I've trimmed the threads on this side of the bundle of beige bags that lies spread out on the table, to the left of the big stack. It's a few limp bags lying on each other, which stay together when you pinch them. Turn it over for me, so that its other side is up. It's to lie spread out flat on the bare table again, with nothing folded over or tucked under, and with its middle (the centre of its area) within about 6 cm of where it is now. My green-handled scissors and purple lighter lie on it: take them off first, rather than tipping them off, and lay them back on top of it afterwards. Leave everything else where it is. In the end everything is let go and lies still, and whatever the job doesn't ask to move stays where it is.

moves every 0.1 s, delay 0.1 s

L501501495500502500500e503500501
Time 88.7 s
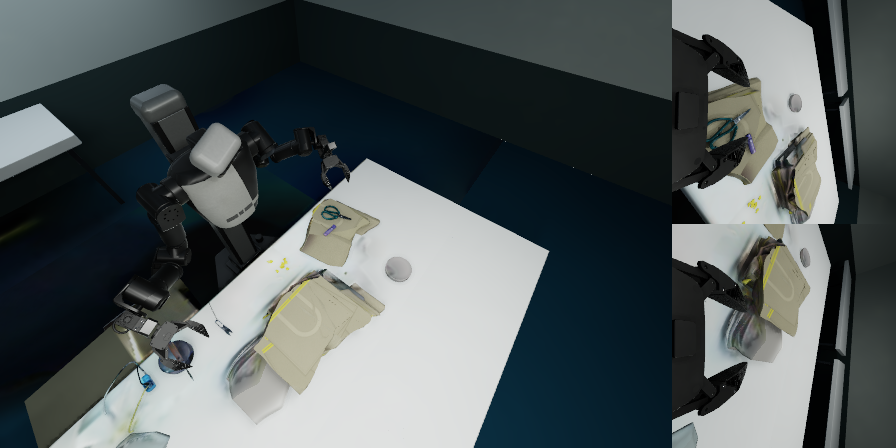C554 R393752293577558474469498405093e337747385 L512753487541559430413503451092e405735529

L503503483499508499500e512501503
L505506466499516498500e523503505
L505510451499522498500e535503506
L501514441500528497500e543501507
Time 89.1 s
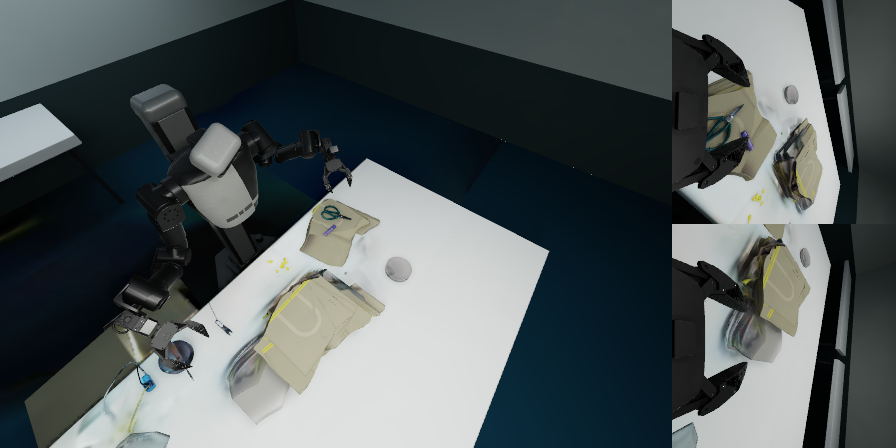C554 R393752293577558474469498405093e337747385 L514755475528557423405505470092e413735530

L495520439501532497500e549498508
L488526444504534498500e553494507
L481532454506535498500e554489506
L478537468509535498500e553485505
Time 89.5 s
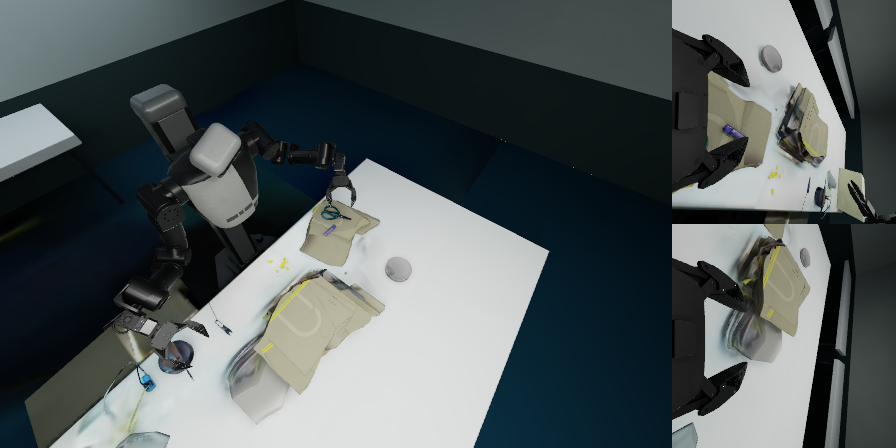C554 R393752293577558474469498405093e337747385 L510763455497559420401510511092e430734533

L477541486511532500500e550482504
L480540501513529500500e544480504
L483537514513524500500e537479503
L488530521511519499500e529481503
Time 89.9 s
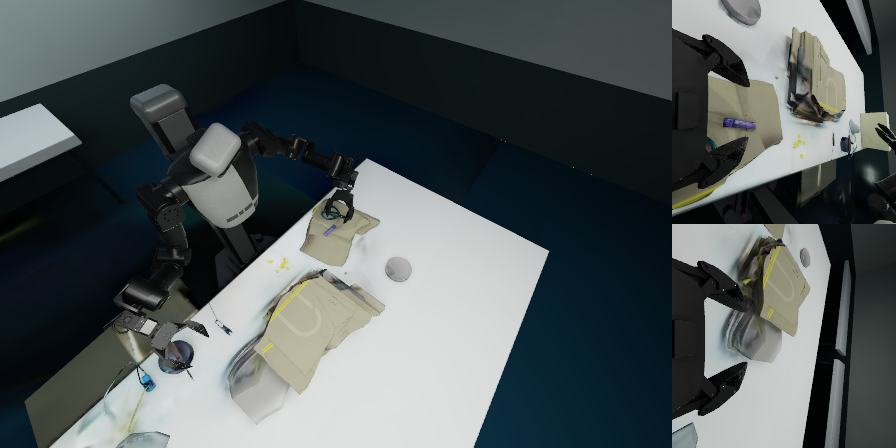C554 R393752293577558474469498405093e337747385 L501780451463572441419505558092e450726535

L492523522509514500500e521485502
L497513515506508500500e514490500
L499505506503503500500e506496500
L500501502
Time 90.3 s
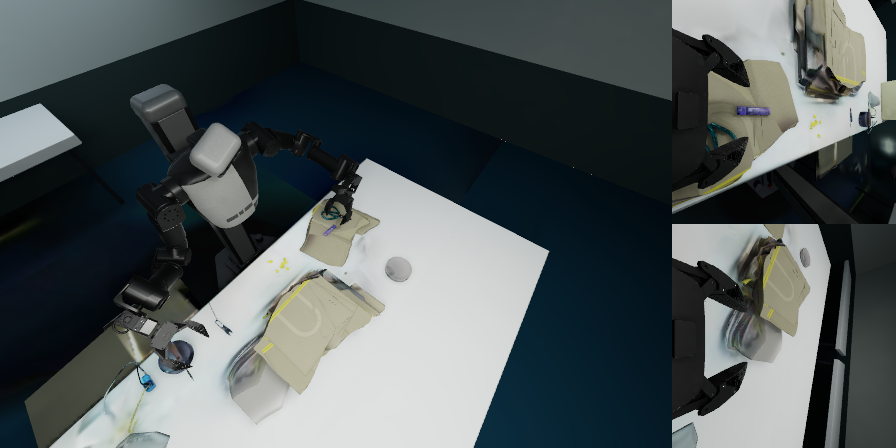C554 R393752293577558474469498405093e337747385 L499786457456577453427500568092e457722535

hold
hold
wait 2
L498506498500500500460
L497511496500500500460
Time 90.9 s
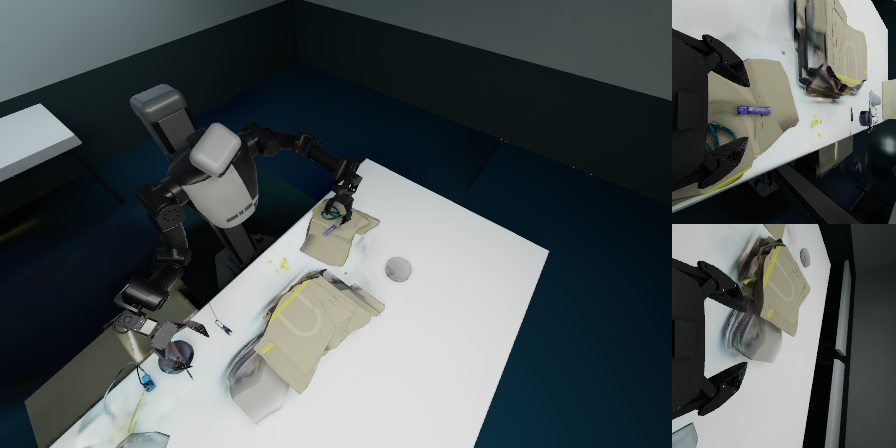C554 R393752293577558474469498405093e337747385 L499786457456577454427500568089e457722535

L496514494500500501460
L497508496500500501474e506494502
L497508495499500500489e506492503
L497511498
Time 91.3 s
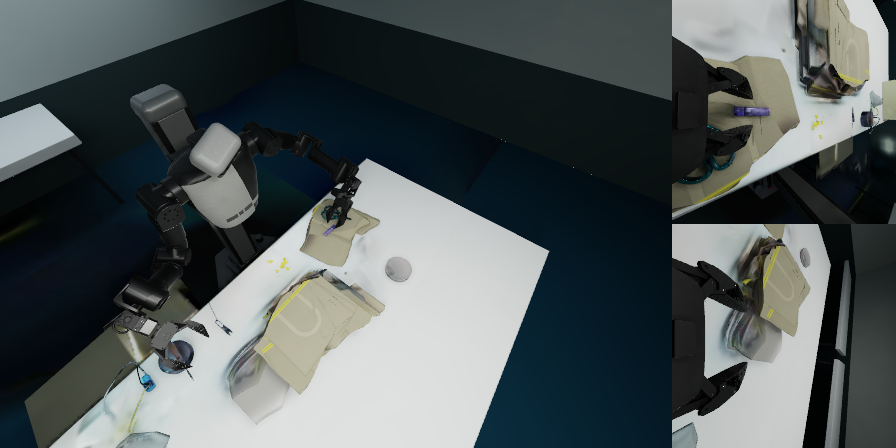C554 R393752293577558474469498405093e337747385 L498790455456577453427500568049e458722535

L495512497
L497509496
L498507496
L498506496
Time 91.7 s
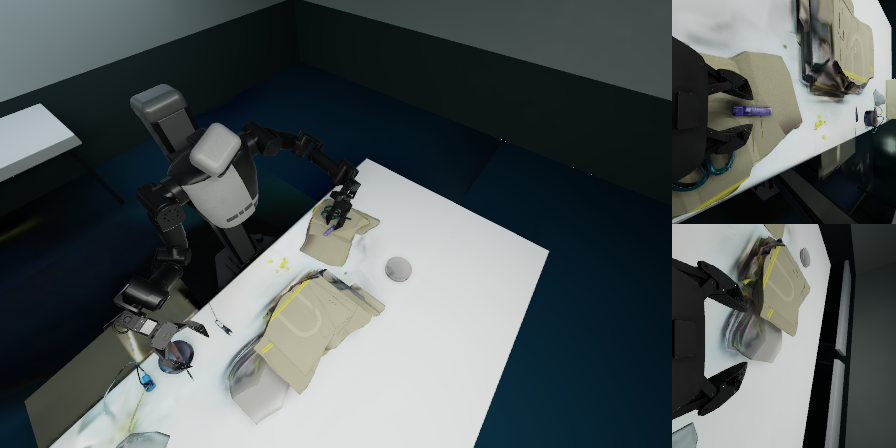C554 R393752293577558474469498405093e337747385 L497794454456577454427500569047e458722534

L498505496
L498506497
L499504498500499500460
L499501499500499500460e502497502
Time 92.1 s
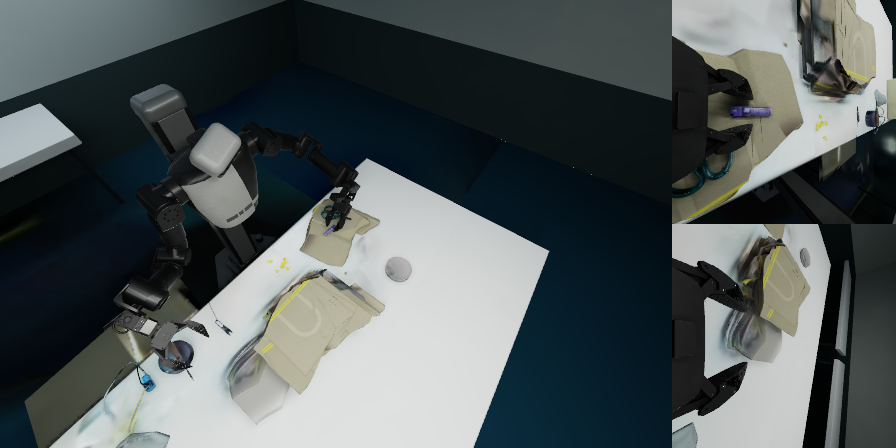C554 R393752293577558474469498405093e337747385 L496796453456577454427500568043e458723533

L499500499500500500463e502497502
L499500500500500501481
L499500499500500501482
L499500500500500500482
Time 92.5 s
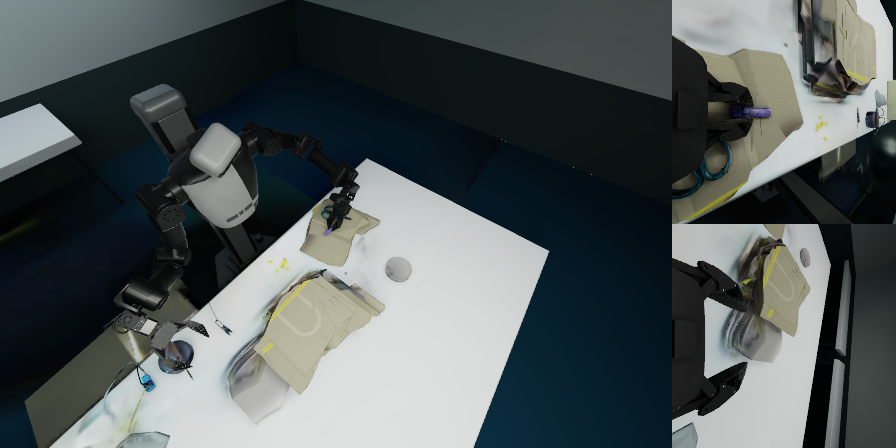C554 R393752293577558474469498405093e337747385 L496796453456577453427499568020e459722534

L500494499
L500488500
L501484500
L500485500
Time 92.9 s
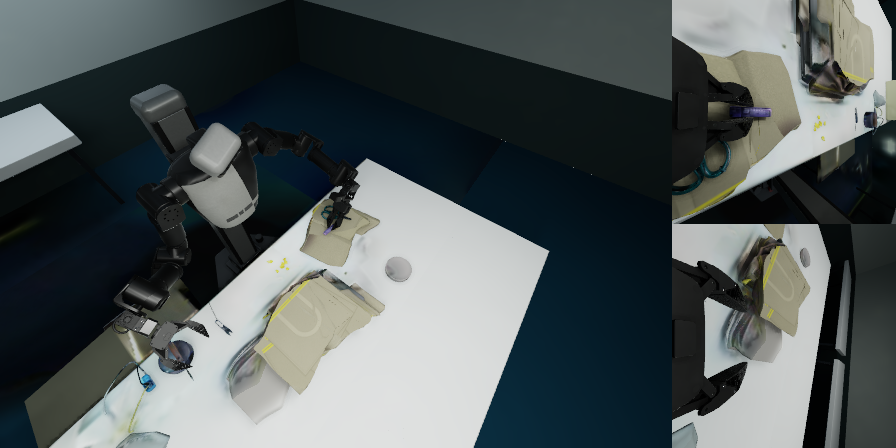C554 R393752293577558474469498405093e337747385 L496794453456577453427500568020e459721534

L500487500
L500492501
L500497501
hold
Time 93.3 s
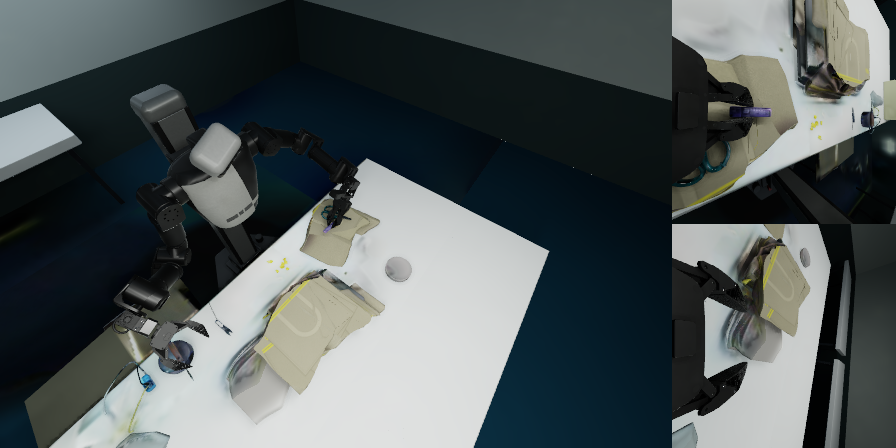C554 R393752293577558474469498405093e337747385 L496790453456577453427500568020e459720536

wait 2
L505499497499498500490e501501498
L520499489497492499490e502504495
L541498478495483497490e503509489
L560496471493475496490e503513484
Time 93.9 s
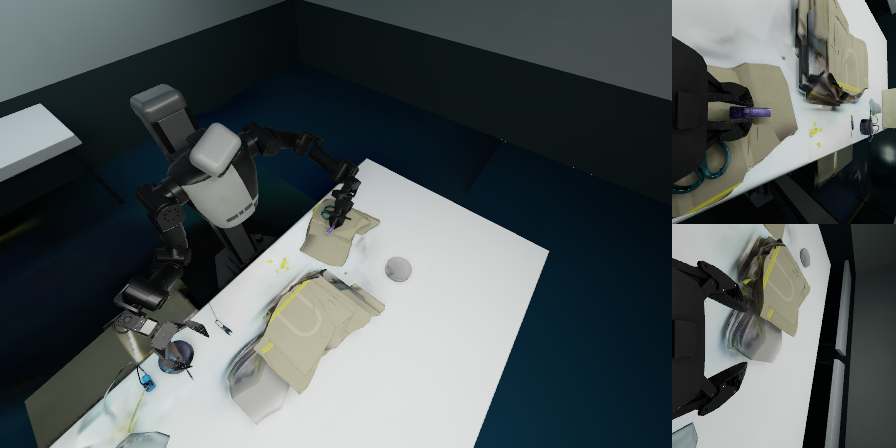C554 R393752293577558474469498405093e337747385 L502789450462576448421502561020e459721534

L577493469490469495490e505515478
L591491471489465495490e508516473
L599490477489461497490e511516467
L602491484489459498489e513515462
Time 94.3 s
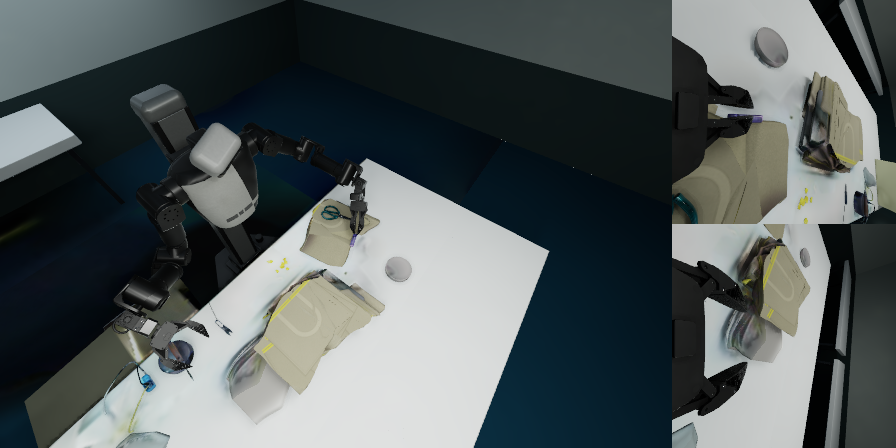C554 R393752293577558474469498405093e337747385 L541787438503568427402515510000e463727523

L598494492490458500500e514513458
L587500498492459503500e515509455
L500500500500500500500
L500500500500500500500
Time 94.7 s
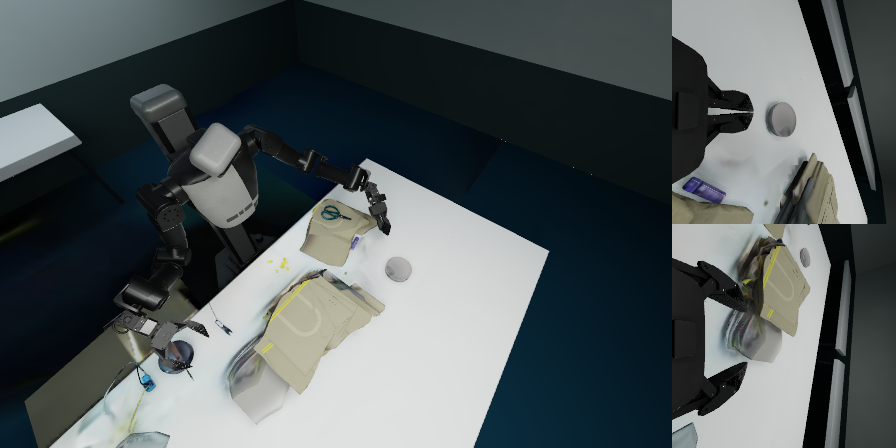C554 R393752293577558474469498405093e337747385 L569785437534562429406513467000e467731511

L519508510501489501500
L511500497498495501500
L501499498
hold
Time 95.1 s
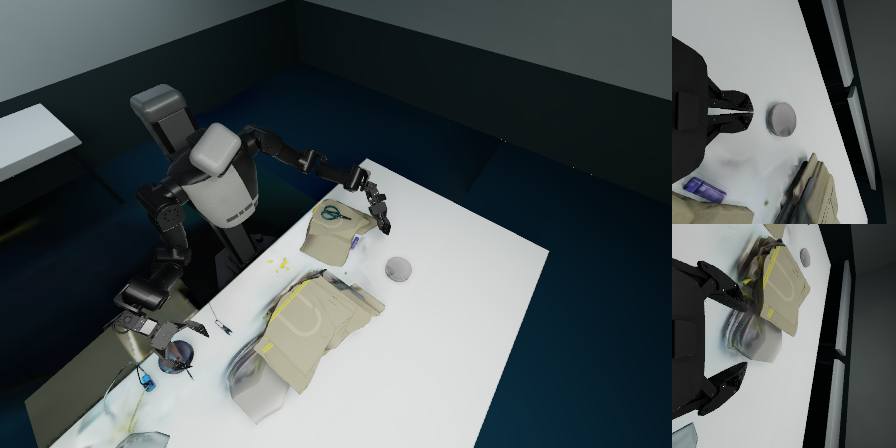C554 R393752293577558474469498405093e337747385 L571786438537562431408513463000e467731511

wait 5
L501499499e500500500
L503497497499498499500e501500500
L506495495497496499500e501499500
L507493493496495500500e503498500
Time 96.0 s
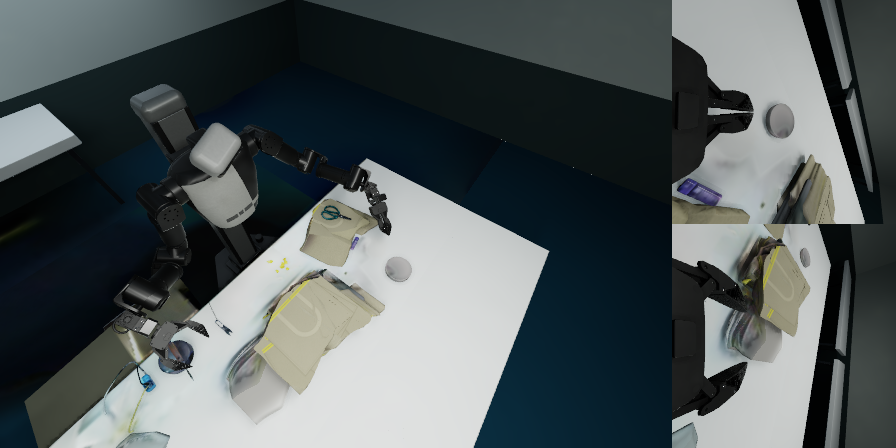C554 R393752293577558474469498405093e337747385 L572785437539560430409513461000e467731511

L510491492496494500500e504497499
L513487489495493500500e505496499
L513487488494491501500e506496499
L513488489494490501500e506495499
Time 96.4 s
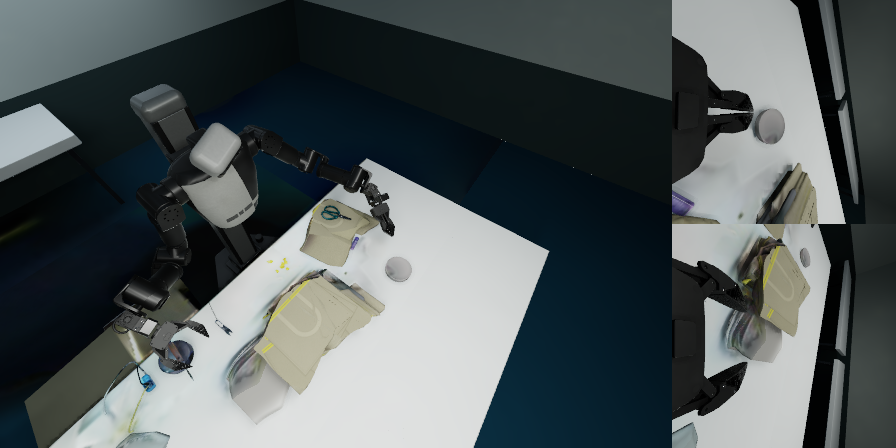C554 R393752293577558474469498405093e337747385 L577780432547554430415507448000e469730510

L512489489494489502500e506495499
L511491490494488504500e507495499
L508493490495488505500e508494498
L505497491497488507500e508493499
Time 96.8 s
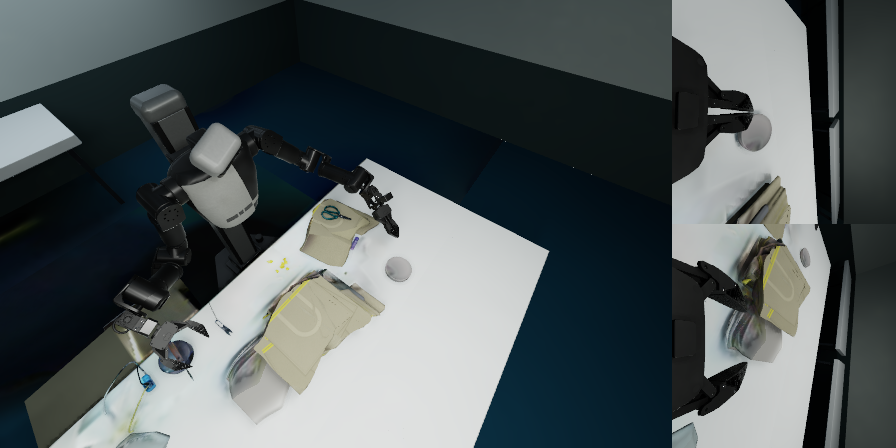C554 R393752293577558474469498405093e337747385 L582777429555551434424498435000e471728510

L501500492497488508500e508493498
L498503494499488509500e507493499
L492508496501488511500e508493499
L487509496502490511500e508492499
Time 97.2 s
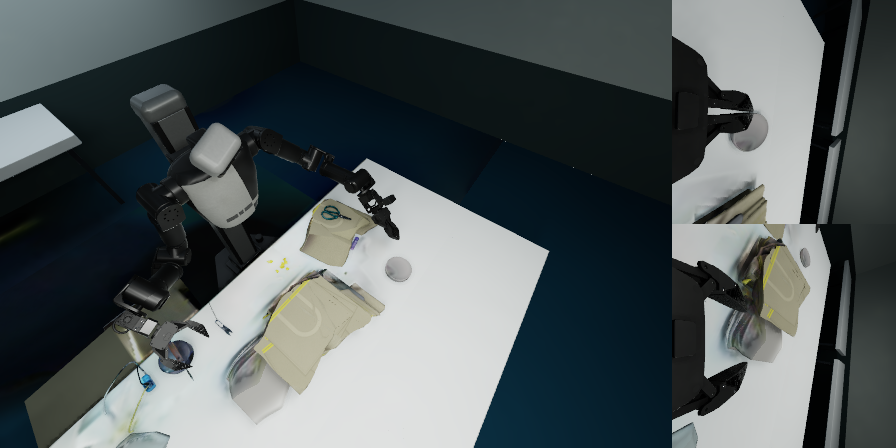C554 R393752293577558474469498405093e337747385 L581778426560556443439486422000e474725509

L482511497503491512500e507492500
L477514500505492513500e507492500
L473513501507494513500e507492500
L469513503508495513500e507492500
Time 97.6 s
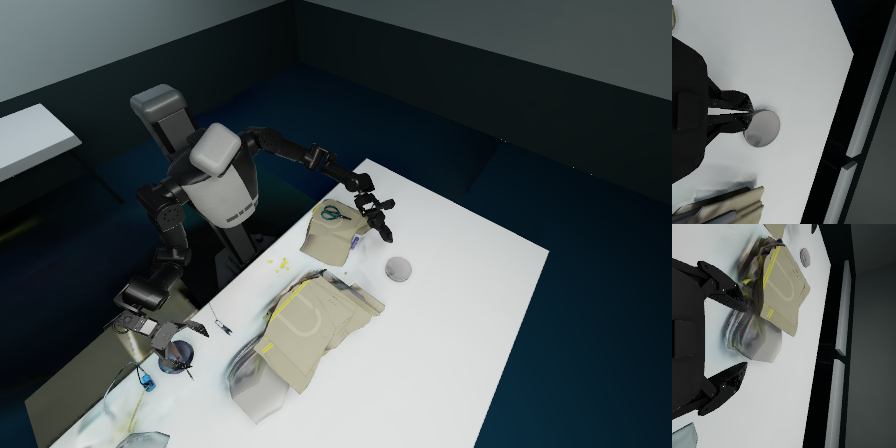C554 R393752293577558474469498405093e337747385 L571785425553572456456479413000e477722509

L466511505509496512500e506492500
L464510507510498512500e506493500
L464507508510499512500e506492500
L465504510511500511500e506492500
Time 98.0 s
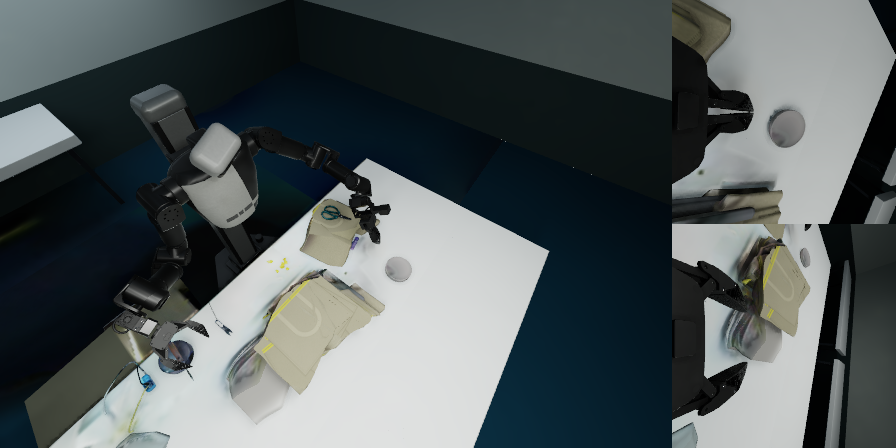C554 R393752293577558474469498405093e337747385 L557789427542585467464482409000e479720508

L466502512511502510500e505493501
L468500513510503509500e504494501
L471498514510503507500e504494502
L474497514509503506500e503494502
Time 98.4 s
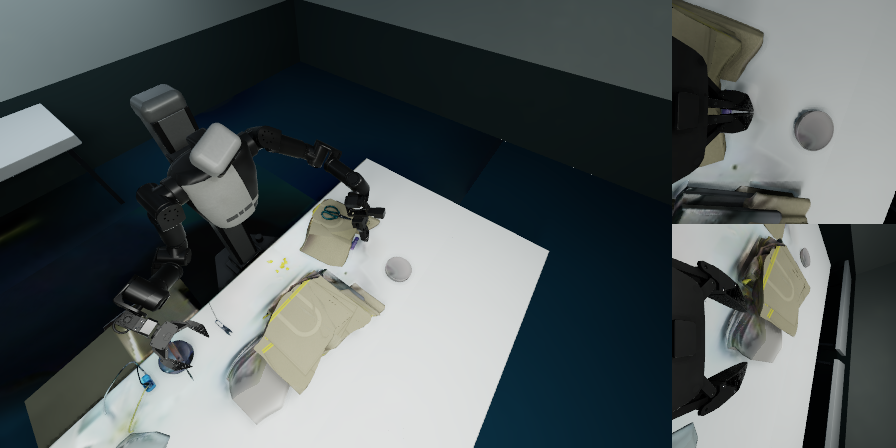C554 R393752293577558474469498405093e337747385 L541789432526595481464491407000e482717508

L477496513508504506500e503495501
L481496512507504505500e503495501
L486496511506503504500e503496501
L489496510505503503500e502497501
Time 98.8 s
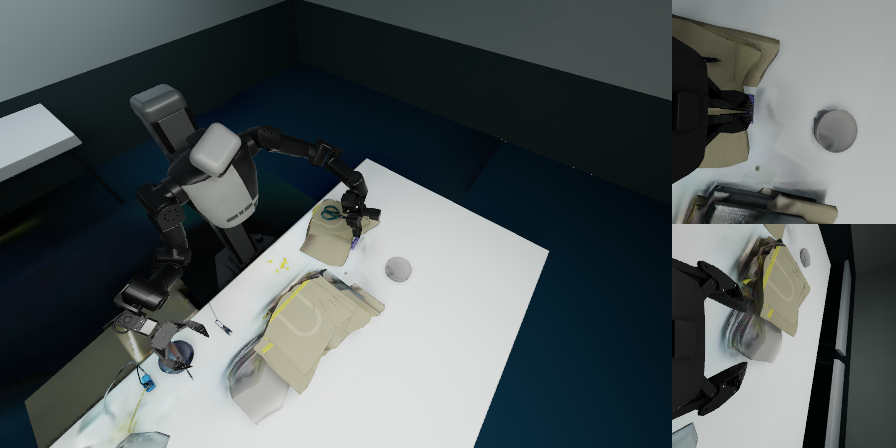C554 R393752293577558474469498405093e337747385 L533788436518598488460496409000e483715509

L492497507504502501500e501497501
L496499505e501498501
L499500503e500499501
L500500503
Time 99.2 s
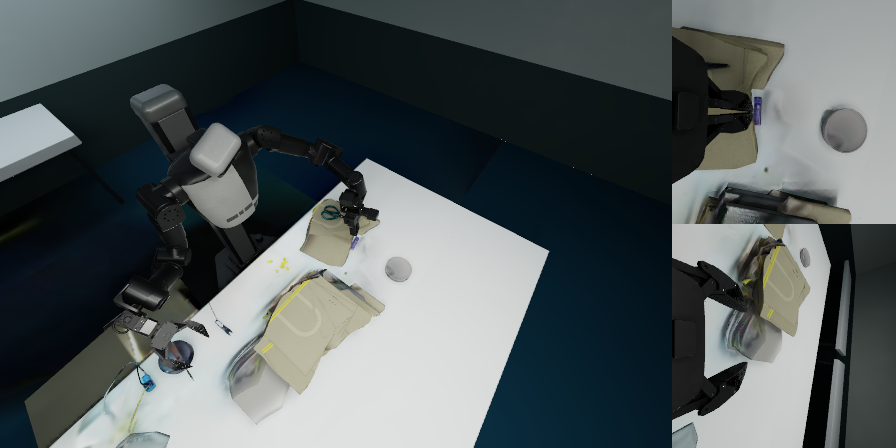C554 R393752293577558474469498405093e337747385 L530787438516598492457499409000e483714509

L501500503
L501500502
L501500502
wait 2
L500500501500500501540
L500500501500500501540
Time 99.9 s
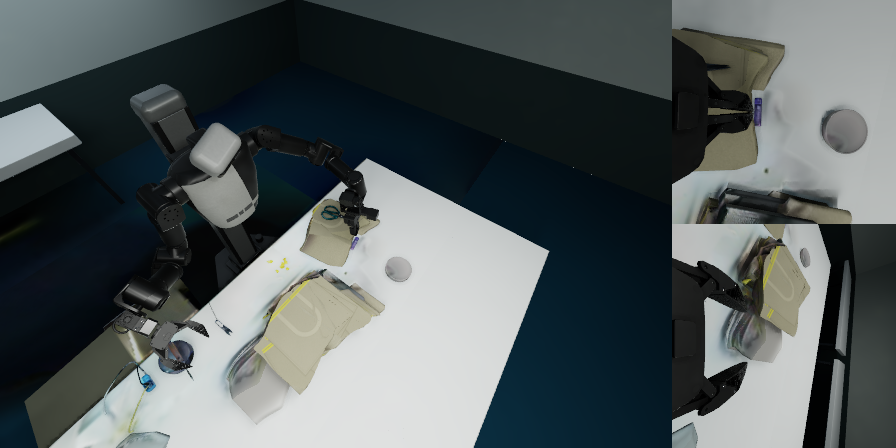C554 R393752293577558474469498405093e337747385 L530787438516598492458500409003e483714509

L501500500500500500540
L500500500500500500540
L499500499500500500540
L499500499500500500540
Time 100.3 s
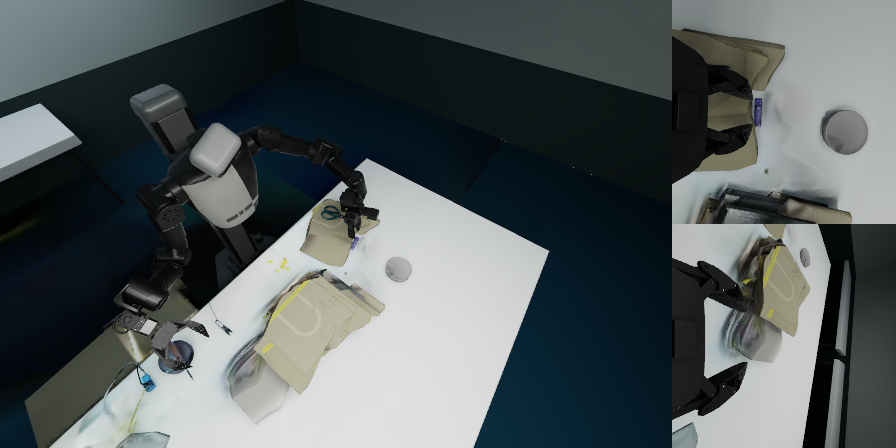C554 R393752293577558474469498405093e337747385 L530787439516598492458500409054e483714509

L499501500500500500532
L500501500500500500519
L500500500500500500509
hold
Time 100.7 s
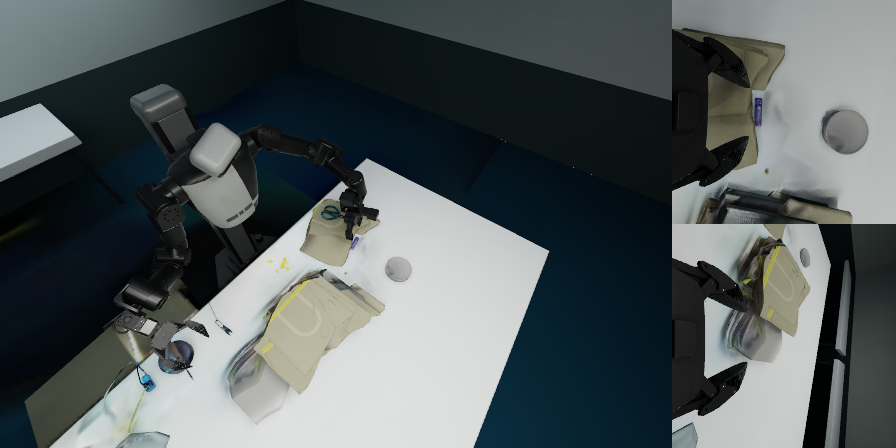C554 R393752293577558474469498405093e337747385 L530787438515598492458500409093e483714509

hold
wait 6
L500506500
L500512500
L498516500
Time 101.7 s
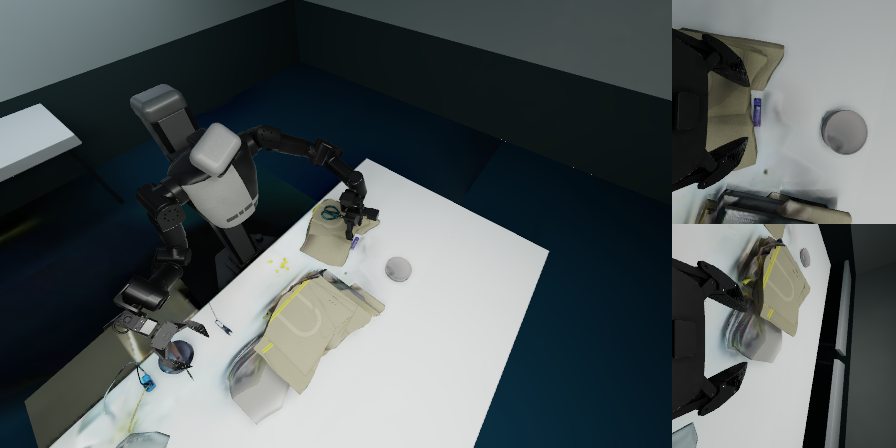C554 R393752293577558474469498405093e337747385 L531788438516598492458500409093e483714509

L498517500
L498515500e501498500
L498514500500499501500e502497500
L500513502
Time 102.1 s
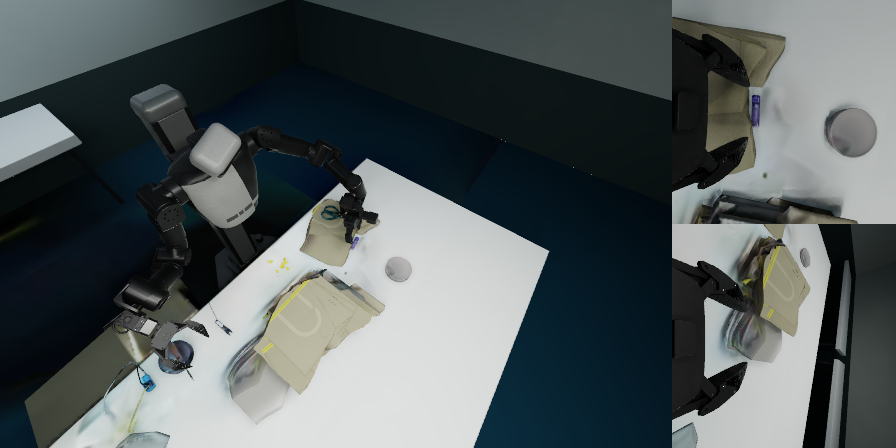C554 R393752293577558474469498405093e337747385 L530794438515598492458499409093e483715508

L500513502
L499512500
L498512500
L498511500
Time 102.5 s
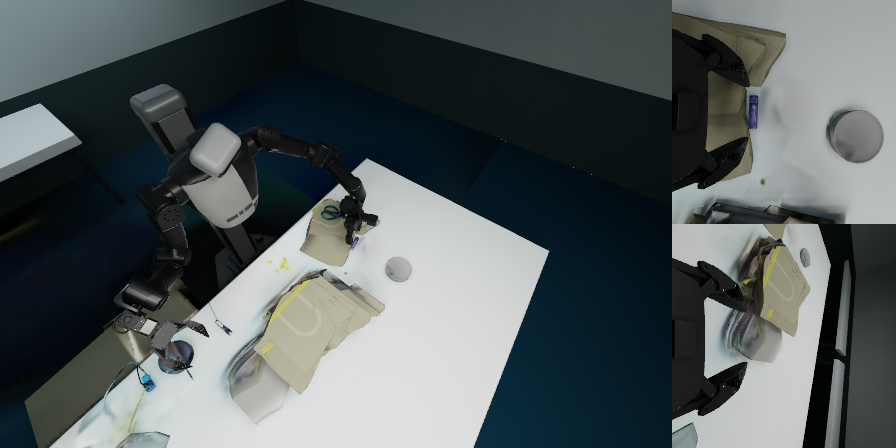C554 R393752293577558474469498405093e337747385 L530798438516598492458499409093e483716508

L498509500501499500500
L498507500
L498508500
L499508501
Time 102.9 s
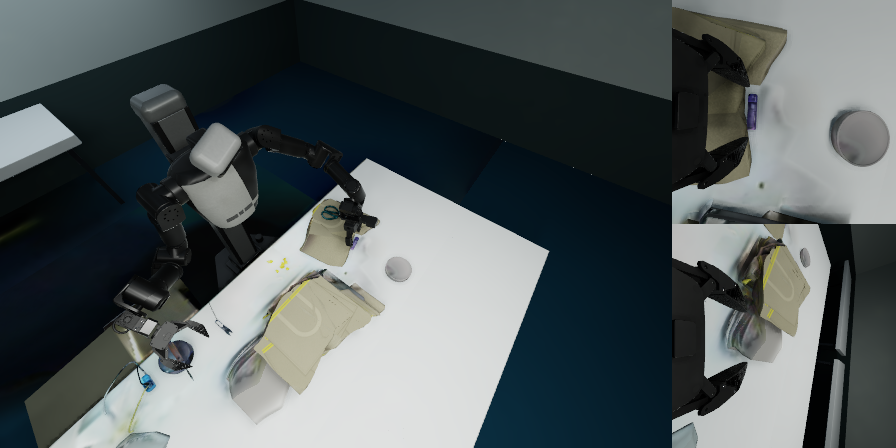C554 R393752293577558474469498405093e337747385 L530801438516598493459500409093e482717507

L498507500
L498507500
L498507500
L499506500
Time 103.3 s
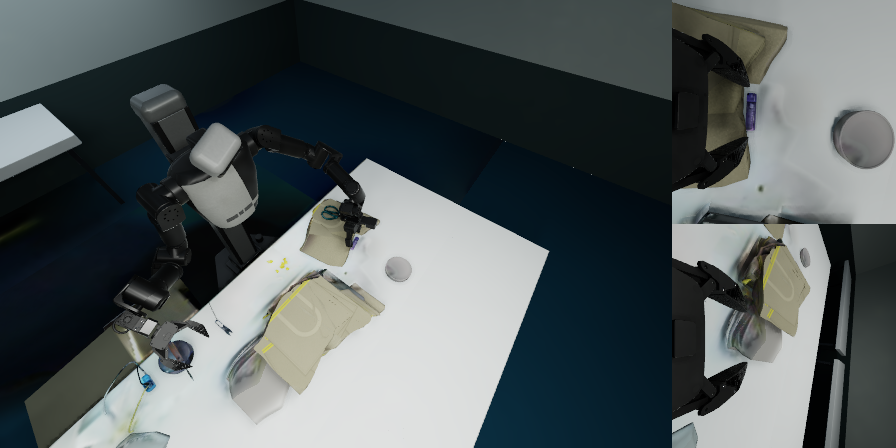C554 R393752293577558474469498405093e337747385 L530803438516598493459500409093e482717506

L499505500
L499505500
L499505500
L499505500500499501500
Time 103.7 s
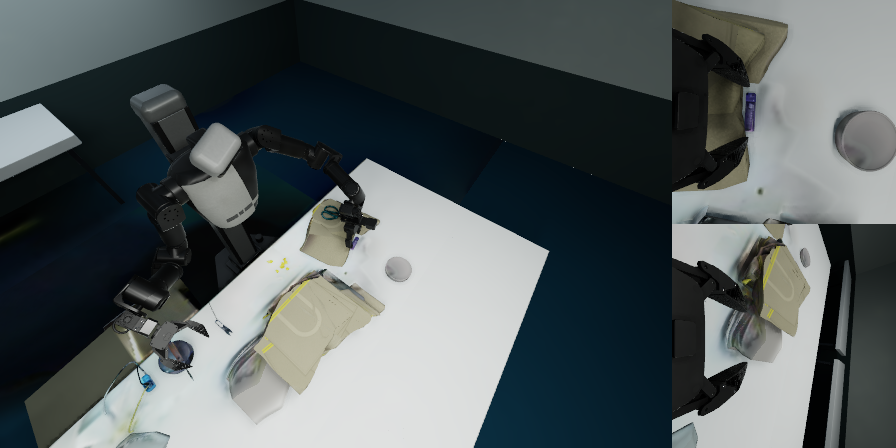C554 R393752293577558474469498405093e337747385 L530805438516598493459500409093e482718506

L499505500
L499505499
L499505499
L499505499
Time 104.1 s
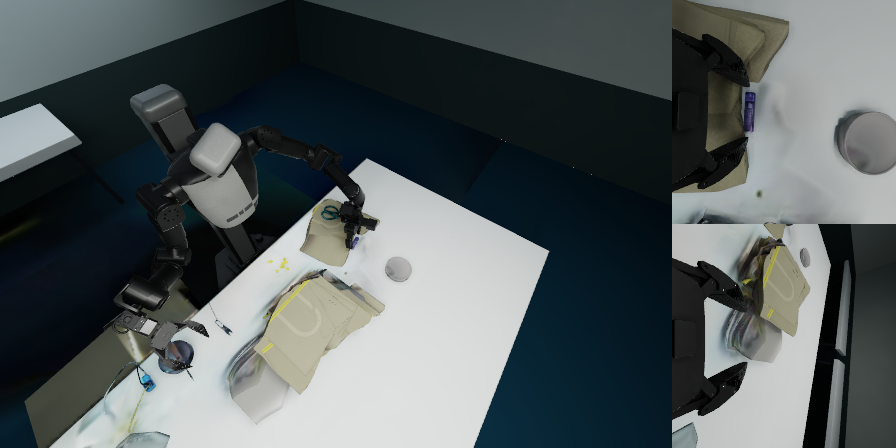C554 R393752293577558474469498405093e337747385 L530806438516599493460500408093e481718505

L499504500
L499503500
L499502500
hold
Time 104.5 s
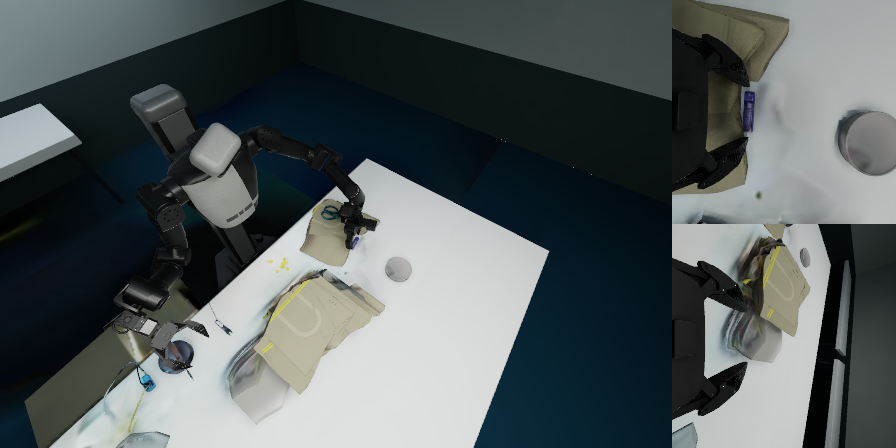C554 R393752293577558474469498405093e337747385 L530807438516599493460500408093e481718505

hold
hold
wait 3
L499503500
L499505500
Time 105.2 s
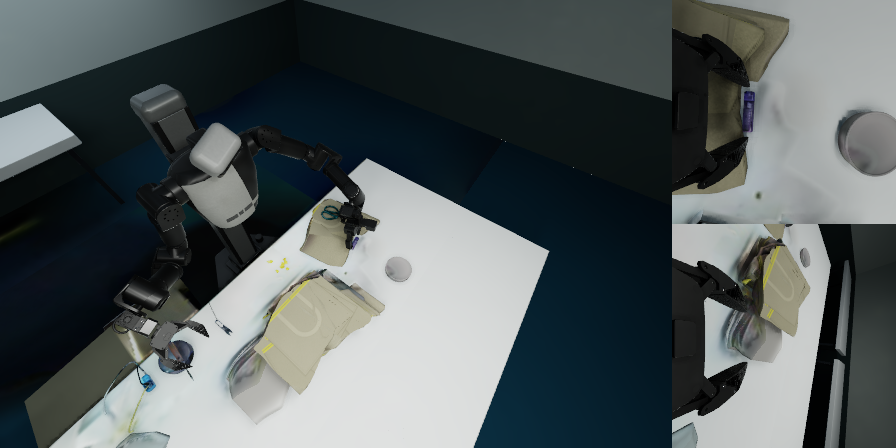C554 R393752293577558474469498405093e337747385 L530807438516599493460500408093e481719505

L498506501
L497507502
L497508503
L496509503
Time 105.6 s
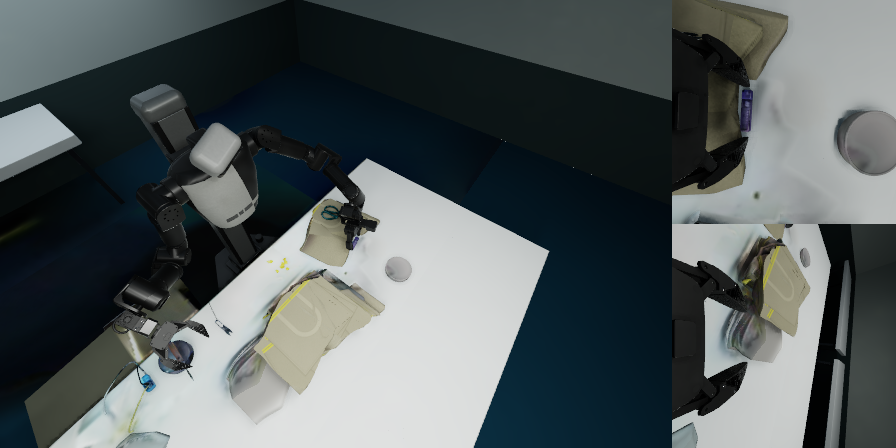C554 R393752293577558474469498405093e337747385 L531809437516598492460499408093e481719504

L496508504501500501478
L495507505501500501478
L495506505501500501480
L493506503501501501487
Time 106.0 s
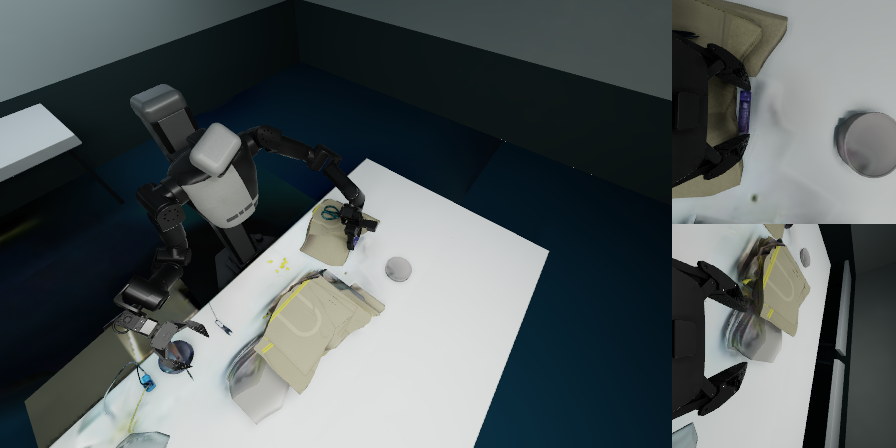C554 R393752293577558474469498405093e337747385 L532809438517598492461500408083e481719504

L493506502501501501490
L493506502501501502490
L493506502500501502490
L495500502
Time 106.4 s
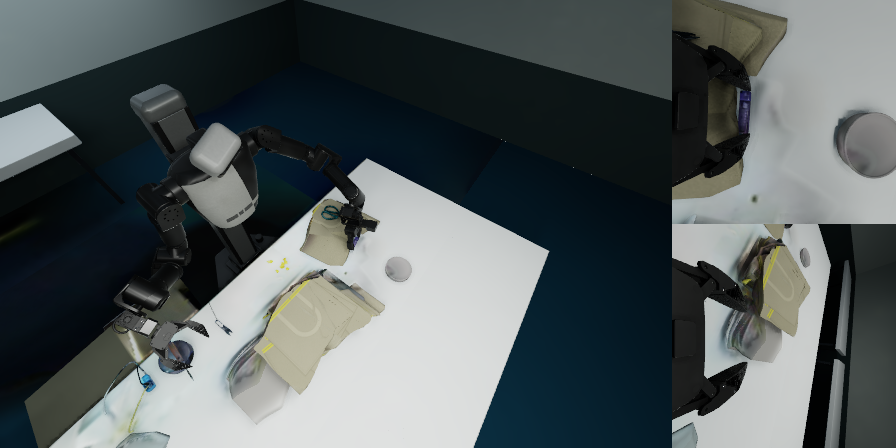C554 R393752293577558474469498405093e337747385 L532809438517598492460500408082e481719505

L496494501
L497489500
L501486499
L505484499
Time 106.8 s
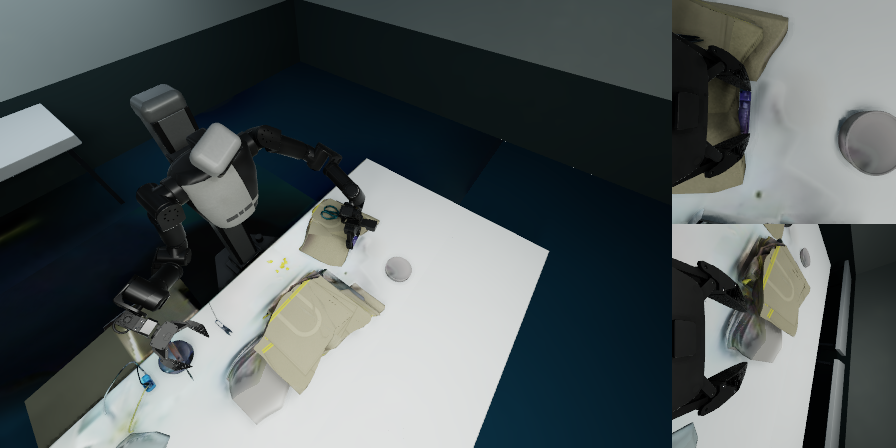C554 R393752293577558474469498405093e337747385 L530807438515599493460499408081e481718505

L506485498
L505490499
L504495500
L503497501
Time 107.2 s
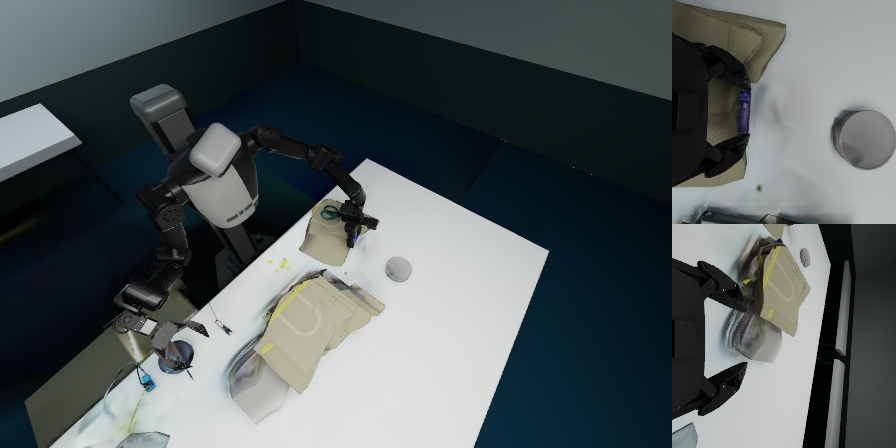C554 R393752293577558474469498405093e337747385 L531804437515599492460499409081e482717505

L503497501
L503497501
L503497500
L502498500
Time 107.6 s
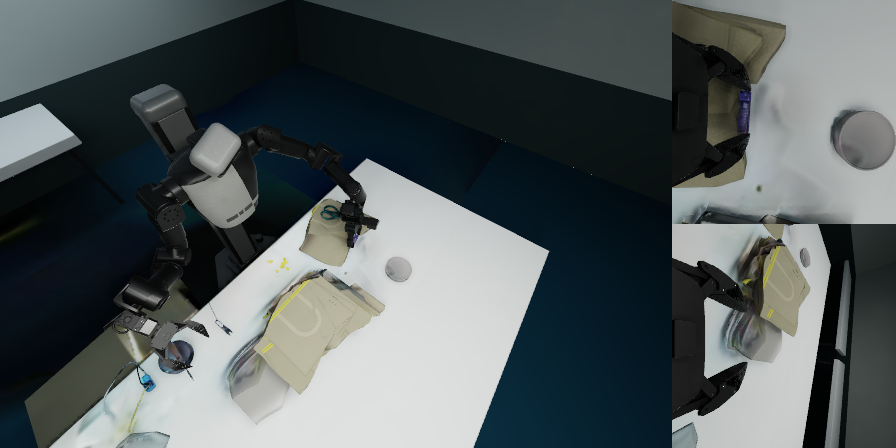C554 R393752293577558474469498405093e337747385 L531803437515599493460499408081e482717505

L501498500
hold
hold
hold
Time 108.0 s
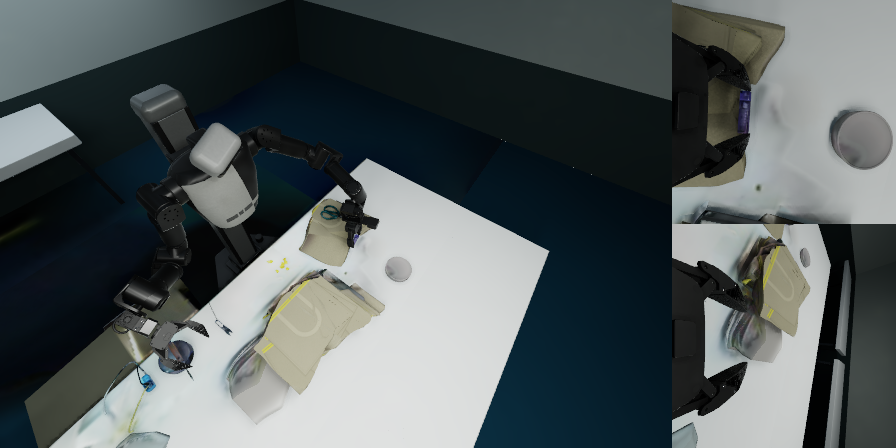C554 R393752293577558474469498405093e337747385 L531803437515599492460499408081e483717505

hold
L504501495500503499490
L507501490500507499490
L508500486499509499490
L508500486499509499490
L505500492500505500490
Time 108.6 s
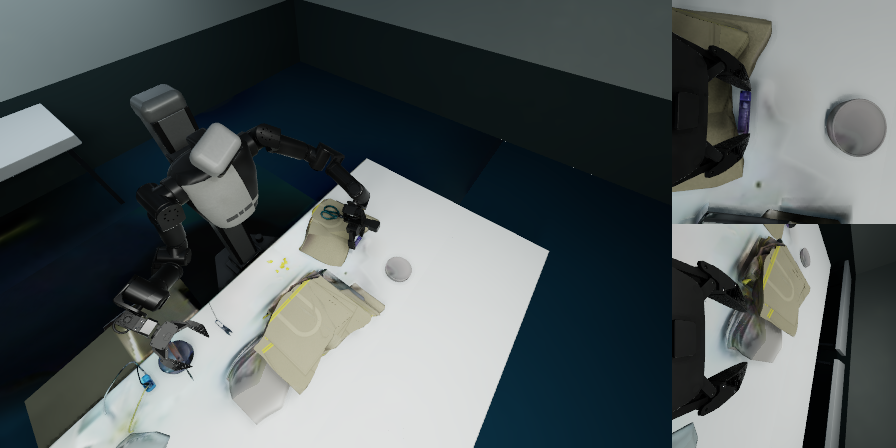C554 R393752293577558474469498405093e337747385 L534803434516598490451499413081e484716501

L504501491500505500490
L506502489499507499490
L507501486499508499490
L508500487499509499490
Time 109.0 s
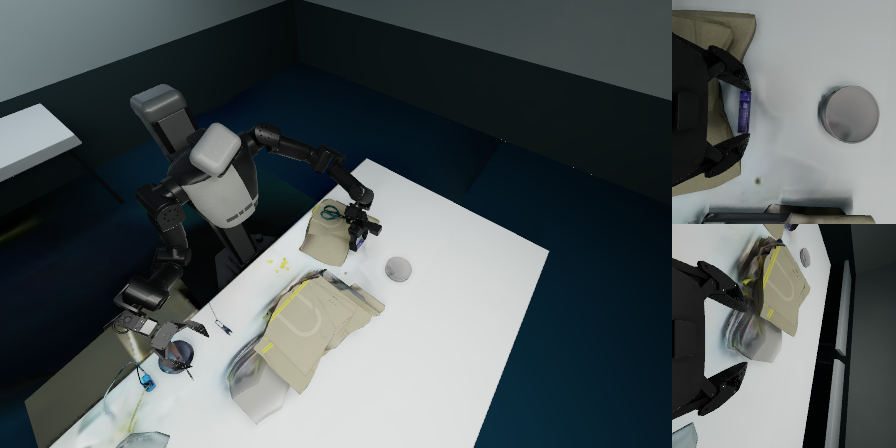C554 R393752293577558474469498405093e337747385 L537803430516598487442499419081e487714496

L504500491500505499490
L505500492500505499490
L505502489499508500490
L508500487499509499490
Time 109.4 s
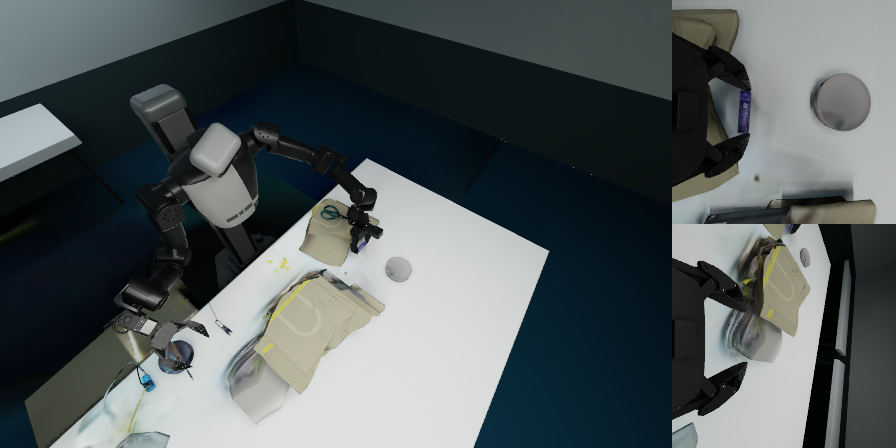C554 R393752293577558474469498405093e337747385 L540804426516598484434498425081e488711491

L508500487500509498490
L504501492500505499490
L503501492500505500490
L507502491500508499490
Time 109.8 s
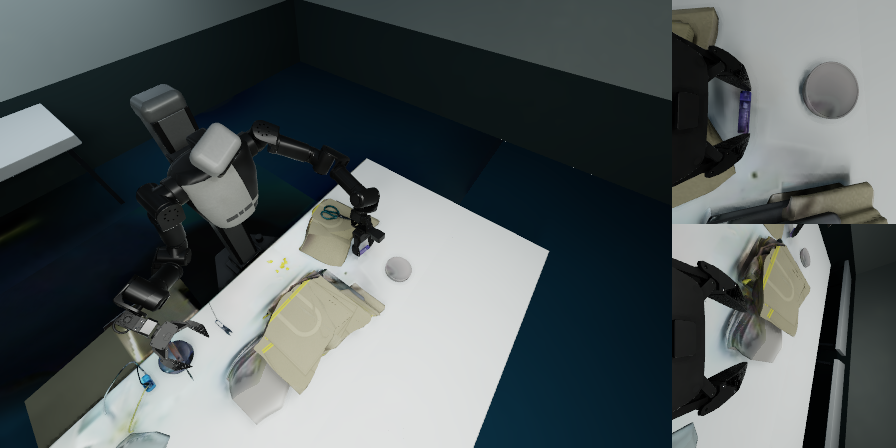C554 R393752293577558474469498405093e337747385 L542804422515597482428499431081e490709487

L508501487499510498490
L507501488499509499490
L506505490500506499490
L507508490501503499490
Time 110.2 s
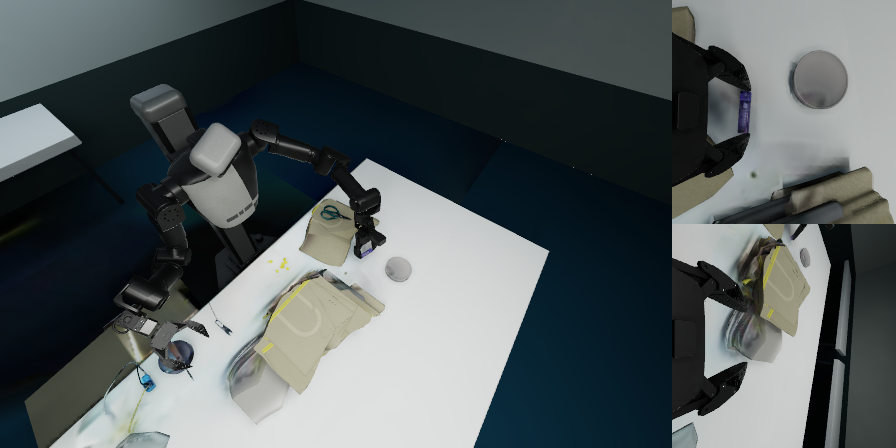C554 R393752293577558474469498405093e337747385 L545804418514597479420499440081e491706483

L505510490501503500490
L503506493
L502507497
L502510497
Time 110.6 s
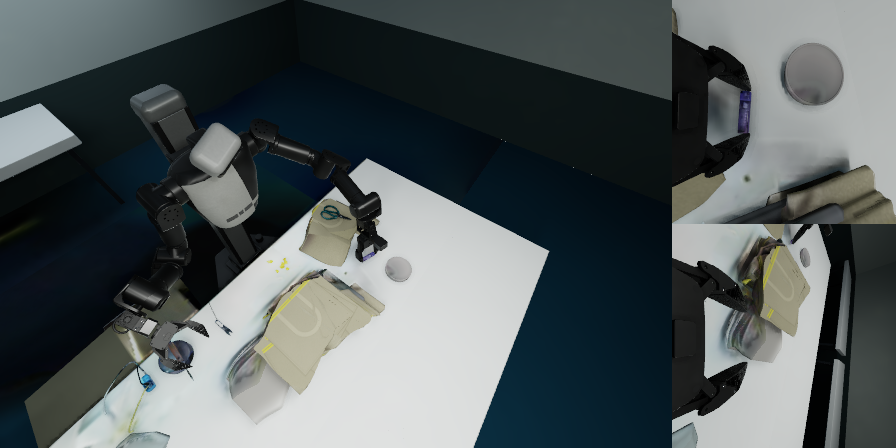C554 R393752293577558474469498405093e337747385 L547807414514597479418499443081e490706476

L501510498
L500507499
L498506501500500500514
L497506502501500500512
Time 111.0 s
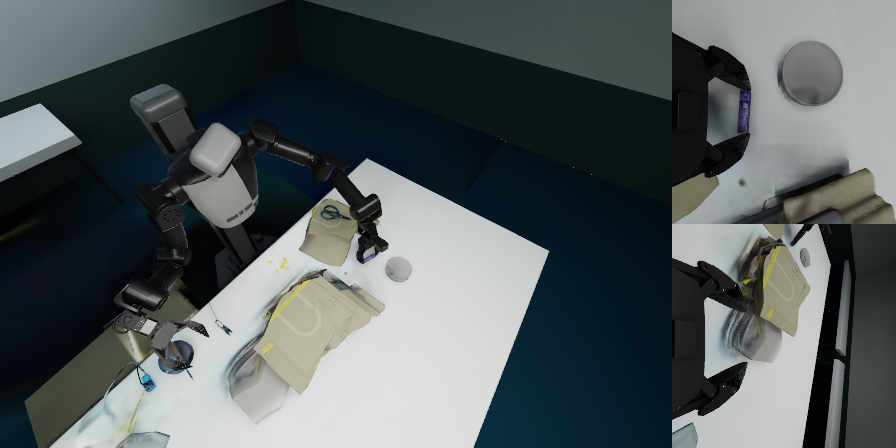C554 R393752293577558474469498405093e337747385 L549809413515596478418499443083e490706474

L497505503501500500510
L499501500500500500505
hold
hold
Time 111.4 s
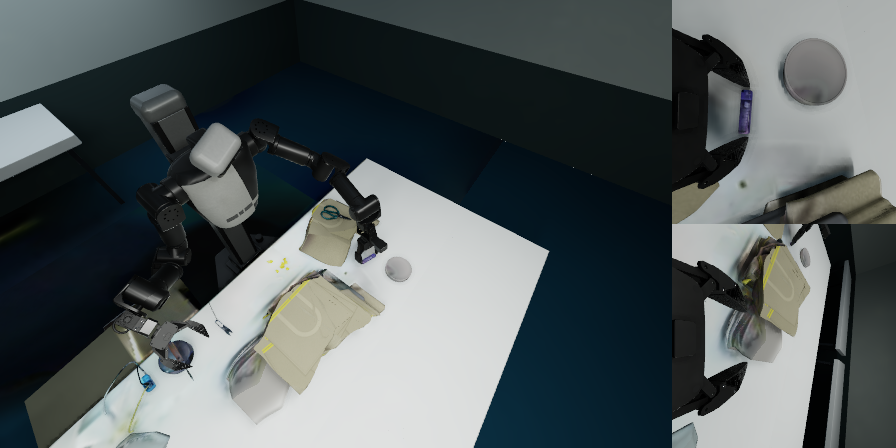C554 R393752293577558474469498405093e337747385 L548810414515597479418500443092e490707474

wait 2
L500494501
L500488501
L501484500
L501483498
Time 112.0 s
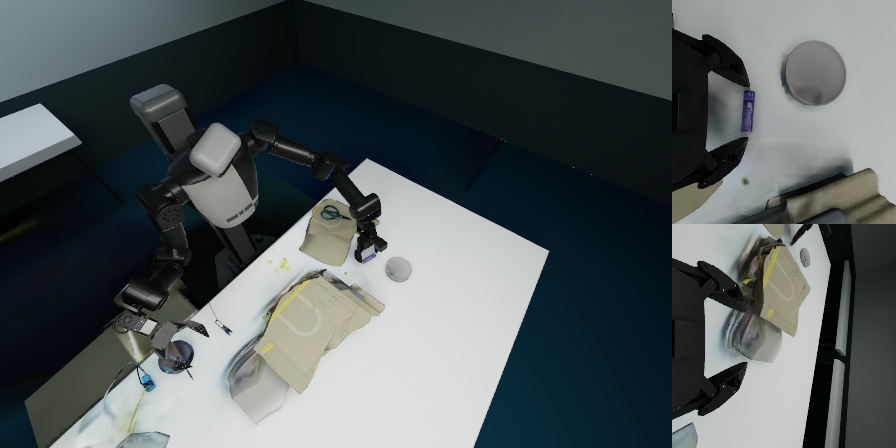C554 R393752293577558474469498405093e337747385 L547808414514597479418499442093e490706476

L502484498
L502484499
L501488499
L501488499
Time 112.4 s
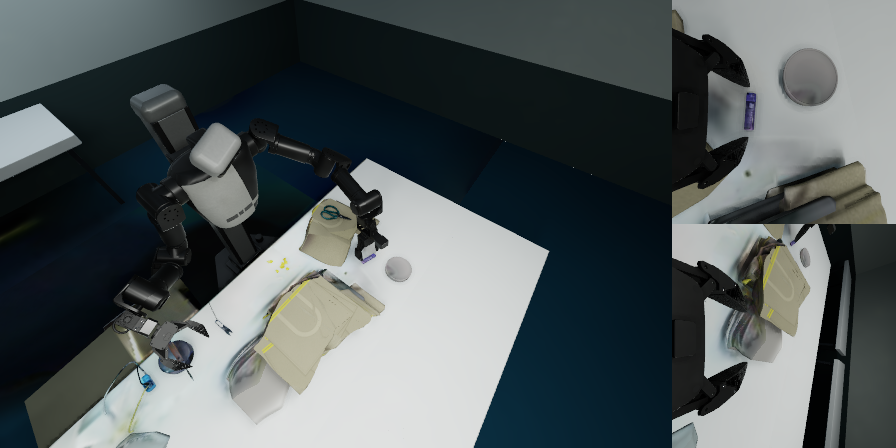C554 R393752293577558474469498405093e337747385 L547802414514597479418499442093e492704478

L500486499
L502483499
L502483499
L502483499
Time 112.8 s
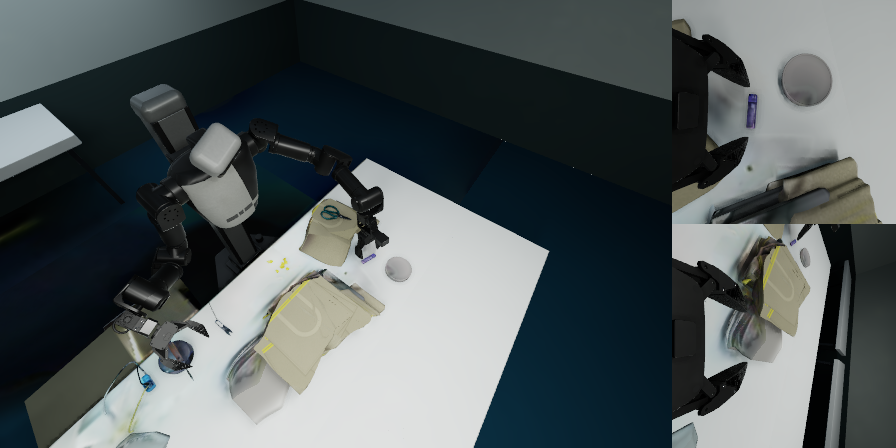C554 R393752293577558474469498405093e337747385 L547797414514597479418499442093e492702480

L501483499
L501488499e504489503
L501494499e503492501
L503499503
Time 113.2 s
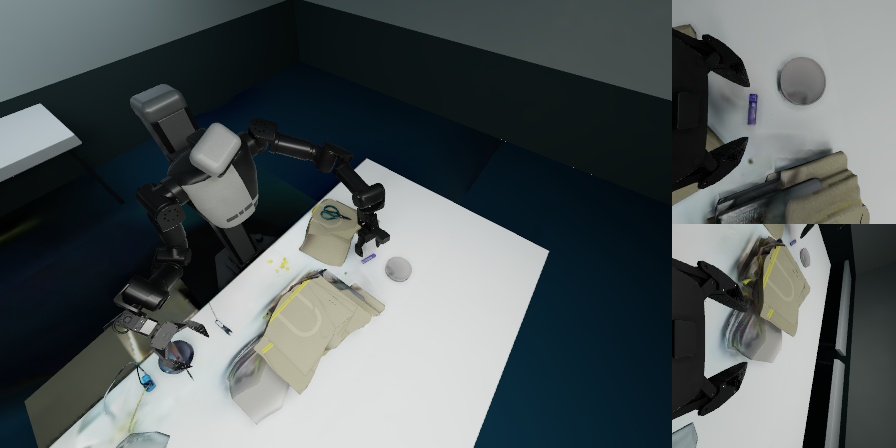C554 R393752293577558474469498405093e337747385 L547792413514597478418499442093e494699481

L502500502
hold
hold
hold
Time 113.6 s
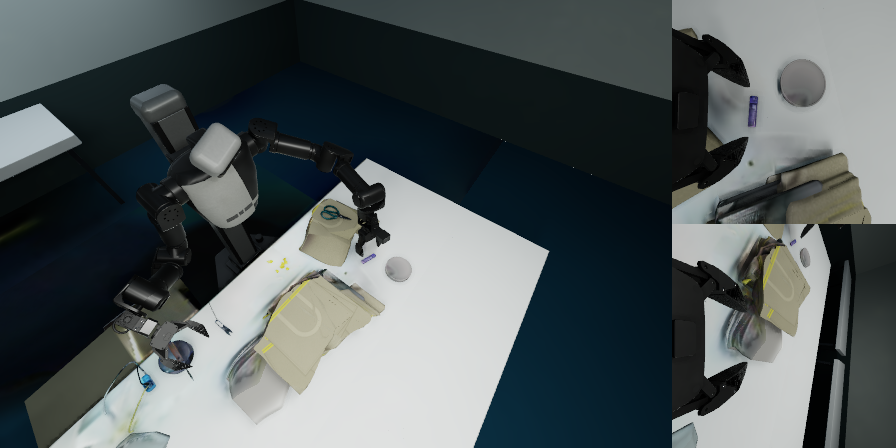C554 R393752293577558474469498405093e337747385 L548792414514597479418500442093e494699482

hold
L497499505500500499492
L493498510499499499492
L491498513498498499494
L492498513
L492498512499498499500
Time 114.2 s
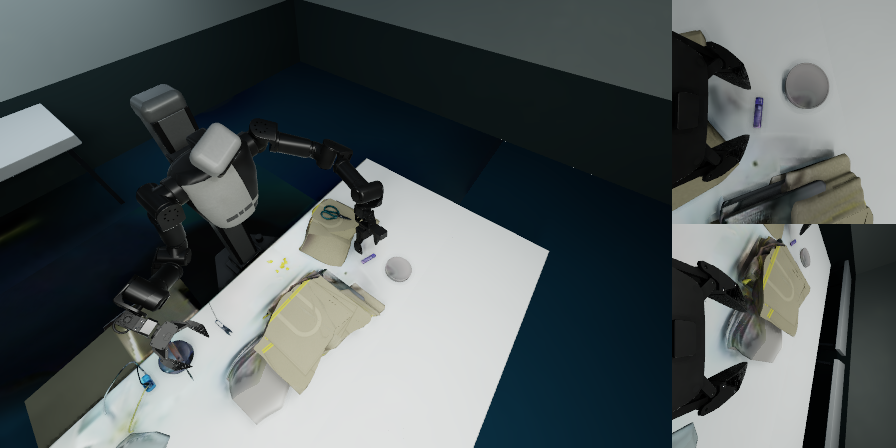C554 R393752293577558474469498405093e337747385 L545791418517596478419500441085e493701490

L493497512498498498500
L492498512498498498500
L494499510
L493498509499499499491e499496517
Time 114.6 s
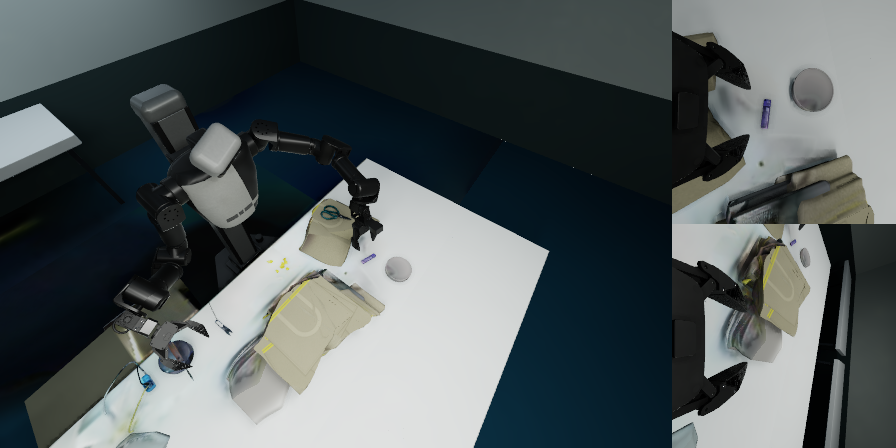C554 R393752293577558474469498405093e337747385 L542790422520595477421501439085e492702498

L493497510498498499491e498495521
L493498515499498498493
L492499514
L491498513499499499500
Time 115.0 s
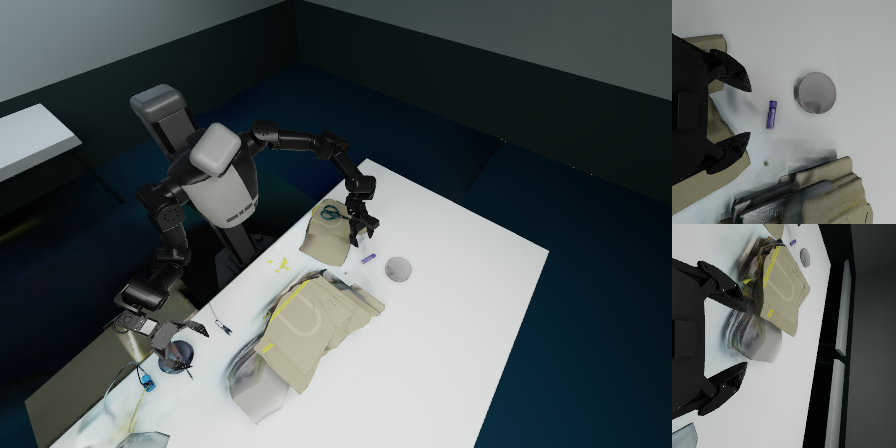C554 R393752293577558474469498405093e337747385 L540789427522594475422502437077e491701505

L492497513499498498500
L492498513499498498500
L494498509
L494498510499498499492
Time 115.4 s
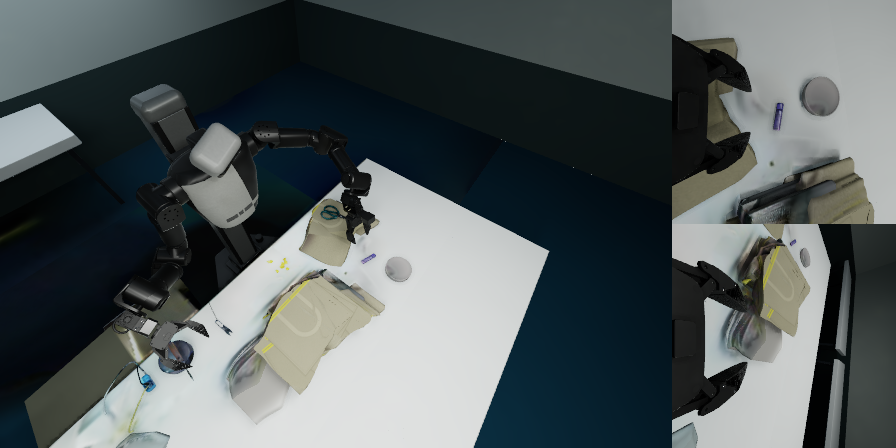C554 R393752293577558474469498405093e337747385 L536788432525594475424503435077e489700514

L493497511498498499492
L491498514499498499493
L492498513499498499500
L491498512499499499500
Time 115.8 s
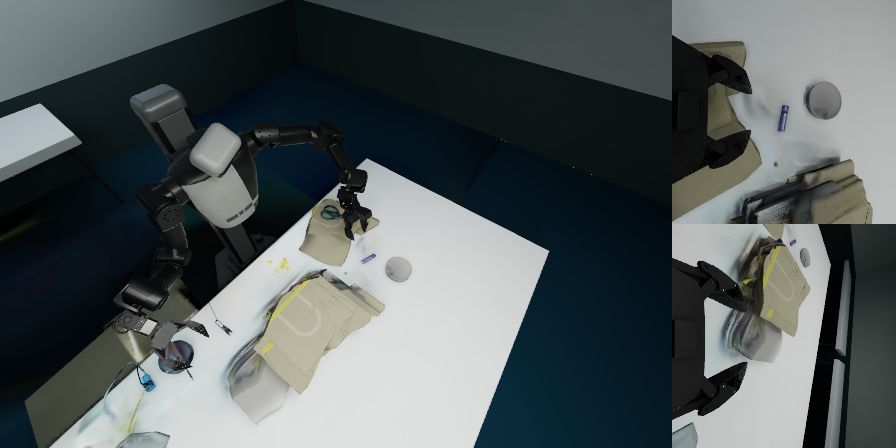C554 R393752293577558474469498405093e337747385 L534787436528592474426503433069e487697521

L491497513499498498500
L491497513498498498500
L493499510
L494499511500499499491
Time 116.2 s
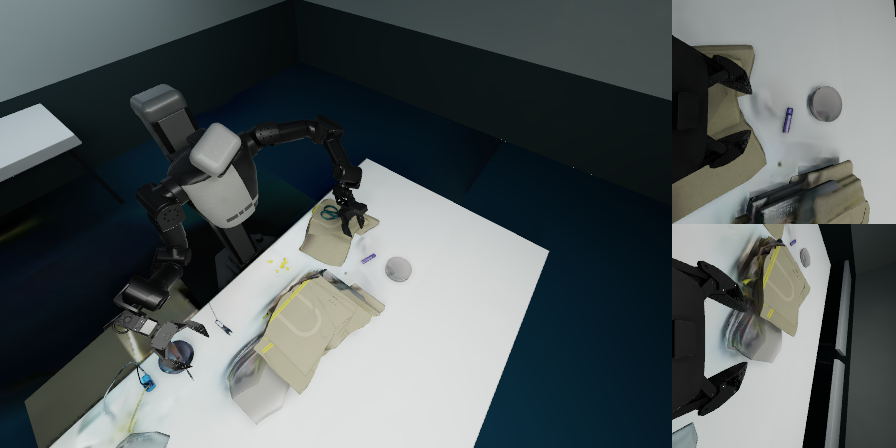C554 R393752293577558474469498405093e337747385 L531786440530591472428503431069e484694527

L493497510499498499491
L491498513499498499493
L491498514499498498500
L490498514
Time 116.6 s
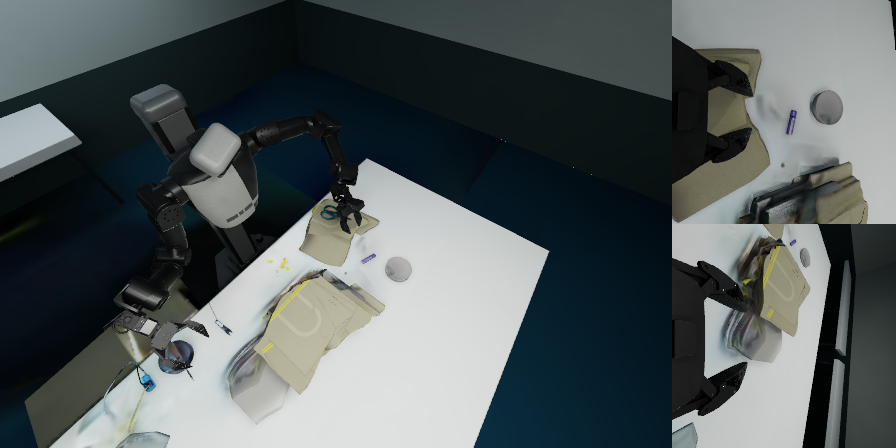C554 R393752293577558474469498405093e337747385 L529784444533590472430503429061e482691532

L490499514499498499500
L491499513
L491500511500499500500
L492500510499499499492
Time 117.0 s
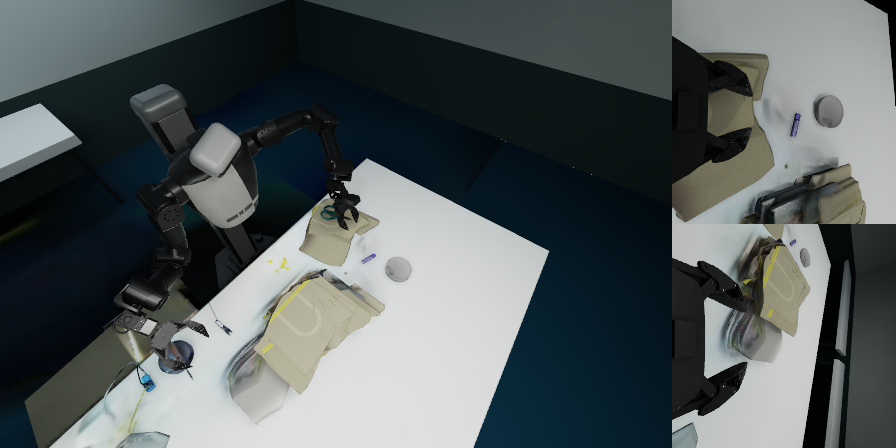C554 R393752293577558474469498405093e337747385 L526784449535589471432504427061e479685537

L492500512499498498492
L490501515499498499493
L490501514499498499500
L490501515500498499500
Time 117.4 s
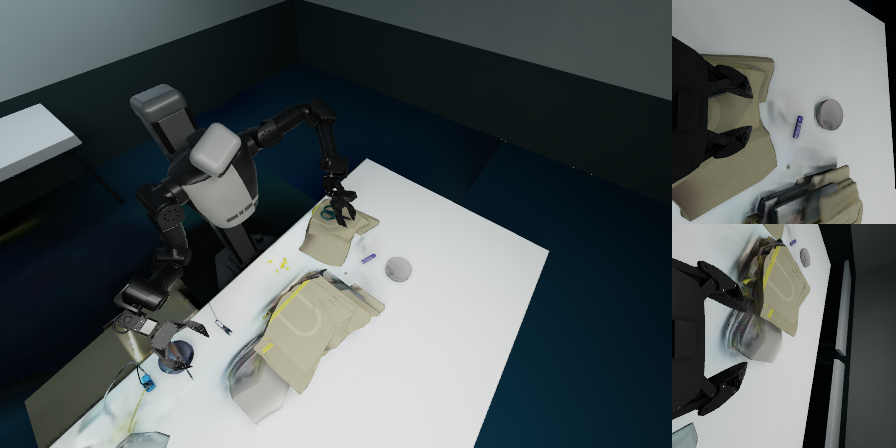C554 R393752293577558474469498405093e337747385 L523783453539587470434503425054e477680540

L489501514499498499500
L492500512
L491502513499497498491
L493501512498495496491
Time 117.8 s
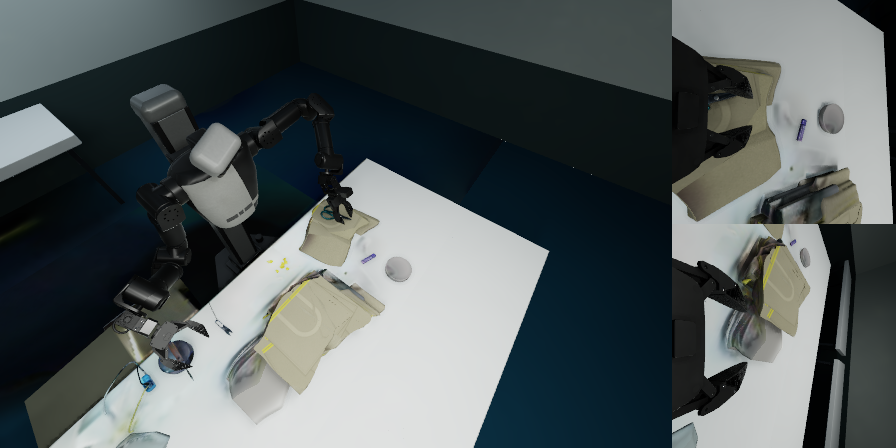C554 R393752293577558474469498405093e337747385 L520783458542586470436504423052e475674543

L489504514498496497493
L489504514497496497500
L489504515497495497500
L490505514498495498500
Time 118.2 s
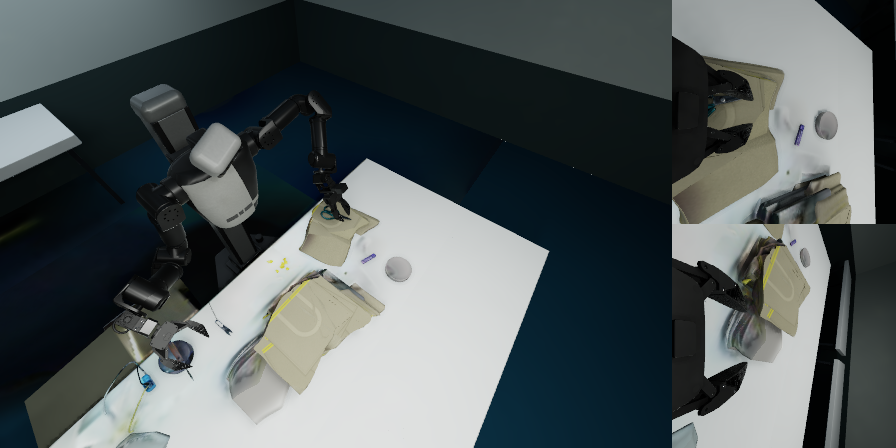C554 R393752293577558474469498405093e337747385 L518783463549581469442504419045e473671544

L490505513498495498500
L491504513497495497500
L490505513498496497500
L491506513498496498500
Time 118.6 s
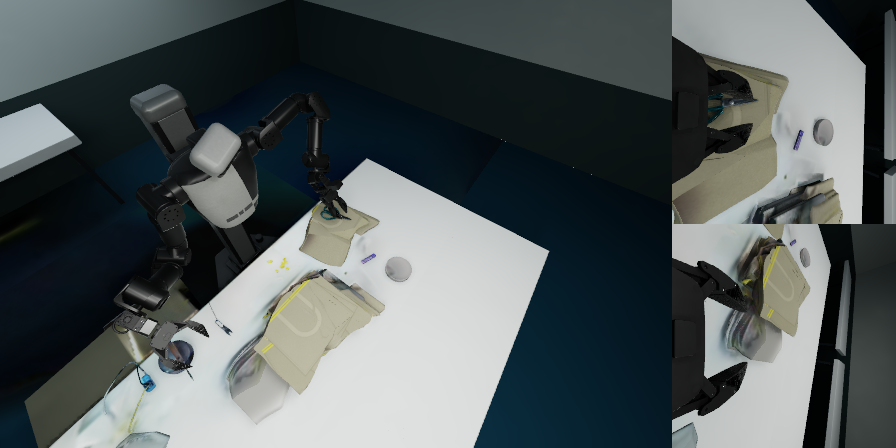C554 R393752293577558474469498405093e337747385 L515784467556577469448503415045e472670545

L491505510498496498500
L491505510498496498500
L492505507498497498500
L493505507499497499500
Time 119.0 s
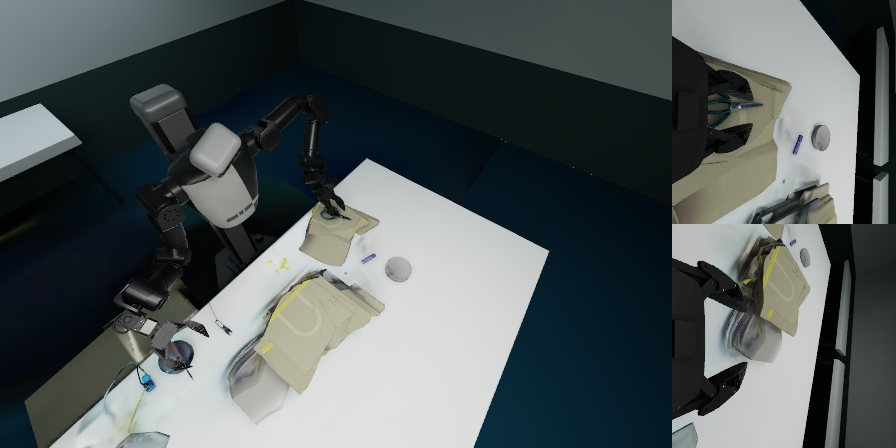C554 R393752293577558474469498405093e337747385 L513785471561573470453502412045e471672546

L494504507499497499500
L495503506498498498500
L495504506498498499500
L496504507499498499500
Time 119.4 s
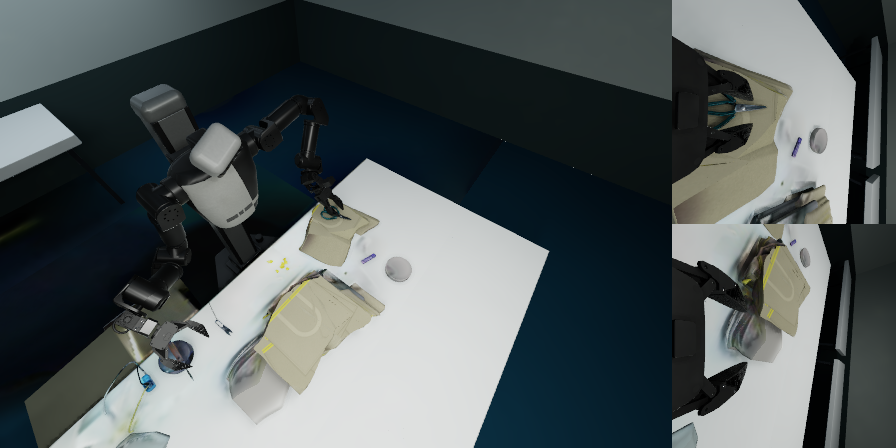C554 R393752293577558474469498405093e337747385 L512785473564571470456501410045e471674546

L497503505
L496503504500498500500
L497502503499498499500
L497502502
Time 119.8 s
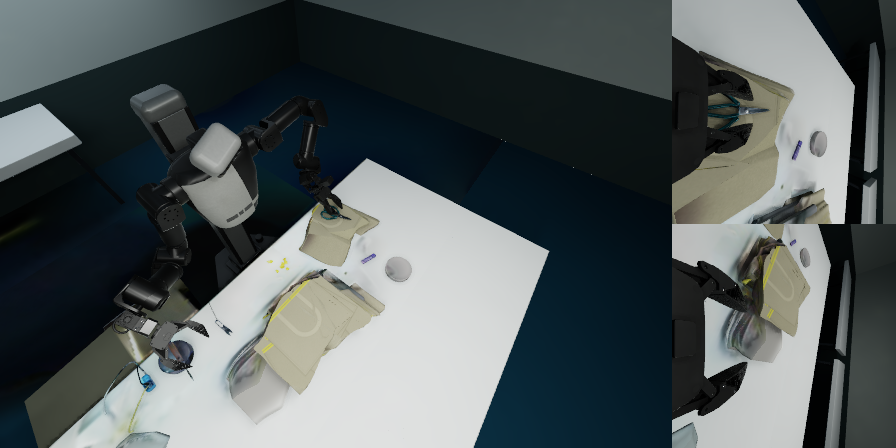C554 R393752293577558474469498405093e337747385 L511786475566569471459501409045e471675546

L497503505499499500500
L498502504499498499500
L496502503
L496502503499499499500
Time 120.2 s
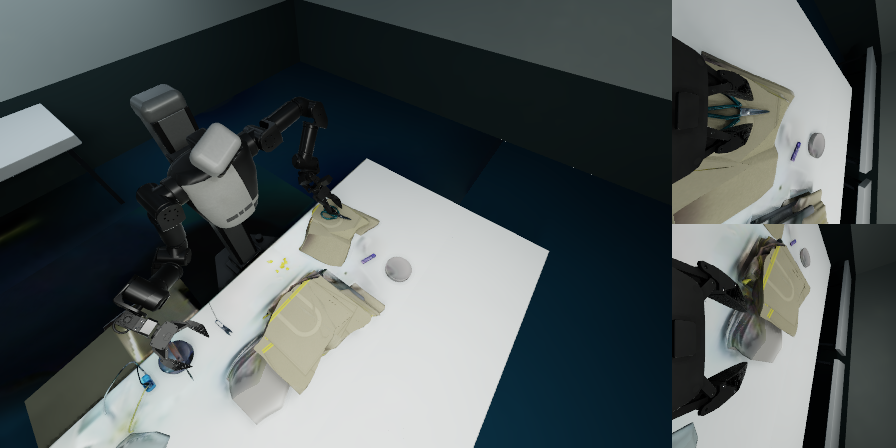C554 R393752293577558474469498405093e337747385 L510787477567568471460500408045e471677546

L497502504499498499500
L497503504
L497502503499499499500
L498501503
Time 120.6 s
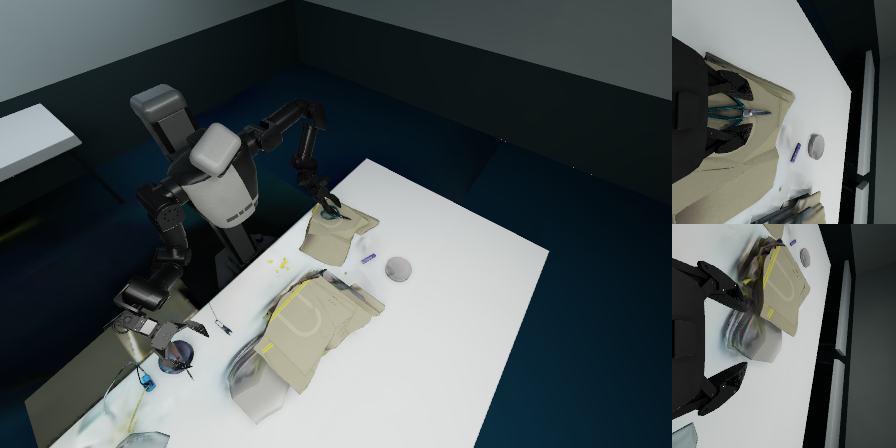C554 R393752293577558474469498405093e337747385 L510786478570566471462500407045e471678546

L497503504500499500500
L499501501
L498501500
hold
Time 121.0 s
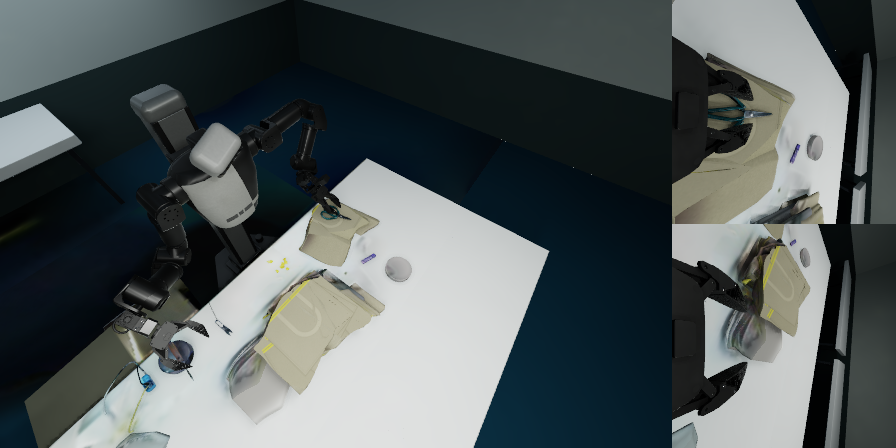C554 R393752293577558474469498405093e337747385 L509787479570566472463500407045e471679546

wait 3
L502506499
L504511497
L505512497500501500500
L506511496
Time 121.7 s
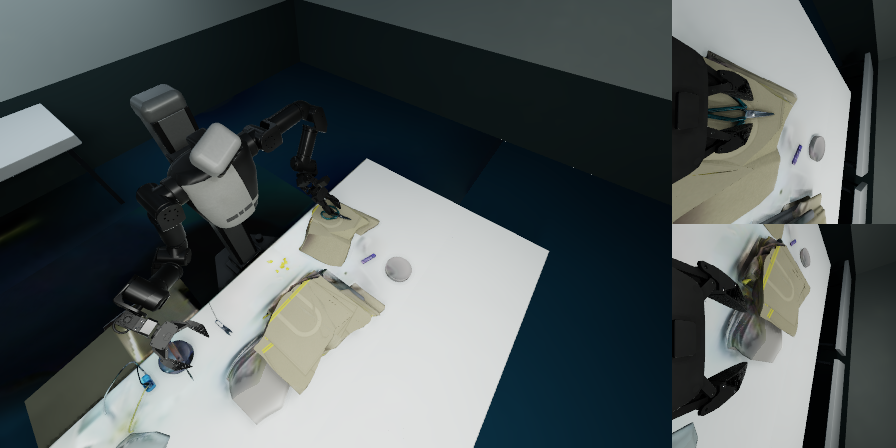C554 R393752293577558474469498405093e337747385 L509790478569566472463500407045e471682545

L506512497500501500500
L506511496
L505508497
L504505497
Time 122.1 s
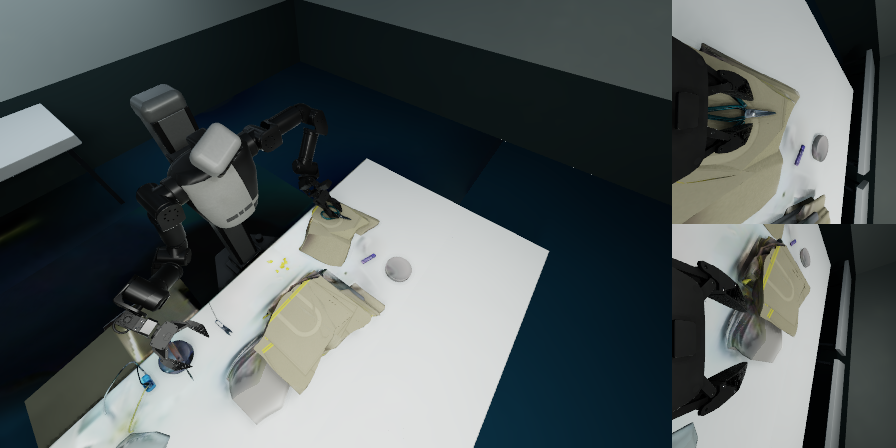C554 R393752293577558474469498405093e337747385 L511795477569566471461500408045e472685544

L503505497
L504505498
L503503499500501499460
L501501500500501500460
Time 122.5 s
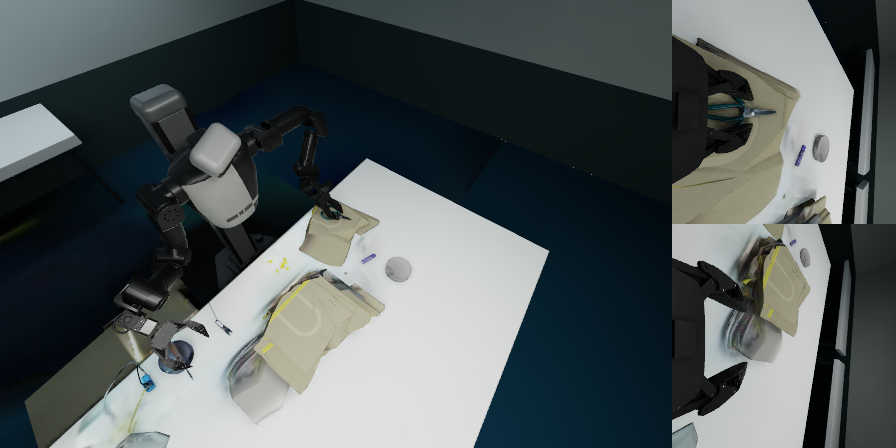C554 R393752293577558474469498405093e337747385 L512796476569566470461500408041e472687544

L499502501500500501464
L498502501500500501481
L498502501500500500482
L498502501501500500482
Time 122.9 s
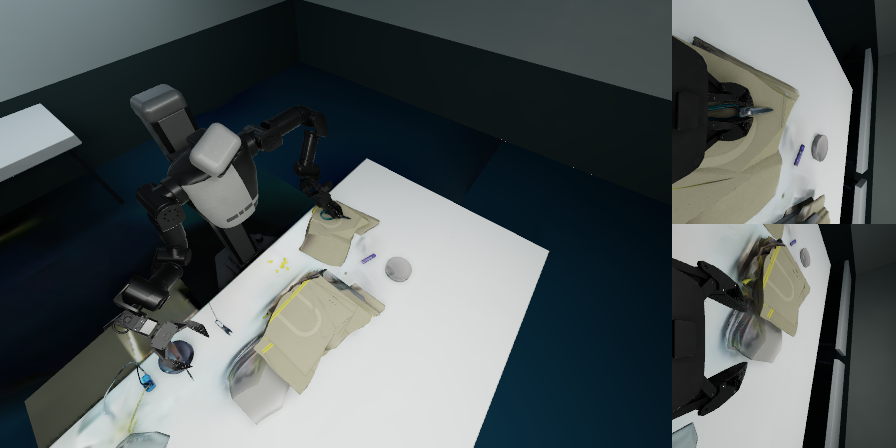C554 R393752293577558474469498405093e337747385 L513796476569565470461499408019e472687544

L498496501
L499490501
L501484500
L504481499
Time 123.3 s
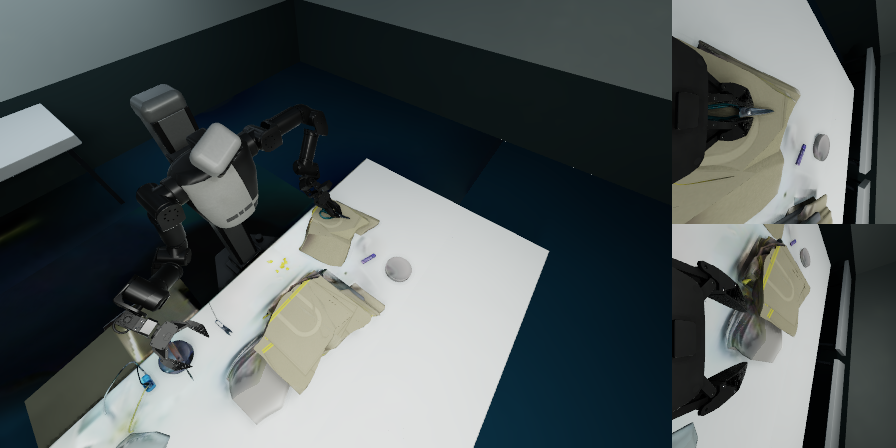C554 R393752293577558474469498405093e337747385 L511795477568567471460500408019e472685544

L504481498
L504481498
L504485498
L505491498
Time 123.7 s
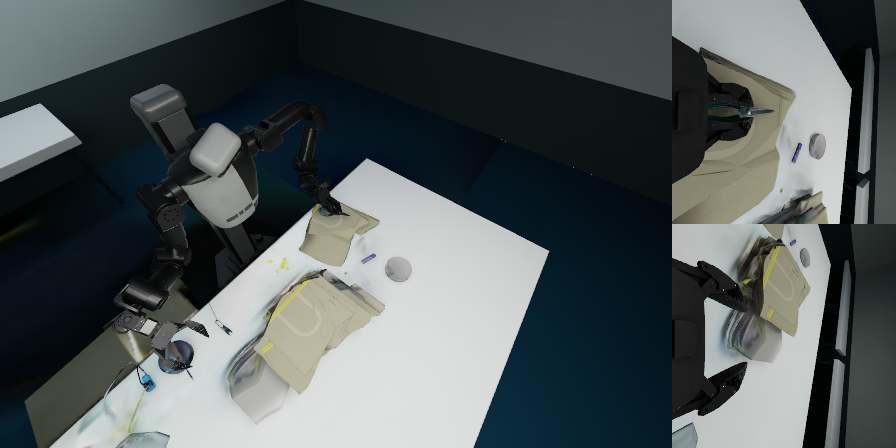C554 R393752293577558474469498405093e337747385 L511789477568567471460500408019e471680545

L504495498
L504496498
L504496498
L504496498
L504496498
L503497499
L502498499
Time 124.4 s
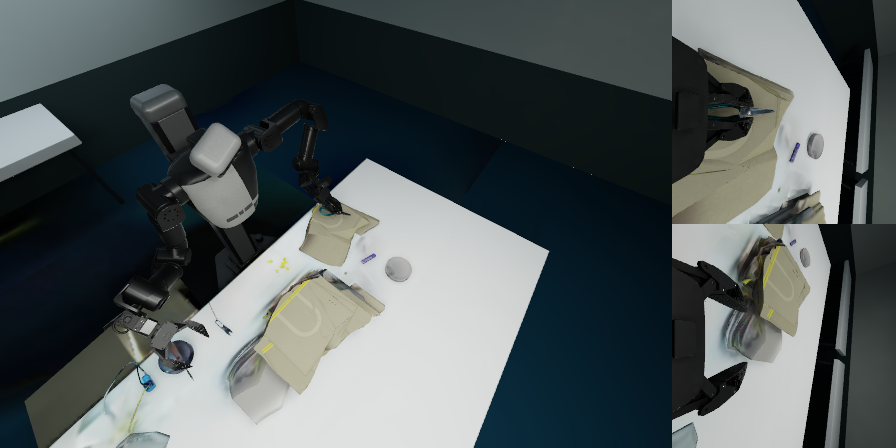C554 R393752293577558474469498405093e337747385 L512788476569566470461500408018e471679545

L501499500
L501499500
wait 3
L502500494499502500490e500502499
L506500477497506497490e502509497
L513499454495512494490e504520494
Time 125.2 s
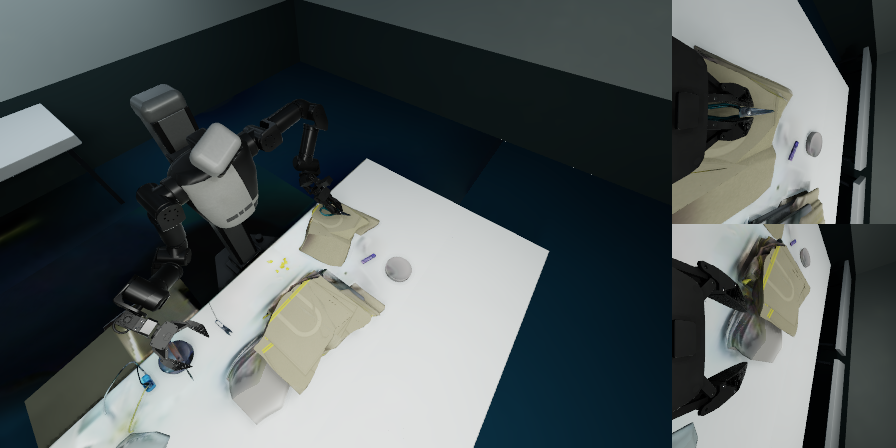C554 R393752293577558474469498405093e337747385 L513787474569565468458499409018e472680545

L517498431493518492490e506530489
L524493417493521488490e507537484
L529489407493522485490e508543478
L535485402494521484490e508547471
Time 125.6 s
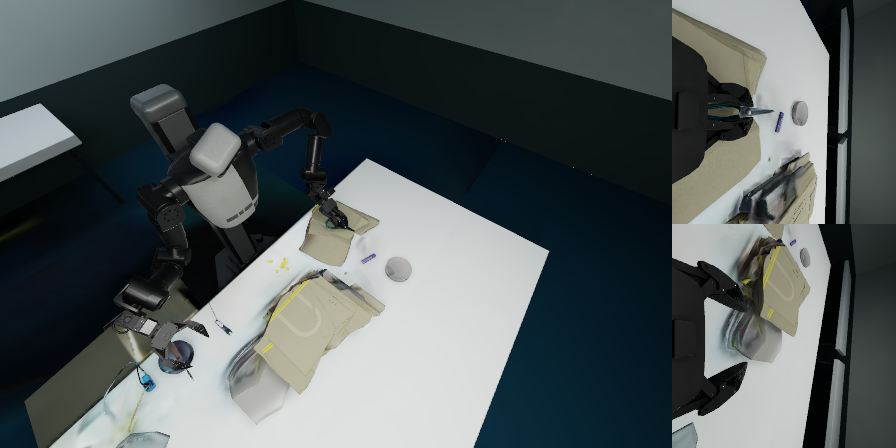C554 R393752293577558474469498405093e337747385 L521786440564550441432501427018e474694538

L542480403496519483490e508548464
L550477409498515483490e507547458
L557478418500510485490e505545451
L562480430502505489490e503541446
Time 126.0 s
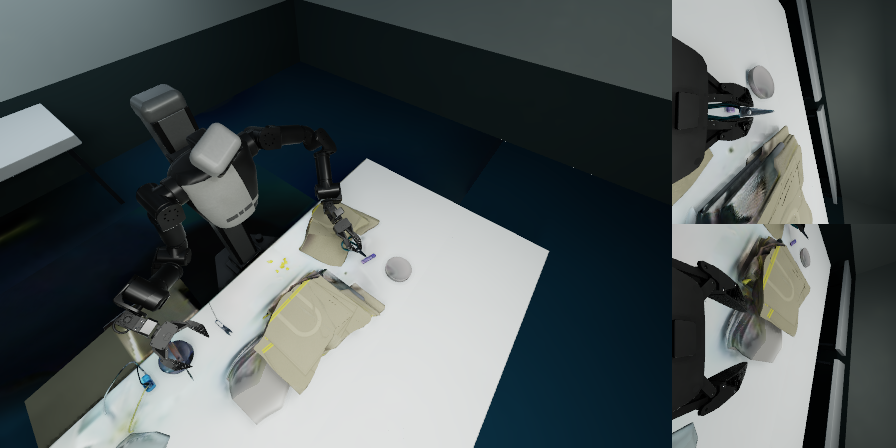C554 R393752293577558474469498405093e337747385 L536780407557537426418516445018e477710525

L562487444504500494490e501535443
L559495458504496500490e499529441
L548507469505495506490e497523441
L534518477505494512490e494517442
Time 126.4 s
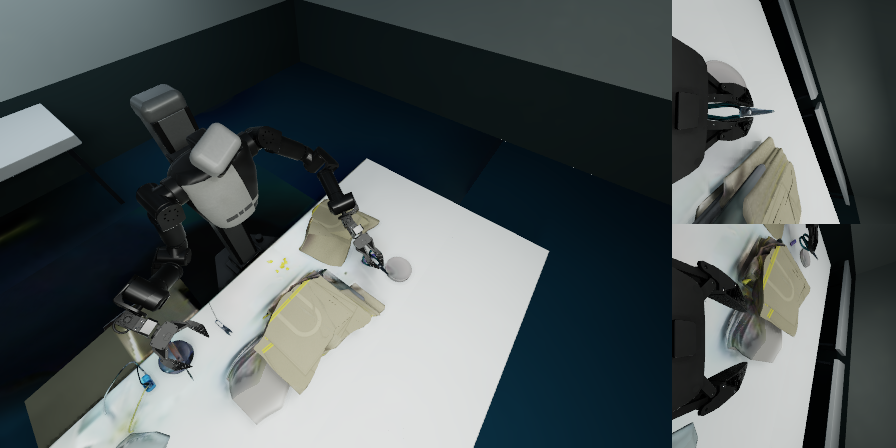C554 R393752293577558474469498405093e337747385 L559779387558540428418526448018e477724502

L518526481504494516490e493512445
L502531484503495518490e492507451
L490533485503496518490e492504458
L482529486502497517490e493501465
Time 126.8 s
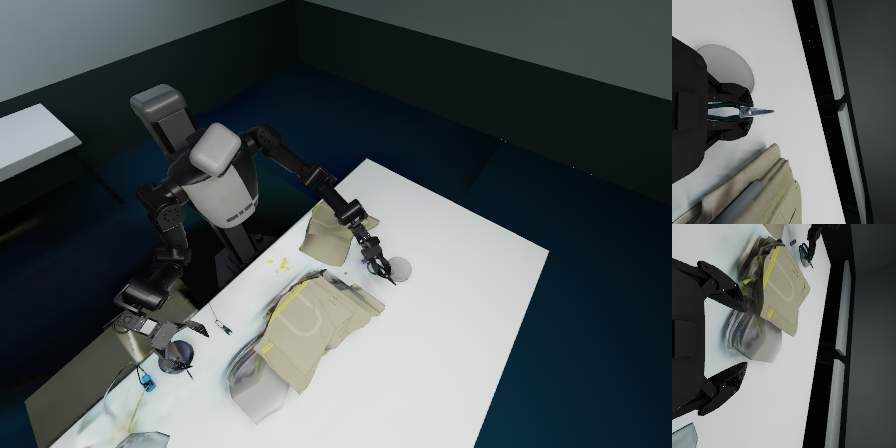C554 R393752293577558474469498405093e337747385 L565791381551557436418512444018e475729482

L481522488501499514490e494500475
L487512492500500508490e496500485
L495504495499499503490e498500494
L498500497
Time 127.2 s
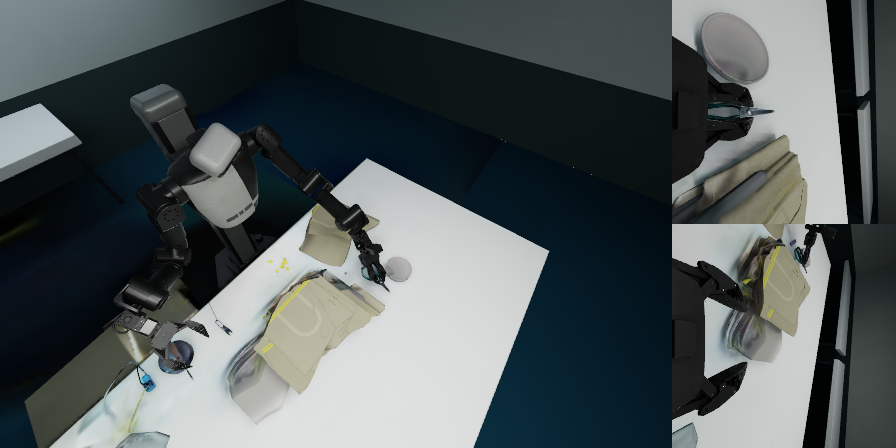C554 R393752293577558474469498405093e337747385 L559799377543566438418500443018e473729473

L498500498
L498500498
L498500498
L498500498
L498500498
L499500498
hold
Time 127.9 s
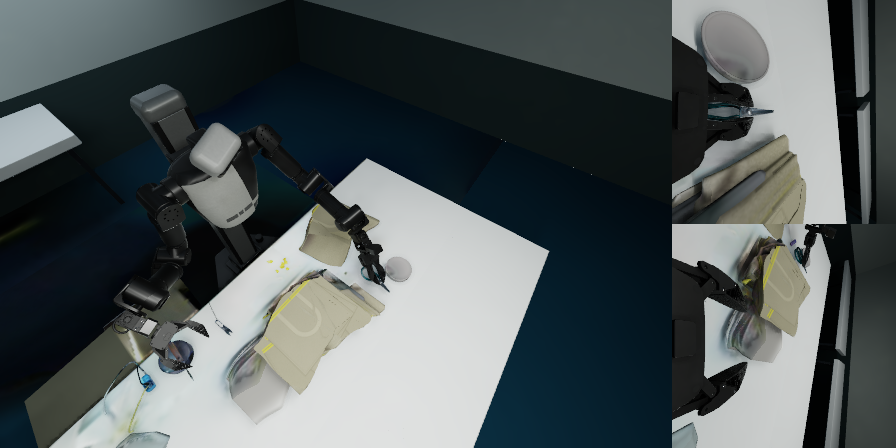C554 R393752293577558474469498405093e337747385 L559799377543566438418499443018e473729473

hold
L500506500
L500512500
L499511501
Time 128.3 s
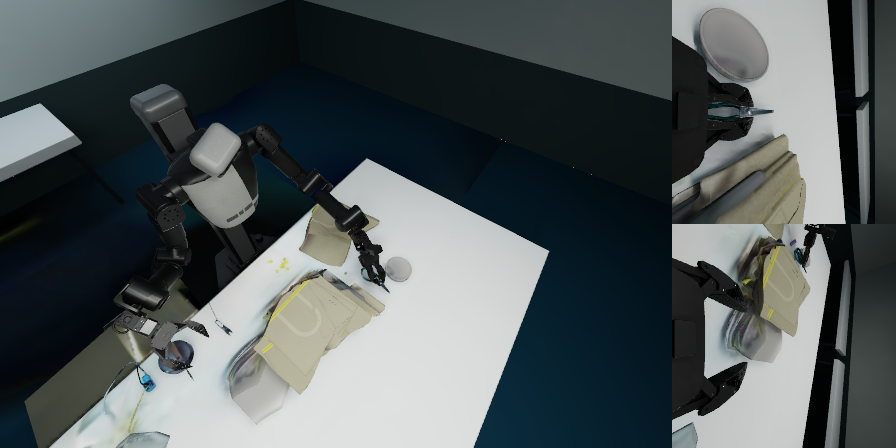C554 R393752293577558474469498405093e337747385 L559801377543565438418499443018e472729472

L499510501
L501511500
L500512501
L500508501
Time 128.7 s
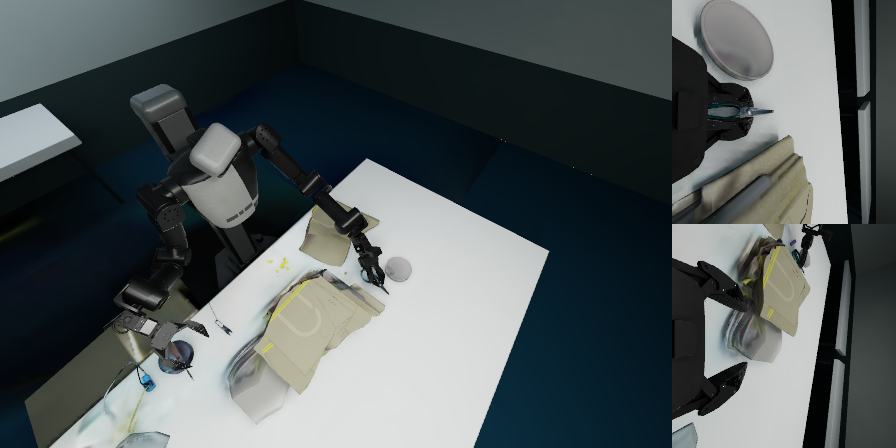C554 R393752293577558474469498405093e337747385 L559805377543565438418499443018e472729470

L500505500
L500506500
L499505501501501500529
L499504502501500500529
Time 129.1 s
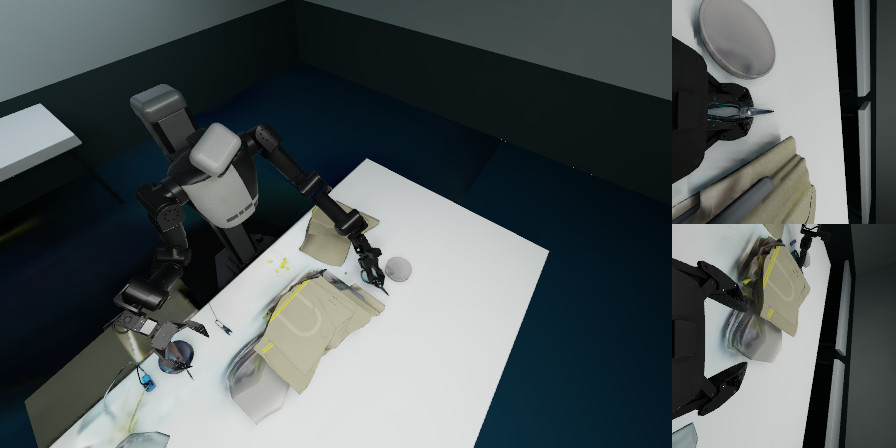C554 R393752293577558474469498405093e337747385 L559806376543565437418499443020e472728469

L500503502501500500525
L500502502501500500511e503498503
L500502502
L501502504
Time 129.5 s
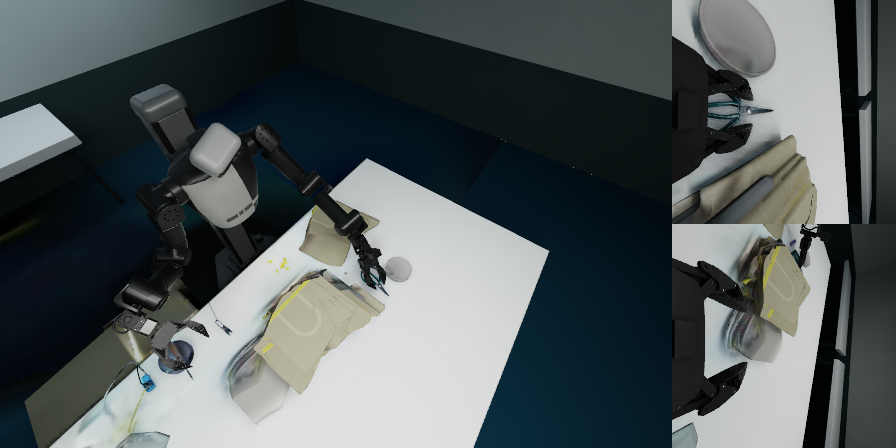C554 R393752293577558474469498405093e337747385 L559807376543566438418500443046e472728469

L500501502
hold
L499495503
L497489504
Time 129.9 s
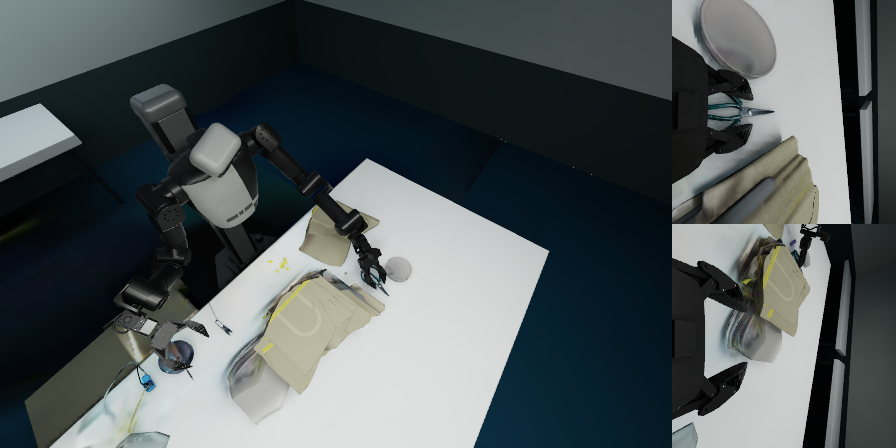C554 R393752293577558474469498405093e337747385 L558807377543566438418500443046e473728470

L497486505
L497486505
L497487505
L496486505
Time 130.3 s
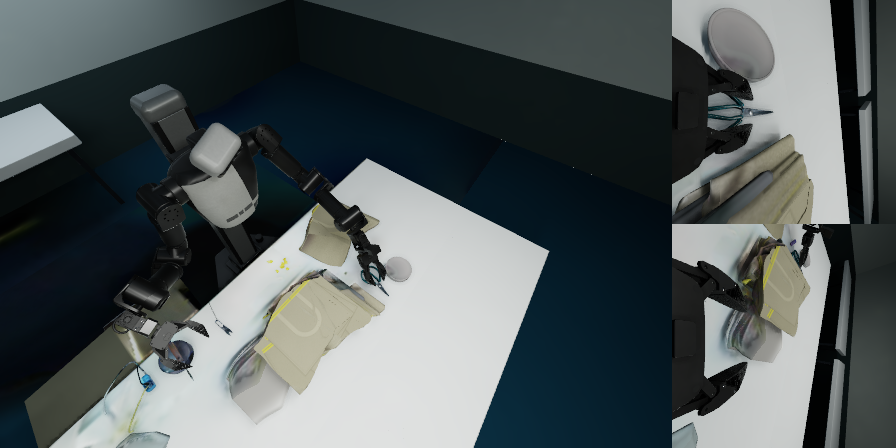C554 R393752293577558474469498405093e337747385 L557802379543566438418500443046e473730475

L496486505
L497486505
L498492503
L499497501
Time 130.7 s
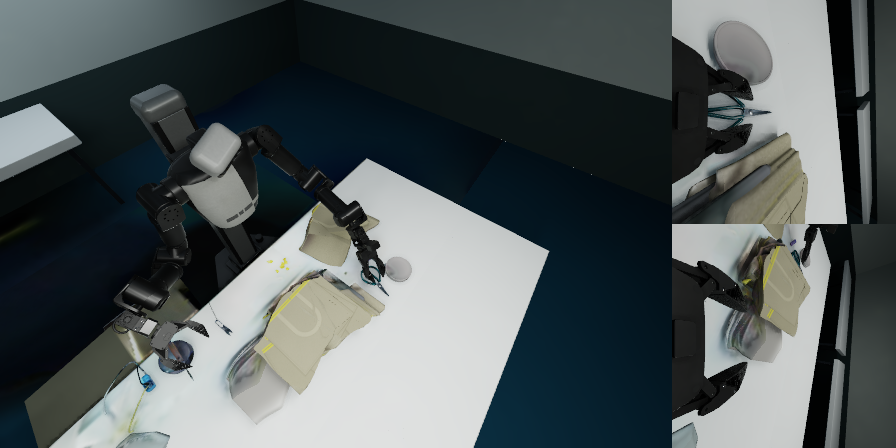C554 R393752293577558474469498405093e337747385 L556796381543566438418500443046e472730480

L498501500
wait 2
L500496498499502500500e502499502
L502485494498506497500e507495507
L504469490496512494500e513489513
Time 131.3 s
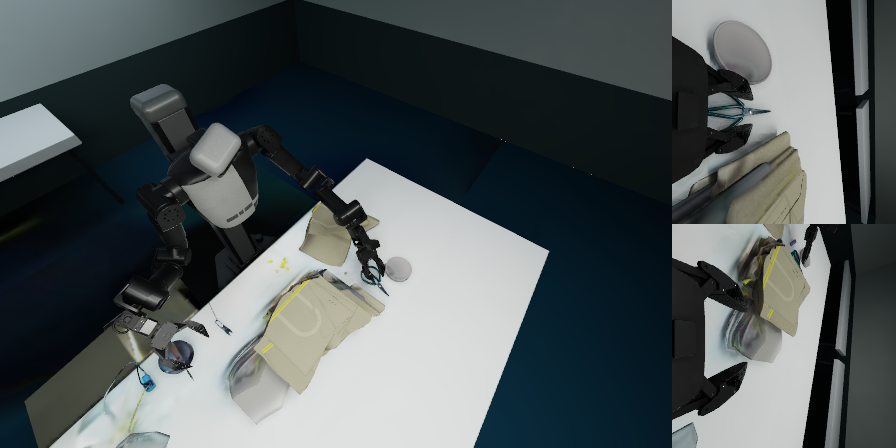C554 R393752293577558474469498405093e337747385 L556795380542565436416500445046e473730481

L500458488496518492500e518484520
L494454492497523490500e521479525
L483455498498528490500e522474530
L472463509501530492500e521470534
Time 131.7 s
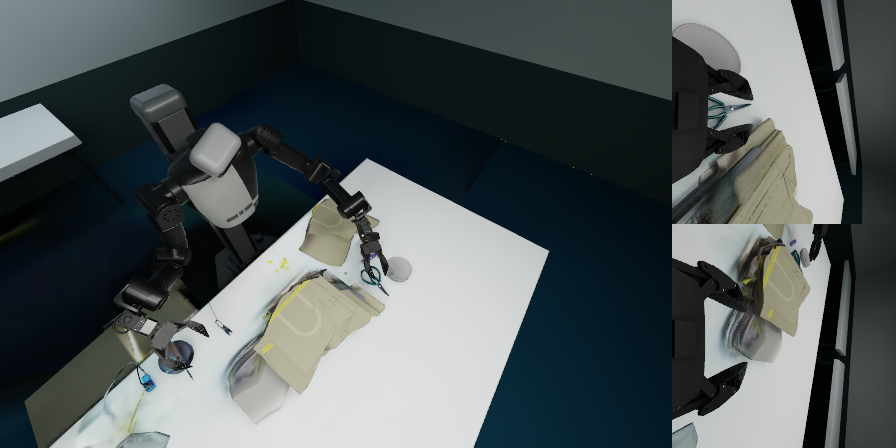C554 R393752293577558474469498405093e337747385 L553778376527557422404507471046e480723489

L463474521504531494500e519468535
L457484534507531496500e515467536
L455493547509530498500e511467537
L456498555510527500500e507468535
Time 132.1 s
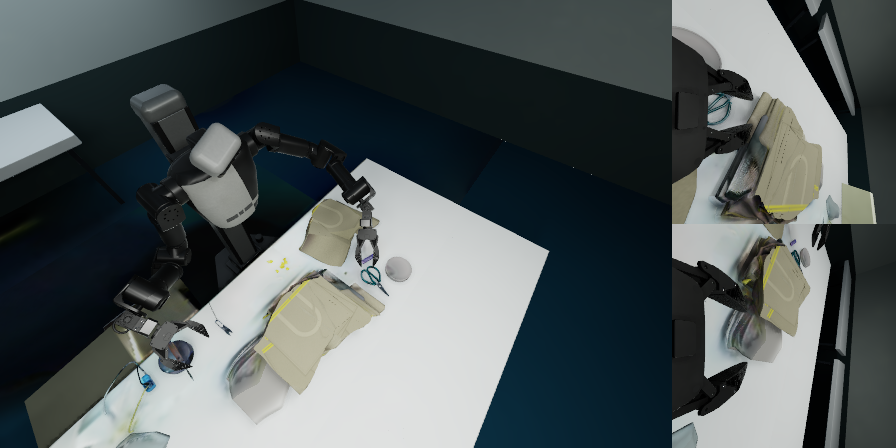C554 R393752293577558474469498405093e337747385 L534767388489561422404513523046e487709505

L460502558510522502500e503471532
L465503554509518503500e501476527
L474503544507514503500e499482520
L485501527504508502500e499489511
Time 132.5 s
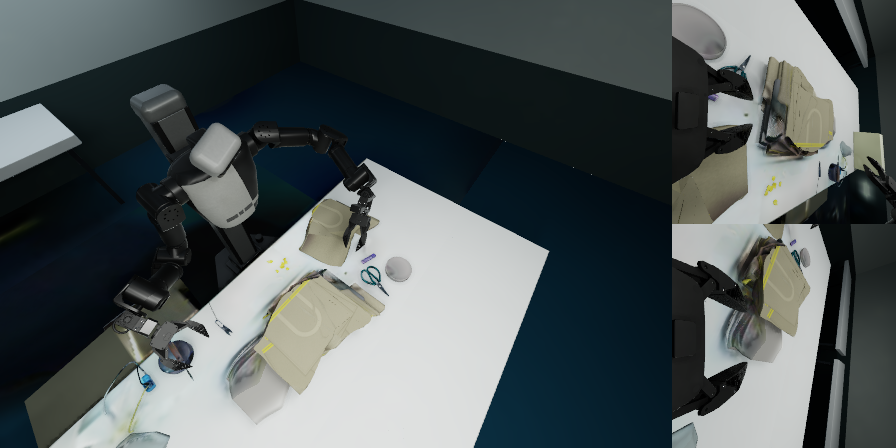C554 R393752293577558474469498405093e337747385 L519768409467569436414505550046e488700515

L495501510502502501500e500496505
L498500502
hold
hold
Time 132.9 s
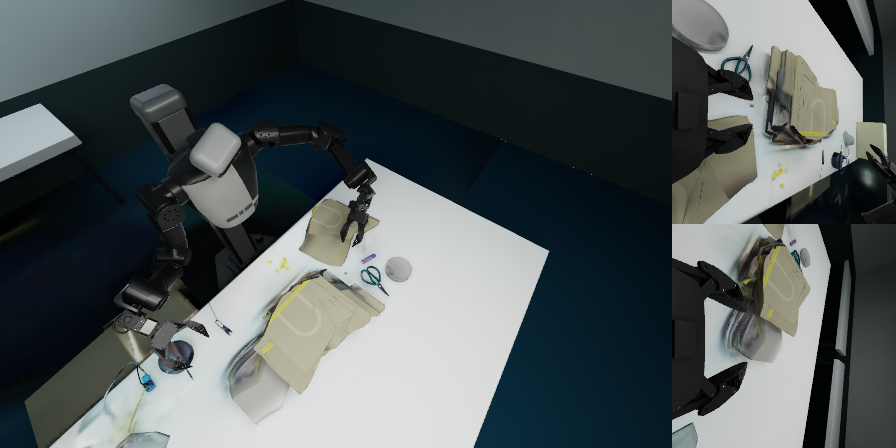C554 R393752293577558474469498405093e337747385 L517768412465570438415504552046e488698517

hold
L492503496500505499500e501502496
L471510489501516496500e504506486
L443521482502531493500e507510472
L422530485505545490500e509511460
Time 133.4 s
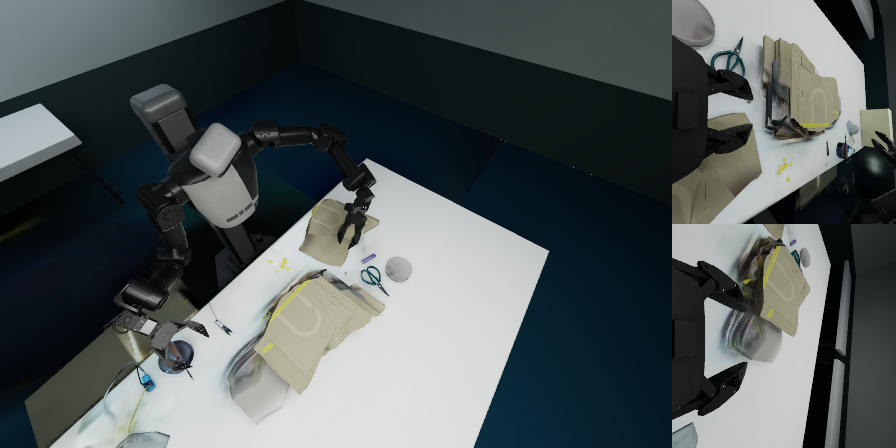C554 R393752293577558474469498405093e337747385 L510771410459573445425507565046e489699513

L417536497508554487500e510509450
L428537512510558484500e508505446
L451536526513559481500e506501446
L476529531514552481500e504497451
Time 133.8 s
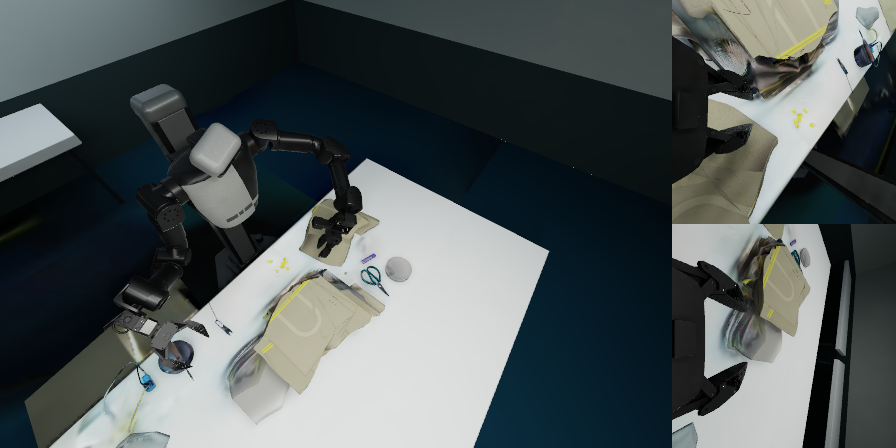C554 R393752293577558474469498405093e337747385 L480785412451587495495504600046e492702496

L496520526512541483500e502495461
L504511516507525489500e501495476
L502504505503510496500e500498490
L502501502
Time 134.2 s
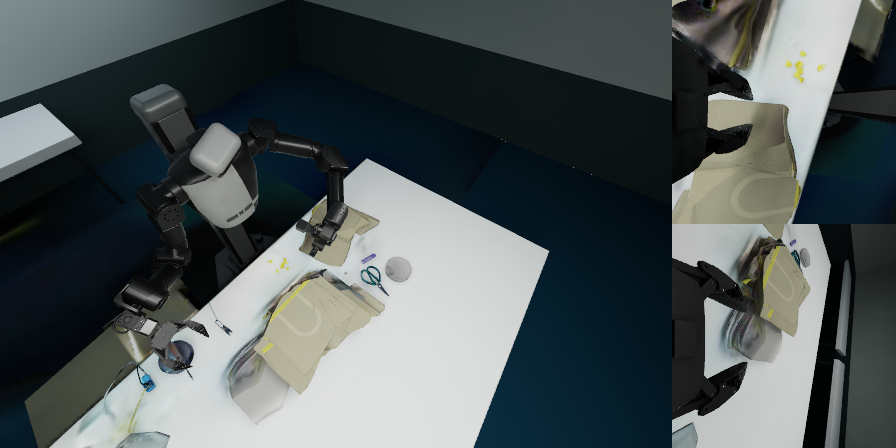C554 R393752293577558474469498405093e337747385 L477792421475593526543486589046e493701482

hold
hold
hold
L497505497500502500505
L494510495500504501505
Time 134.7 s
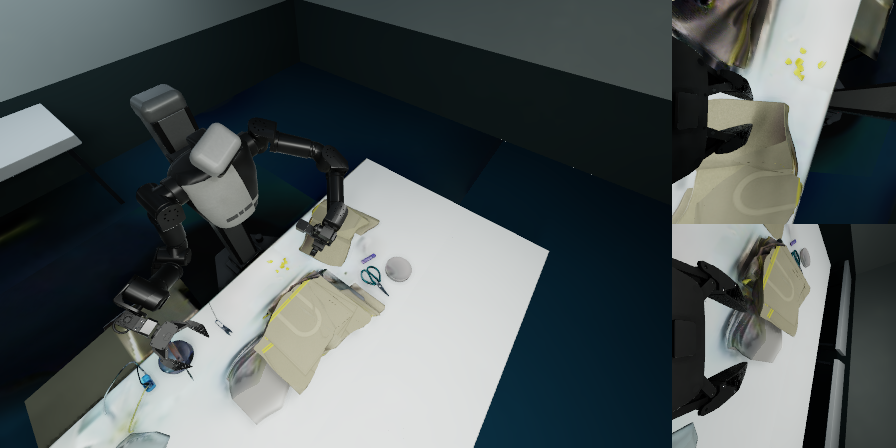C554 R393752293577558474469498405093e337747385 L478793421476593527544486589046e493701481

L492510495501504501500
L494511497501503501500
L494513497500503501500
L495512499501503500500
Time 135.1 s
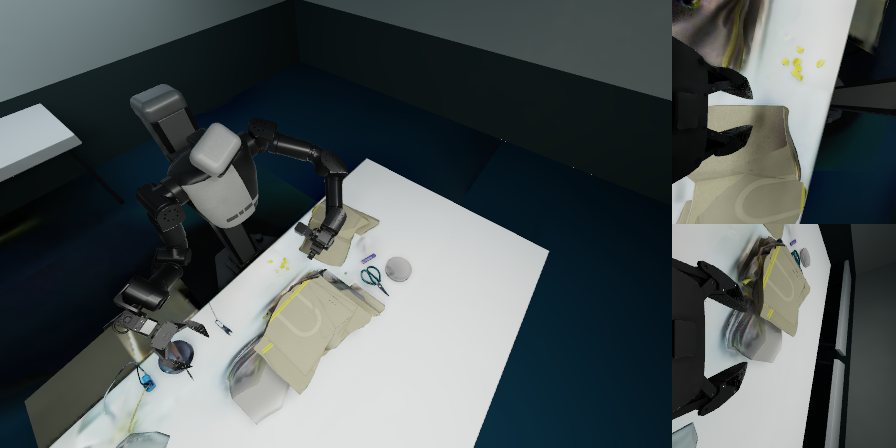C554 R393752293577558474469498405093e337747385 L475798419476593529549486586050e492703476

L496512501
L497514501
L497513502
L497509502
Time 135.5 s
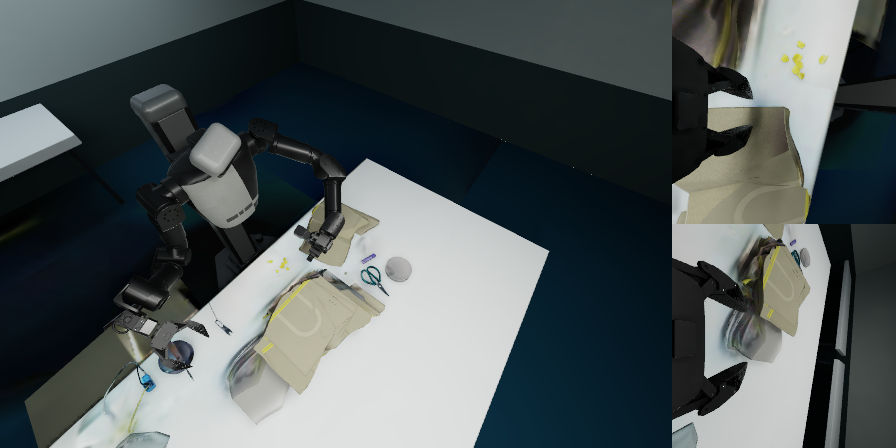C554 R393752293577558474469498405093e337747385 L474802420477593530550485585050e490705474

L499506501
L499505501
L499505501
L498506501
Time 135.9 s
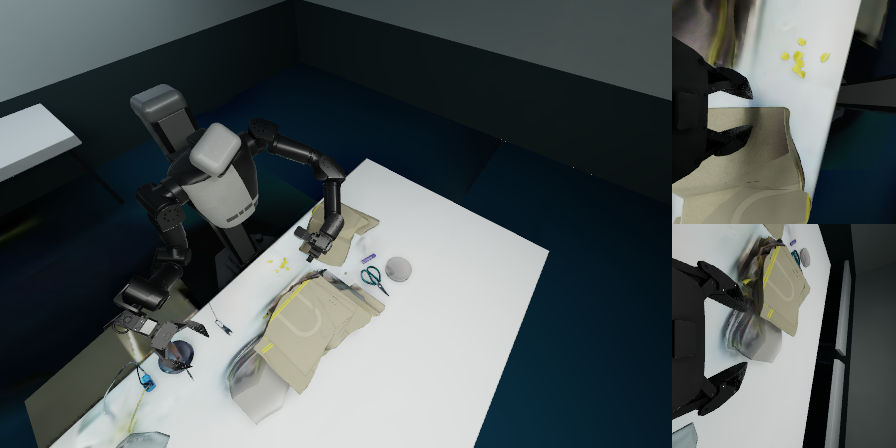C554 R393752293577558474469498405093e337747385 L474804420477593530550485585050e490706474

L498506501
L498506501
L499506502
L499505502500500500460
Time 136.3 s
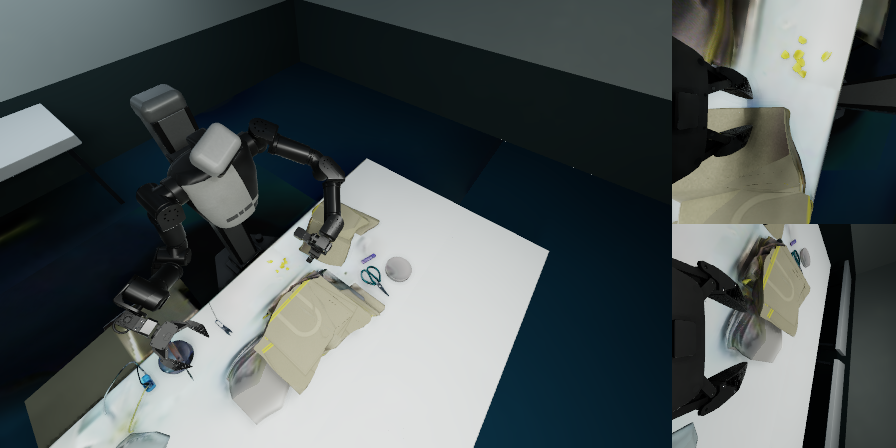C554 R393752293577558474469498405093e337747385 L474806420477593530551485585051e489707473

L499504502500500500460
L498503502500499501460
L498503502500499501473
L495503498499499501486
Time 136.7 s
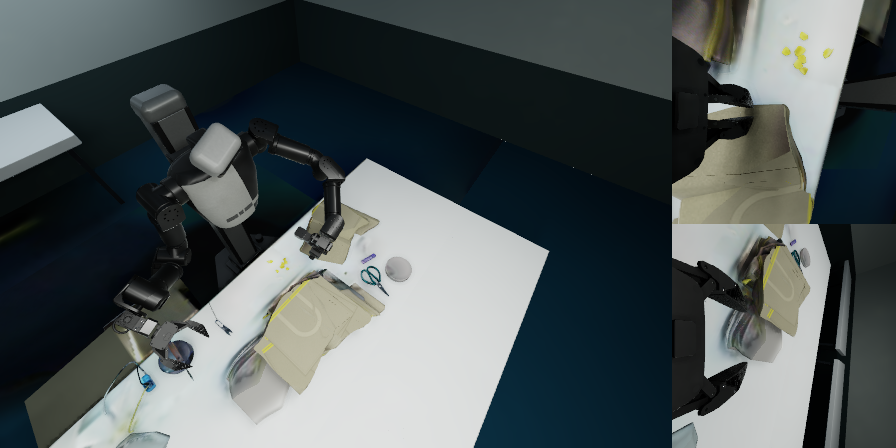C554 R393752293577558474469498405093e337747385 L475806421477592531550484585013e489707474

L494503497499500501490
L494502497499500501490e501497497
L494502497499500501490e501497497
L495496497
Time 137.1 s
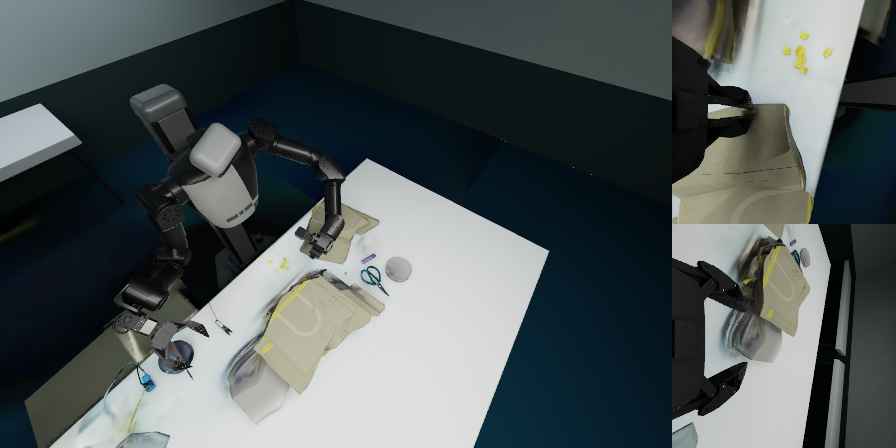C554 R393752293577558474469498405093e337747385 L475806421477592531550484585011e490706474

L494490497
L495486498
L498484498
L499484498
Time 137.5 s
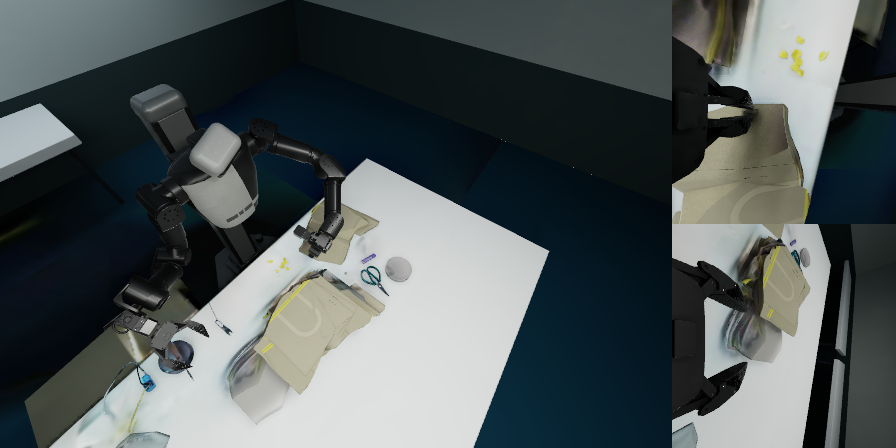C554 R393752293577558474469498405093e337747385 L474802421477592530550485585011e491705475

L499485498
L499491498
L499496499
L499498499
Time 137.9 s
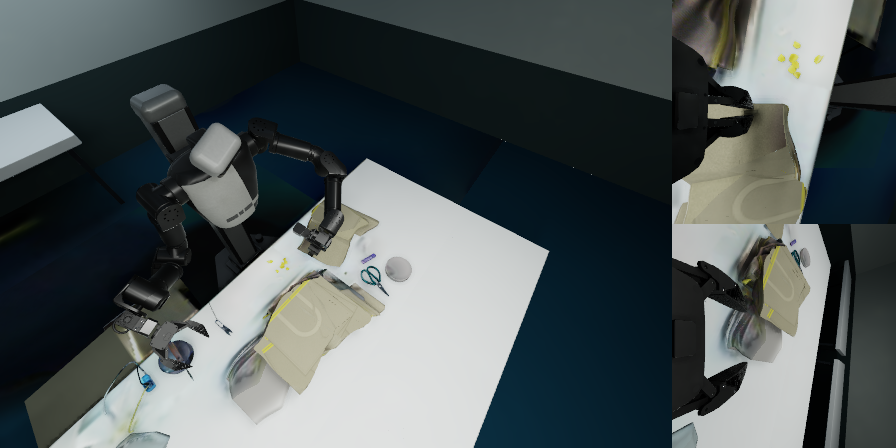C554 R393752293577558474469498405093e337747385 L473798421477592530550485585011e492703476

hold
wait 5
L501497499499499501491e501499503
L504490501498496503491e503497511
L508479504496493505491e505493522
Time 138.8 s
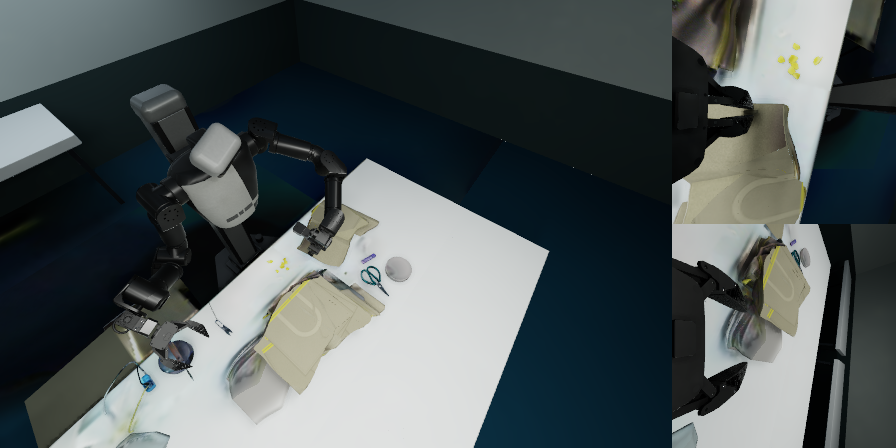C554 R393752293577558474469498405093e337747385 L474796421474592528549487586010e493701480

L514468508495490506491e507490534
L521457512493487507491e506486544
L527447516491485507491e504482552
L530438520489485506492e500478558
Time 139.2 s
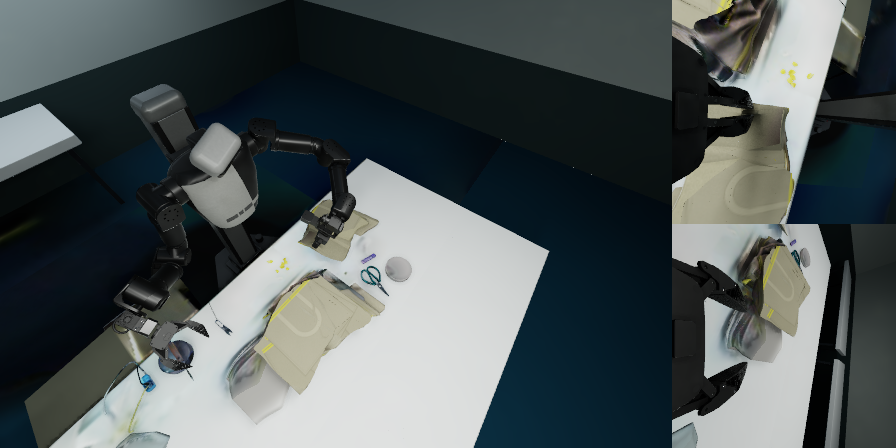C554 R393752293577558474469498405093e337747385 L479782424462591516536499593010e494697492

L531430523487485505491e495475561
L532423528487486503491e489473562
L529419533487487500491e482471561
L523418536486489498491e476469560
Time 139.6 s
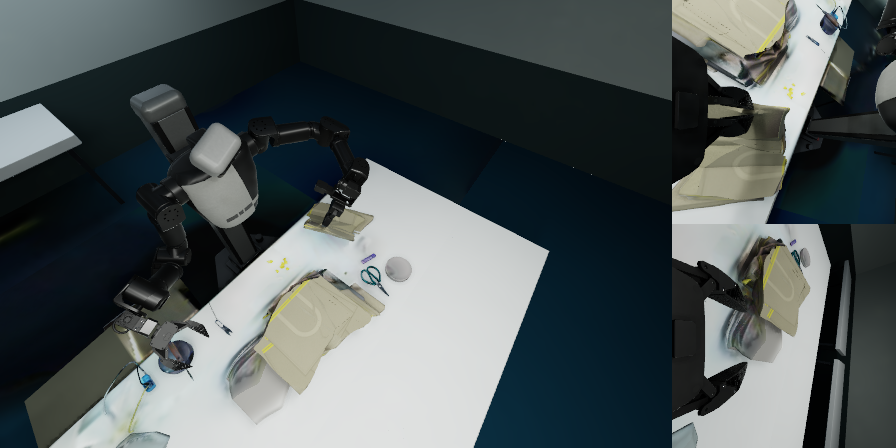C554 R393752293577558474469498405093e337747385 L490752434454588492516518597010e491687516

L516421538487491496491e471468555
L510426538489492494491e468470548
L503433536491494494491e467473541
L498444533493496494491e468477533
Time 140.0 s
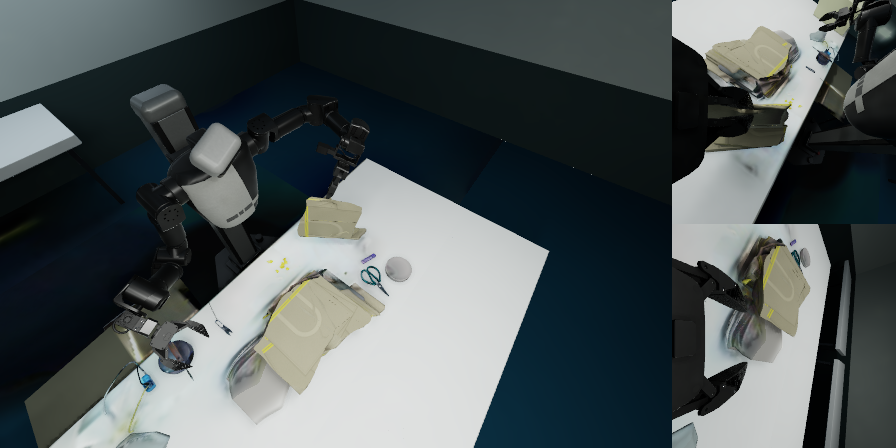C554 R393752293577558474469498405093e337747385 L494718451461587470505535594010e479674538

L495456527495497494492e472479526
L495468520498497495492e478483518
L497481511499498497492e487490510
L499492504e495496504
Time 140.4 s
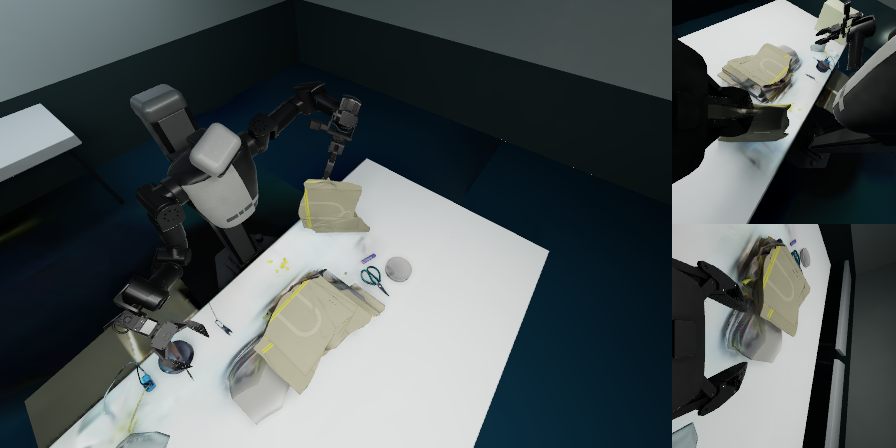C554 R393752293577558474469498405093e337747385 L492705458467588465505539592010e470668546

L500498501
hold
hold
hold
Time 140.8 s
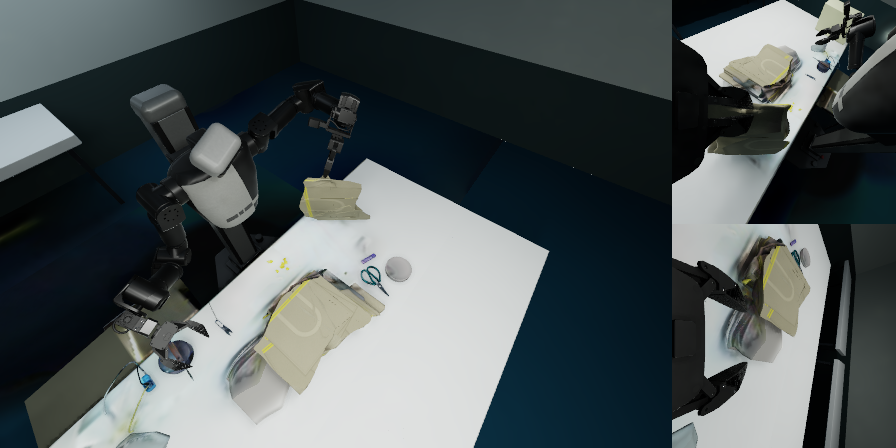C554 R393752293577558474469498405093e337747385 L492704459468588464505539592010e469667547

hold
hold
hold
hold
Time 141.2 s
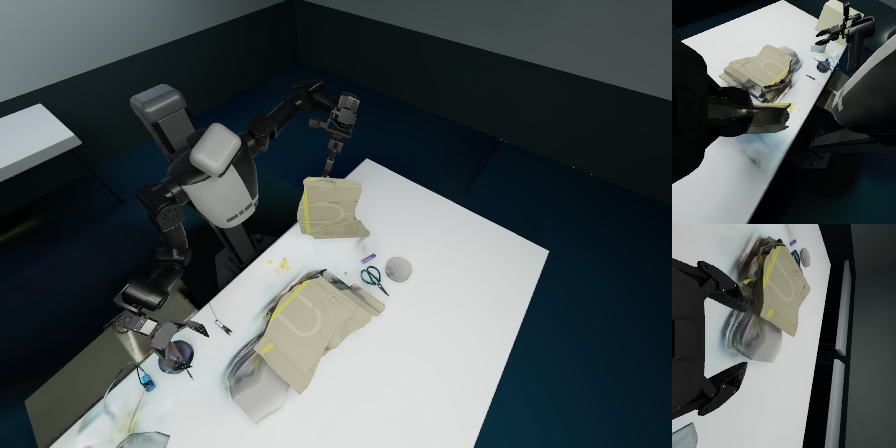C554 R393752293577558474469498405093e337747385 L492704459468588464505539592010e469667547

hold
hold
hold
hold
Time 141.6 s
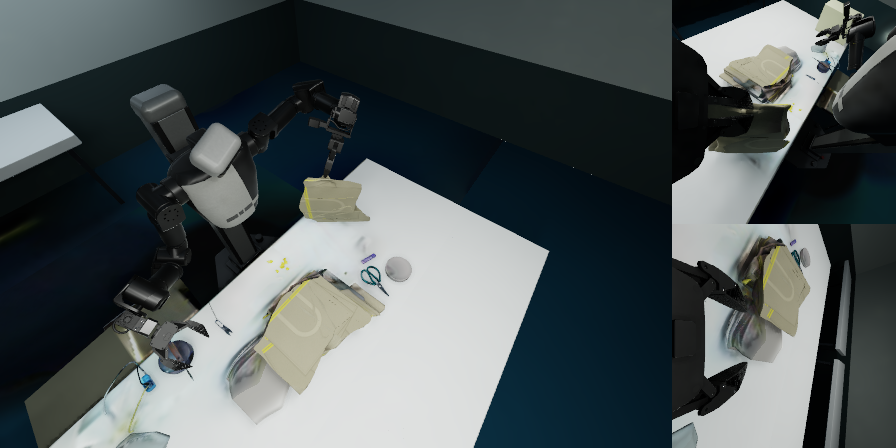C554 R393752293577558474469498405093e337747385 L492704459468588464504539592010e469667547

hold
hold
hold
hold
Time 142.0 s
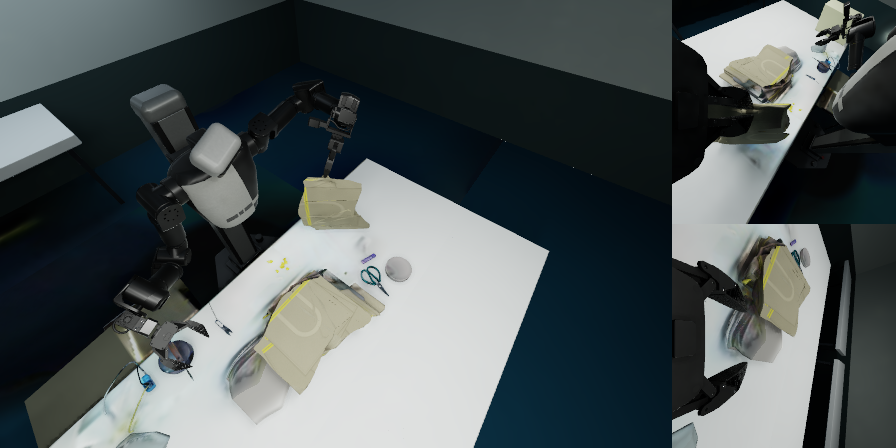C554 R393752293577558474469498405093e337747385 L492704459468588464504539592010e469667547

hold
hold
hold
hold
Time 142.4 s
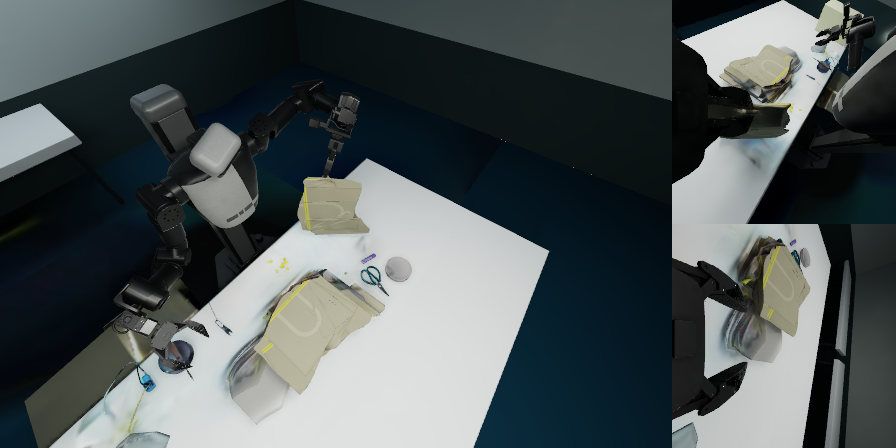C554 R393752293577558474469498405093e337747385 L492704459468588464504539592010e469667547

hold
hold
hold
hold
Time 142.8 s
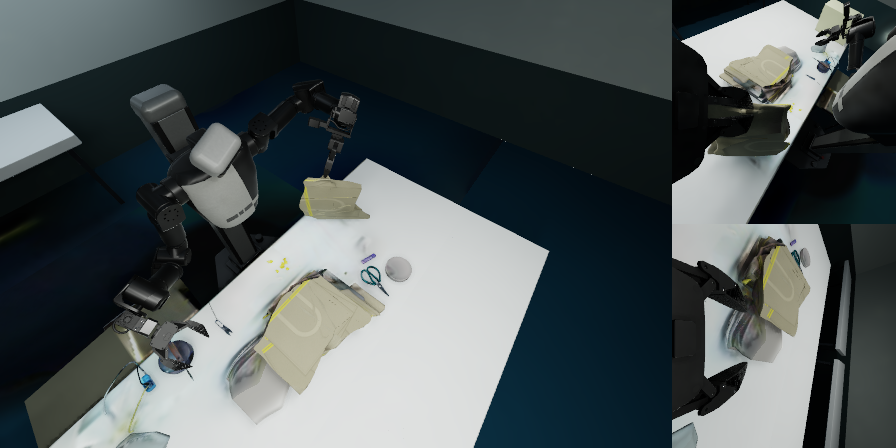C554 R393752293577558474469498405093e337747385 L492704459468588464504539592010e469667547

hold
hold
hold
hold
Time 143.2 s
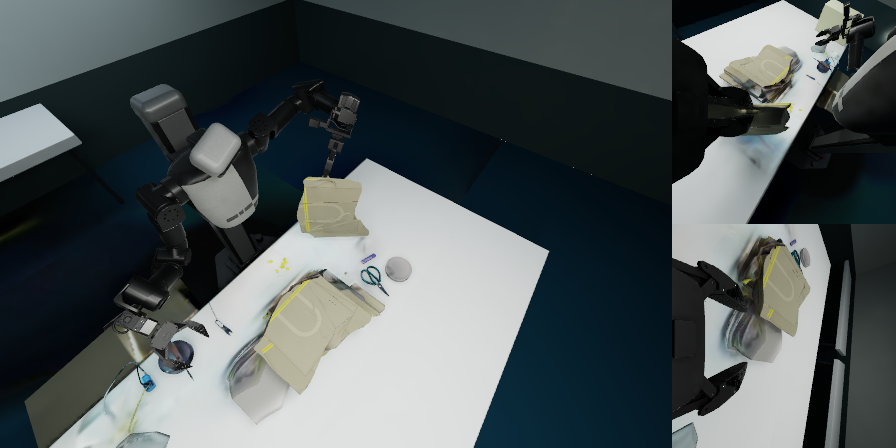C554 R393752293577558474469498405093e337747385 L492704459468588464504539592010e469667547

hold
hold
hold
hold
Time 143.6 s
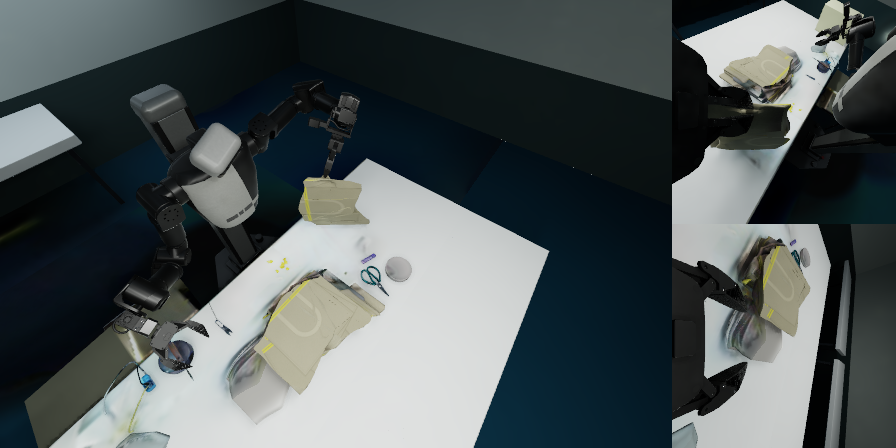C554 R393752293577558474469498405093e337747385 L492704459468588464504539592010e469667547

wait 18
L502500500e500500500
L505499500501498500492e500499499
L509498499502495500492e501497499
L514498499502492500492e501496499
L519497499502490500492e501495498
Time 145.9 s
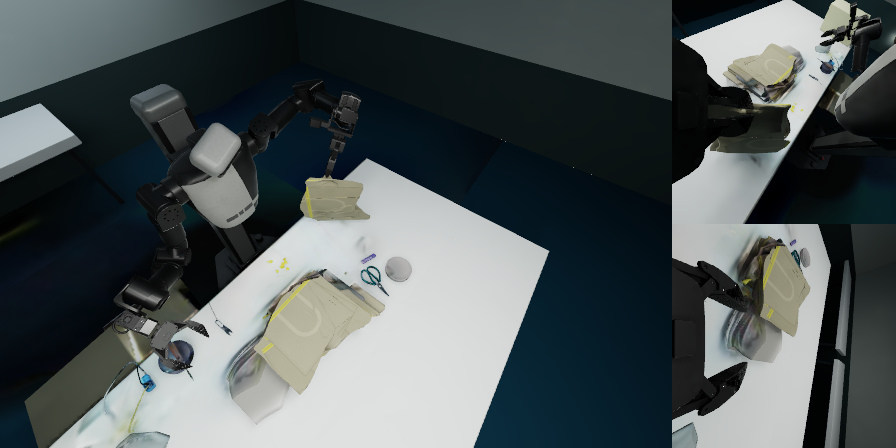C554 R393752293577558474469498405093e337747385 L495703459469588464500538593010e469666547

L523496499503488500492e502493497
L527495499503486500492e503492496
L530494499504485500492e504492496
L533493500504484500492e504491495
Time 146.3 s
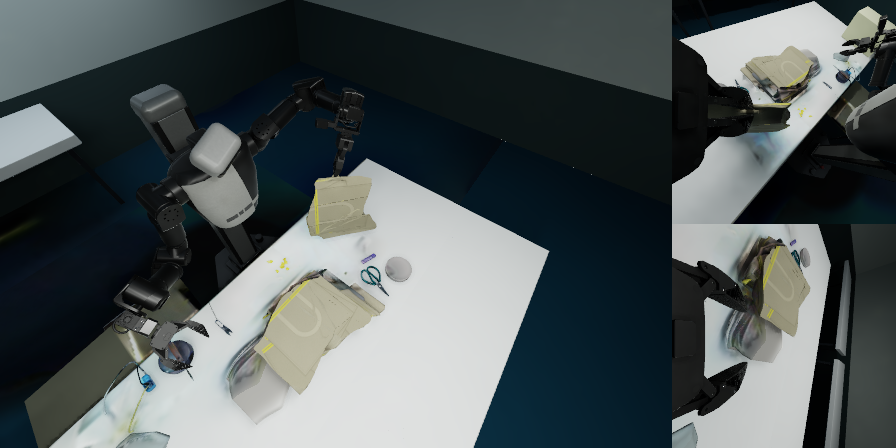C554 R393752293577558474469498405093e337747385 L505702458476590463482534592010e470664546

L534493499503483500492e505492494
L536493499502482500492e505492494
L537491499502481500492e506493493
L538490500502481500492e507493492
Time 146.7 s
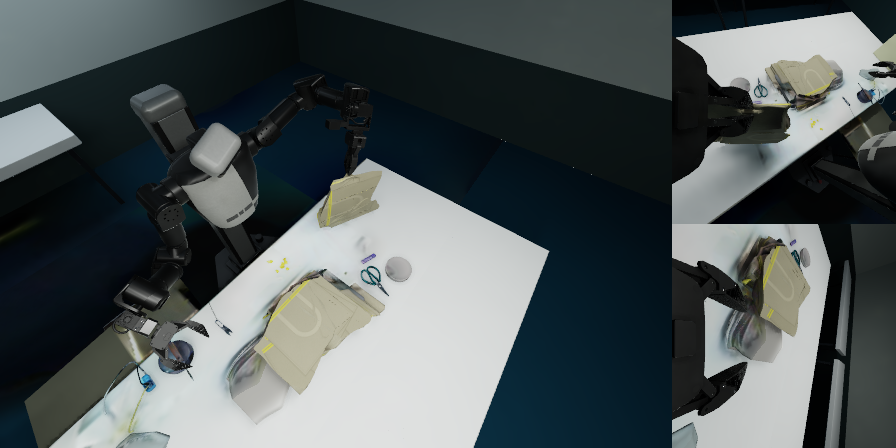C554 R393752293577558474469498405093e337747385 L519700458485591462459529586010e472661543

L537490499501481500492e507494492
L537491500500481501492e507495491
L536491501499482500492e507496491
L535491502499482500492e507497491
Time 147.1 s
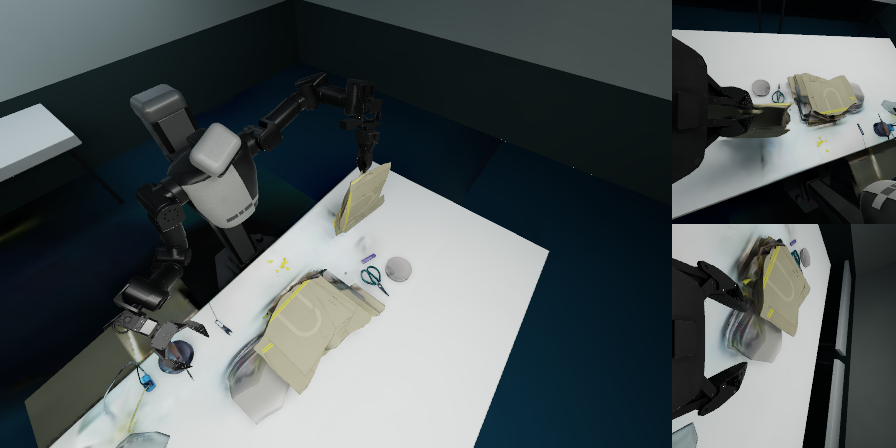C554 R393752293577558474469498405093e337747385 L534696458494591459436528572010e475659540

L533492502499482501492e508498491
L530493502499483501492e508499491
L528495503499484501492e507500492
L525495503498485502492e506500493
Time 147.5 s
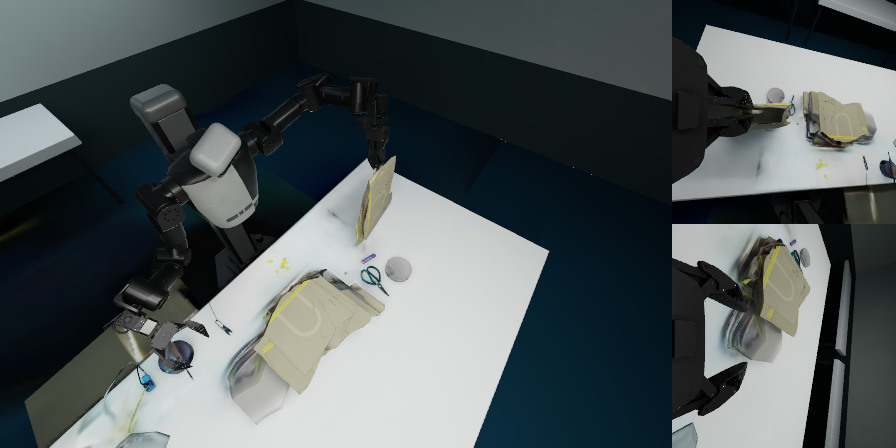C554 R393752293577558474469498405093e337747385 L549694460504590458417527549010e478658536

L522496504498487502492e506501493
L519496504498489501492e505501495
L516497504498490501492e504501496
L513498503499492501492e503501496
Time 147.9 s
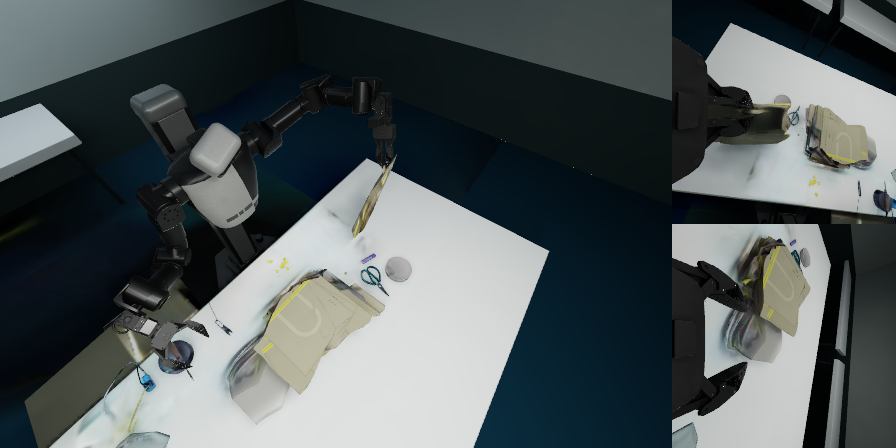C554 R393752293577558474469498405093e337747385 L556693462508589456410526535010e480659534

L510498502499494500492e502501497
L506498501499497499492e501500499
L502498500e500500500
hold
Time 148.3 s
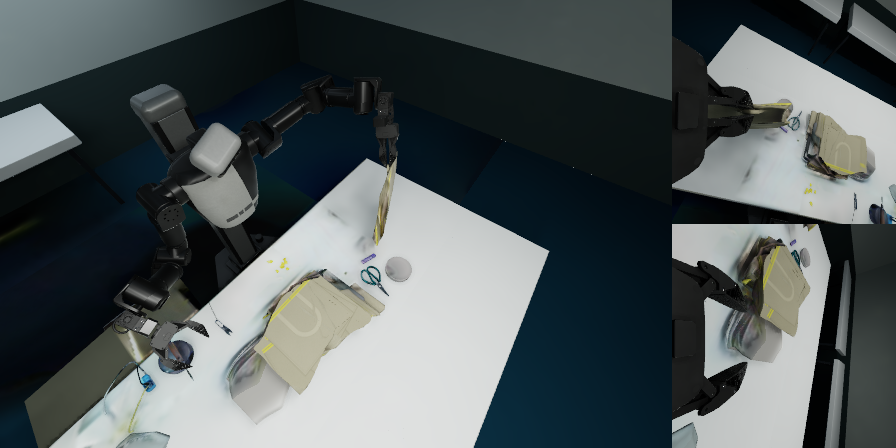C554 R393752293577558474469498405093e337747385 L560693463511589455407526528010e481659533

hold
hold
hold
L502500501498498500492e499503502
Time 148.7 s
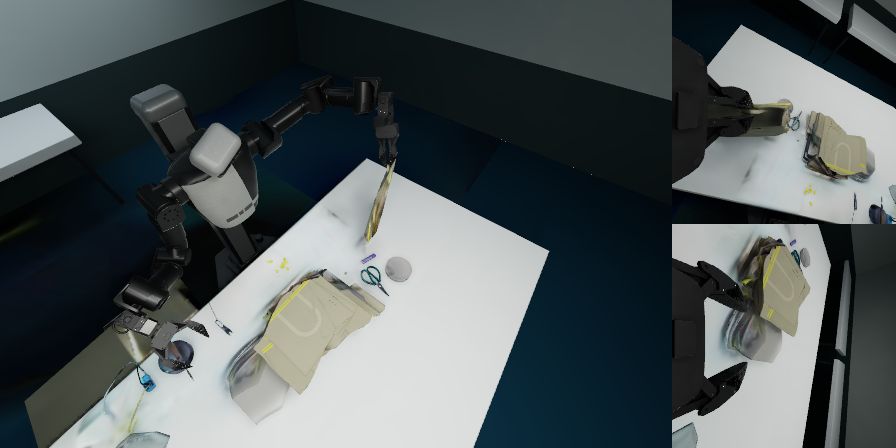C554 R393752293577558474469498405093e337747385 L560693462511589455408526528010e481661534

L506502504493494500492e497514508
L511504510486488500492e492529517
L514506520480483499492e485541523
L516508532478478499492e478549526
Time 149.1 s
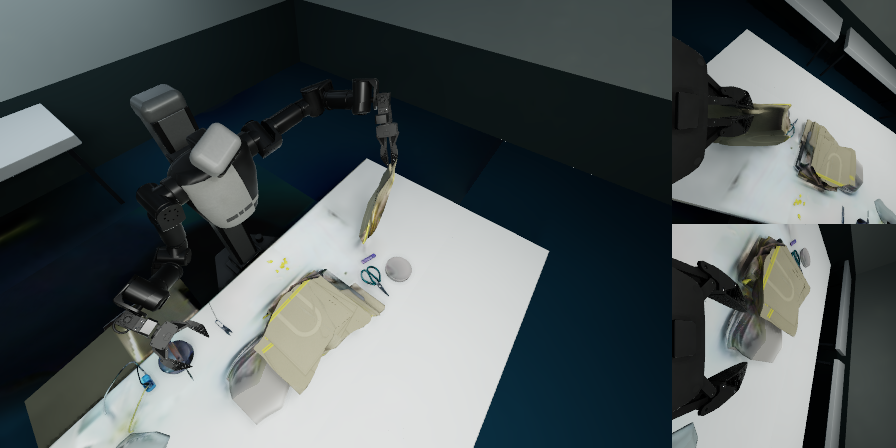C554 R393752293577558474469498405093e337747385 L563694465518582445405529512010e478668538

L516509544478475500492e473552524
L513511549480475500492e470550519
L508513553483476500492e469544516
L503511546487481500492e473534511
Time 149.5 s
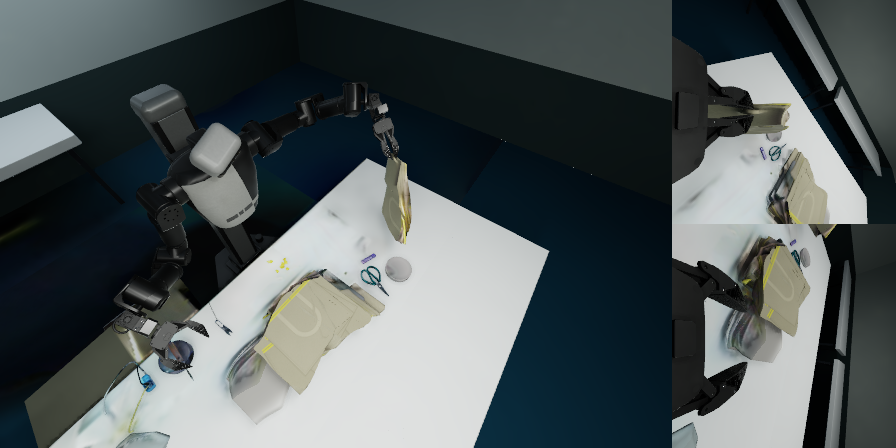C554 R393752293577558474469498405093e337747385 L570699484541564435409527469010e468686546

L500507529492489500491e483521506
L499502511497496500491e494508502
L498501501
L499501499
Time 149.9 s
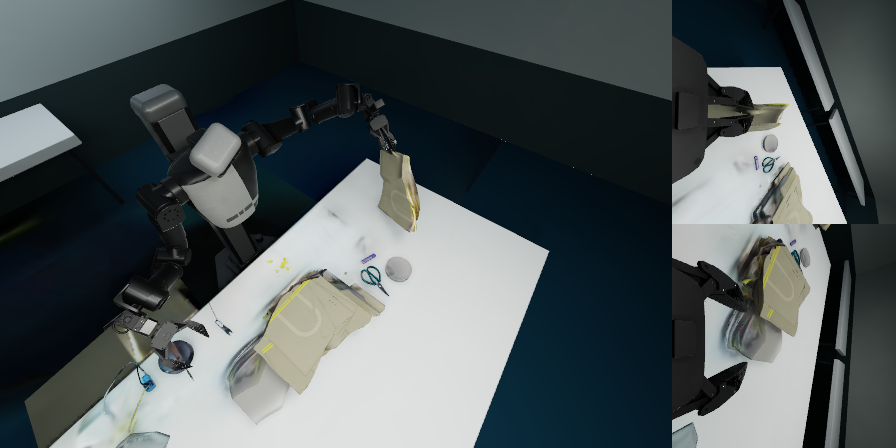C554 R393752293577558474469498405093e337747385 L571701495550557436414523454010e462695549

hold
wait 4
L497504497500500501492e499502500
L488512490498499503492e494508501
L476524481495499506492e486517502
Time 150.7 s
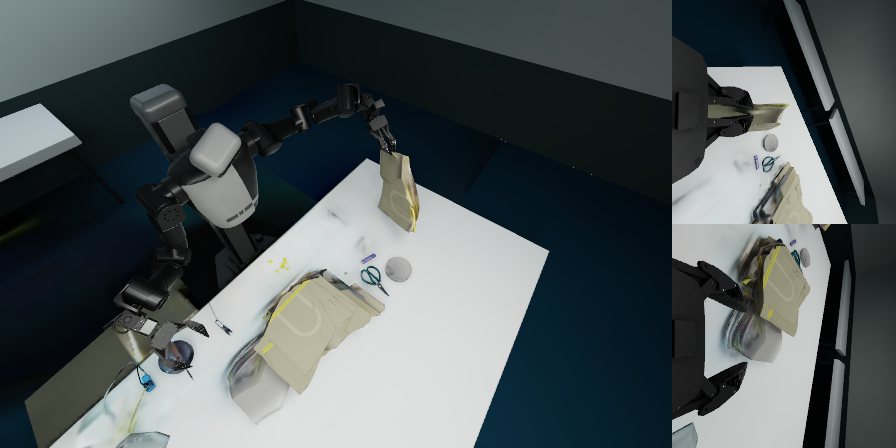C554 R393752293577558474469498405093e337747385 L570702493550557435414523453010e461696549

L462536473493499509492e479525502
L449549468494499512492e473530501
L438553465495499514492e469532499
L431548462497500513492e468531497
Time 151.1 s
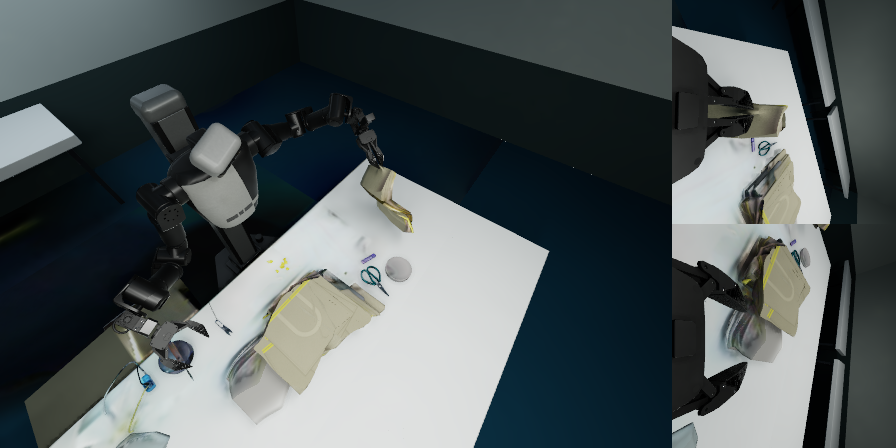C554 R393752293577558474469498405093e337747385 L553716482544557431414507450010e453705549

L427545464499501512492e467530495
L426540467500503511492e468527494
L434532473501503509492e472522493
L447523478501503507491e478516494
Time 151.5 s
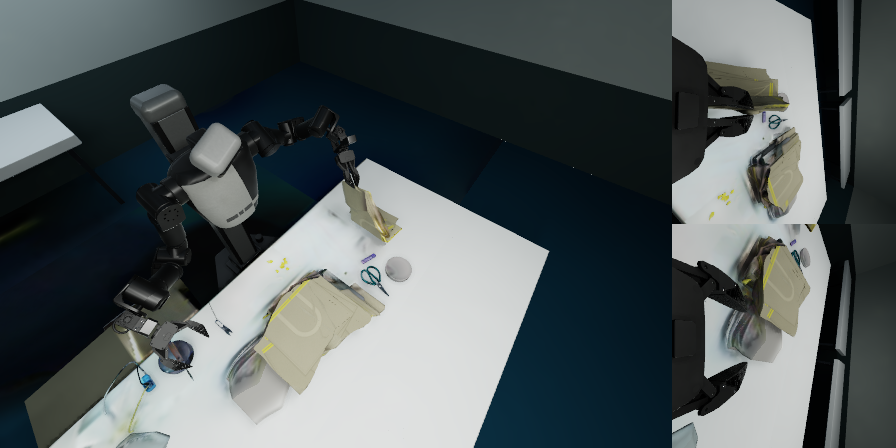C554 R393752293577558474469498405093e337747385 L521735467532564430413490451010e440717547

L466513486500502504491e486510496
L486505494e493504498
L496502499
L498501500
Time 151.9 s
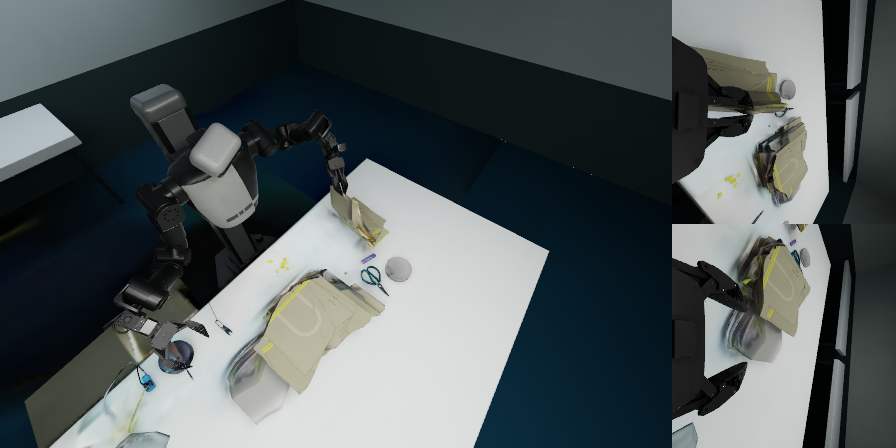C554 R393752293577558474469498405093e337747385 L514738463529564429413487453010e436720546

L498501500
L498501500
L498501500
L498501500
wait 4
L496504498
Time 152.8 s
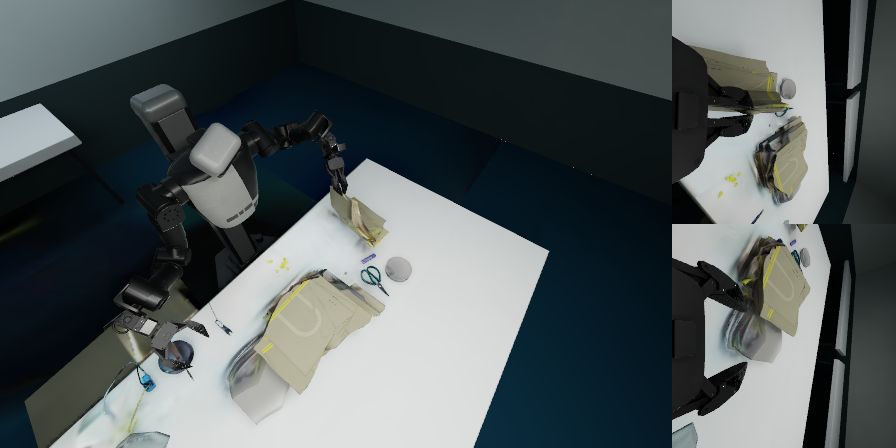C554 R393752293577558474469498405093e337747385 L513738463529565429413487453010e435721546

L492507495501500499492
L489509494
L488509494e485494507
L489509494500500499492e485491509
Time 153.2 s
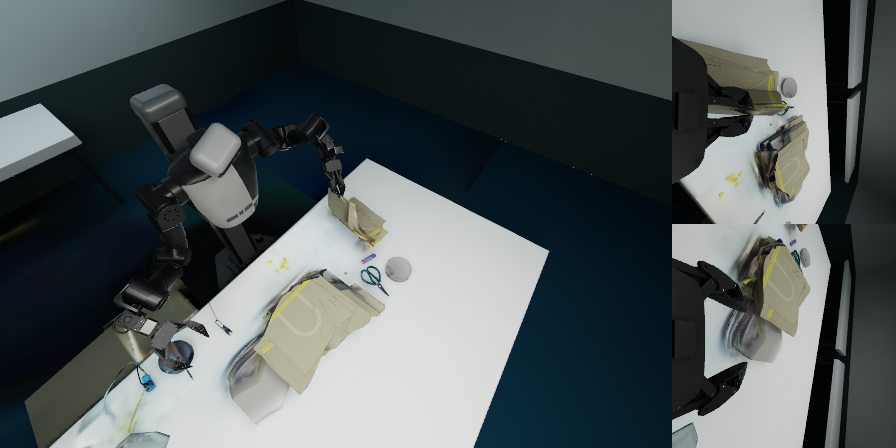C554 R393752293577558474469498405093e337747385 L510740461529565430413488453010e432721546

L489509495
L488509494501500499492
L493506496
L493505496e492490508
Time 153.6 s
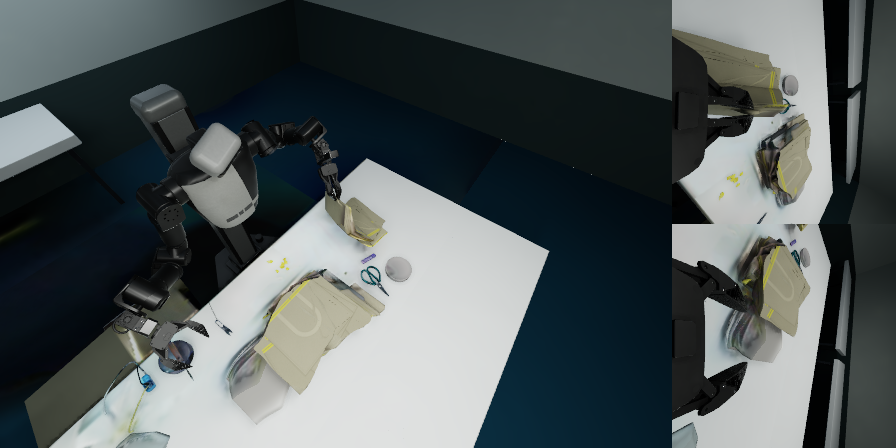C554 R393752293577558474469498405093e337747385 L505744459530565430413490453010e426719548

L492507495e489488509
L489509495501500499492
L488509494
L488509493500501499492
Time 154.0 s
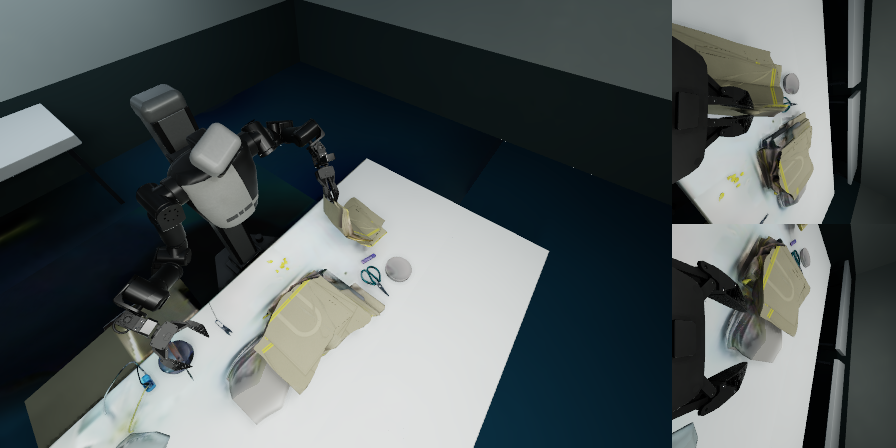C554 R393752293577558474469498405093e337747385 L502747457532565431413491452010e423717550

L489508493e487494504
L487509493e488493504
L487509493500500499492
L488510494
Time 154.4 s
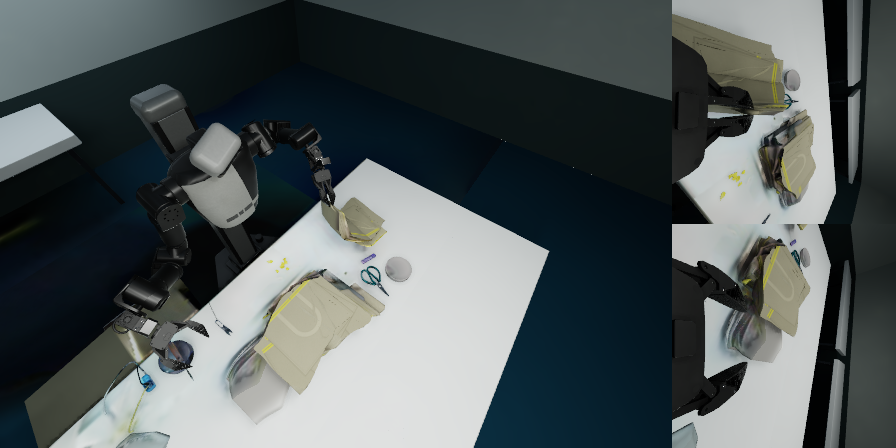C554 R393752293577558474469498405093e337747385 L498749455533564431412493452010e418716550

L487510493501500499492
L488510493
L487509492500501499492e492490505
L488509493e492488507
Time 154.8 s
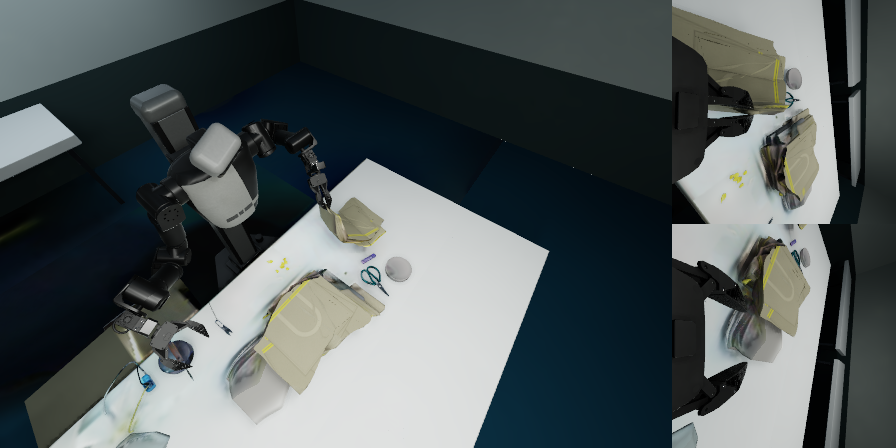C554 R393752293577558474469498405093e337747385 L494753453535564432413496451010e414715551

L487510493501501499492
L487510493
L487510493500501499492
L488511493
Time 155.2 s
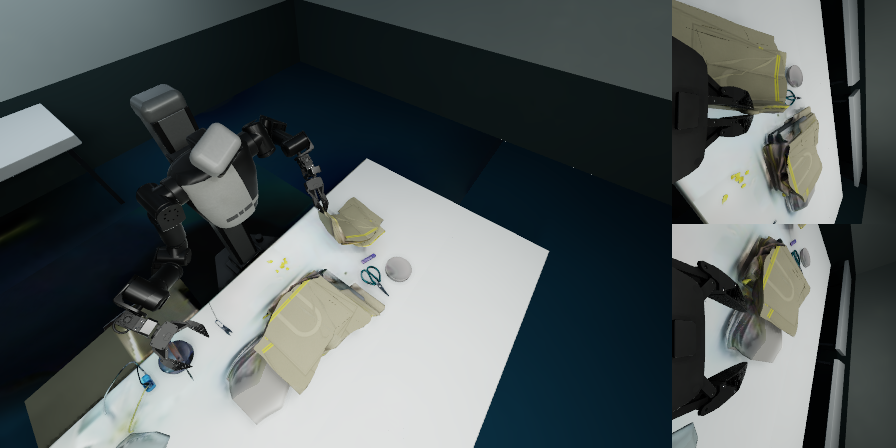C554 R393752293577558474469498405093e337747385 L491757451536564432412498452010e411711552

L487511493501500499492e499489506
L487510493e501488506
L485511493501502500492
L487511493501501499492
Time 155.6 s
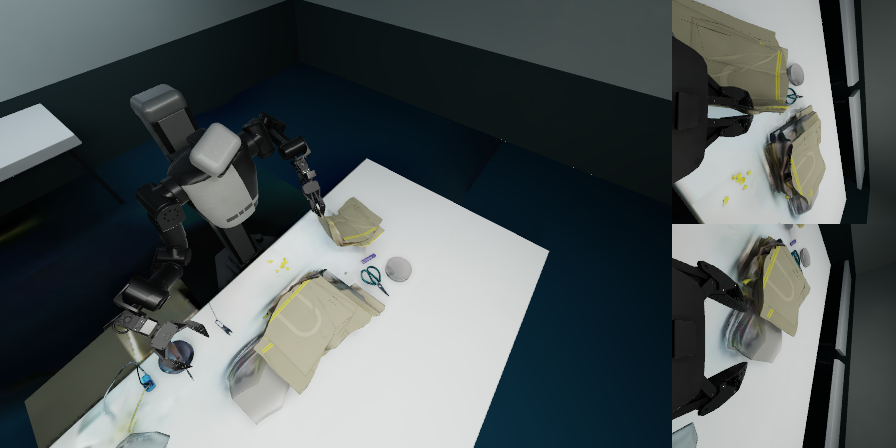C554 R393752293577558474469498405093e337747385 L486761448538564434413501451010e409708554

L491507495
L489507494
L490508493500501499491
L488510492500501499491e507491505
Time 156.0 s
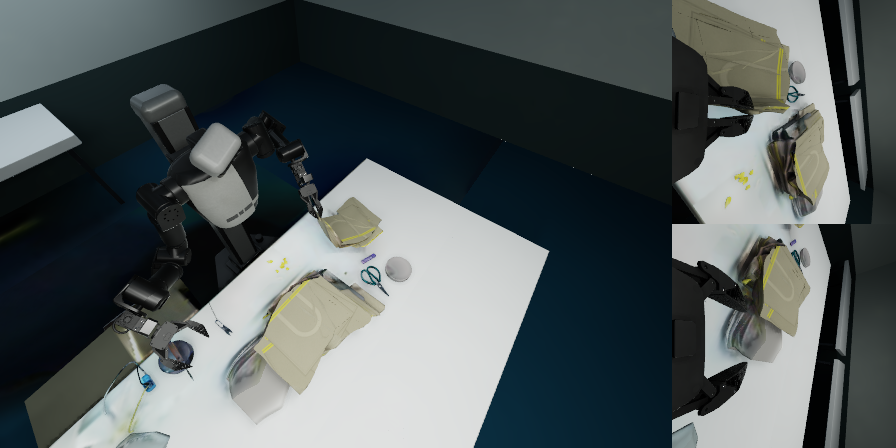C554 R393752293577558474469498405093e337747385 L484765447539565435413504451010e409706555

L487510492500501499491e508491506
L486511493501501499491
L486511493
L486512494501501500491
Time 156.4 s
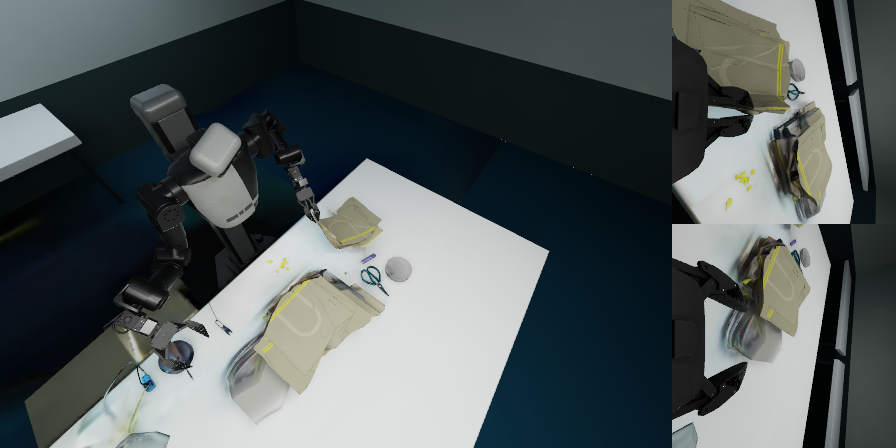C554 R393752293577558474469498405093e337747385 L480767445541564435413506451010e410704556

L487513495502501498491
L487514495502501498491
L486515495502501498491e512499502
L487515496502500498491e513500502
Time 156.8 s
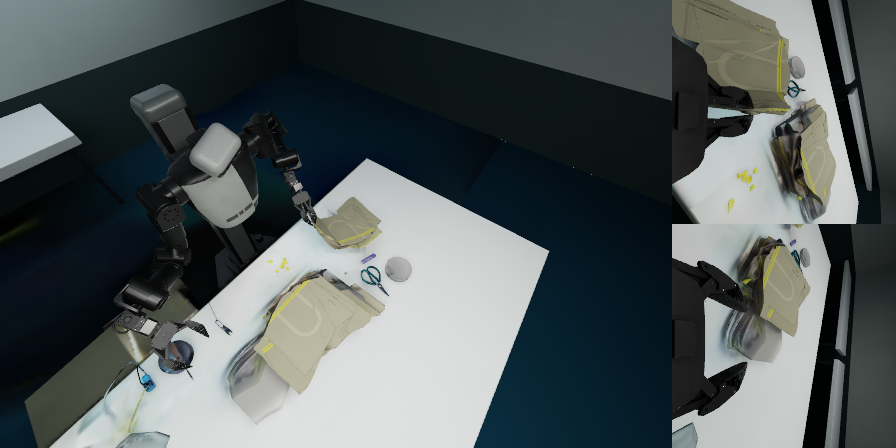C554 R393752293577558474469498405093e337747385 L477771442544563436413511452010e412705556

L486516496503501498491
L487515495503501498491
L491509496
L491509497502500498491
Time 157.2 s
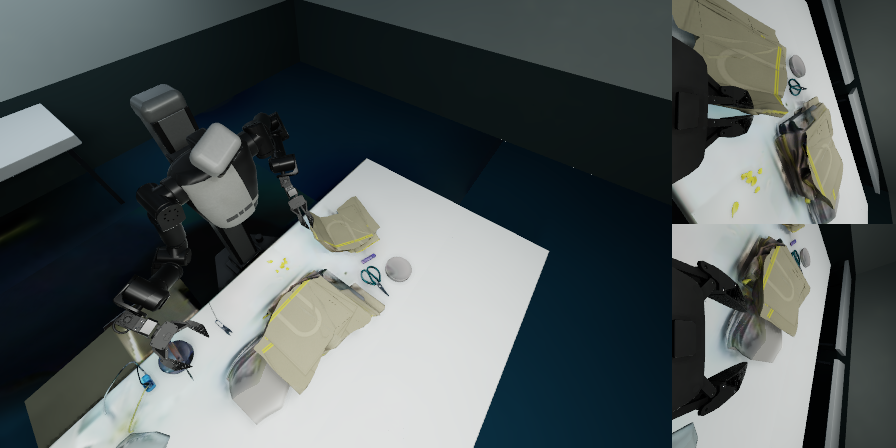C554 R393752293577558474469498405093e337747385 L473776440546563438413516453011e416706556

L492512497503500495491
L488515495503501495491
L488515495503501495491
L488513495503501496490
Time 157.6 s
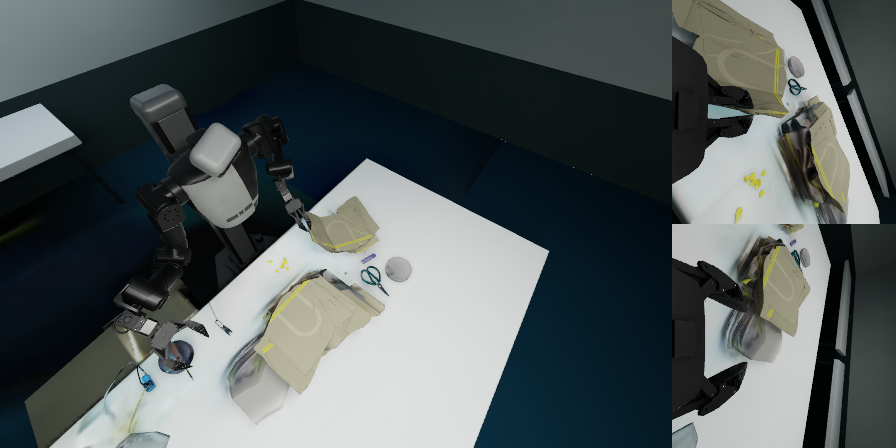C554 R393752293577558474469498405093e337747385 L470780439552561441416526453011e417709554

L489514496503500496490
L491514496504500495490
L491515496504501495490e505513493
L491515496503501495490e504512493
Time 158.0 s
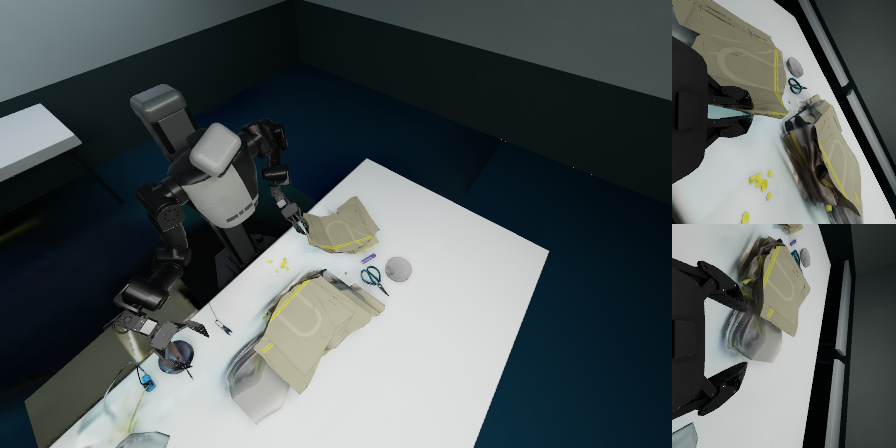C554 R393752293577558474469498405093e337747385 L468784438556560443418534454011e418713552

L494511498502501497490
L495511498502500497490
L496512498503500495490
L495516498503500495490
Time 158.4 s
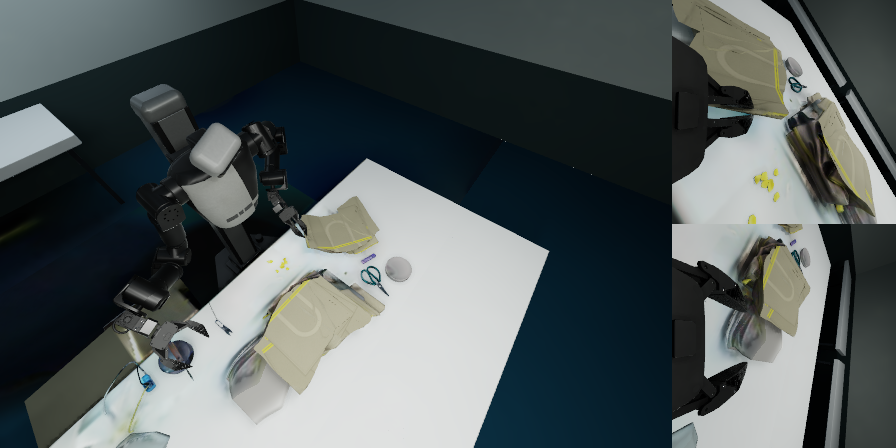C554 R393752293577558474469498405093e337747385 L465789437560559445420541456011e418718549

L496514498503500495490
L496513498503500495490
L496514498503500495490
L496515498503500495490
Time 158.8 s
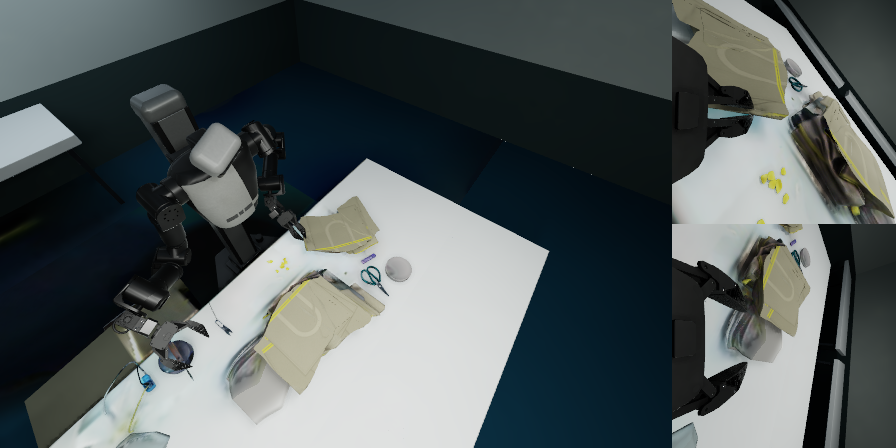C554 R393752293577558474469498405093e337747385 L464795436564556448423549458011e417722546

L496513498502500496490
L497507498501500498536
L499502499500500499536
L500500499500500499531
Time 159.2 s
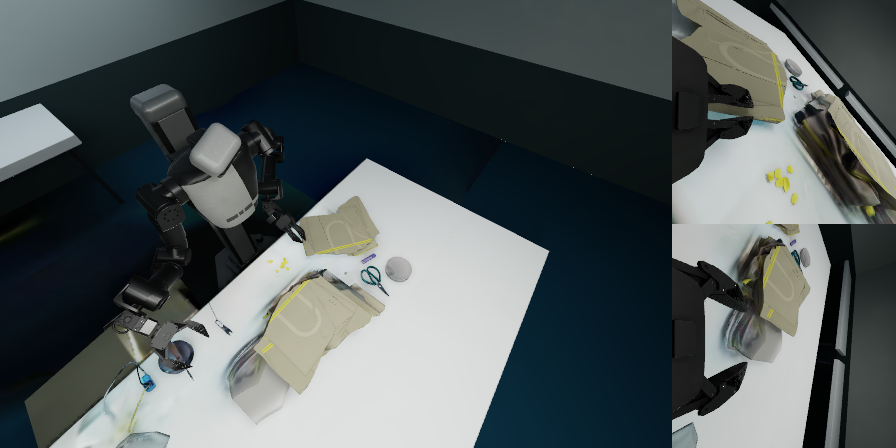C554 R393752293577558474469498405093e337747385 L463798436566555449425552459024e416724544

L500500499500501500514
hold
hold
hold
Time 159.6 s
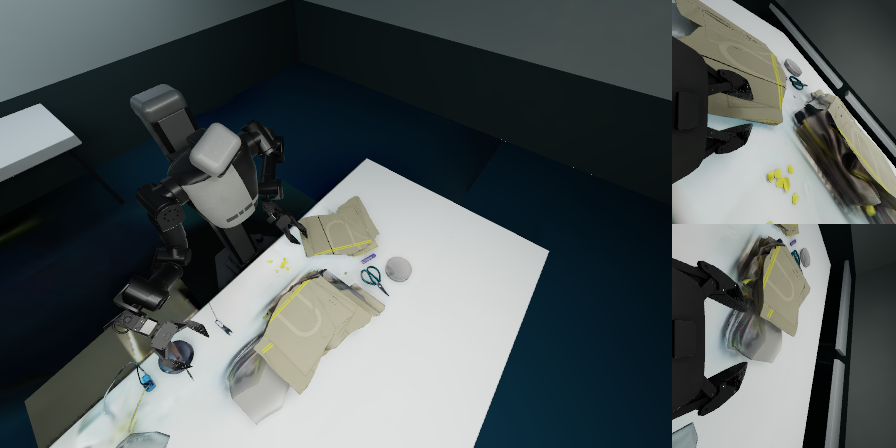C554 R393752293577558474469498405093e337747385 L463798436566555449425552459046e416724544

hold
L498494499498500504500
L497489498495500509500
L499487499495500509500
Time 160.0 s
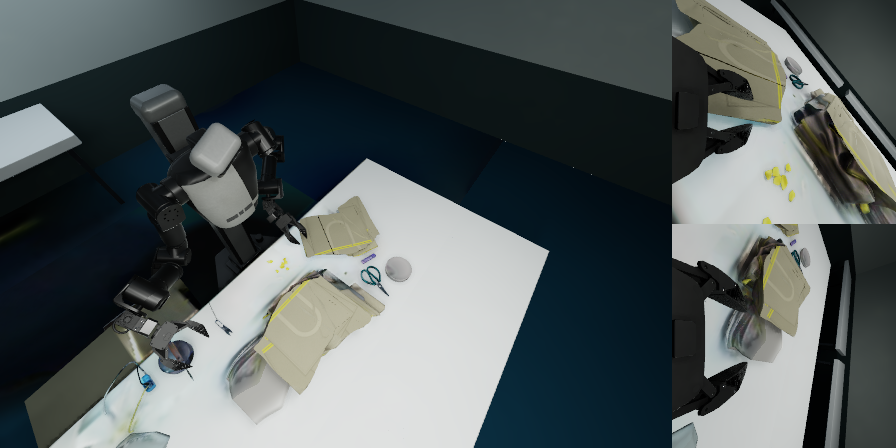C554 R393752293577558474469498405093e337747385 L462797435563557448423548458046e416723545

L502488499496501511500
L502487496496503514500
L507486495497505513500
L509488494498506513500
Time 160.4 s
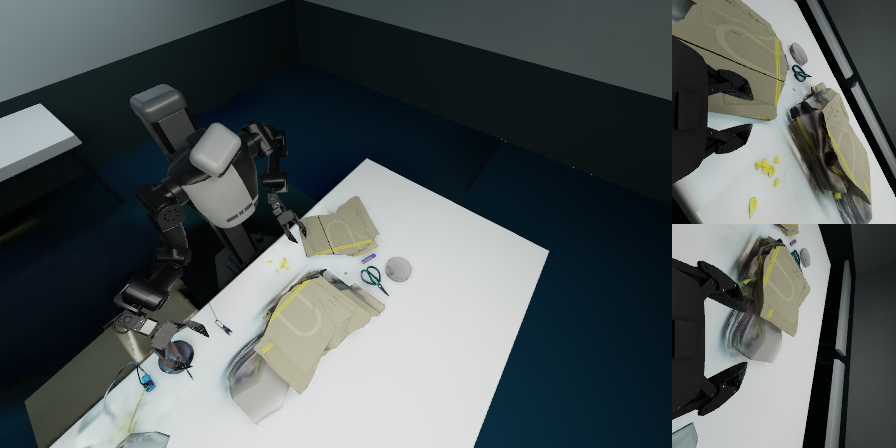C554 R393752293577558474469498405093e337747385 L461792433549565442414529459046e419719548

L510489494498506513500
L512488493497506513500
L512489493498507513500
L514489493498506512500
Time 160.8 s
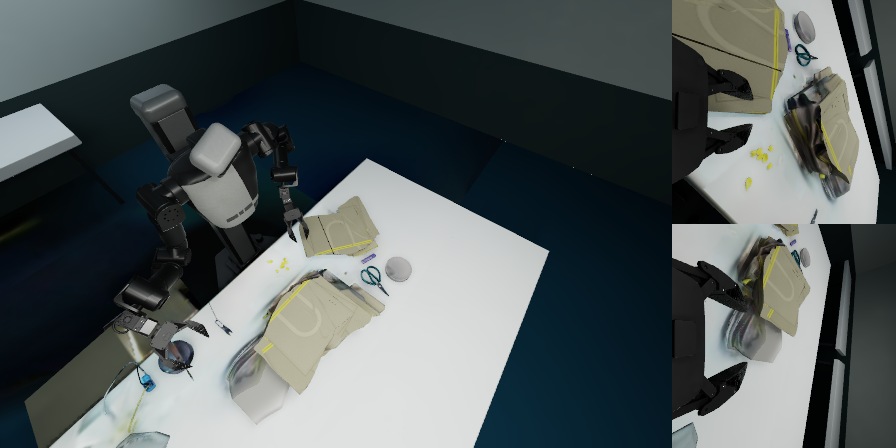C554 R393752293577558474469498405093e337747385 L461789430527571435406506468046e425718549

L514488492498506512500
L513490493498506513500
L513493496499503506500
L510498500
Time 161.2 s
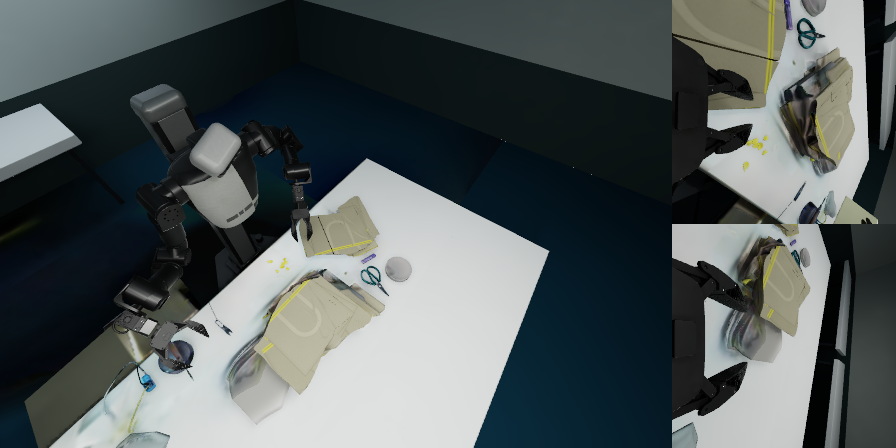C554 R393752293577558474469498405093e337747385 L465785427507573432404487477046e432721546

hold
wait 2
L507503501501500499500e501502498
L525507501502498497500e503509492
L548510500502496494500e505517484
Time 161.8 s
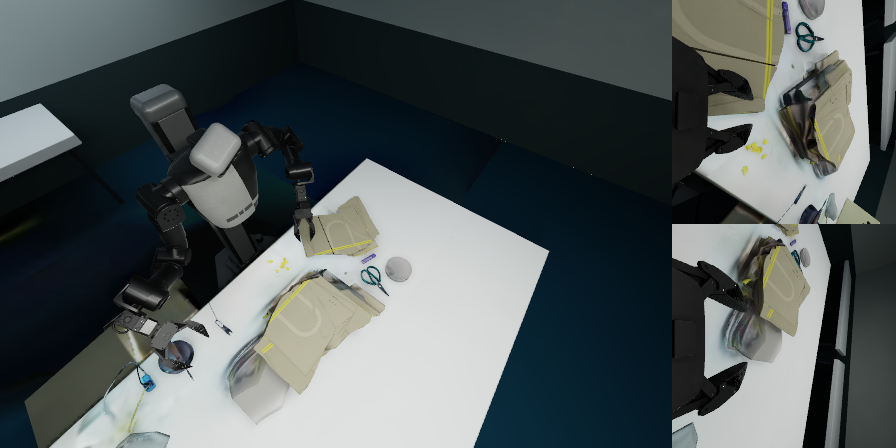C554 R393752293577558474469498405093e337747385 L468786427508573433404489476046e434722545

L568512500503495492500e509524475
L581511501504493493500e514528467
L589507501504490494500e520529459
L589502500504489496500e524527454
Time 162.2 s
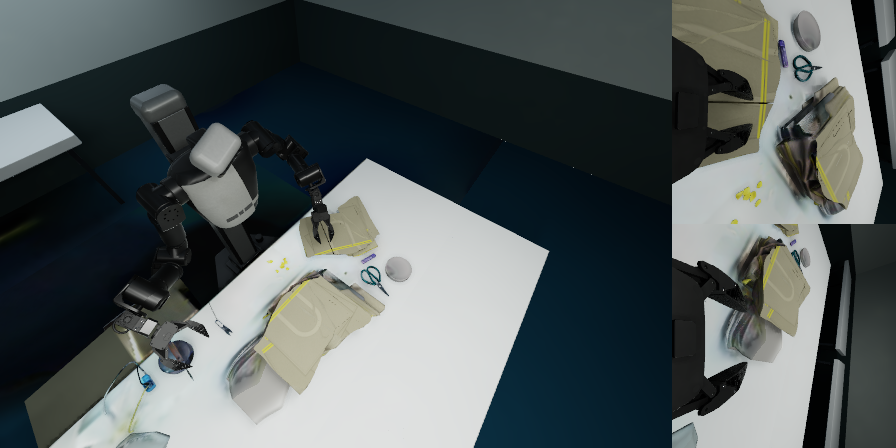C554 R393752293577558474469498405093e337747385 L501792429522576440406501467046e440732532

L582497498503489499500e526523450
L571492495501489501500e527517450
L559489493499489502500e525511454
L546488491499491503500e522506459
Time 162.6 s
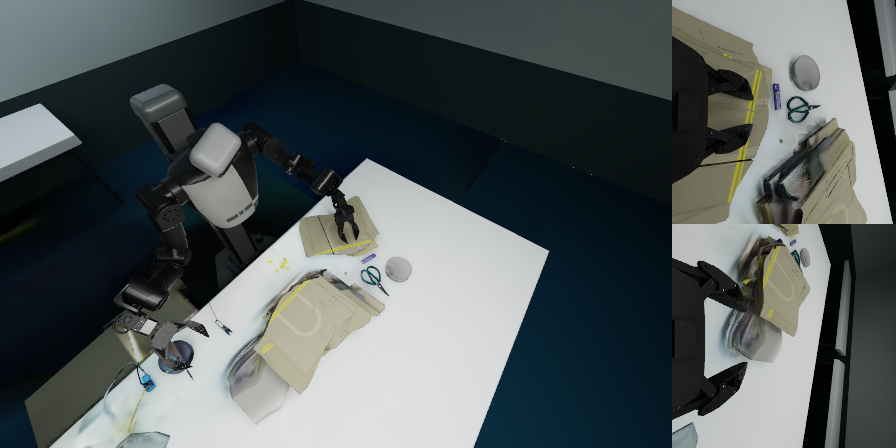C554 R393752293577558474469498405093e337747385 L528791430530579446411503454046e448739516

L532489491499494503500e518503467
L517492491498496502500e511501480
L506497495e503500492
hold
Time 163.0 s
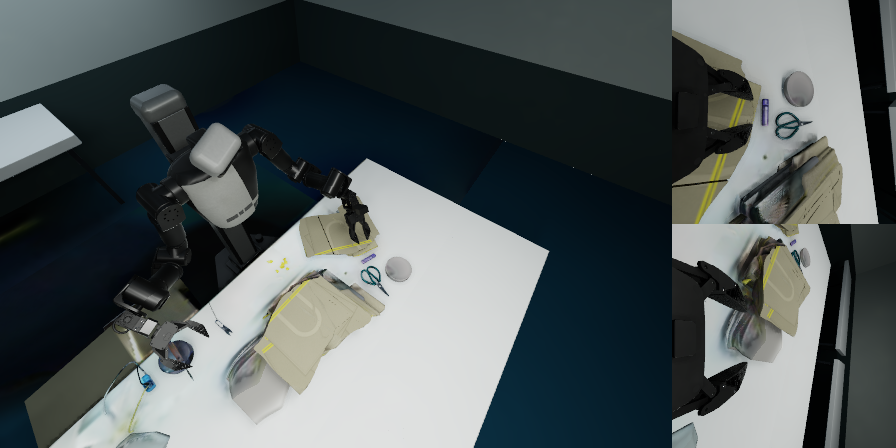C554 R393752293577558474469498405093e337747385 L539787427532579448415499447046e455740504

hold
hold
hold
L502504496503500501517
L504508493505500503517
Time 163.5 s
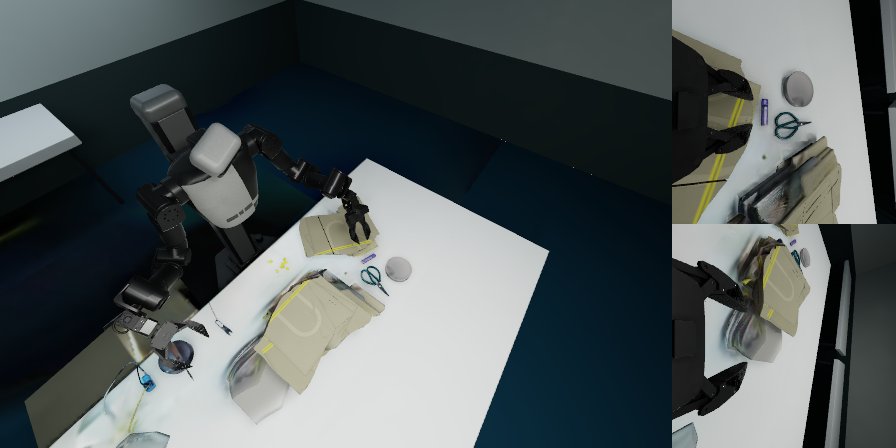C554 R393752293577558474469498405093e337747385 L539788427532580449416499446049e457740503

L506509489506501503513
L507509490506500503505
L505507492505500503500
L505507492505500503517
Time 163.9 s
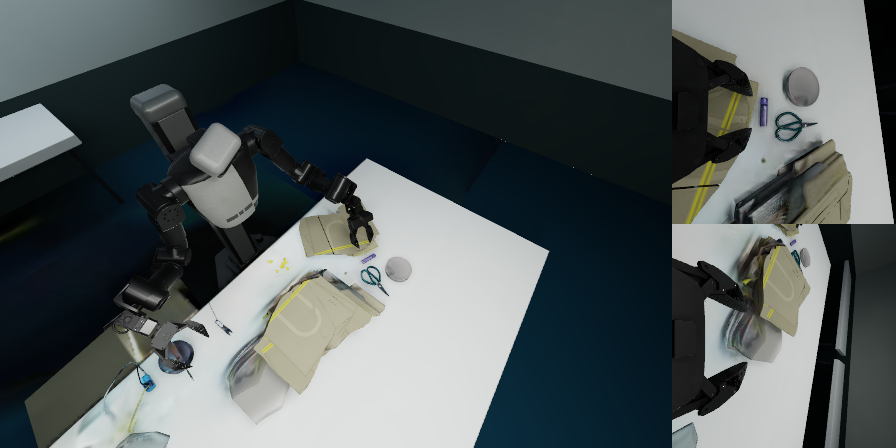C554 R393752293577558474469498405093e337747385 L541791424528585455416499447062e462738497

L506508491506500503517
L506508490506500503513
L506509489506501503505
L505508492505501503500
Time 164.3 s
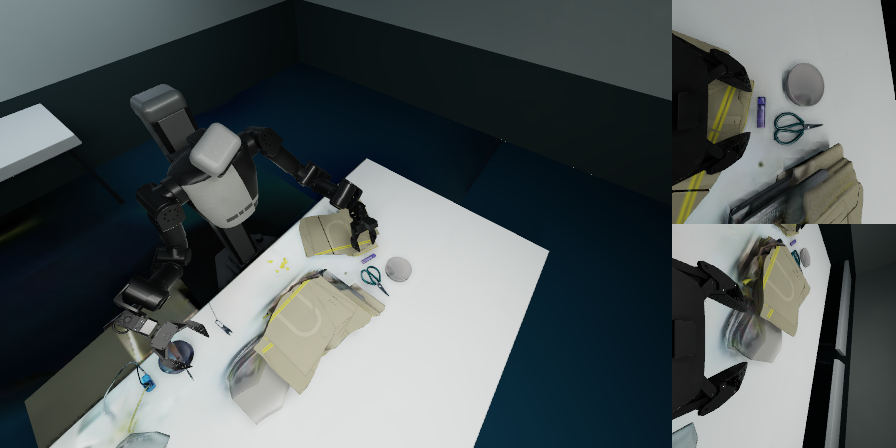C554 R393752293577558474469498405093e337747385 L543795421524589462416499446078e469734490

L504508492505500503515
L504510492505500503514
L504510490505500503512
L505511491506500503506
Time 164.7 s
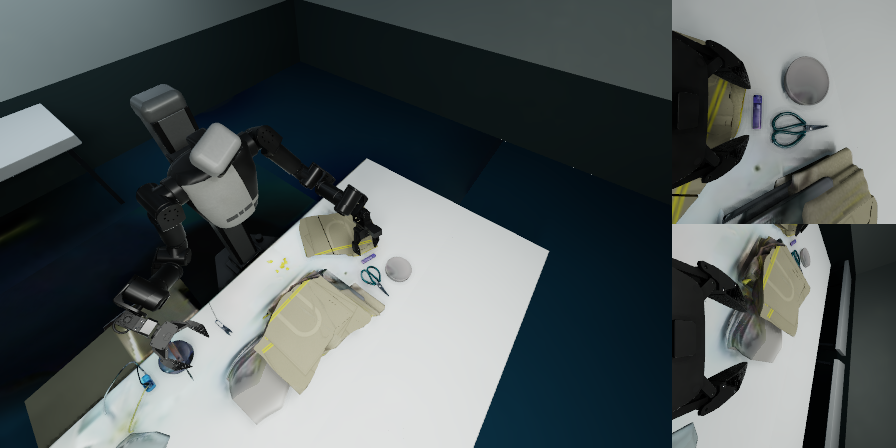C554 R393752293577558474469498405093e337747385 L545799418520593468416499446089e473730483

L504507493504500502500
L502508496
L502513498
L501516497
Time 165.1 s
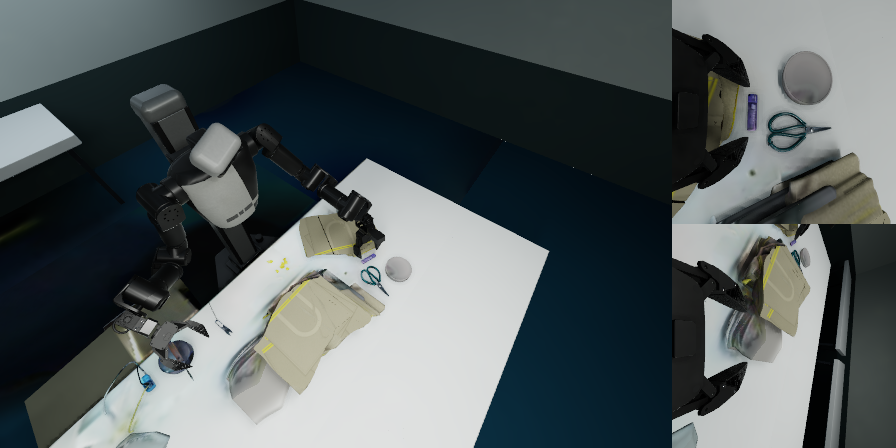C554 R393752293577558474469498405093e337747385 L547802415518594472416500446093e476727477

L501511498
L500509499
L501510499
L500510500
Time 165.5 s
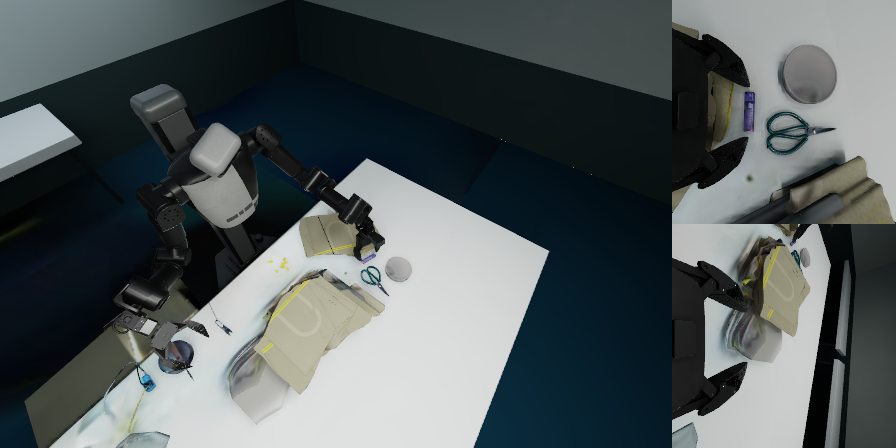C554 R393752293577558474469498405093e337747385 L547807414518594472416500446093e475727475

L499508501
L500506500
L500506500
L500504500500500500476
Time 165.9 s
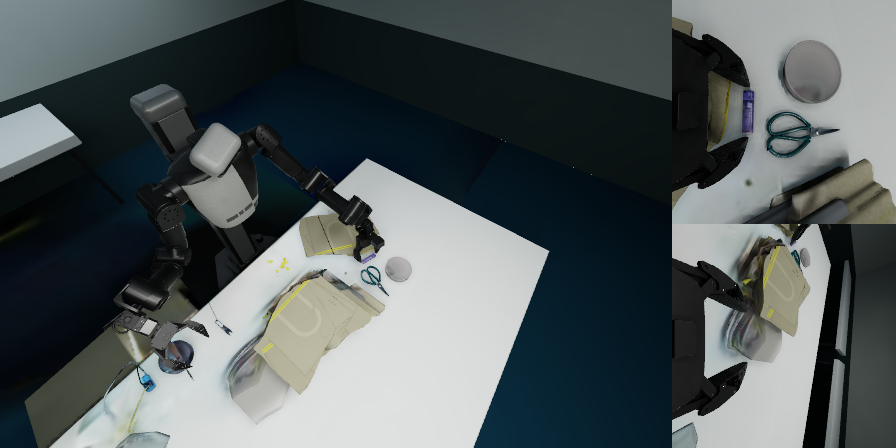C554 R393752293577558474469498405093e337747385 L547810414517595472416500446093e475727474

L500501500500500500476
L500500500500500500479
L500501500500500500487
L500501500500500500487
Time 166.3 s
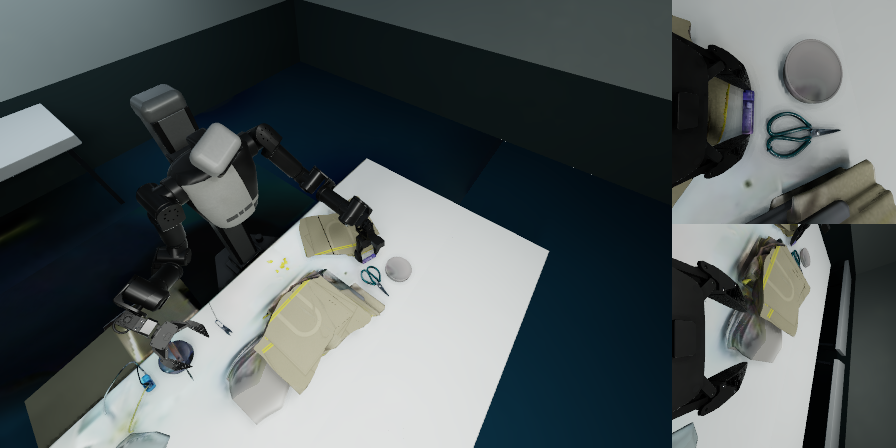C554 R393752293577558474469498405093e337747385 L547810414517594472416499446082e475727474

L499500500500501500487
L499494500
L500488501
L502485500
L502484500
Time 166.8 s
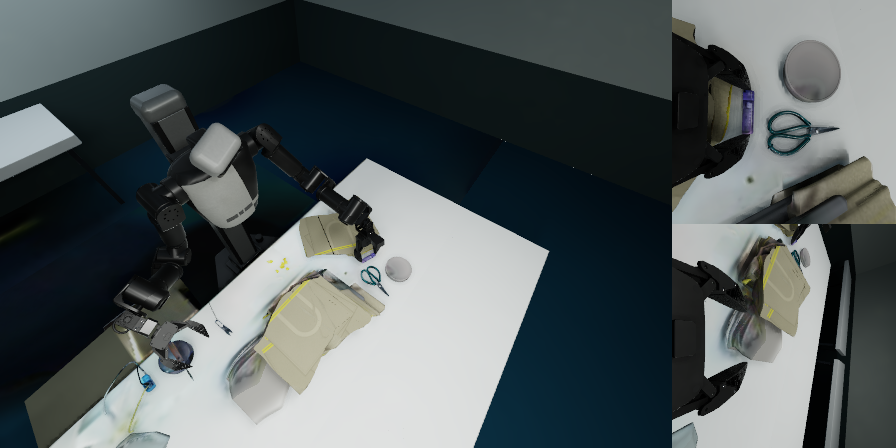C554 R393752293577558474469498405093e337747385 L547808415517595472416499446082e475727475

L502485500
L502485500
L502484500
L502483500
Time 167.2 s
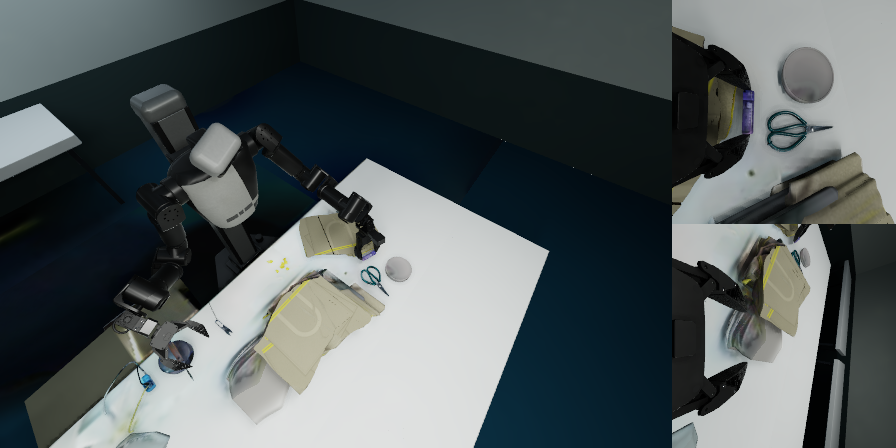C554 R393752293577558474469498405093e337747385 L547801414516595472415499447082e476726476

L502483500
L502485500
L502491499
L501496500
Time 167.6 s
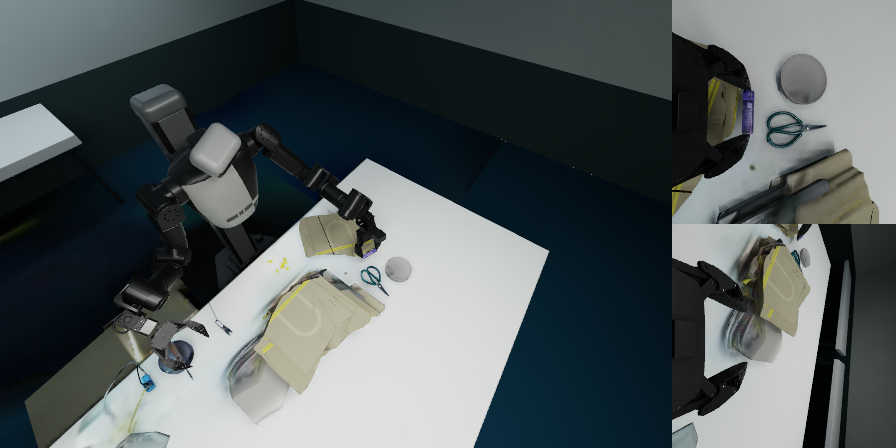C554 R393752293577558474469498405093e337747385 L547797414517595472415499447082e478725477

hold
hold
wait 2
L495499503500502500490
L490498507500504500490
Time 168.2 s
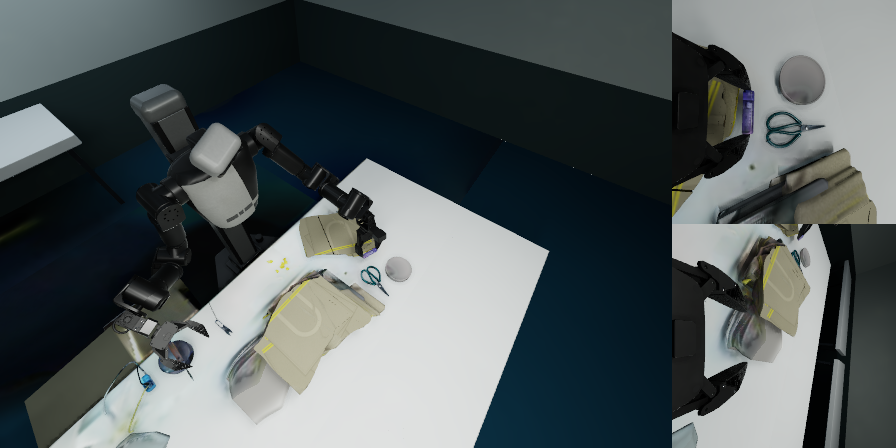C554 R393752293577558474469498405093e337747385 L547796415517594472415499447082e478725478

L489498509499505499490
L489498509499505499490
L488498509499505499490
L489497509499505499490
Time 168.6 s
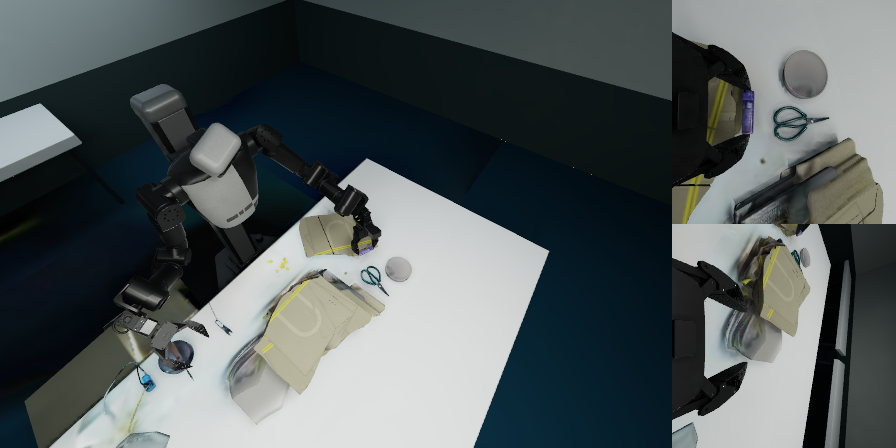C554 R393752293577558474469498405093e337747385 L542795417516594470412499453082e477727485

L488498509499506500490
L493498506500503500490
L493499506500503499490
L490500507499505499490
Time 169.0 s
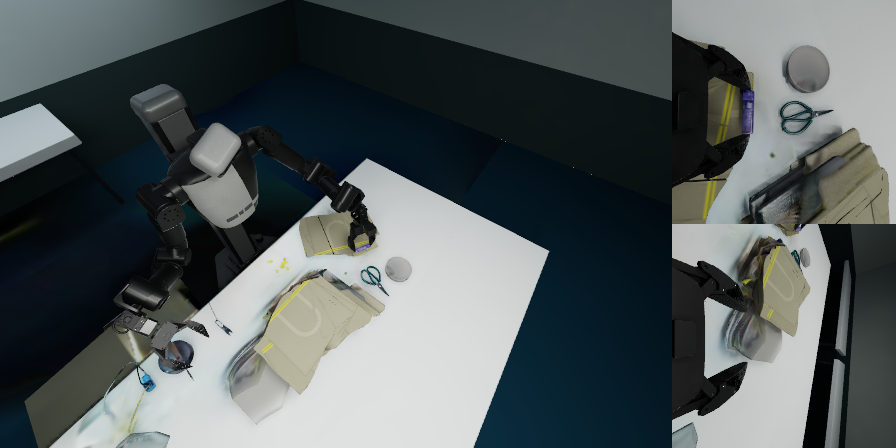C554 R393752293577558474469498405093e337747385 L538794420514594468409500459082e475728492

L488501510499506500490
L489500510500505500490
L489499509500505499490
L489499508499505499490
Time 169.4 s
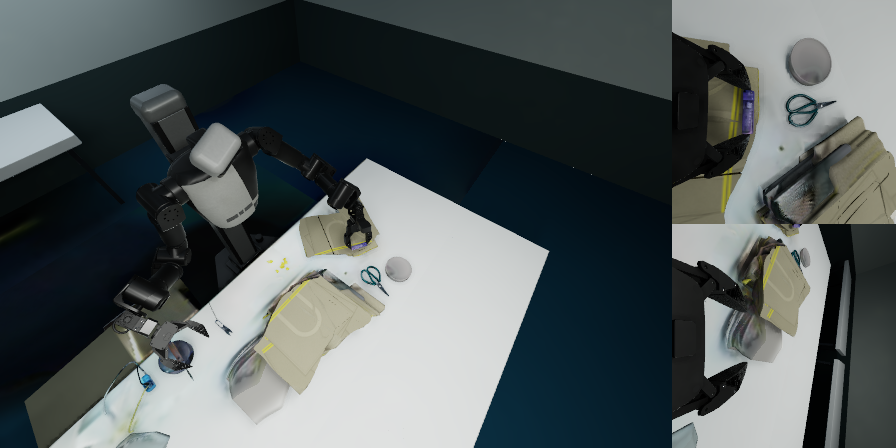C554 R393752293577558474469498405093e337747385 L533794424512593466406500467082e474729499

L488500509499505500490
L493500506500503500490
L494500506500504500490
L490499506499505500490
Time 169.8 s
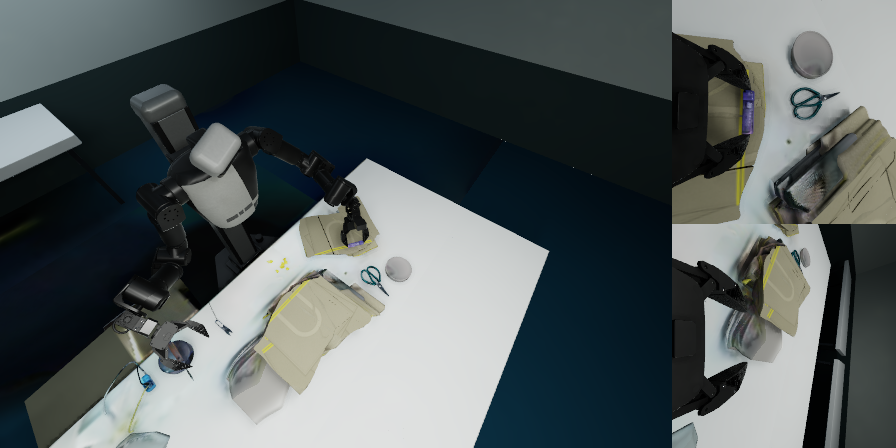C554 R393752293577558474469498405093e337747385 L529794426510593465404499472082e472729504

L488501510500505500490e492502515
L488500509500505500490
L489500509499505499490
L489500509499505499490
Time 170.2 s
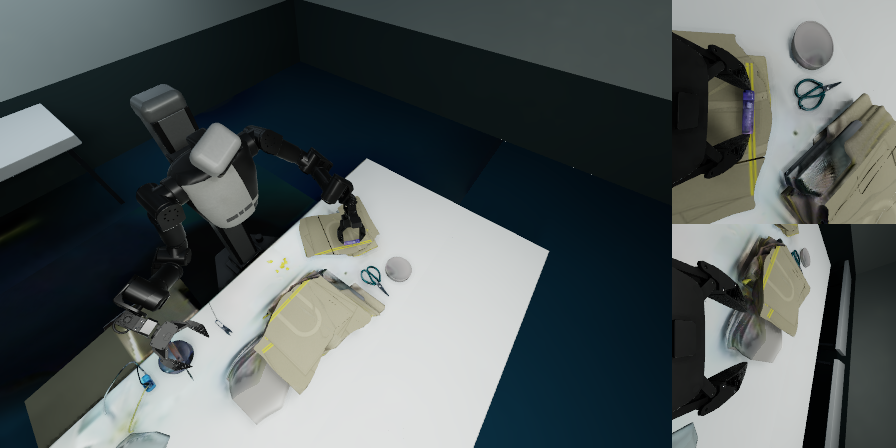C554 R393752293577558474469498405093e337747385 L524794429507593463402499479082e470729509

L488501509500505500490
L493500506500503500490
L494501506500504500490
L491502507499505500490
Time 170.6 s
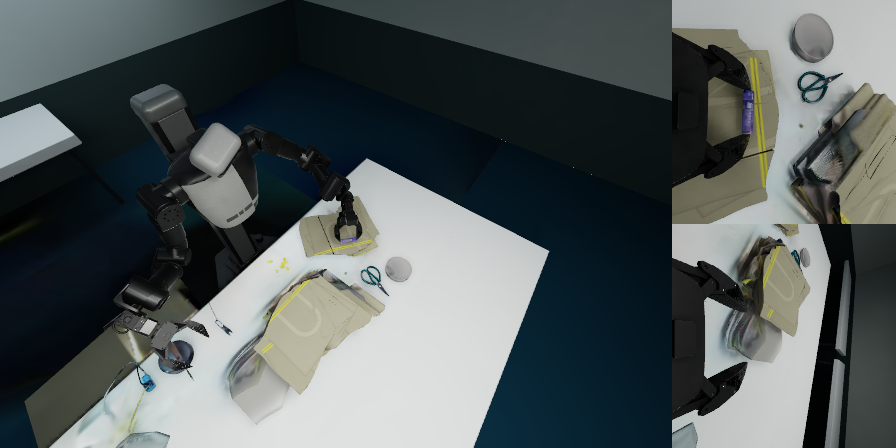C554 R393752293577558474469498405093e337747385 L520794432505593463401499485082e468728515

L489503509499505500490
L488503509500505500490
L488502509500505500490
L491502507500504500490
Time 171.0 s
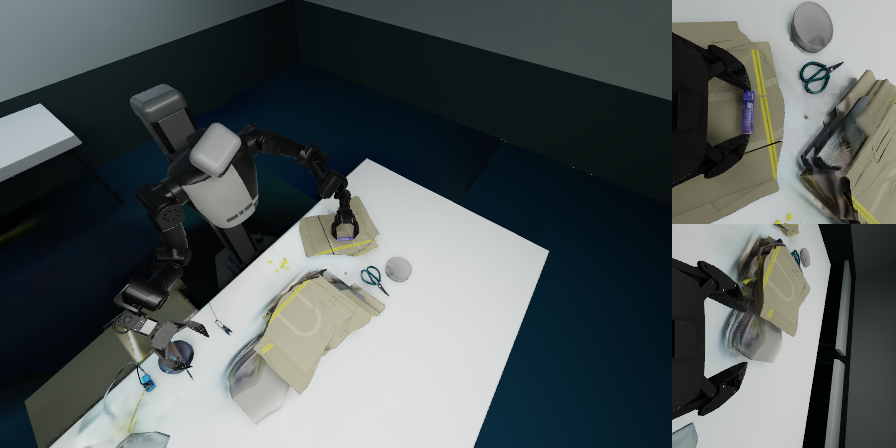C554 R393752293577558474469498405093e337747385 L515795435502592461400499494082e466727520

L496507504
L499511501
L500511501
L500509500
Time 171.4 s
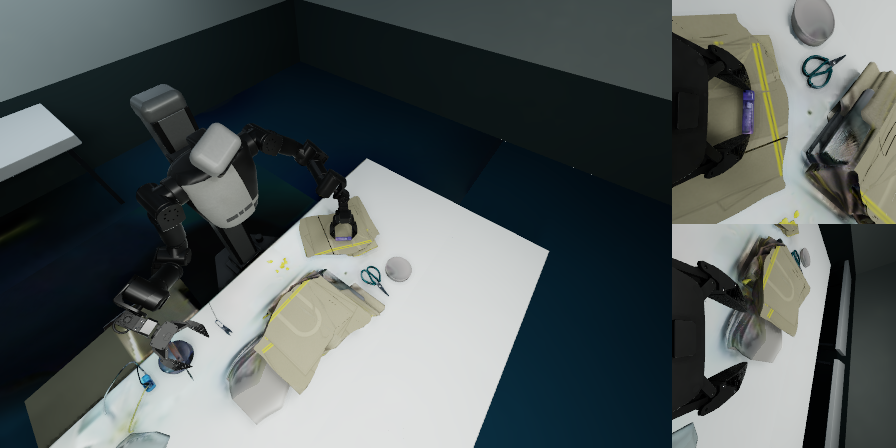C554 R393752293577558474469498405093e337747385 L514799437501592462400499495082e464727522

L501504500500500499514
L500502500499500500511
L500500499499500500509
L500500500500499500505
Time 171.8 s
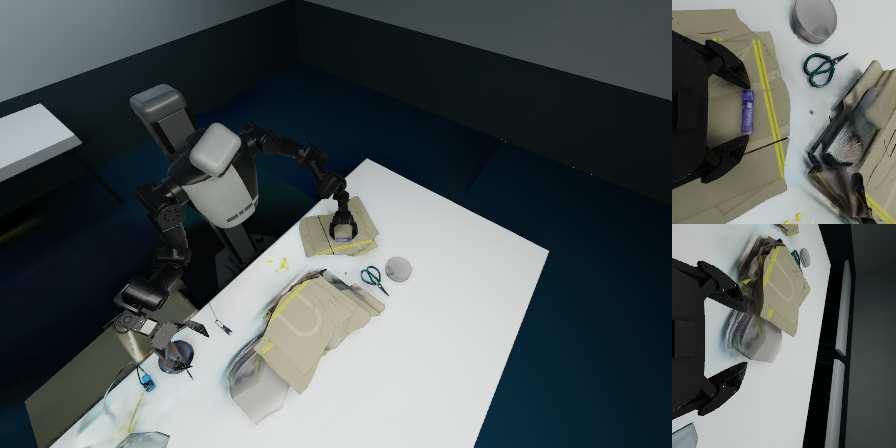C554 R393752293577558474469498405093e337747385 L514800437501592461400500495091e463727522

hold
hold
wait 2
L501494499
L501488500
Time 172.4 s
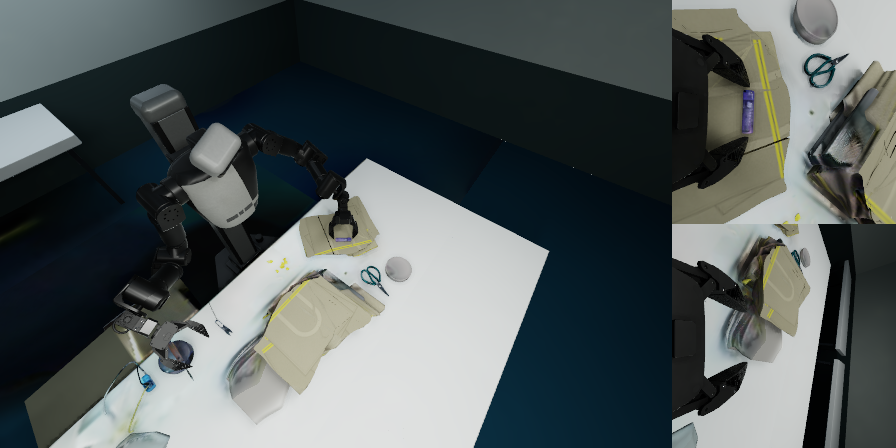C554 R393752293577558474469498405093e337747385 L514799437501592461400499495092e463727522

L501484500
L501484500
L501485500
L501485500
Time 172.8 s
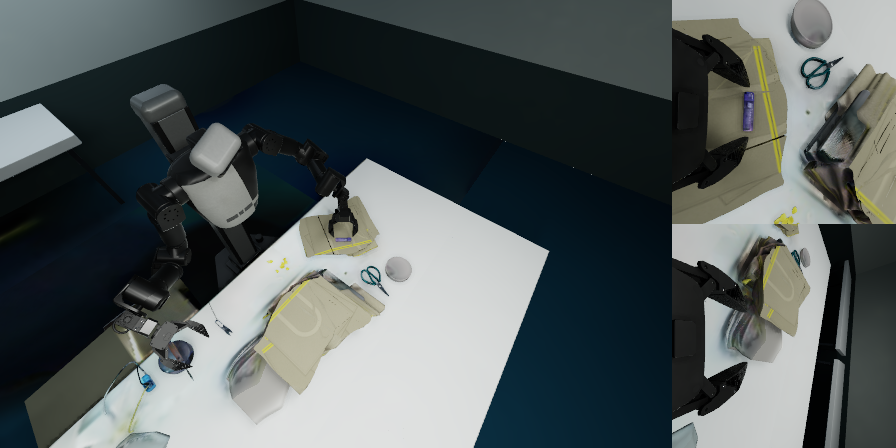C554 R393752293577558474469498405093e337747385 L514793436502592461400499495092e465726523

L501485500
L501484500
L501484500
L501485500
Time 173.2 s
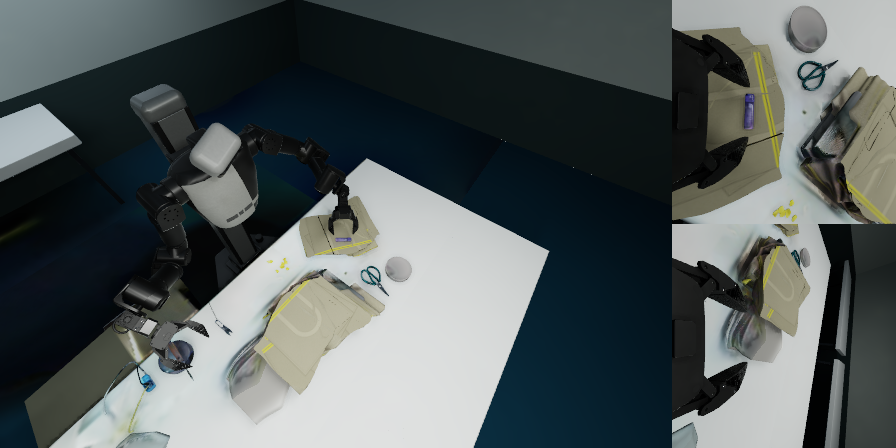C554 R393752293577558474469498405093e337747385 L514788436502592461400499495092e467724523

L501491500
L501496501
hold
hold
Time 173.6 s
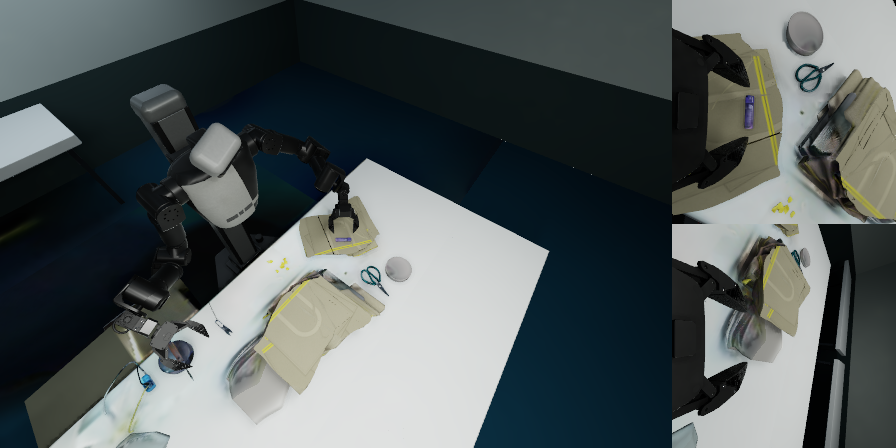C554 R393752293577558474469498405093e337747385 L514785436502592461400500495092e468723523

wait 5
L503501497e500501499
L511504490497498499500e500504493
L522509479494495497500e499509487
L531512470492493497500e500513479
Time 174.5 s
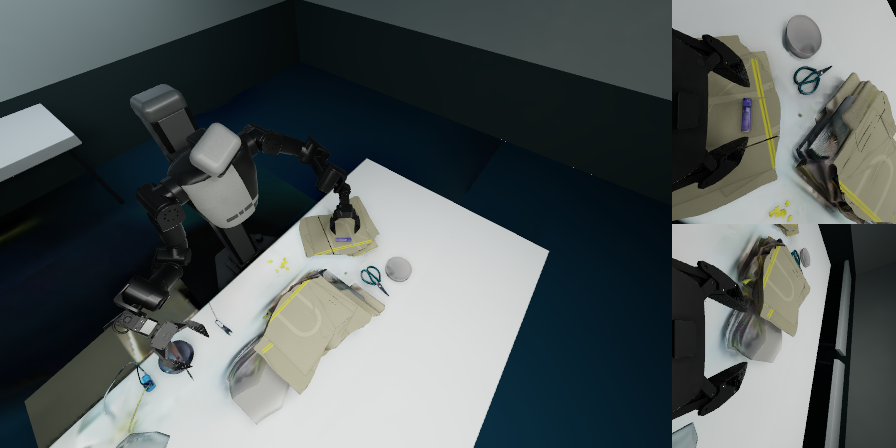C554 R393752293577558474469498405093e337747385 L517786434504591459400501493092e468724521

L537513461490491496500e501515471
L541514453488489496500e502516465
L540513448487488497500e502515460
L540511445487486497500e503512456
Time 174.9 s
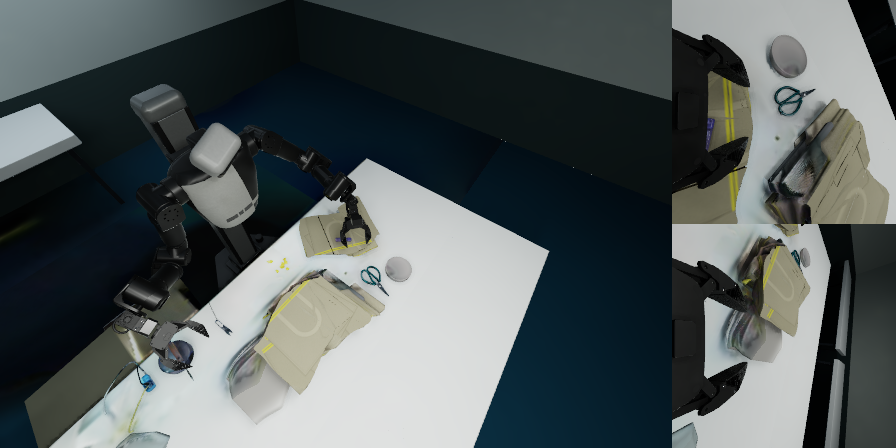C554 R393752293577558474469498405093e337747385 L536792415518582445403506476092e469730508

L537509443487485498500e503509454
L532507445488486498500e503505454
L527505449490486499500e502502457
L521504455492487500500e502500460
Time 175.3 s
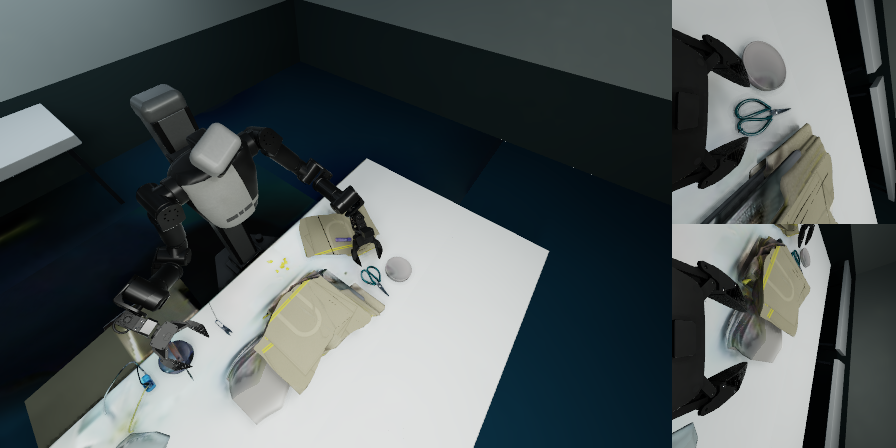C554 R393752293577558474469498405093e337747385 L551795394534571438411503455092e470733491

L515502463493489500500e501498466
L510502472495492500500e500498475
L505502484497495500500e500498485
L501500492e500499493
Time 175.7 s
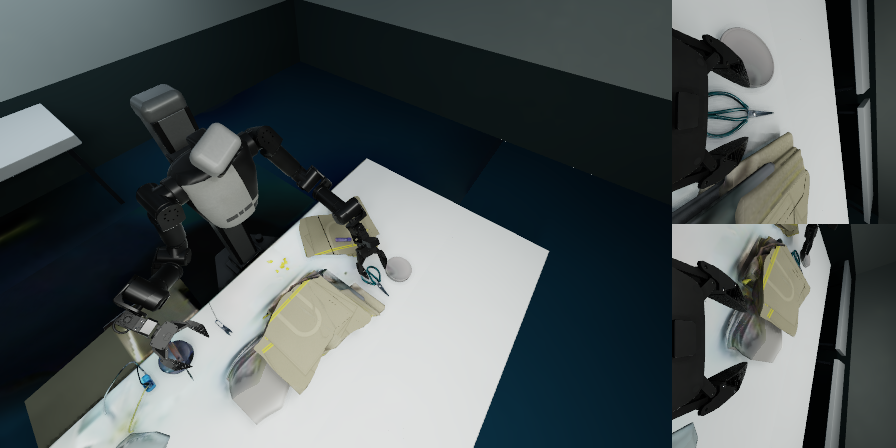C554 R393752293577558474469498405093e337747385 L555795383542566437417500444092e470733481

L500500498
hold
hold
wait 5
L501506497500500500460
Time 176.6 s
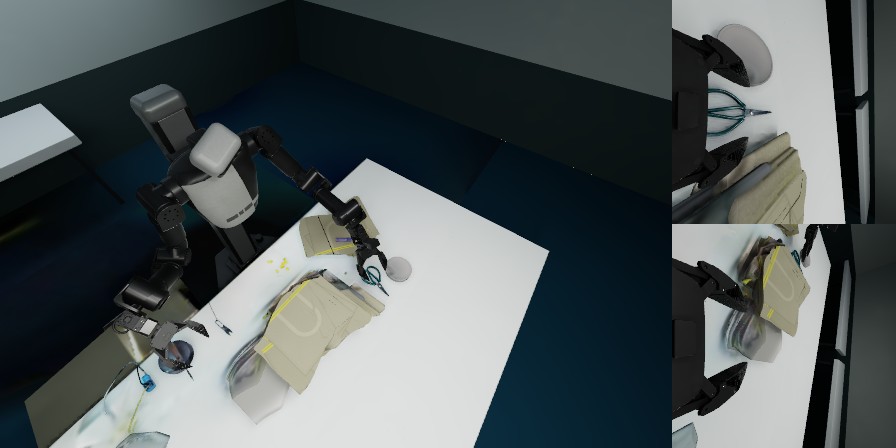C554 R393752293577558474469498405093e337747385 L556795382542566437417499444092e470732479

L502511496500500500460
L501515495501500501460
L501512496501500500471
L502511495500499500487
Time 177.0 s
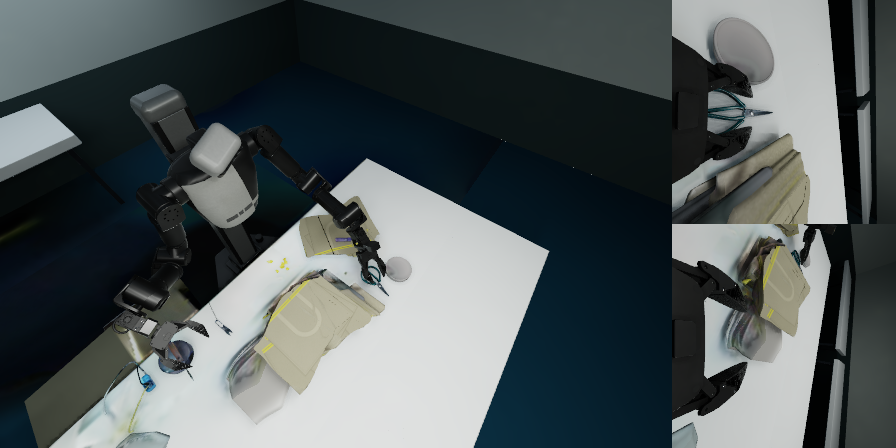C554 R393752293577558474469498405093e337747385 L557799380543566438418500443053e470732476

L502513496500499501495
L502514496
L502511496
L501509497
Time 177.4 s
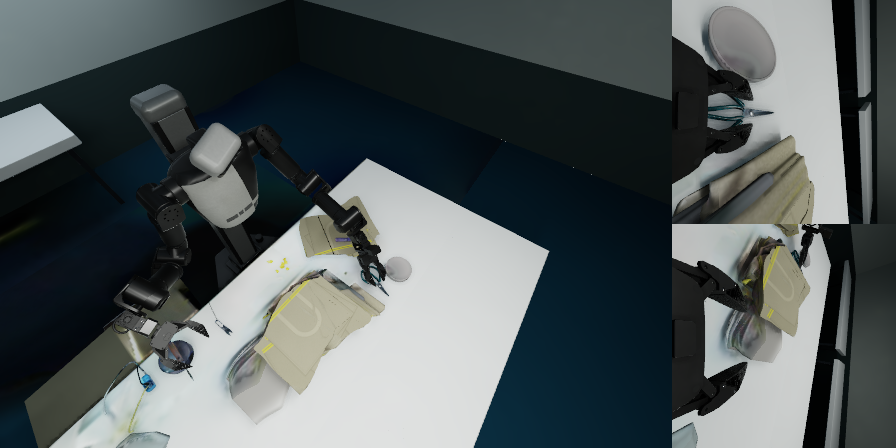C554 R393752293577558474469498405093e337747385 L558804379543566438418499442045e471731472

L500507498
L500506498
L500506498
L500503498500500500460
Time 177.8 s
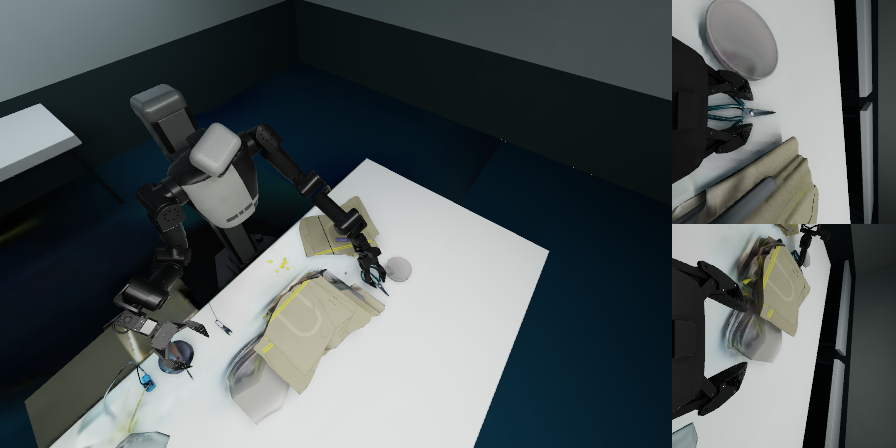C554 R393752293577558474469498405093e337747385 L558807378543566438418499442045e471729470

L500501499500500500460e504497502
L499502501500500500465e504498503
L501503504501500499483
L501503504501500500483
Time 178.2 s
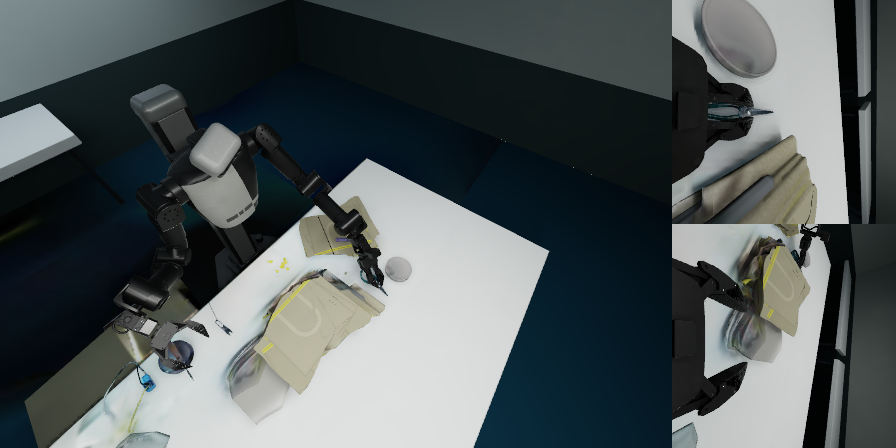C554 R393752293577558474469498405093e337747385 L558807376543565438418499442018e472729469

L500503504501500500483
L500496503
L500490503
L500485500
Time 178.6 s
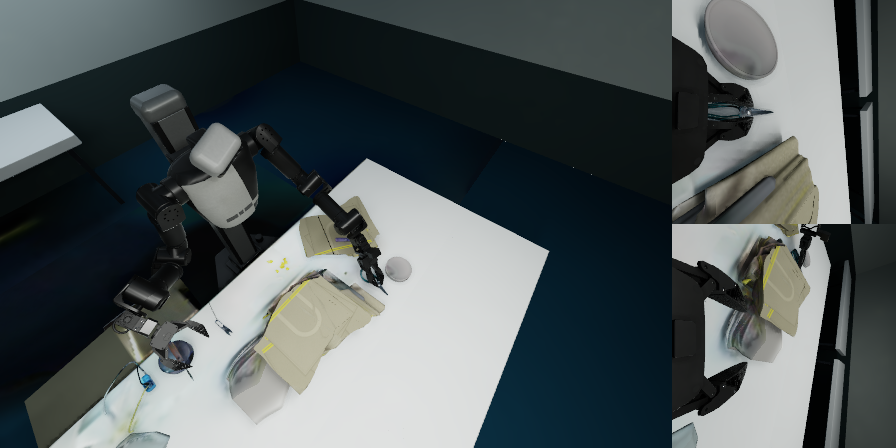C554 R393752293577558474469498405093e337747385 L558806378543567439418500442018e472729471

L502481496
L502481496
L502481497
L502480497
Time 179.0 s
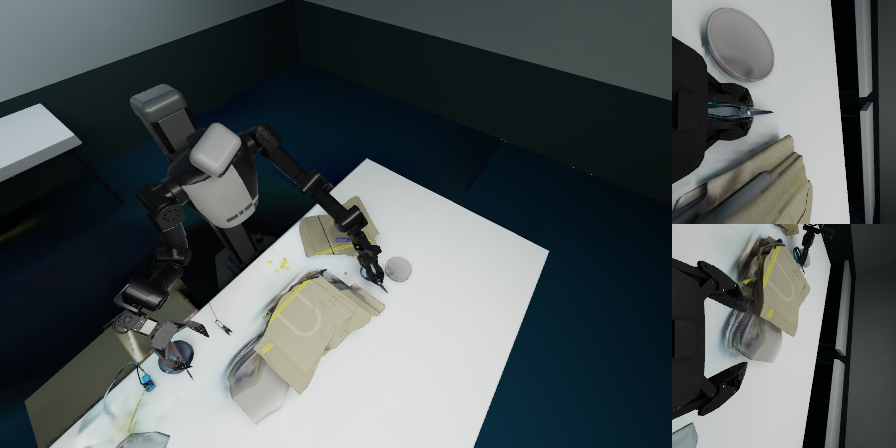C554 R393752293577558474469498405093e337747385 L558801378543567439418500442018e472729473

L502481497
L502487497
L501493497
L500496498
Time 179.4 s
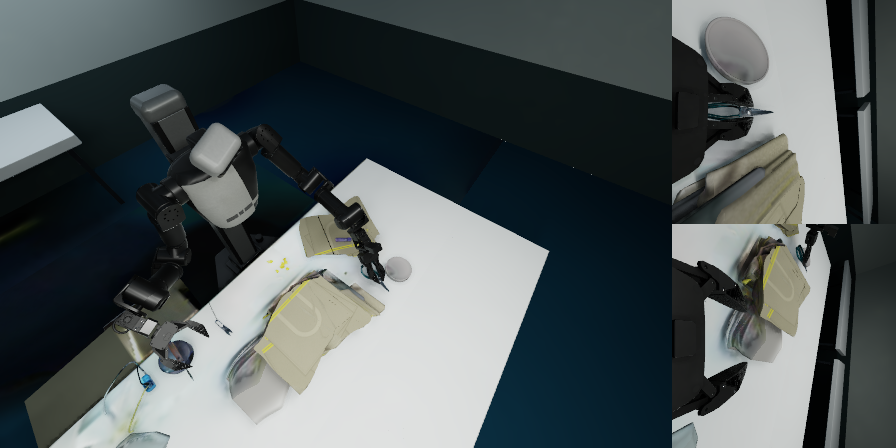C554 R393752293577558474469498405093e337747385 L558797378543566439418500442018e473729475

L501496497
L501495497
L501495497
L501496497
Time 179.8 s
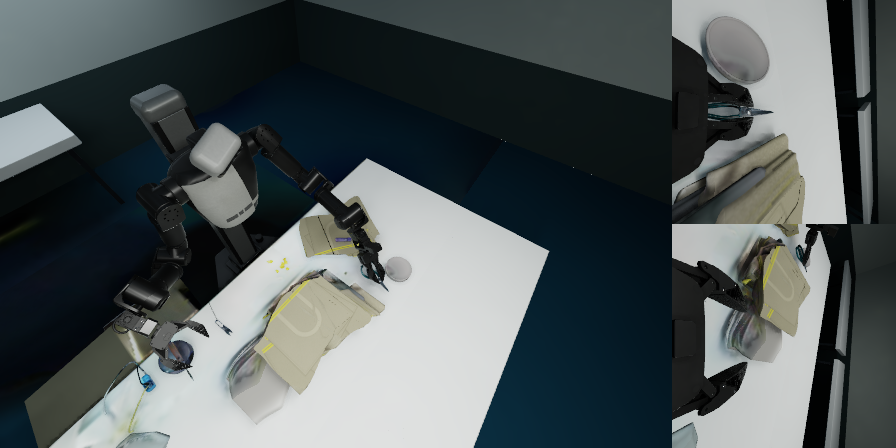C554 R393752293577558474469498405093e337747385 L558797378543566439418500442018e473729475

L501498499
hold
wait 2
L499499499499501500490e499501500
L494496496497502501490e496504502
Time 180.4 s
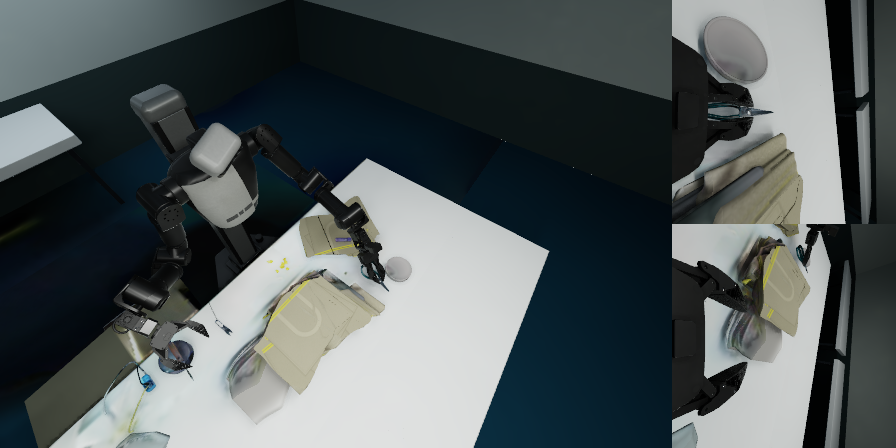C554 R393752293577558474469498405093e337747385 L558796377543566438418500443018e472730475

L488493494495504501490e490509505
L483489494492507501490e485514507
L482486499490507501490e480518510
L483484510490506501490e475520513
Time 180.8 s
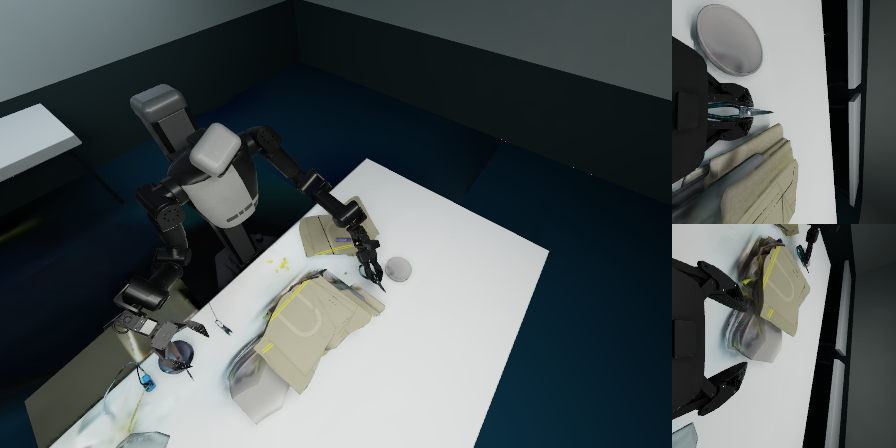C554 R393752293577558474469498405093e337747385 L553792376537560430414495449018e468733477

L485483521491506500490e471521516
L489485536493505499490e468520518
L491489552495503498490e465520521
L493494566498501498490e463518522
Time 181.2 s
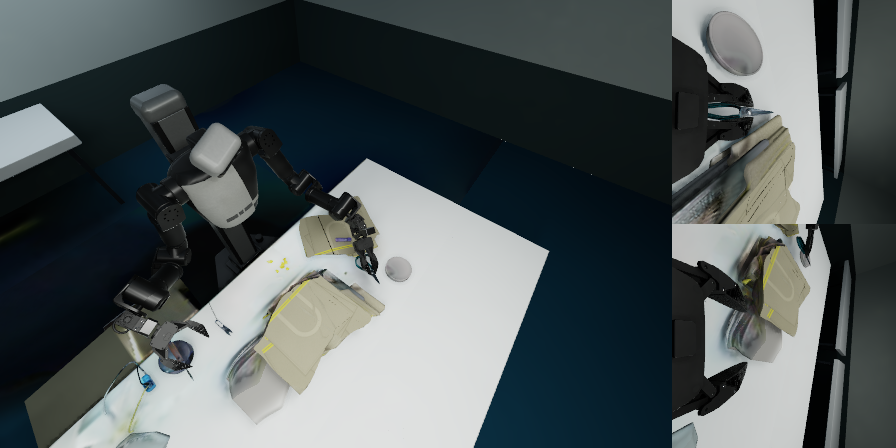C554 R393752293577558474469498405093e337747385 L547784389531551420409491460018e455742485

L492499578502500499490e462515523
L490501586505499499490e462512523
L488504590507497499490e462509523
L484506588508496500490e464506521
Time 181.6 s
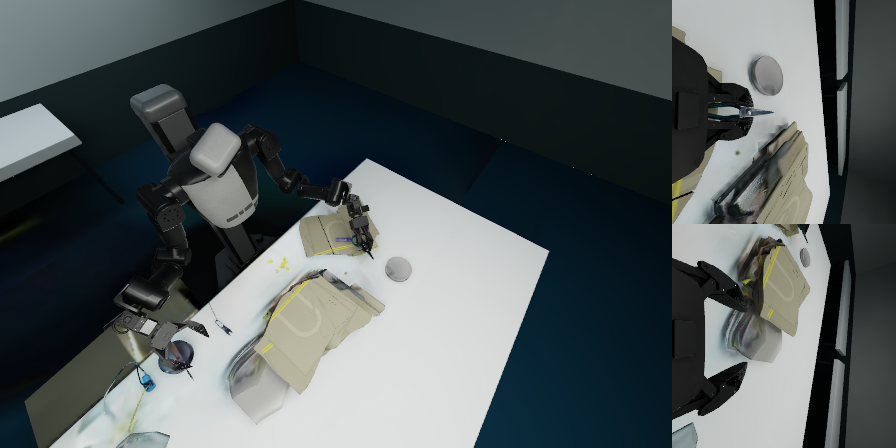C554 R393752293577558474469498405093e337747385 L543784417531555422409495460018e442747493

L482506581509497501490e468504519
L483504569509497501490e474502515
L486502552507497501490e480501511
L489501531504498501490e487500507
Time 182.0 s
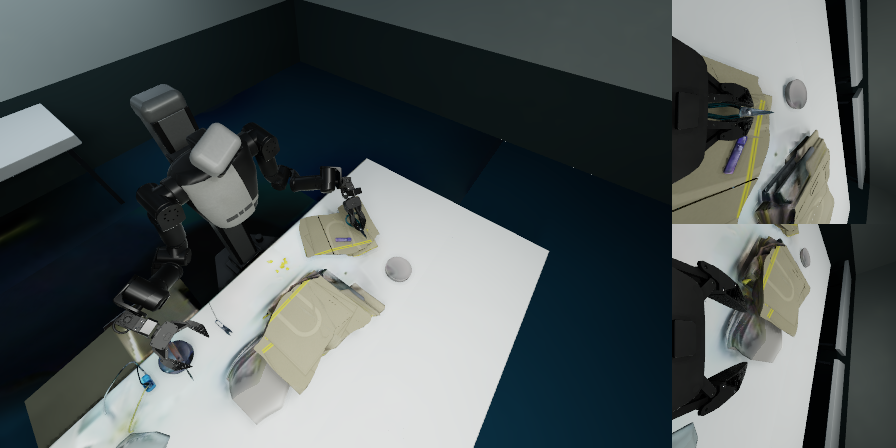C554 R393752293577558474469498405093e337747385 L536786450533565432410499456018e431748500

L495501513e494500503
L497502503
L498502501
L498502501
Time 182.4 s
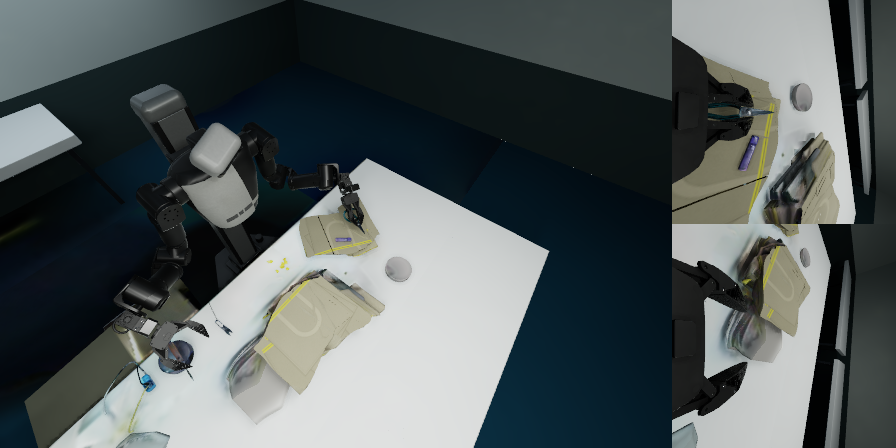C554 R393752293577558474469498405093e337747385 L535786453534566433411500455018e428748501

L499501501
L498501501
hold
L499507500
L500512500
L499515500e500497515
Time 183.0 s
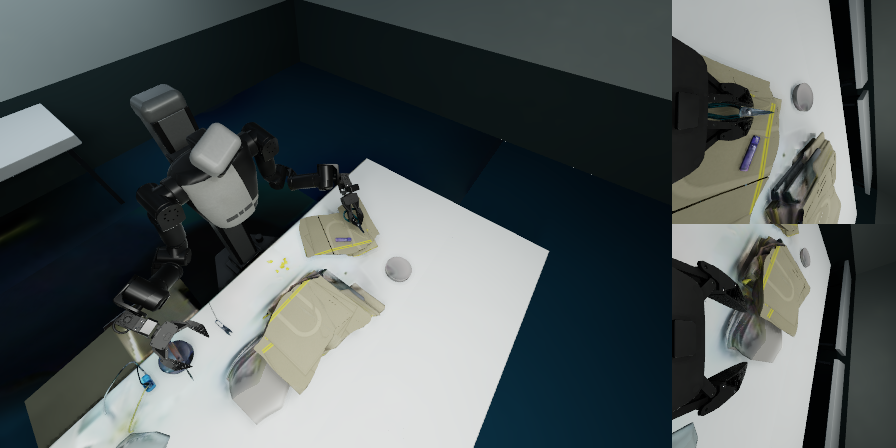C554 R393752293577558474469498405093e337747385 L535787453534566433411500455018e428748502

L499514500e501496520
L498515502
L499513500
L499510500e503496513
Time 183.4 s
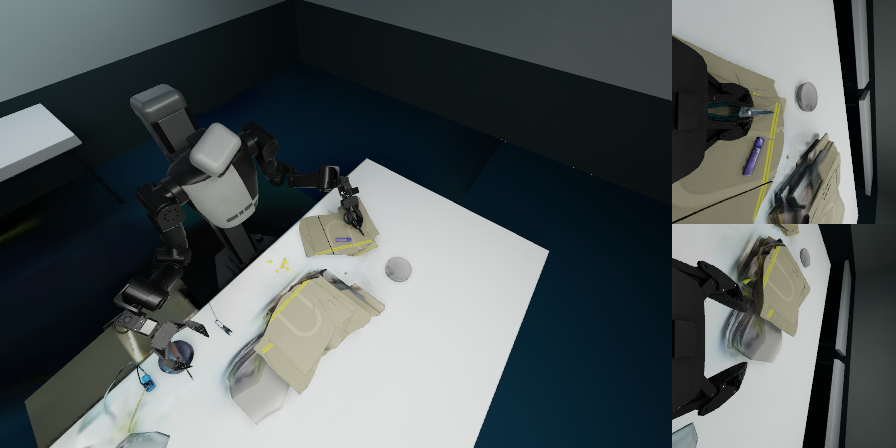C554 R393752293577558474469498405093e337747385 L535793453534566433411500455018e428747507

L499507500e503495517
L499507502
L499506500
L500505499
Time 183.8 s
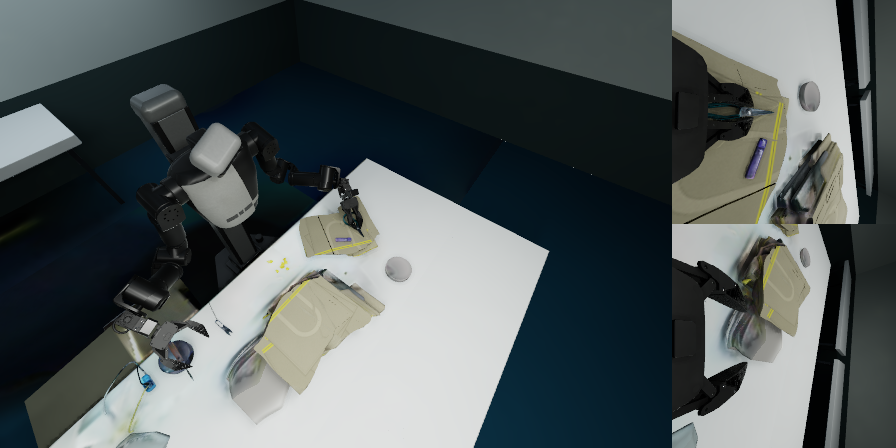C554 R393752293577558474469498405093e337747385 L535796453534566433411500455018e429746510

L500503499500501500527e503496510
L500501499500501500527e503496510
L499502502501500500523
L499502500500500501510
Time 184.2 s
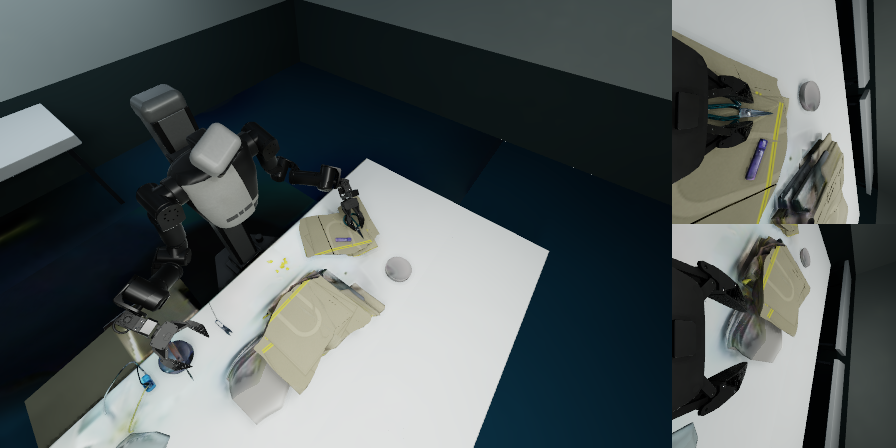C554 R393752293577558474469498405093e337747385 L535796453534566433411500455038e429745512

hold
hold
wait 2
L498495502
L497489505
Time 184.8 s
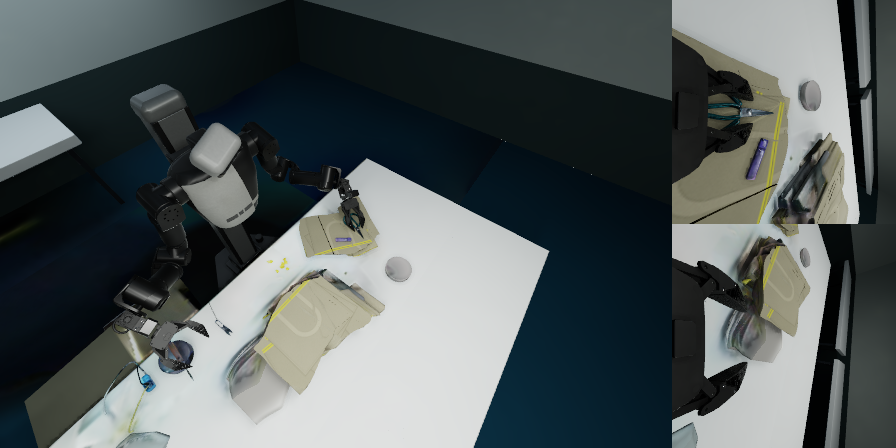C554 R393752293577558474469498405093e337747385 L535796453533566432411499455043e429745512

L498485507
L499486507e499494515
L499490505e500494516
L499496504
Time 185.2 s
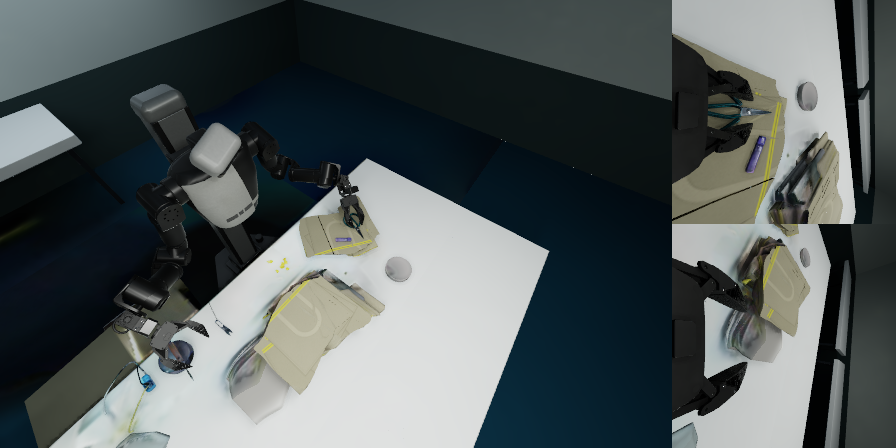C554 R393752293577558474469498405093e337747385 L534791455533565432411499455043e429744515

hold
hold
hold
L499491504e499500501
L497469513e499498504
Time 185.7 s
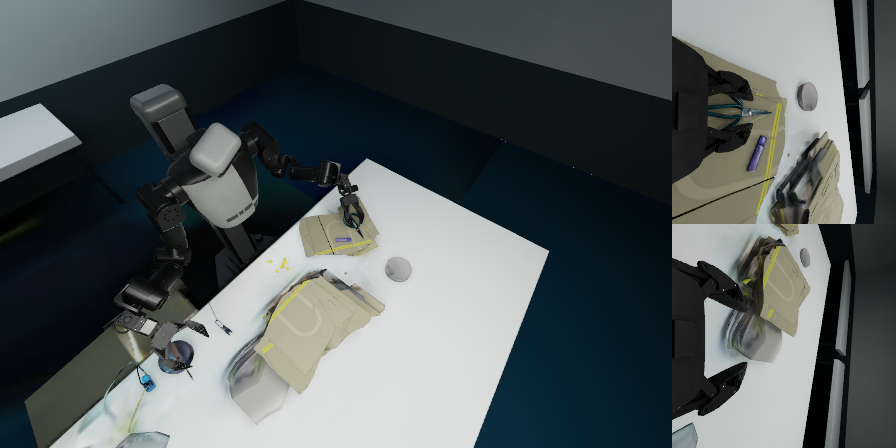C554 R393752293577558474469498405093e337747385 L533790456532566432410498456043e429743518

L495444524e499497508
L492430529e500495510
L489433527e501495510
L491453517e500497507
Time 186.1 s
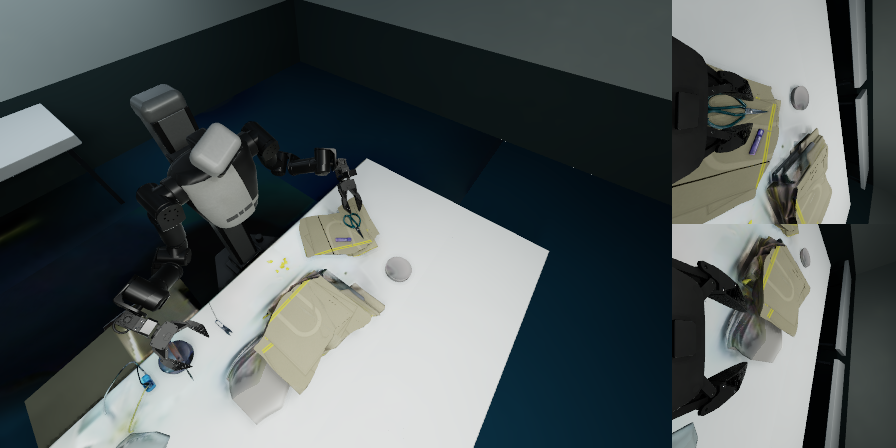C554 R393752293577558474469498405093e337747385 L528766465532566432410498456043e429742520

L498479508e500499503
L500495502
hold
hold
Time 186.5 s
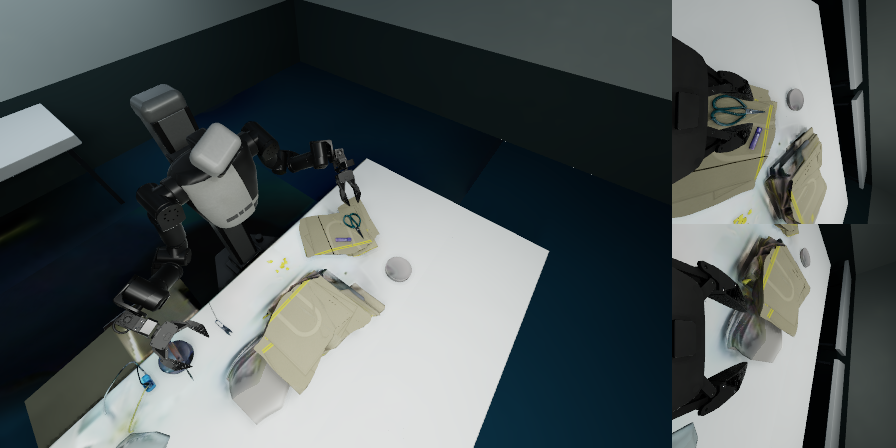C554 R393752293577558474469498405093e337747385 L527761467533566432410499455043e429741521

hold
hold
hold
hold
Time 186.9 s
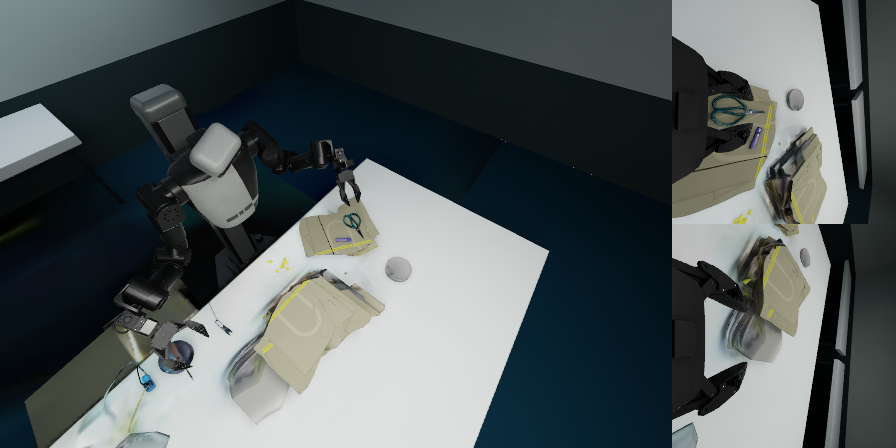C554 R393752293577558474469498405093e337747385 L527761467533566432410499455043e429741521

hold
hold
hold
hold
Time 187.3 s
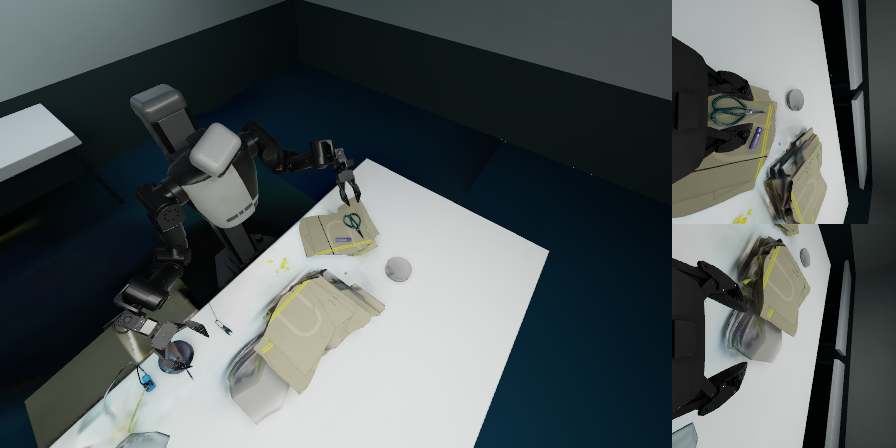C554 R393752293577558474469498405093e337747385 L527761467533566432411499455043e429741521

hold
hold
hold
hold
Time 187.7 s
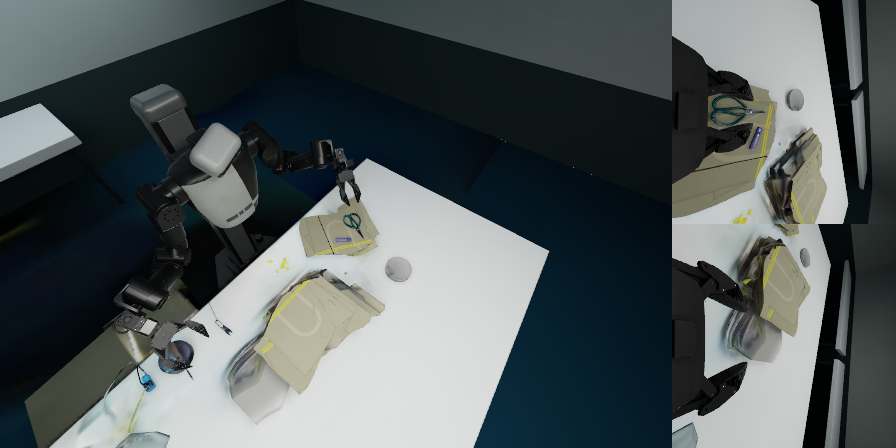C554 R393752293577558474469498405093e337747385 L527761467533566432411499455043e429741521

done
